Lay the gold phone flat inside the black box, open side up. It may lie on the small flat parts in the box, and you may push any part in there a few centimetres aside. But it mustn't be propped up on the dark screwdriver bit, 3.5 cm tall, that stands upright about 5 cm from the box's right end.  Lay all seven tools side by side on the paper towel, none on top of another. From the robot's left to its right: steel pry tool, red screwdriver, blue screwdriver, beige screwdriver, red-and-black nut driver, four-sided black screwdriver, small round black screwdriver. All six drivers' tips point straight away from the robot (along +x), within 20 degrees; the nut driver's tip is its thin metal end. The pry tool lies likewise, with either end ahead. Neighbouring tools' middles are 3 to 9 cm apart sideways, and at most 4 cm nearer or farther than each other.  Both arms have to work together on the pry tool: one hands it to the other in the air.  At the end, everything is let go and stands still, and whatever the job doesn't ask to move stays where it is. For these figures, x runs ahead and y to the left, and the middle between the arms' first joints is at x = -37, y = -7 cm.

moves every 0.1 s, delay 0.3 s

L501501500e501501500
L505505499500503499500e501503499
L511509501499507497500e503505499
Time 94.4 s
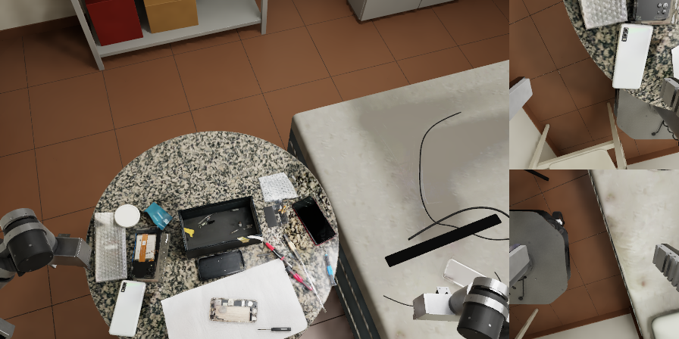C561 R613785306501600502600499498077e657741269 L394785332502600501600498496078e353740292

L516513502499509495500e506508500
L522517501500511494500e508511499
L527521501500513493500e510513499
L531523502500515492500e512514499
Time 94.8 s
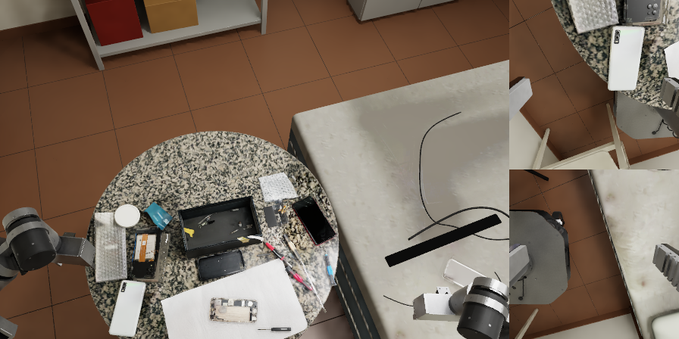C561 R613785306501600502600499498077e657741269 L399787334506600501599494488078e355742292

L535525502501517492500e514515499
L538527500501518491500e515517497
L540528499502519490500e517518496
L542529499504519489500e517519494
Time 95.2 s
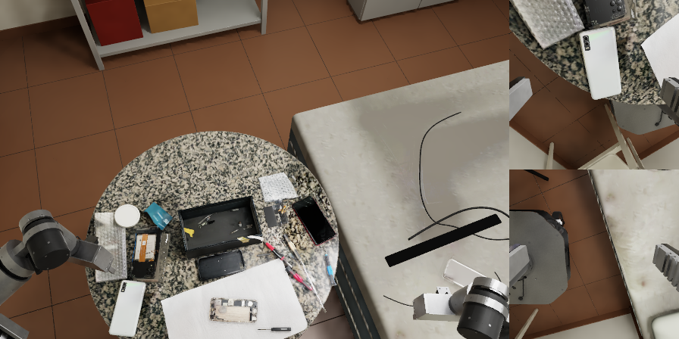C561 R613785306501600502600499498077e657741269 L412796335518598500592483466078e360748291

L544530498505520489500e519520493
L545530496505520490500e520519493
L546529494506519490500e521518492
L546528493508519489500e520519490
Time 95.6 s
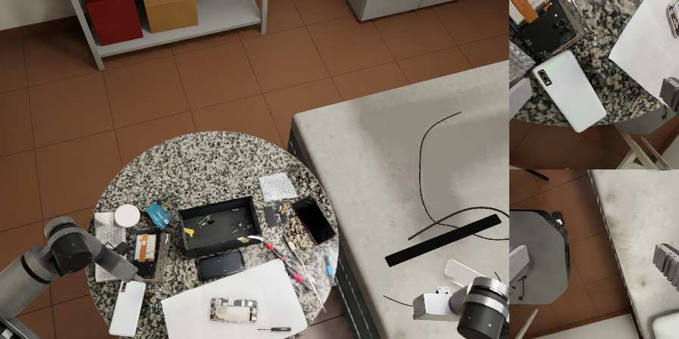C561 R613785306501600502600499498077e657741269 L430808335533594497574473439078e368755289

L545526492509519489500e520518489
L544525491509518490500e521516490
L543524490509517491500e521515490
L541522489510516492500e521514489
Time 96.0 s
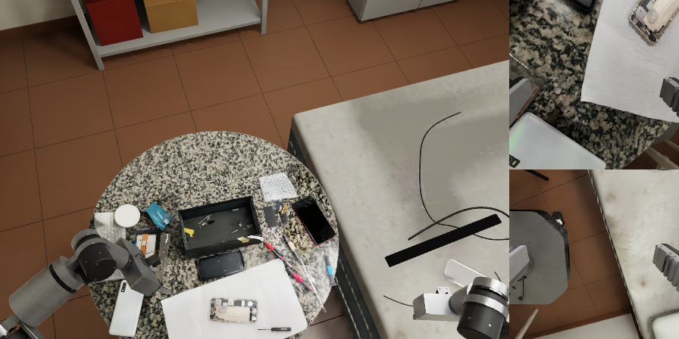C561 R613785306501600502600499498077e657741269 L449820333546589497548472417078e376763285

L539519488510515492500e519513488
L536517488510514492500e518511488
L534515489510512493500e516510489
L530513489509511494500e515508490
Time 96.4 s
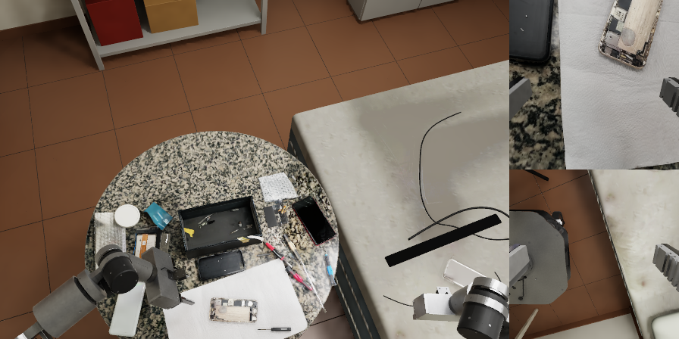C561 R613785306501600502600499498077e657741269 L467829328557582497523481405078e385769281

L526511490508510495500e513507491
L522509491507507496500e511506492
L517506492506506497500e508505493
L511505494504505498500e506503495
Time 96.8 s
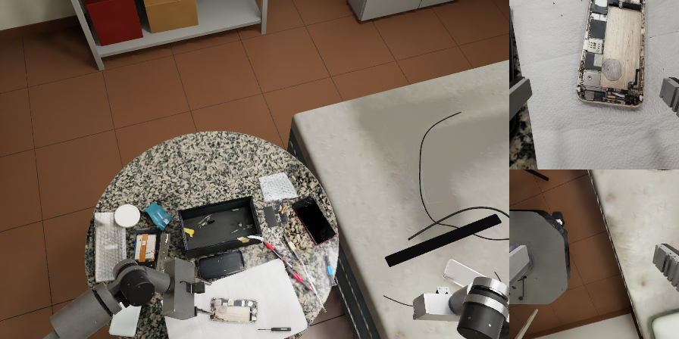C561 R613785306501600502600499498077e657741269 L479835325564577498505494400078e391772276

L507503496502502499500e503502497
L502501497e500501498
L500500498
hold
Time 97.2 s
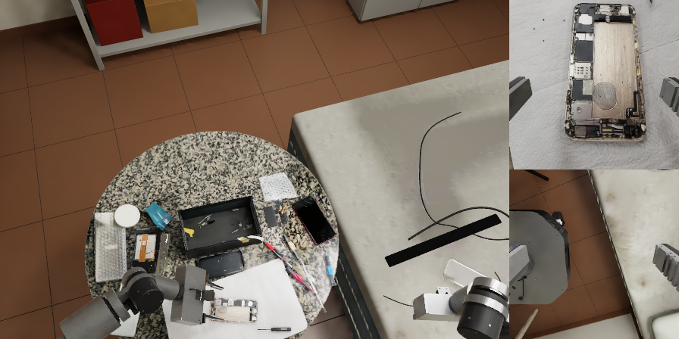C561 R613785306501600502600499498077e657741269 L485837322566575499499500400078e394774274

hold
L499501498
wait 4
L500506498
L500511497
L501513496
L501509497500501500500
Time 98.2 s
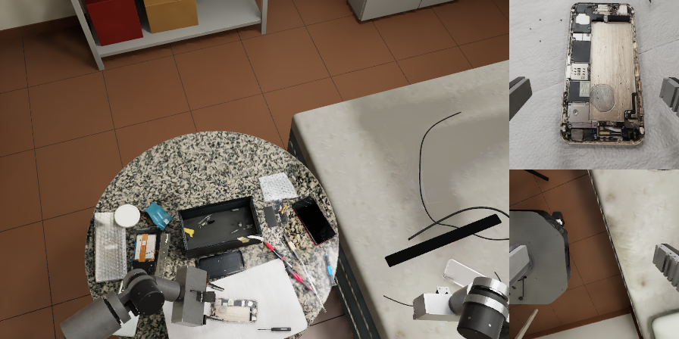C561 R613785306501600502600499498077e657741269 L485838322566575499498500400078e395774274

L500508498
L500510499
L500507500
L501503500
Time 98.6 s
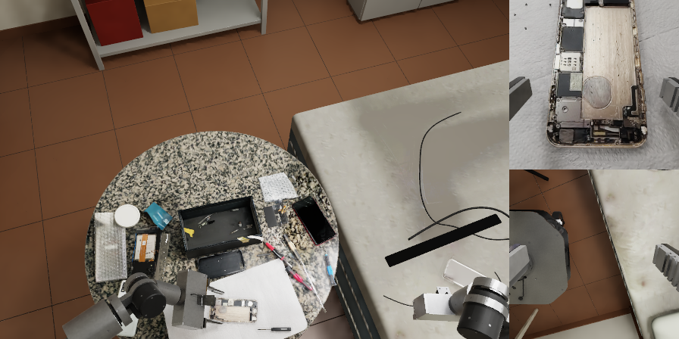C561 R613785306501600502600499498077e657741269 L484843320565576499497500400078e395775273

L501503500
L500502500
L500501500
L500501500500500500460
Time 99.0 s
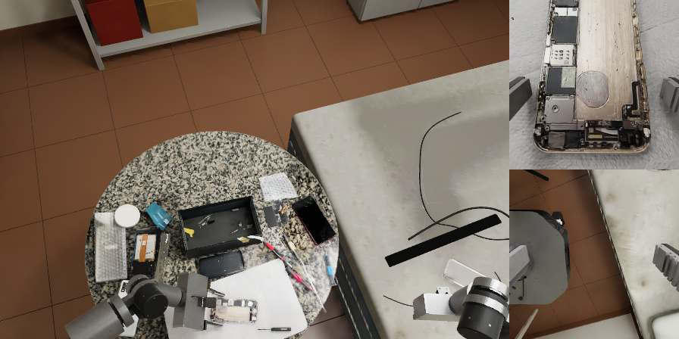C561 R613785306501600502600499498077e657741269 L485846320565576498497500400078e396775273

L500500500500500500460
L500500501500500500460
L500501500500500500460
L500500500500500500460
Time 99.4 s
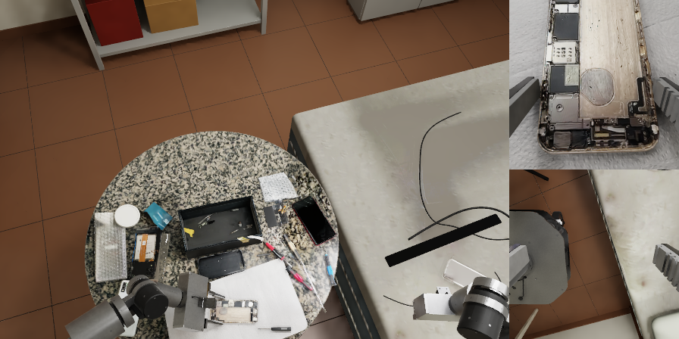C561 R613785306501600502600499498077e657741269 L485846320565576498497500400067e396775273

L500494500
L500488500
L500490500
L500491500
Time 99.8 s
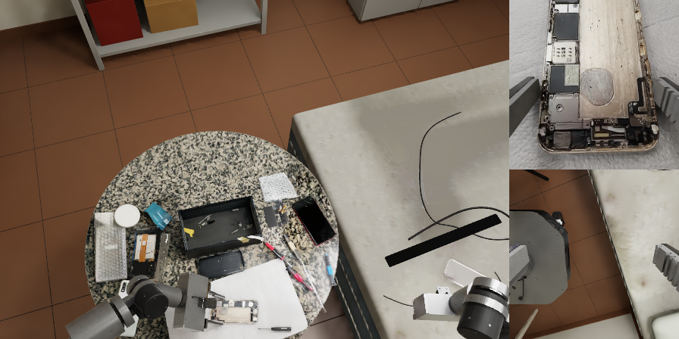C561 R613785306501600502600499498077e657741269 L485845319566575498497500400067e396775273

L500488500
L499486500
L499486500
L500489500
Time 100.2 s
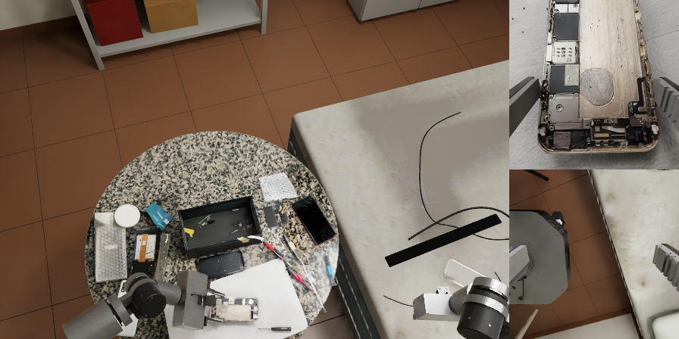C561 R613785306501600502600499498077e657741269 L485840320566575498498500400067e395775273

L500495500
hold
hold
hold
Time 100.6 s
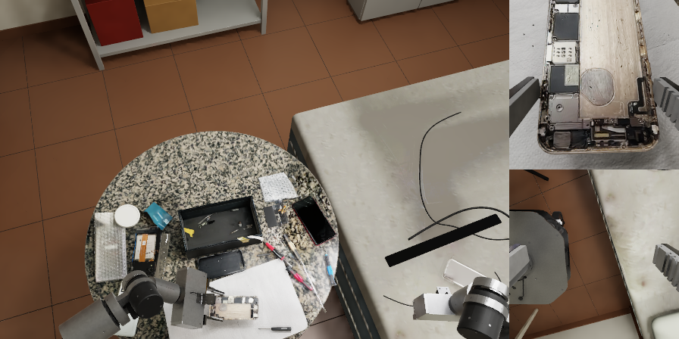C561 R613785306501600502600499498077e657741269 L485836320566575498498500400067e394775273

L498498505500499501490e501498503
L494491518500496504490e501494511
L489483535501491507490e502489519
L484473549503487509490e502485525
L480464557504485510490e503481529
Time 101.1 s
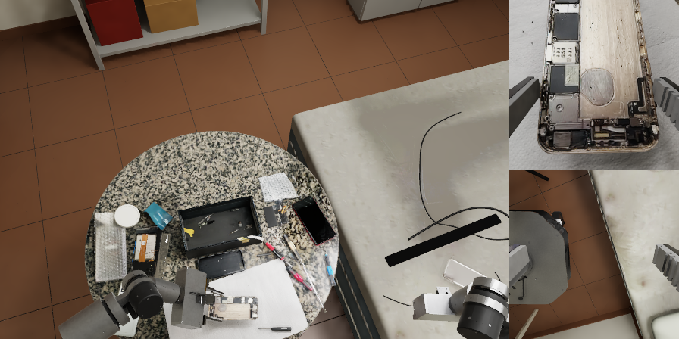C561 R613785306501600502600499498077e657741269 L483835322564577499501498400067e394773276

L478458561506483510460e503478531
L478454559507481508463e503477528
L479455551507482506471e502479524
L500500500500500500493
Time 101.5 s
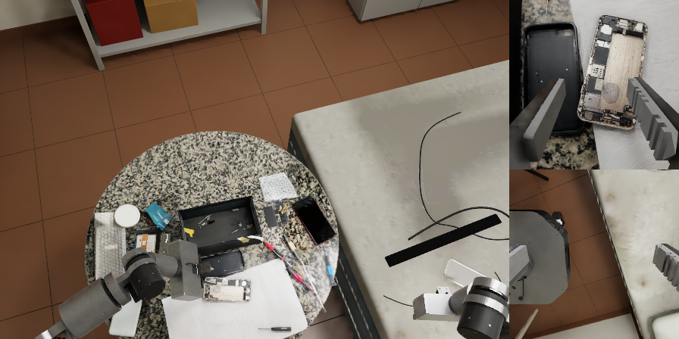C561 R613785306501600502600499498077e657741269 L476821346550585517524505403029e395767285

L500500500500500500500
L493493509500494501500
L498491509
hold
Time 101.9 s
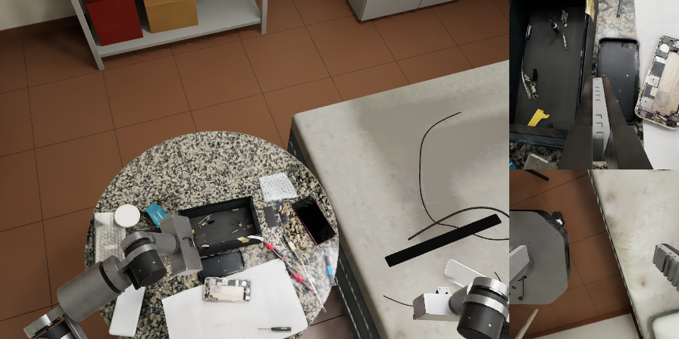C561 R613785306501600502600499498077e657741269 L473814354544586525535509407000e396761292

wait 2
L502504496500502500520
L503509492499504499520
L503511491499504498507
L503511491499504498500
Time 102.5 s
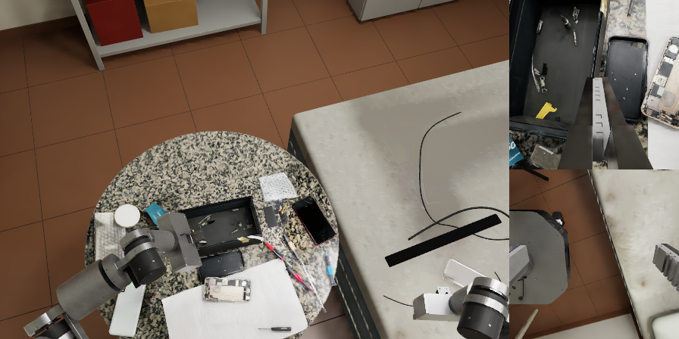C561 R613785306501600502600499498077e657741269 L473810357544585529536513408012e396761292

L503511491499505499500
L503511491499504499500
L502506495
L502506495500503499519
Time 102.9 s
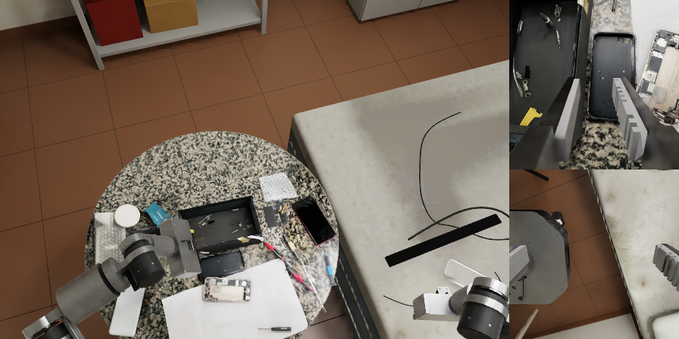C561 R613785306501600502600499498077e657741269 L474815354548585524530511405020e394763290

L503509493500504498519
L503511491499504498505
L503511491499504498500
L503511491499504498500
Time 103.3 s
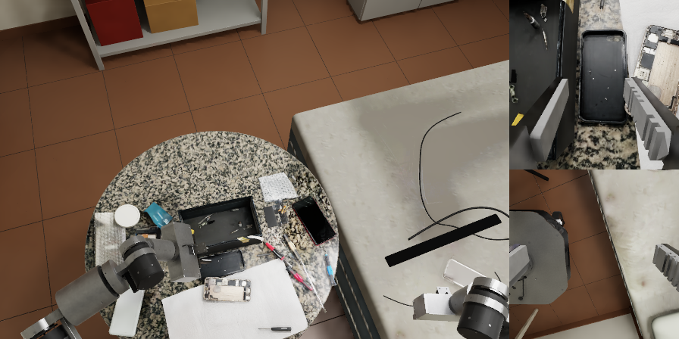C561 R613785306501600502600499498077e657741269 L475818351550584522525510404039e394764289

L503511491499504499500
L501506495
L501506495499503499519
L503509492499504498519
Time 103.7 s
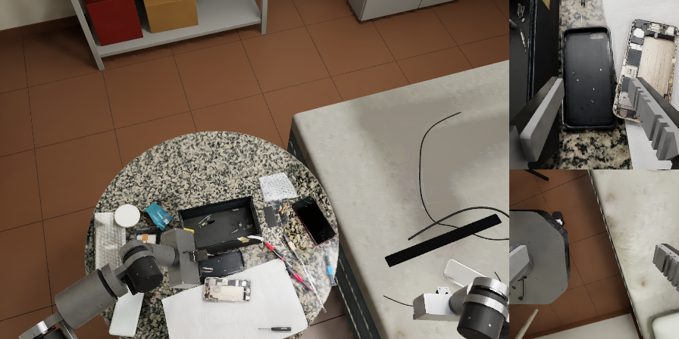C561 R613785306501600502600499498077e657741269 L476823347553583517519508402039e393765288

L503510491499504498500e502505494
L503510491500504499500
L503509492499503499500
L503509493499503498500
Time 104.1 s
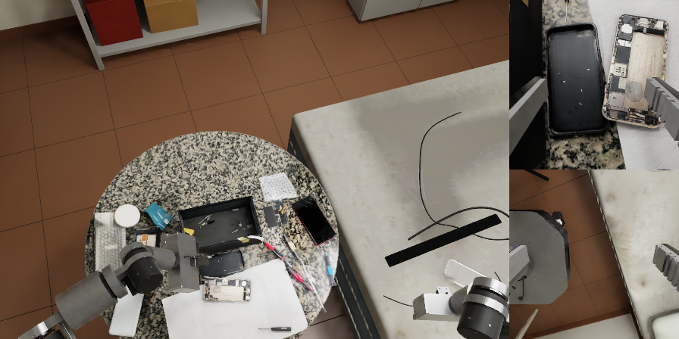C561 R613785306501600502600499498077e657741269 L477827344555582513513507401059e393766287

L503507494500503498500
L502506495500502499519
L501506495499502499519
L501506495499503499505
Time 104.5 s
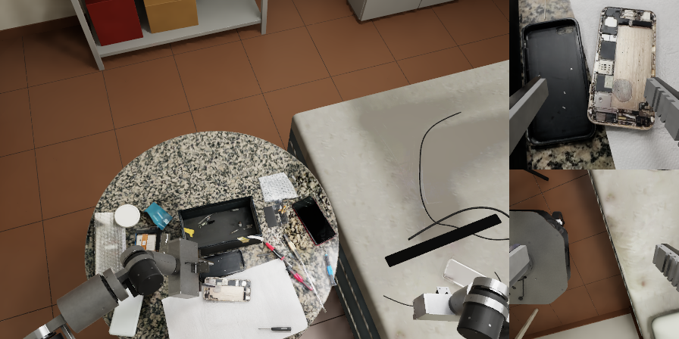C561 R613785306501600502600499498077e657741269 L478830340558581510508506401059e393767285

L502505496
L502504497500501500500
L501504497500502499500
L501504497
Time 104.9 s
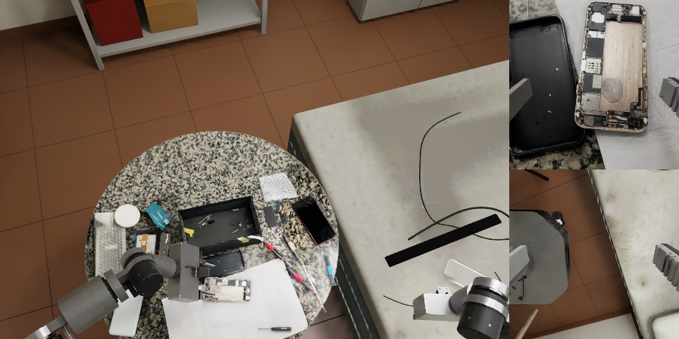C561 R613785306501600502600499498077e657741269 L478833338559581507505505400078e393767285

L501503497
L501503498499501500500
L501503498
L501502498500501499500
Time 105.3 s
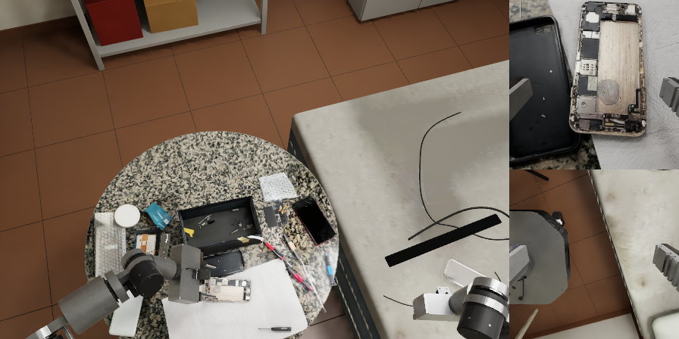C561 R613785306501600502600499498077e657741269 L479834337560580506503505400078e393767285

L500502498
L500502499
L501502499500501500500
L501501499
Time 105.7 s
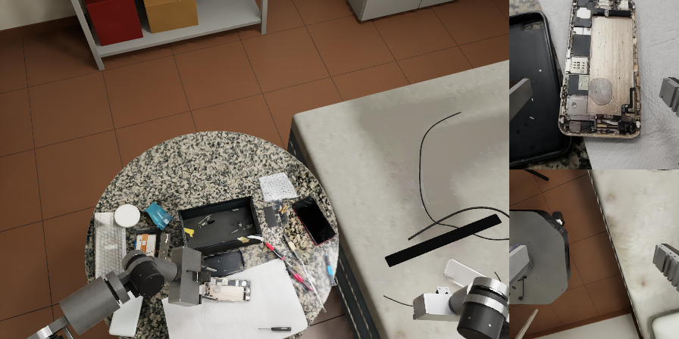C561 R613785306501600502600499498077e657741269 L479836336560580504501504400078e394767284

L500501499
L500502499500501500500
L501502498
L501501499
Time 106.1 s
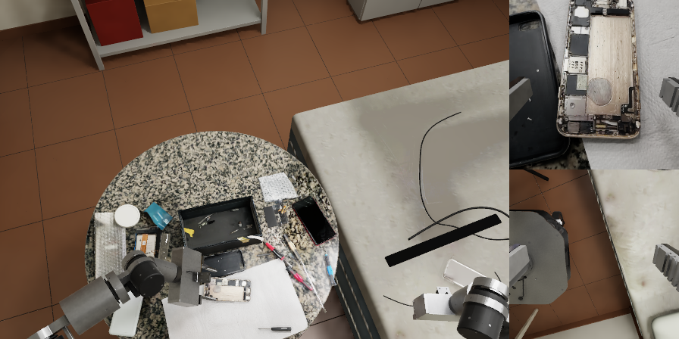C561 R613785306501600502600499498077e657741269 L479836335560580503501504400078e394767284

L500502499500501499500
L501502499
L501502498
hold
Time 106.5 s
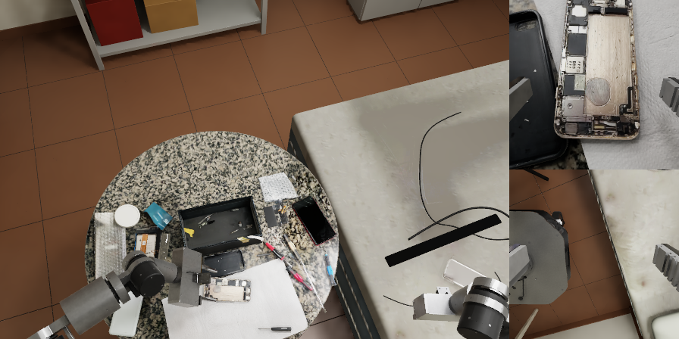C561 R613785306501600502600499498077e657741269 L480837335560580502499504400078e394767284

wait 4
L500506501
L501512502500501500500
L501509501
L501508501
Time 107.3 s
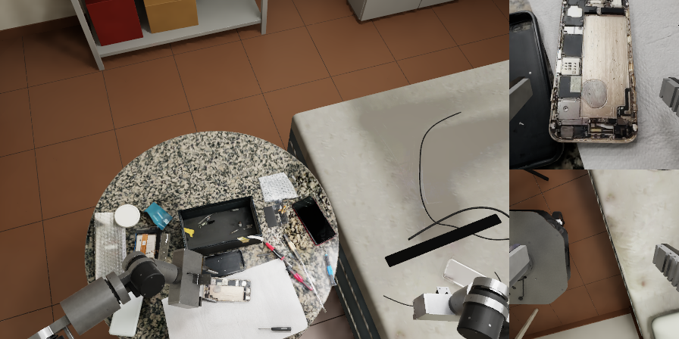C561 R613785306501600502600499498077e657741269 L480839335561580502499504400078e394768284

L500510501
L500507500
L501503500
L501502500
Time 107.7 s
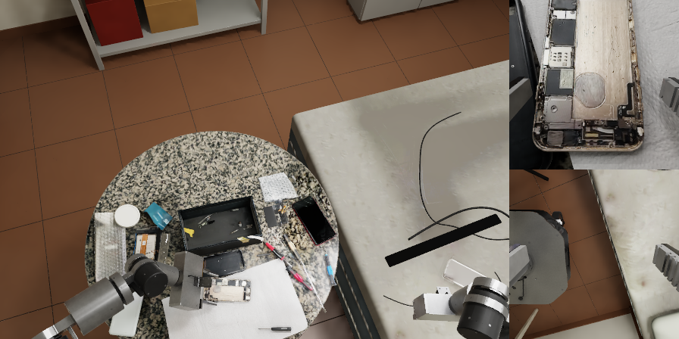C561 R613785306501600502600499498077e657741269 L480844334561580501498503400078e396768284

L500502500
L500502500
L500501500500500499460
L500500500500500500460
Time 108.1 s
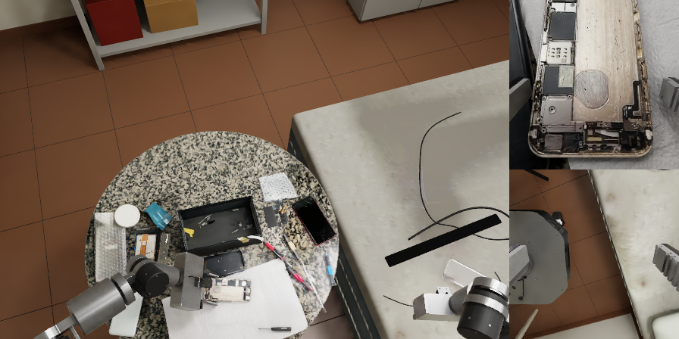C561 R613785306501600502600499498077e657741269 L480845334561579501498504400078e397768284

L500500500500500500460
L500500501500500500460
L500500500500500500460
L500494500
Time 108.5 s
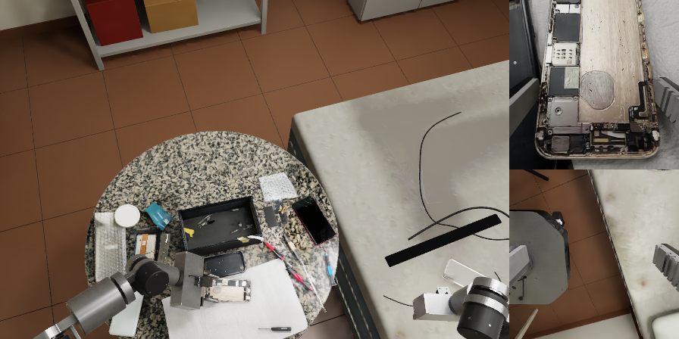C561 R613785306501600502600499498077e657741269 L480845335561579502498504400067e397767285

L500488500
L499491500
L499491500
L500487500
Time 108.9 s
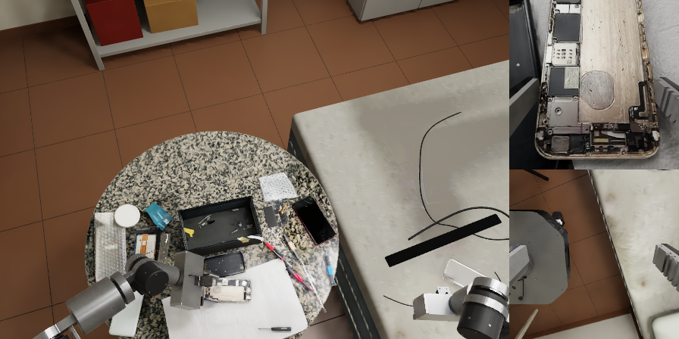C561 R613785306501600502600499498077e657741269 L480842335562579502499503400067e396767285

L500486500
L499486500
L499489500
L500495500
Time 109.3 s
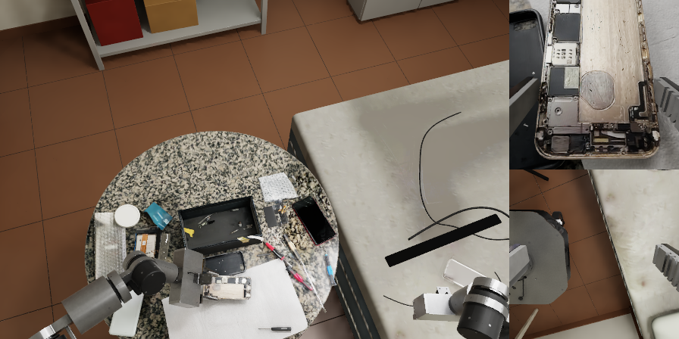C561 R613785306501600502600499498077e657741269 L480837335562579502499503400067e394767285

hold
hold
hold
L499498503500499501490e500499502
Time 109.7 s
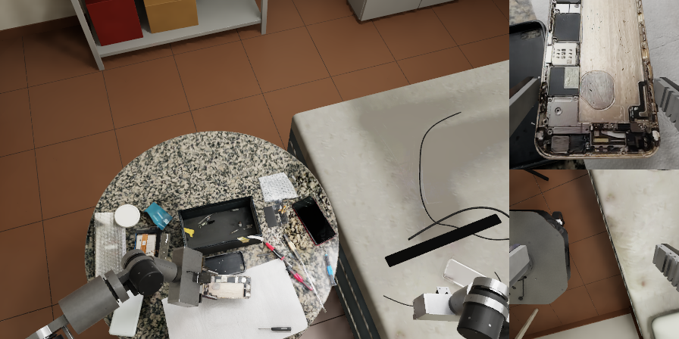C561 R613785306501600502600499498077e657741269 L480835334562579502499503400067e393767285

L497493508500497502490e501497504
L495487516500495504490e502495506
L493480523501492506490e504493509
L492474528502489506490e504492510
L489470532503487507490e503490511
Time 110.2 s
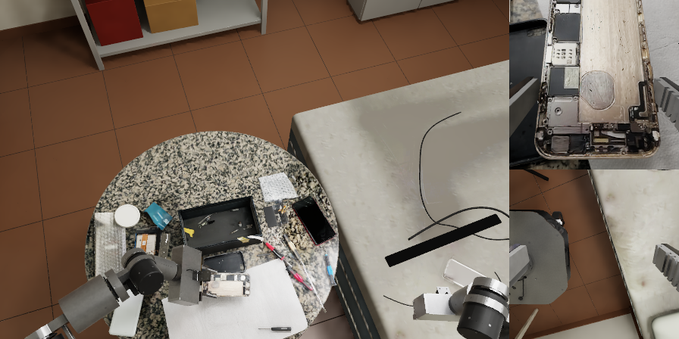C561 R613785306501600502600499498077e657741269 L479833337558581503503502400067e394766286

L488466535504485506490e504489512
L487464535505485505490e504490511
L487465532505485504490e504490510
L489468527505486503490e503491509
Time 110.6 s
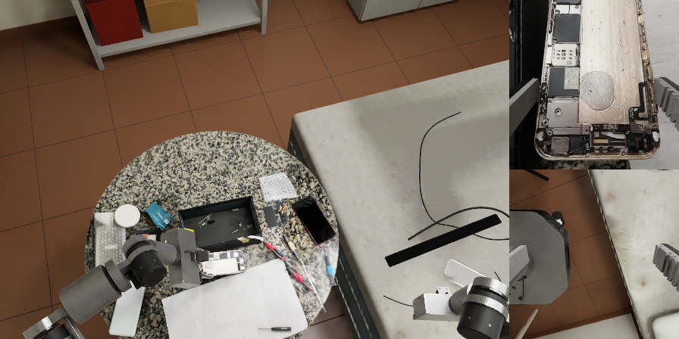C561 R613785306501600502600499498077e657741269 L475820351549586518523507403067e395762291

L491474520504489502490e502493507
L495484512503494501490e501496504
L498494505e501499501
hold
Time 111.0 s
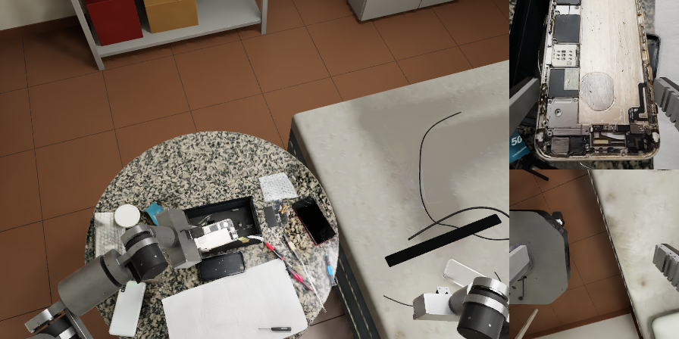C561 R613785306501600502600499498077e657741269 L470807362540586532542514410067e397759294

hold
hold
hold
L499504504
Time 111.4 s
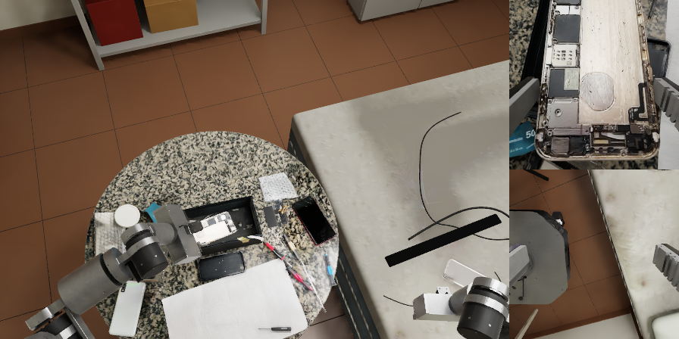C561 R613785306501600502600499498077e657741269 L470805364539586534544515411067e397758295

L497508508
L497509510
L497508511
L497508510
L497508510501500500490
L497508510
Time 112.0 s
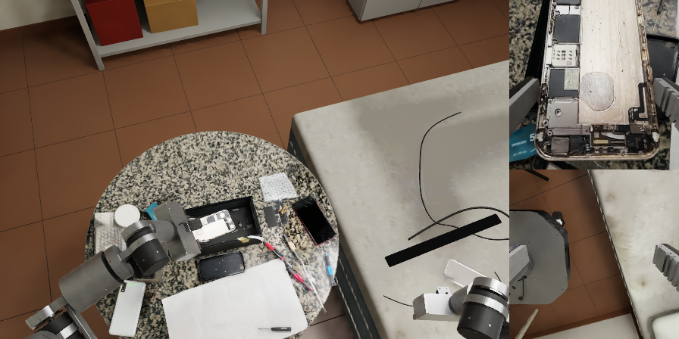C561 R613785306501600502600499498077e657741269 L469809367538586534543516411067e398757296

L497509510
L497508511
L497508511
L497508510501500501490
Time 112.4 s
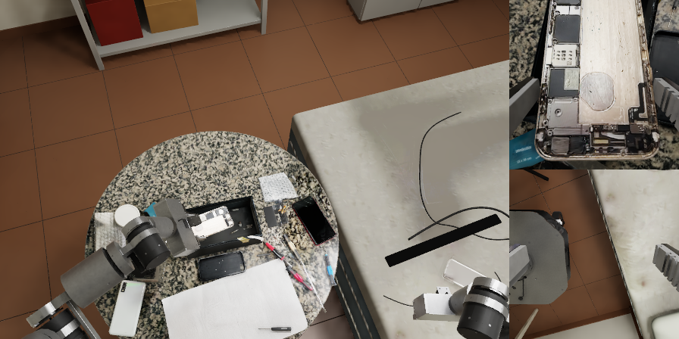C561 R613785306501600502600499498077e657741269 L467813372538586535543517411067e398756297

L497508510
L498510508e500493506
L498511507e499494505
L498512506
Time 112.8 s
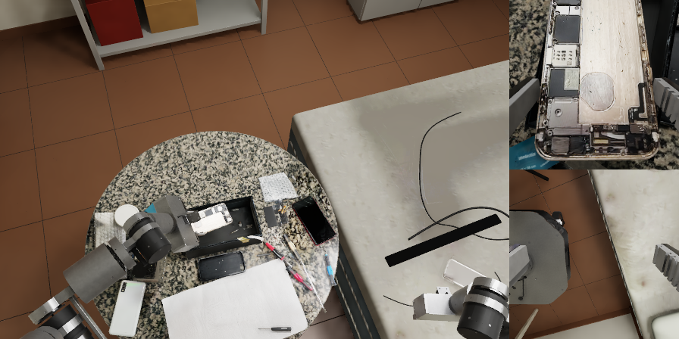C561 R613785306501600502600499498077e657741269 L466817376537586536542518411067e400754298

L499508505
L500509502
L500512500
L501514500
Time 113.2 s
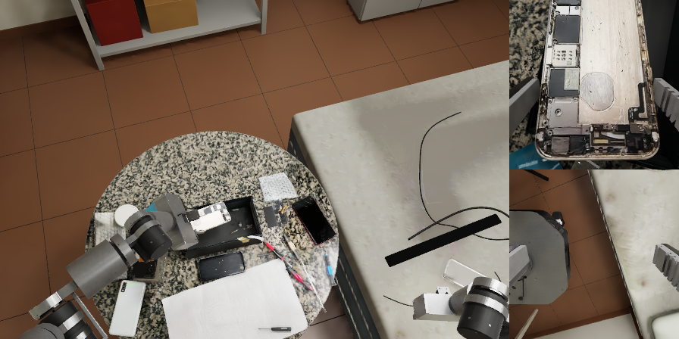C561 R613785306501600502600499498077e657741269 L465821379537586536543518411067e401753300

L501514500
L500513500
L500511500
L501511500
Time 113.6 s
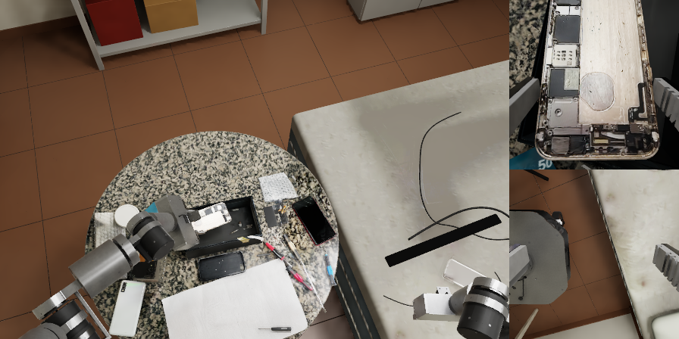C561 R613785306501600502600499498077e657741269 L466826380537585536543519412067e403752300

L501513500e502496503
L501513500e503496503
L500513500
L500513500
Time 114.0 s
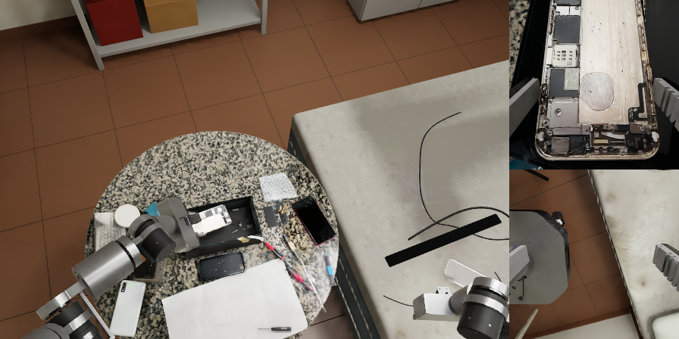C561 R613785306501600502600499498077e657741269 L466832379538585536543518411067e405752300

L500511500
L501507501
L501505501
L501502500500500499514
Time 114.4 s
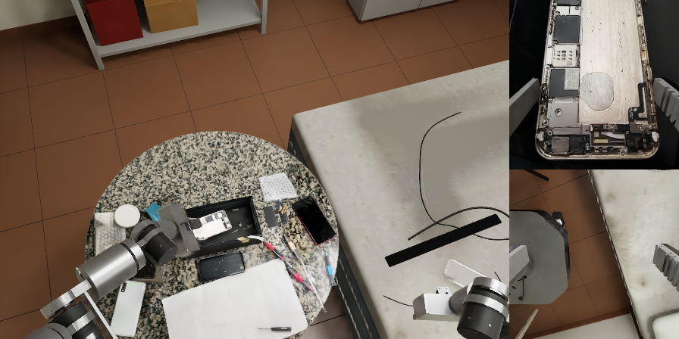C561 R613785306501600502600499498077e657741269 L465838378537586536542518411067e407751300

L501500500500500499512
L500500500500500500507
hold
hold
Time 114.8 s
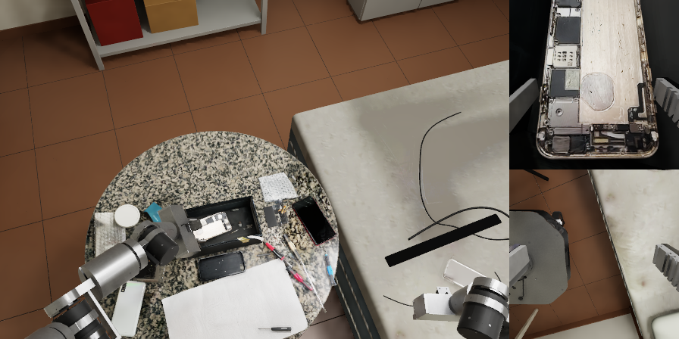C561 R613785306501600502600499498077e657741269 L466839379538586535543518411080e408751300

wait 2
L500494500
L500488500
L498487500
L499489500
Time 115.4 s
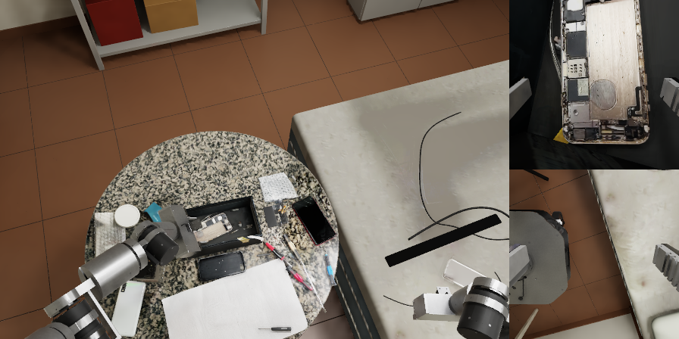C561 R613785306501600502600499498077e657741269 L466837379539585536543517412079e408751300

L499489500500500500475
L500487500500500500475
L499487500500500501492
L499487500
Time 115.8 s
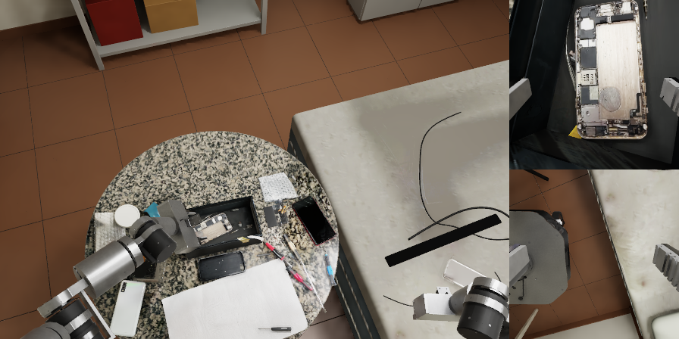C561 R613785306501600502600499498077e657741269 L466831380539585536543518412062e404751300

L499487500
L499489500
L499488500500500500475
L500487500500500500475
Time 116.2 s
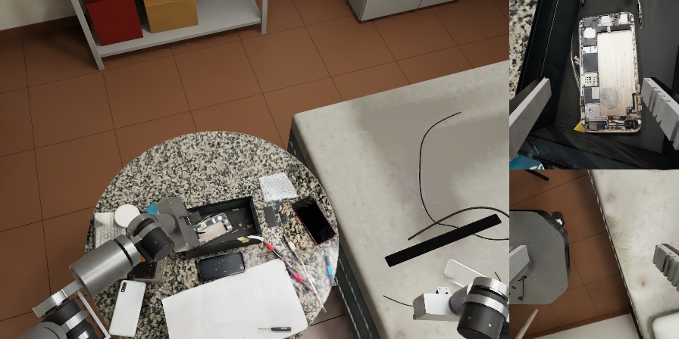C561 R613785306501600502600499498077e657741269 L466826379538585536543518412055e402751300

L499487500500500500492
L499486500
L499486500
L500488500
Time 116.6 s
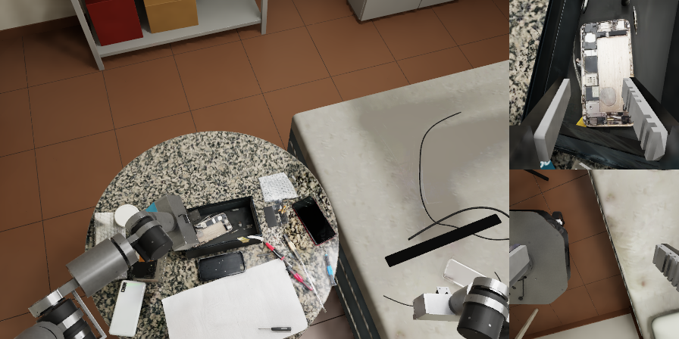C561 R613785306501600502600499498077e657741269 L466821379538585535543517411031e400751301

L500494500
hold
hold
hold
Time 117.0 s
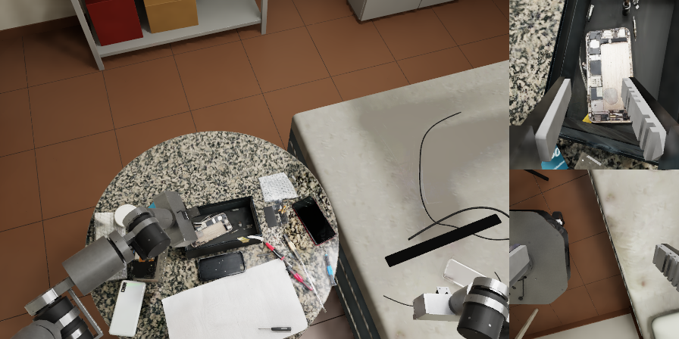C561 R613785306501600502600499498077e657741269 L466817379538585536543518412031e398750301

R498501500e499500501
R494504501499503501500e497502503
R487508502498506502500e493503506
R480513503496508502500e489504509
R474516504495510502500e485506512
R469519503495512503500e482507513
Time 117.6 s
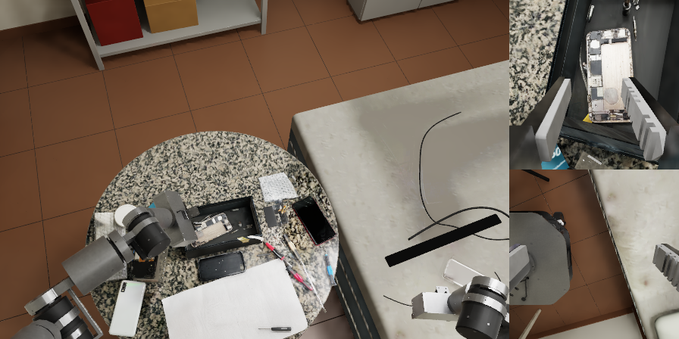C561 R610786307500600501600500493077e655742271 L465817379538585536543518412031e398750301

R464522502495513502500e479508513
R460525502494515501500e475508515
R457527501493517501500e472508515
R455528499493518500500e469508515
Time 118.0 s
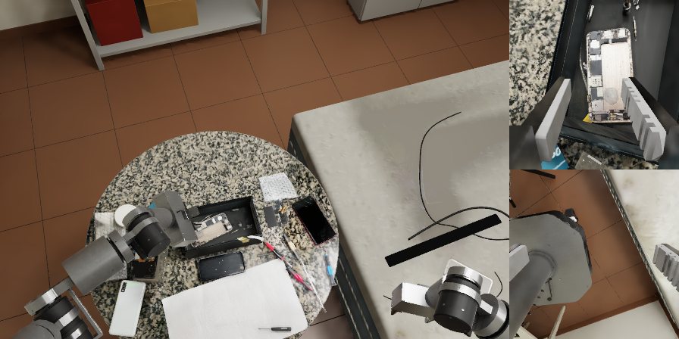C561 R598795309496600494597502475077e648745276 L465817379538585536543518412031e398750301

R453530497494518498500e466508515
R453531496495519497500e464507514
R453530495495520496500e462506512
R453530495496520496500e460505511
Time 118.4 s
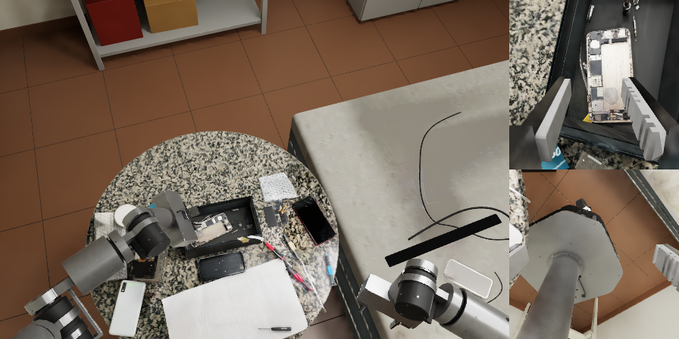C561 R579807309493599485586498448077e635748282 L465817379538585536543518412031e398750301

R454530494498519495500e460504508
R456529494499519494500e459503506
R458527495501519494500e459502504
R460524496502519495500e461501502
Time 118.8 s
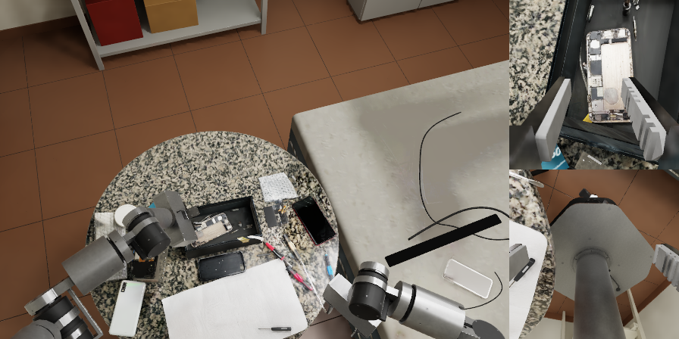C561 R560821308495598481565489424077e619750287 L465817379538585536543518412031e398750301

R463522496503518496500e463500500
R466520497504516496500e464499499
R468517499505515496500e465498497
R470514501505514497500e467497496
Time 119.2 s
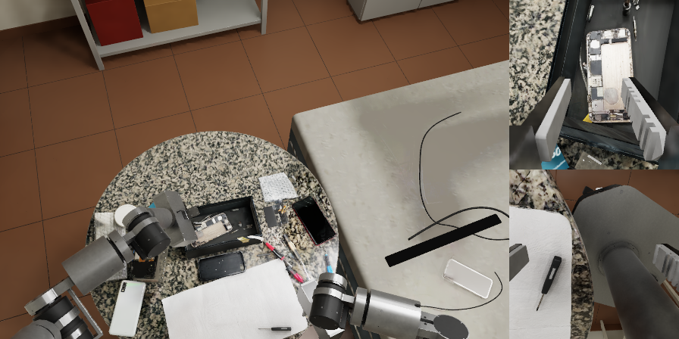C561 R543832307497599485538487409077e602751289 L465817379538585536543518412031e398750301

R473511502505512498500e472497496
R476508502505511499500e476497495
R480506502505509500500e481497496
R484504502504507500500e485498496
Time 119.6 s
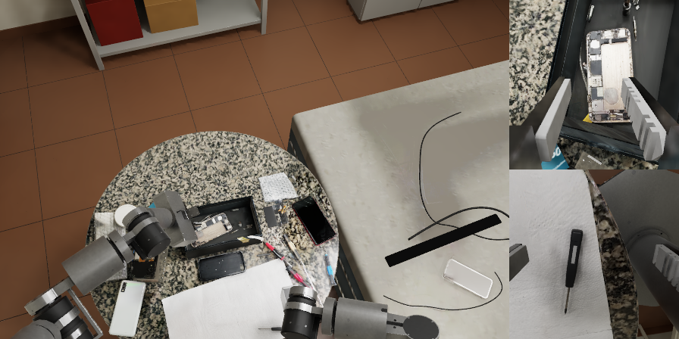C561 R531838307500600492517492402077e589750288 L465817379538585536543518412031e398750301

R489503502503505500500e488498497
R493502501502503500500e493499498
R497500501e497499499
hold
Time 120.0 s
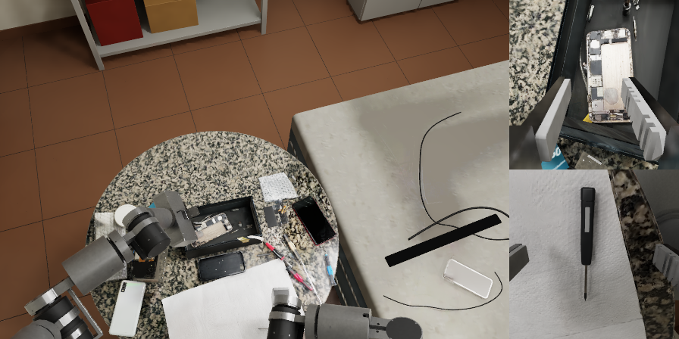C561 R525840308500600498505498400077e582749287 L465817379538585536543518412031e398750301

hold
hold
hold
R500505501500501500500
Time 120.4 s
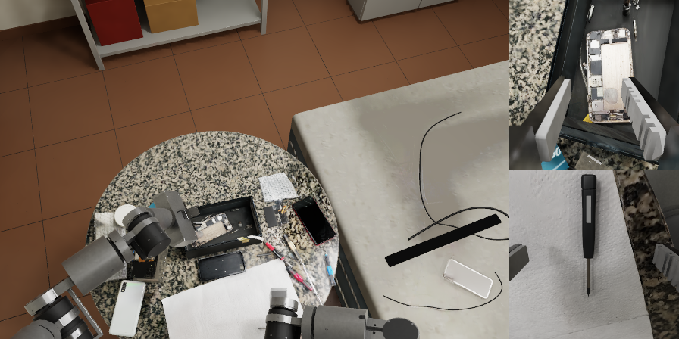C561 R524840308500600499504499400077e581749286 L465817379538585536543518412031e398750301

R500510502500502500500
R499511502
R499510500
R500509499
R500505499
R500503500
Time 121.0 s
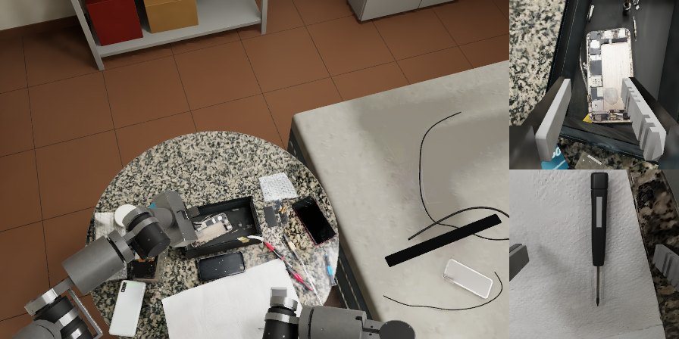C561 R524844310500600500502500400077e579750285 L465817379538585536543518412031e398750301

R500504500
R500503499500500500460
R500501499500500500460
R500500500500500500460
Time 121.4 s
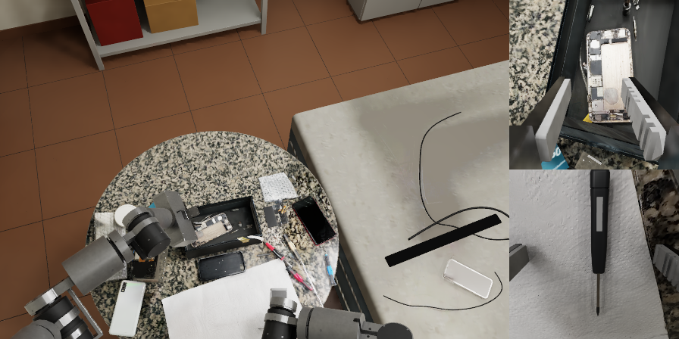C561 R524846310500600500502500400077e578750284 L465817379538585536543518412031e398750301

R500500500500500500460
R500500500500500500474
R500500500500500500492
R500500500500500500492
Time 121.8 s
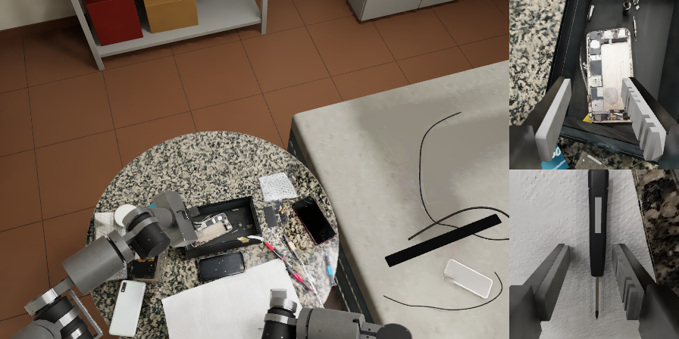C561 R524846310500600500502500400009e578750284 L465817379538585536543518412031e398750301

R500500500500500500492
R500494500
R500488500
R500486500
R500486501
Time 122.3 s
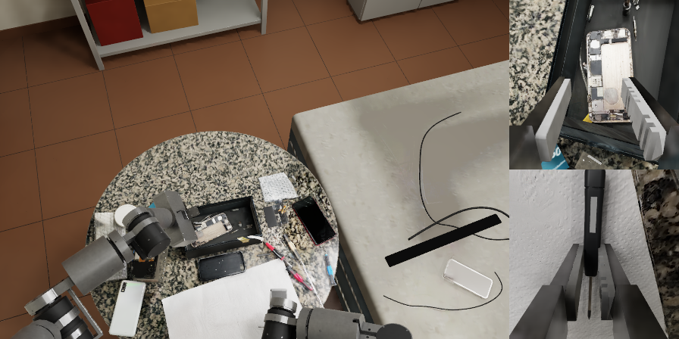C561 R524846309500600499502499400009e578750285 L465817379538585536543518412031e398750301

R500487501
R501493501
R501498501
hold
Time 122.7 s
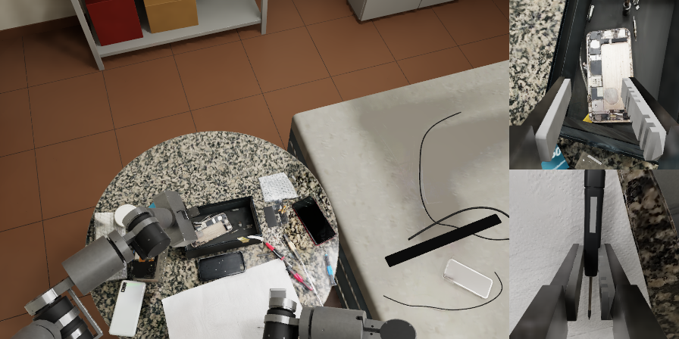C561 R523840309500600499503499400009e580749286 L465817379538585536543518412031e398750301

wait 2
R500499501500508500492
R501499503499516500492
R502499503499517500492
R502499503500517500492
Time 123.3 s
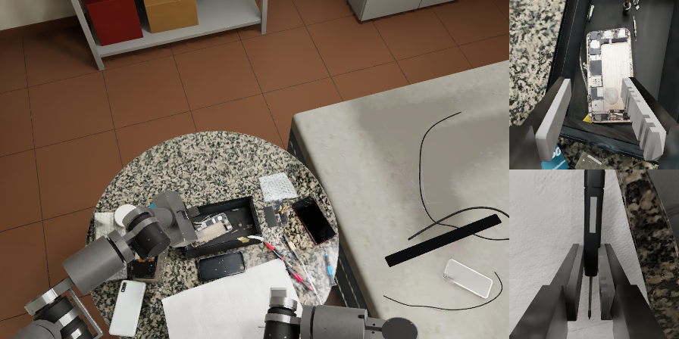C561 R524839309500600500497500400009e580748287 L465817379538585536543518412031e398750301

R502499503500517500492
R502499503500517500492
R501500502500517500492
R501500502500517500492
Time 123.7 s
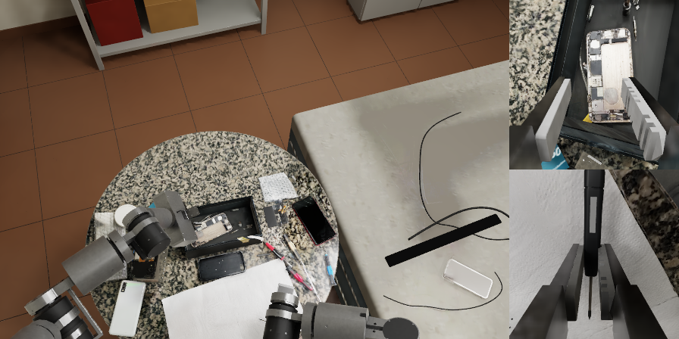C561 R524838310500600499471499404009e581749287 L465817379538585536543518412031e398750301

R502500503500517500492
R502500503500517500492
R502500503500517500492
R502501503500517500492
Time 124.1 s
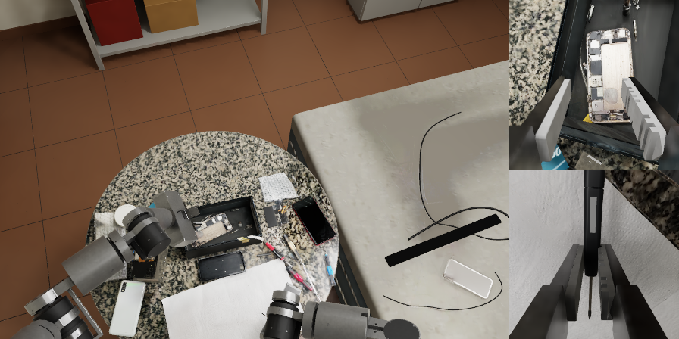C561 R525838311499600500447499415009e581750286 L465817379538585536543518412031e398750301

R501501503499517500492
R501501503499517500492e499497502
R502501503500518500492e501497503
R502501503500517500492
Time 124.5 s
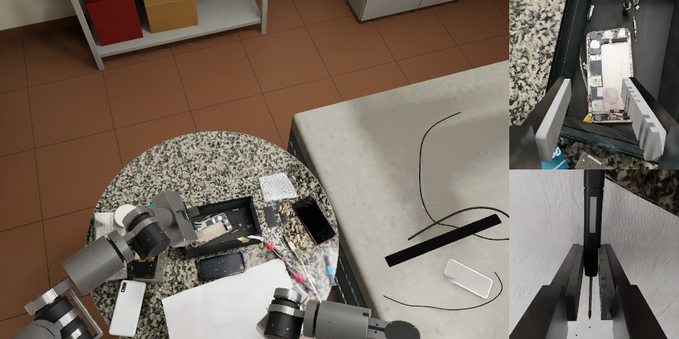C561 R527839313499600500426499433009e581750286 L465817379538585536543518412031e398750301

R502501503500517500492
R502502503500517499492
R502502503500517499492
R501502503500517500492
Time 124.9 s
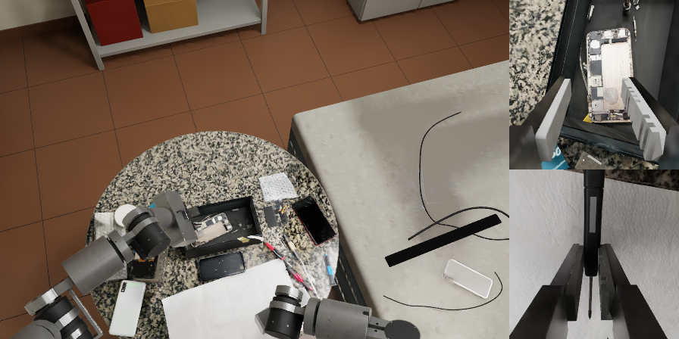C561 R527839313499600499411499455009e581750286 L465817379538585536543518412031e398750301

R501502503500517500492
R502502503499517500492
R501505502499517500492e499497502
R501507502500517500492e498498501
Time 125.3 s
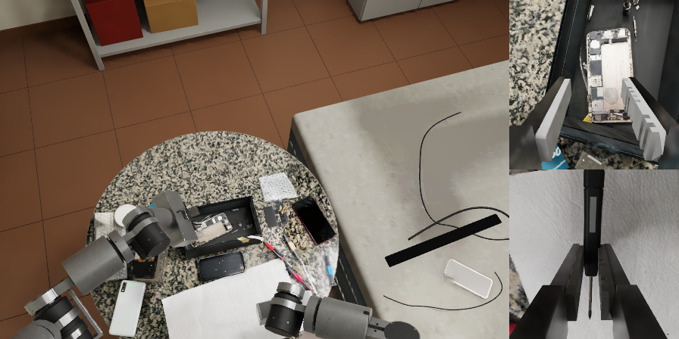C561 R528840315500600500402500481009e581750285 L465817379538585536543518412031e398750301

R501508502500509500492
R500509501
R499508500
R500505499
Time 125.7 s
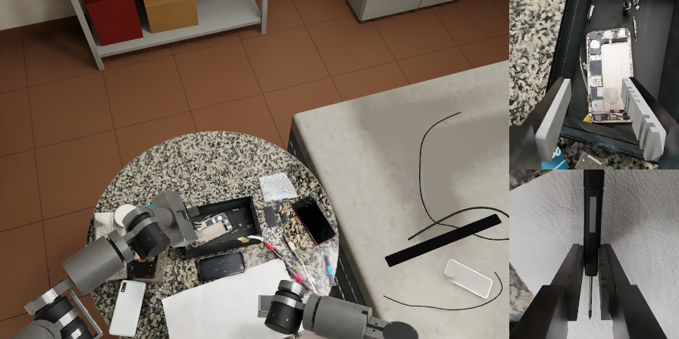C561 R529843316500600499400500503009e580750285 L465817379538585536543518412031e398750301

R500504499
R500504500
R500503500500500500514e500496503
R500501500500500500509e501496504
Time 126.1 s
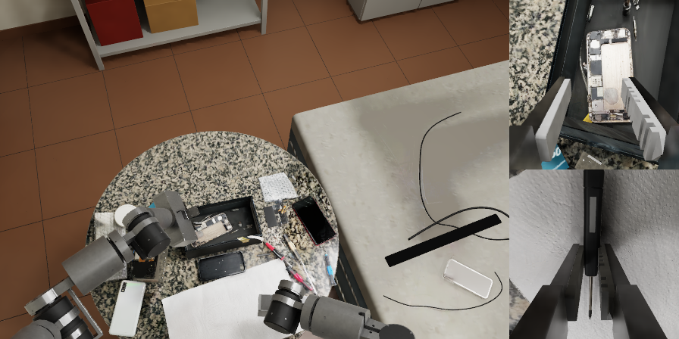C561 R529845316499600499400499503008e579751284 L465817379538585536543518412031e398750301

hold
hold
hold
hold
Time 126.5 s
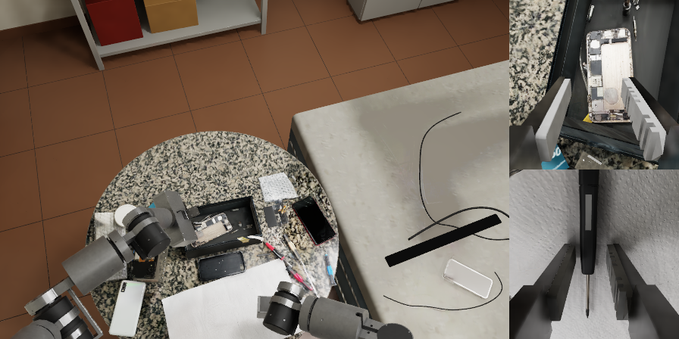C561 R528846315499600498400499502018e578750284 L465817379538585536543518412031e398750301

hold
R500494500
R500488500
R500490501
R500490501501500500512
R500488500500500500512
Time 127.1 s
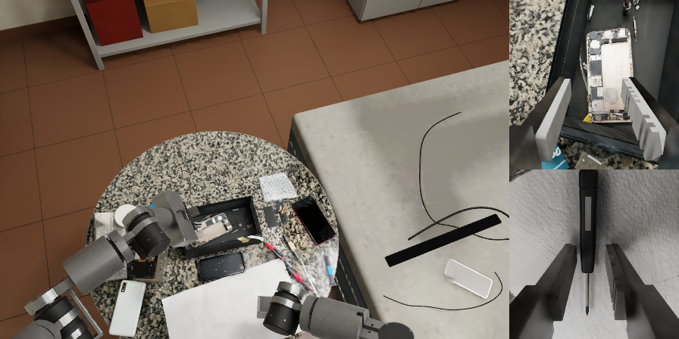C561 R528844315499600498400499502018e579750285 L465817379538585536543518412031e398750301

R501493501
R501498501
hold
hold
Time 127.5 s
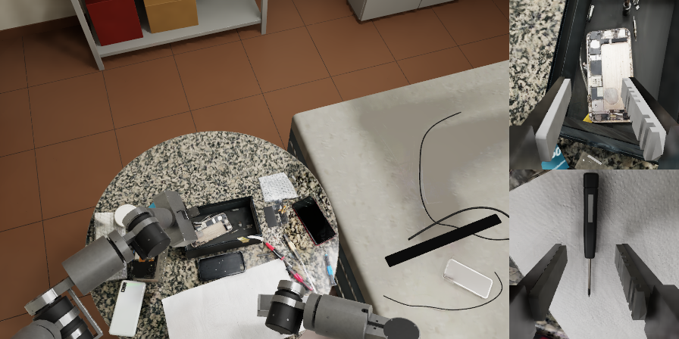C561 R528840315499600499400500502030e581749287 L465817379538585536543518412031e398750301

hold
Re501500500
R501500503501497500500e502500501
R504501506501493501500e503500501
R506501509500490501500e504499502
R507501512500488501500e503498502
R508500515501486501500e504498503
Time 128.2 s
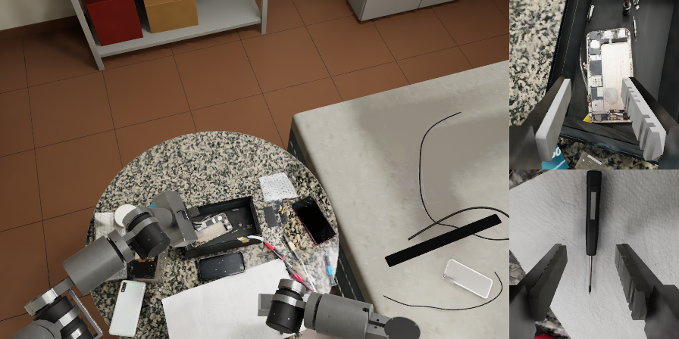C561 R529840316499600499400499497030e582748287 L465817379538585536543518412031e398750301

R509500516501484501500e505498503
R511501518501483502500e506498504
R511501519502482502500e508498504
R512500519502482501500e507498504
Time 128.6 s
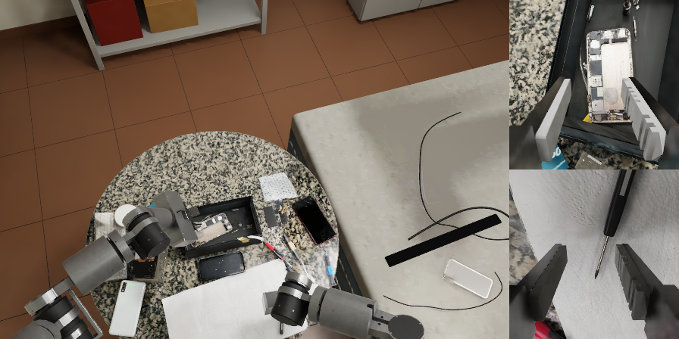C561 R533840322498600499403498474030e584748289 L465817379538585536543518412031e398750301

R512499519502482501500e506497504
R512499519503482501500e508498504
R513499519503483501500e508498504
R512499518502484501500e507498503
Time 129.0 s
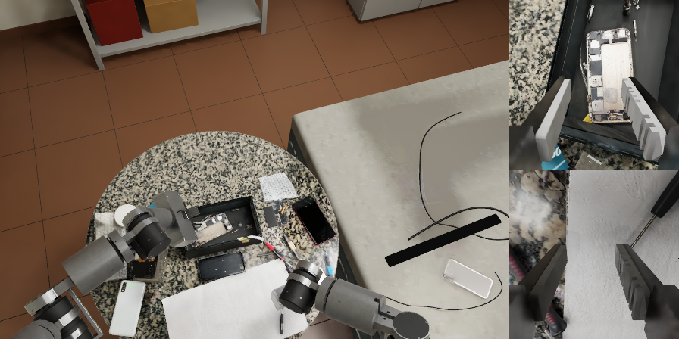C561 R538841330496600501415497447030e586747290 L465817379538585536543518412031e398750301

R511499516502486501500e506498503
R509498513502488501500e506499503
R508499511502490501500e505499502
R506499508502493500500e504499502
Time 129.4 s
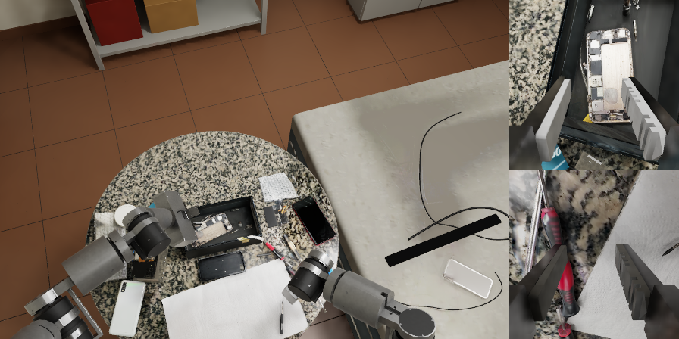C561 R543840337494600503431498428030e589746291 L465817379538585536543518412031e398750301

R503499505501496500500e501499501
R501500502e500500500
hold
hold
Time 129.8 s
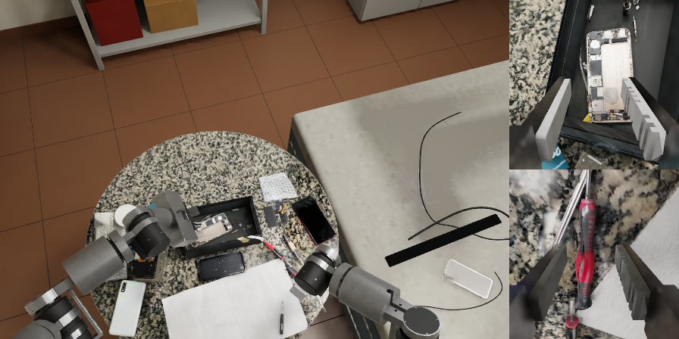C561 R546840341493600505440499420030e590745292 L465817379538585536543518412031e398750301

hold
hold
R498505500500500500491
R497509500500499500491
R497511500
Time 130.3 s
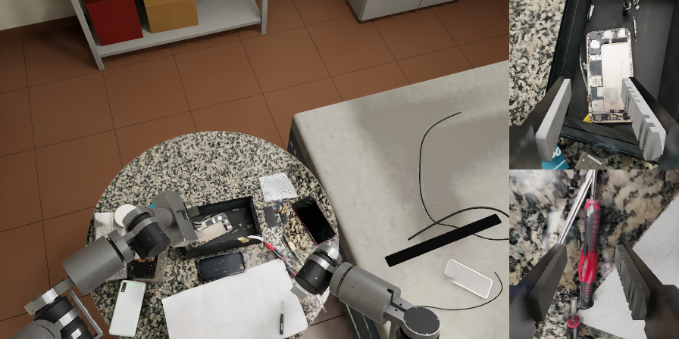C561 R546840341493600505439499420030e589745292 L465817379538585536543518412031e398750301

R499511500
R499510499
R499508499
R499505499
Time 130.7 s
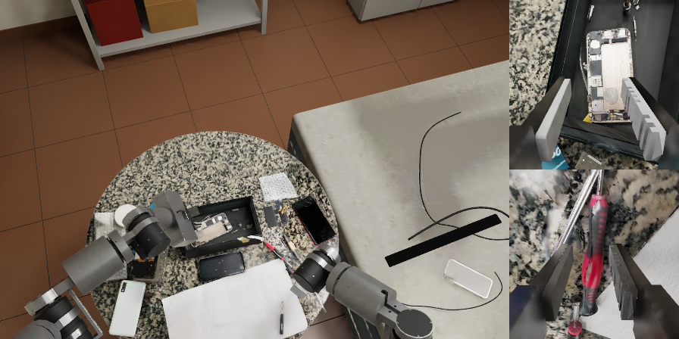C561 R546843342493600505440499420022e586746290 L465817379538585536543518412031e398750301

R499504499e499501499
R500503500500500500478e501500500
R500501500500500500478
R500500499500500500491e505503500
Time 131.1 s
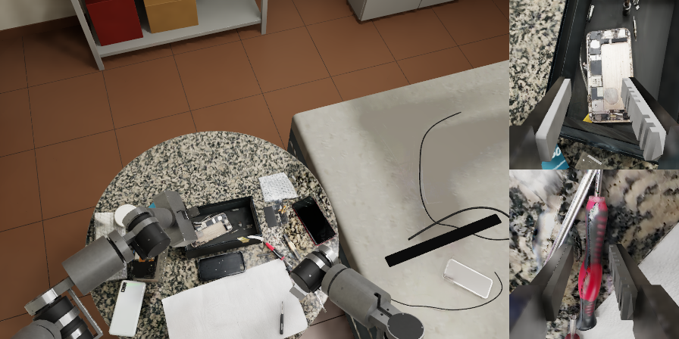C561 R546846342493600505440499420022e582746289 L465817379538585536543518412031e398750301

R500500500500500500492e505503500
R500500500500500500492
R500494500e514501505
R500488500
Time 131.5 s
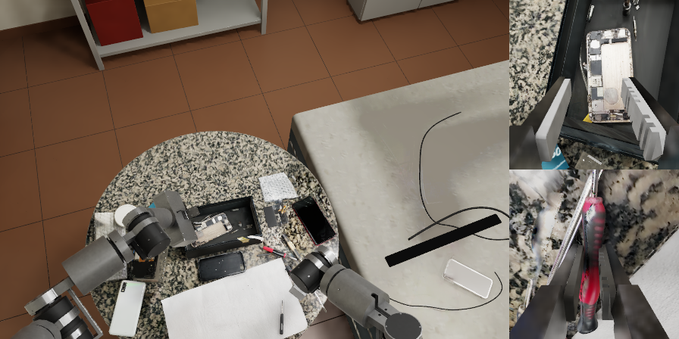C561 R545846342492600505440499420009e582746289 L465817379538585536543518412031e398750301

R502486501
R501486501
R501486501
R501491501
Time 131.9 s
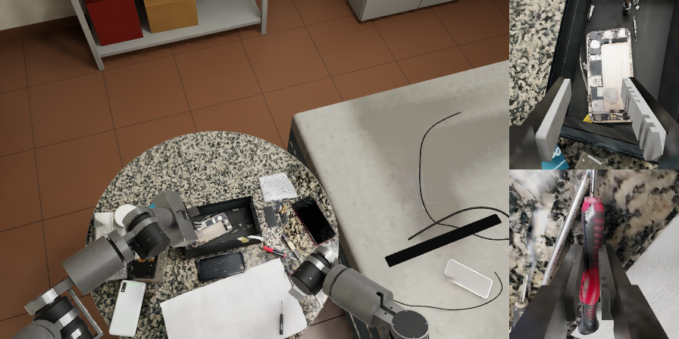C561 R545843341492600505440499420009e586745291 L465817379538585536543518412031e398750301

R502497501
hold
hold
hold
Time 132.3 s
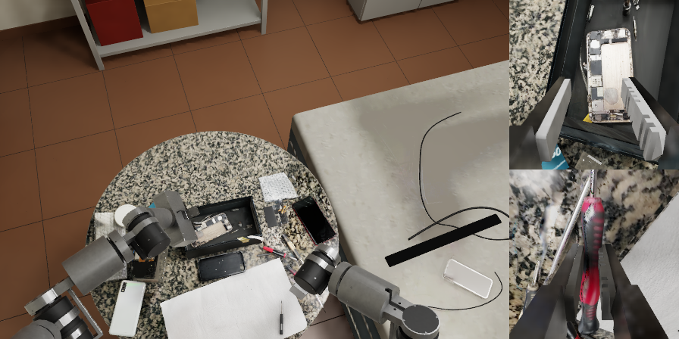C561 R545839341493600505440499420009e590744293 L465817379538585536543518412031e398750301

hold
R499500500500499501492e501500500
R496501499501496501492e501501500
R493501498501492501492e499501499
R488501496502488501492e497501498
R484502494502484502492e498502498
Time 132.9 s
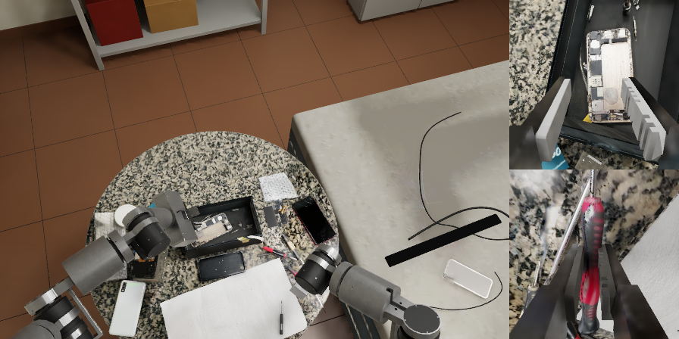C561 R545839341492600505442499419009e590744293 L465817379538585536543518412031e398750301

R481502493503481503492e497502498
R478501491504479503492e498503498
R477502490504475503492e496503497
R475502488505474503492e495503496
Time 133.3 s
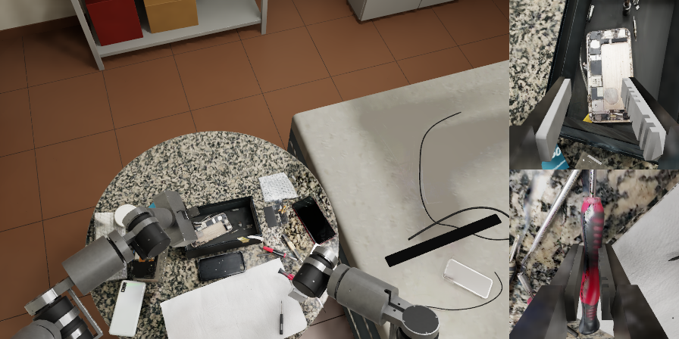C561 R539839340488599506461501408009e590745292 L465817379538585536543518412031e398750301

R472501486505473504492e495503496
R471500485506470504492e494503496
R469500483507470504492e494503496
R469499482507469504492e494503496
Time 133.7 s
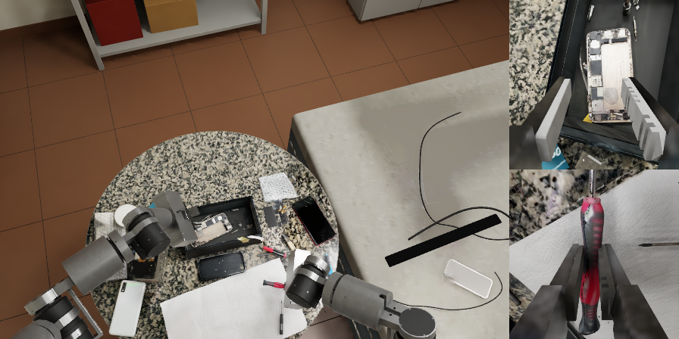C561 R528840336481598508501508400009e588746291 L465817379538585536543518412031e398750301

R469498481508469505492e495504496
R468498479508470505492e496504496
R470498478509470505492e495503496
R470496478509471506492e496503496
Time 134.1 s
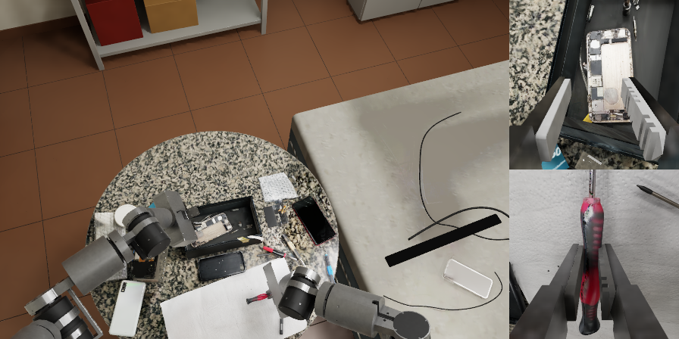C561 R514840330472596507545520413009e586747289 L465817379538585536543518412031e398750301

R472496479509472505492e495503496
R473496478509473505492e495503496
R475495478509475505492e496503496
R478495479509477505492e497503496
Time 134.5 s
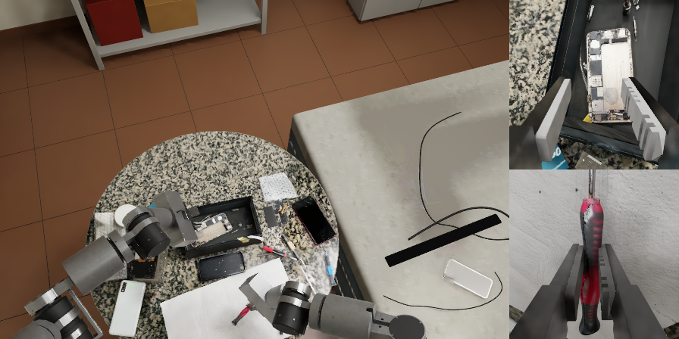C561 R501838321463593506576534445009e584749288 L465817379538585536543518412031e398750301

R480495481508479505492e497503497
R482495483507483505492e497502497
R485495485506486504492e497501498
R488497488505488503492e497501498
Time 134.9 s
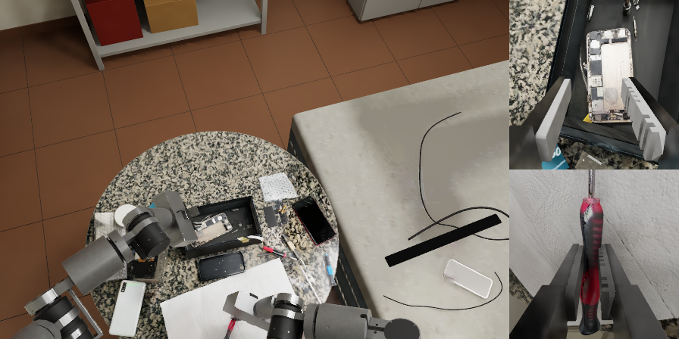C561 R491836313455589503587545480009e582750286 L465817379538585536543518412031e398750301

R491497492503491502492e498501498
R495498495502495501492e499501499
R498499497e501501500
hold
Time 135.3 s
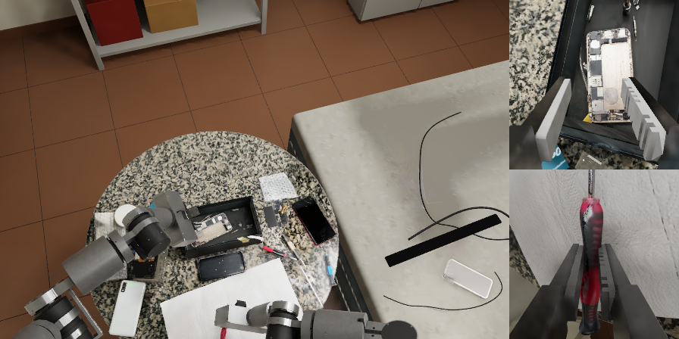C561 R485835307451587501587549500009e581750286 L465817379538585536543518412031e398750301

hold
hold
hold
R500506499
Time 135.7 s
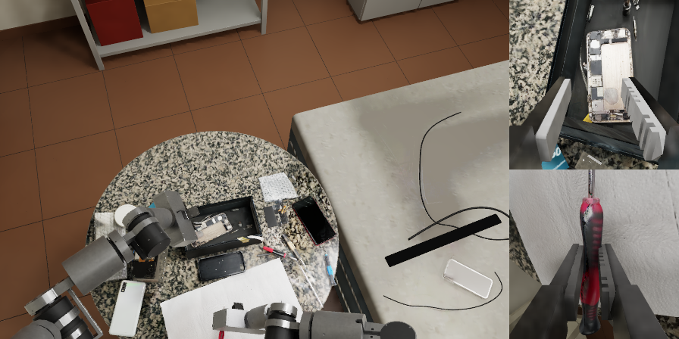C561 R485834307451587501587549502009e580751285 L465817379538585536543518412031e398750301

R500512499
R499514499
R499513498
R499511498
R499510498
R499508498
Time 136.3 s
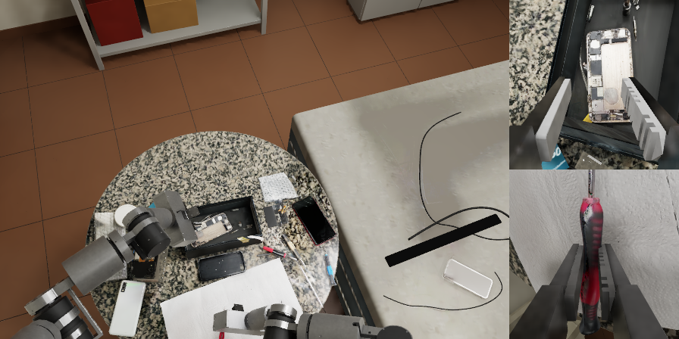C561 R485840306450587501587550501009e578752283 L465817379538585536543518412031e398750301

R499506499
R500505500
R500502500500500501514
R500501499500500500511
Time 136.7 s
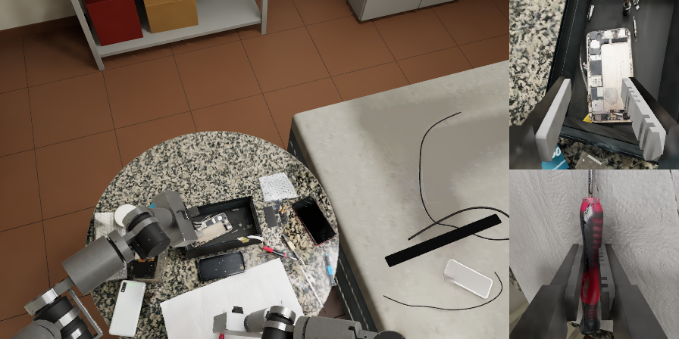C561 R484843306450587501587550501009e576753281 L465817379538585536543518412031e398750301

Re499497503
hold
hold
hold
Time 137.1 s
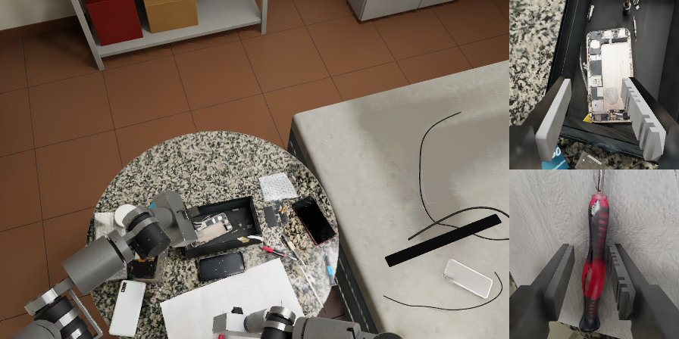C561 R485845305451587501587549501020e576753280 L465817379538585536543518412031e398750301

R502494500
R505489501
R506492502
R504491501500500500510
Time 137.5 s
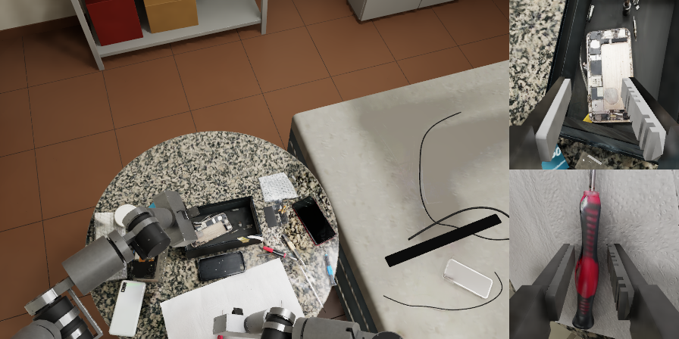C561 R484843304450587500587550502020e576753281 L465817379538585536543518412031e398750301

R503488500500500500510
R503487501
R502493501
R500498501
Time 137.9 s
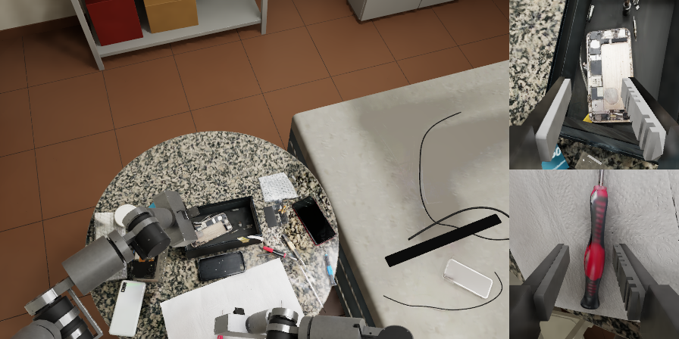C561 R486839305450587501587550502030e580752284 L465817379538585536543518412031e398750301

hold
hold
hold
R508501507501500499500e504500501
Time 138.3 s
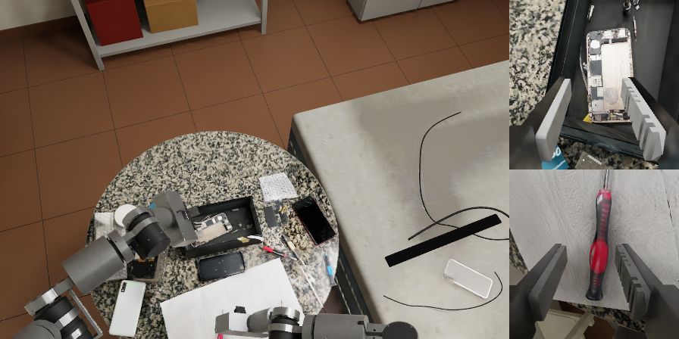C561 R486837305450587501587550502030e583751286 L465817379538585536543518412031e398750301

R526503527505499494500e511500504
R552506551508498488500e518499507
R576505566509497484500e526499509
R596503569508497481500e532499509
R608499563506497479500e534498508
R610495551502497479500e532497507
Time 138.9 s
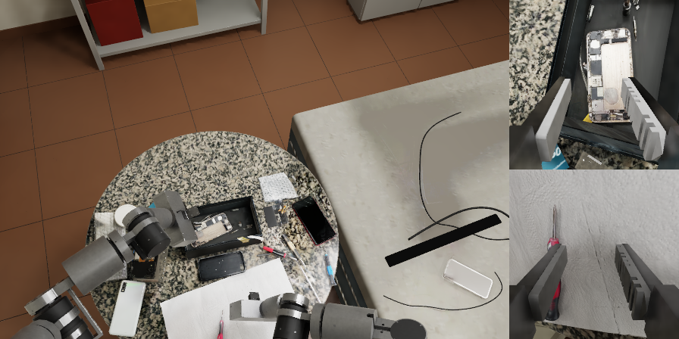C561 R507838323464593508593535510030e589751288 L465817379538585536543518412031e398750301

R600492537499498482500e528497505
R579492523498499487500e524497503
R548494511498500492500e515498502
R519497503499500497500e506499501
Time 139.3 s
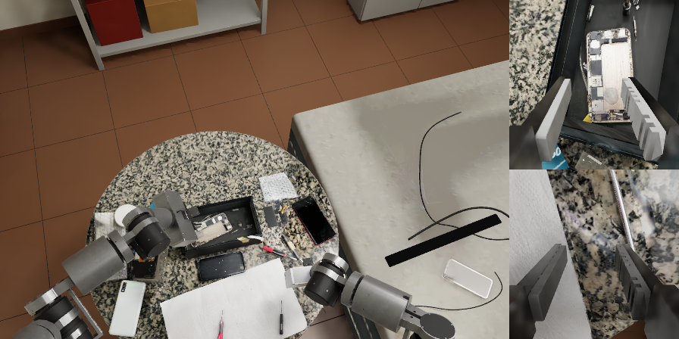C561 R552837343493599510598506516030e601750290 L465817379538585536543518412031e398750301

R503499501
hold
hold
hold
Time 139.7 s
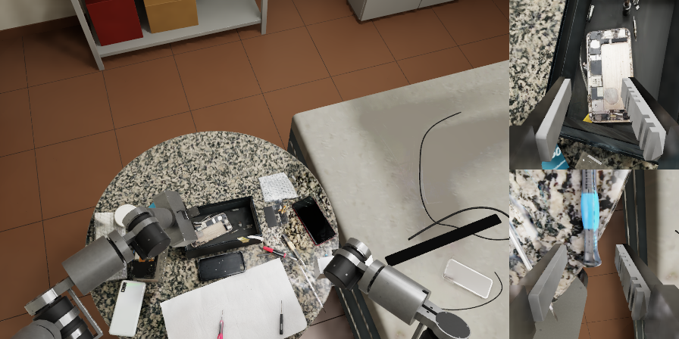C561 R565836346500600508599499516030e606749291 L465817379538585536543518412031e398750301

R500506500
R500512500
R499514499
R499514499501499500500
R500512499
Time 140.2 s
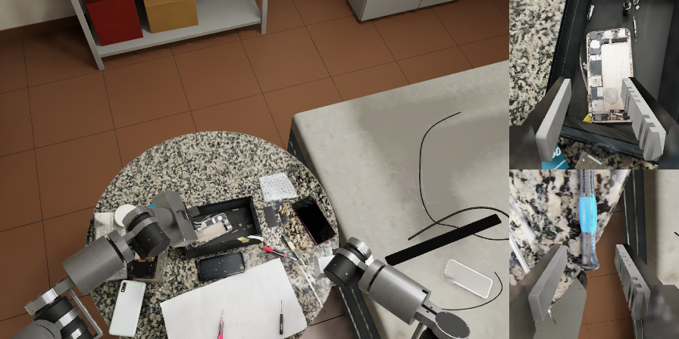C561 R566837347500600509599499516030e605750290 L465817379538585536543518412031e398750301

R501511499
R500510500
R499509500
R499505500
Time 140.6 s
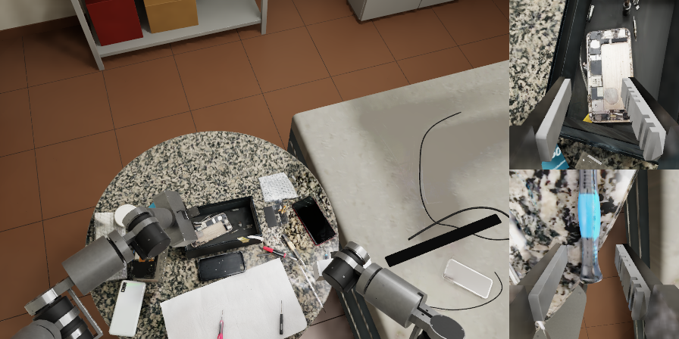C561 R566843347500600509599499517030e603751289 L465817379538585536543518412031e398750301

R499503500
R500504500
R500503499500500500470
R500501499500500500470
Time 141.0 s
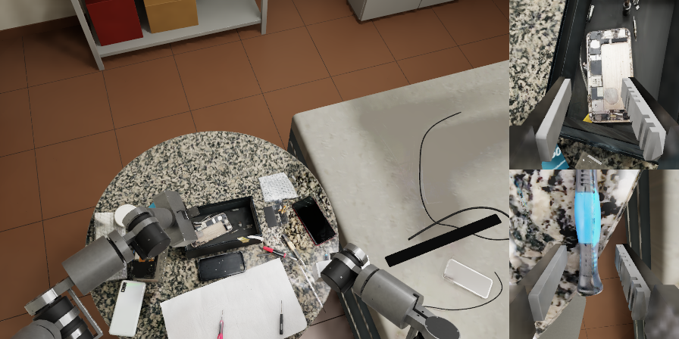C561 R565845347500600509599499517030e601752289 L465817379538585536543518412031e398750301

R500500500500500500490
R500500500500500500490
R500500500500500500490
R500494500
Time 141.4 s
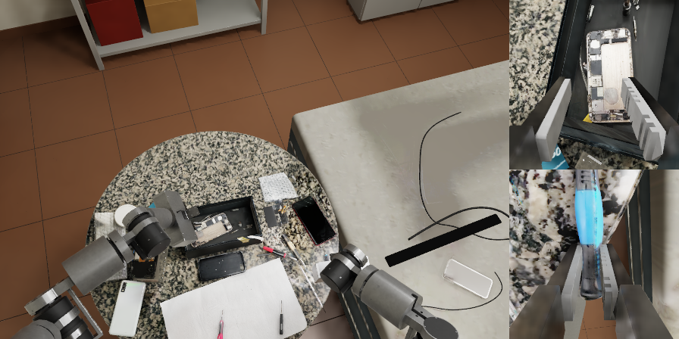C561 R566846347500600509599499517011e601752289 L465817379538585536543518412031e398750301

R499488500
R500486501
R501486501
R501486501
R501492500
R501497500
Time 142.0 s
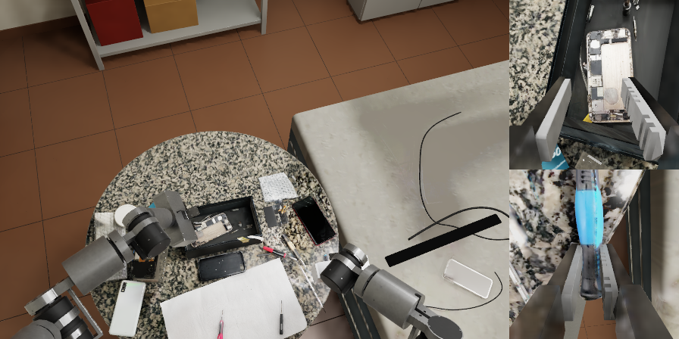C561 R565841346500600509598499518011e603751289 L465817379538585536543518412031e398750301

R500500500
hold
hold
R496500499e497499501
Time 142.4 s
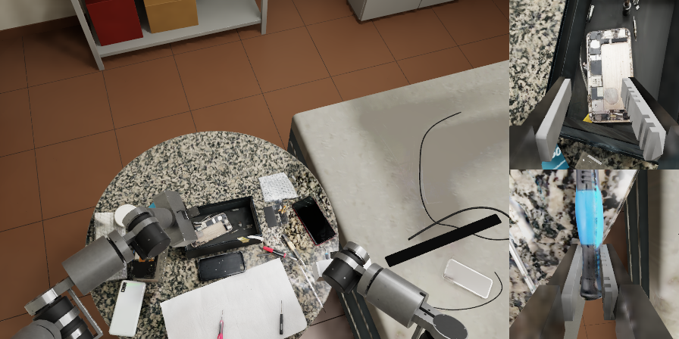C561 R565839346500600509598499518010e605751290 L465817379538585536543518412031e398750301

R484500495500501501490e493500500
R469501490501502503490e488501499
R455502484501503505490e484502498
R445501477501503506490e480501497
R437501469500504507490e477501496
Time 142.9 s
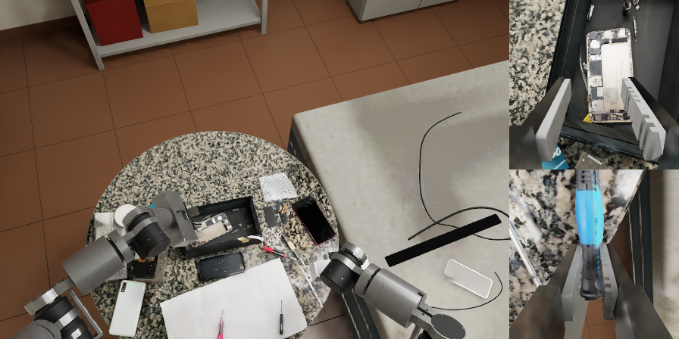C561 R559839345498599510599500514010e602751289 L465817379538585536543518412031e398750301

R434501461499504507490e474501495
R432499455498504508490e473501494
R434498450497504508490e474501493
R439497447497504508490e475500492
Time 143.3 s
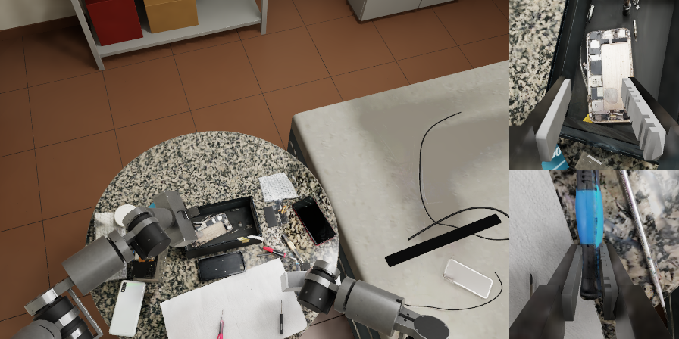C561 R533839333489599511599510507010e594751288 L465817379538585536543518412031e398750301

R445496447496503507490e477500492
R454496451495503506490e479499492
R464496457496503505490e483499493
R475497467497501504490e489500495
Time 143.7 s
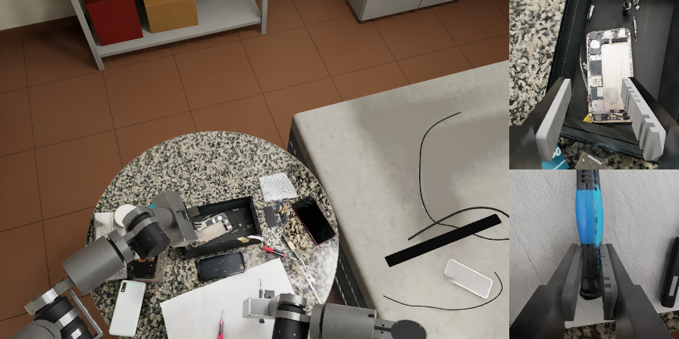C561 R506838312478597508598522500010e584751286 L465817379538585536543518412031e398750301

R485498481498500502490e493500497
R494499493e497500499
R499500498
hold
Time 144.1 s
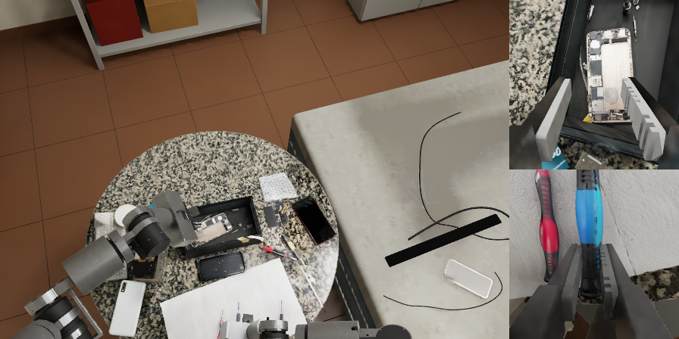C561 R494837299473596504596528496010e578751284 L465817379538585536543518412031e398750301

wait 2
R500506499
R500511498
R500512498
R500511499
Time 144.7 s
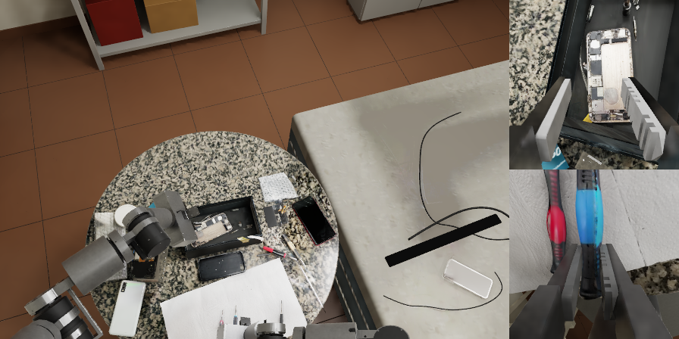C561 R494838298472596503596528496010e577751283 L465817379538585536543518412031e398750301

R500510498
R500509498
R500506498
R500504499
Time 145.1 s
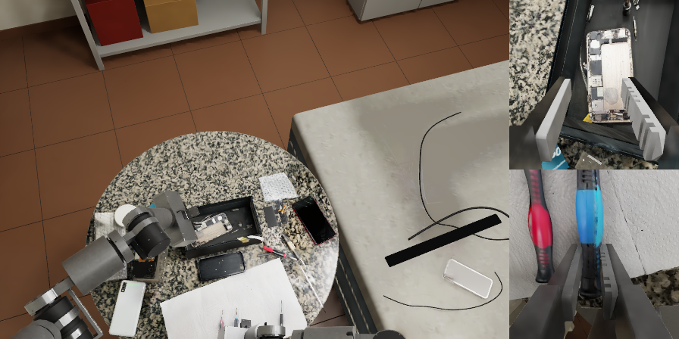C561 R494843297473596503596528495010e576753281 L465817379538585536543518412031e398750301

R500504500
R500503500500500500514
R500501500500500500510
hold
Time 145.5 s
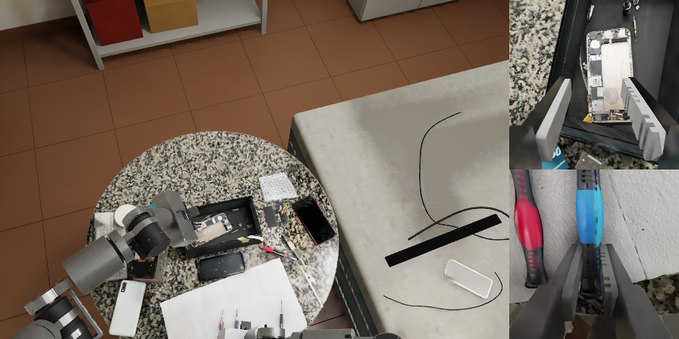C561 R494845297472596503596528496010e575754280 L465817379538585536543518412031e398750301

hold
hold
hold
hold
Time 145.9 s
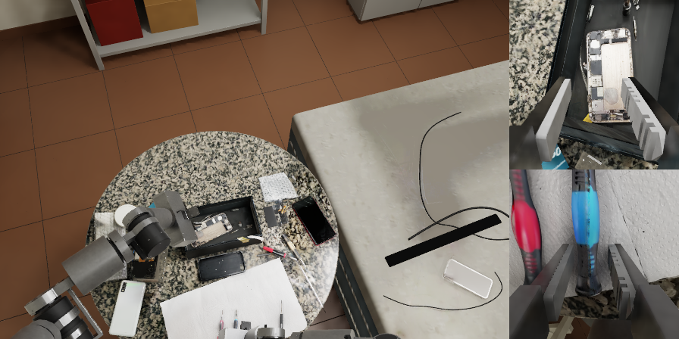C561 R494845297472596504596528495021e575754280 L465817379538585536543518412031e398750301

R501494500
R503488500
R503491500
R503491502500501500509
R501487501500501500509
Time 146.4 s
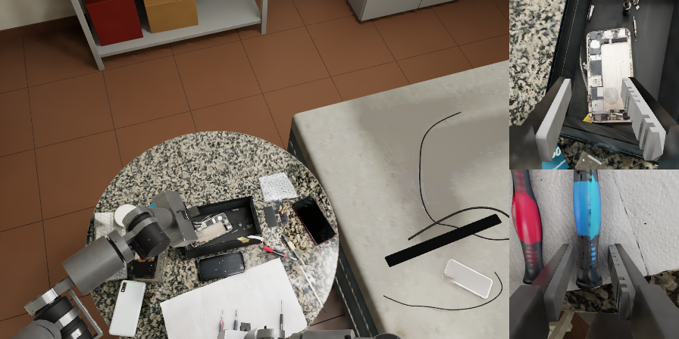C561 R494843295472596503596528496021e576754280 L465817379538585536543518412031e398750301

R501490501e503493508
R501497500e501495506
R501500501
hold
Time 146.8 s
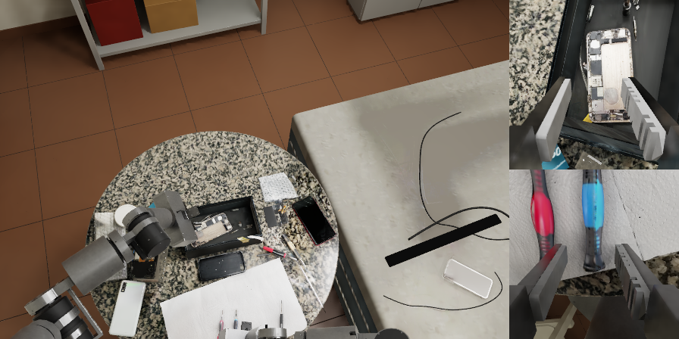C561 R495838296472596503596528495030e578752282 L465817379538585536543518412031e398750301

hold
hold
R500500503501500501500e501500501
R499500512503500501500e502500501
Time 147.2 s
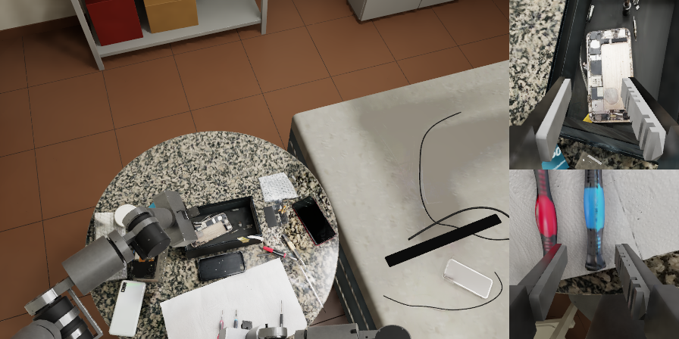C561 R495838296472596503596528495030e578751284 L465817379538585536543518412031e398750301

R499500524507501502500e502499502
R498498536510502503500e504499503
R499496546513501504500e505498504
R498493552515501505500e506498505
R499490557517500505500e507497505
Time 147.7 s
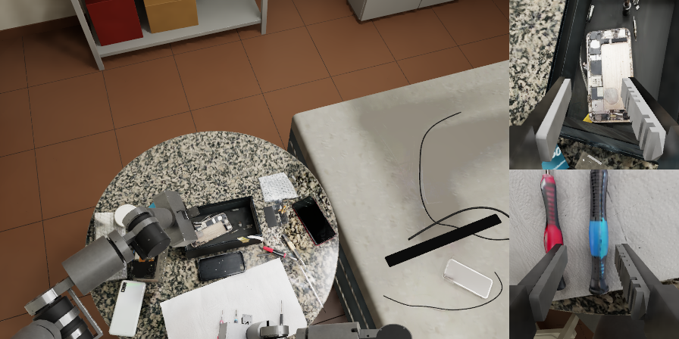C561 R494838305470594512595531497030e579751284 L465817379538585536543518412031e398750301

R498486559518498506500e507497506
R499483559519496505500e508496506
R500480556520494504500e509496507
R500478551520491504500e510496507
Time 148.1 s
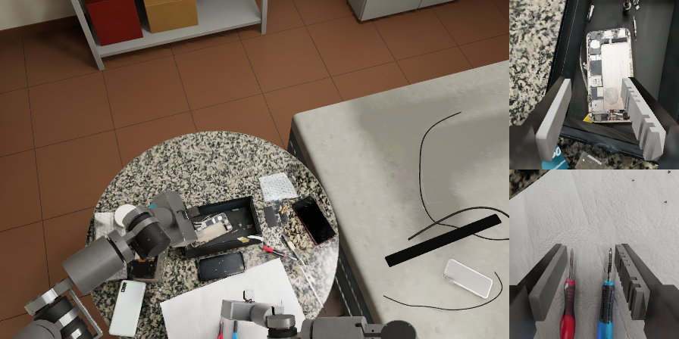C561 R494833328462586535592538506030e582750286 L465817379538585536543518412031e398750301

R501479545519489503500e511496507
R502481538518487500500e510495507
R504485529517485498500e510495507
R506491522514485496500e511495507
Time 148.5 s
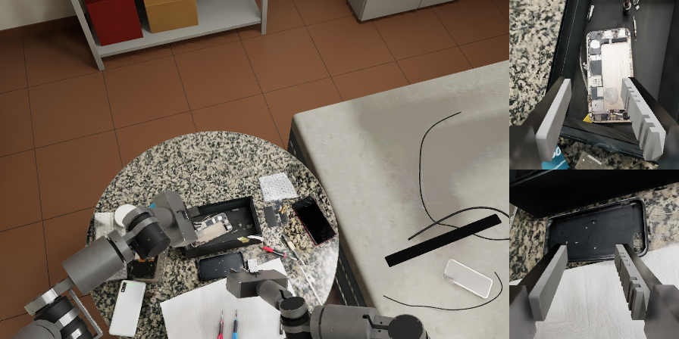C561 R494824350452570553588538528030e586748289 L465817379538585536543518412031e398750301

R511498517512484493500e510495506
R515504511510484491500e511495506
R521510508508484489500e511495506
R525515506506485488500e510495506
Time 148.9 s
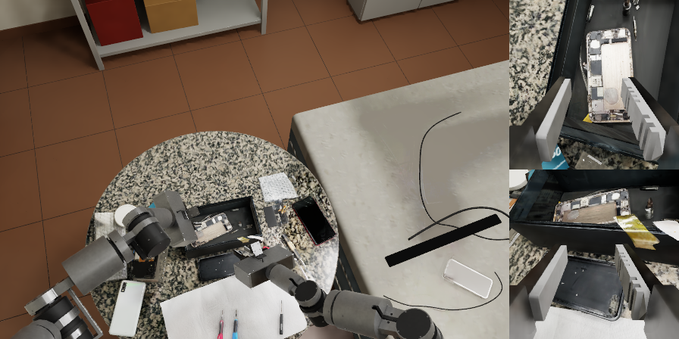C561 R497820360444562555580524554030e591746292 L465817379538585536543518412031e398750301

R530519505505487486500e509495505
R533521504503489486500e508494505
R535520504502490486500e508496504
R535518504502492486500e507497503
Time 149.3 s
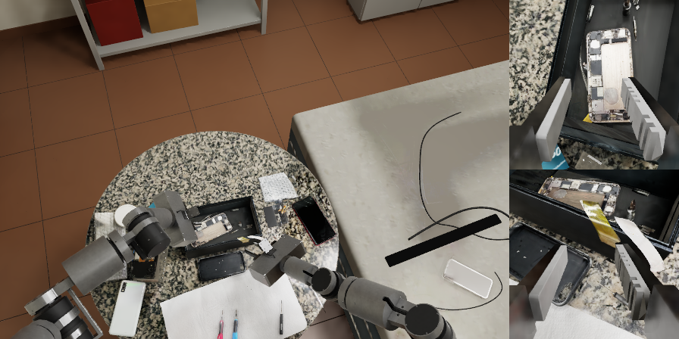C561 R507827361444568548569505573030e595744294 L465817379538585536543518412031e398750301

R533516504501494488500e506497502
R528513503501495490500e505498502
R522509503500497493500e504498501
R513505502500498496500e502499501
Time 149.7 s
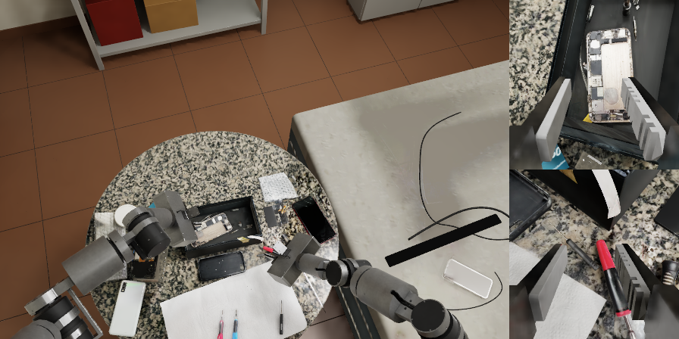C561 R521835362453577543559491580030e597742295 L465817379538585536543518412031e398750301

R505502500e500500500
hold
hold
hold
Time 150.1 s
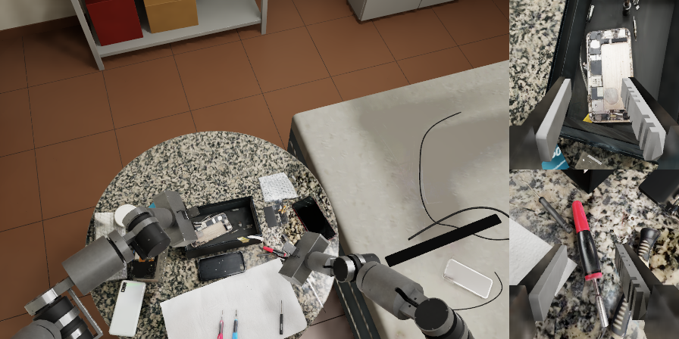C561 R527838363457580542556487582030e599742296 L465817379538585536543518412031e398750301

hold
R501506500500501499500
R502511501500503499500
R503510500
R501509499500501500495
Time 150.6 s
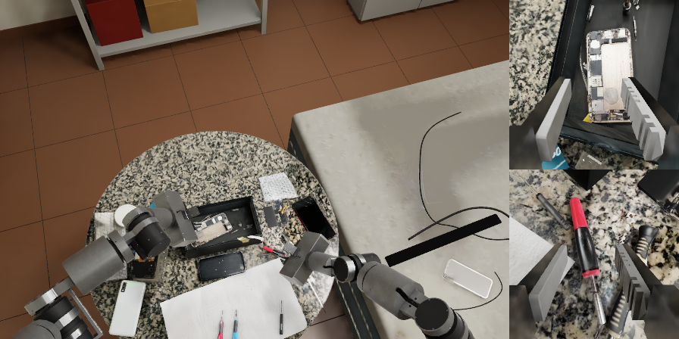C561 R529838364458580543556486581030e598743295 L465817379538585536543518412031e398750301

R500510500500500500495
R499510499
R499508498
R500505499
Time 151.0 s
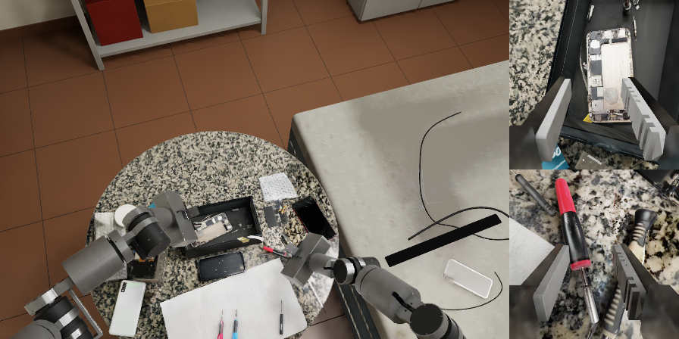C561 R530843364460581544557485581026e596746293 L465817379538585536543518412031e398750301

R500503499499501501474
R500501499499501500474
R500500500500500500486
R500500501501499500486
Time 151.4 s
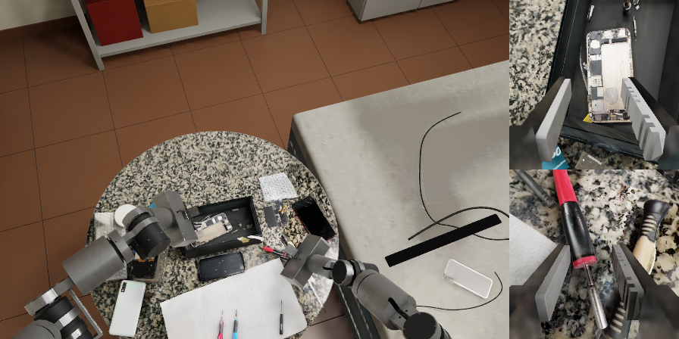C561 R530845364459581543558486580015e594750290 L465817379538585536543518412031e398750301

R500500500500500500487
R500494500
R500488500
R500485502
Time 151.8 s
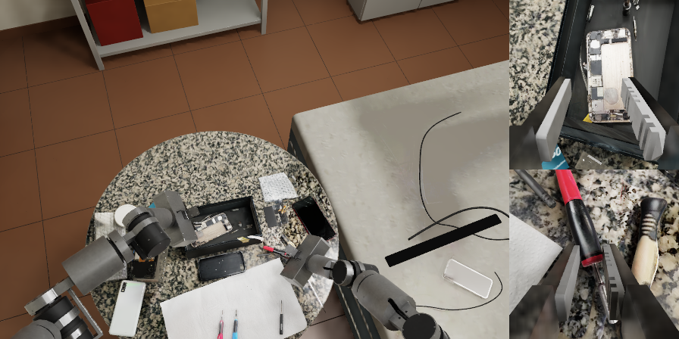C561 R530845364459581543558487580014e595749291 L465817379538585536543518412031e398750301

R501485502
R501485502
R501491502
R501497502e503502499
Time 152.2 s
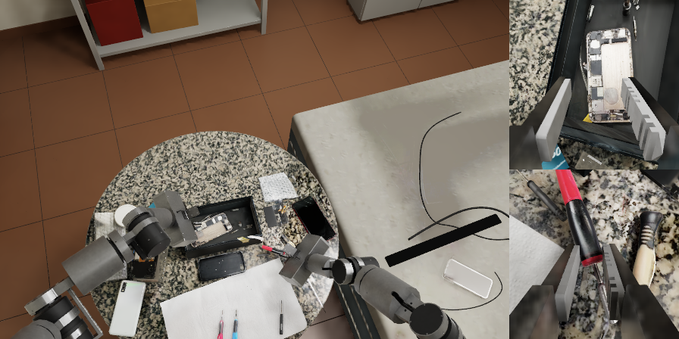C561 R528840363459581542558488580014e597744294 L465817379538585536543518412031e398750301

Re502505497
hold
hold
hold
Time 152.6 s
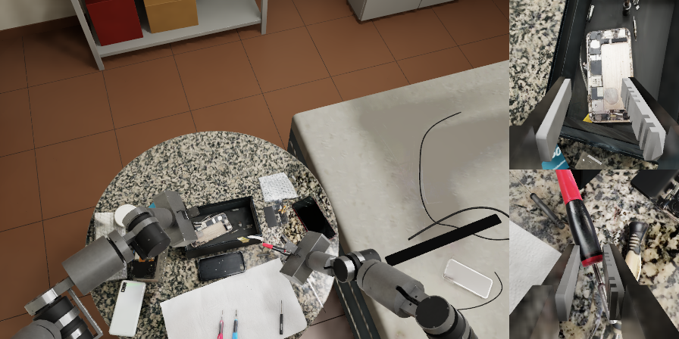C561 R529837363459581543558487581014e599741297 L465817379538585536543518412031e398750301

hold
hold
R499500499e500500500
R498500498501497499490e500500500
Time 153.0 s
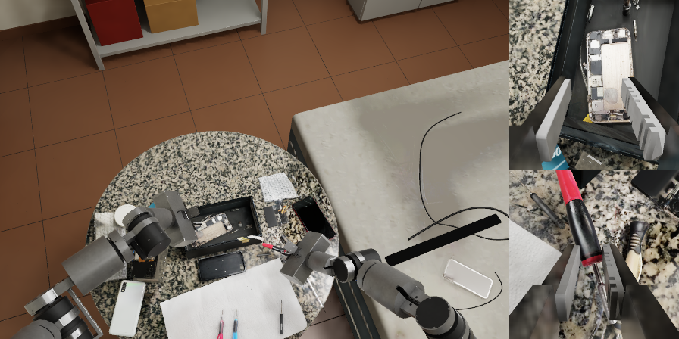C561 R529837363459581543558487581014e599741296 L465817379538585536543518412031e398750301

R496499496501493498490e499501499
R493499493501491497490e498501499
R491499491501489496490e496501499
R490499489502486495490e496502498
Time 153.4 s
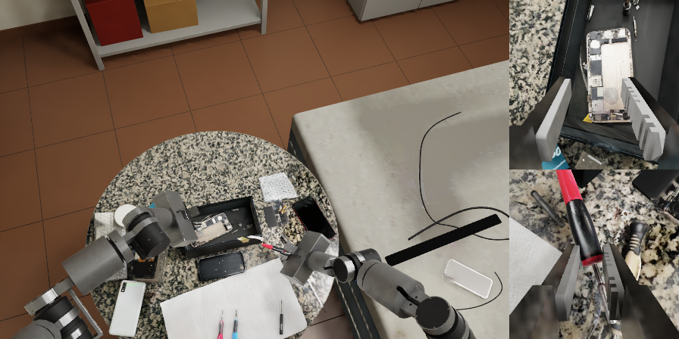C561 R528837363458581541553484583014e599741296 L465817379538585536543518412031e398750301

R490498487503484494490e496502498
R490498485503481494490e496502498
R489498484503479494490e495503497
R489499482503479494490e494503497
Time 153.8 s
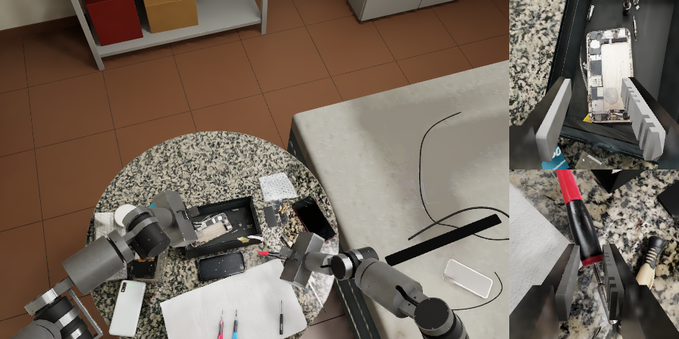C561 R525837358457583535534478592014e598742296 L465817379538585536543518412031e398750301

R491499480503478494490e494503497
R492498480503477494490e495503497
R493499479503475495490e493503496
R494499477503475496490e494504496
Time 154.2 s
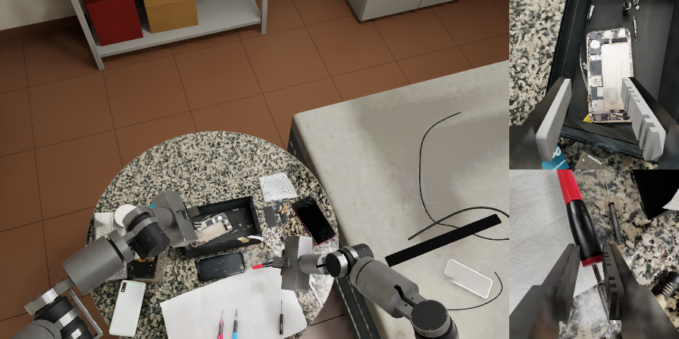C561 R521836351456586525499472596014e596743295 L465817379538585536543518412031e398750301

R495499477502476496490e494504496
R497499477502475497490e493503496
R497499476502475498490e494503496
R499499476502476498490e494504496
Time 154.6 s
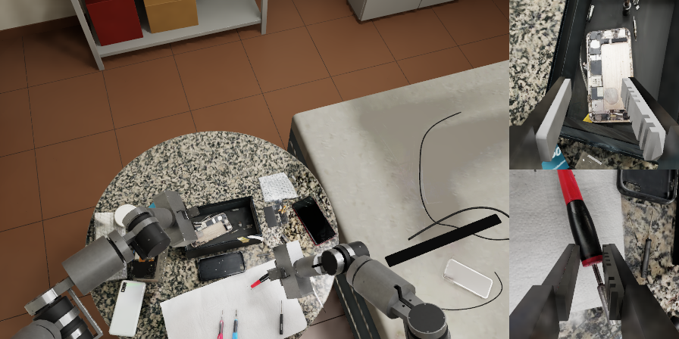C561 R518836342455589511461469587014e594745293 L465817379538585536543518412031e398750301

R500499475501477499490e495504496
R501499476500478500490e495503496
R501499477500479501490e495503497
R501499478500481501490e496503497
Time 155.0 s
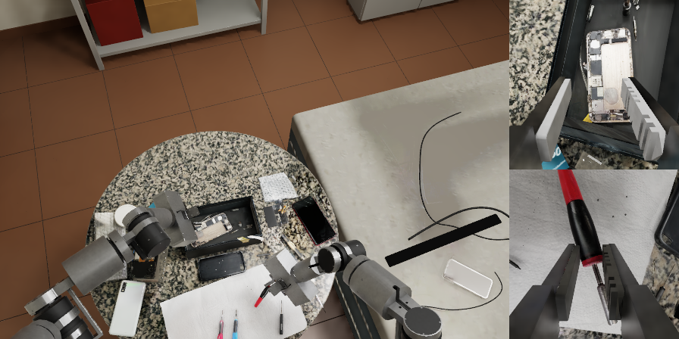C561 R518835331456590497431468565014e591746292 L465817379538585536543518412031e398750301

R502499480500483501490e496503497
R502499483500485502490e497503497
R502499485499488502490e497503497
R502499488499490501490e497502498
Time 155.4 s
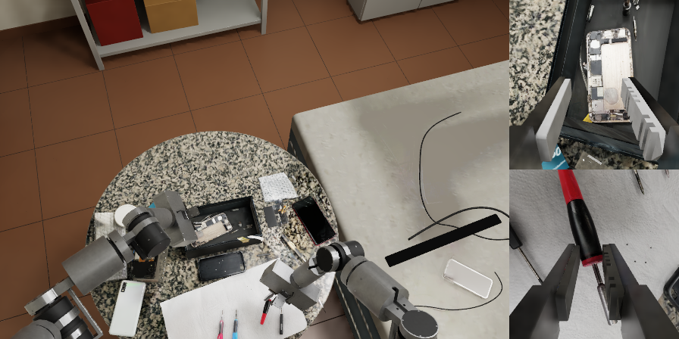C561 R518835322458589484415467542014e589747290 L465817379538585536543518412031e398750301

R501499491500493501490e498501499
R501499495500496501490e501501499
R501500498e499500500
hold
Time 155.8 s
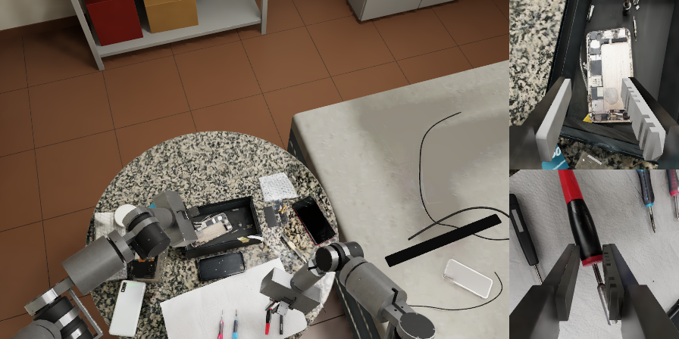C561 R519834318458588478411465529014e588748290 L465817379538585536543518412031e398750301

hold
hold
hold
R500505499
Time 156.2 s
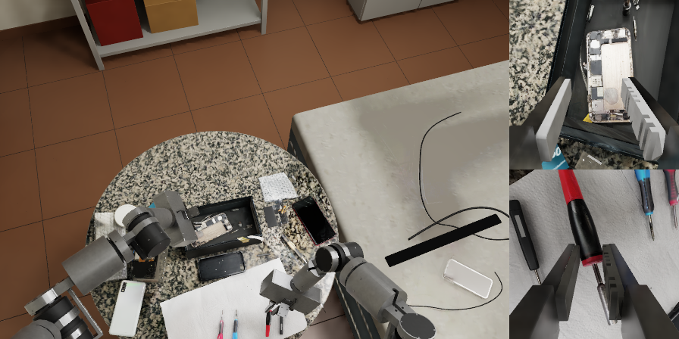C561 R519834317458588477410465527014e588748289 L465817379538585536543518412031e398750301

R500509498
R499509498
R500508498
R499507498
R500506499
R499504499
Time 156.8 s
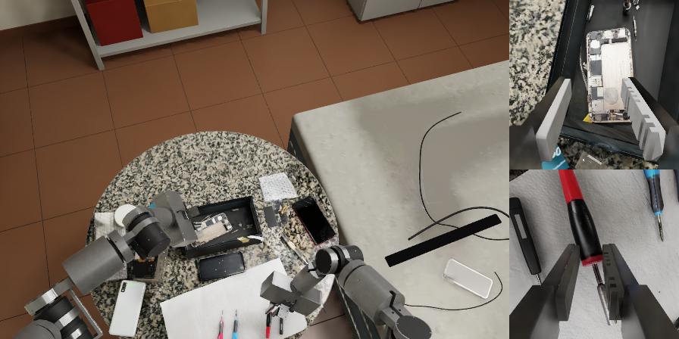C561 R519838316458588476410465527014e586749288 L465817379538585536543518412031e398750301

R500504500
R500503500500500500514
R500501500500501500508
hold
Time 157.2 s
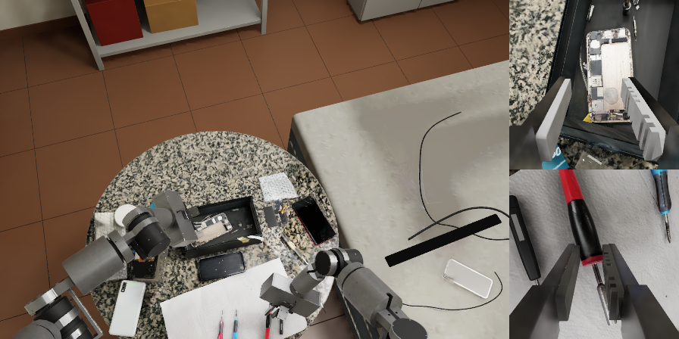C561 R519840316458588476411465527014e584750287 L465817379538585536543518412031e398750301

hold
hold
hold
hold
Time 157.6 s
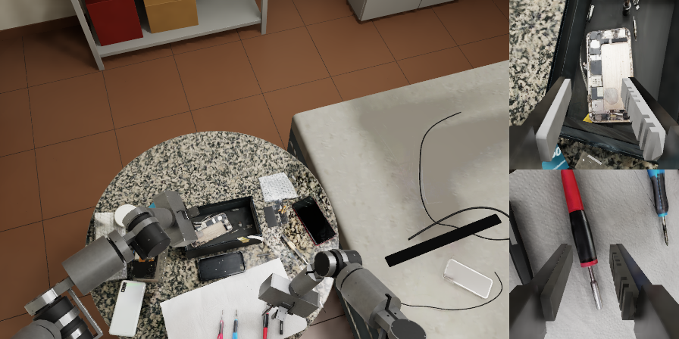C561 R518840315458587477411464527023e584750287 L465817379538585536543518412031e398750301

R502494501
R504489503
R504492503
R502493502500499500508
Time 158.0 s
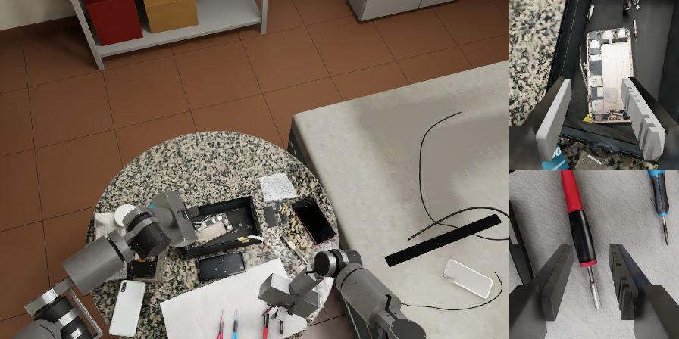C561 R518839315458587476411464528022e585750287 L465817379538585536543518412031e398750301

R501491500500499500508
R501494500
hold
hold
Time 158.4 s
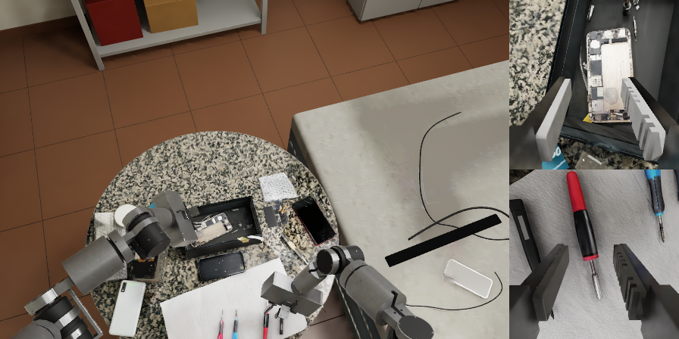C561 R520836316458588476410465527030e588749289 L465817379538585536543518412031e398750301

hold
R500501501499501499500e498500500
R501503501498504498500e497500499
R503506502497508497500e500502499
R503509502495512496500e497502498
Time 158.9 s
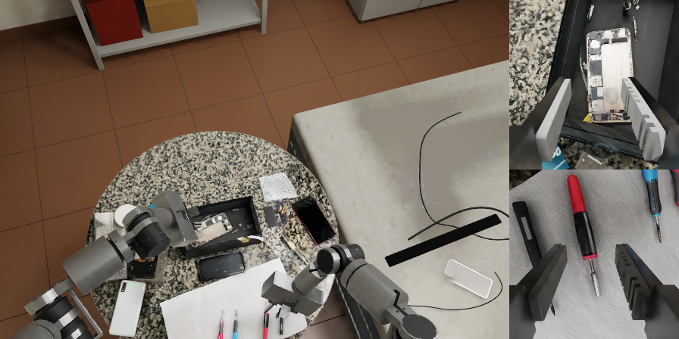C561 R520835316458588476411465529030e589749289 L465817379538585536543518412031e398750301

R504511503494516495500e496502497
R504512504494519494500e495502496
R506514506493521493500e492502496
R507515508493524492500e490501496
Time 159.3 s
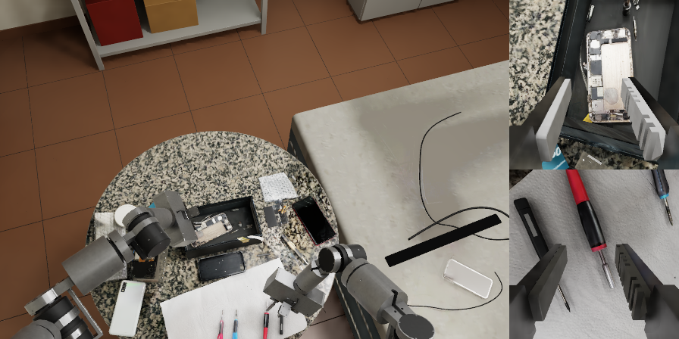C561 R522838318459588477415473546030e587749289 L465817379538585536543518412031e398750301

R507514511493527492500e491502495
R510514514494528492500e489502495
R511513517495530491500e489502494
R512514519496531492500e488502493
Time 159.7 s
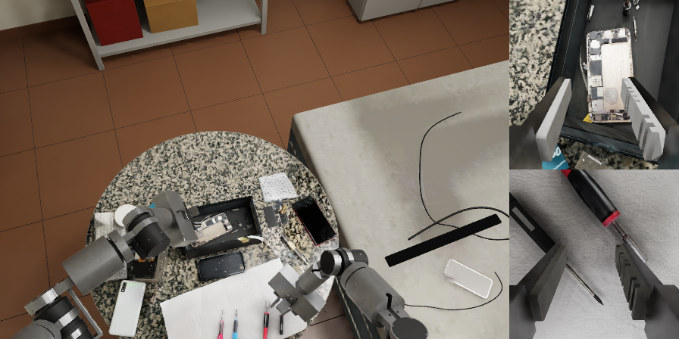C561 R524844321461590481437488576030e584749287 L465817379538585536543518412031e398750301

R500500500500500500500
R500500500500500500500
R493492499
R496496501
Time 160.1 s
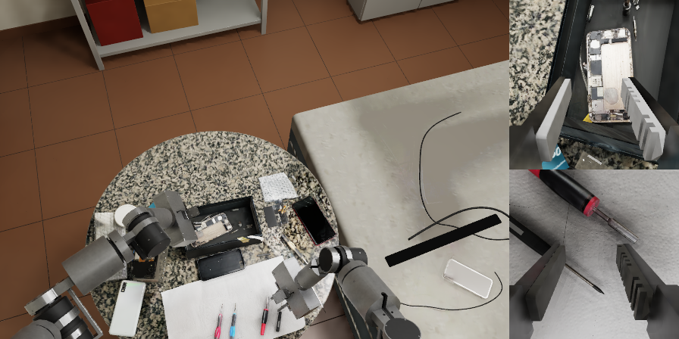C561 R524844324462592485454495589031e581749287 L465817379538585536543518412031e398750301

hold
hold
hold
hold
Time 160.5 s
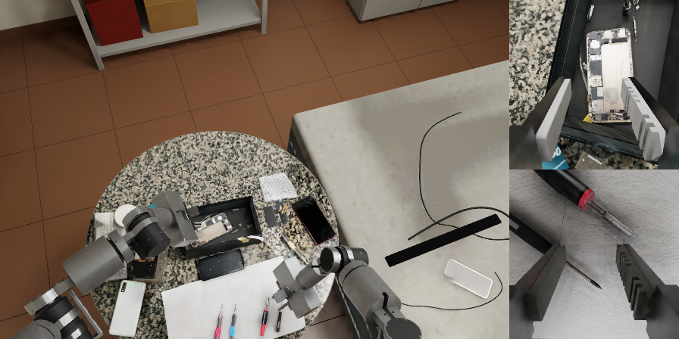C561 R524843325462591485454495589031e581749287 L465817379538585536543518412031e398750301

R500494500
R500487500
R503486502
R502487502
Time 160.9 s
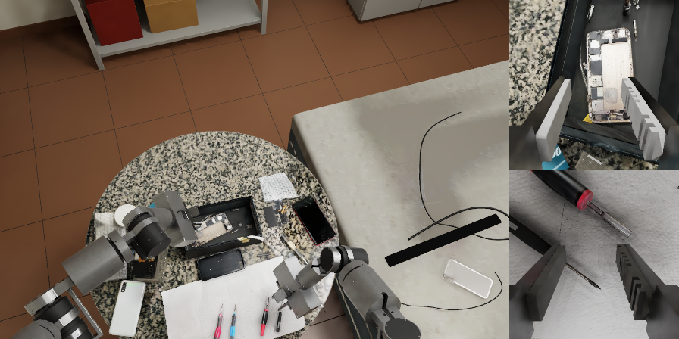C561 R522842323461591484454496589031e583748288 L465817379538585536543518412031e398750301

R501487501
R501488501
R501494501
hold
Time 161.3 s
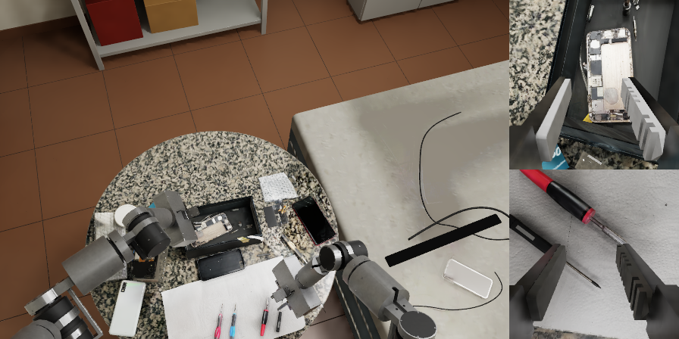C561 R523836324462591485454496589031e589747291 L465817379538585536543518412031e398750301

hold
hold
R497499502500503501500e501500500
R490497506498509505500e505502500
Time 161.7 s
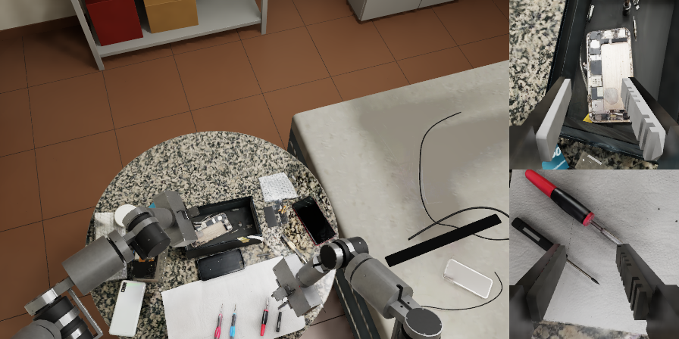C561 R523835324462591485454495588031e592746292 L465817379538585536543518412031e398750301

R483493512496518509500e510504499
R478489520494527513500e516507498
R478485527492533516500e520509497
R483481536489539518500e523509496
R492478543486543519500e525509495
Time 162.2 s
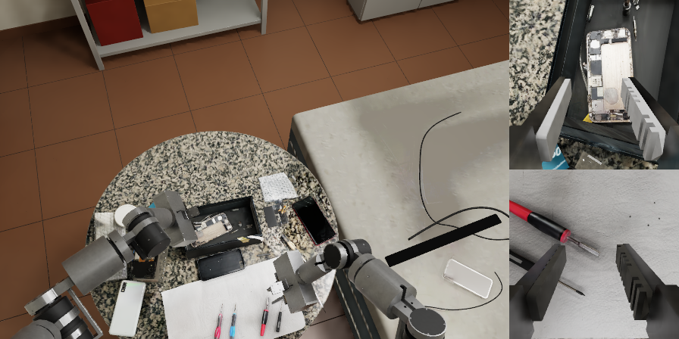C561 R516831330448585492479496598031e596748291 L465817379538585536543518412031e398750301

R504479548483545520500e525509494
R516482551481545520500e525508493
R527487550480544519500e524507492
R535493545480542517500e523507492
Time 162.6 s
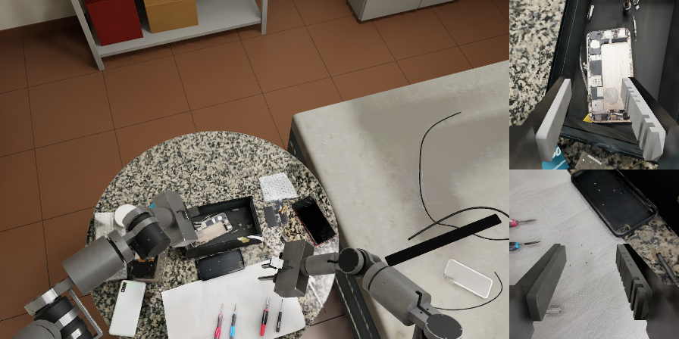C561 R512821348428567518539518590031e606751289 L465817379538585536543518412031e398750301

R540499538482537515500e521505492
R539502530485530512500e517504493
R532504520488523509500e513503495
R519503511494513505500e508502497
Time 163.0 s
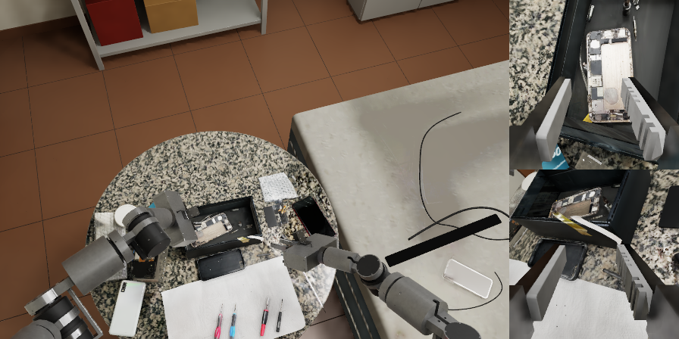C561 R526817367431556546572554543031e615754286 L465817379538585536543518412031e398750301

R507502504497505502500e503501499
hold
hold
hold
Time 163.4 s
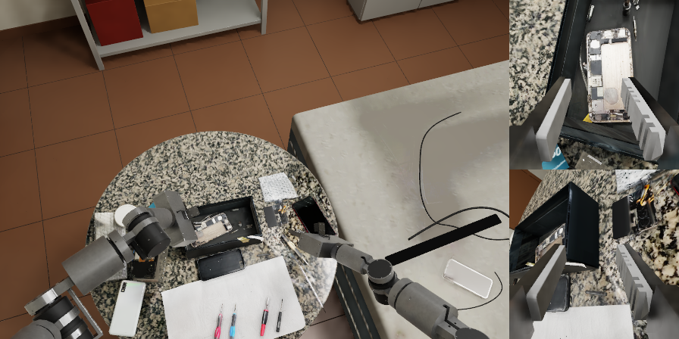C561 R536818373437555555574565519031e619755284 L465817379538585536543518412031e398750301

hold
R500499501500501501500e500501499
R501497506498505504500e498501500
R501495512494511507500e496500501
R502493517491516510500e493499503
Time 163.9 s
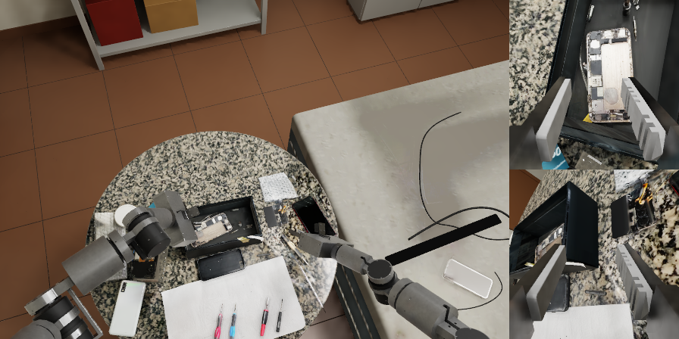C561 R536818373437555555574565519031e619755284 L465817379538585536543518412031e398750301

R503491520489519513500e492499503
R505492523486523516500e490498504
R507495523484526517500e488498504
R509499520481529519500e488497505
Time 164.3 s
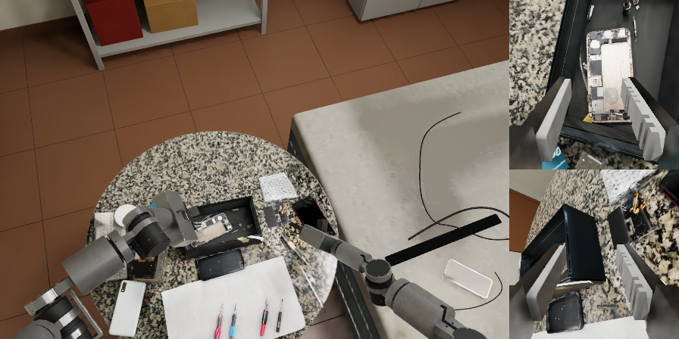C561 R537816379442553561564576494031e617755284 L465817379538585536543518412031e398750301

R511504516480530520500e487497504
R512510511478531520500e486497504
R512515505476532519500e485496504
R510519497475532520500e485496504
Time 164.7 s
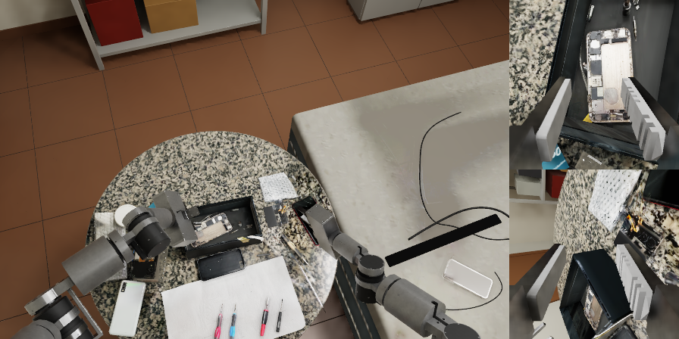C561 R542816388454556569527583451031e612754286 L465817379538585536543518412031e398750301

R507522489475531519500e487496503
R505524482475530517500e486496503
R500524475475529516500e487496503
R497523471476526514500e487496502
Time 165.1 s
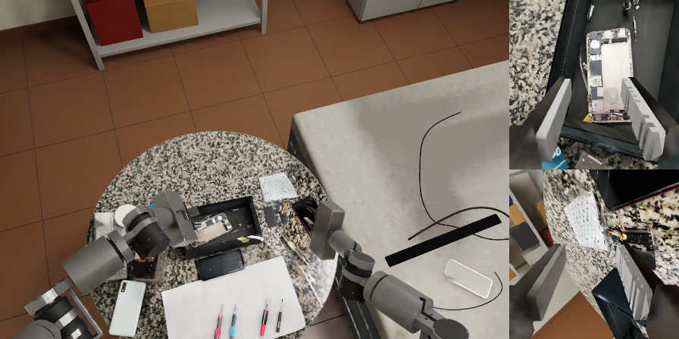C561 R548824387469569566473560425031e606752288 L465817379538585536543518412031e398750301

R495521469477523511500e488496502
R493518468479521510500e489496502
R491514469482518508500e492497501
R493511473485513505500e493498501
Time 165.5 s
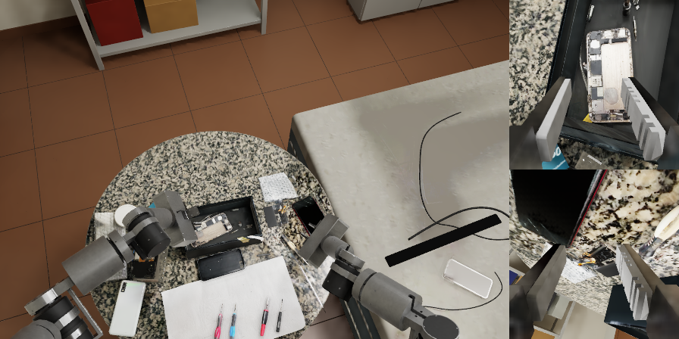C561 R547834376476583550433523429031e601751289 L465817379538585536543518412031e398750301

R493508479489509504500e495499500
R496504487494506503500e498499500
R498502495498502501500e500500500
R499501498
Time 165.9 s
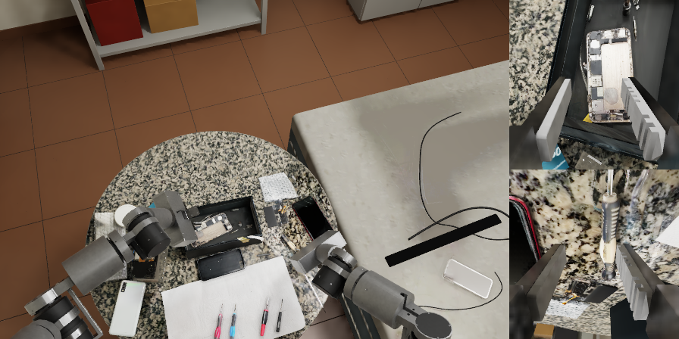C561 R544839365476590536418501443031e597750290 L465817379538585536543518412031e398750301

hold
hold
hold
hold
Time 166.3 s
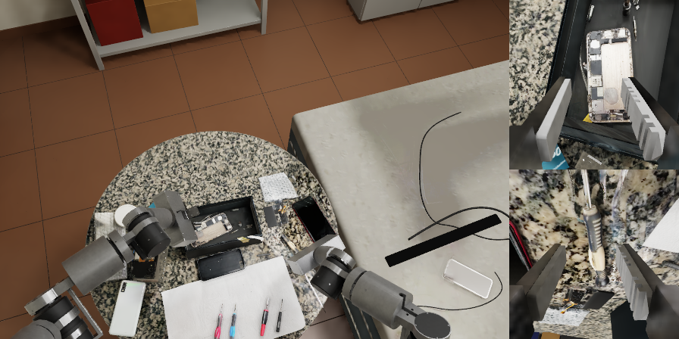C561 R543839363476591535416499445031e597750290 L465817379538585536543518412031e398750301

R499506501501499501500
R499511503503498501500
R499510502
R498509500
R499509499
R498509499
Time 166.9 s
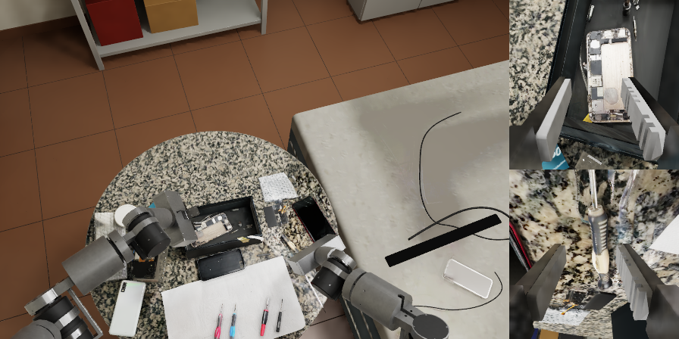C561 R544842365475589537417501444031e595751289 L465817379538585536543518412031e398750301

R499506500
R498504499
R500504499
R499502499500500501469e502500500
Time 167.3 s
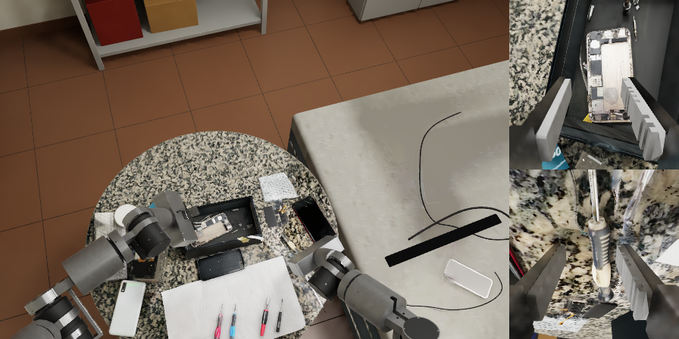C561 R543845365475589537417501444031e591751288 L465817379538585536543518412031e398750301

R500501499500500501469
R500500500500500500489
R500500500500500500491
R500500500500500500491
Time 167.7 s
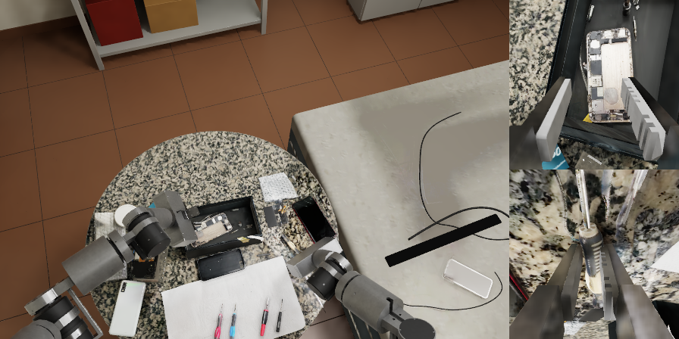C561 R542846364474589537418500443010e590751287 L465817379538585536543518412031e398750301

R500501500500500500491
R500494499
R500488500
R503486502
R501486501
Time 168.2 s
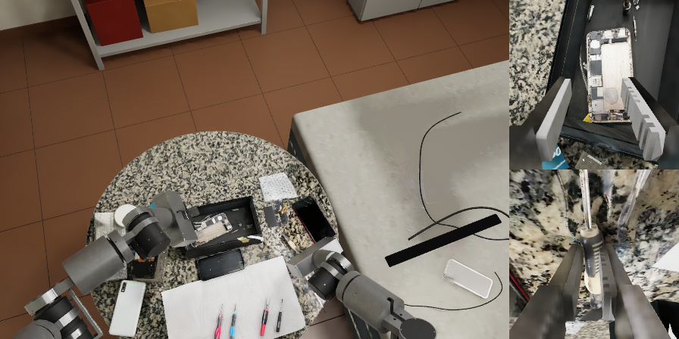C561 R541846363474589537418499443010e592751288 L465817379538585536543518412031e398750301

R501487501
R501493501
R501498501
hold
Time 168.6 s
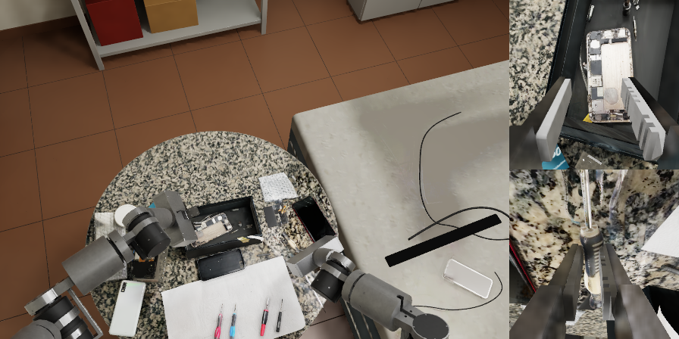C561 R542840364474589537418500443010e597750290 L465817379538585536543518412031e398750301

hold
R497499495501493498491
R493499490501486496491
R496499494500491497491
R495499493500491497491
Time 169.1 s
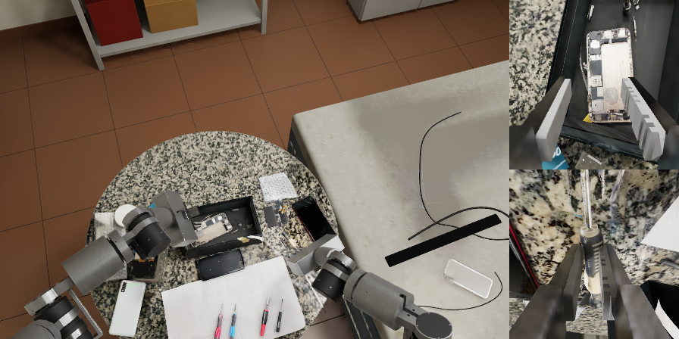C561 R542839363474589537420501440010e598749290 L465817379538585536543518412031e398750301

R492498490501486496491
R495499493501491498491
R495499493501490498491
R493499490501485496491
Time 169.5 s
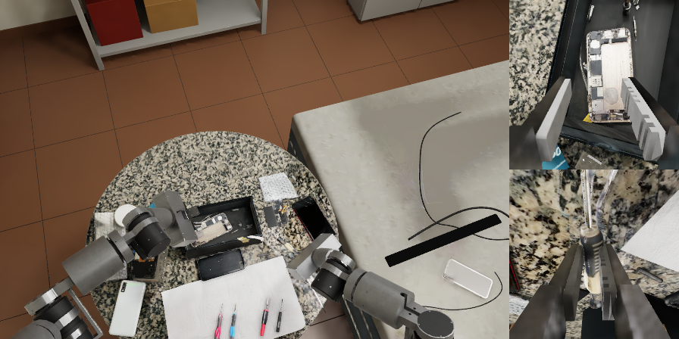C561 R539838360472591532433506426010e599748291 L465817379538585536543518412031e398750301

R495499494500491498491
R495499494500491498491
R493498490501486497491
R495498493501491499491e500504497
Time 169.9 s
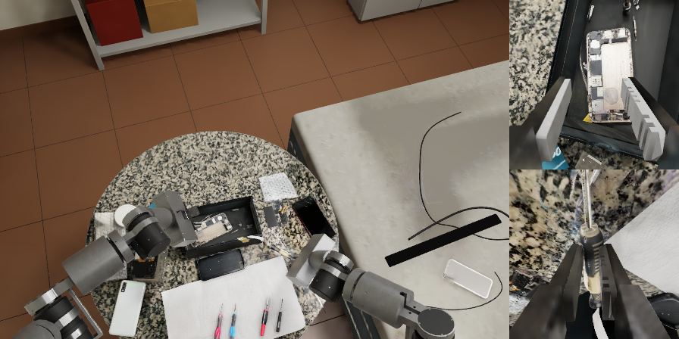C561 R537838357471591529445509417010e599747292 L465817379538585536543518412031e398750301

R495499493501491499491e500505497
R493500489501486497491
R495499493501491498491
R495499493501490499491
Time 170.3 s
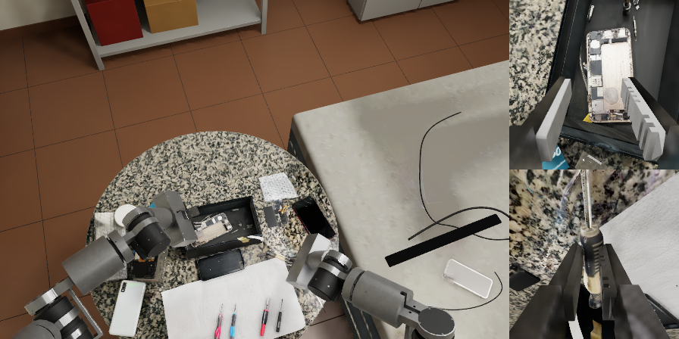C561 R535837355470592526461512409010e599747292 L465817379538585536543518412031e398750301

R493499490502485498491
R495500494501491499491
R495500494501491499491
R493499490502485498491
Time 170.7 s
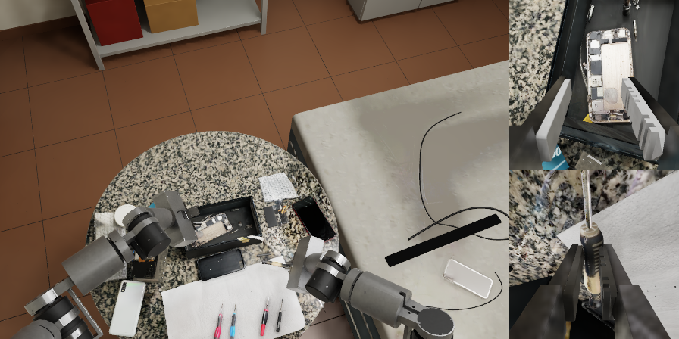C561 R532837351468592521479515403010e598747292 L465817379538585536543518412031e398750301

R495499493501490499491
R495499493501491499491
R492499490502486499491e496504497
R494499493501491500491e497505496
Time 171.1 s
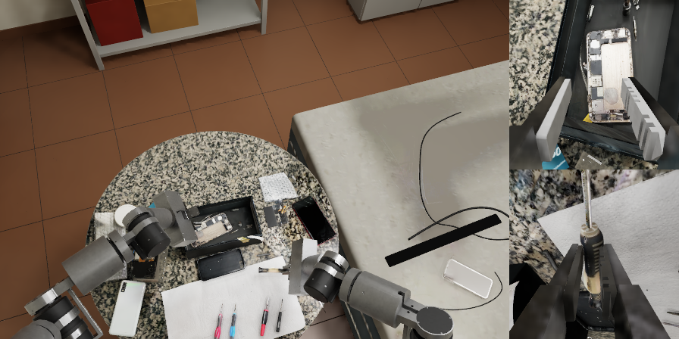C561 R530837348467593518495517402010e597747292 L465817379538585536543518412031e398750301

R495500492501491500491
R493500490502485499491
R495500494501490499491
R494499493501491500491
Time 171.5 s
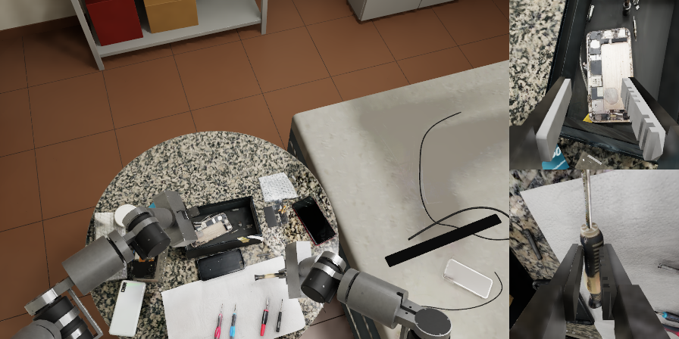C561 R527836345465593514513520403010e596747292 L465817379538585536543518412031e398750301

R493499490502486500491
R495499493501491500491
R494499493501491500491
R493500490503485500491
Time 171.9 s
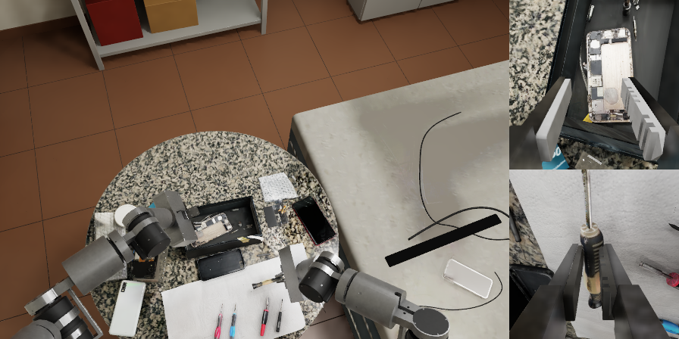C561 R524836341464593509531522407010e595747292 L465817379538585536543518412031e398750301

R495500493502490500491
R495500493501491500491
R492499490502486501491
R494499493501491501491
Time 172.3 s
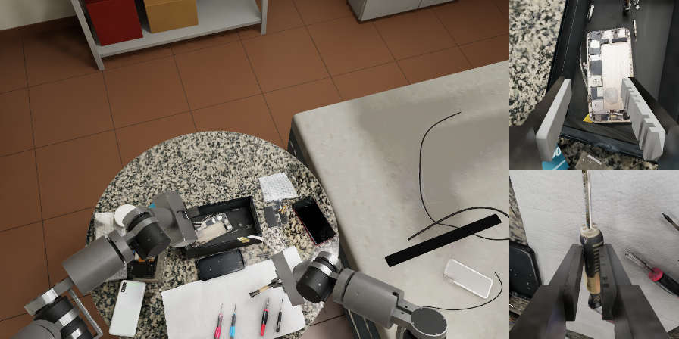C561 R521836339462592506545524414010e594747292 L465817379538585536543518412031e398750301

R495500493502491501491
R493500490503485501491
R495500493501490501491
R494499493501491501491e496504496
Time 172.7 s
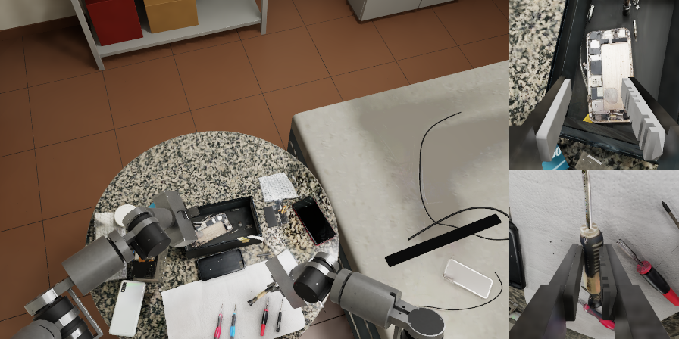C561 R519835335461592503559527424010e593747292 L465817379538585536543518412031e398750301

R493500490503486501491
R494501492502491501491
R494500493502491502491
R493500490503486502491
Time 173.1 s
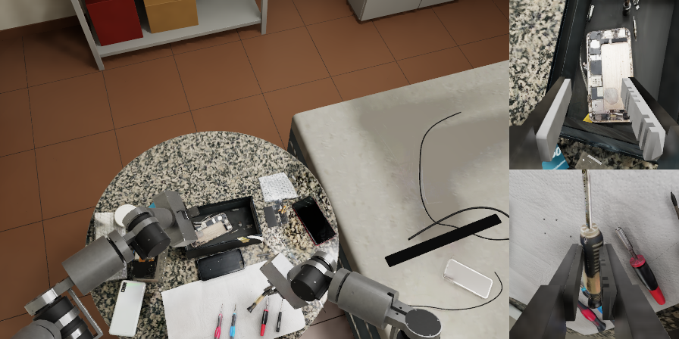C561 R516835332460592498573530438010e591747291 L465817379538585536543518412031e398750301

R495500493502491501491
R494500492502491502491
R492500489503485503491
R495500493502491502491
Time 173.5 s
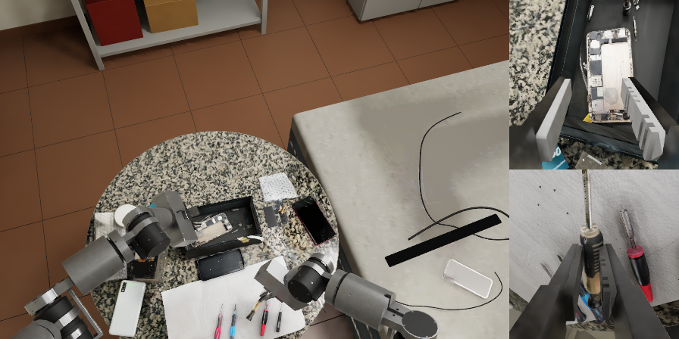C561 R513835329459591495580534450010e589747290 L465817379538585536543518412031e398750301

R494500493502491502491
R493500490503486502491
R494500493501491502491
R494500492502491502491
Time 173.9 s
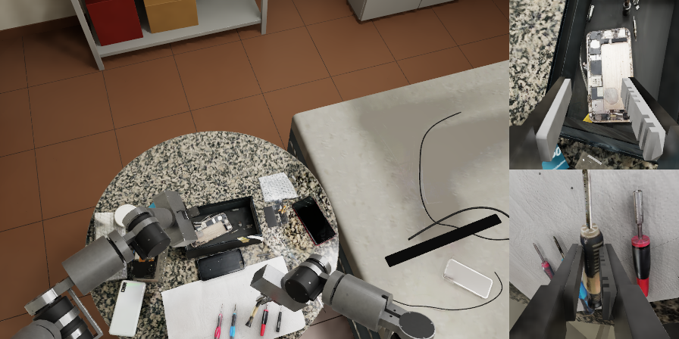C561 R511835326457590492586538467010e587748290 L465817379538585536543518412031e398750301

R493500490504487503491
R495501493502491502491
R495502493501492502491
R494503492503489503491
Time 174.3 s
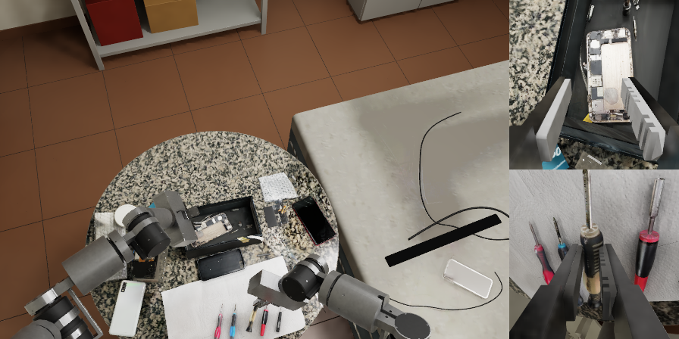C561 R508835322456589488589542485010e585748289 L465817379538585536543518412031e398750301

R494503492502490503491
R497506496501496502491
R498507498
R500508500
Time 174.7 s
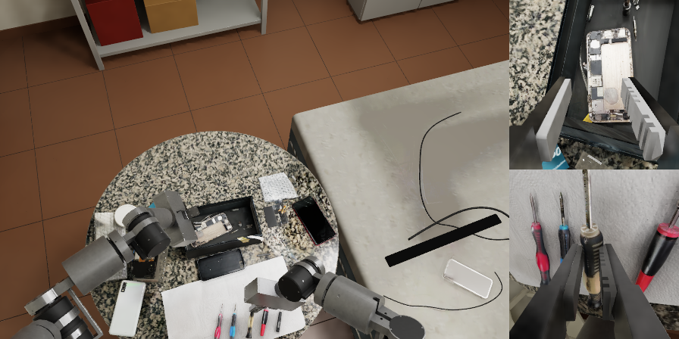C561 R505836319455588484589545499010e582748288 L465817379538585536543518412031e398750301

R500506500e490496499
R499504499
R500504499
R499502500500500500514
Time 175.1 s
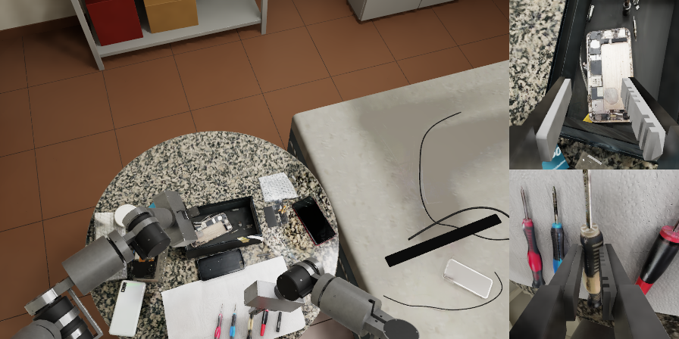C561 R505839318454587483589546498010e579749286 L465817379538585536543518412031e398750301

R499501500500499500510e493498498
hold
hold
hold
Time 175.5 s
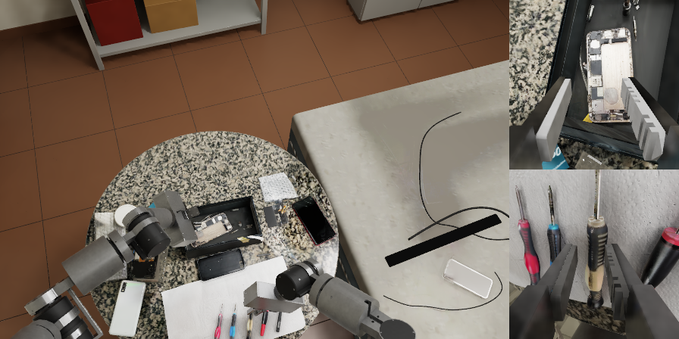C561 R505840318454587484588547499021e578748286 L465817379538585536543518412031e398750301

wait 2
R502494501
R505489502
R506492504
R504493502
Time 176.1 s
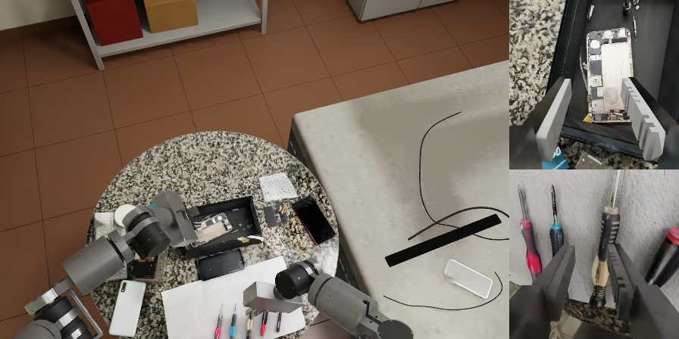C561 R504839317453587483588547499020e578748286 L465817379538585536543518412030e398750301

R502491500
R502495501
hold
hold
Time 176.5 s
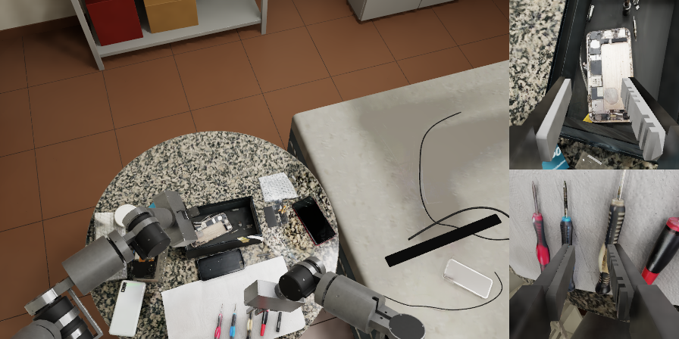C561 R505835318453587483588547499020e583747289 L465817379538585536543518412030e398750301

hold
Re499500500
R501501500499502499500e499500500
R502501500498503498500e500500500
R503501499498504498500e501501500
R504502499497505498500e504502500
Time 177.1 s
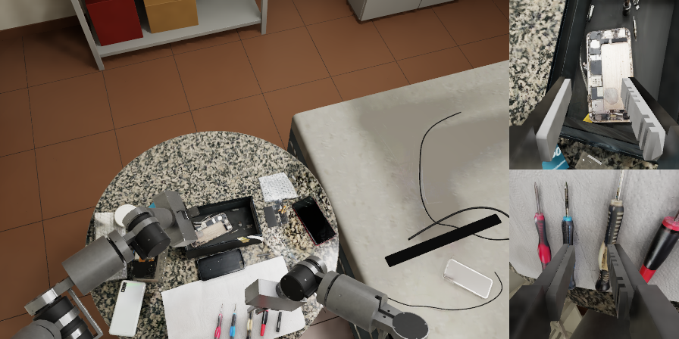C561 R506835318454587483589546498020e585747289 L465817379538585536543518412030e398750301

R506503499497506497500e503502500
R506503498496508497500e505502500
R507503498496509496500e505503500
R508503499495510495500e505503499
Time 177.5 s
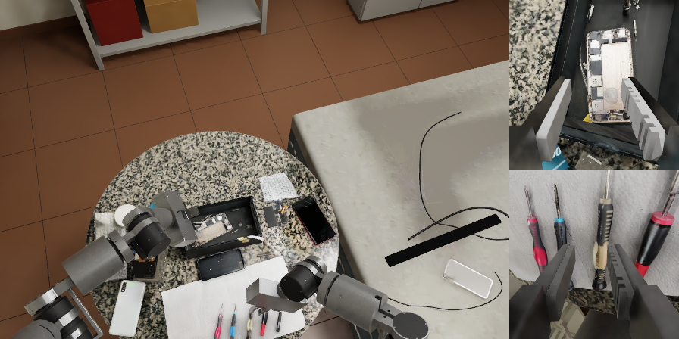C561 R508836319456588484590543490020e585747289 L465817379538585536543518412030e398750301

R509503499495510496500e505503499
R509503498495512496500e507503500
R510504498495513494500e507503500
R511504499494513494500e505503499
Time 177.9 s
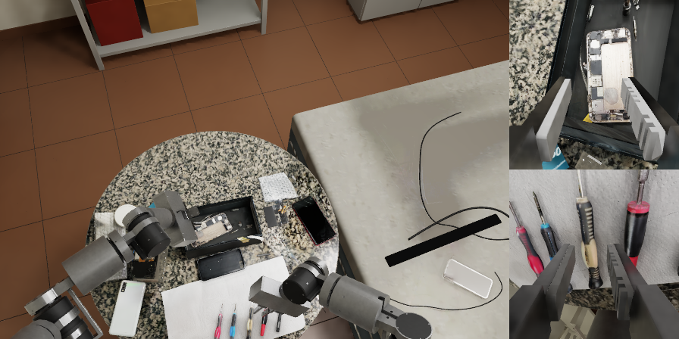C561 R511837318459590483590536474020e587748289 L465817379538585536543518412030e398750301

R512503500494514494500e506503499
R512503500495516494500e508504499
R512503500495516494500e509504499
R513503501495517494500e508504499
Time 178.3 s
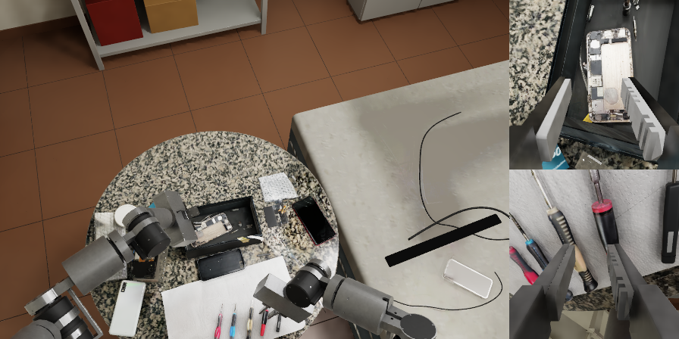C561 R516838318463591484585526453020e590749289 L465817379538585536543518412030e398750301

R513503501495518494500e508504499
R514503501495518494500e508504498
R513502502496518494500e508504498
R513502503496519494500e508504498
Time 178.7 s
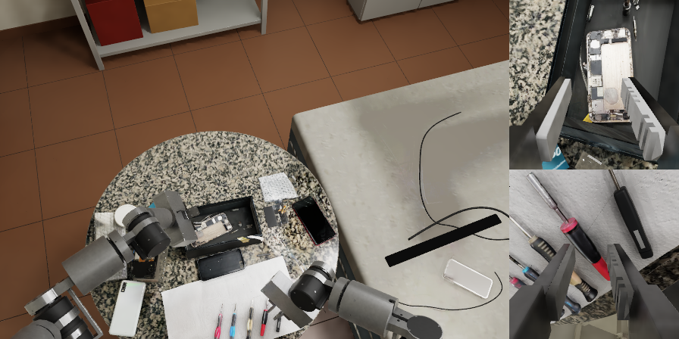C561 R521839318467593486571514431020e594751288 L465817379538585536543518412030e398750301

R514502504497520494500e508503498
R515502504497521494500e509504498
R515501505497521494500e509504498
R514500505498521495500e508503498
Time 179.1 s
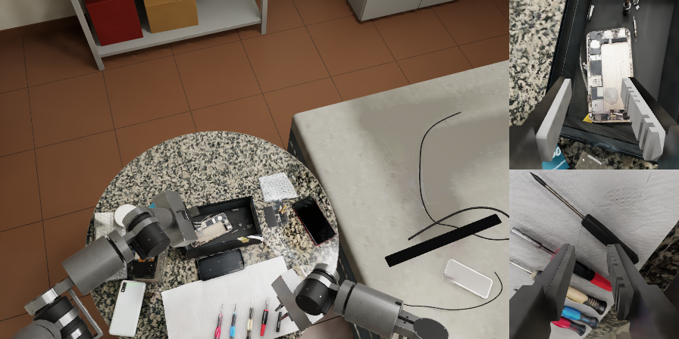C561 R527840319471595489548504412020e597753288 L465817379538585536543518412030e398750301

R513500506498521495500e509503498
R514500506498521496500e508503497
R514499507499521496500e510504497
R514499507500522496500e509504497
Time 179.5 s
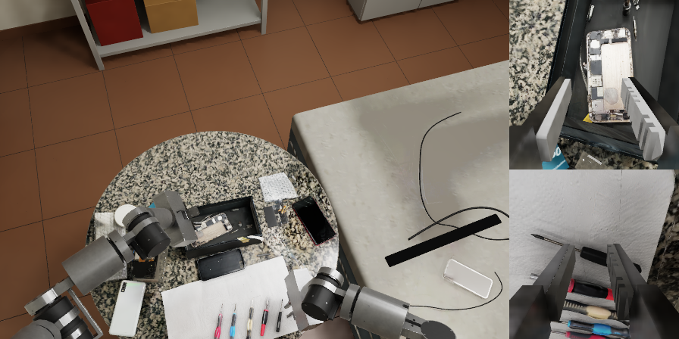C561 R533840321476597494518498402020e601754286 L465817379538585536543518412030e398750301

R513498507500522497500e510503497
R513498507500521498500e509503497
R513497508500521498500e508503497
R513497508500520498500e508503497
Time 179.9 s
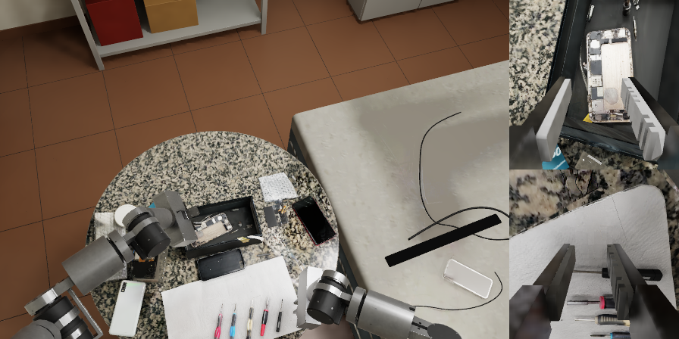C561 R539839323480598500484497401020e605756285 L465817379538585536543518412030e398750301

R512496508501520499500e508502497
R511496507501520499500e508502497
R511496507501518499500e507502497
R511496508502517500500e507502497
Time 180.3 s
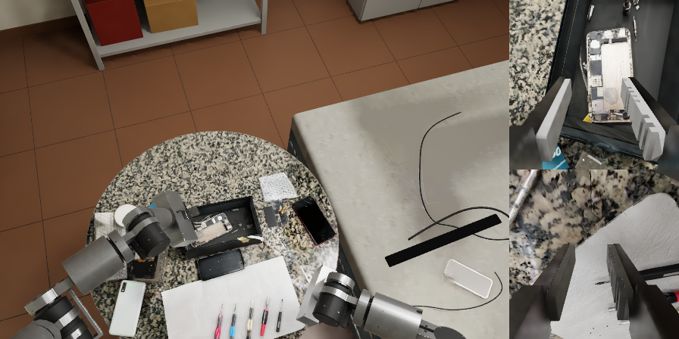C561 R545838326483598507454498411020e608757284 L465817379538585536543518412030e398750301

R510496508502517500500e508502497
R510496507502516500500e506502497
R509496506502515501500e506502497
R508496505501514501500e506501498
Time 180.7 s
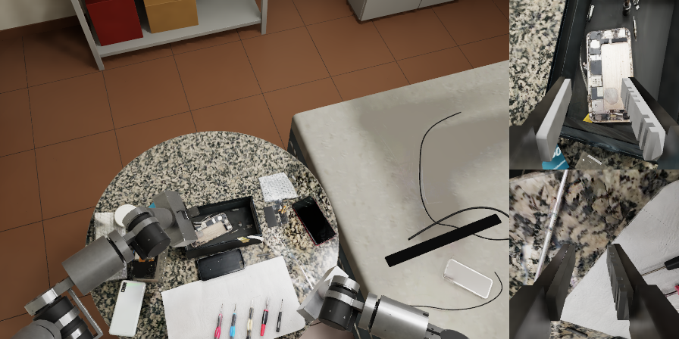C561 R549836329486598513432500427020e611758283 L465817379538585536543518412030e398750301

R507496505501512501500e504501498
R506497505501511501500e504501498
R506498504501510501500e504501498
R505498503501508501500e503501499
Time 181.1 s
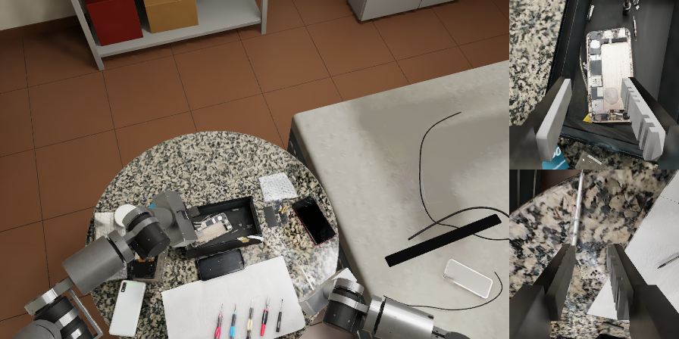C561 R552834331488598518419500442020e613758282 L465817379538585536543518412030e398750301

R504498503501506501500e502501499
R503498502501505500500e501500499
R501499501500503500500e500500500
R500500500e500500500
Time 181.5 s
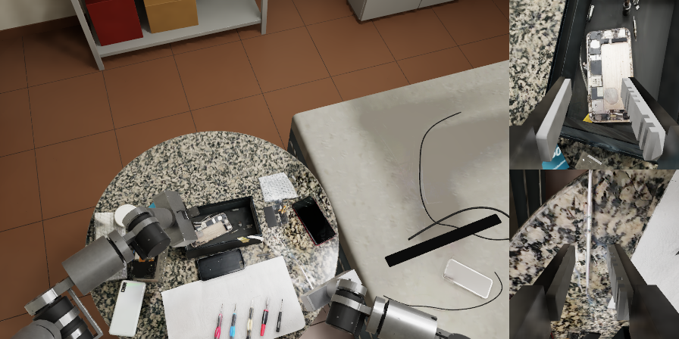C561 R554833332488597521412500452020e615759281 L465817379538585536543518412030e398750301

hold
hold
hold
hold
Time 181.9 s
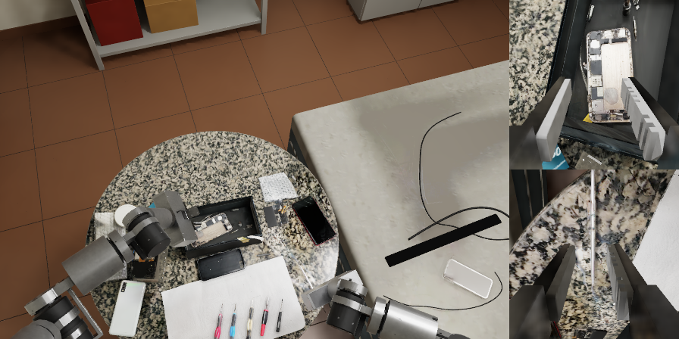C561 R555833332489597522411500454020e615759281 L465817379538585536543518412030e398750301

R500506500
R501512500
R500514499
R500514499
R500514499
R500514500
R500513500
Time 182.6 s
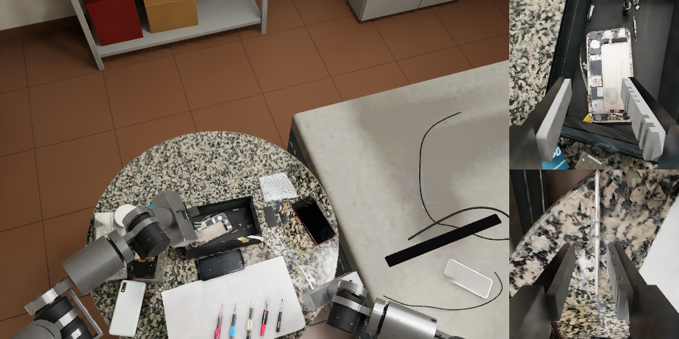C561 R556838333489597522411500455020e614760280 L465817379538585536543518412030e398750301

R500508499
R500507499
R500509500
R500509500
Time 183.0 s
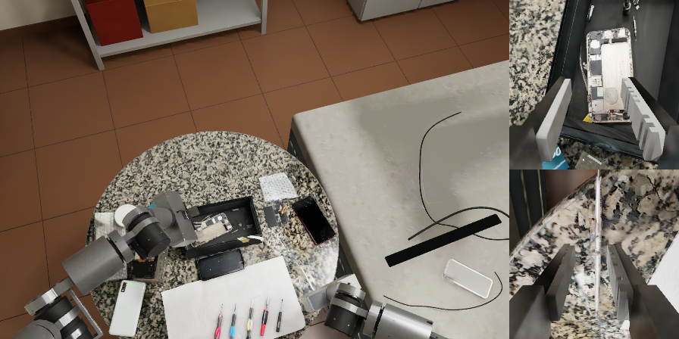C561 R556843332489597522411500455020e613761279 L465817379538585536543518412030e398750301

R499505500
R499503500
R500502500
R500502499
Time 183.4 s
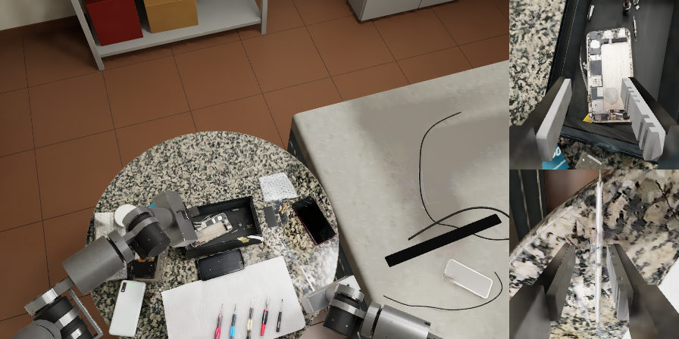C561 R556846332489597522411500455020e613762278 L465817379538585536543518412030e398750301

R500502499
R500501500500500500480
R500500500500500500480
hold
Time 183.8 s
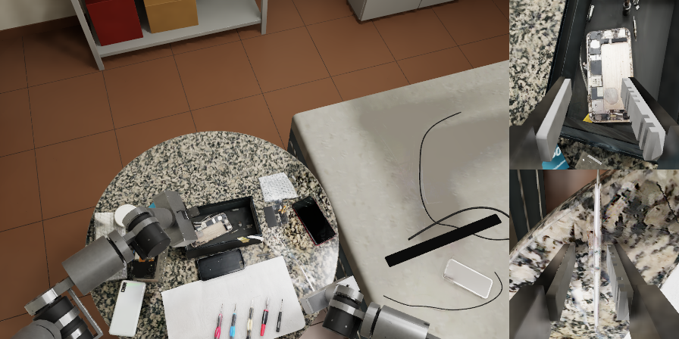C561 R556847332489597522411500455020e612762278 L465817379538585536543518412030e398750301

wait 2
R500494500
R500488500
R500486500
R500486501
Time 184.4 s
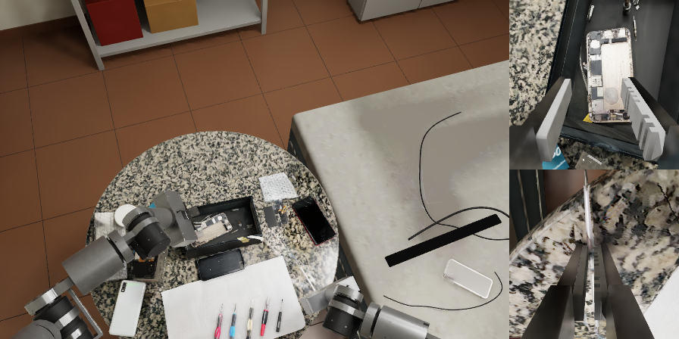C561 R555846332489597521411500455004e612762278 L465817379538585536543518412030e398750301

R500486501
R501492500
R501498500
hold
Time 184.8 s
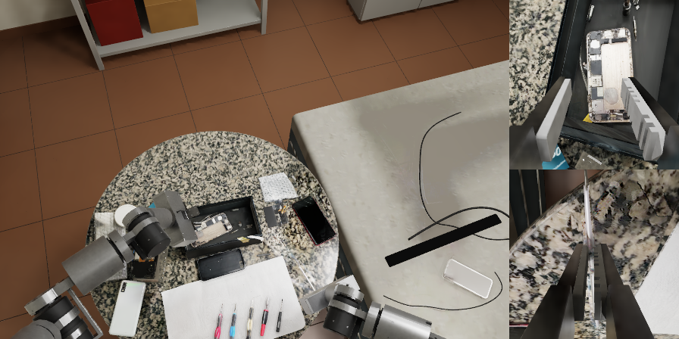C561 R555841331489597521411500454004e613761279 L465817379538585536543518412030e398750301

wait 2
R498500500500498500497e499499501
R492500498499495500497e495498503
R484499496498490500497e489496506
R477499494497486500497e484494509
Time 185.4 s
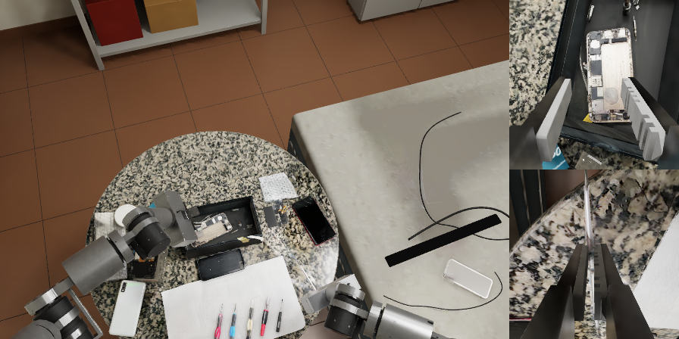C561 R555840331489597521411500454004e613760280 L465817379538585536543518412030e398750301

R471498493497483500497e480491511
R467496492498479500497e476490511
R464494491498477500497e473488511
R462493490498476500497e471485512
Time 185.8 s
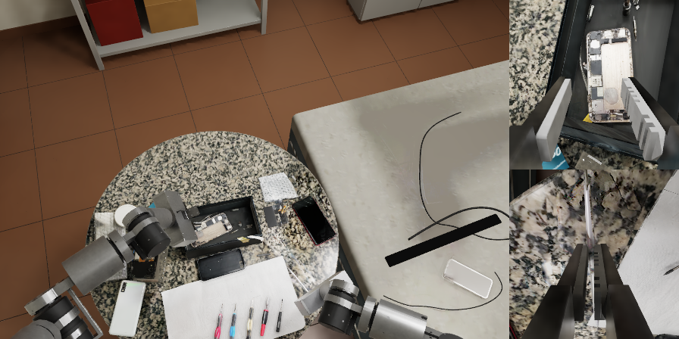C561 R547840330485598515422498437004e608758283 L465817379538585536543518412030e398750301

R462491491499475501497e470483511
R463489491500475501497e470483509
R464487492500476501497e470482507
R465486493501477502497e470482506
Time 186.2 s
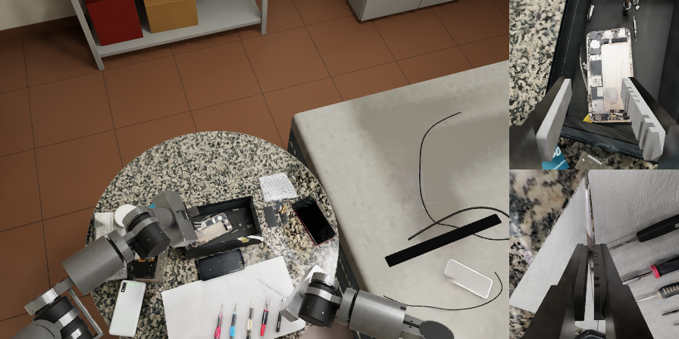C561 R531837327481598506451496413004e597752288 L465817379538585536543518412030e398750301

R467486494501479502497e473483504
R471486495502481502497e475484502
R475487495502484502498e480486501
R480489497502487502498e484488500
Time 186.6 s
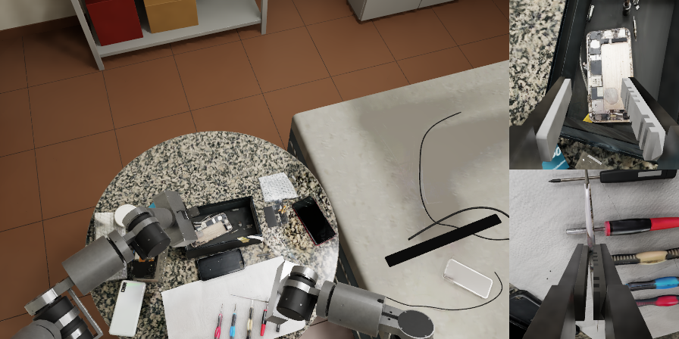C561 R516832324479598499485496401003e585745291 L465817379538585536543518412030e398750301

R485492498502491501498e488491500
R491495499501495501498e492495500
R496498500e497498500
hold
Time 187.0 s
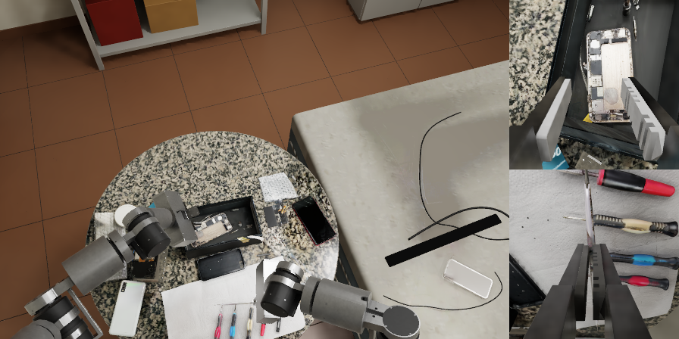C561 R508827323477597498505499400003e578740291 L465817379538585536543518412030e398750301

hold
hold
hold
L508505487498503501500e502505497
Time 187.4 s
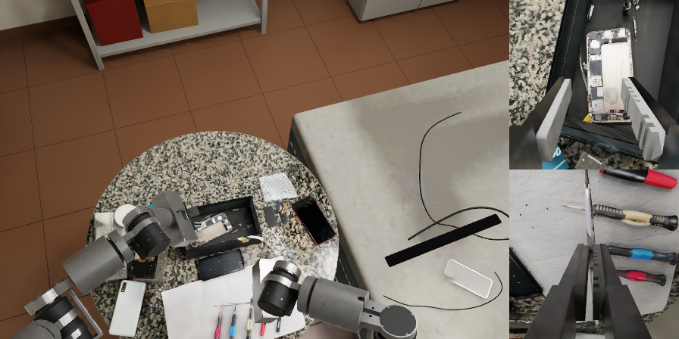C561 R507827323476597498506499400003e577739291 L465817379538585536543518412030e399752300

L527514453494510502500e508517487
L545518416490517502500e514530475
L549516393488521502500e518537466
L542506392489520502500e519535462
L529498410491516501500e517528465
L515497443495510500500e511517476
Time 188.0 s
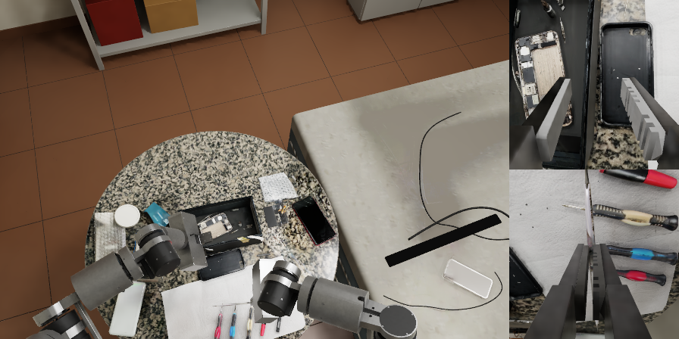C561 R507827323476597498506499400003e577739291 L480821348541590516522508403030e403760293

L505499478498504500500e503507490
L500500496
hold
hold
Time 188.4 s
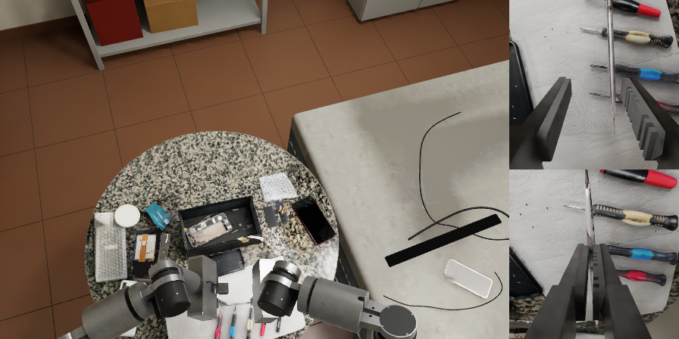C561 R507827323476597498506499400003e577739291 L487821322541591502506500400030e408768283

hold
L501503499500499500490
L503506498500499500490
L503507498
L503506498500499500500
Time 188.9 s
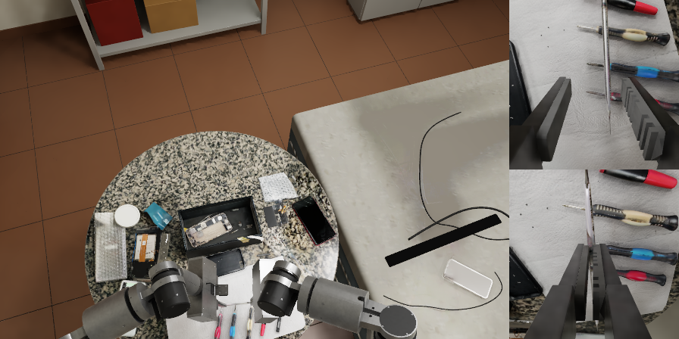C561 R507827323476597498506499400003e577739291 L487821322541591502506500400024e408769282

L502505499
L502505499500499500500
L501504499
L501504498500499500500
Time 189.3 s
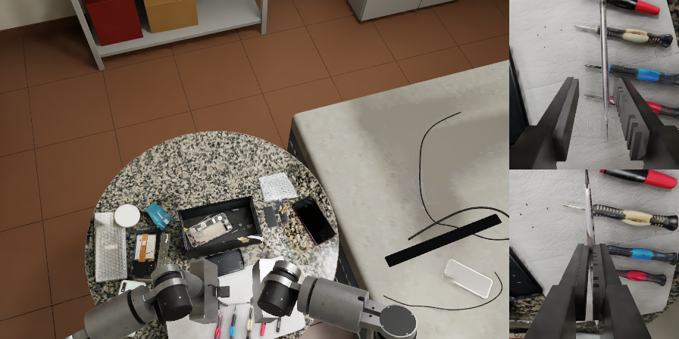C561 R507827323476597498506499400003e577739291 L488823321541591503507500400021e409769281

L501504499
L502503499500499499500
L502502499
L501503499
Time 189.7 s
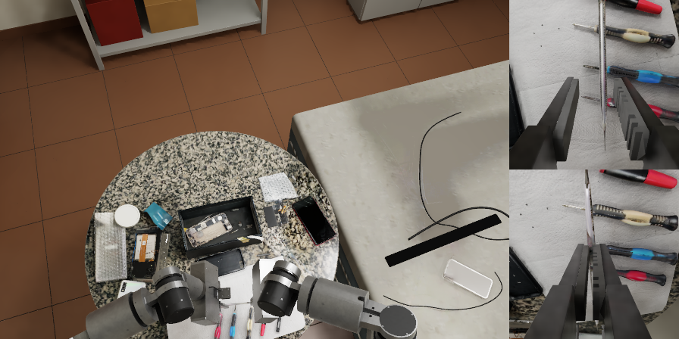C561 R507827323476597498506499400003e577739291 L489825321541591503508500400021e409770280

L501503500
L501502500500499500500
L500502499
L500502499
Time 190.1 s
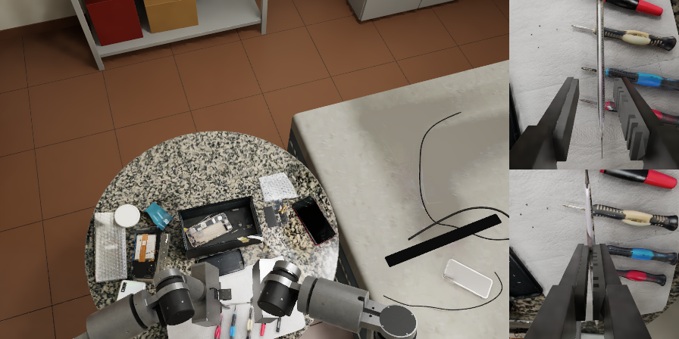C561 R507827323476597498506499400003e577739291 L489826321542591503509500400021e409770279

L501502499
L501502499
L501502500
L501502500
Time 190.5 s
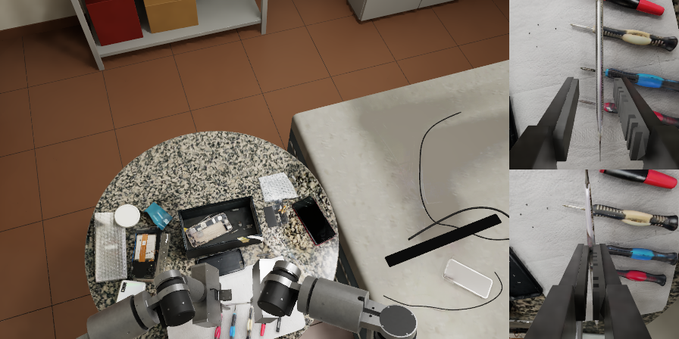C561 R507827323476597498506499400003e577739291 L490827320542591504510500400021e409771279

L501502500
L501502500
hold
L500501500500499500479
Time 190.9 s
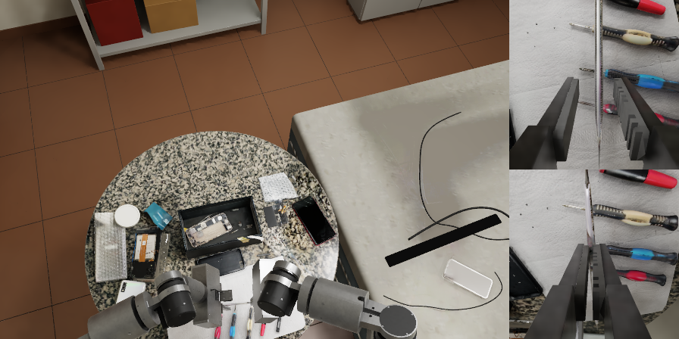C561 R507827323476597498506499400003e577739291 L490828320542591504510500401021e409771278

L500500500500499500479
hold
hold
hold
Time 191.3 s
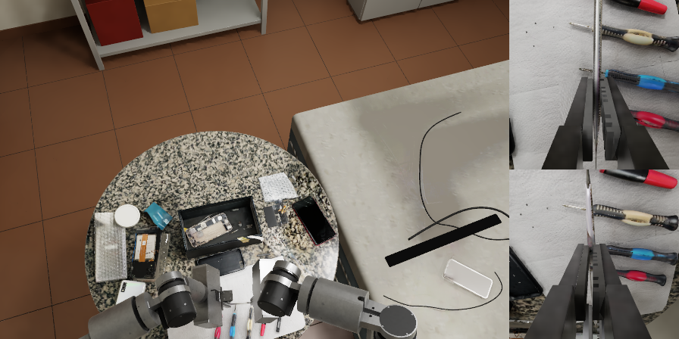C561 R507827323476597498507499400003e577739291 L490828320542591504511500401005e409771278

hold
hold
hold
hold
R500500500500500500514
R500500500500500500512
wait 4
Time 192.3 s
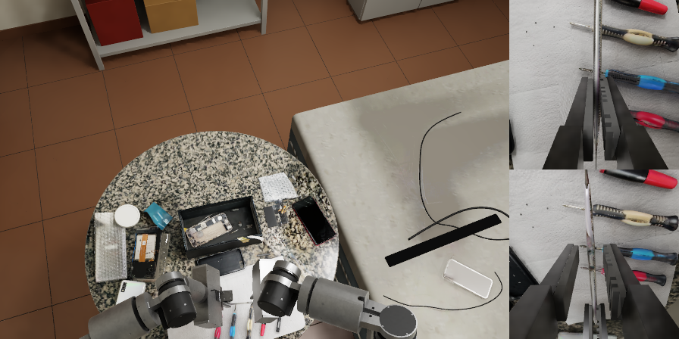C561 R507827323476597498507499400015e577739291 L490828320542591504511500401005e409771278

R502495500500500500509
R503490500500500500509
R501487500500500500540
R501486501500500500540
R500486501500500500534
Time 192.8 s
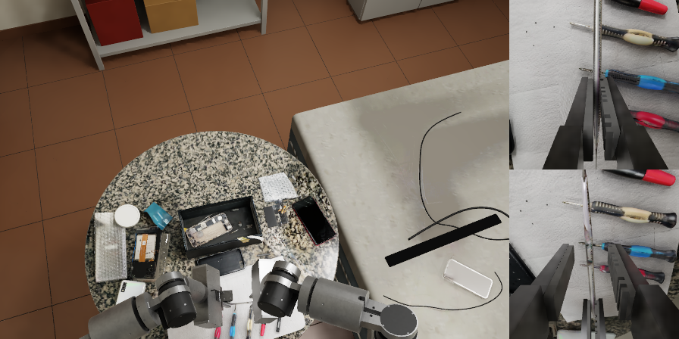C561 R507825323476597498507500400024e578738292 L490828320542591504511500401005e409771278

R500486500500500500514e502501500
R500486500e502502500
R500487499
R500492500
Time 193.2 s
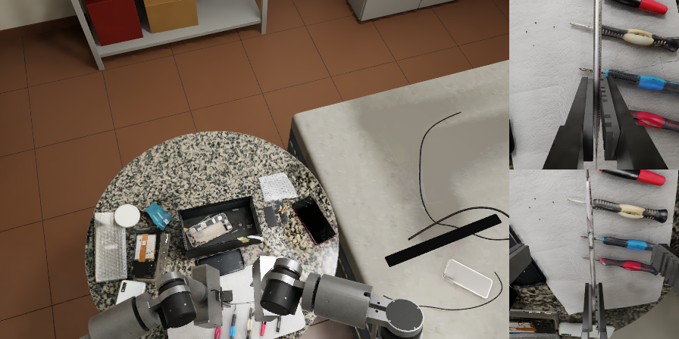C561 R507818324476597498507500400078e579737294 L490828320542591504511500401005e409771278

R501498501
hold
hold
hold
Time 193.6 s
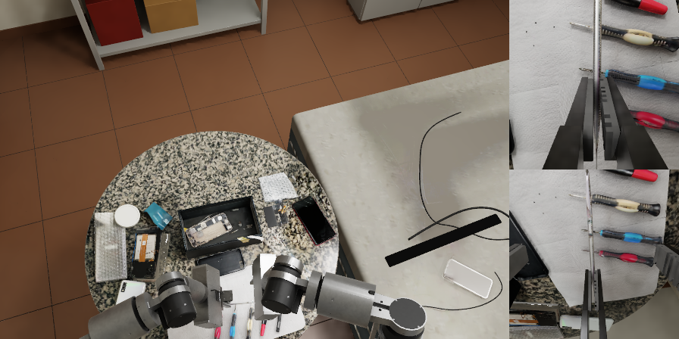C561 R507816323476597498507500400078e580736294 L490828320542591504511500401005e409771279

L497501500501508501496
L495502500503515502496
L493502501503516502496
L494501500503517502496
L493502500503517502496
L493502500503517501496e500496505
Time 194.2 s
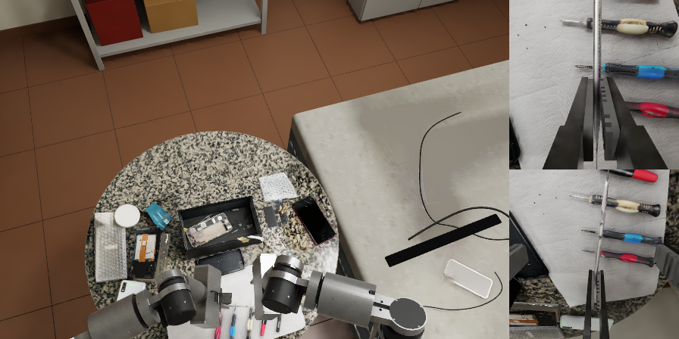C561 R507816323476597498507500400078e580737294 L488830319540592500493503400005e408769281

L493502500502516501496e502498503
L494503499502516500496
L494502500503517500496
L493503500502517500496
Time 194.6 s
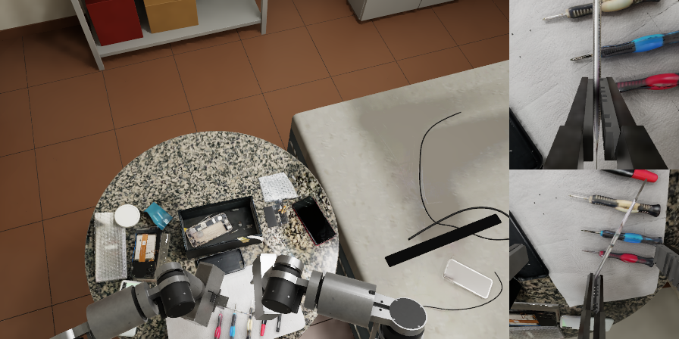C561 R507816323476597498507499400078e580737294 L485831319537593494467507406005e407767285

L494503500502517500496
L494503500502516500496e503497503
L493503500502516499496e503498501
L494503499502517499496
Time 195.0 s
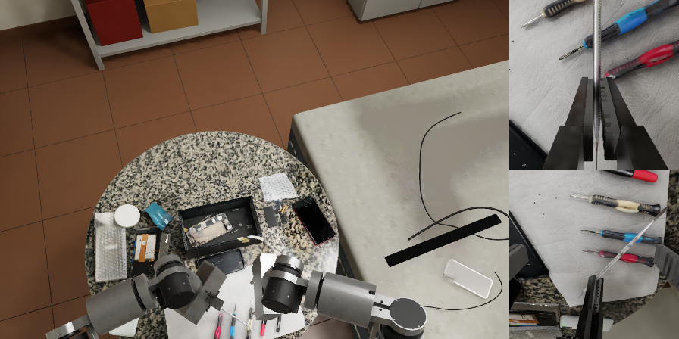C561 R507816323476597498507499400078e580737294 L483832319535593488443510418005e407764288

L494503499502517499496
L494503500502516498496
L494504500502516498496
L493505500501517498496
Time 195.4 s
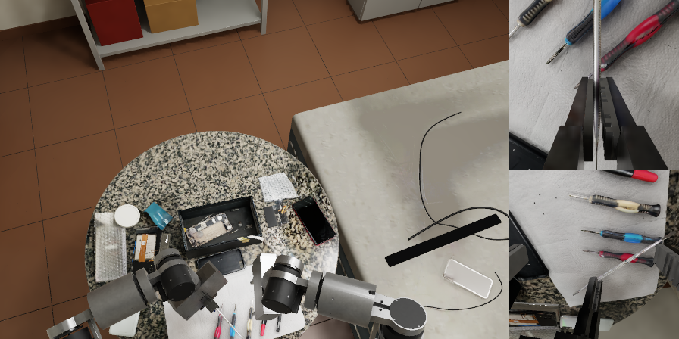C561 R507816323476597498507499400078e580737294 L480834319532593482424514436005e407762290

L493504500501517498496
L494503500501516498496e506497502
L495504500501516497496e507497501
L495505499501516497496
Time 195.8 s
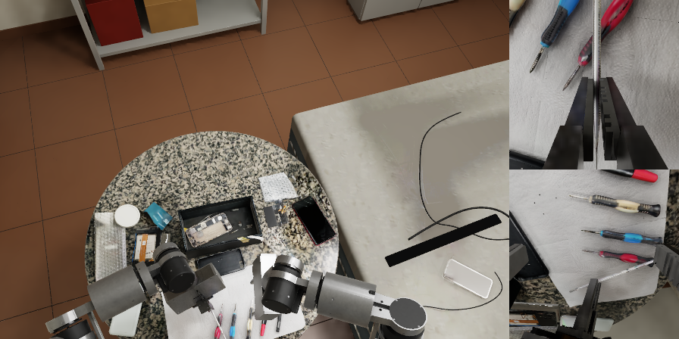C561 R507816323476597498507499400078e580737294 L476836319529593476411518458005e408759293

L494505500501516497496
L494504500501517496496
L494506500501517496496
L494509500501516496496
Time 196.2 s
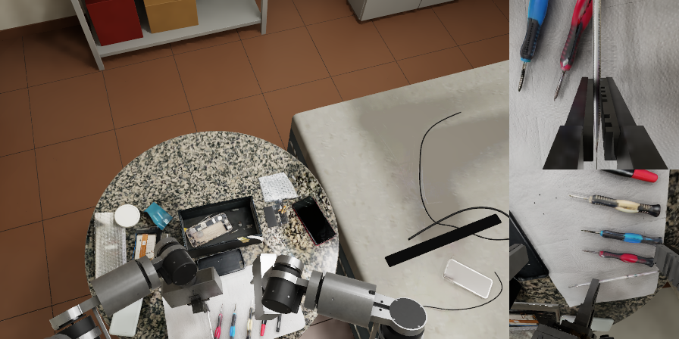C561 R507816323476597498507499400078e580737294 L473839318526592471404522483005e411757295

L498511500501508497496
L500513500
L500510500
L501506500
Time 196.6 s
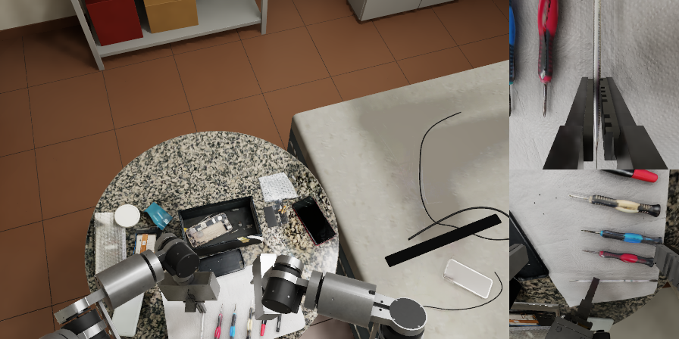C561 R507816323476597498507499400078e580737294 L471842319524591467404527504005e414754297

L501504500
L500502500500500500514
L500501500500500500507
hold
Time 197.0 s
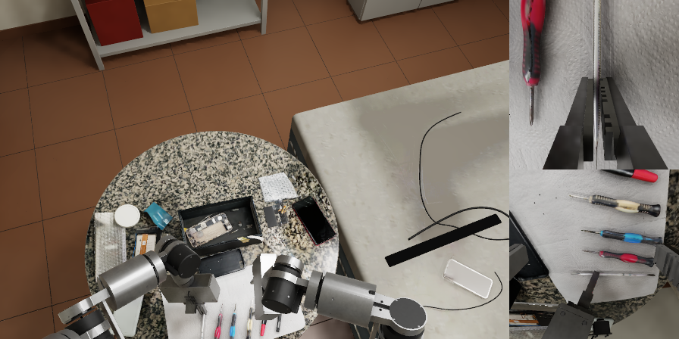C561 R507816323476597498507499400078e580737294 L471846318525591467404527504005e416753297

hold
hold
hold
hold
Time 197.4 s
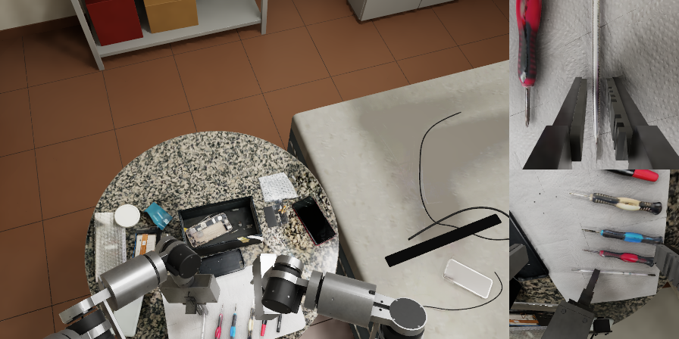C561 R507816323476597498507499400078e580737294 L471846318525591466404527504012e416753297

L499494502
L498488504
L497491503
L498491502500500500519
L498488501500500500519
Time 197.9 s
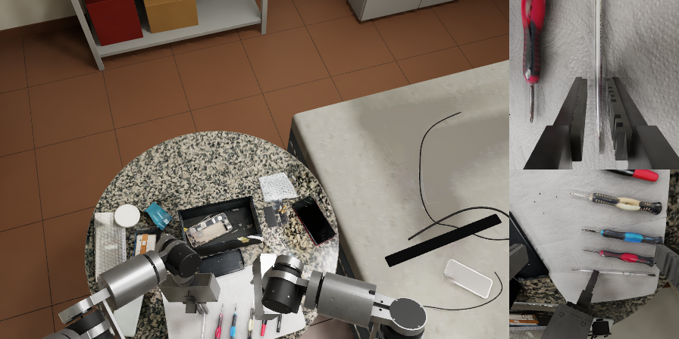C561 R507816323476597498507499400078e580737294 L471844319525591467404528504012e415753297

L498487501
L498487501
L498486501
L498486501
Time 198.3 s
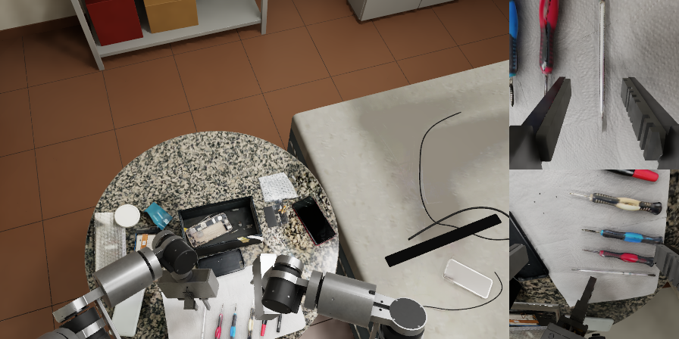C561 R507816323476597498507499400078e580737294 L471839320525591467404528503031e412753298

L498491501
L499497501
hold
hold
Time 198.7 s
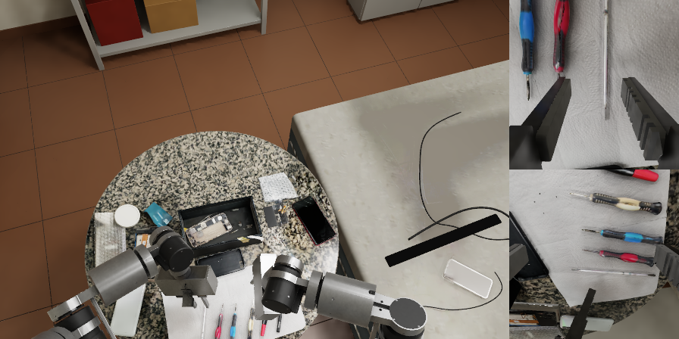C561 R507816323476597498507499400078e580737294 L470834320525591467404528503031e410753298

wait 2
R501502502501500499500e498500500
R504507510503501498500e498500499
R509514520507501497500e498501499
R514521529510501496500e499503498
R520525538513501495500e498504497
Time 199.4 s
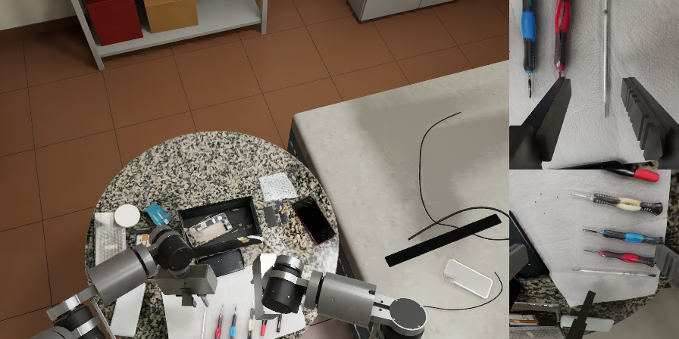C561 R508817325477597499506501400078e580737294 L470833321525591467404528503031e409753298

R525526546516500493500e497505496
R530525552519499492500e496506495
R532521556521496491500e496507495
R533516559522492490500e495508494
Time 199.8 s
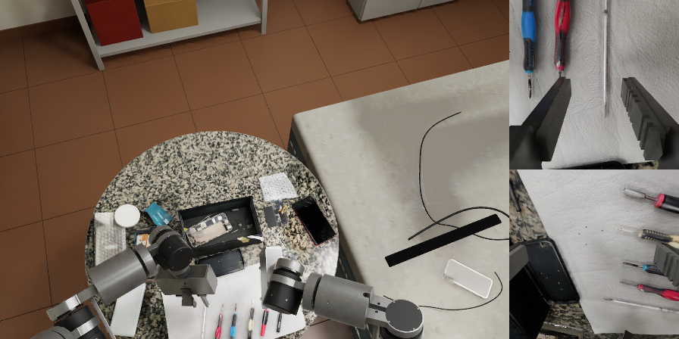C561 R516826341486597519506520402078e579738293 L470833321525591467404528503031e409753298

R531509560523489489500e495509493
R528503558523486488500e495510493
R522497553523482487500e496511492
R515492546522478485500e498512492
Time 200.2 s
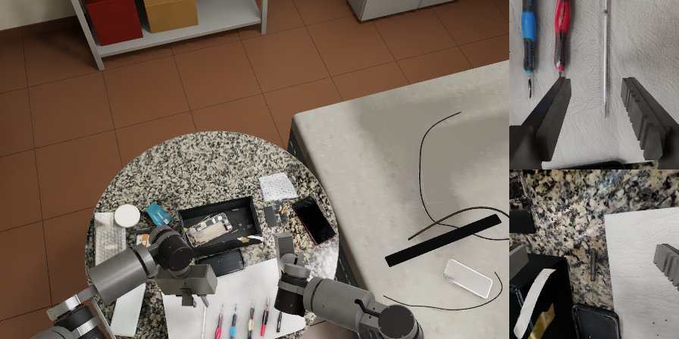C561 R530832366496587549521548415078e578741291 L470833321525591467404528503031e409753298

R507490538519475484500e497513491
R499491529516473483500e497513491
R493494518514472481500e497512491
R489498509511472480500e498512491
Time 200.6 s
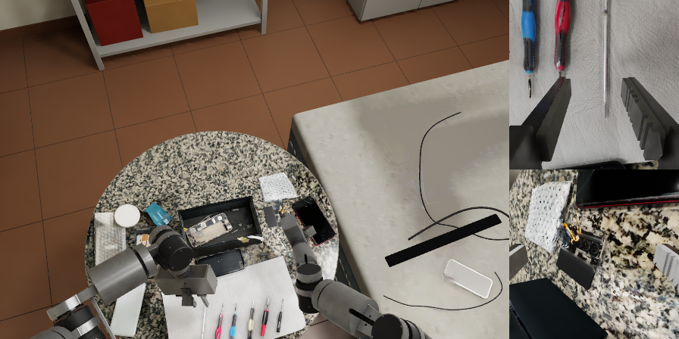C561 R537829386494569572556562446078e576746288 L470833321525591467404528503031e409753298

R487503501508472479500e499513491
R487507494506473479500e502513491
R489511488504475479500e504513491
R493515485503477479500e504512492
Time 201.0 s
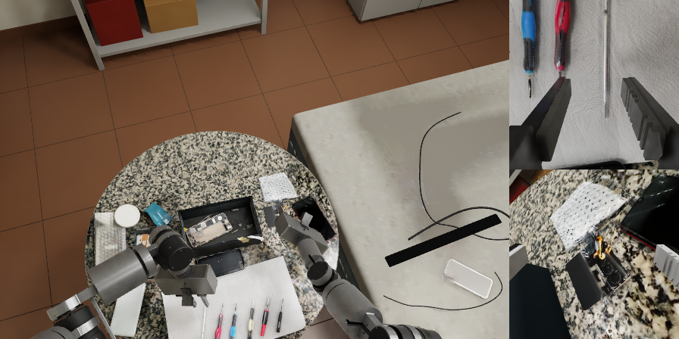C561 R533828391481560578588545486078e576752284 L470833321525591467404528503031e409753298

R497516484501480481500e504513491
R500516484501482481500e504511492
R502514485501485484500e503508494
R503512488500489487500e502506495
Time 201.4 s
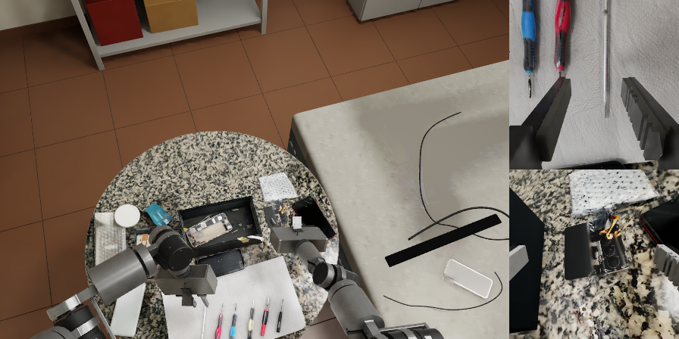C561 R529833385474564572596517520078e576756281 L470833321525591467404528503031e409753298

R503509491499493491500e502504498
R502505495500495494500e501502499
R501502499e500501499
hold
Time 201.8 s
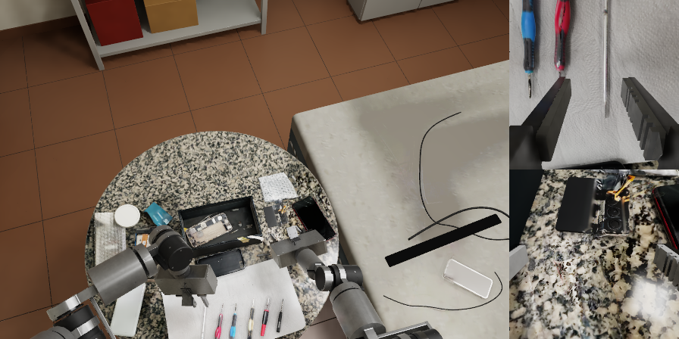C561 R529839379475570567593498537078e577759278 L470833321525591467404528503031e409753298

hold
hold
hold
R497502495
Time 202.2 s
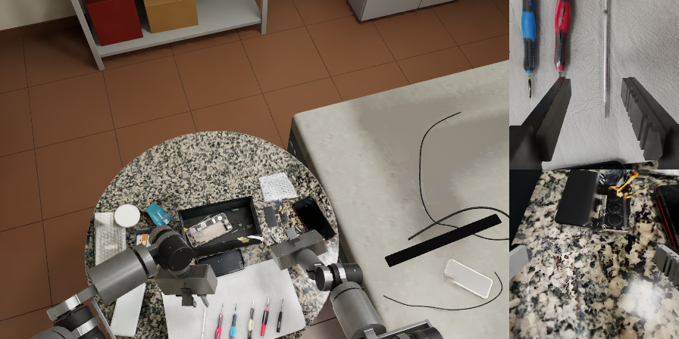C561 R529839379475570567592496539078e577760278 L470833321525591467404528503031e409753298

R493504492
R493506491499501499500
R493505492
R493504493
R494504493
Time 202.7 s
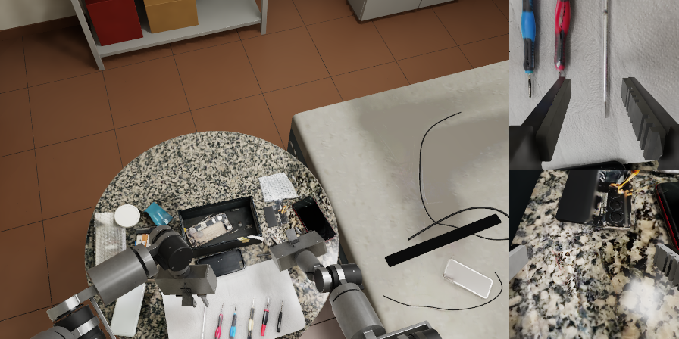C561 R528840377476570567593496537078e577760277 L470833321525591467404528503031e409753298

R495503494
R497503496
R497502497
R496502496
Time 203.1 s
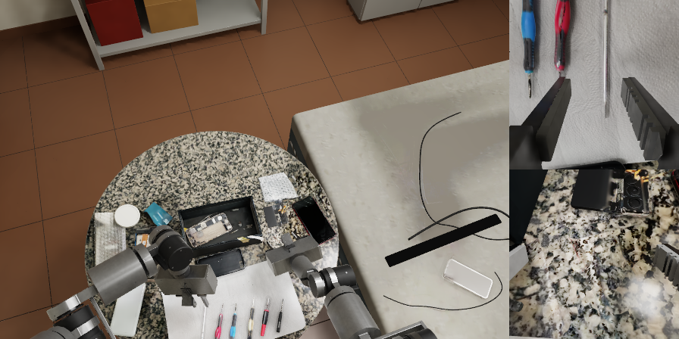C561 R526843374477571566593496537078e575760276 L470833321525591467404528503031e409753298

R496503496
R496502496
R497501497
R498501498
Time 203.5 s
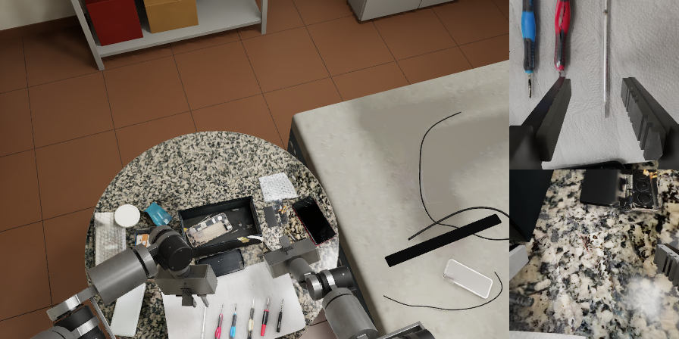C561 R525843373477571567593496537078e574760276 L470833321525591467404528503031e409753298

R499502499
R500503498
R500503498
R500502499
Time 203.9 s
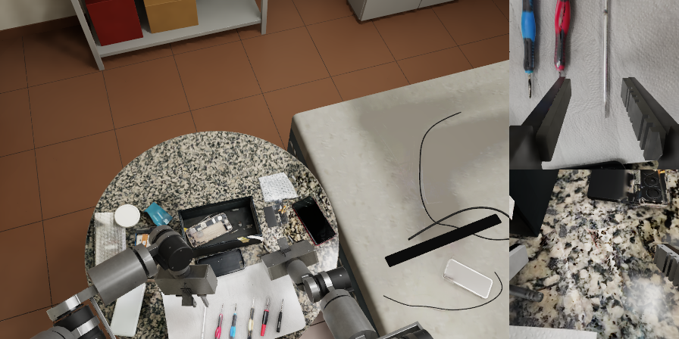C561 R524844372477571566593496537078e574760275 L470833321525591467404528503031e409753298

R501502499
hold
R500501499
R500501498
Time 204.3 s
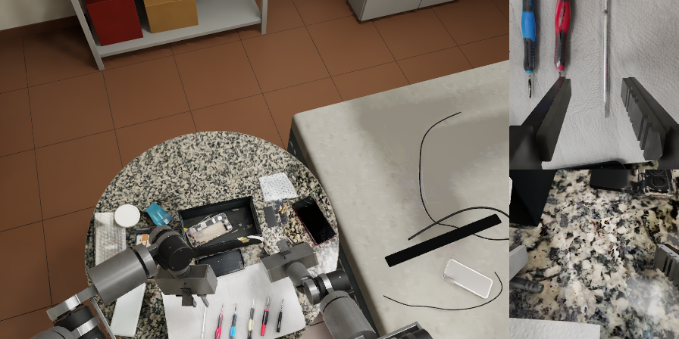C561 R524845371477571567593496537078e573760275 L470833321525591467404528503031e409753298

R501500498
R501500498
R501501497
R500501498
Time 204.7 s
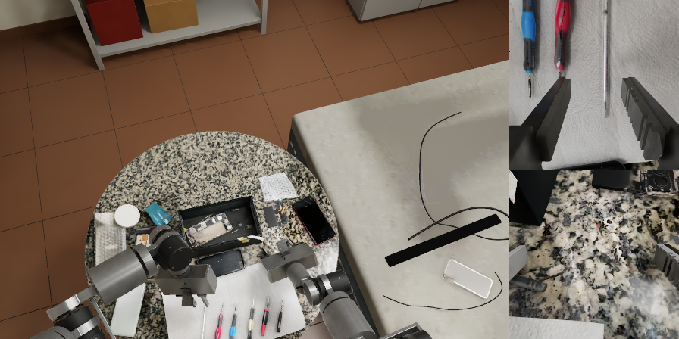C561 R523845371476571567593496538078e573761275 L470833321525591467404528503031e409753298

R500500498
R501499498
R501501498
R501501498
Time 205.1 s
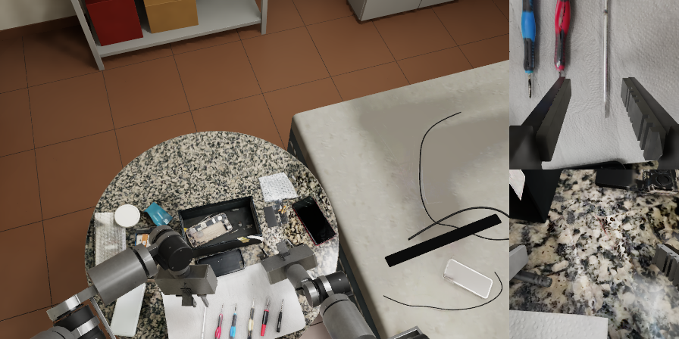C561 R523845370476570567593496538078e574762273 L470833321525591467404528503031e409753298

R500500497
R500501497
hold
hold
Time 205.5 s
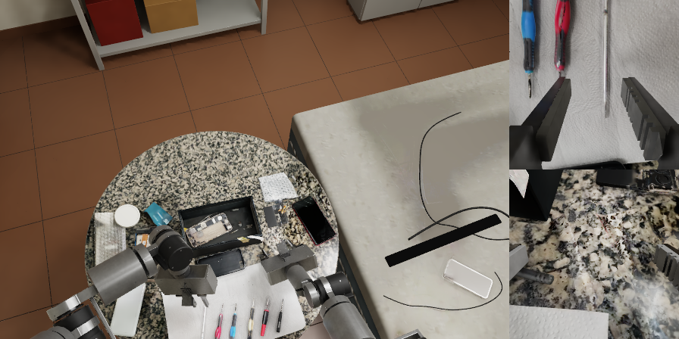C561 R523845369476570567593496538078e574763272 L470833321525591467404528503031e409753298

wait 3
R500501501
R500501502
R500501501
R500501499
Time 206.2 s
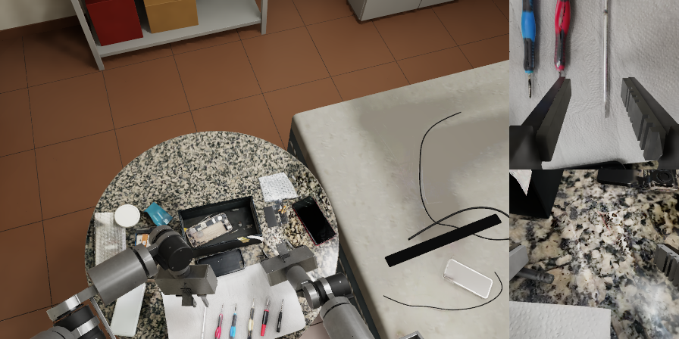C561 R523845369476570567593496537078e574764271 L470833321525591467404528503031e409753298

R501501498
R501500498
R501501497
R501501497
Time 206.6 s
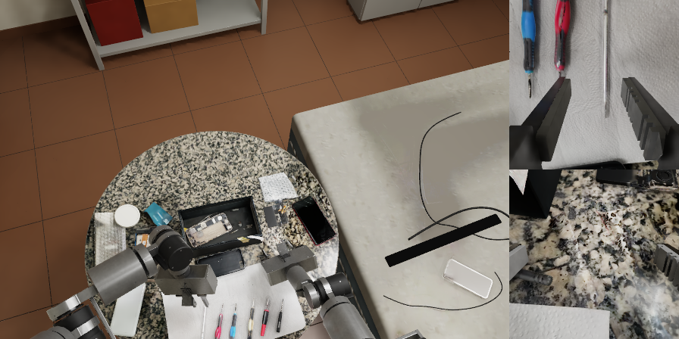C561 R523845369476570567593496537078e574764271 L470833321525591467404528503031e409753298

R501501496
R500500498
R500498501
R496495503
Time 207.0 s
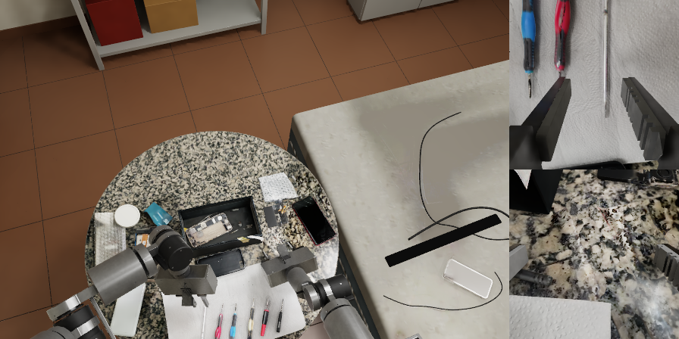C561 R523845368476570567593496537078e575765270 L470833321525591467404528503031e409753298

R493495503
R492496502
R493498501501499501500
R493500500
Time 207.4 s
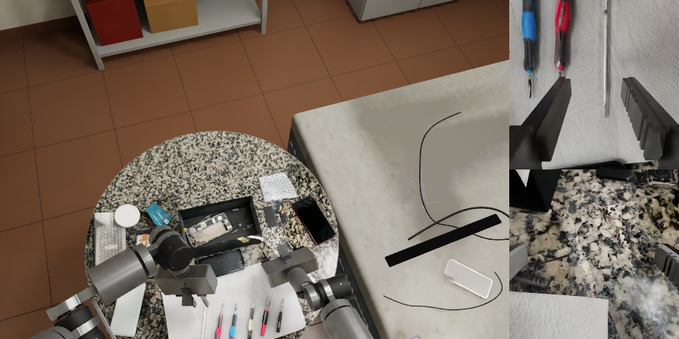C561 R523844368477571567593495537078e575765270 L470833321525591467404528503031e409753298

R494500500501500501500
R494499500502499501500
R495500500
R495500500
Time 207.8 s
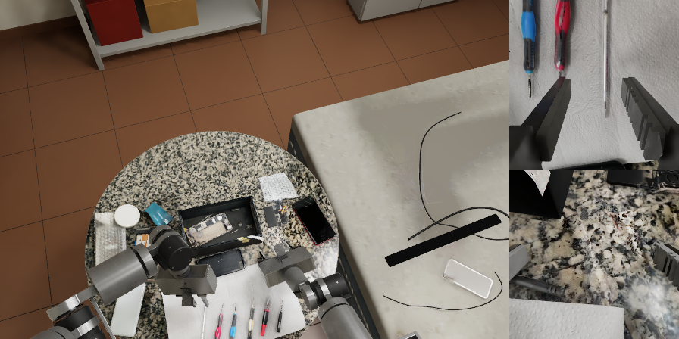C561 R520844368475570567592496538078e573764271 L470833321525591467404528503031e409753298

R495499500
R496499500501499500500
R497500500
R497500500
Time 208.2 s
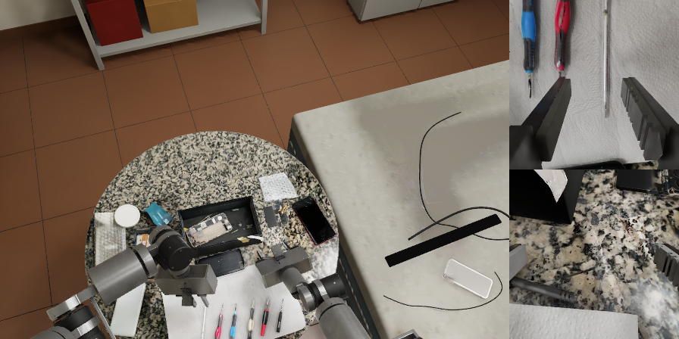C561 R518844368475569568592496538078e572763271 L470833321525591467404528503031e409753298

R497499500501500501500
R497500500
R498500500
R498500500501500500500
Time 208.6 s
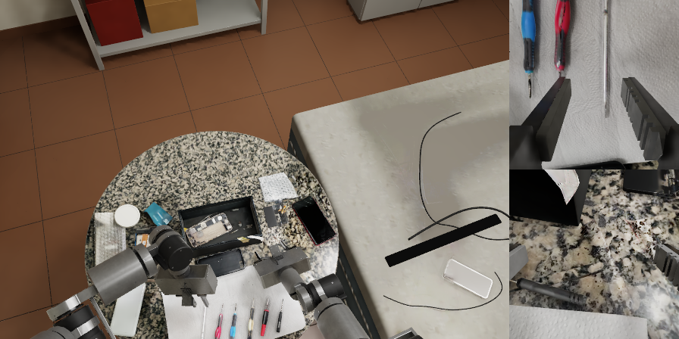C561 R517844368474568568592496539078e571762272 L470833321525591467404528503031e409753298

R497500500
R497500500
R497499501501499500500
R497499501
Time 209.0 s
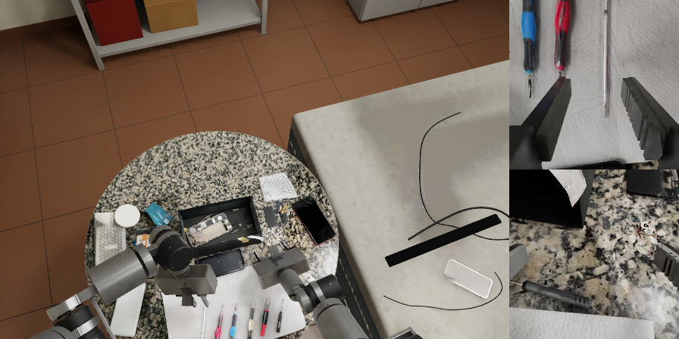C561 R516844368474568569592496539078e571761272 L470833321525591467404528503031e409753298

R498500500
R498500500e501502500
hold
hold
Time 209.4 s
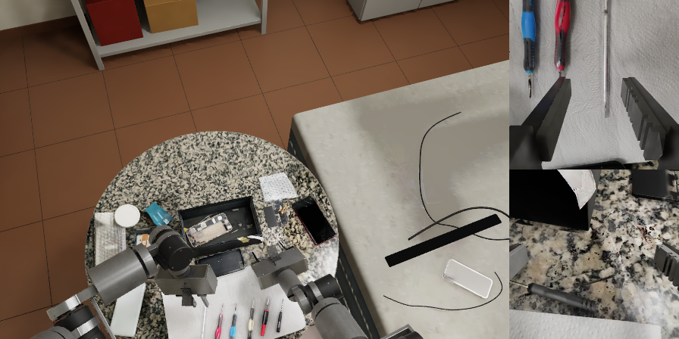C561 R515844368473567569592496540078e570761273 L470833321525591467404528503031e409753298

hold
hold
hold
hold
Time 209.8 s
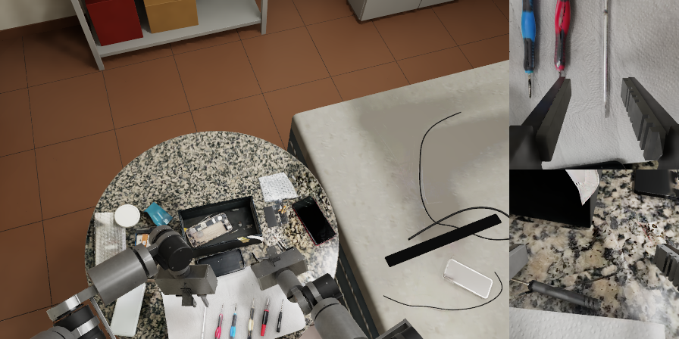C561 R515845367473567569592495540078e570761273 L470833321525591467404528503031e409753298

hold
hold
R500500499501500501500
R499501498
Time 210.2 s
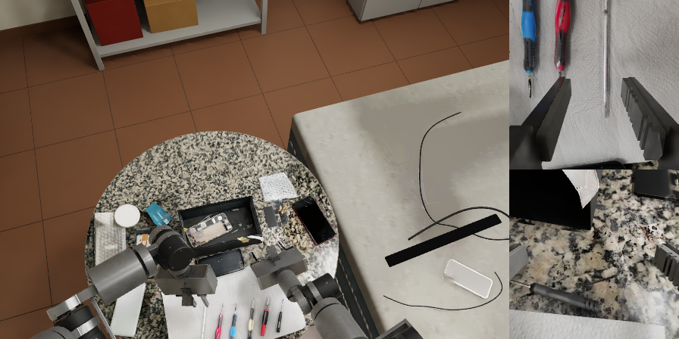C561 R515844368473567569592495540078e570761273 L470833321525591467404528503031e409753298

R500503497
hold
hold
R501501499
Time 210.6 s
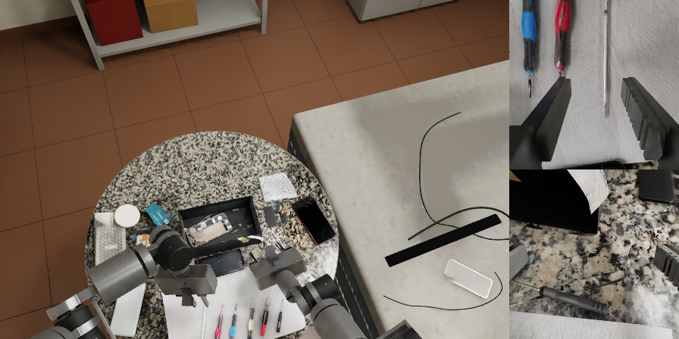C561 R514844367472566570592496540078e570761272 L470833321525591467404528503031e409753298

R501502499
R501502499
R500501499
R500501498
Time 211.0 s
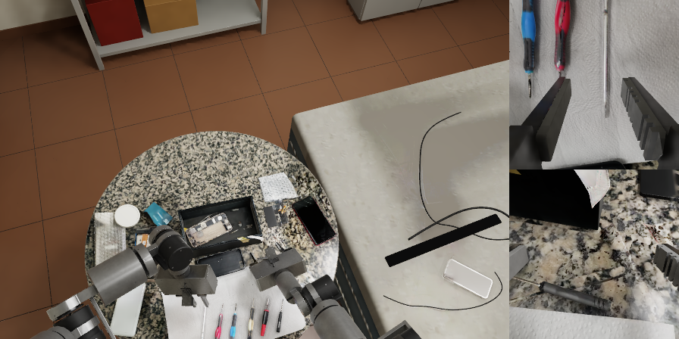C561 R514844367472566570592496540078e570762272 L470833321525591467404528503031e409753298

R501501499
hold
R501501499
hold
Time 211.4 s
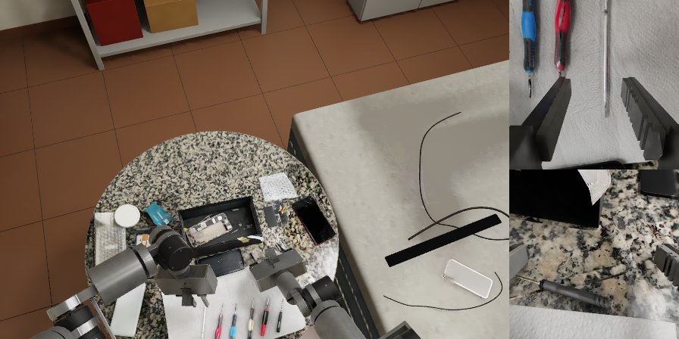C561 R514845367472566570592496540078e571762272 L470833321525591467404528503031e409753298

hold
hold
hold
R502500500
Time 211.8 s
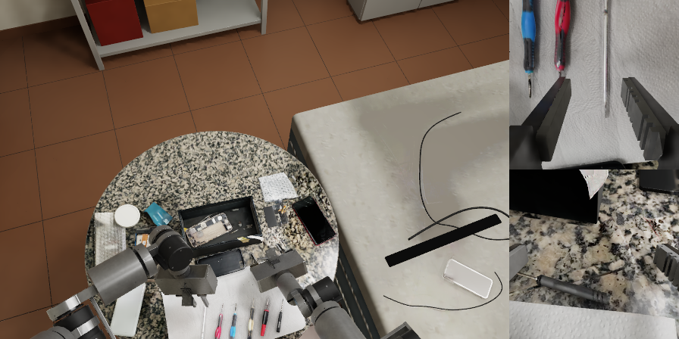C561 R515845366472566570592496540078e571763271 L470833321525591467404528503031e409753298

R504500500
R504501498
R503500498
R503500498
R503501497
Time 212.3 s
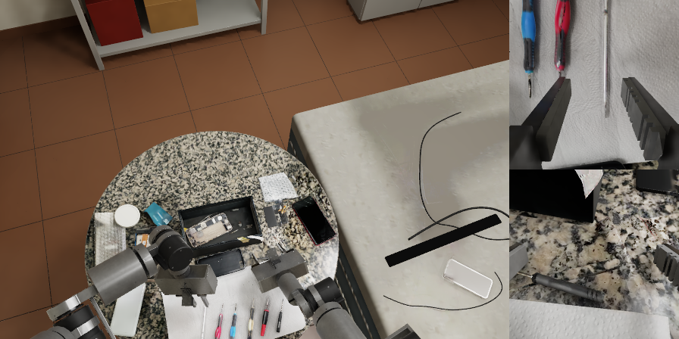C561 R516845366472566570591496540078e572764270 L470833321525591467404528503031e409753298

R504501497
R505500497
R507501497499500499500
R509501497498500498500
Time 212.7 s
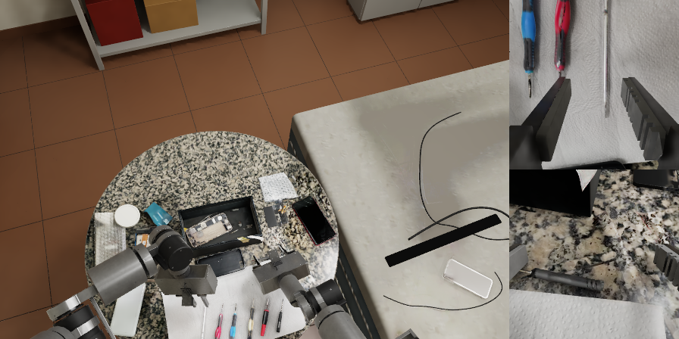C561 R517845365472565570591496541078e574766268 L470833321525591467404528503031e409753298

R509501499497500498500
R509501500497500499500
R507500501497500499492
R508501501497500499492
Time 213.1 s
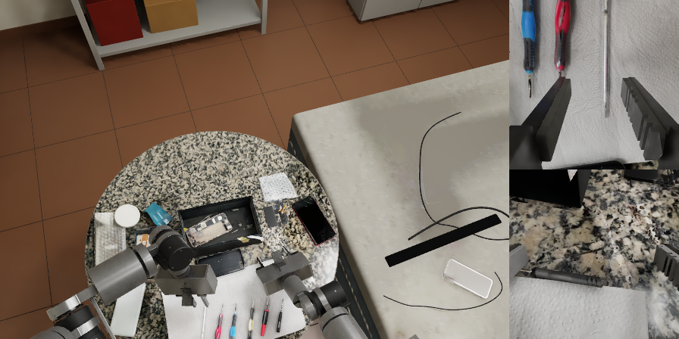C561 R520845364473568568591495541078e577768266 L470833321525591467404528503031e409753298

R507500501498500499493
R507500502498501499495
R507501502498500498493
R508500503498500498494
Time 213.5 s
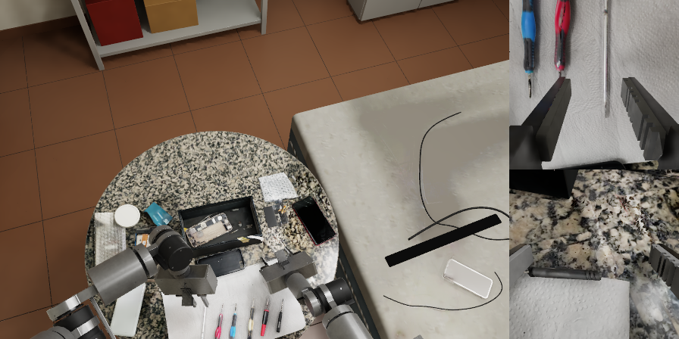C561 R522845364474571566591496541069e578769267 L470833321525591467404528503031e409753298

R507500503497500499493
R507500502497500499495e507499507
R507500502499500500494
R508500502500500499495
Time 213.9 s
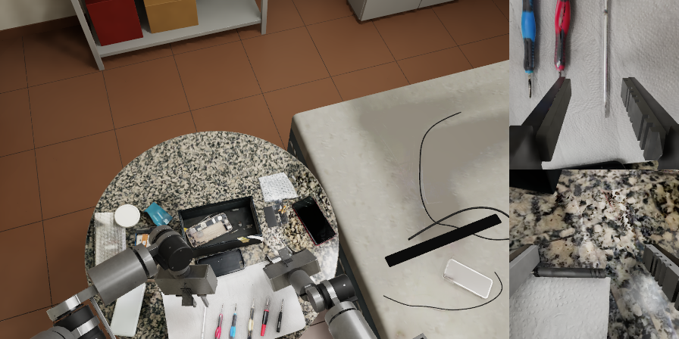C561 R525845365475574563591496541062e580769268 L470833321525591467404528503031e409753298

R508500502500500500493
R507500502500500500494
R507501502500500500494
R507500502500500500495
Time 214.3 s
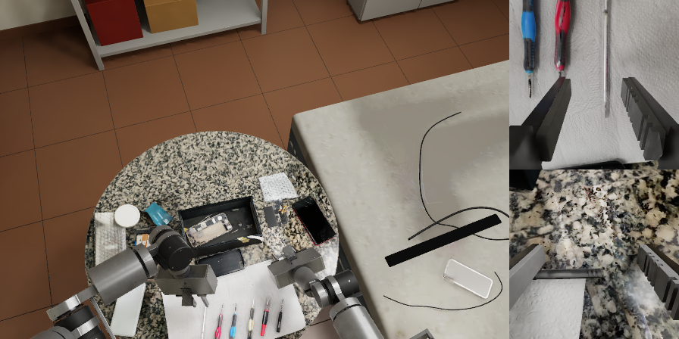C561 R529845366476575562591495540054e582769270 L470833321525591467404528503031e409753298

R507500502500500500494
R507500502500500500495
R507500502500500500494
R507500501500500500495
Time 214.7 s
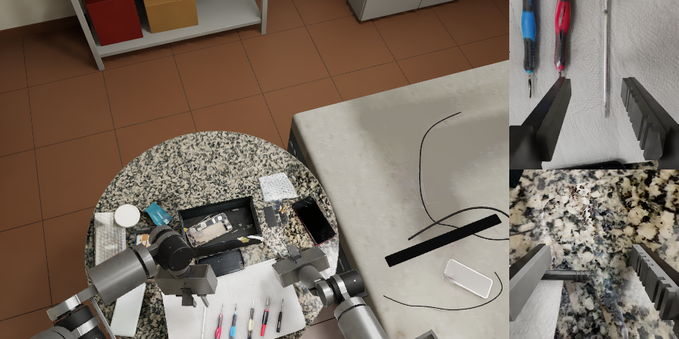C561 R532845367476575562591495540047e585769270 L470833321525591467404528503031e409753298

R504500500
R504500501500500500495
R505500501500500500495
R505501501
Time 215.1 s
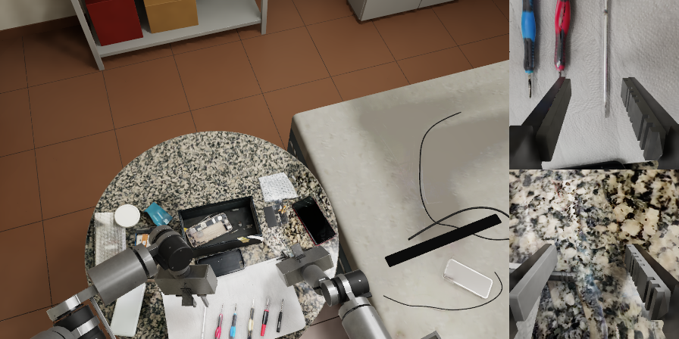C561 R534846367476575562591495540042e586770269 L470833321525591467404528503031e409753298

R501497500
R498493500
R498493499500500500509
R498494499500500500509
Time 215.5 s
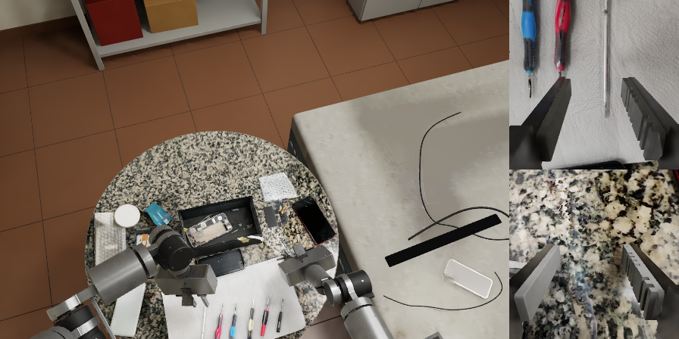C561 R536845367476575562591495541038e587770269 L470833321525591467404528503031e409753298

R497495499500500500514
R496496499500500500511e503500502
R498498499e504500502
hold
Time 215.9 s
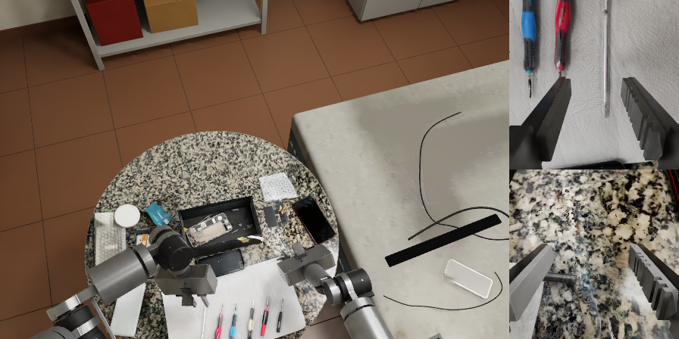C561 R535843367476575562591495541055e588771269 L470833321525591467404528503031e409753298

hold
hold
hold
R494501498500502500500
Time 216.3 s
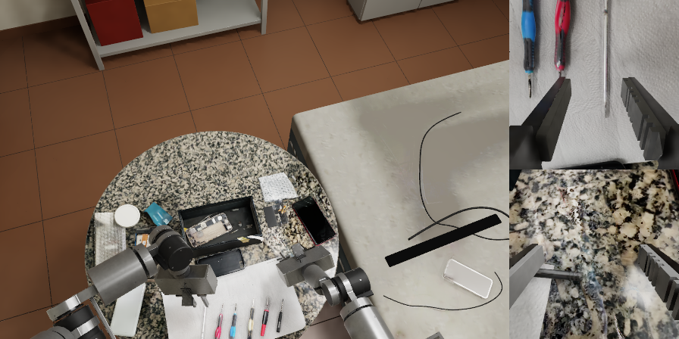C561 R534843366476575562591495541058e587771269 L470833321525591467404528503031e409753298

R489502496500504500500
R486502495499504500500
R486503496499504500500
R487503496500504500500
R492503496500502500494
R497505497500500500494
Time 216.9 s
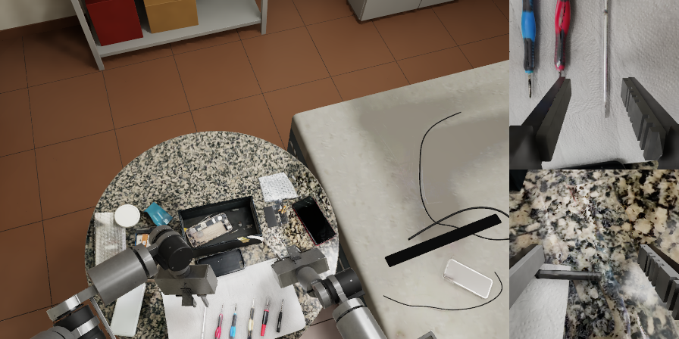C561 R530844365480576562594496535058e584770269 L470833321525591467404528503031e409753298

R499505498500500500495
R500504499
R501502499
R502501498
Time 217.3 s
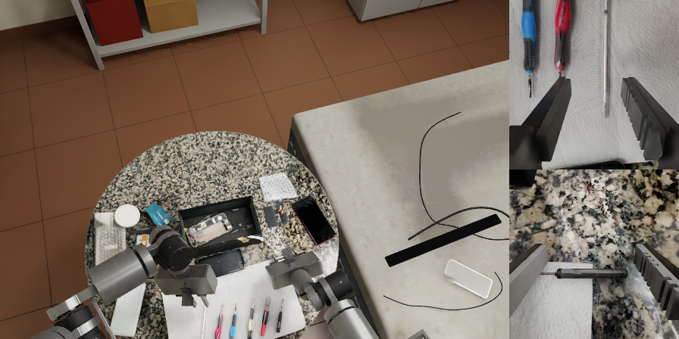C561 R528846364481576563594496533051e580769268 L470833321525591467404528503031e409753298

R503498497
R500500500500500500500
R500500500
R502501500
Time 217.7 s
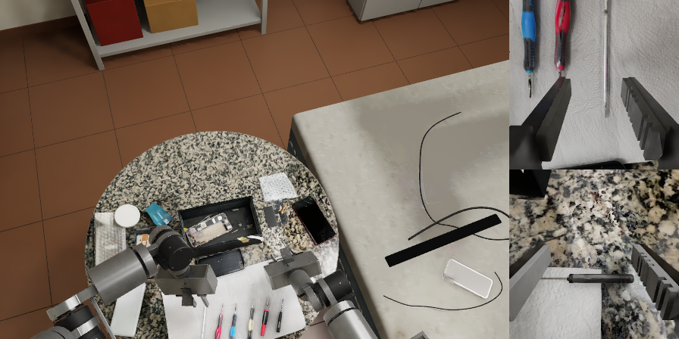C561 R527844363481575563594496533050e581769268 L470833321525591467404528503031e409753298

hold
hold
hold
R502500502499501500512
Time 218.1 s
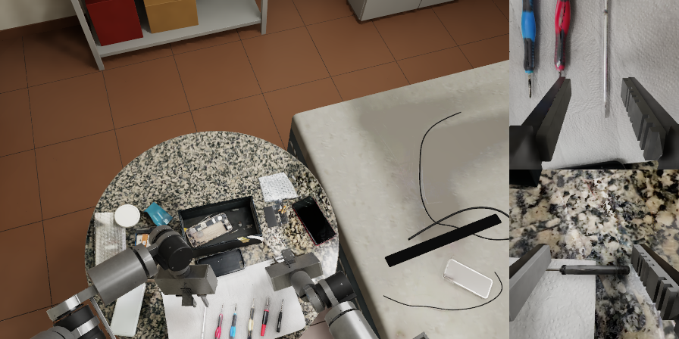C561 R528845363481575563594496533050e581770267 L470833321525591467404528503031e409753298

R505499504499501500512
R503500503
R501502502
R500502501
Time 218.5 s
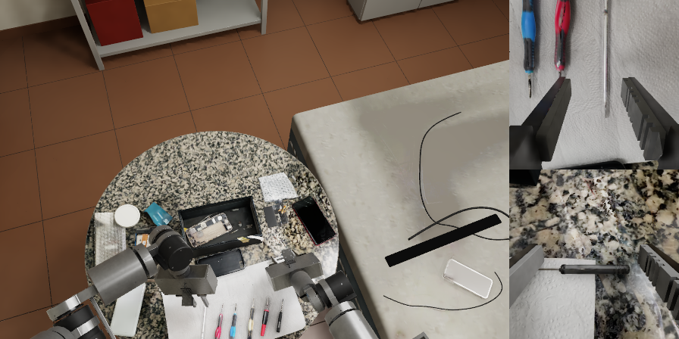C561 R528845363481576563594496533062e581770268 L470833321525591467404528503031e409753298

R500502500
hold
R500500500
R500500500
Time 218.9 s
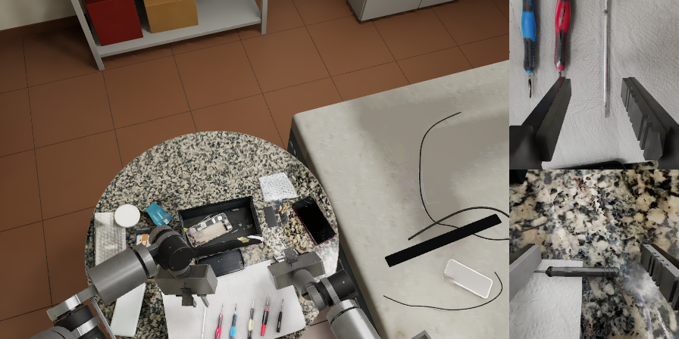C561 R529845364481575563594496532062e582769268 L470833321525591467404528503031e409753298

hold
hold
hold
R497500500500500500460
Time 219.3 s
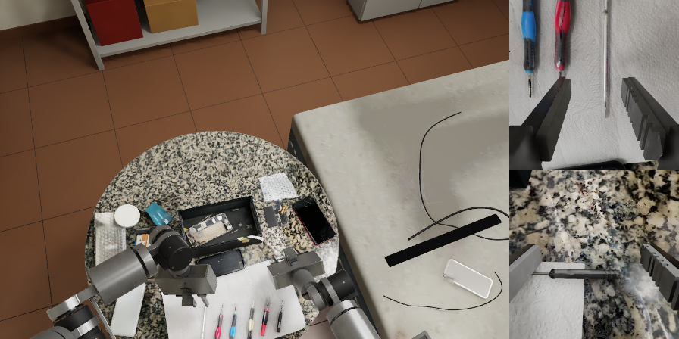C561 R529845364481575563594496533062e582769268 L470833321525591467404528503031e409753298

R494500500501500500460
R496501499496496505478
R498500499492492509494
R502500501494496507500
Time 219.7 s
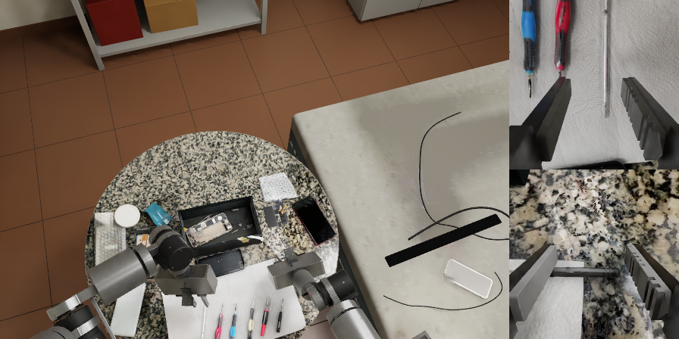C561 R529845364482575563595496532026e582769269 L470833321525591467404528503031e409753298

R500500501498500503500
R500501499
R501501497
R502500496500499500500
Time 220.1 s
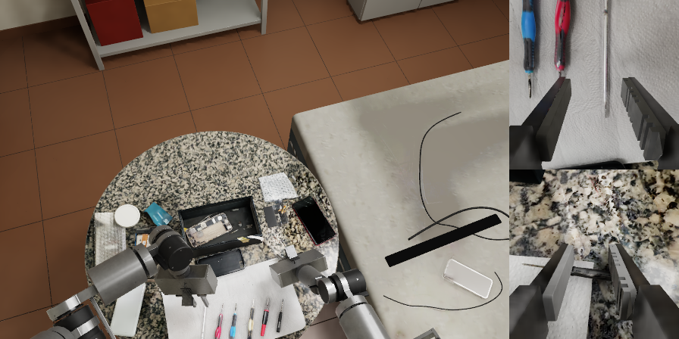C561 R528845364471578556592506539021e585769270 L470833321525591467404528503031e409753298

R502500495500498500500
R502501494500491500500
R501501494500484500500
R502500495499484501500
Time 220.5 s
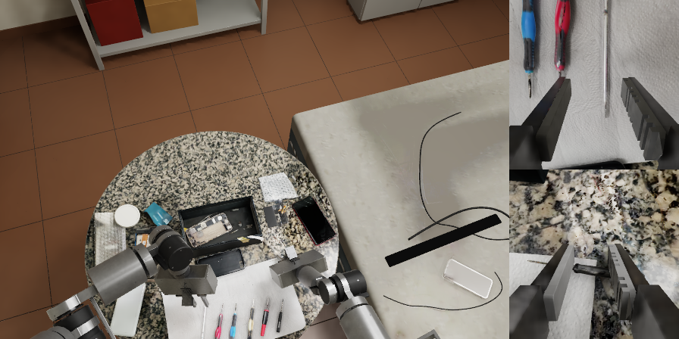C561 R528845362470577556591506541021e587770270 L470833321525591467404528503031e409753298

R503500496499484501500
R503500496499483500500
R503499495499484500500
R503499495499484501500
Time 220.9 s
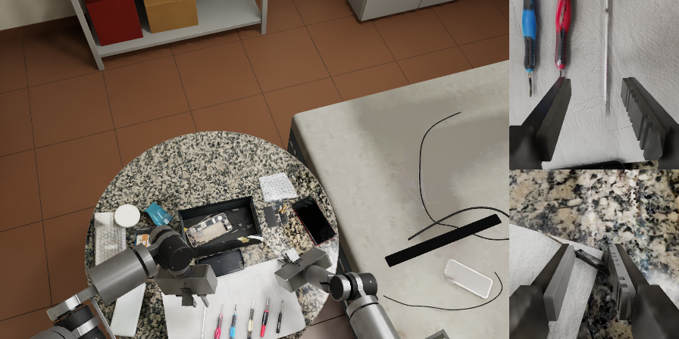C561 R528845359457577546578506563021e591770272 L470833321525591467404528503031e409753298

R503500496500484501500
R504500496500490498500
R506499496501495496500
R509501494500499492500
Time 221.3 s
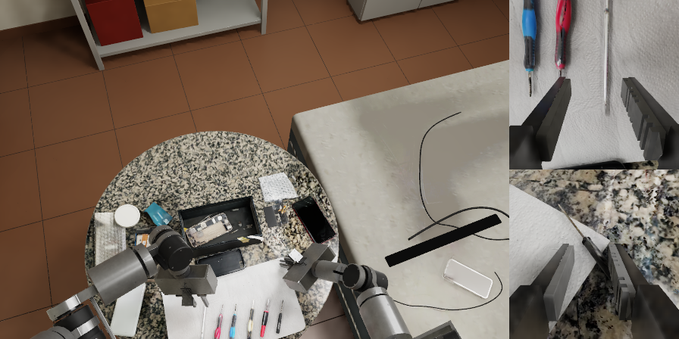C561 R529845357446577534559506580021e593767276 L470833321525591467404528503031e409753298

R510502493499503488500
R509501494498505489500
R508501495496507492500
R507501497497512495500
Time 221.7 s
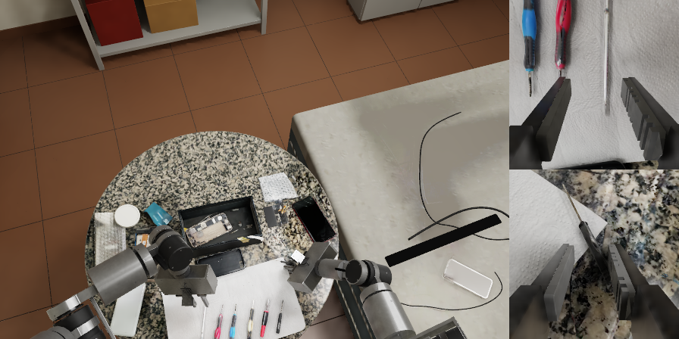C561 R533845355456584532559500581021e595767277 L470833321525591467404528503031e409753298

R505500498498516497500
R505501497498517498500
R504500497499516498500
R504500496499516498500
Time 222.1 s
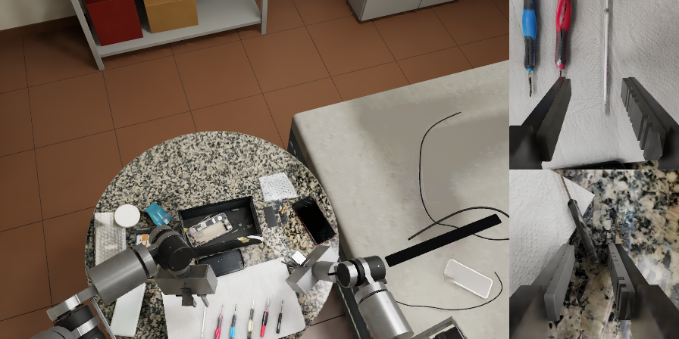C561 R537846354469588535573499568021e595768276 L470833321525591467404528503031e409753298

R504500496498517498500
R504501495498517498500
R503500495499516499500
R503500495499516499500
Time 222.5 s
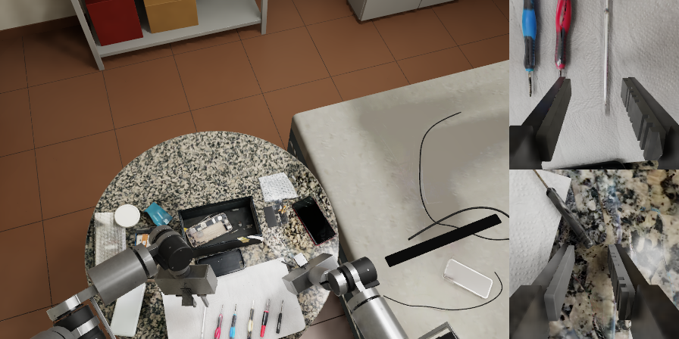C561 R538846353481590539588498547021e593769273 L470833321525591467404528503031e409753298

R503501495499517499500
R502500495500517500500
R502500495500516500500
R502500494500516499500
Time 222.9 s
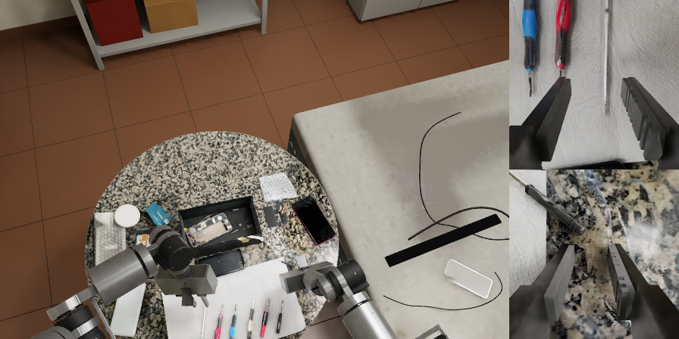C561 R540846351492591541597498523021e588770271 L470833321525591467404528503031e409753298

R501499494500517499500
R500500495500517500500
R500500495500517500500e488493504
R500500494500515500500e489493504
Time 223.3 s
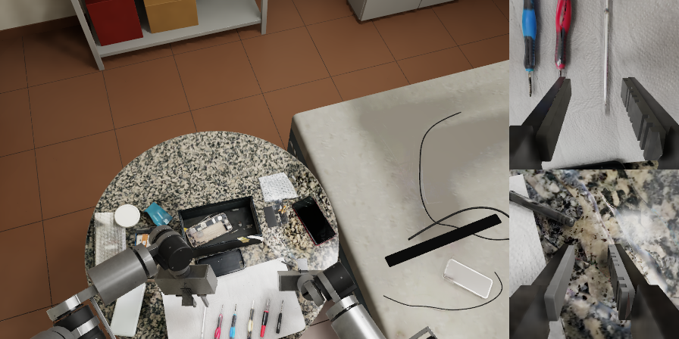C561 R541846349503591542600498497021e583769270 L470833321525591467404528503031e409753298

R499499493500512499500
R499499496500507500500
R499496500
R501492502
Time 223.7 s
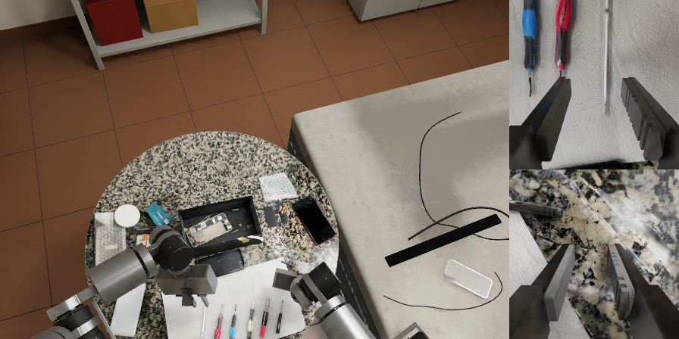C561 R541846347512590541596499474021e578767271 L470833321525591467404528503031e409753298

R500493501499492499505
R499496500498484499505
R499497499498482499507
R500497498498482499506
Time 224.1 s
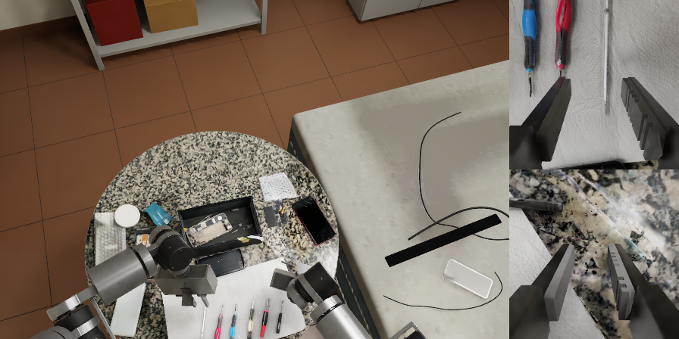C561 R540844347511591541597498478023e578767271 L470833321525591467404528503031e409753298

R500497499498482500507e520503506
R499497499498482500506e519501507
R500497499498482499507
R499498499498482499506
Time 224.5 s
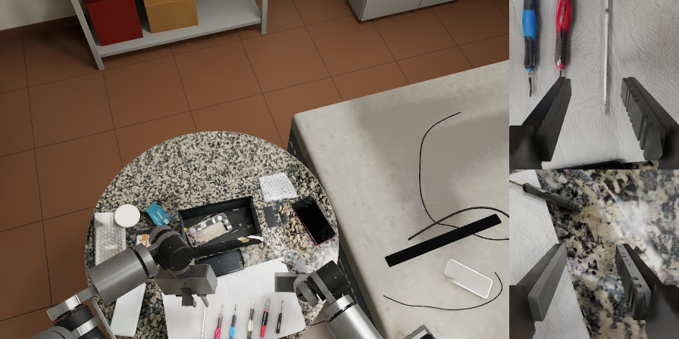C561 R539843345501592539600497506034e585769271 L470833321525591467404528503031e409753298

R499500499497482499500
R499500499497483499500
R499499499498483499500
R499500499498482500500
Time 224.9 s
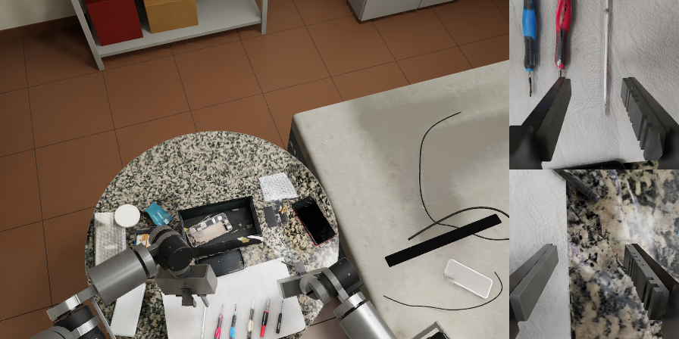C561 R538842345492593535594496534041e591769273 L470833321525591467404528503031e409753298

R499500499498482500500
R499500499498482499500
R499500499498482499500
R499499499498482499500
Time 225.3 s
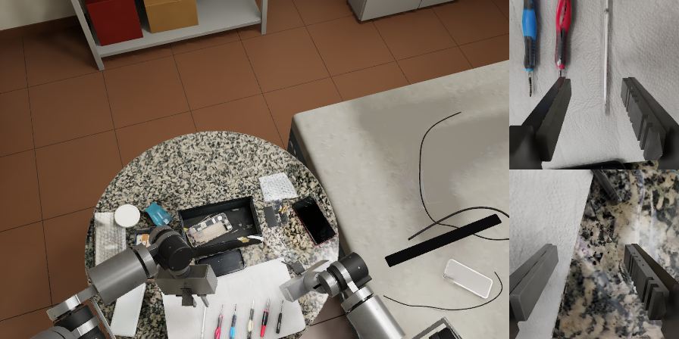C561 R538842344484595528581496559041e594768276 L470833321525591467404528503031e409753298

R499499500498490500500
hold
hold
hold
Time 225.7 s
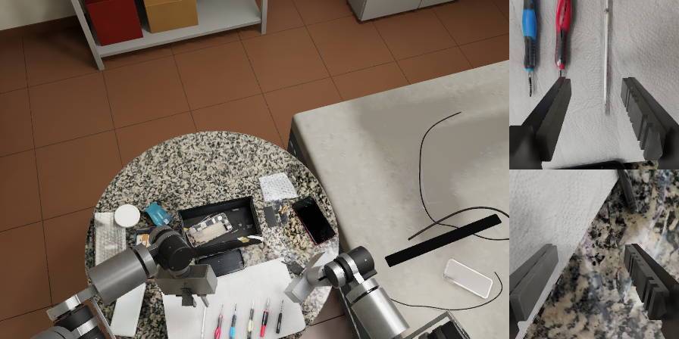C561 R537842343480595522565497576041e595766279 L470833321525591467404528503031e409753298

hold
R498500505501498502484
R495499511502497503484
R494499513502497504495
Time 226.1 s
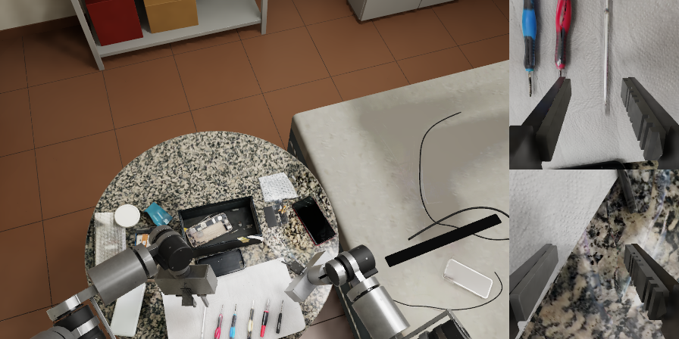C561 R538842344480596521565497576041e595765279 L470833321525591467404528503031e409753298

R494499512502496504500
R495499510502497503500
R497499506
R497500506501498502489
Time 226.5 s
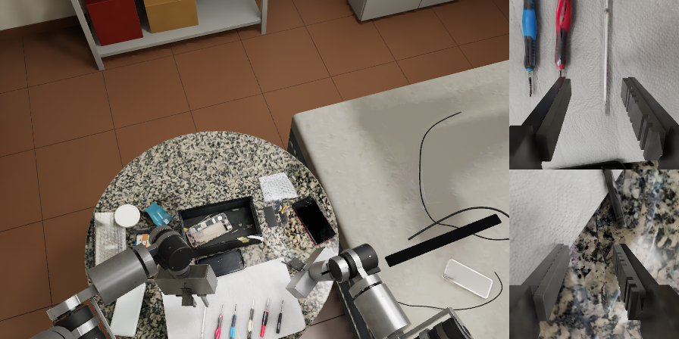C561 R537843348474594523560497580027e595764280 L470833321525591467404528503031e409753298

R496501507501497503489
R496501507501498503500
R497501507501498502500
R497501506
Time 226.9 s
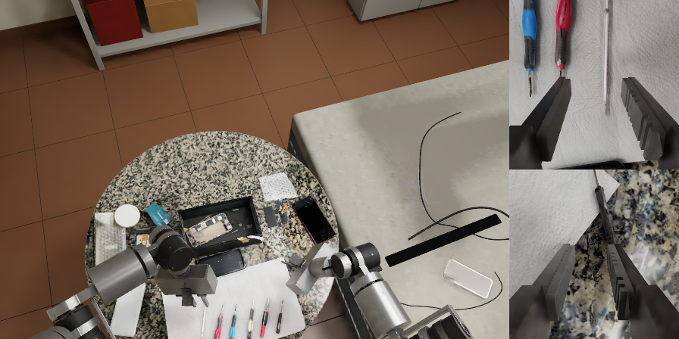C561 R536843351471593523558498582018e594763282 L470833321525591467404528503031e409753298

R497500506501499502500
R497500505501498502500
R498501503
R498501503
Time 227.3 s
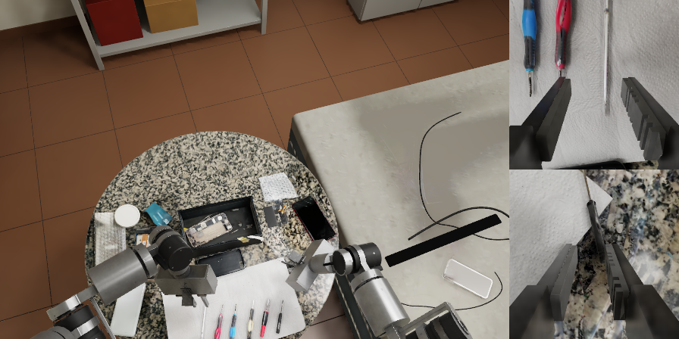C561 R534843353468592524555498583017e592762283 L470833321525591467404528503031e409753298

R498501503
R498502503
R499502502
R499501502
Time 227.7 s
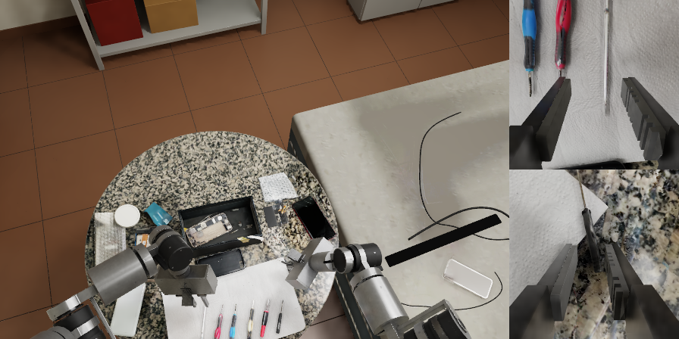C561 R534844355467591524555498584017e591761284 L470833321525591467404528503031e409753298

R499501502
R498501502
R499502501
R500502500
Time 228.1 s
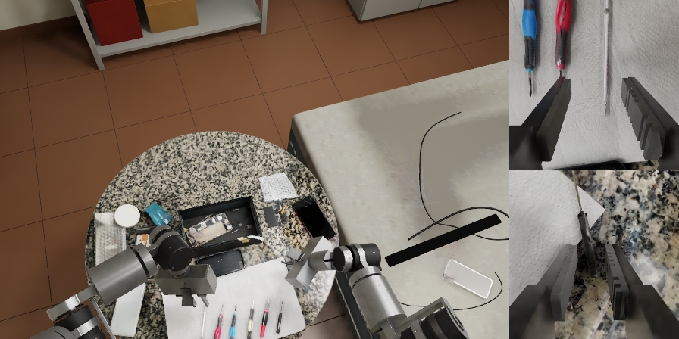C561 R534845356467591524555498584017e589760284 L470833321525591467404528503031e409753298

R500502500
R499502500
hold
R500502500
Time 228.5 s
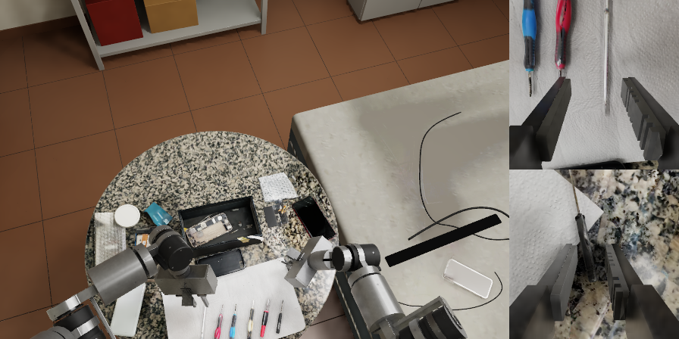C561 R534846356467591524555498584017e588759285 L470833321525591467404528503031e409753298

R500502500
hold
R500501500
R500502500
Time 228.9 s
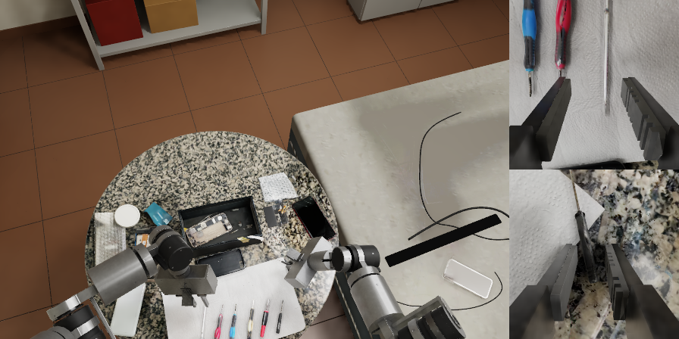C561 R534846356467591524555498584017e587759285 L470833321525591467404528503031e409753298

hold
hold
hold
hold
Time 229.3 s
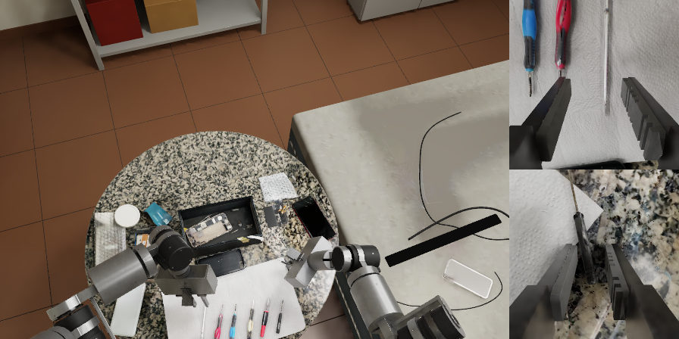C561 R534846356467591524555498584017e587758285 L470833321525591467404528503031e409753298

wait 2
R499501501
R498501501
R500500500500500500500
R500500500500500500500
R504500500
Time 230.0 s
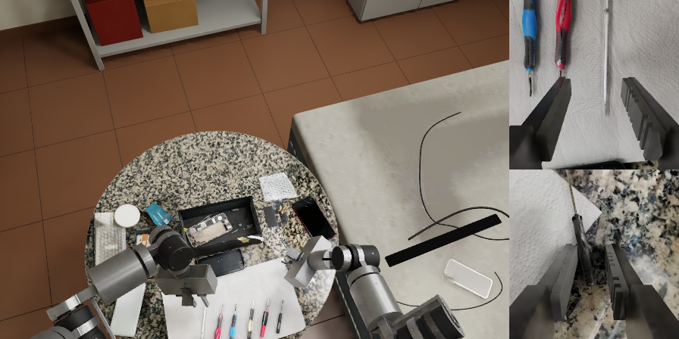C561 R533846356466591524555498584017e587758285 L470833321525591467404528503031e409753298

R504497498
R505497497
R504498498
R503500499
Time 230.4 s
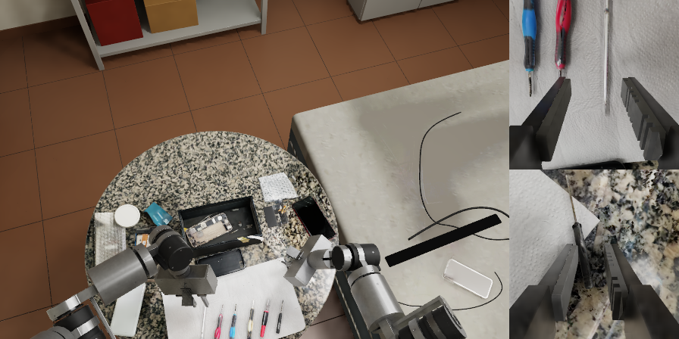C561 R534845357466591525555497584016e589759285 L470833321525591467404528503031e409753298

hold
hold
hold
hold
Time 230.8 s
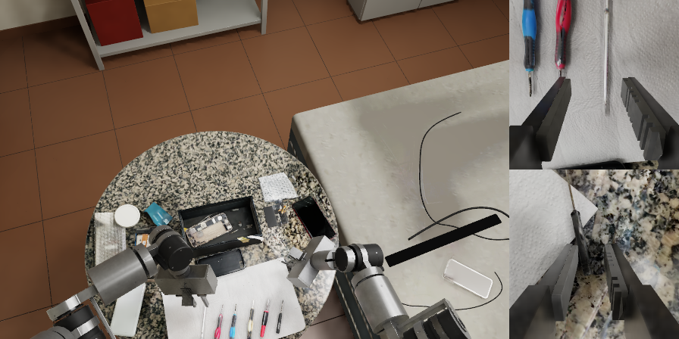C561 R535844356466591525555498584016e591760284 L470833321525591467404528503031e409753298

R500501500
R500502500
hold
R499502500
R500502500
hold
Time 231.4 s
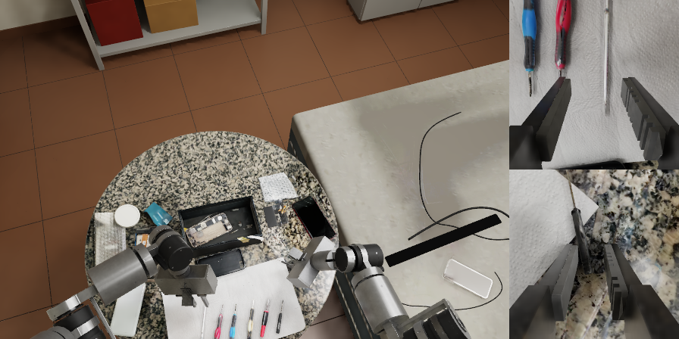C561 R535845356466591525555498584016e591760284 L470833321525591467404528503031e409753298

R500501500
hold
hold
hold
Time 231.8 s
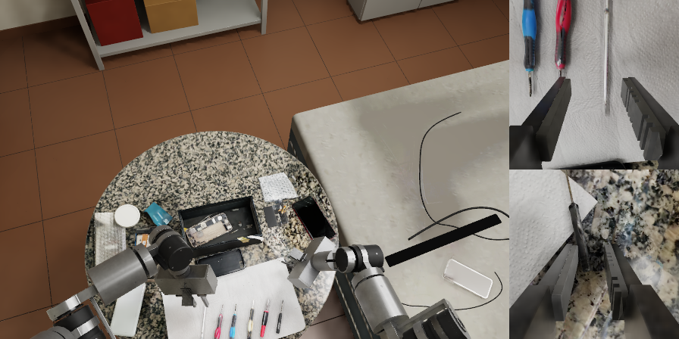C561 R536845356467591525555498583016e590760284 L470833321525591467404528503031e409753298

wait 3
R498501500
R497500501
R497499501
R497500501
R497500500499500501500
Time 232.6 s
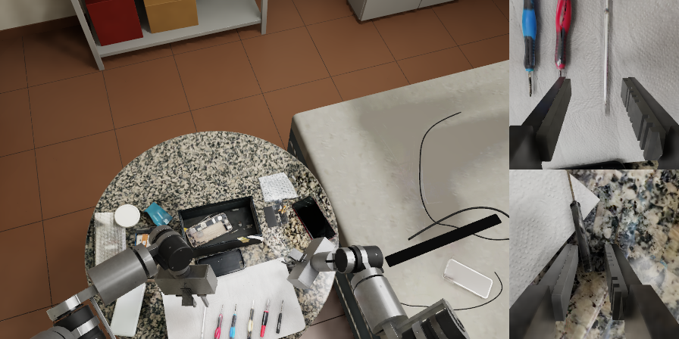C561 R535846355467591524555498584016e590760284 L470833321525591467404528503031e409753298

hold
hold
R499500501
R497500501
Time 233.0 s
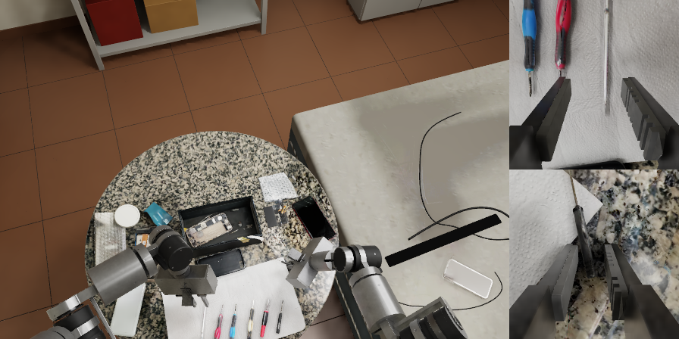C561 R534846356466591523555499584016e588759284 L470833321525591467404528503031e409753298

R497500500
R497500500
R498500500
hold
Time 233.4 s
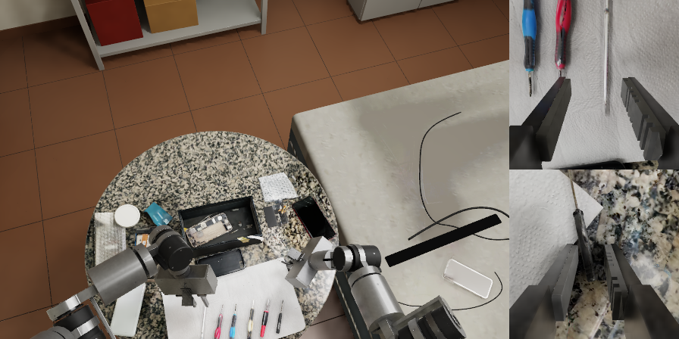C561 R534846356466591523555499584016e587759285 L470833321525591467404528503031e409753298

R499501501
R500501500
R500501500
hold
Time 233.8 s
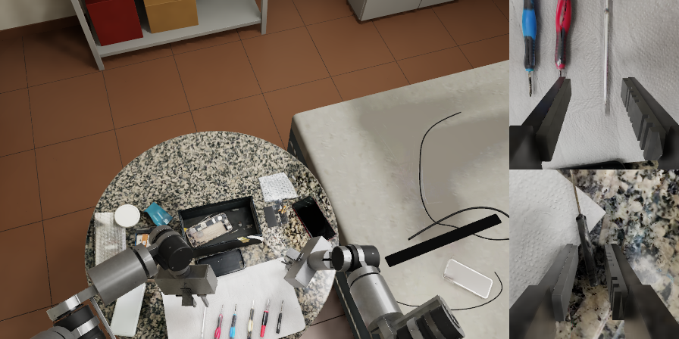C561 R533846356466591523555499584016e587758285 L470833321525591467404528503031e409753298

hold
R500501500
hold
hold
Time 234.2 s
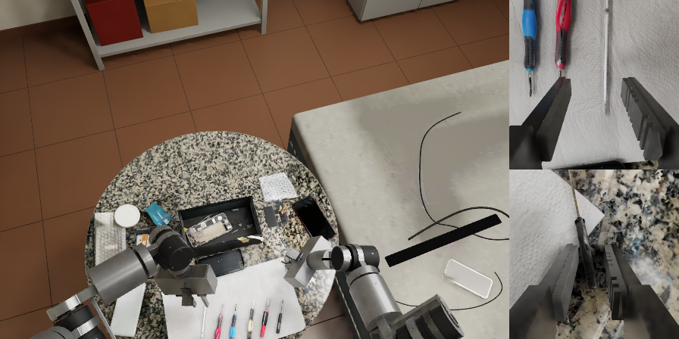C561 R533846356466591524555498584016e586758285 L470833321525591467404528503031e409753298

hold
hold
R500500500500500500484
R500500501500500500484
hold
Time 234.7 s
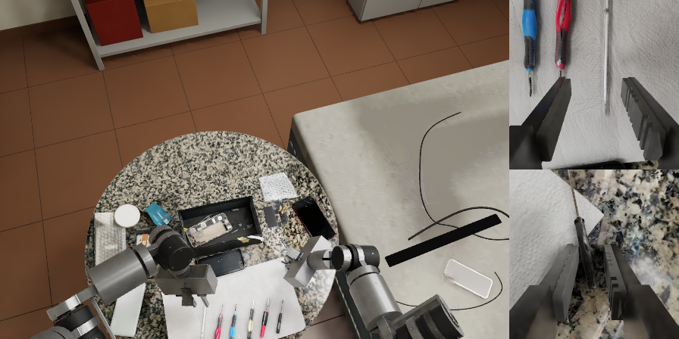C561 R533846356466591524555499584016e586758285 L470833321525591467404528503031e409753298

hold
hold
R500494500
R500488500
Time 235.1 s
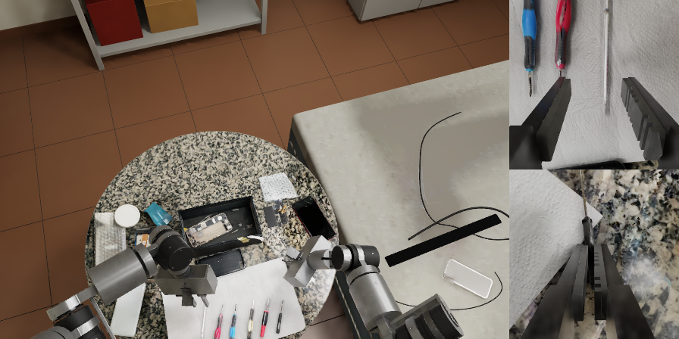C561 R533846357466591524555499584004e587758285 L470833321525591467404528503031e409753298

R500486499
R501487500
R501491500
R500496500
hold
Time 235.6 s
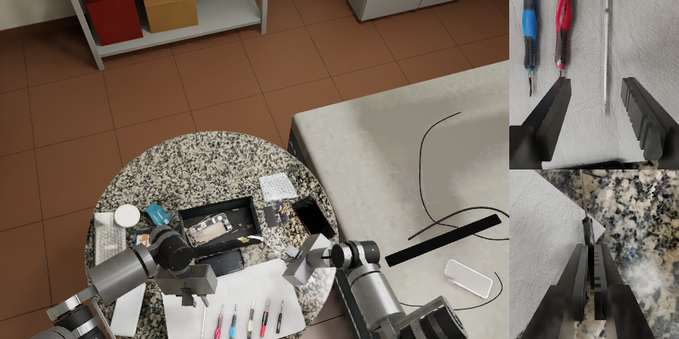C561 R532840357465591524555499584004e589759285 L470833321525591467404528503031e409753298

hold
hold
R501500494499505499497
R502499489499509498497
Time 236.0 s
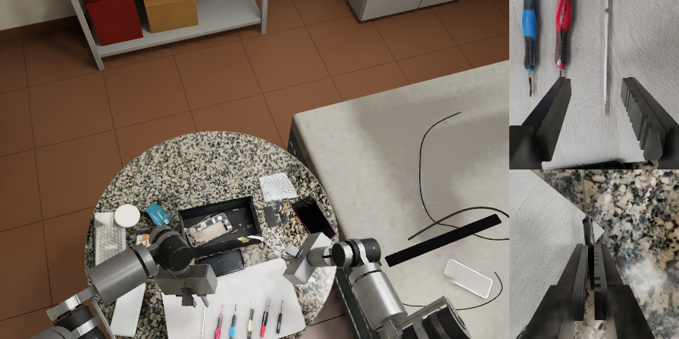C561 R532839357465591524555499584004e591760284 L470833321525591467404528503031e409753298

R503500486499509498497
R502500490499506499497
R502500490499506499497
R501499488498509499497
R502500486498510498497
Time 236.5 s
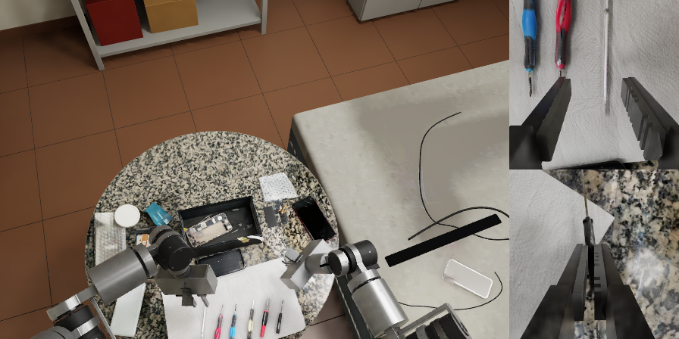C561 R532839352470592526565500576004e593763281 L470833321525591467404528503031e409753298

R502500490499506499497
R502500490500506499497
R502500488499510499497
R501500486499510499497
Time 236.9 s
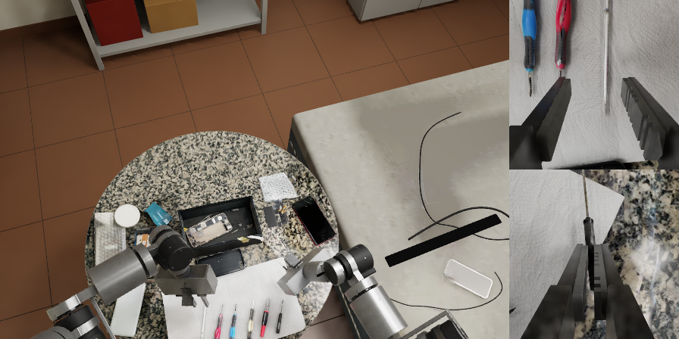C561 R532838347474593527574501567004e594766278 L470833321525591467404528503031e409753298

R501500490500506499497
R501501490500506499497
R502500488499509499497
R502500486499510499497
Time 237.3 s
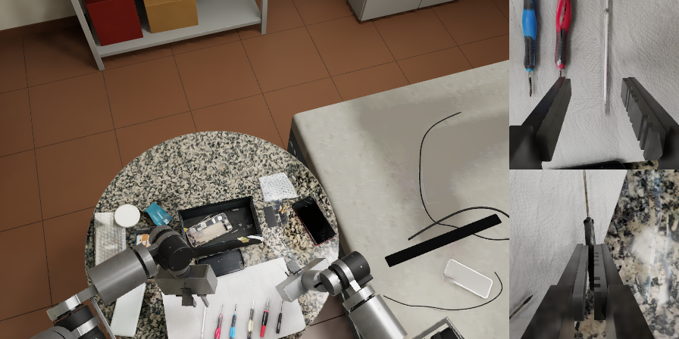C561 R533838343479593530582500557004e594769274 L470833321525591467404528503031e409753298

R501500490500506499497
R500501490500506499497
R501500488500509500497
R501500486500510500497
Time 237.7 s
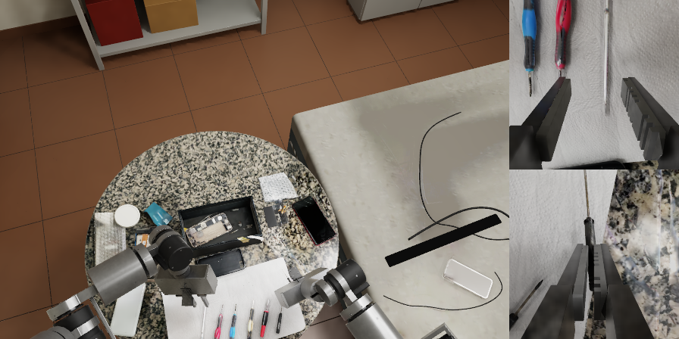C561 R534839338485594531588499547004e594771271 L470833321525591467404528503031e409753298

R501501490500507499497
R501501490500506499497
R501500487500509500497
R501501486500510500497
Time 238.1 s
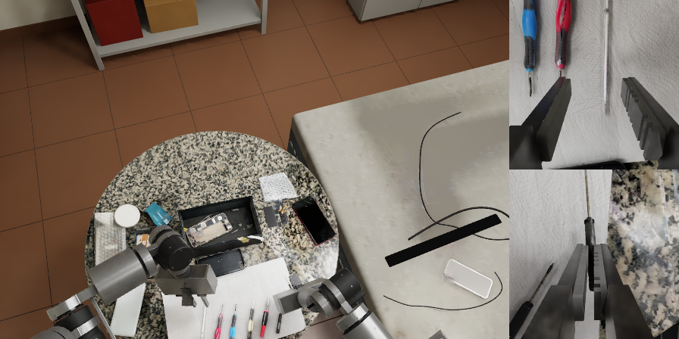C561 R534839333489594533594498535004e593773267 L470833321525591467404528503031e409753298

R501501490500506499497
R501501490501506499497
R501501488501510500497
R501501485501510500497
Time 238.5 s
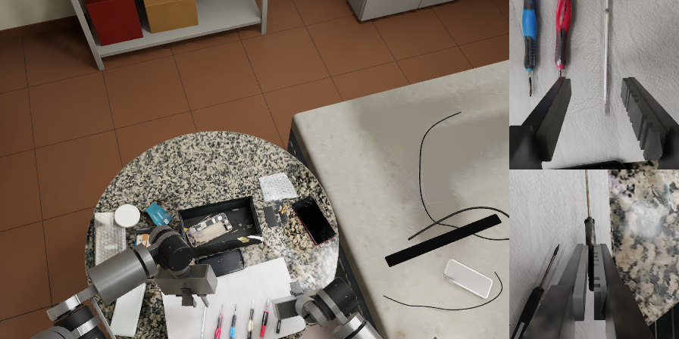C561 R535839329494594534597498523004e591775263 L470833321525591467404528503031e409753298

R501501490501506500497
R501501490501506500497
R501501488501509500497
R501502486501510500497
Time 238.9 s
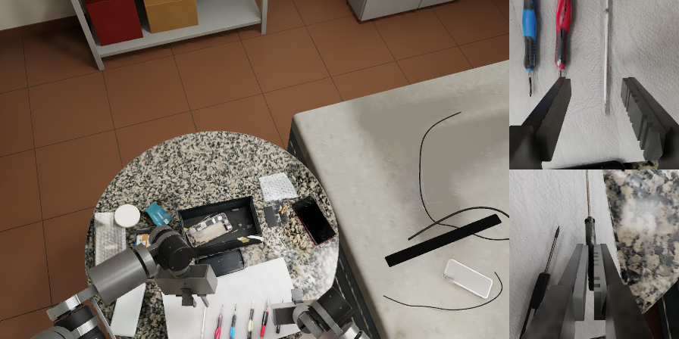C561 R535839324498593536599498510004e589776258 L470833321525591467404528503031e409753298

R500501490501507500497
R500502490501506499497
R501504488501509500497
R501505486502509500497
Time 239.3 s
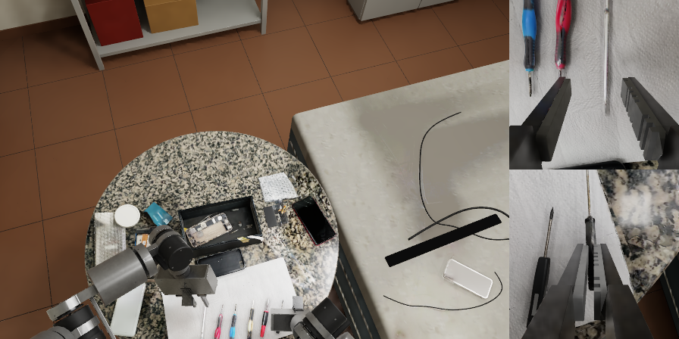C561 R535840319503592538600498497004e587778254 L470833321525591467404528503031e409753298

R501504490501506500497
R500507495
R500511499
R500510500e503500505
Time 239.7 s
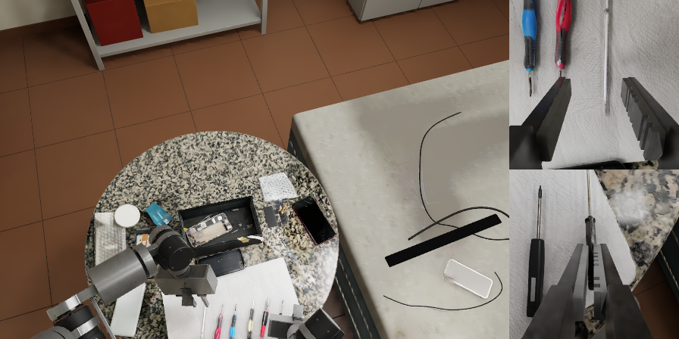C561 R536841315508592539599498486004e585778250 L470833321525591467404528503031e409753298

R500507500e503500506
R500505501
R500502501500501500514
R500500500500500500508
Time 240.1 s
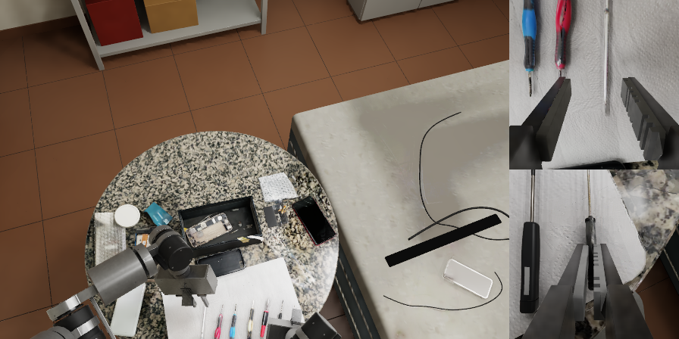C561 R535845314507592539599499485004e585779250 L470833321525591467404528503031e409753298

hold
hold
hold
hold
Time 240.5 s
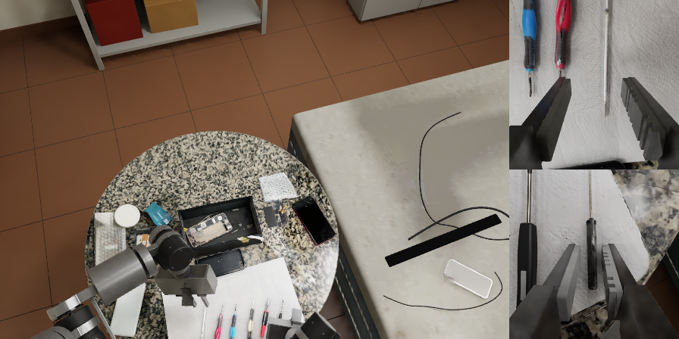C561 R535845314507592539599499485012e586779250 L470833321525591467404528503031e409753298

hold
R499495498
R499489496
R500491497
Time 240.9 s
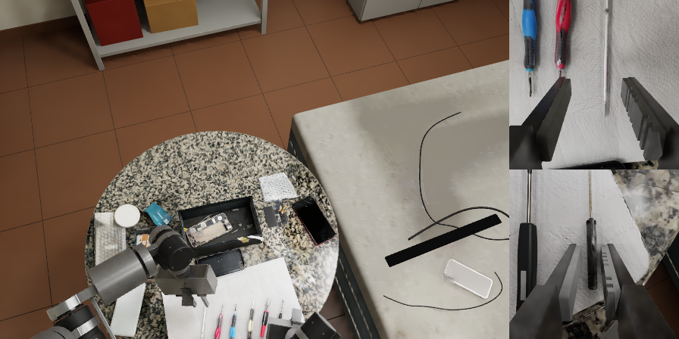C561 R535845314507592539599499485012e586779250 L470833321525591467404528503031e409753298

R500491498500500500512
R500487498500500500512
R500486498
R500486498
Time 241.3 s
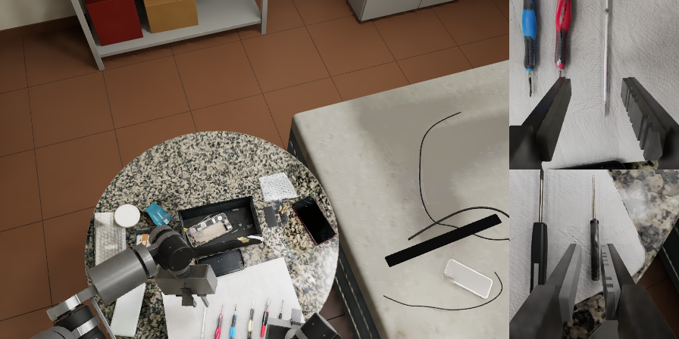C561 R534841313507592539599499486020e586779250 L470833321525591467404528503031e409753298

R499489499e502499508
R499495500e502499507
hold
hold
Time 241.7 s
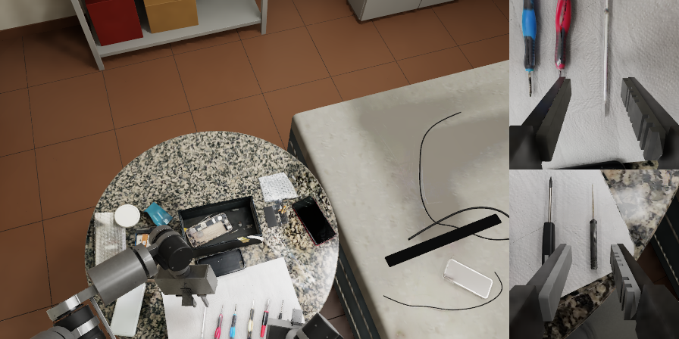C561 R534836312507592539599499485024e586778251 L470833321525591467404528503031e409753298

hold
hold
hold
hold
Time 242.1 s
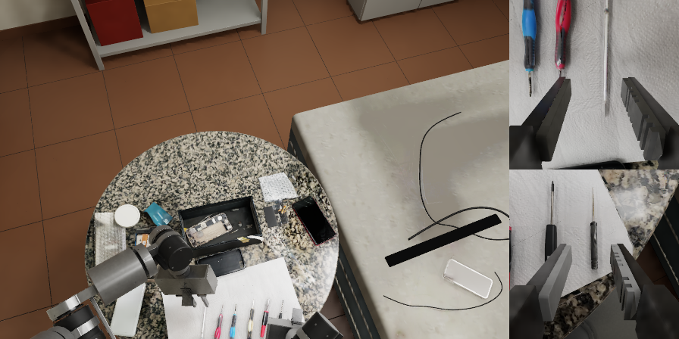C561 R534836312507592539599499485024e586778252 L470833321525591467404528503031e409753298

hold
hold
hold
hold
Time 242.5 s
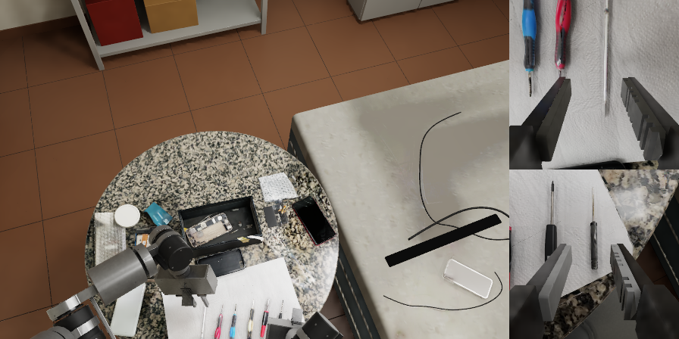C561 R534836312507592539599499485024e586778252 L470833321525591467404528503031e409753298

hold
hold
hold
hold
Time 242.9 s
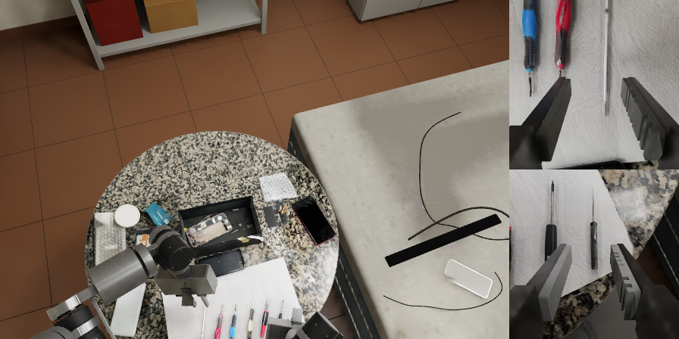C561 R534836312507592539599499485024e586778252 L470833321525591467404528503031e409753298

done
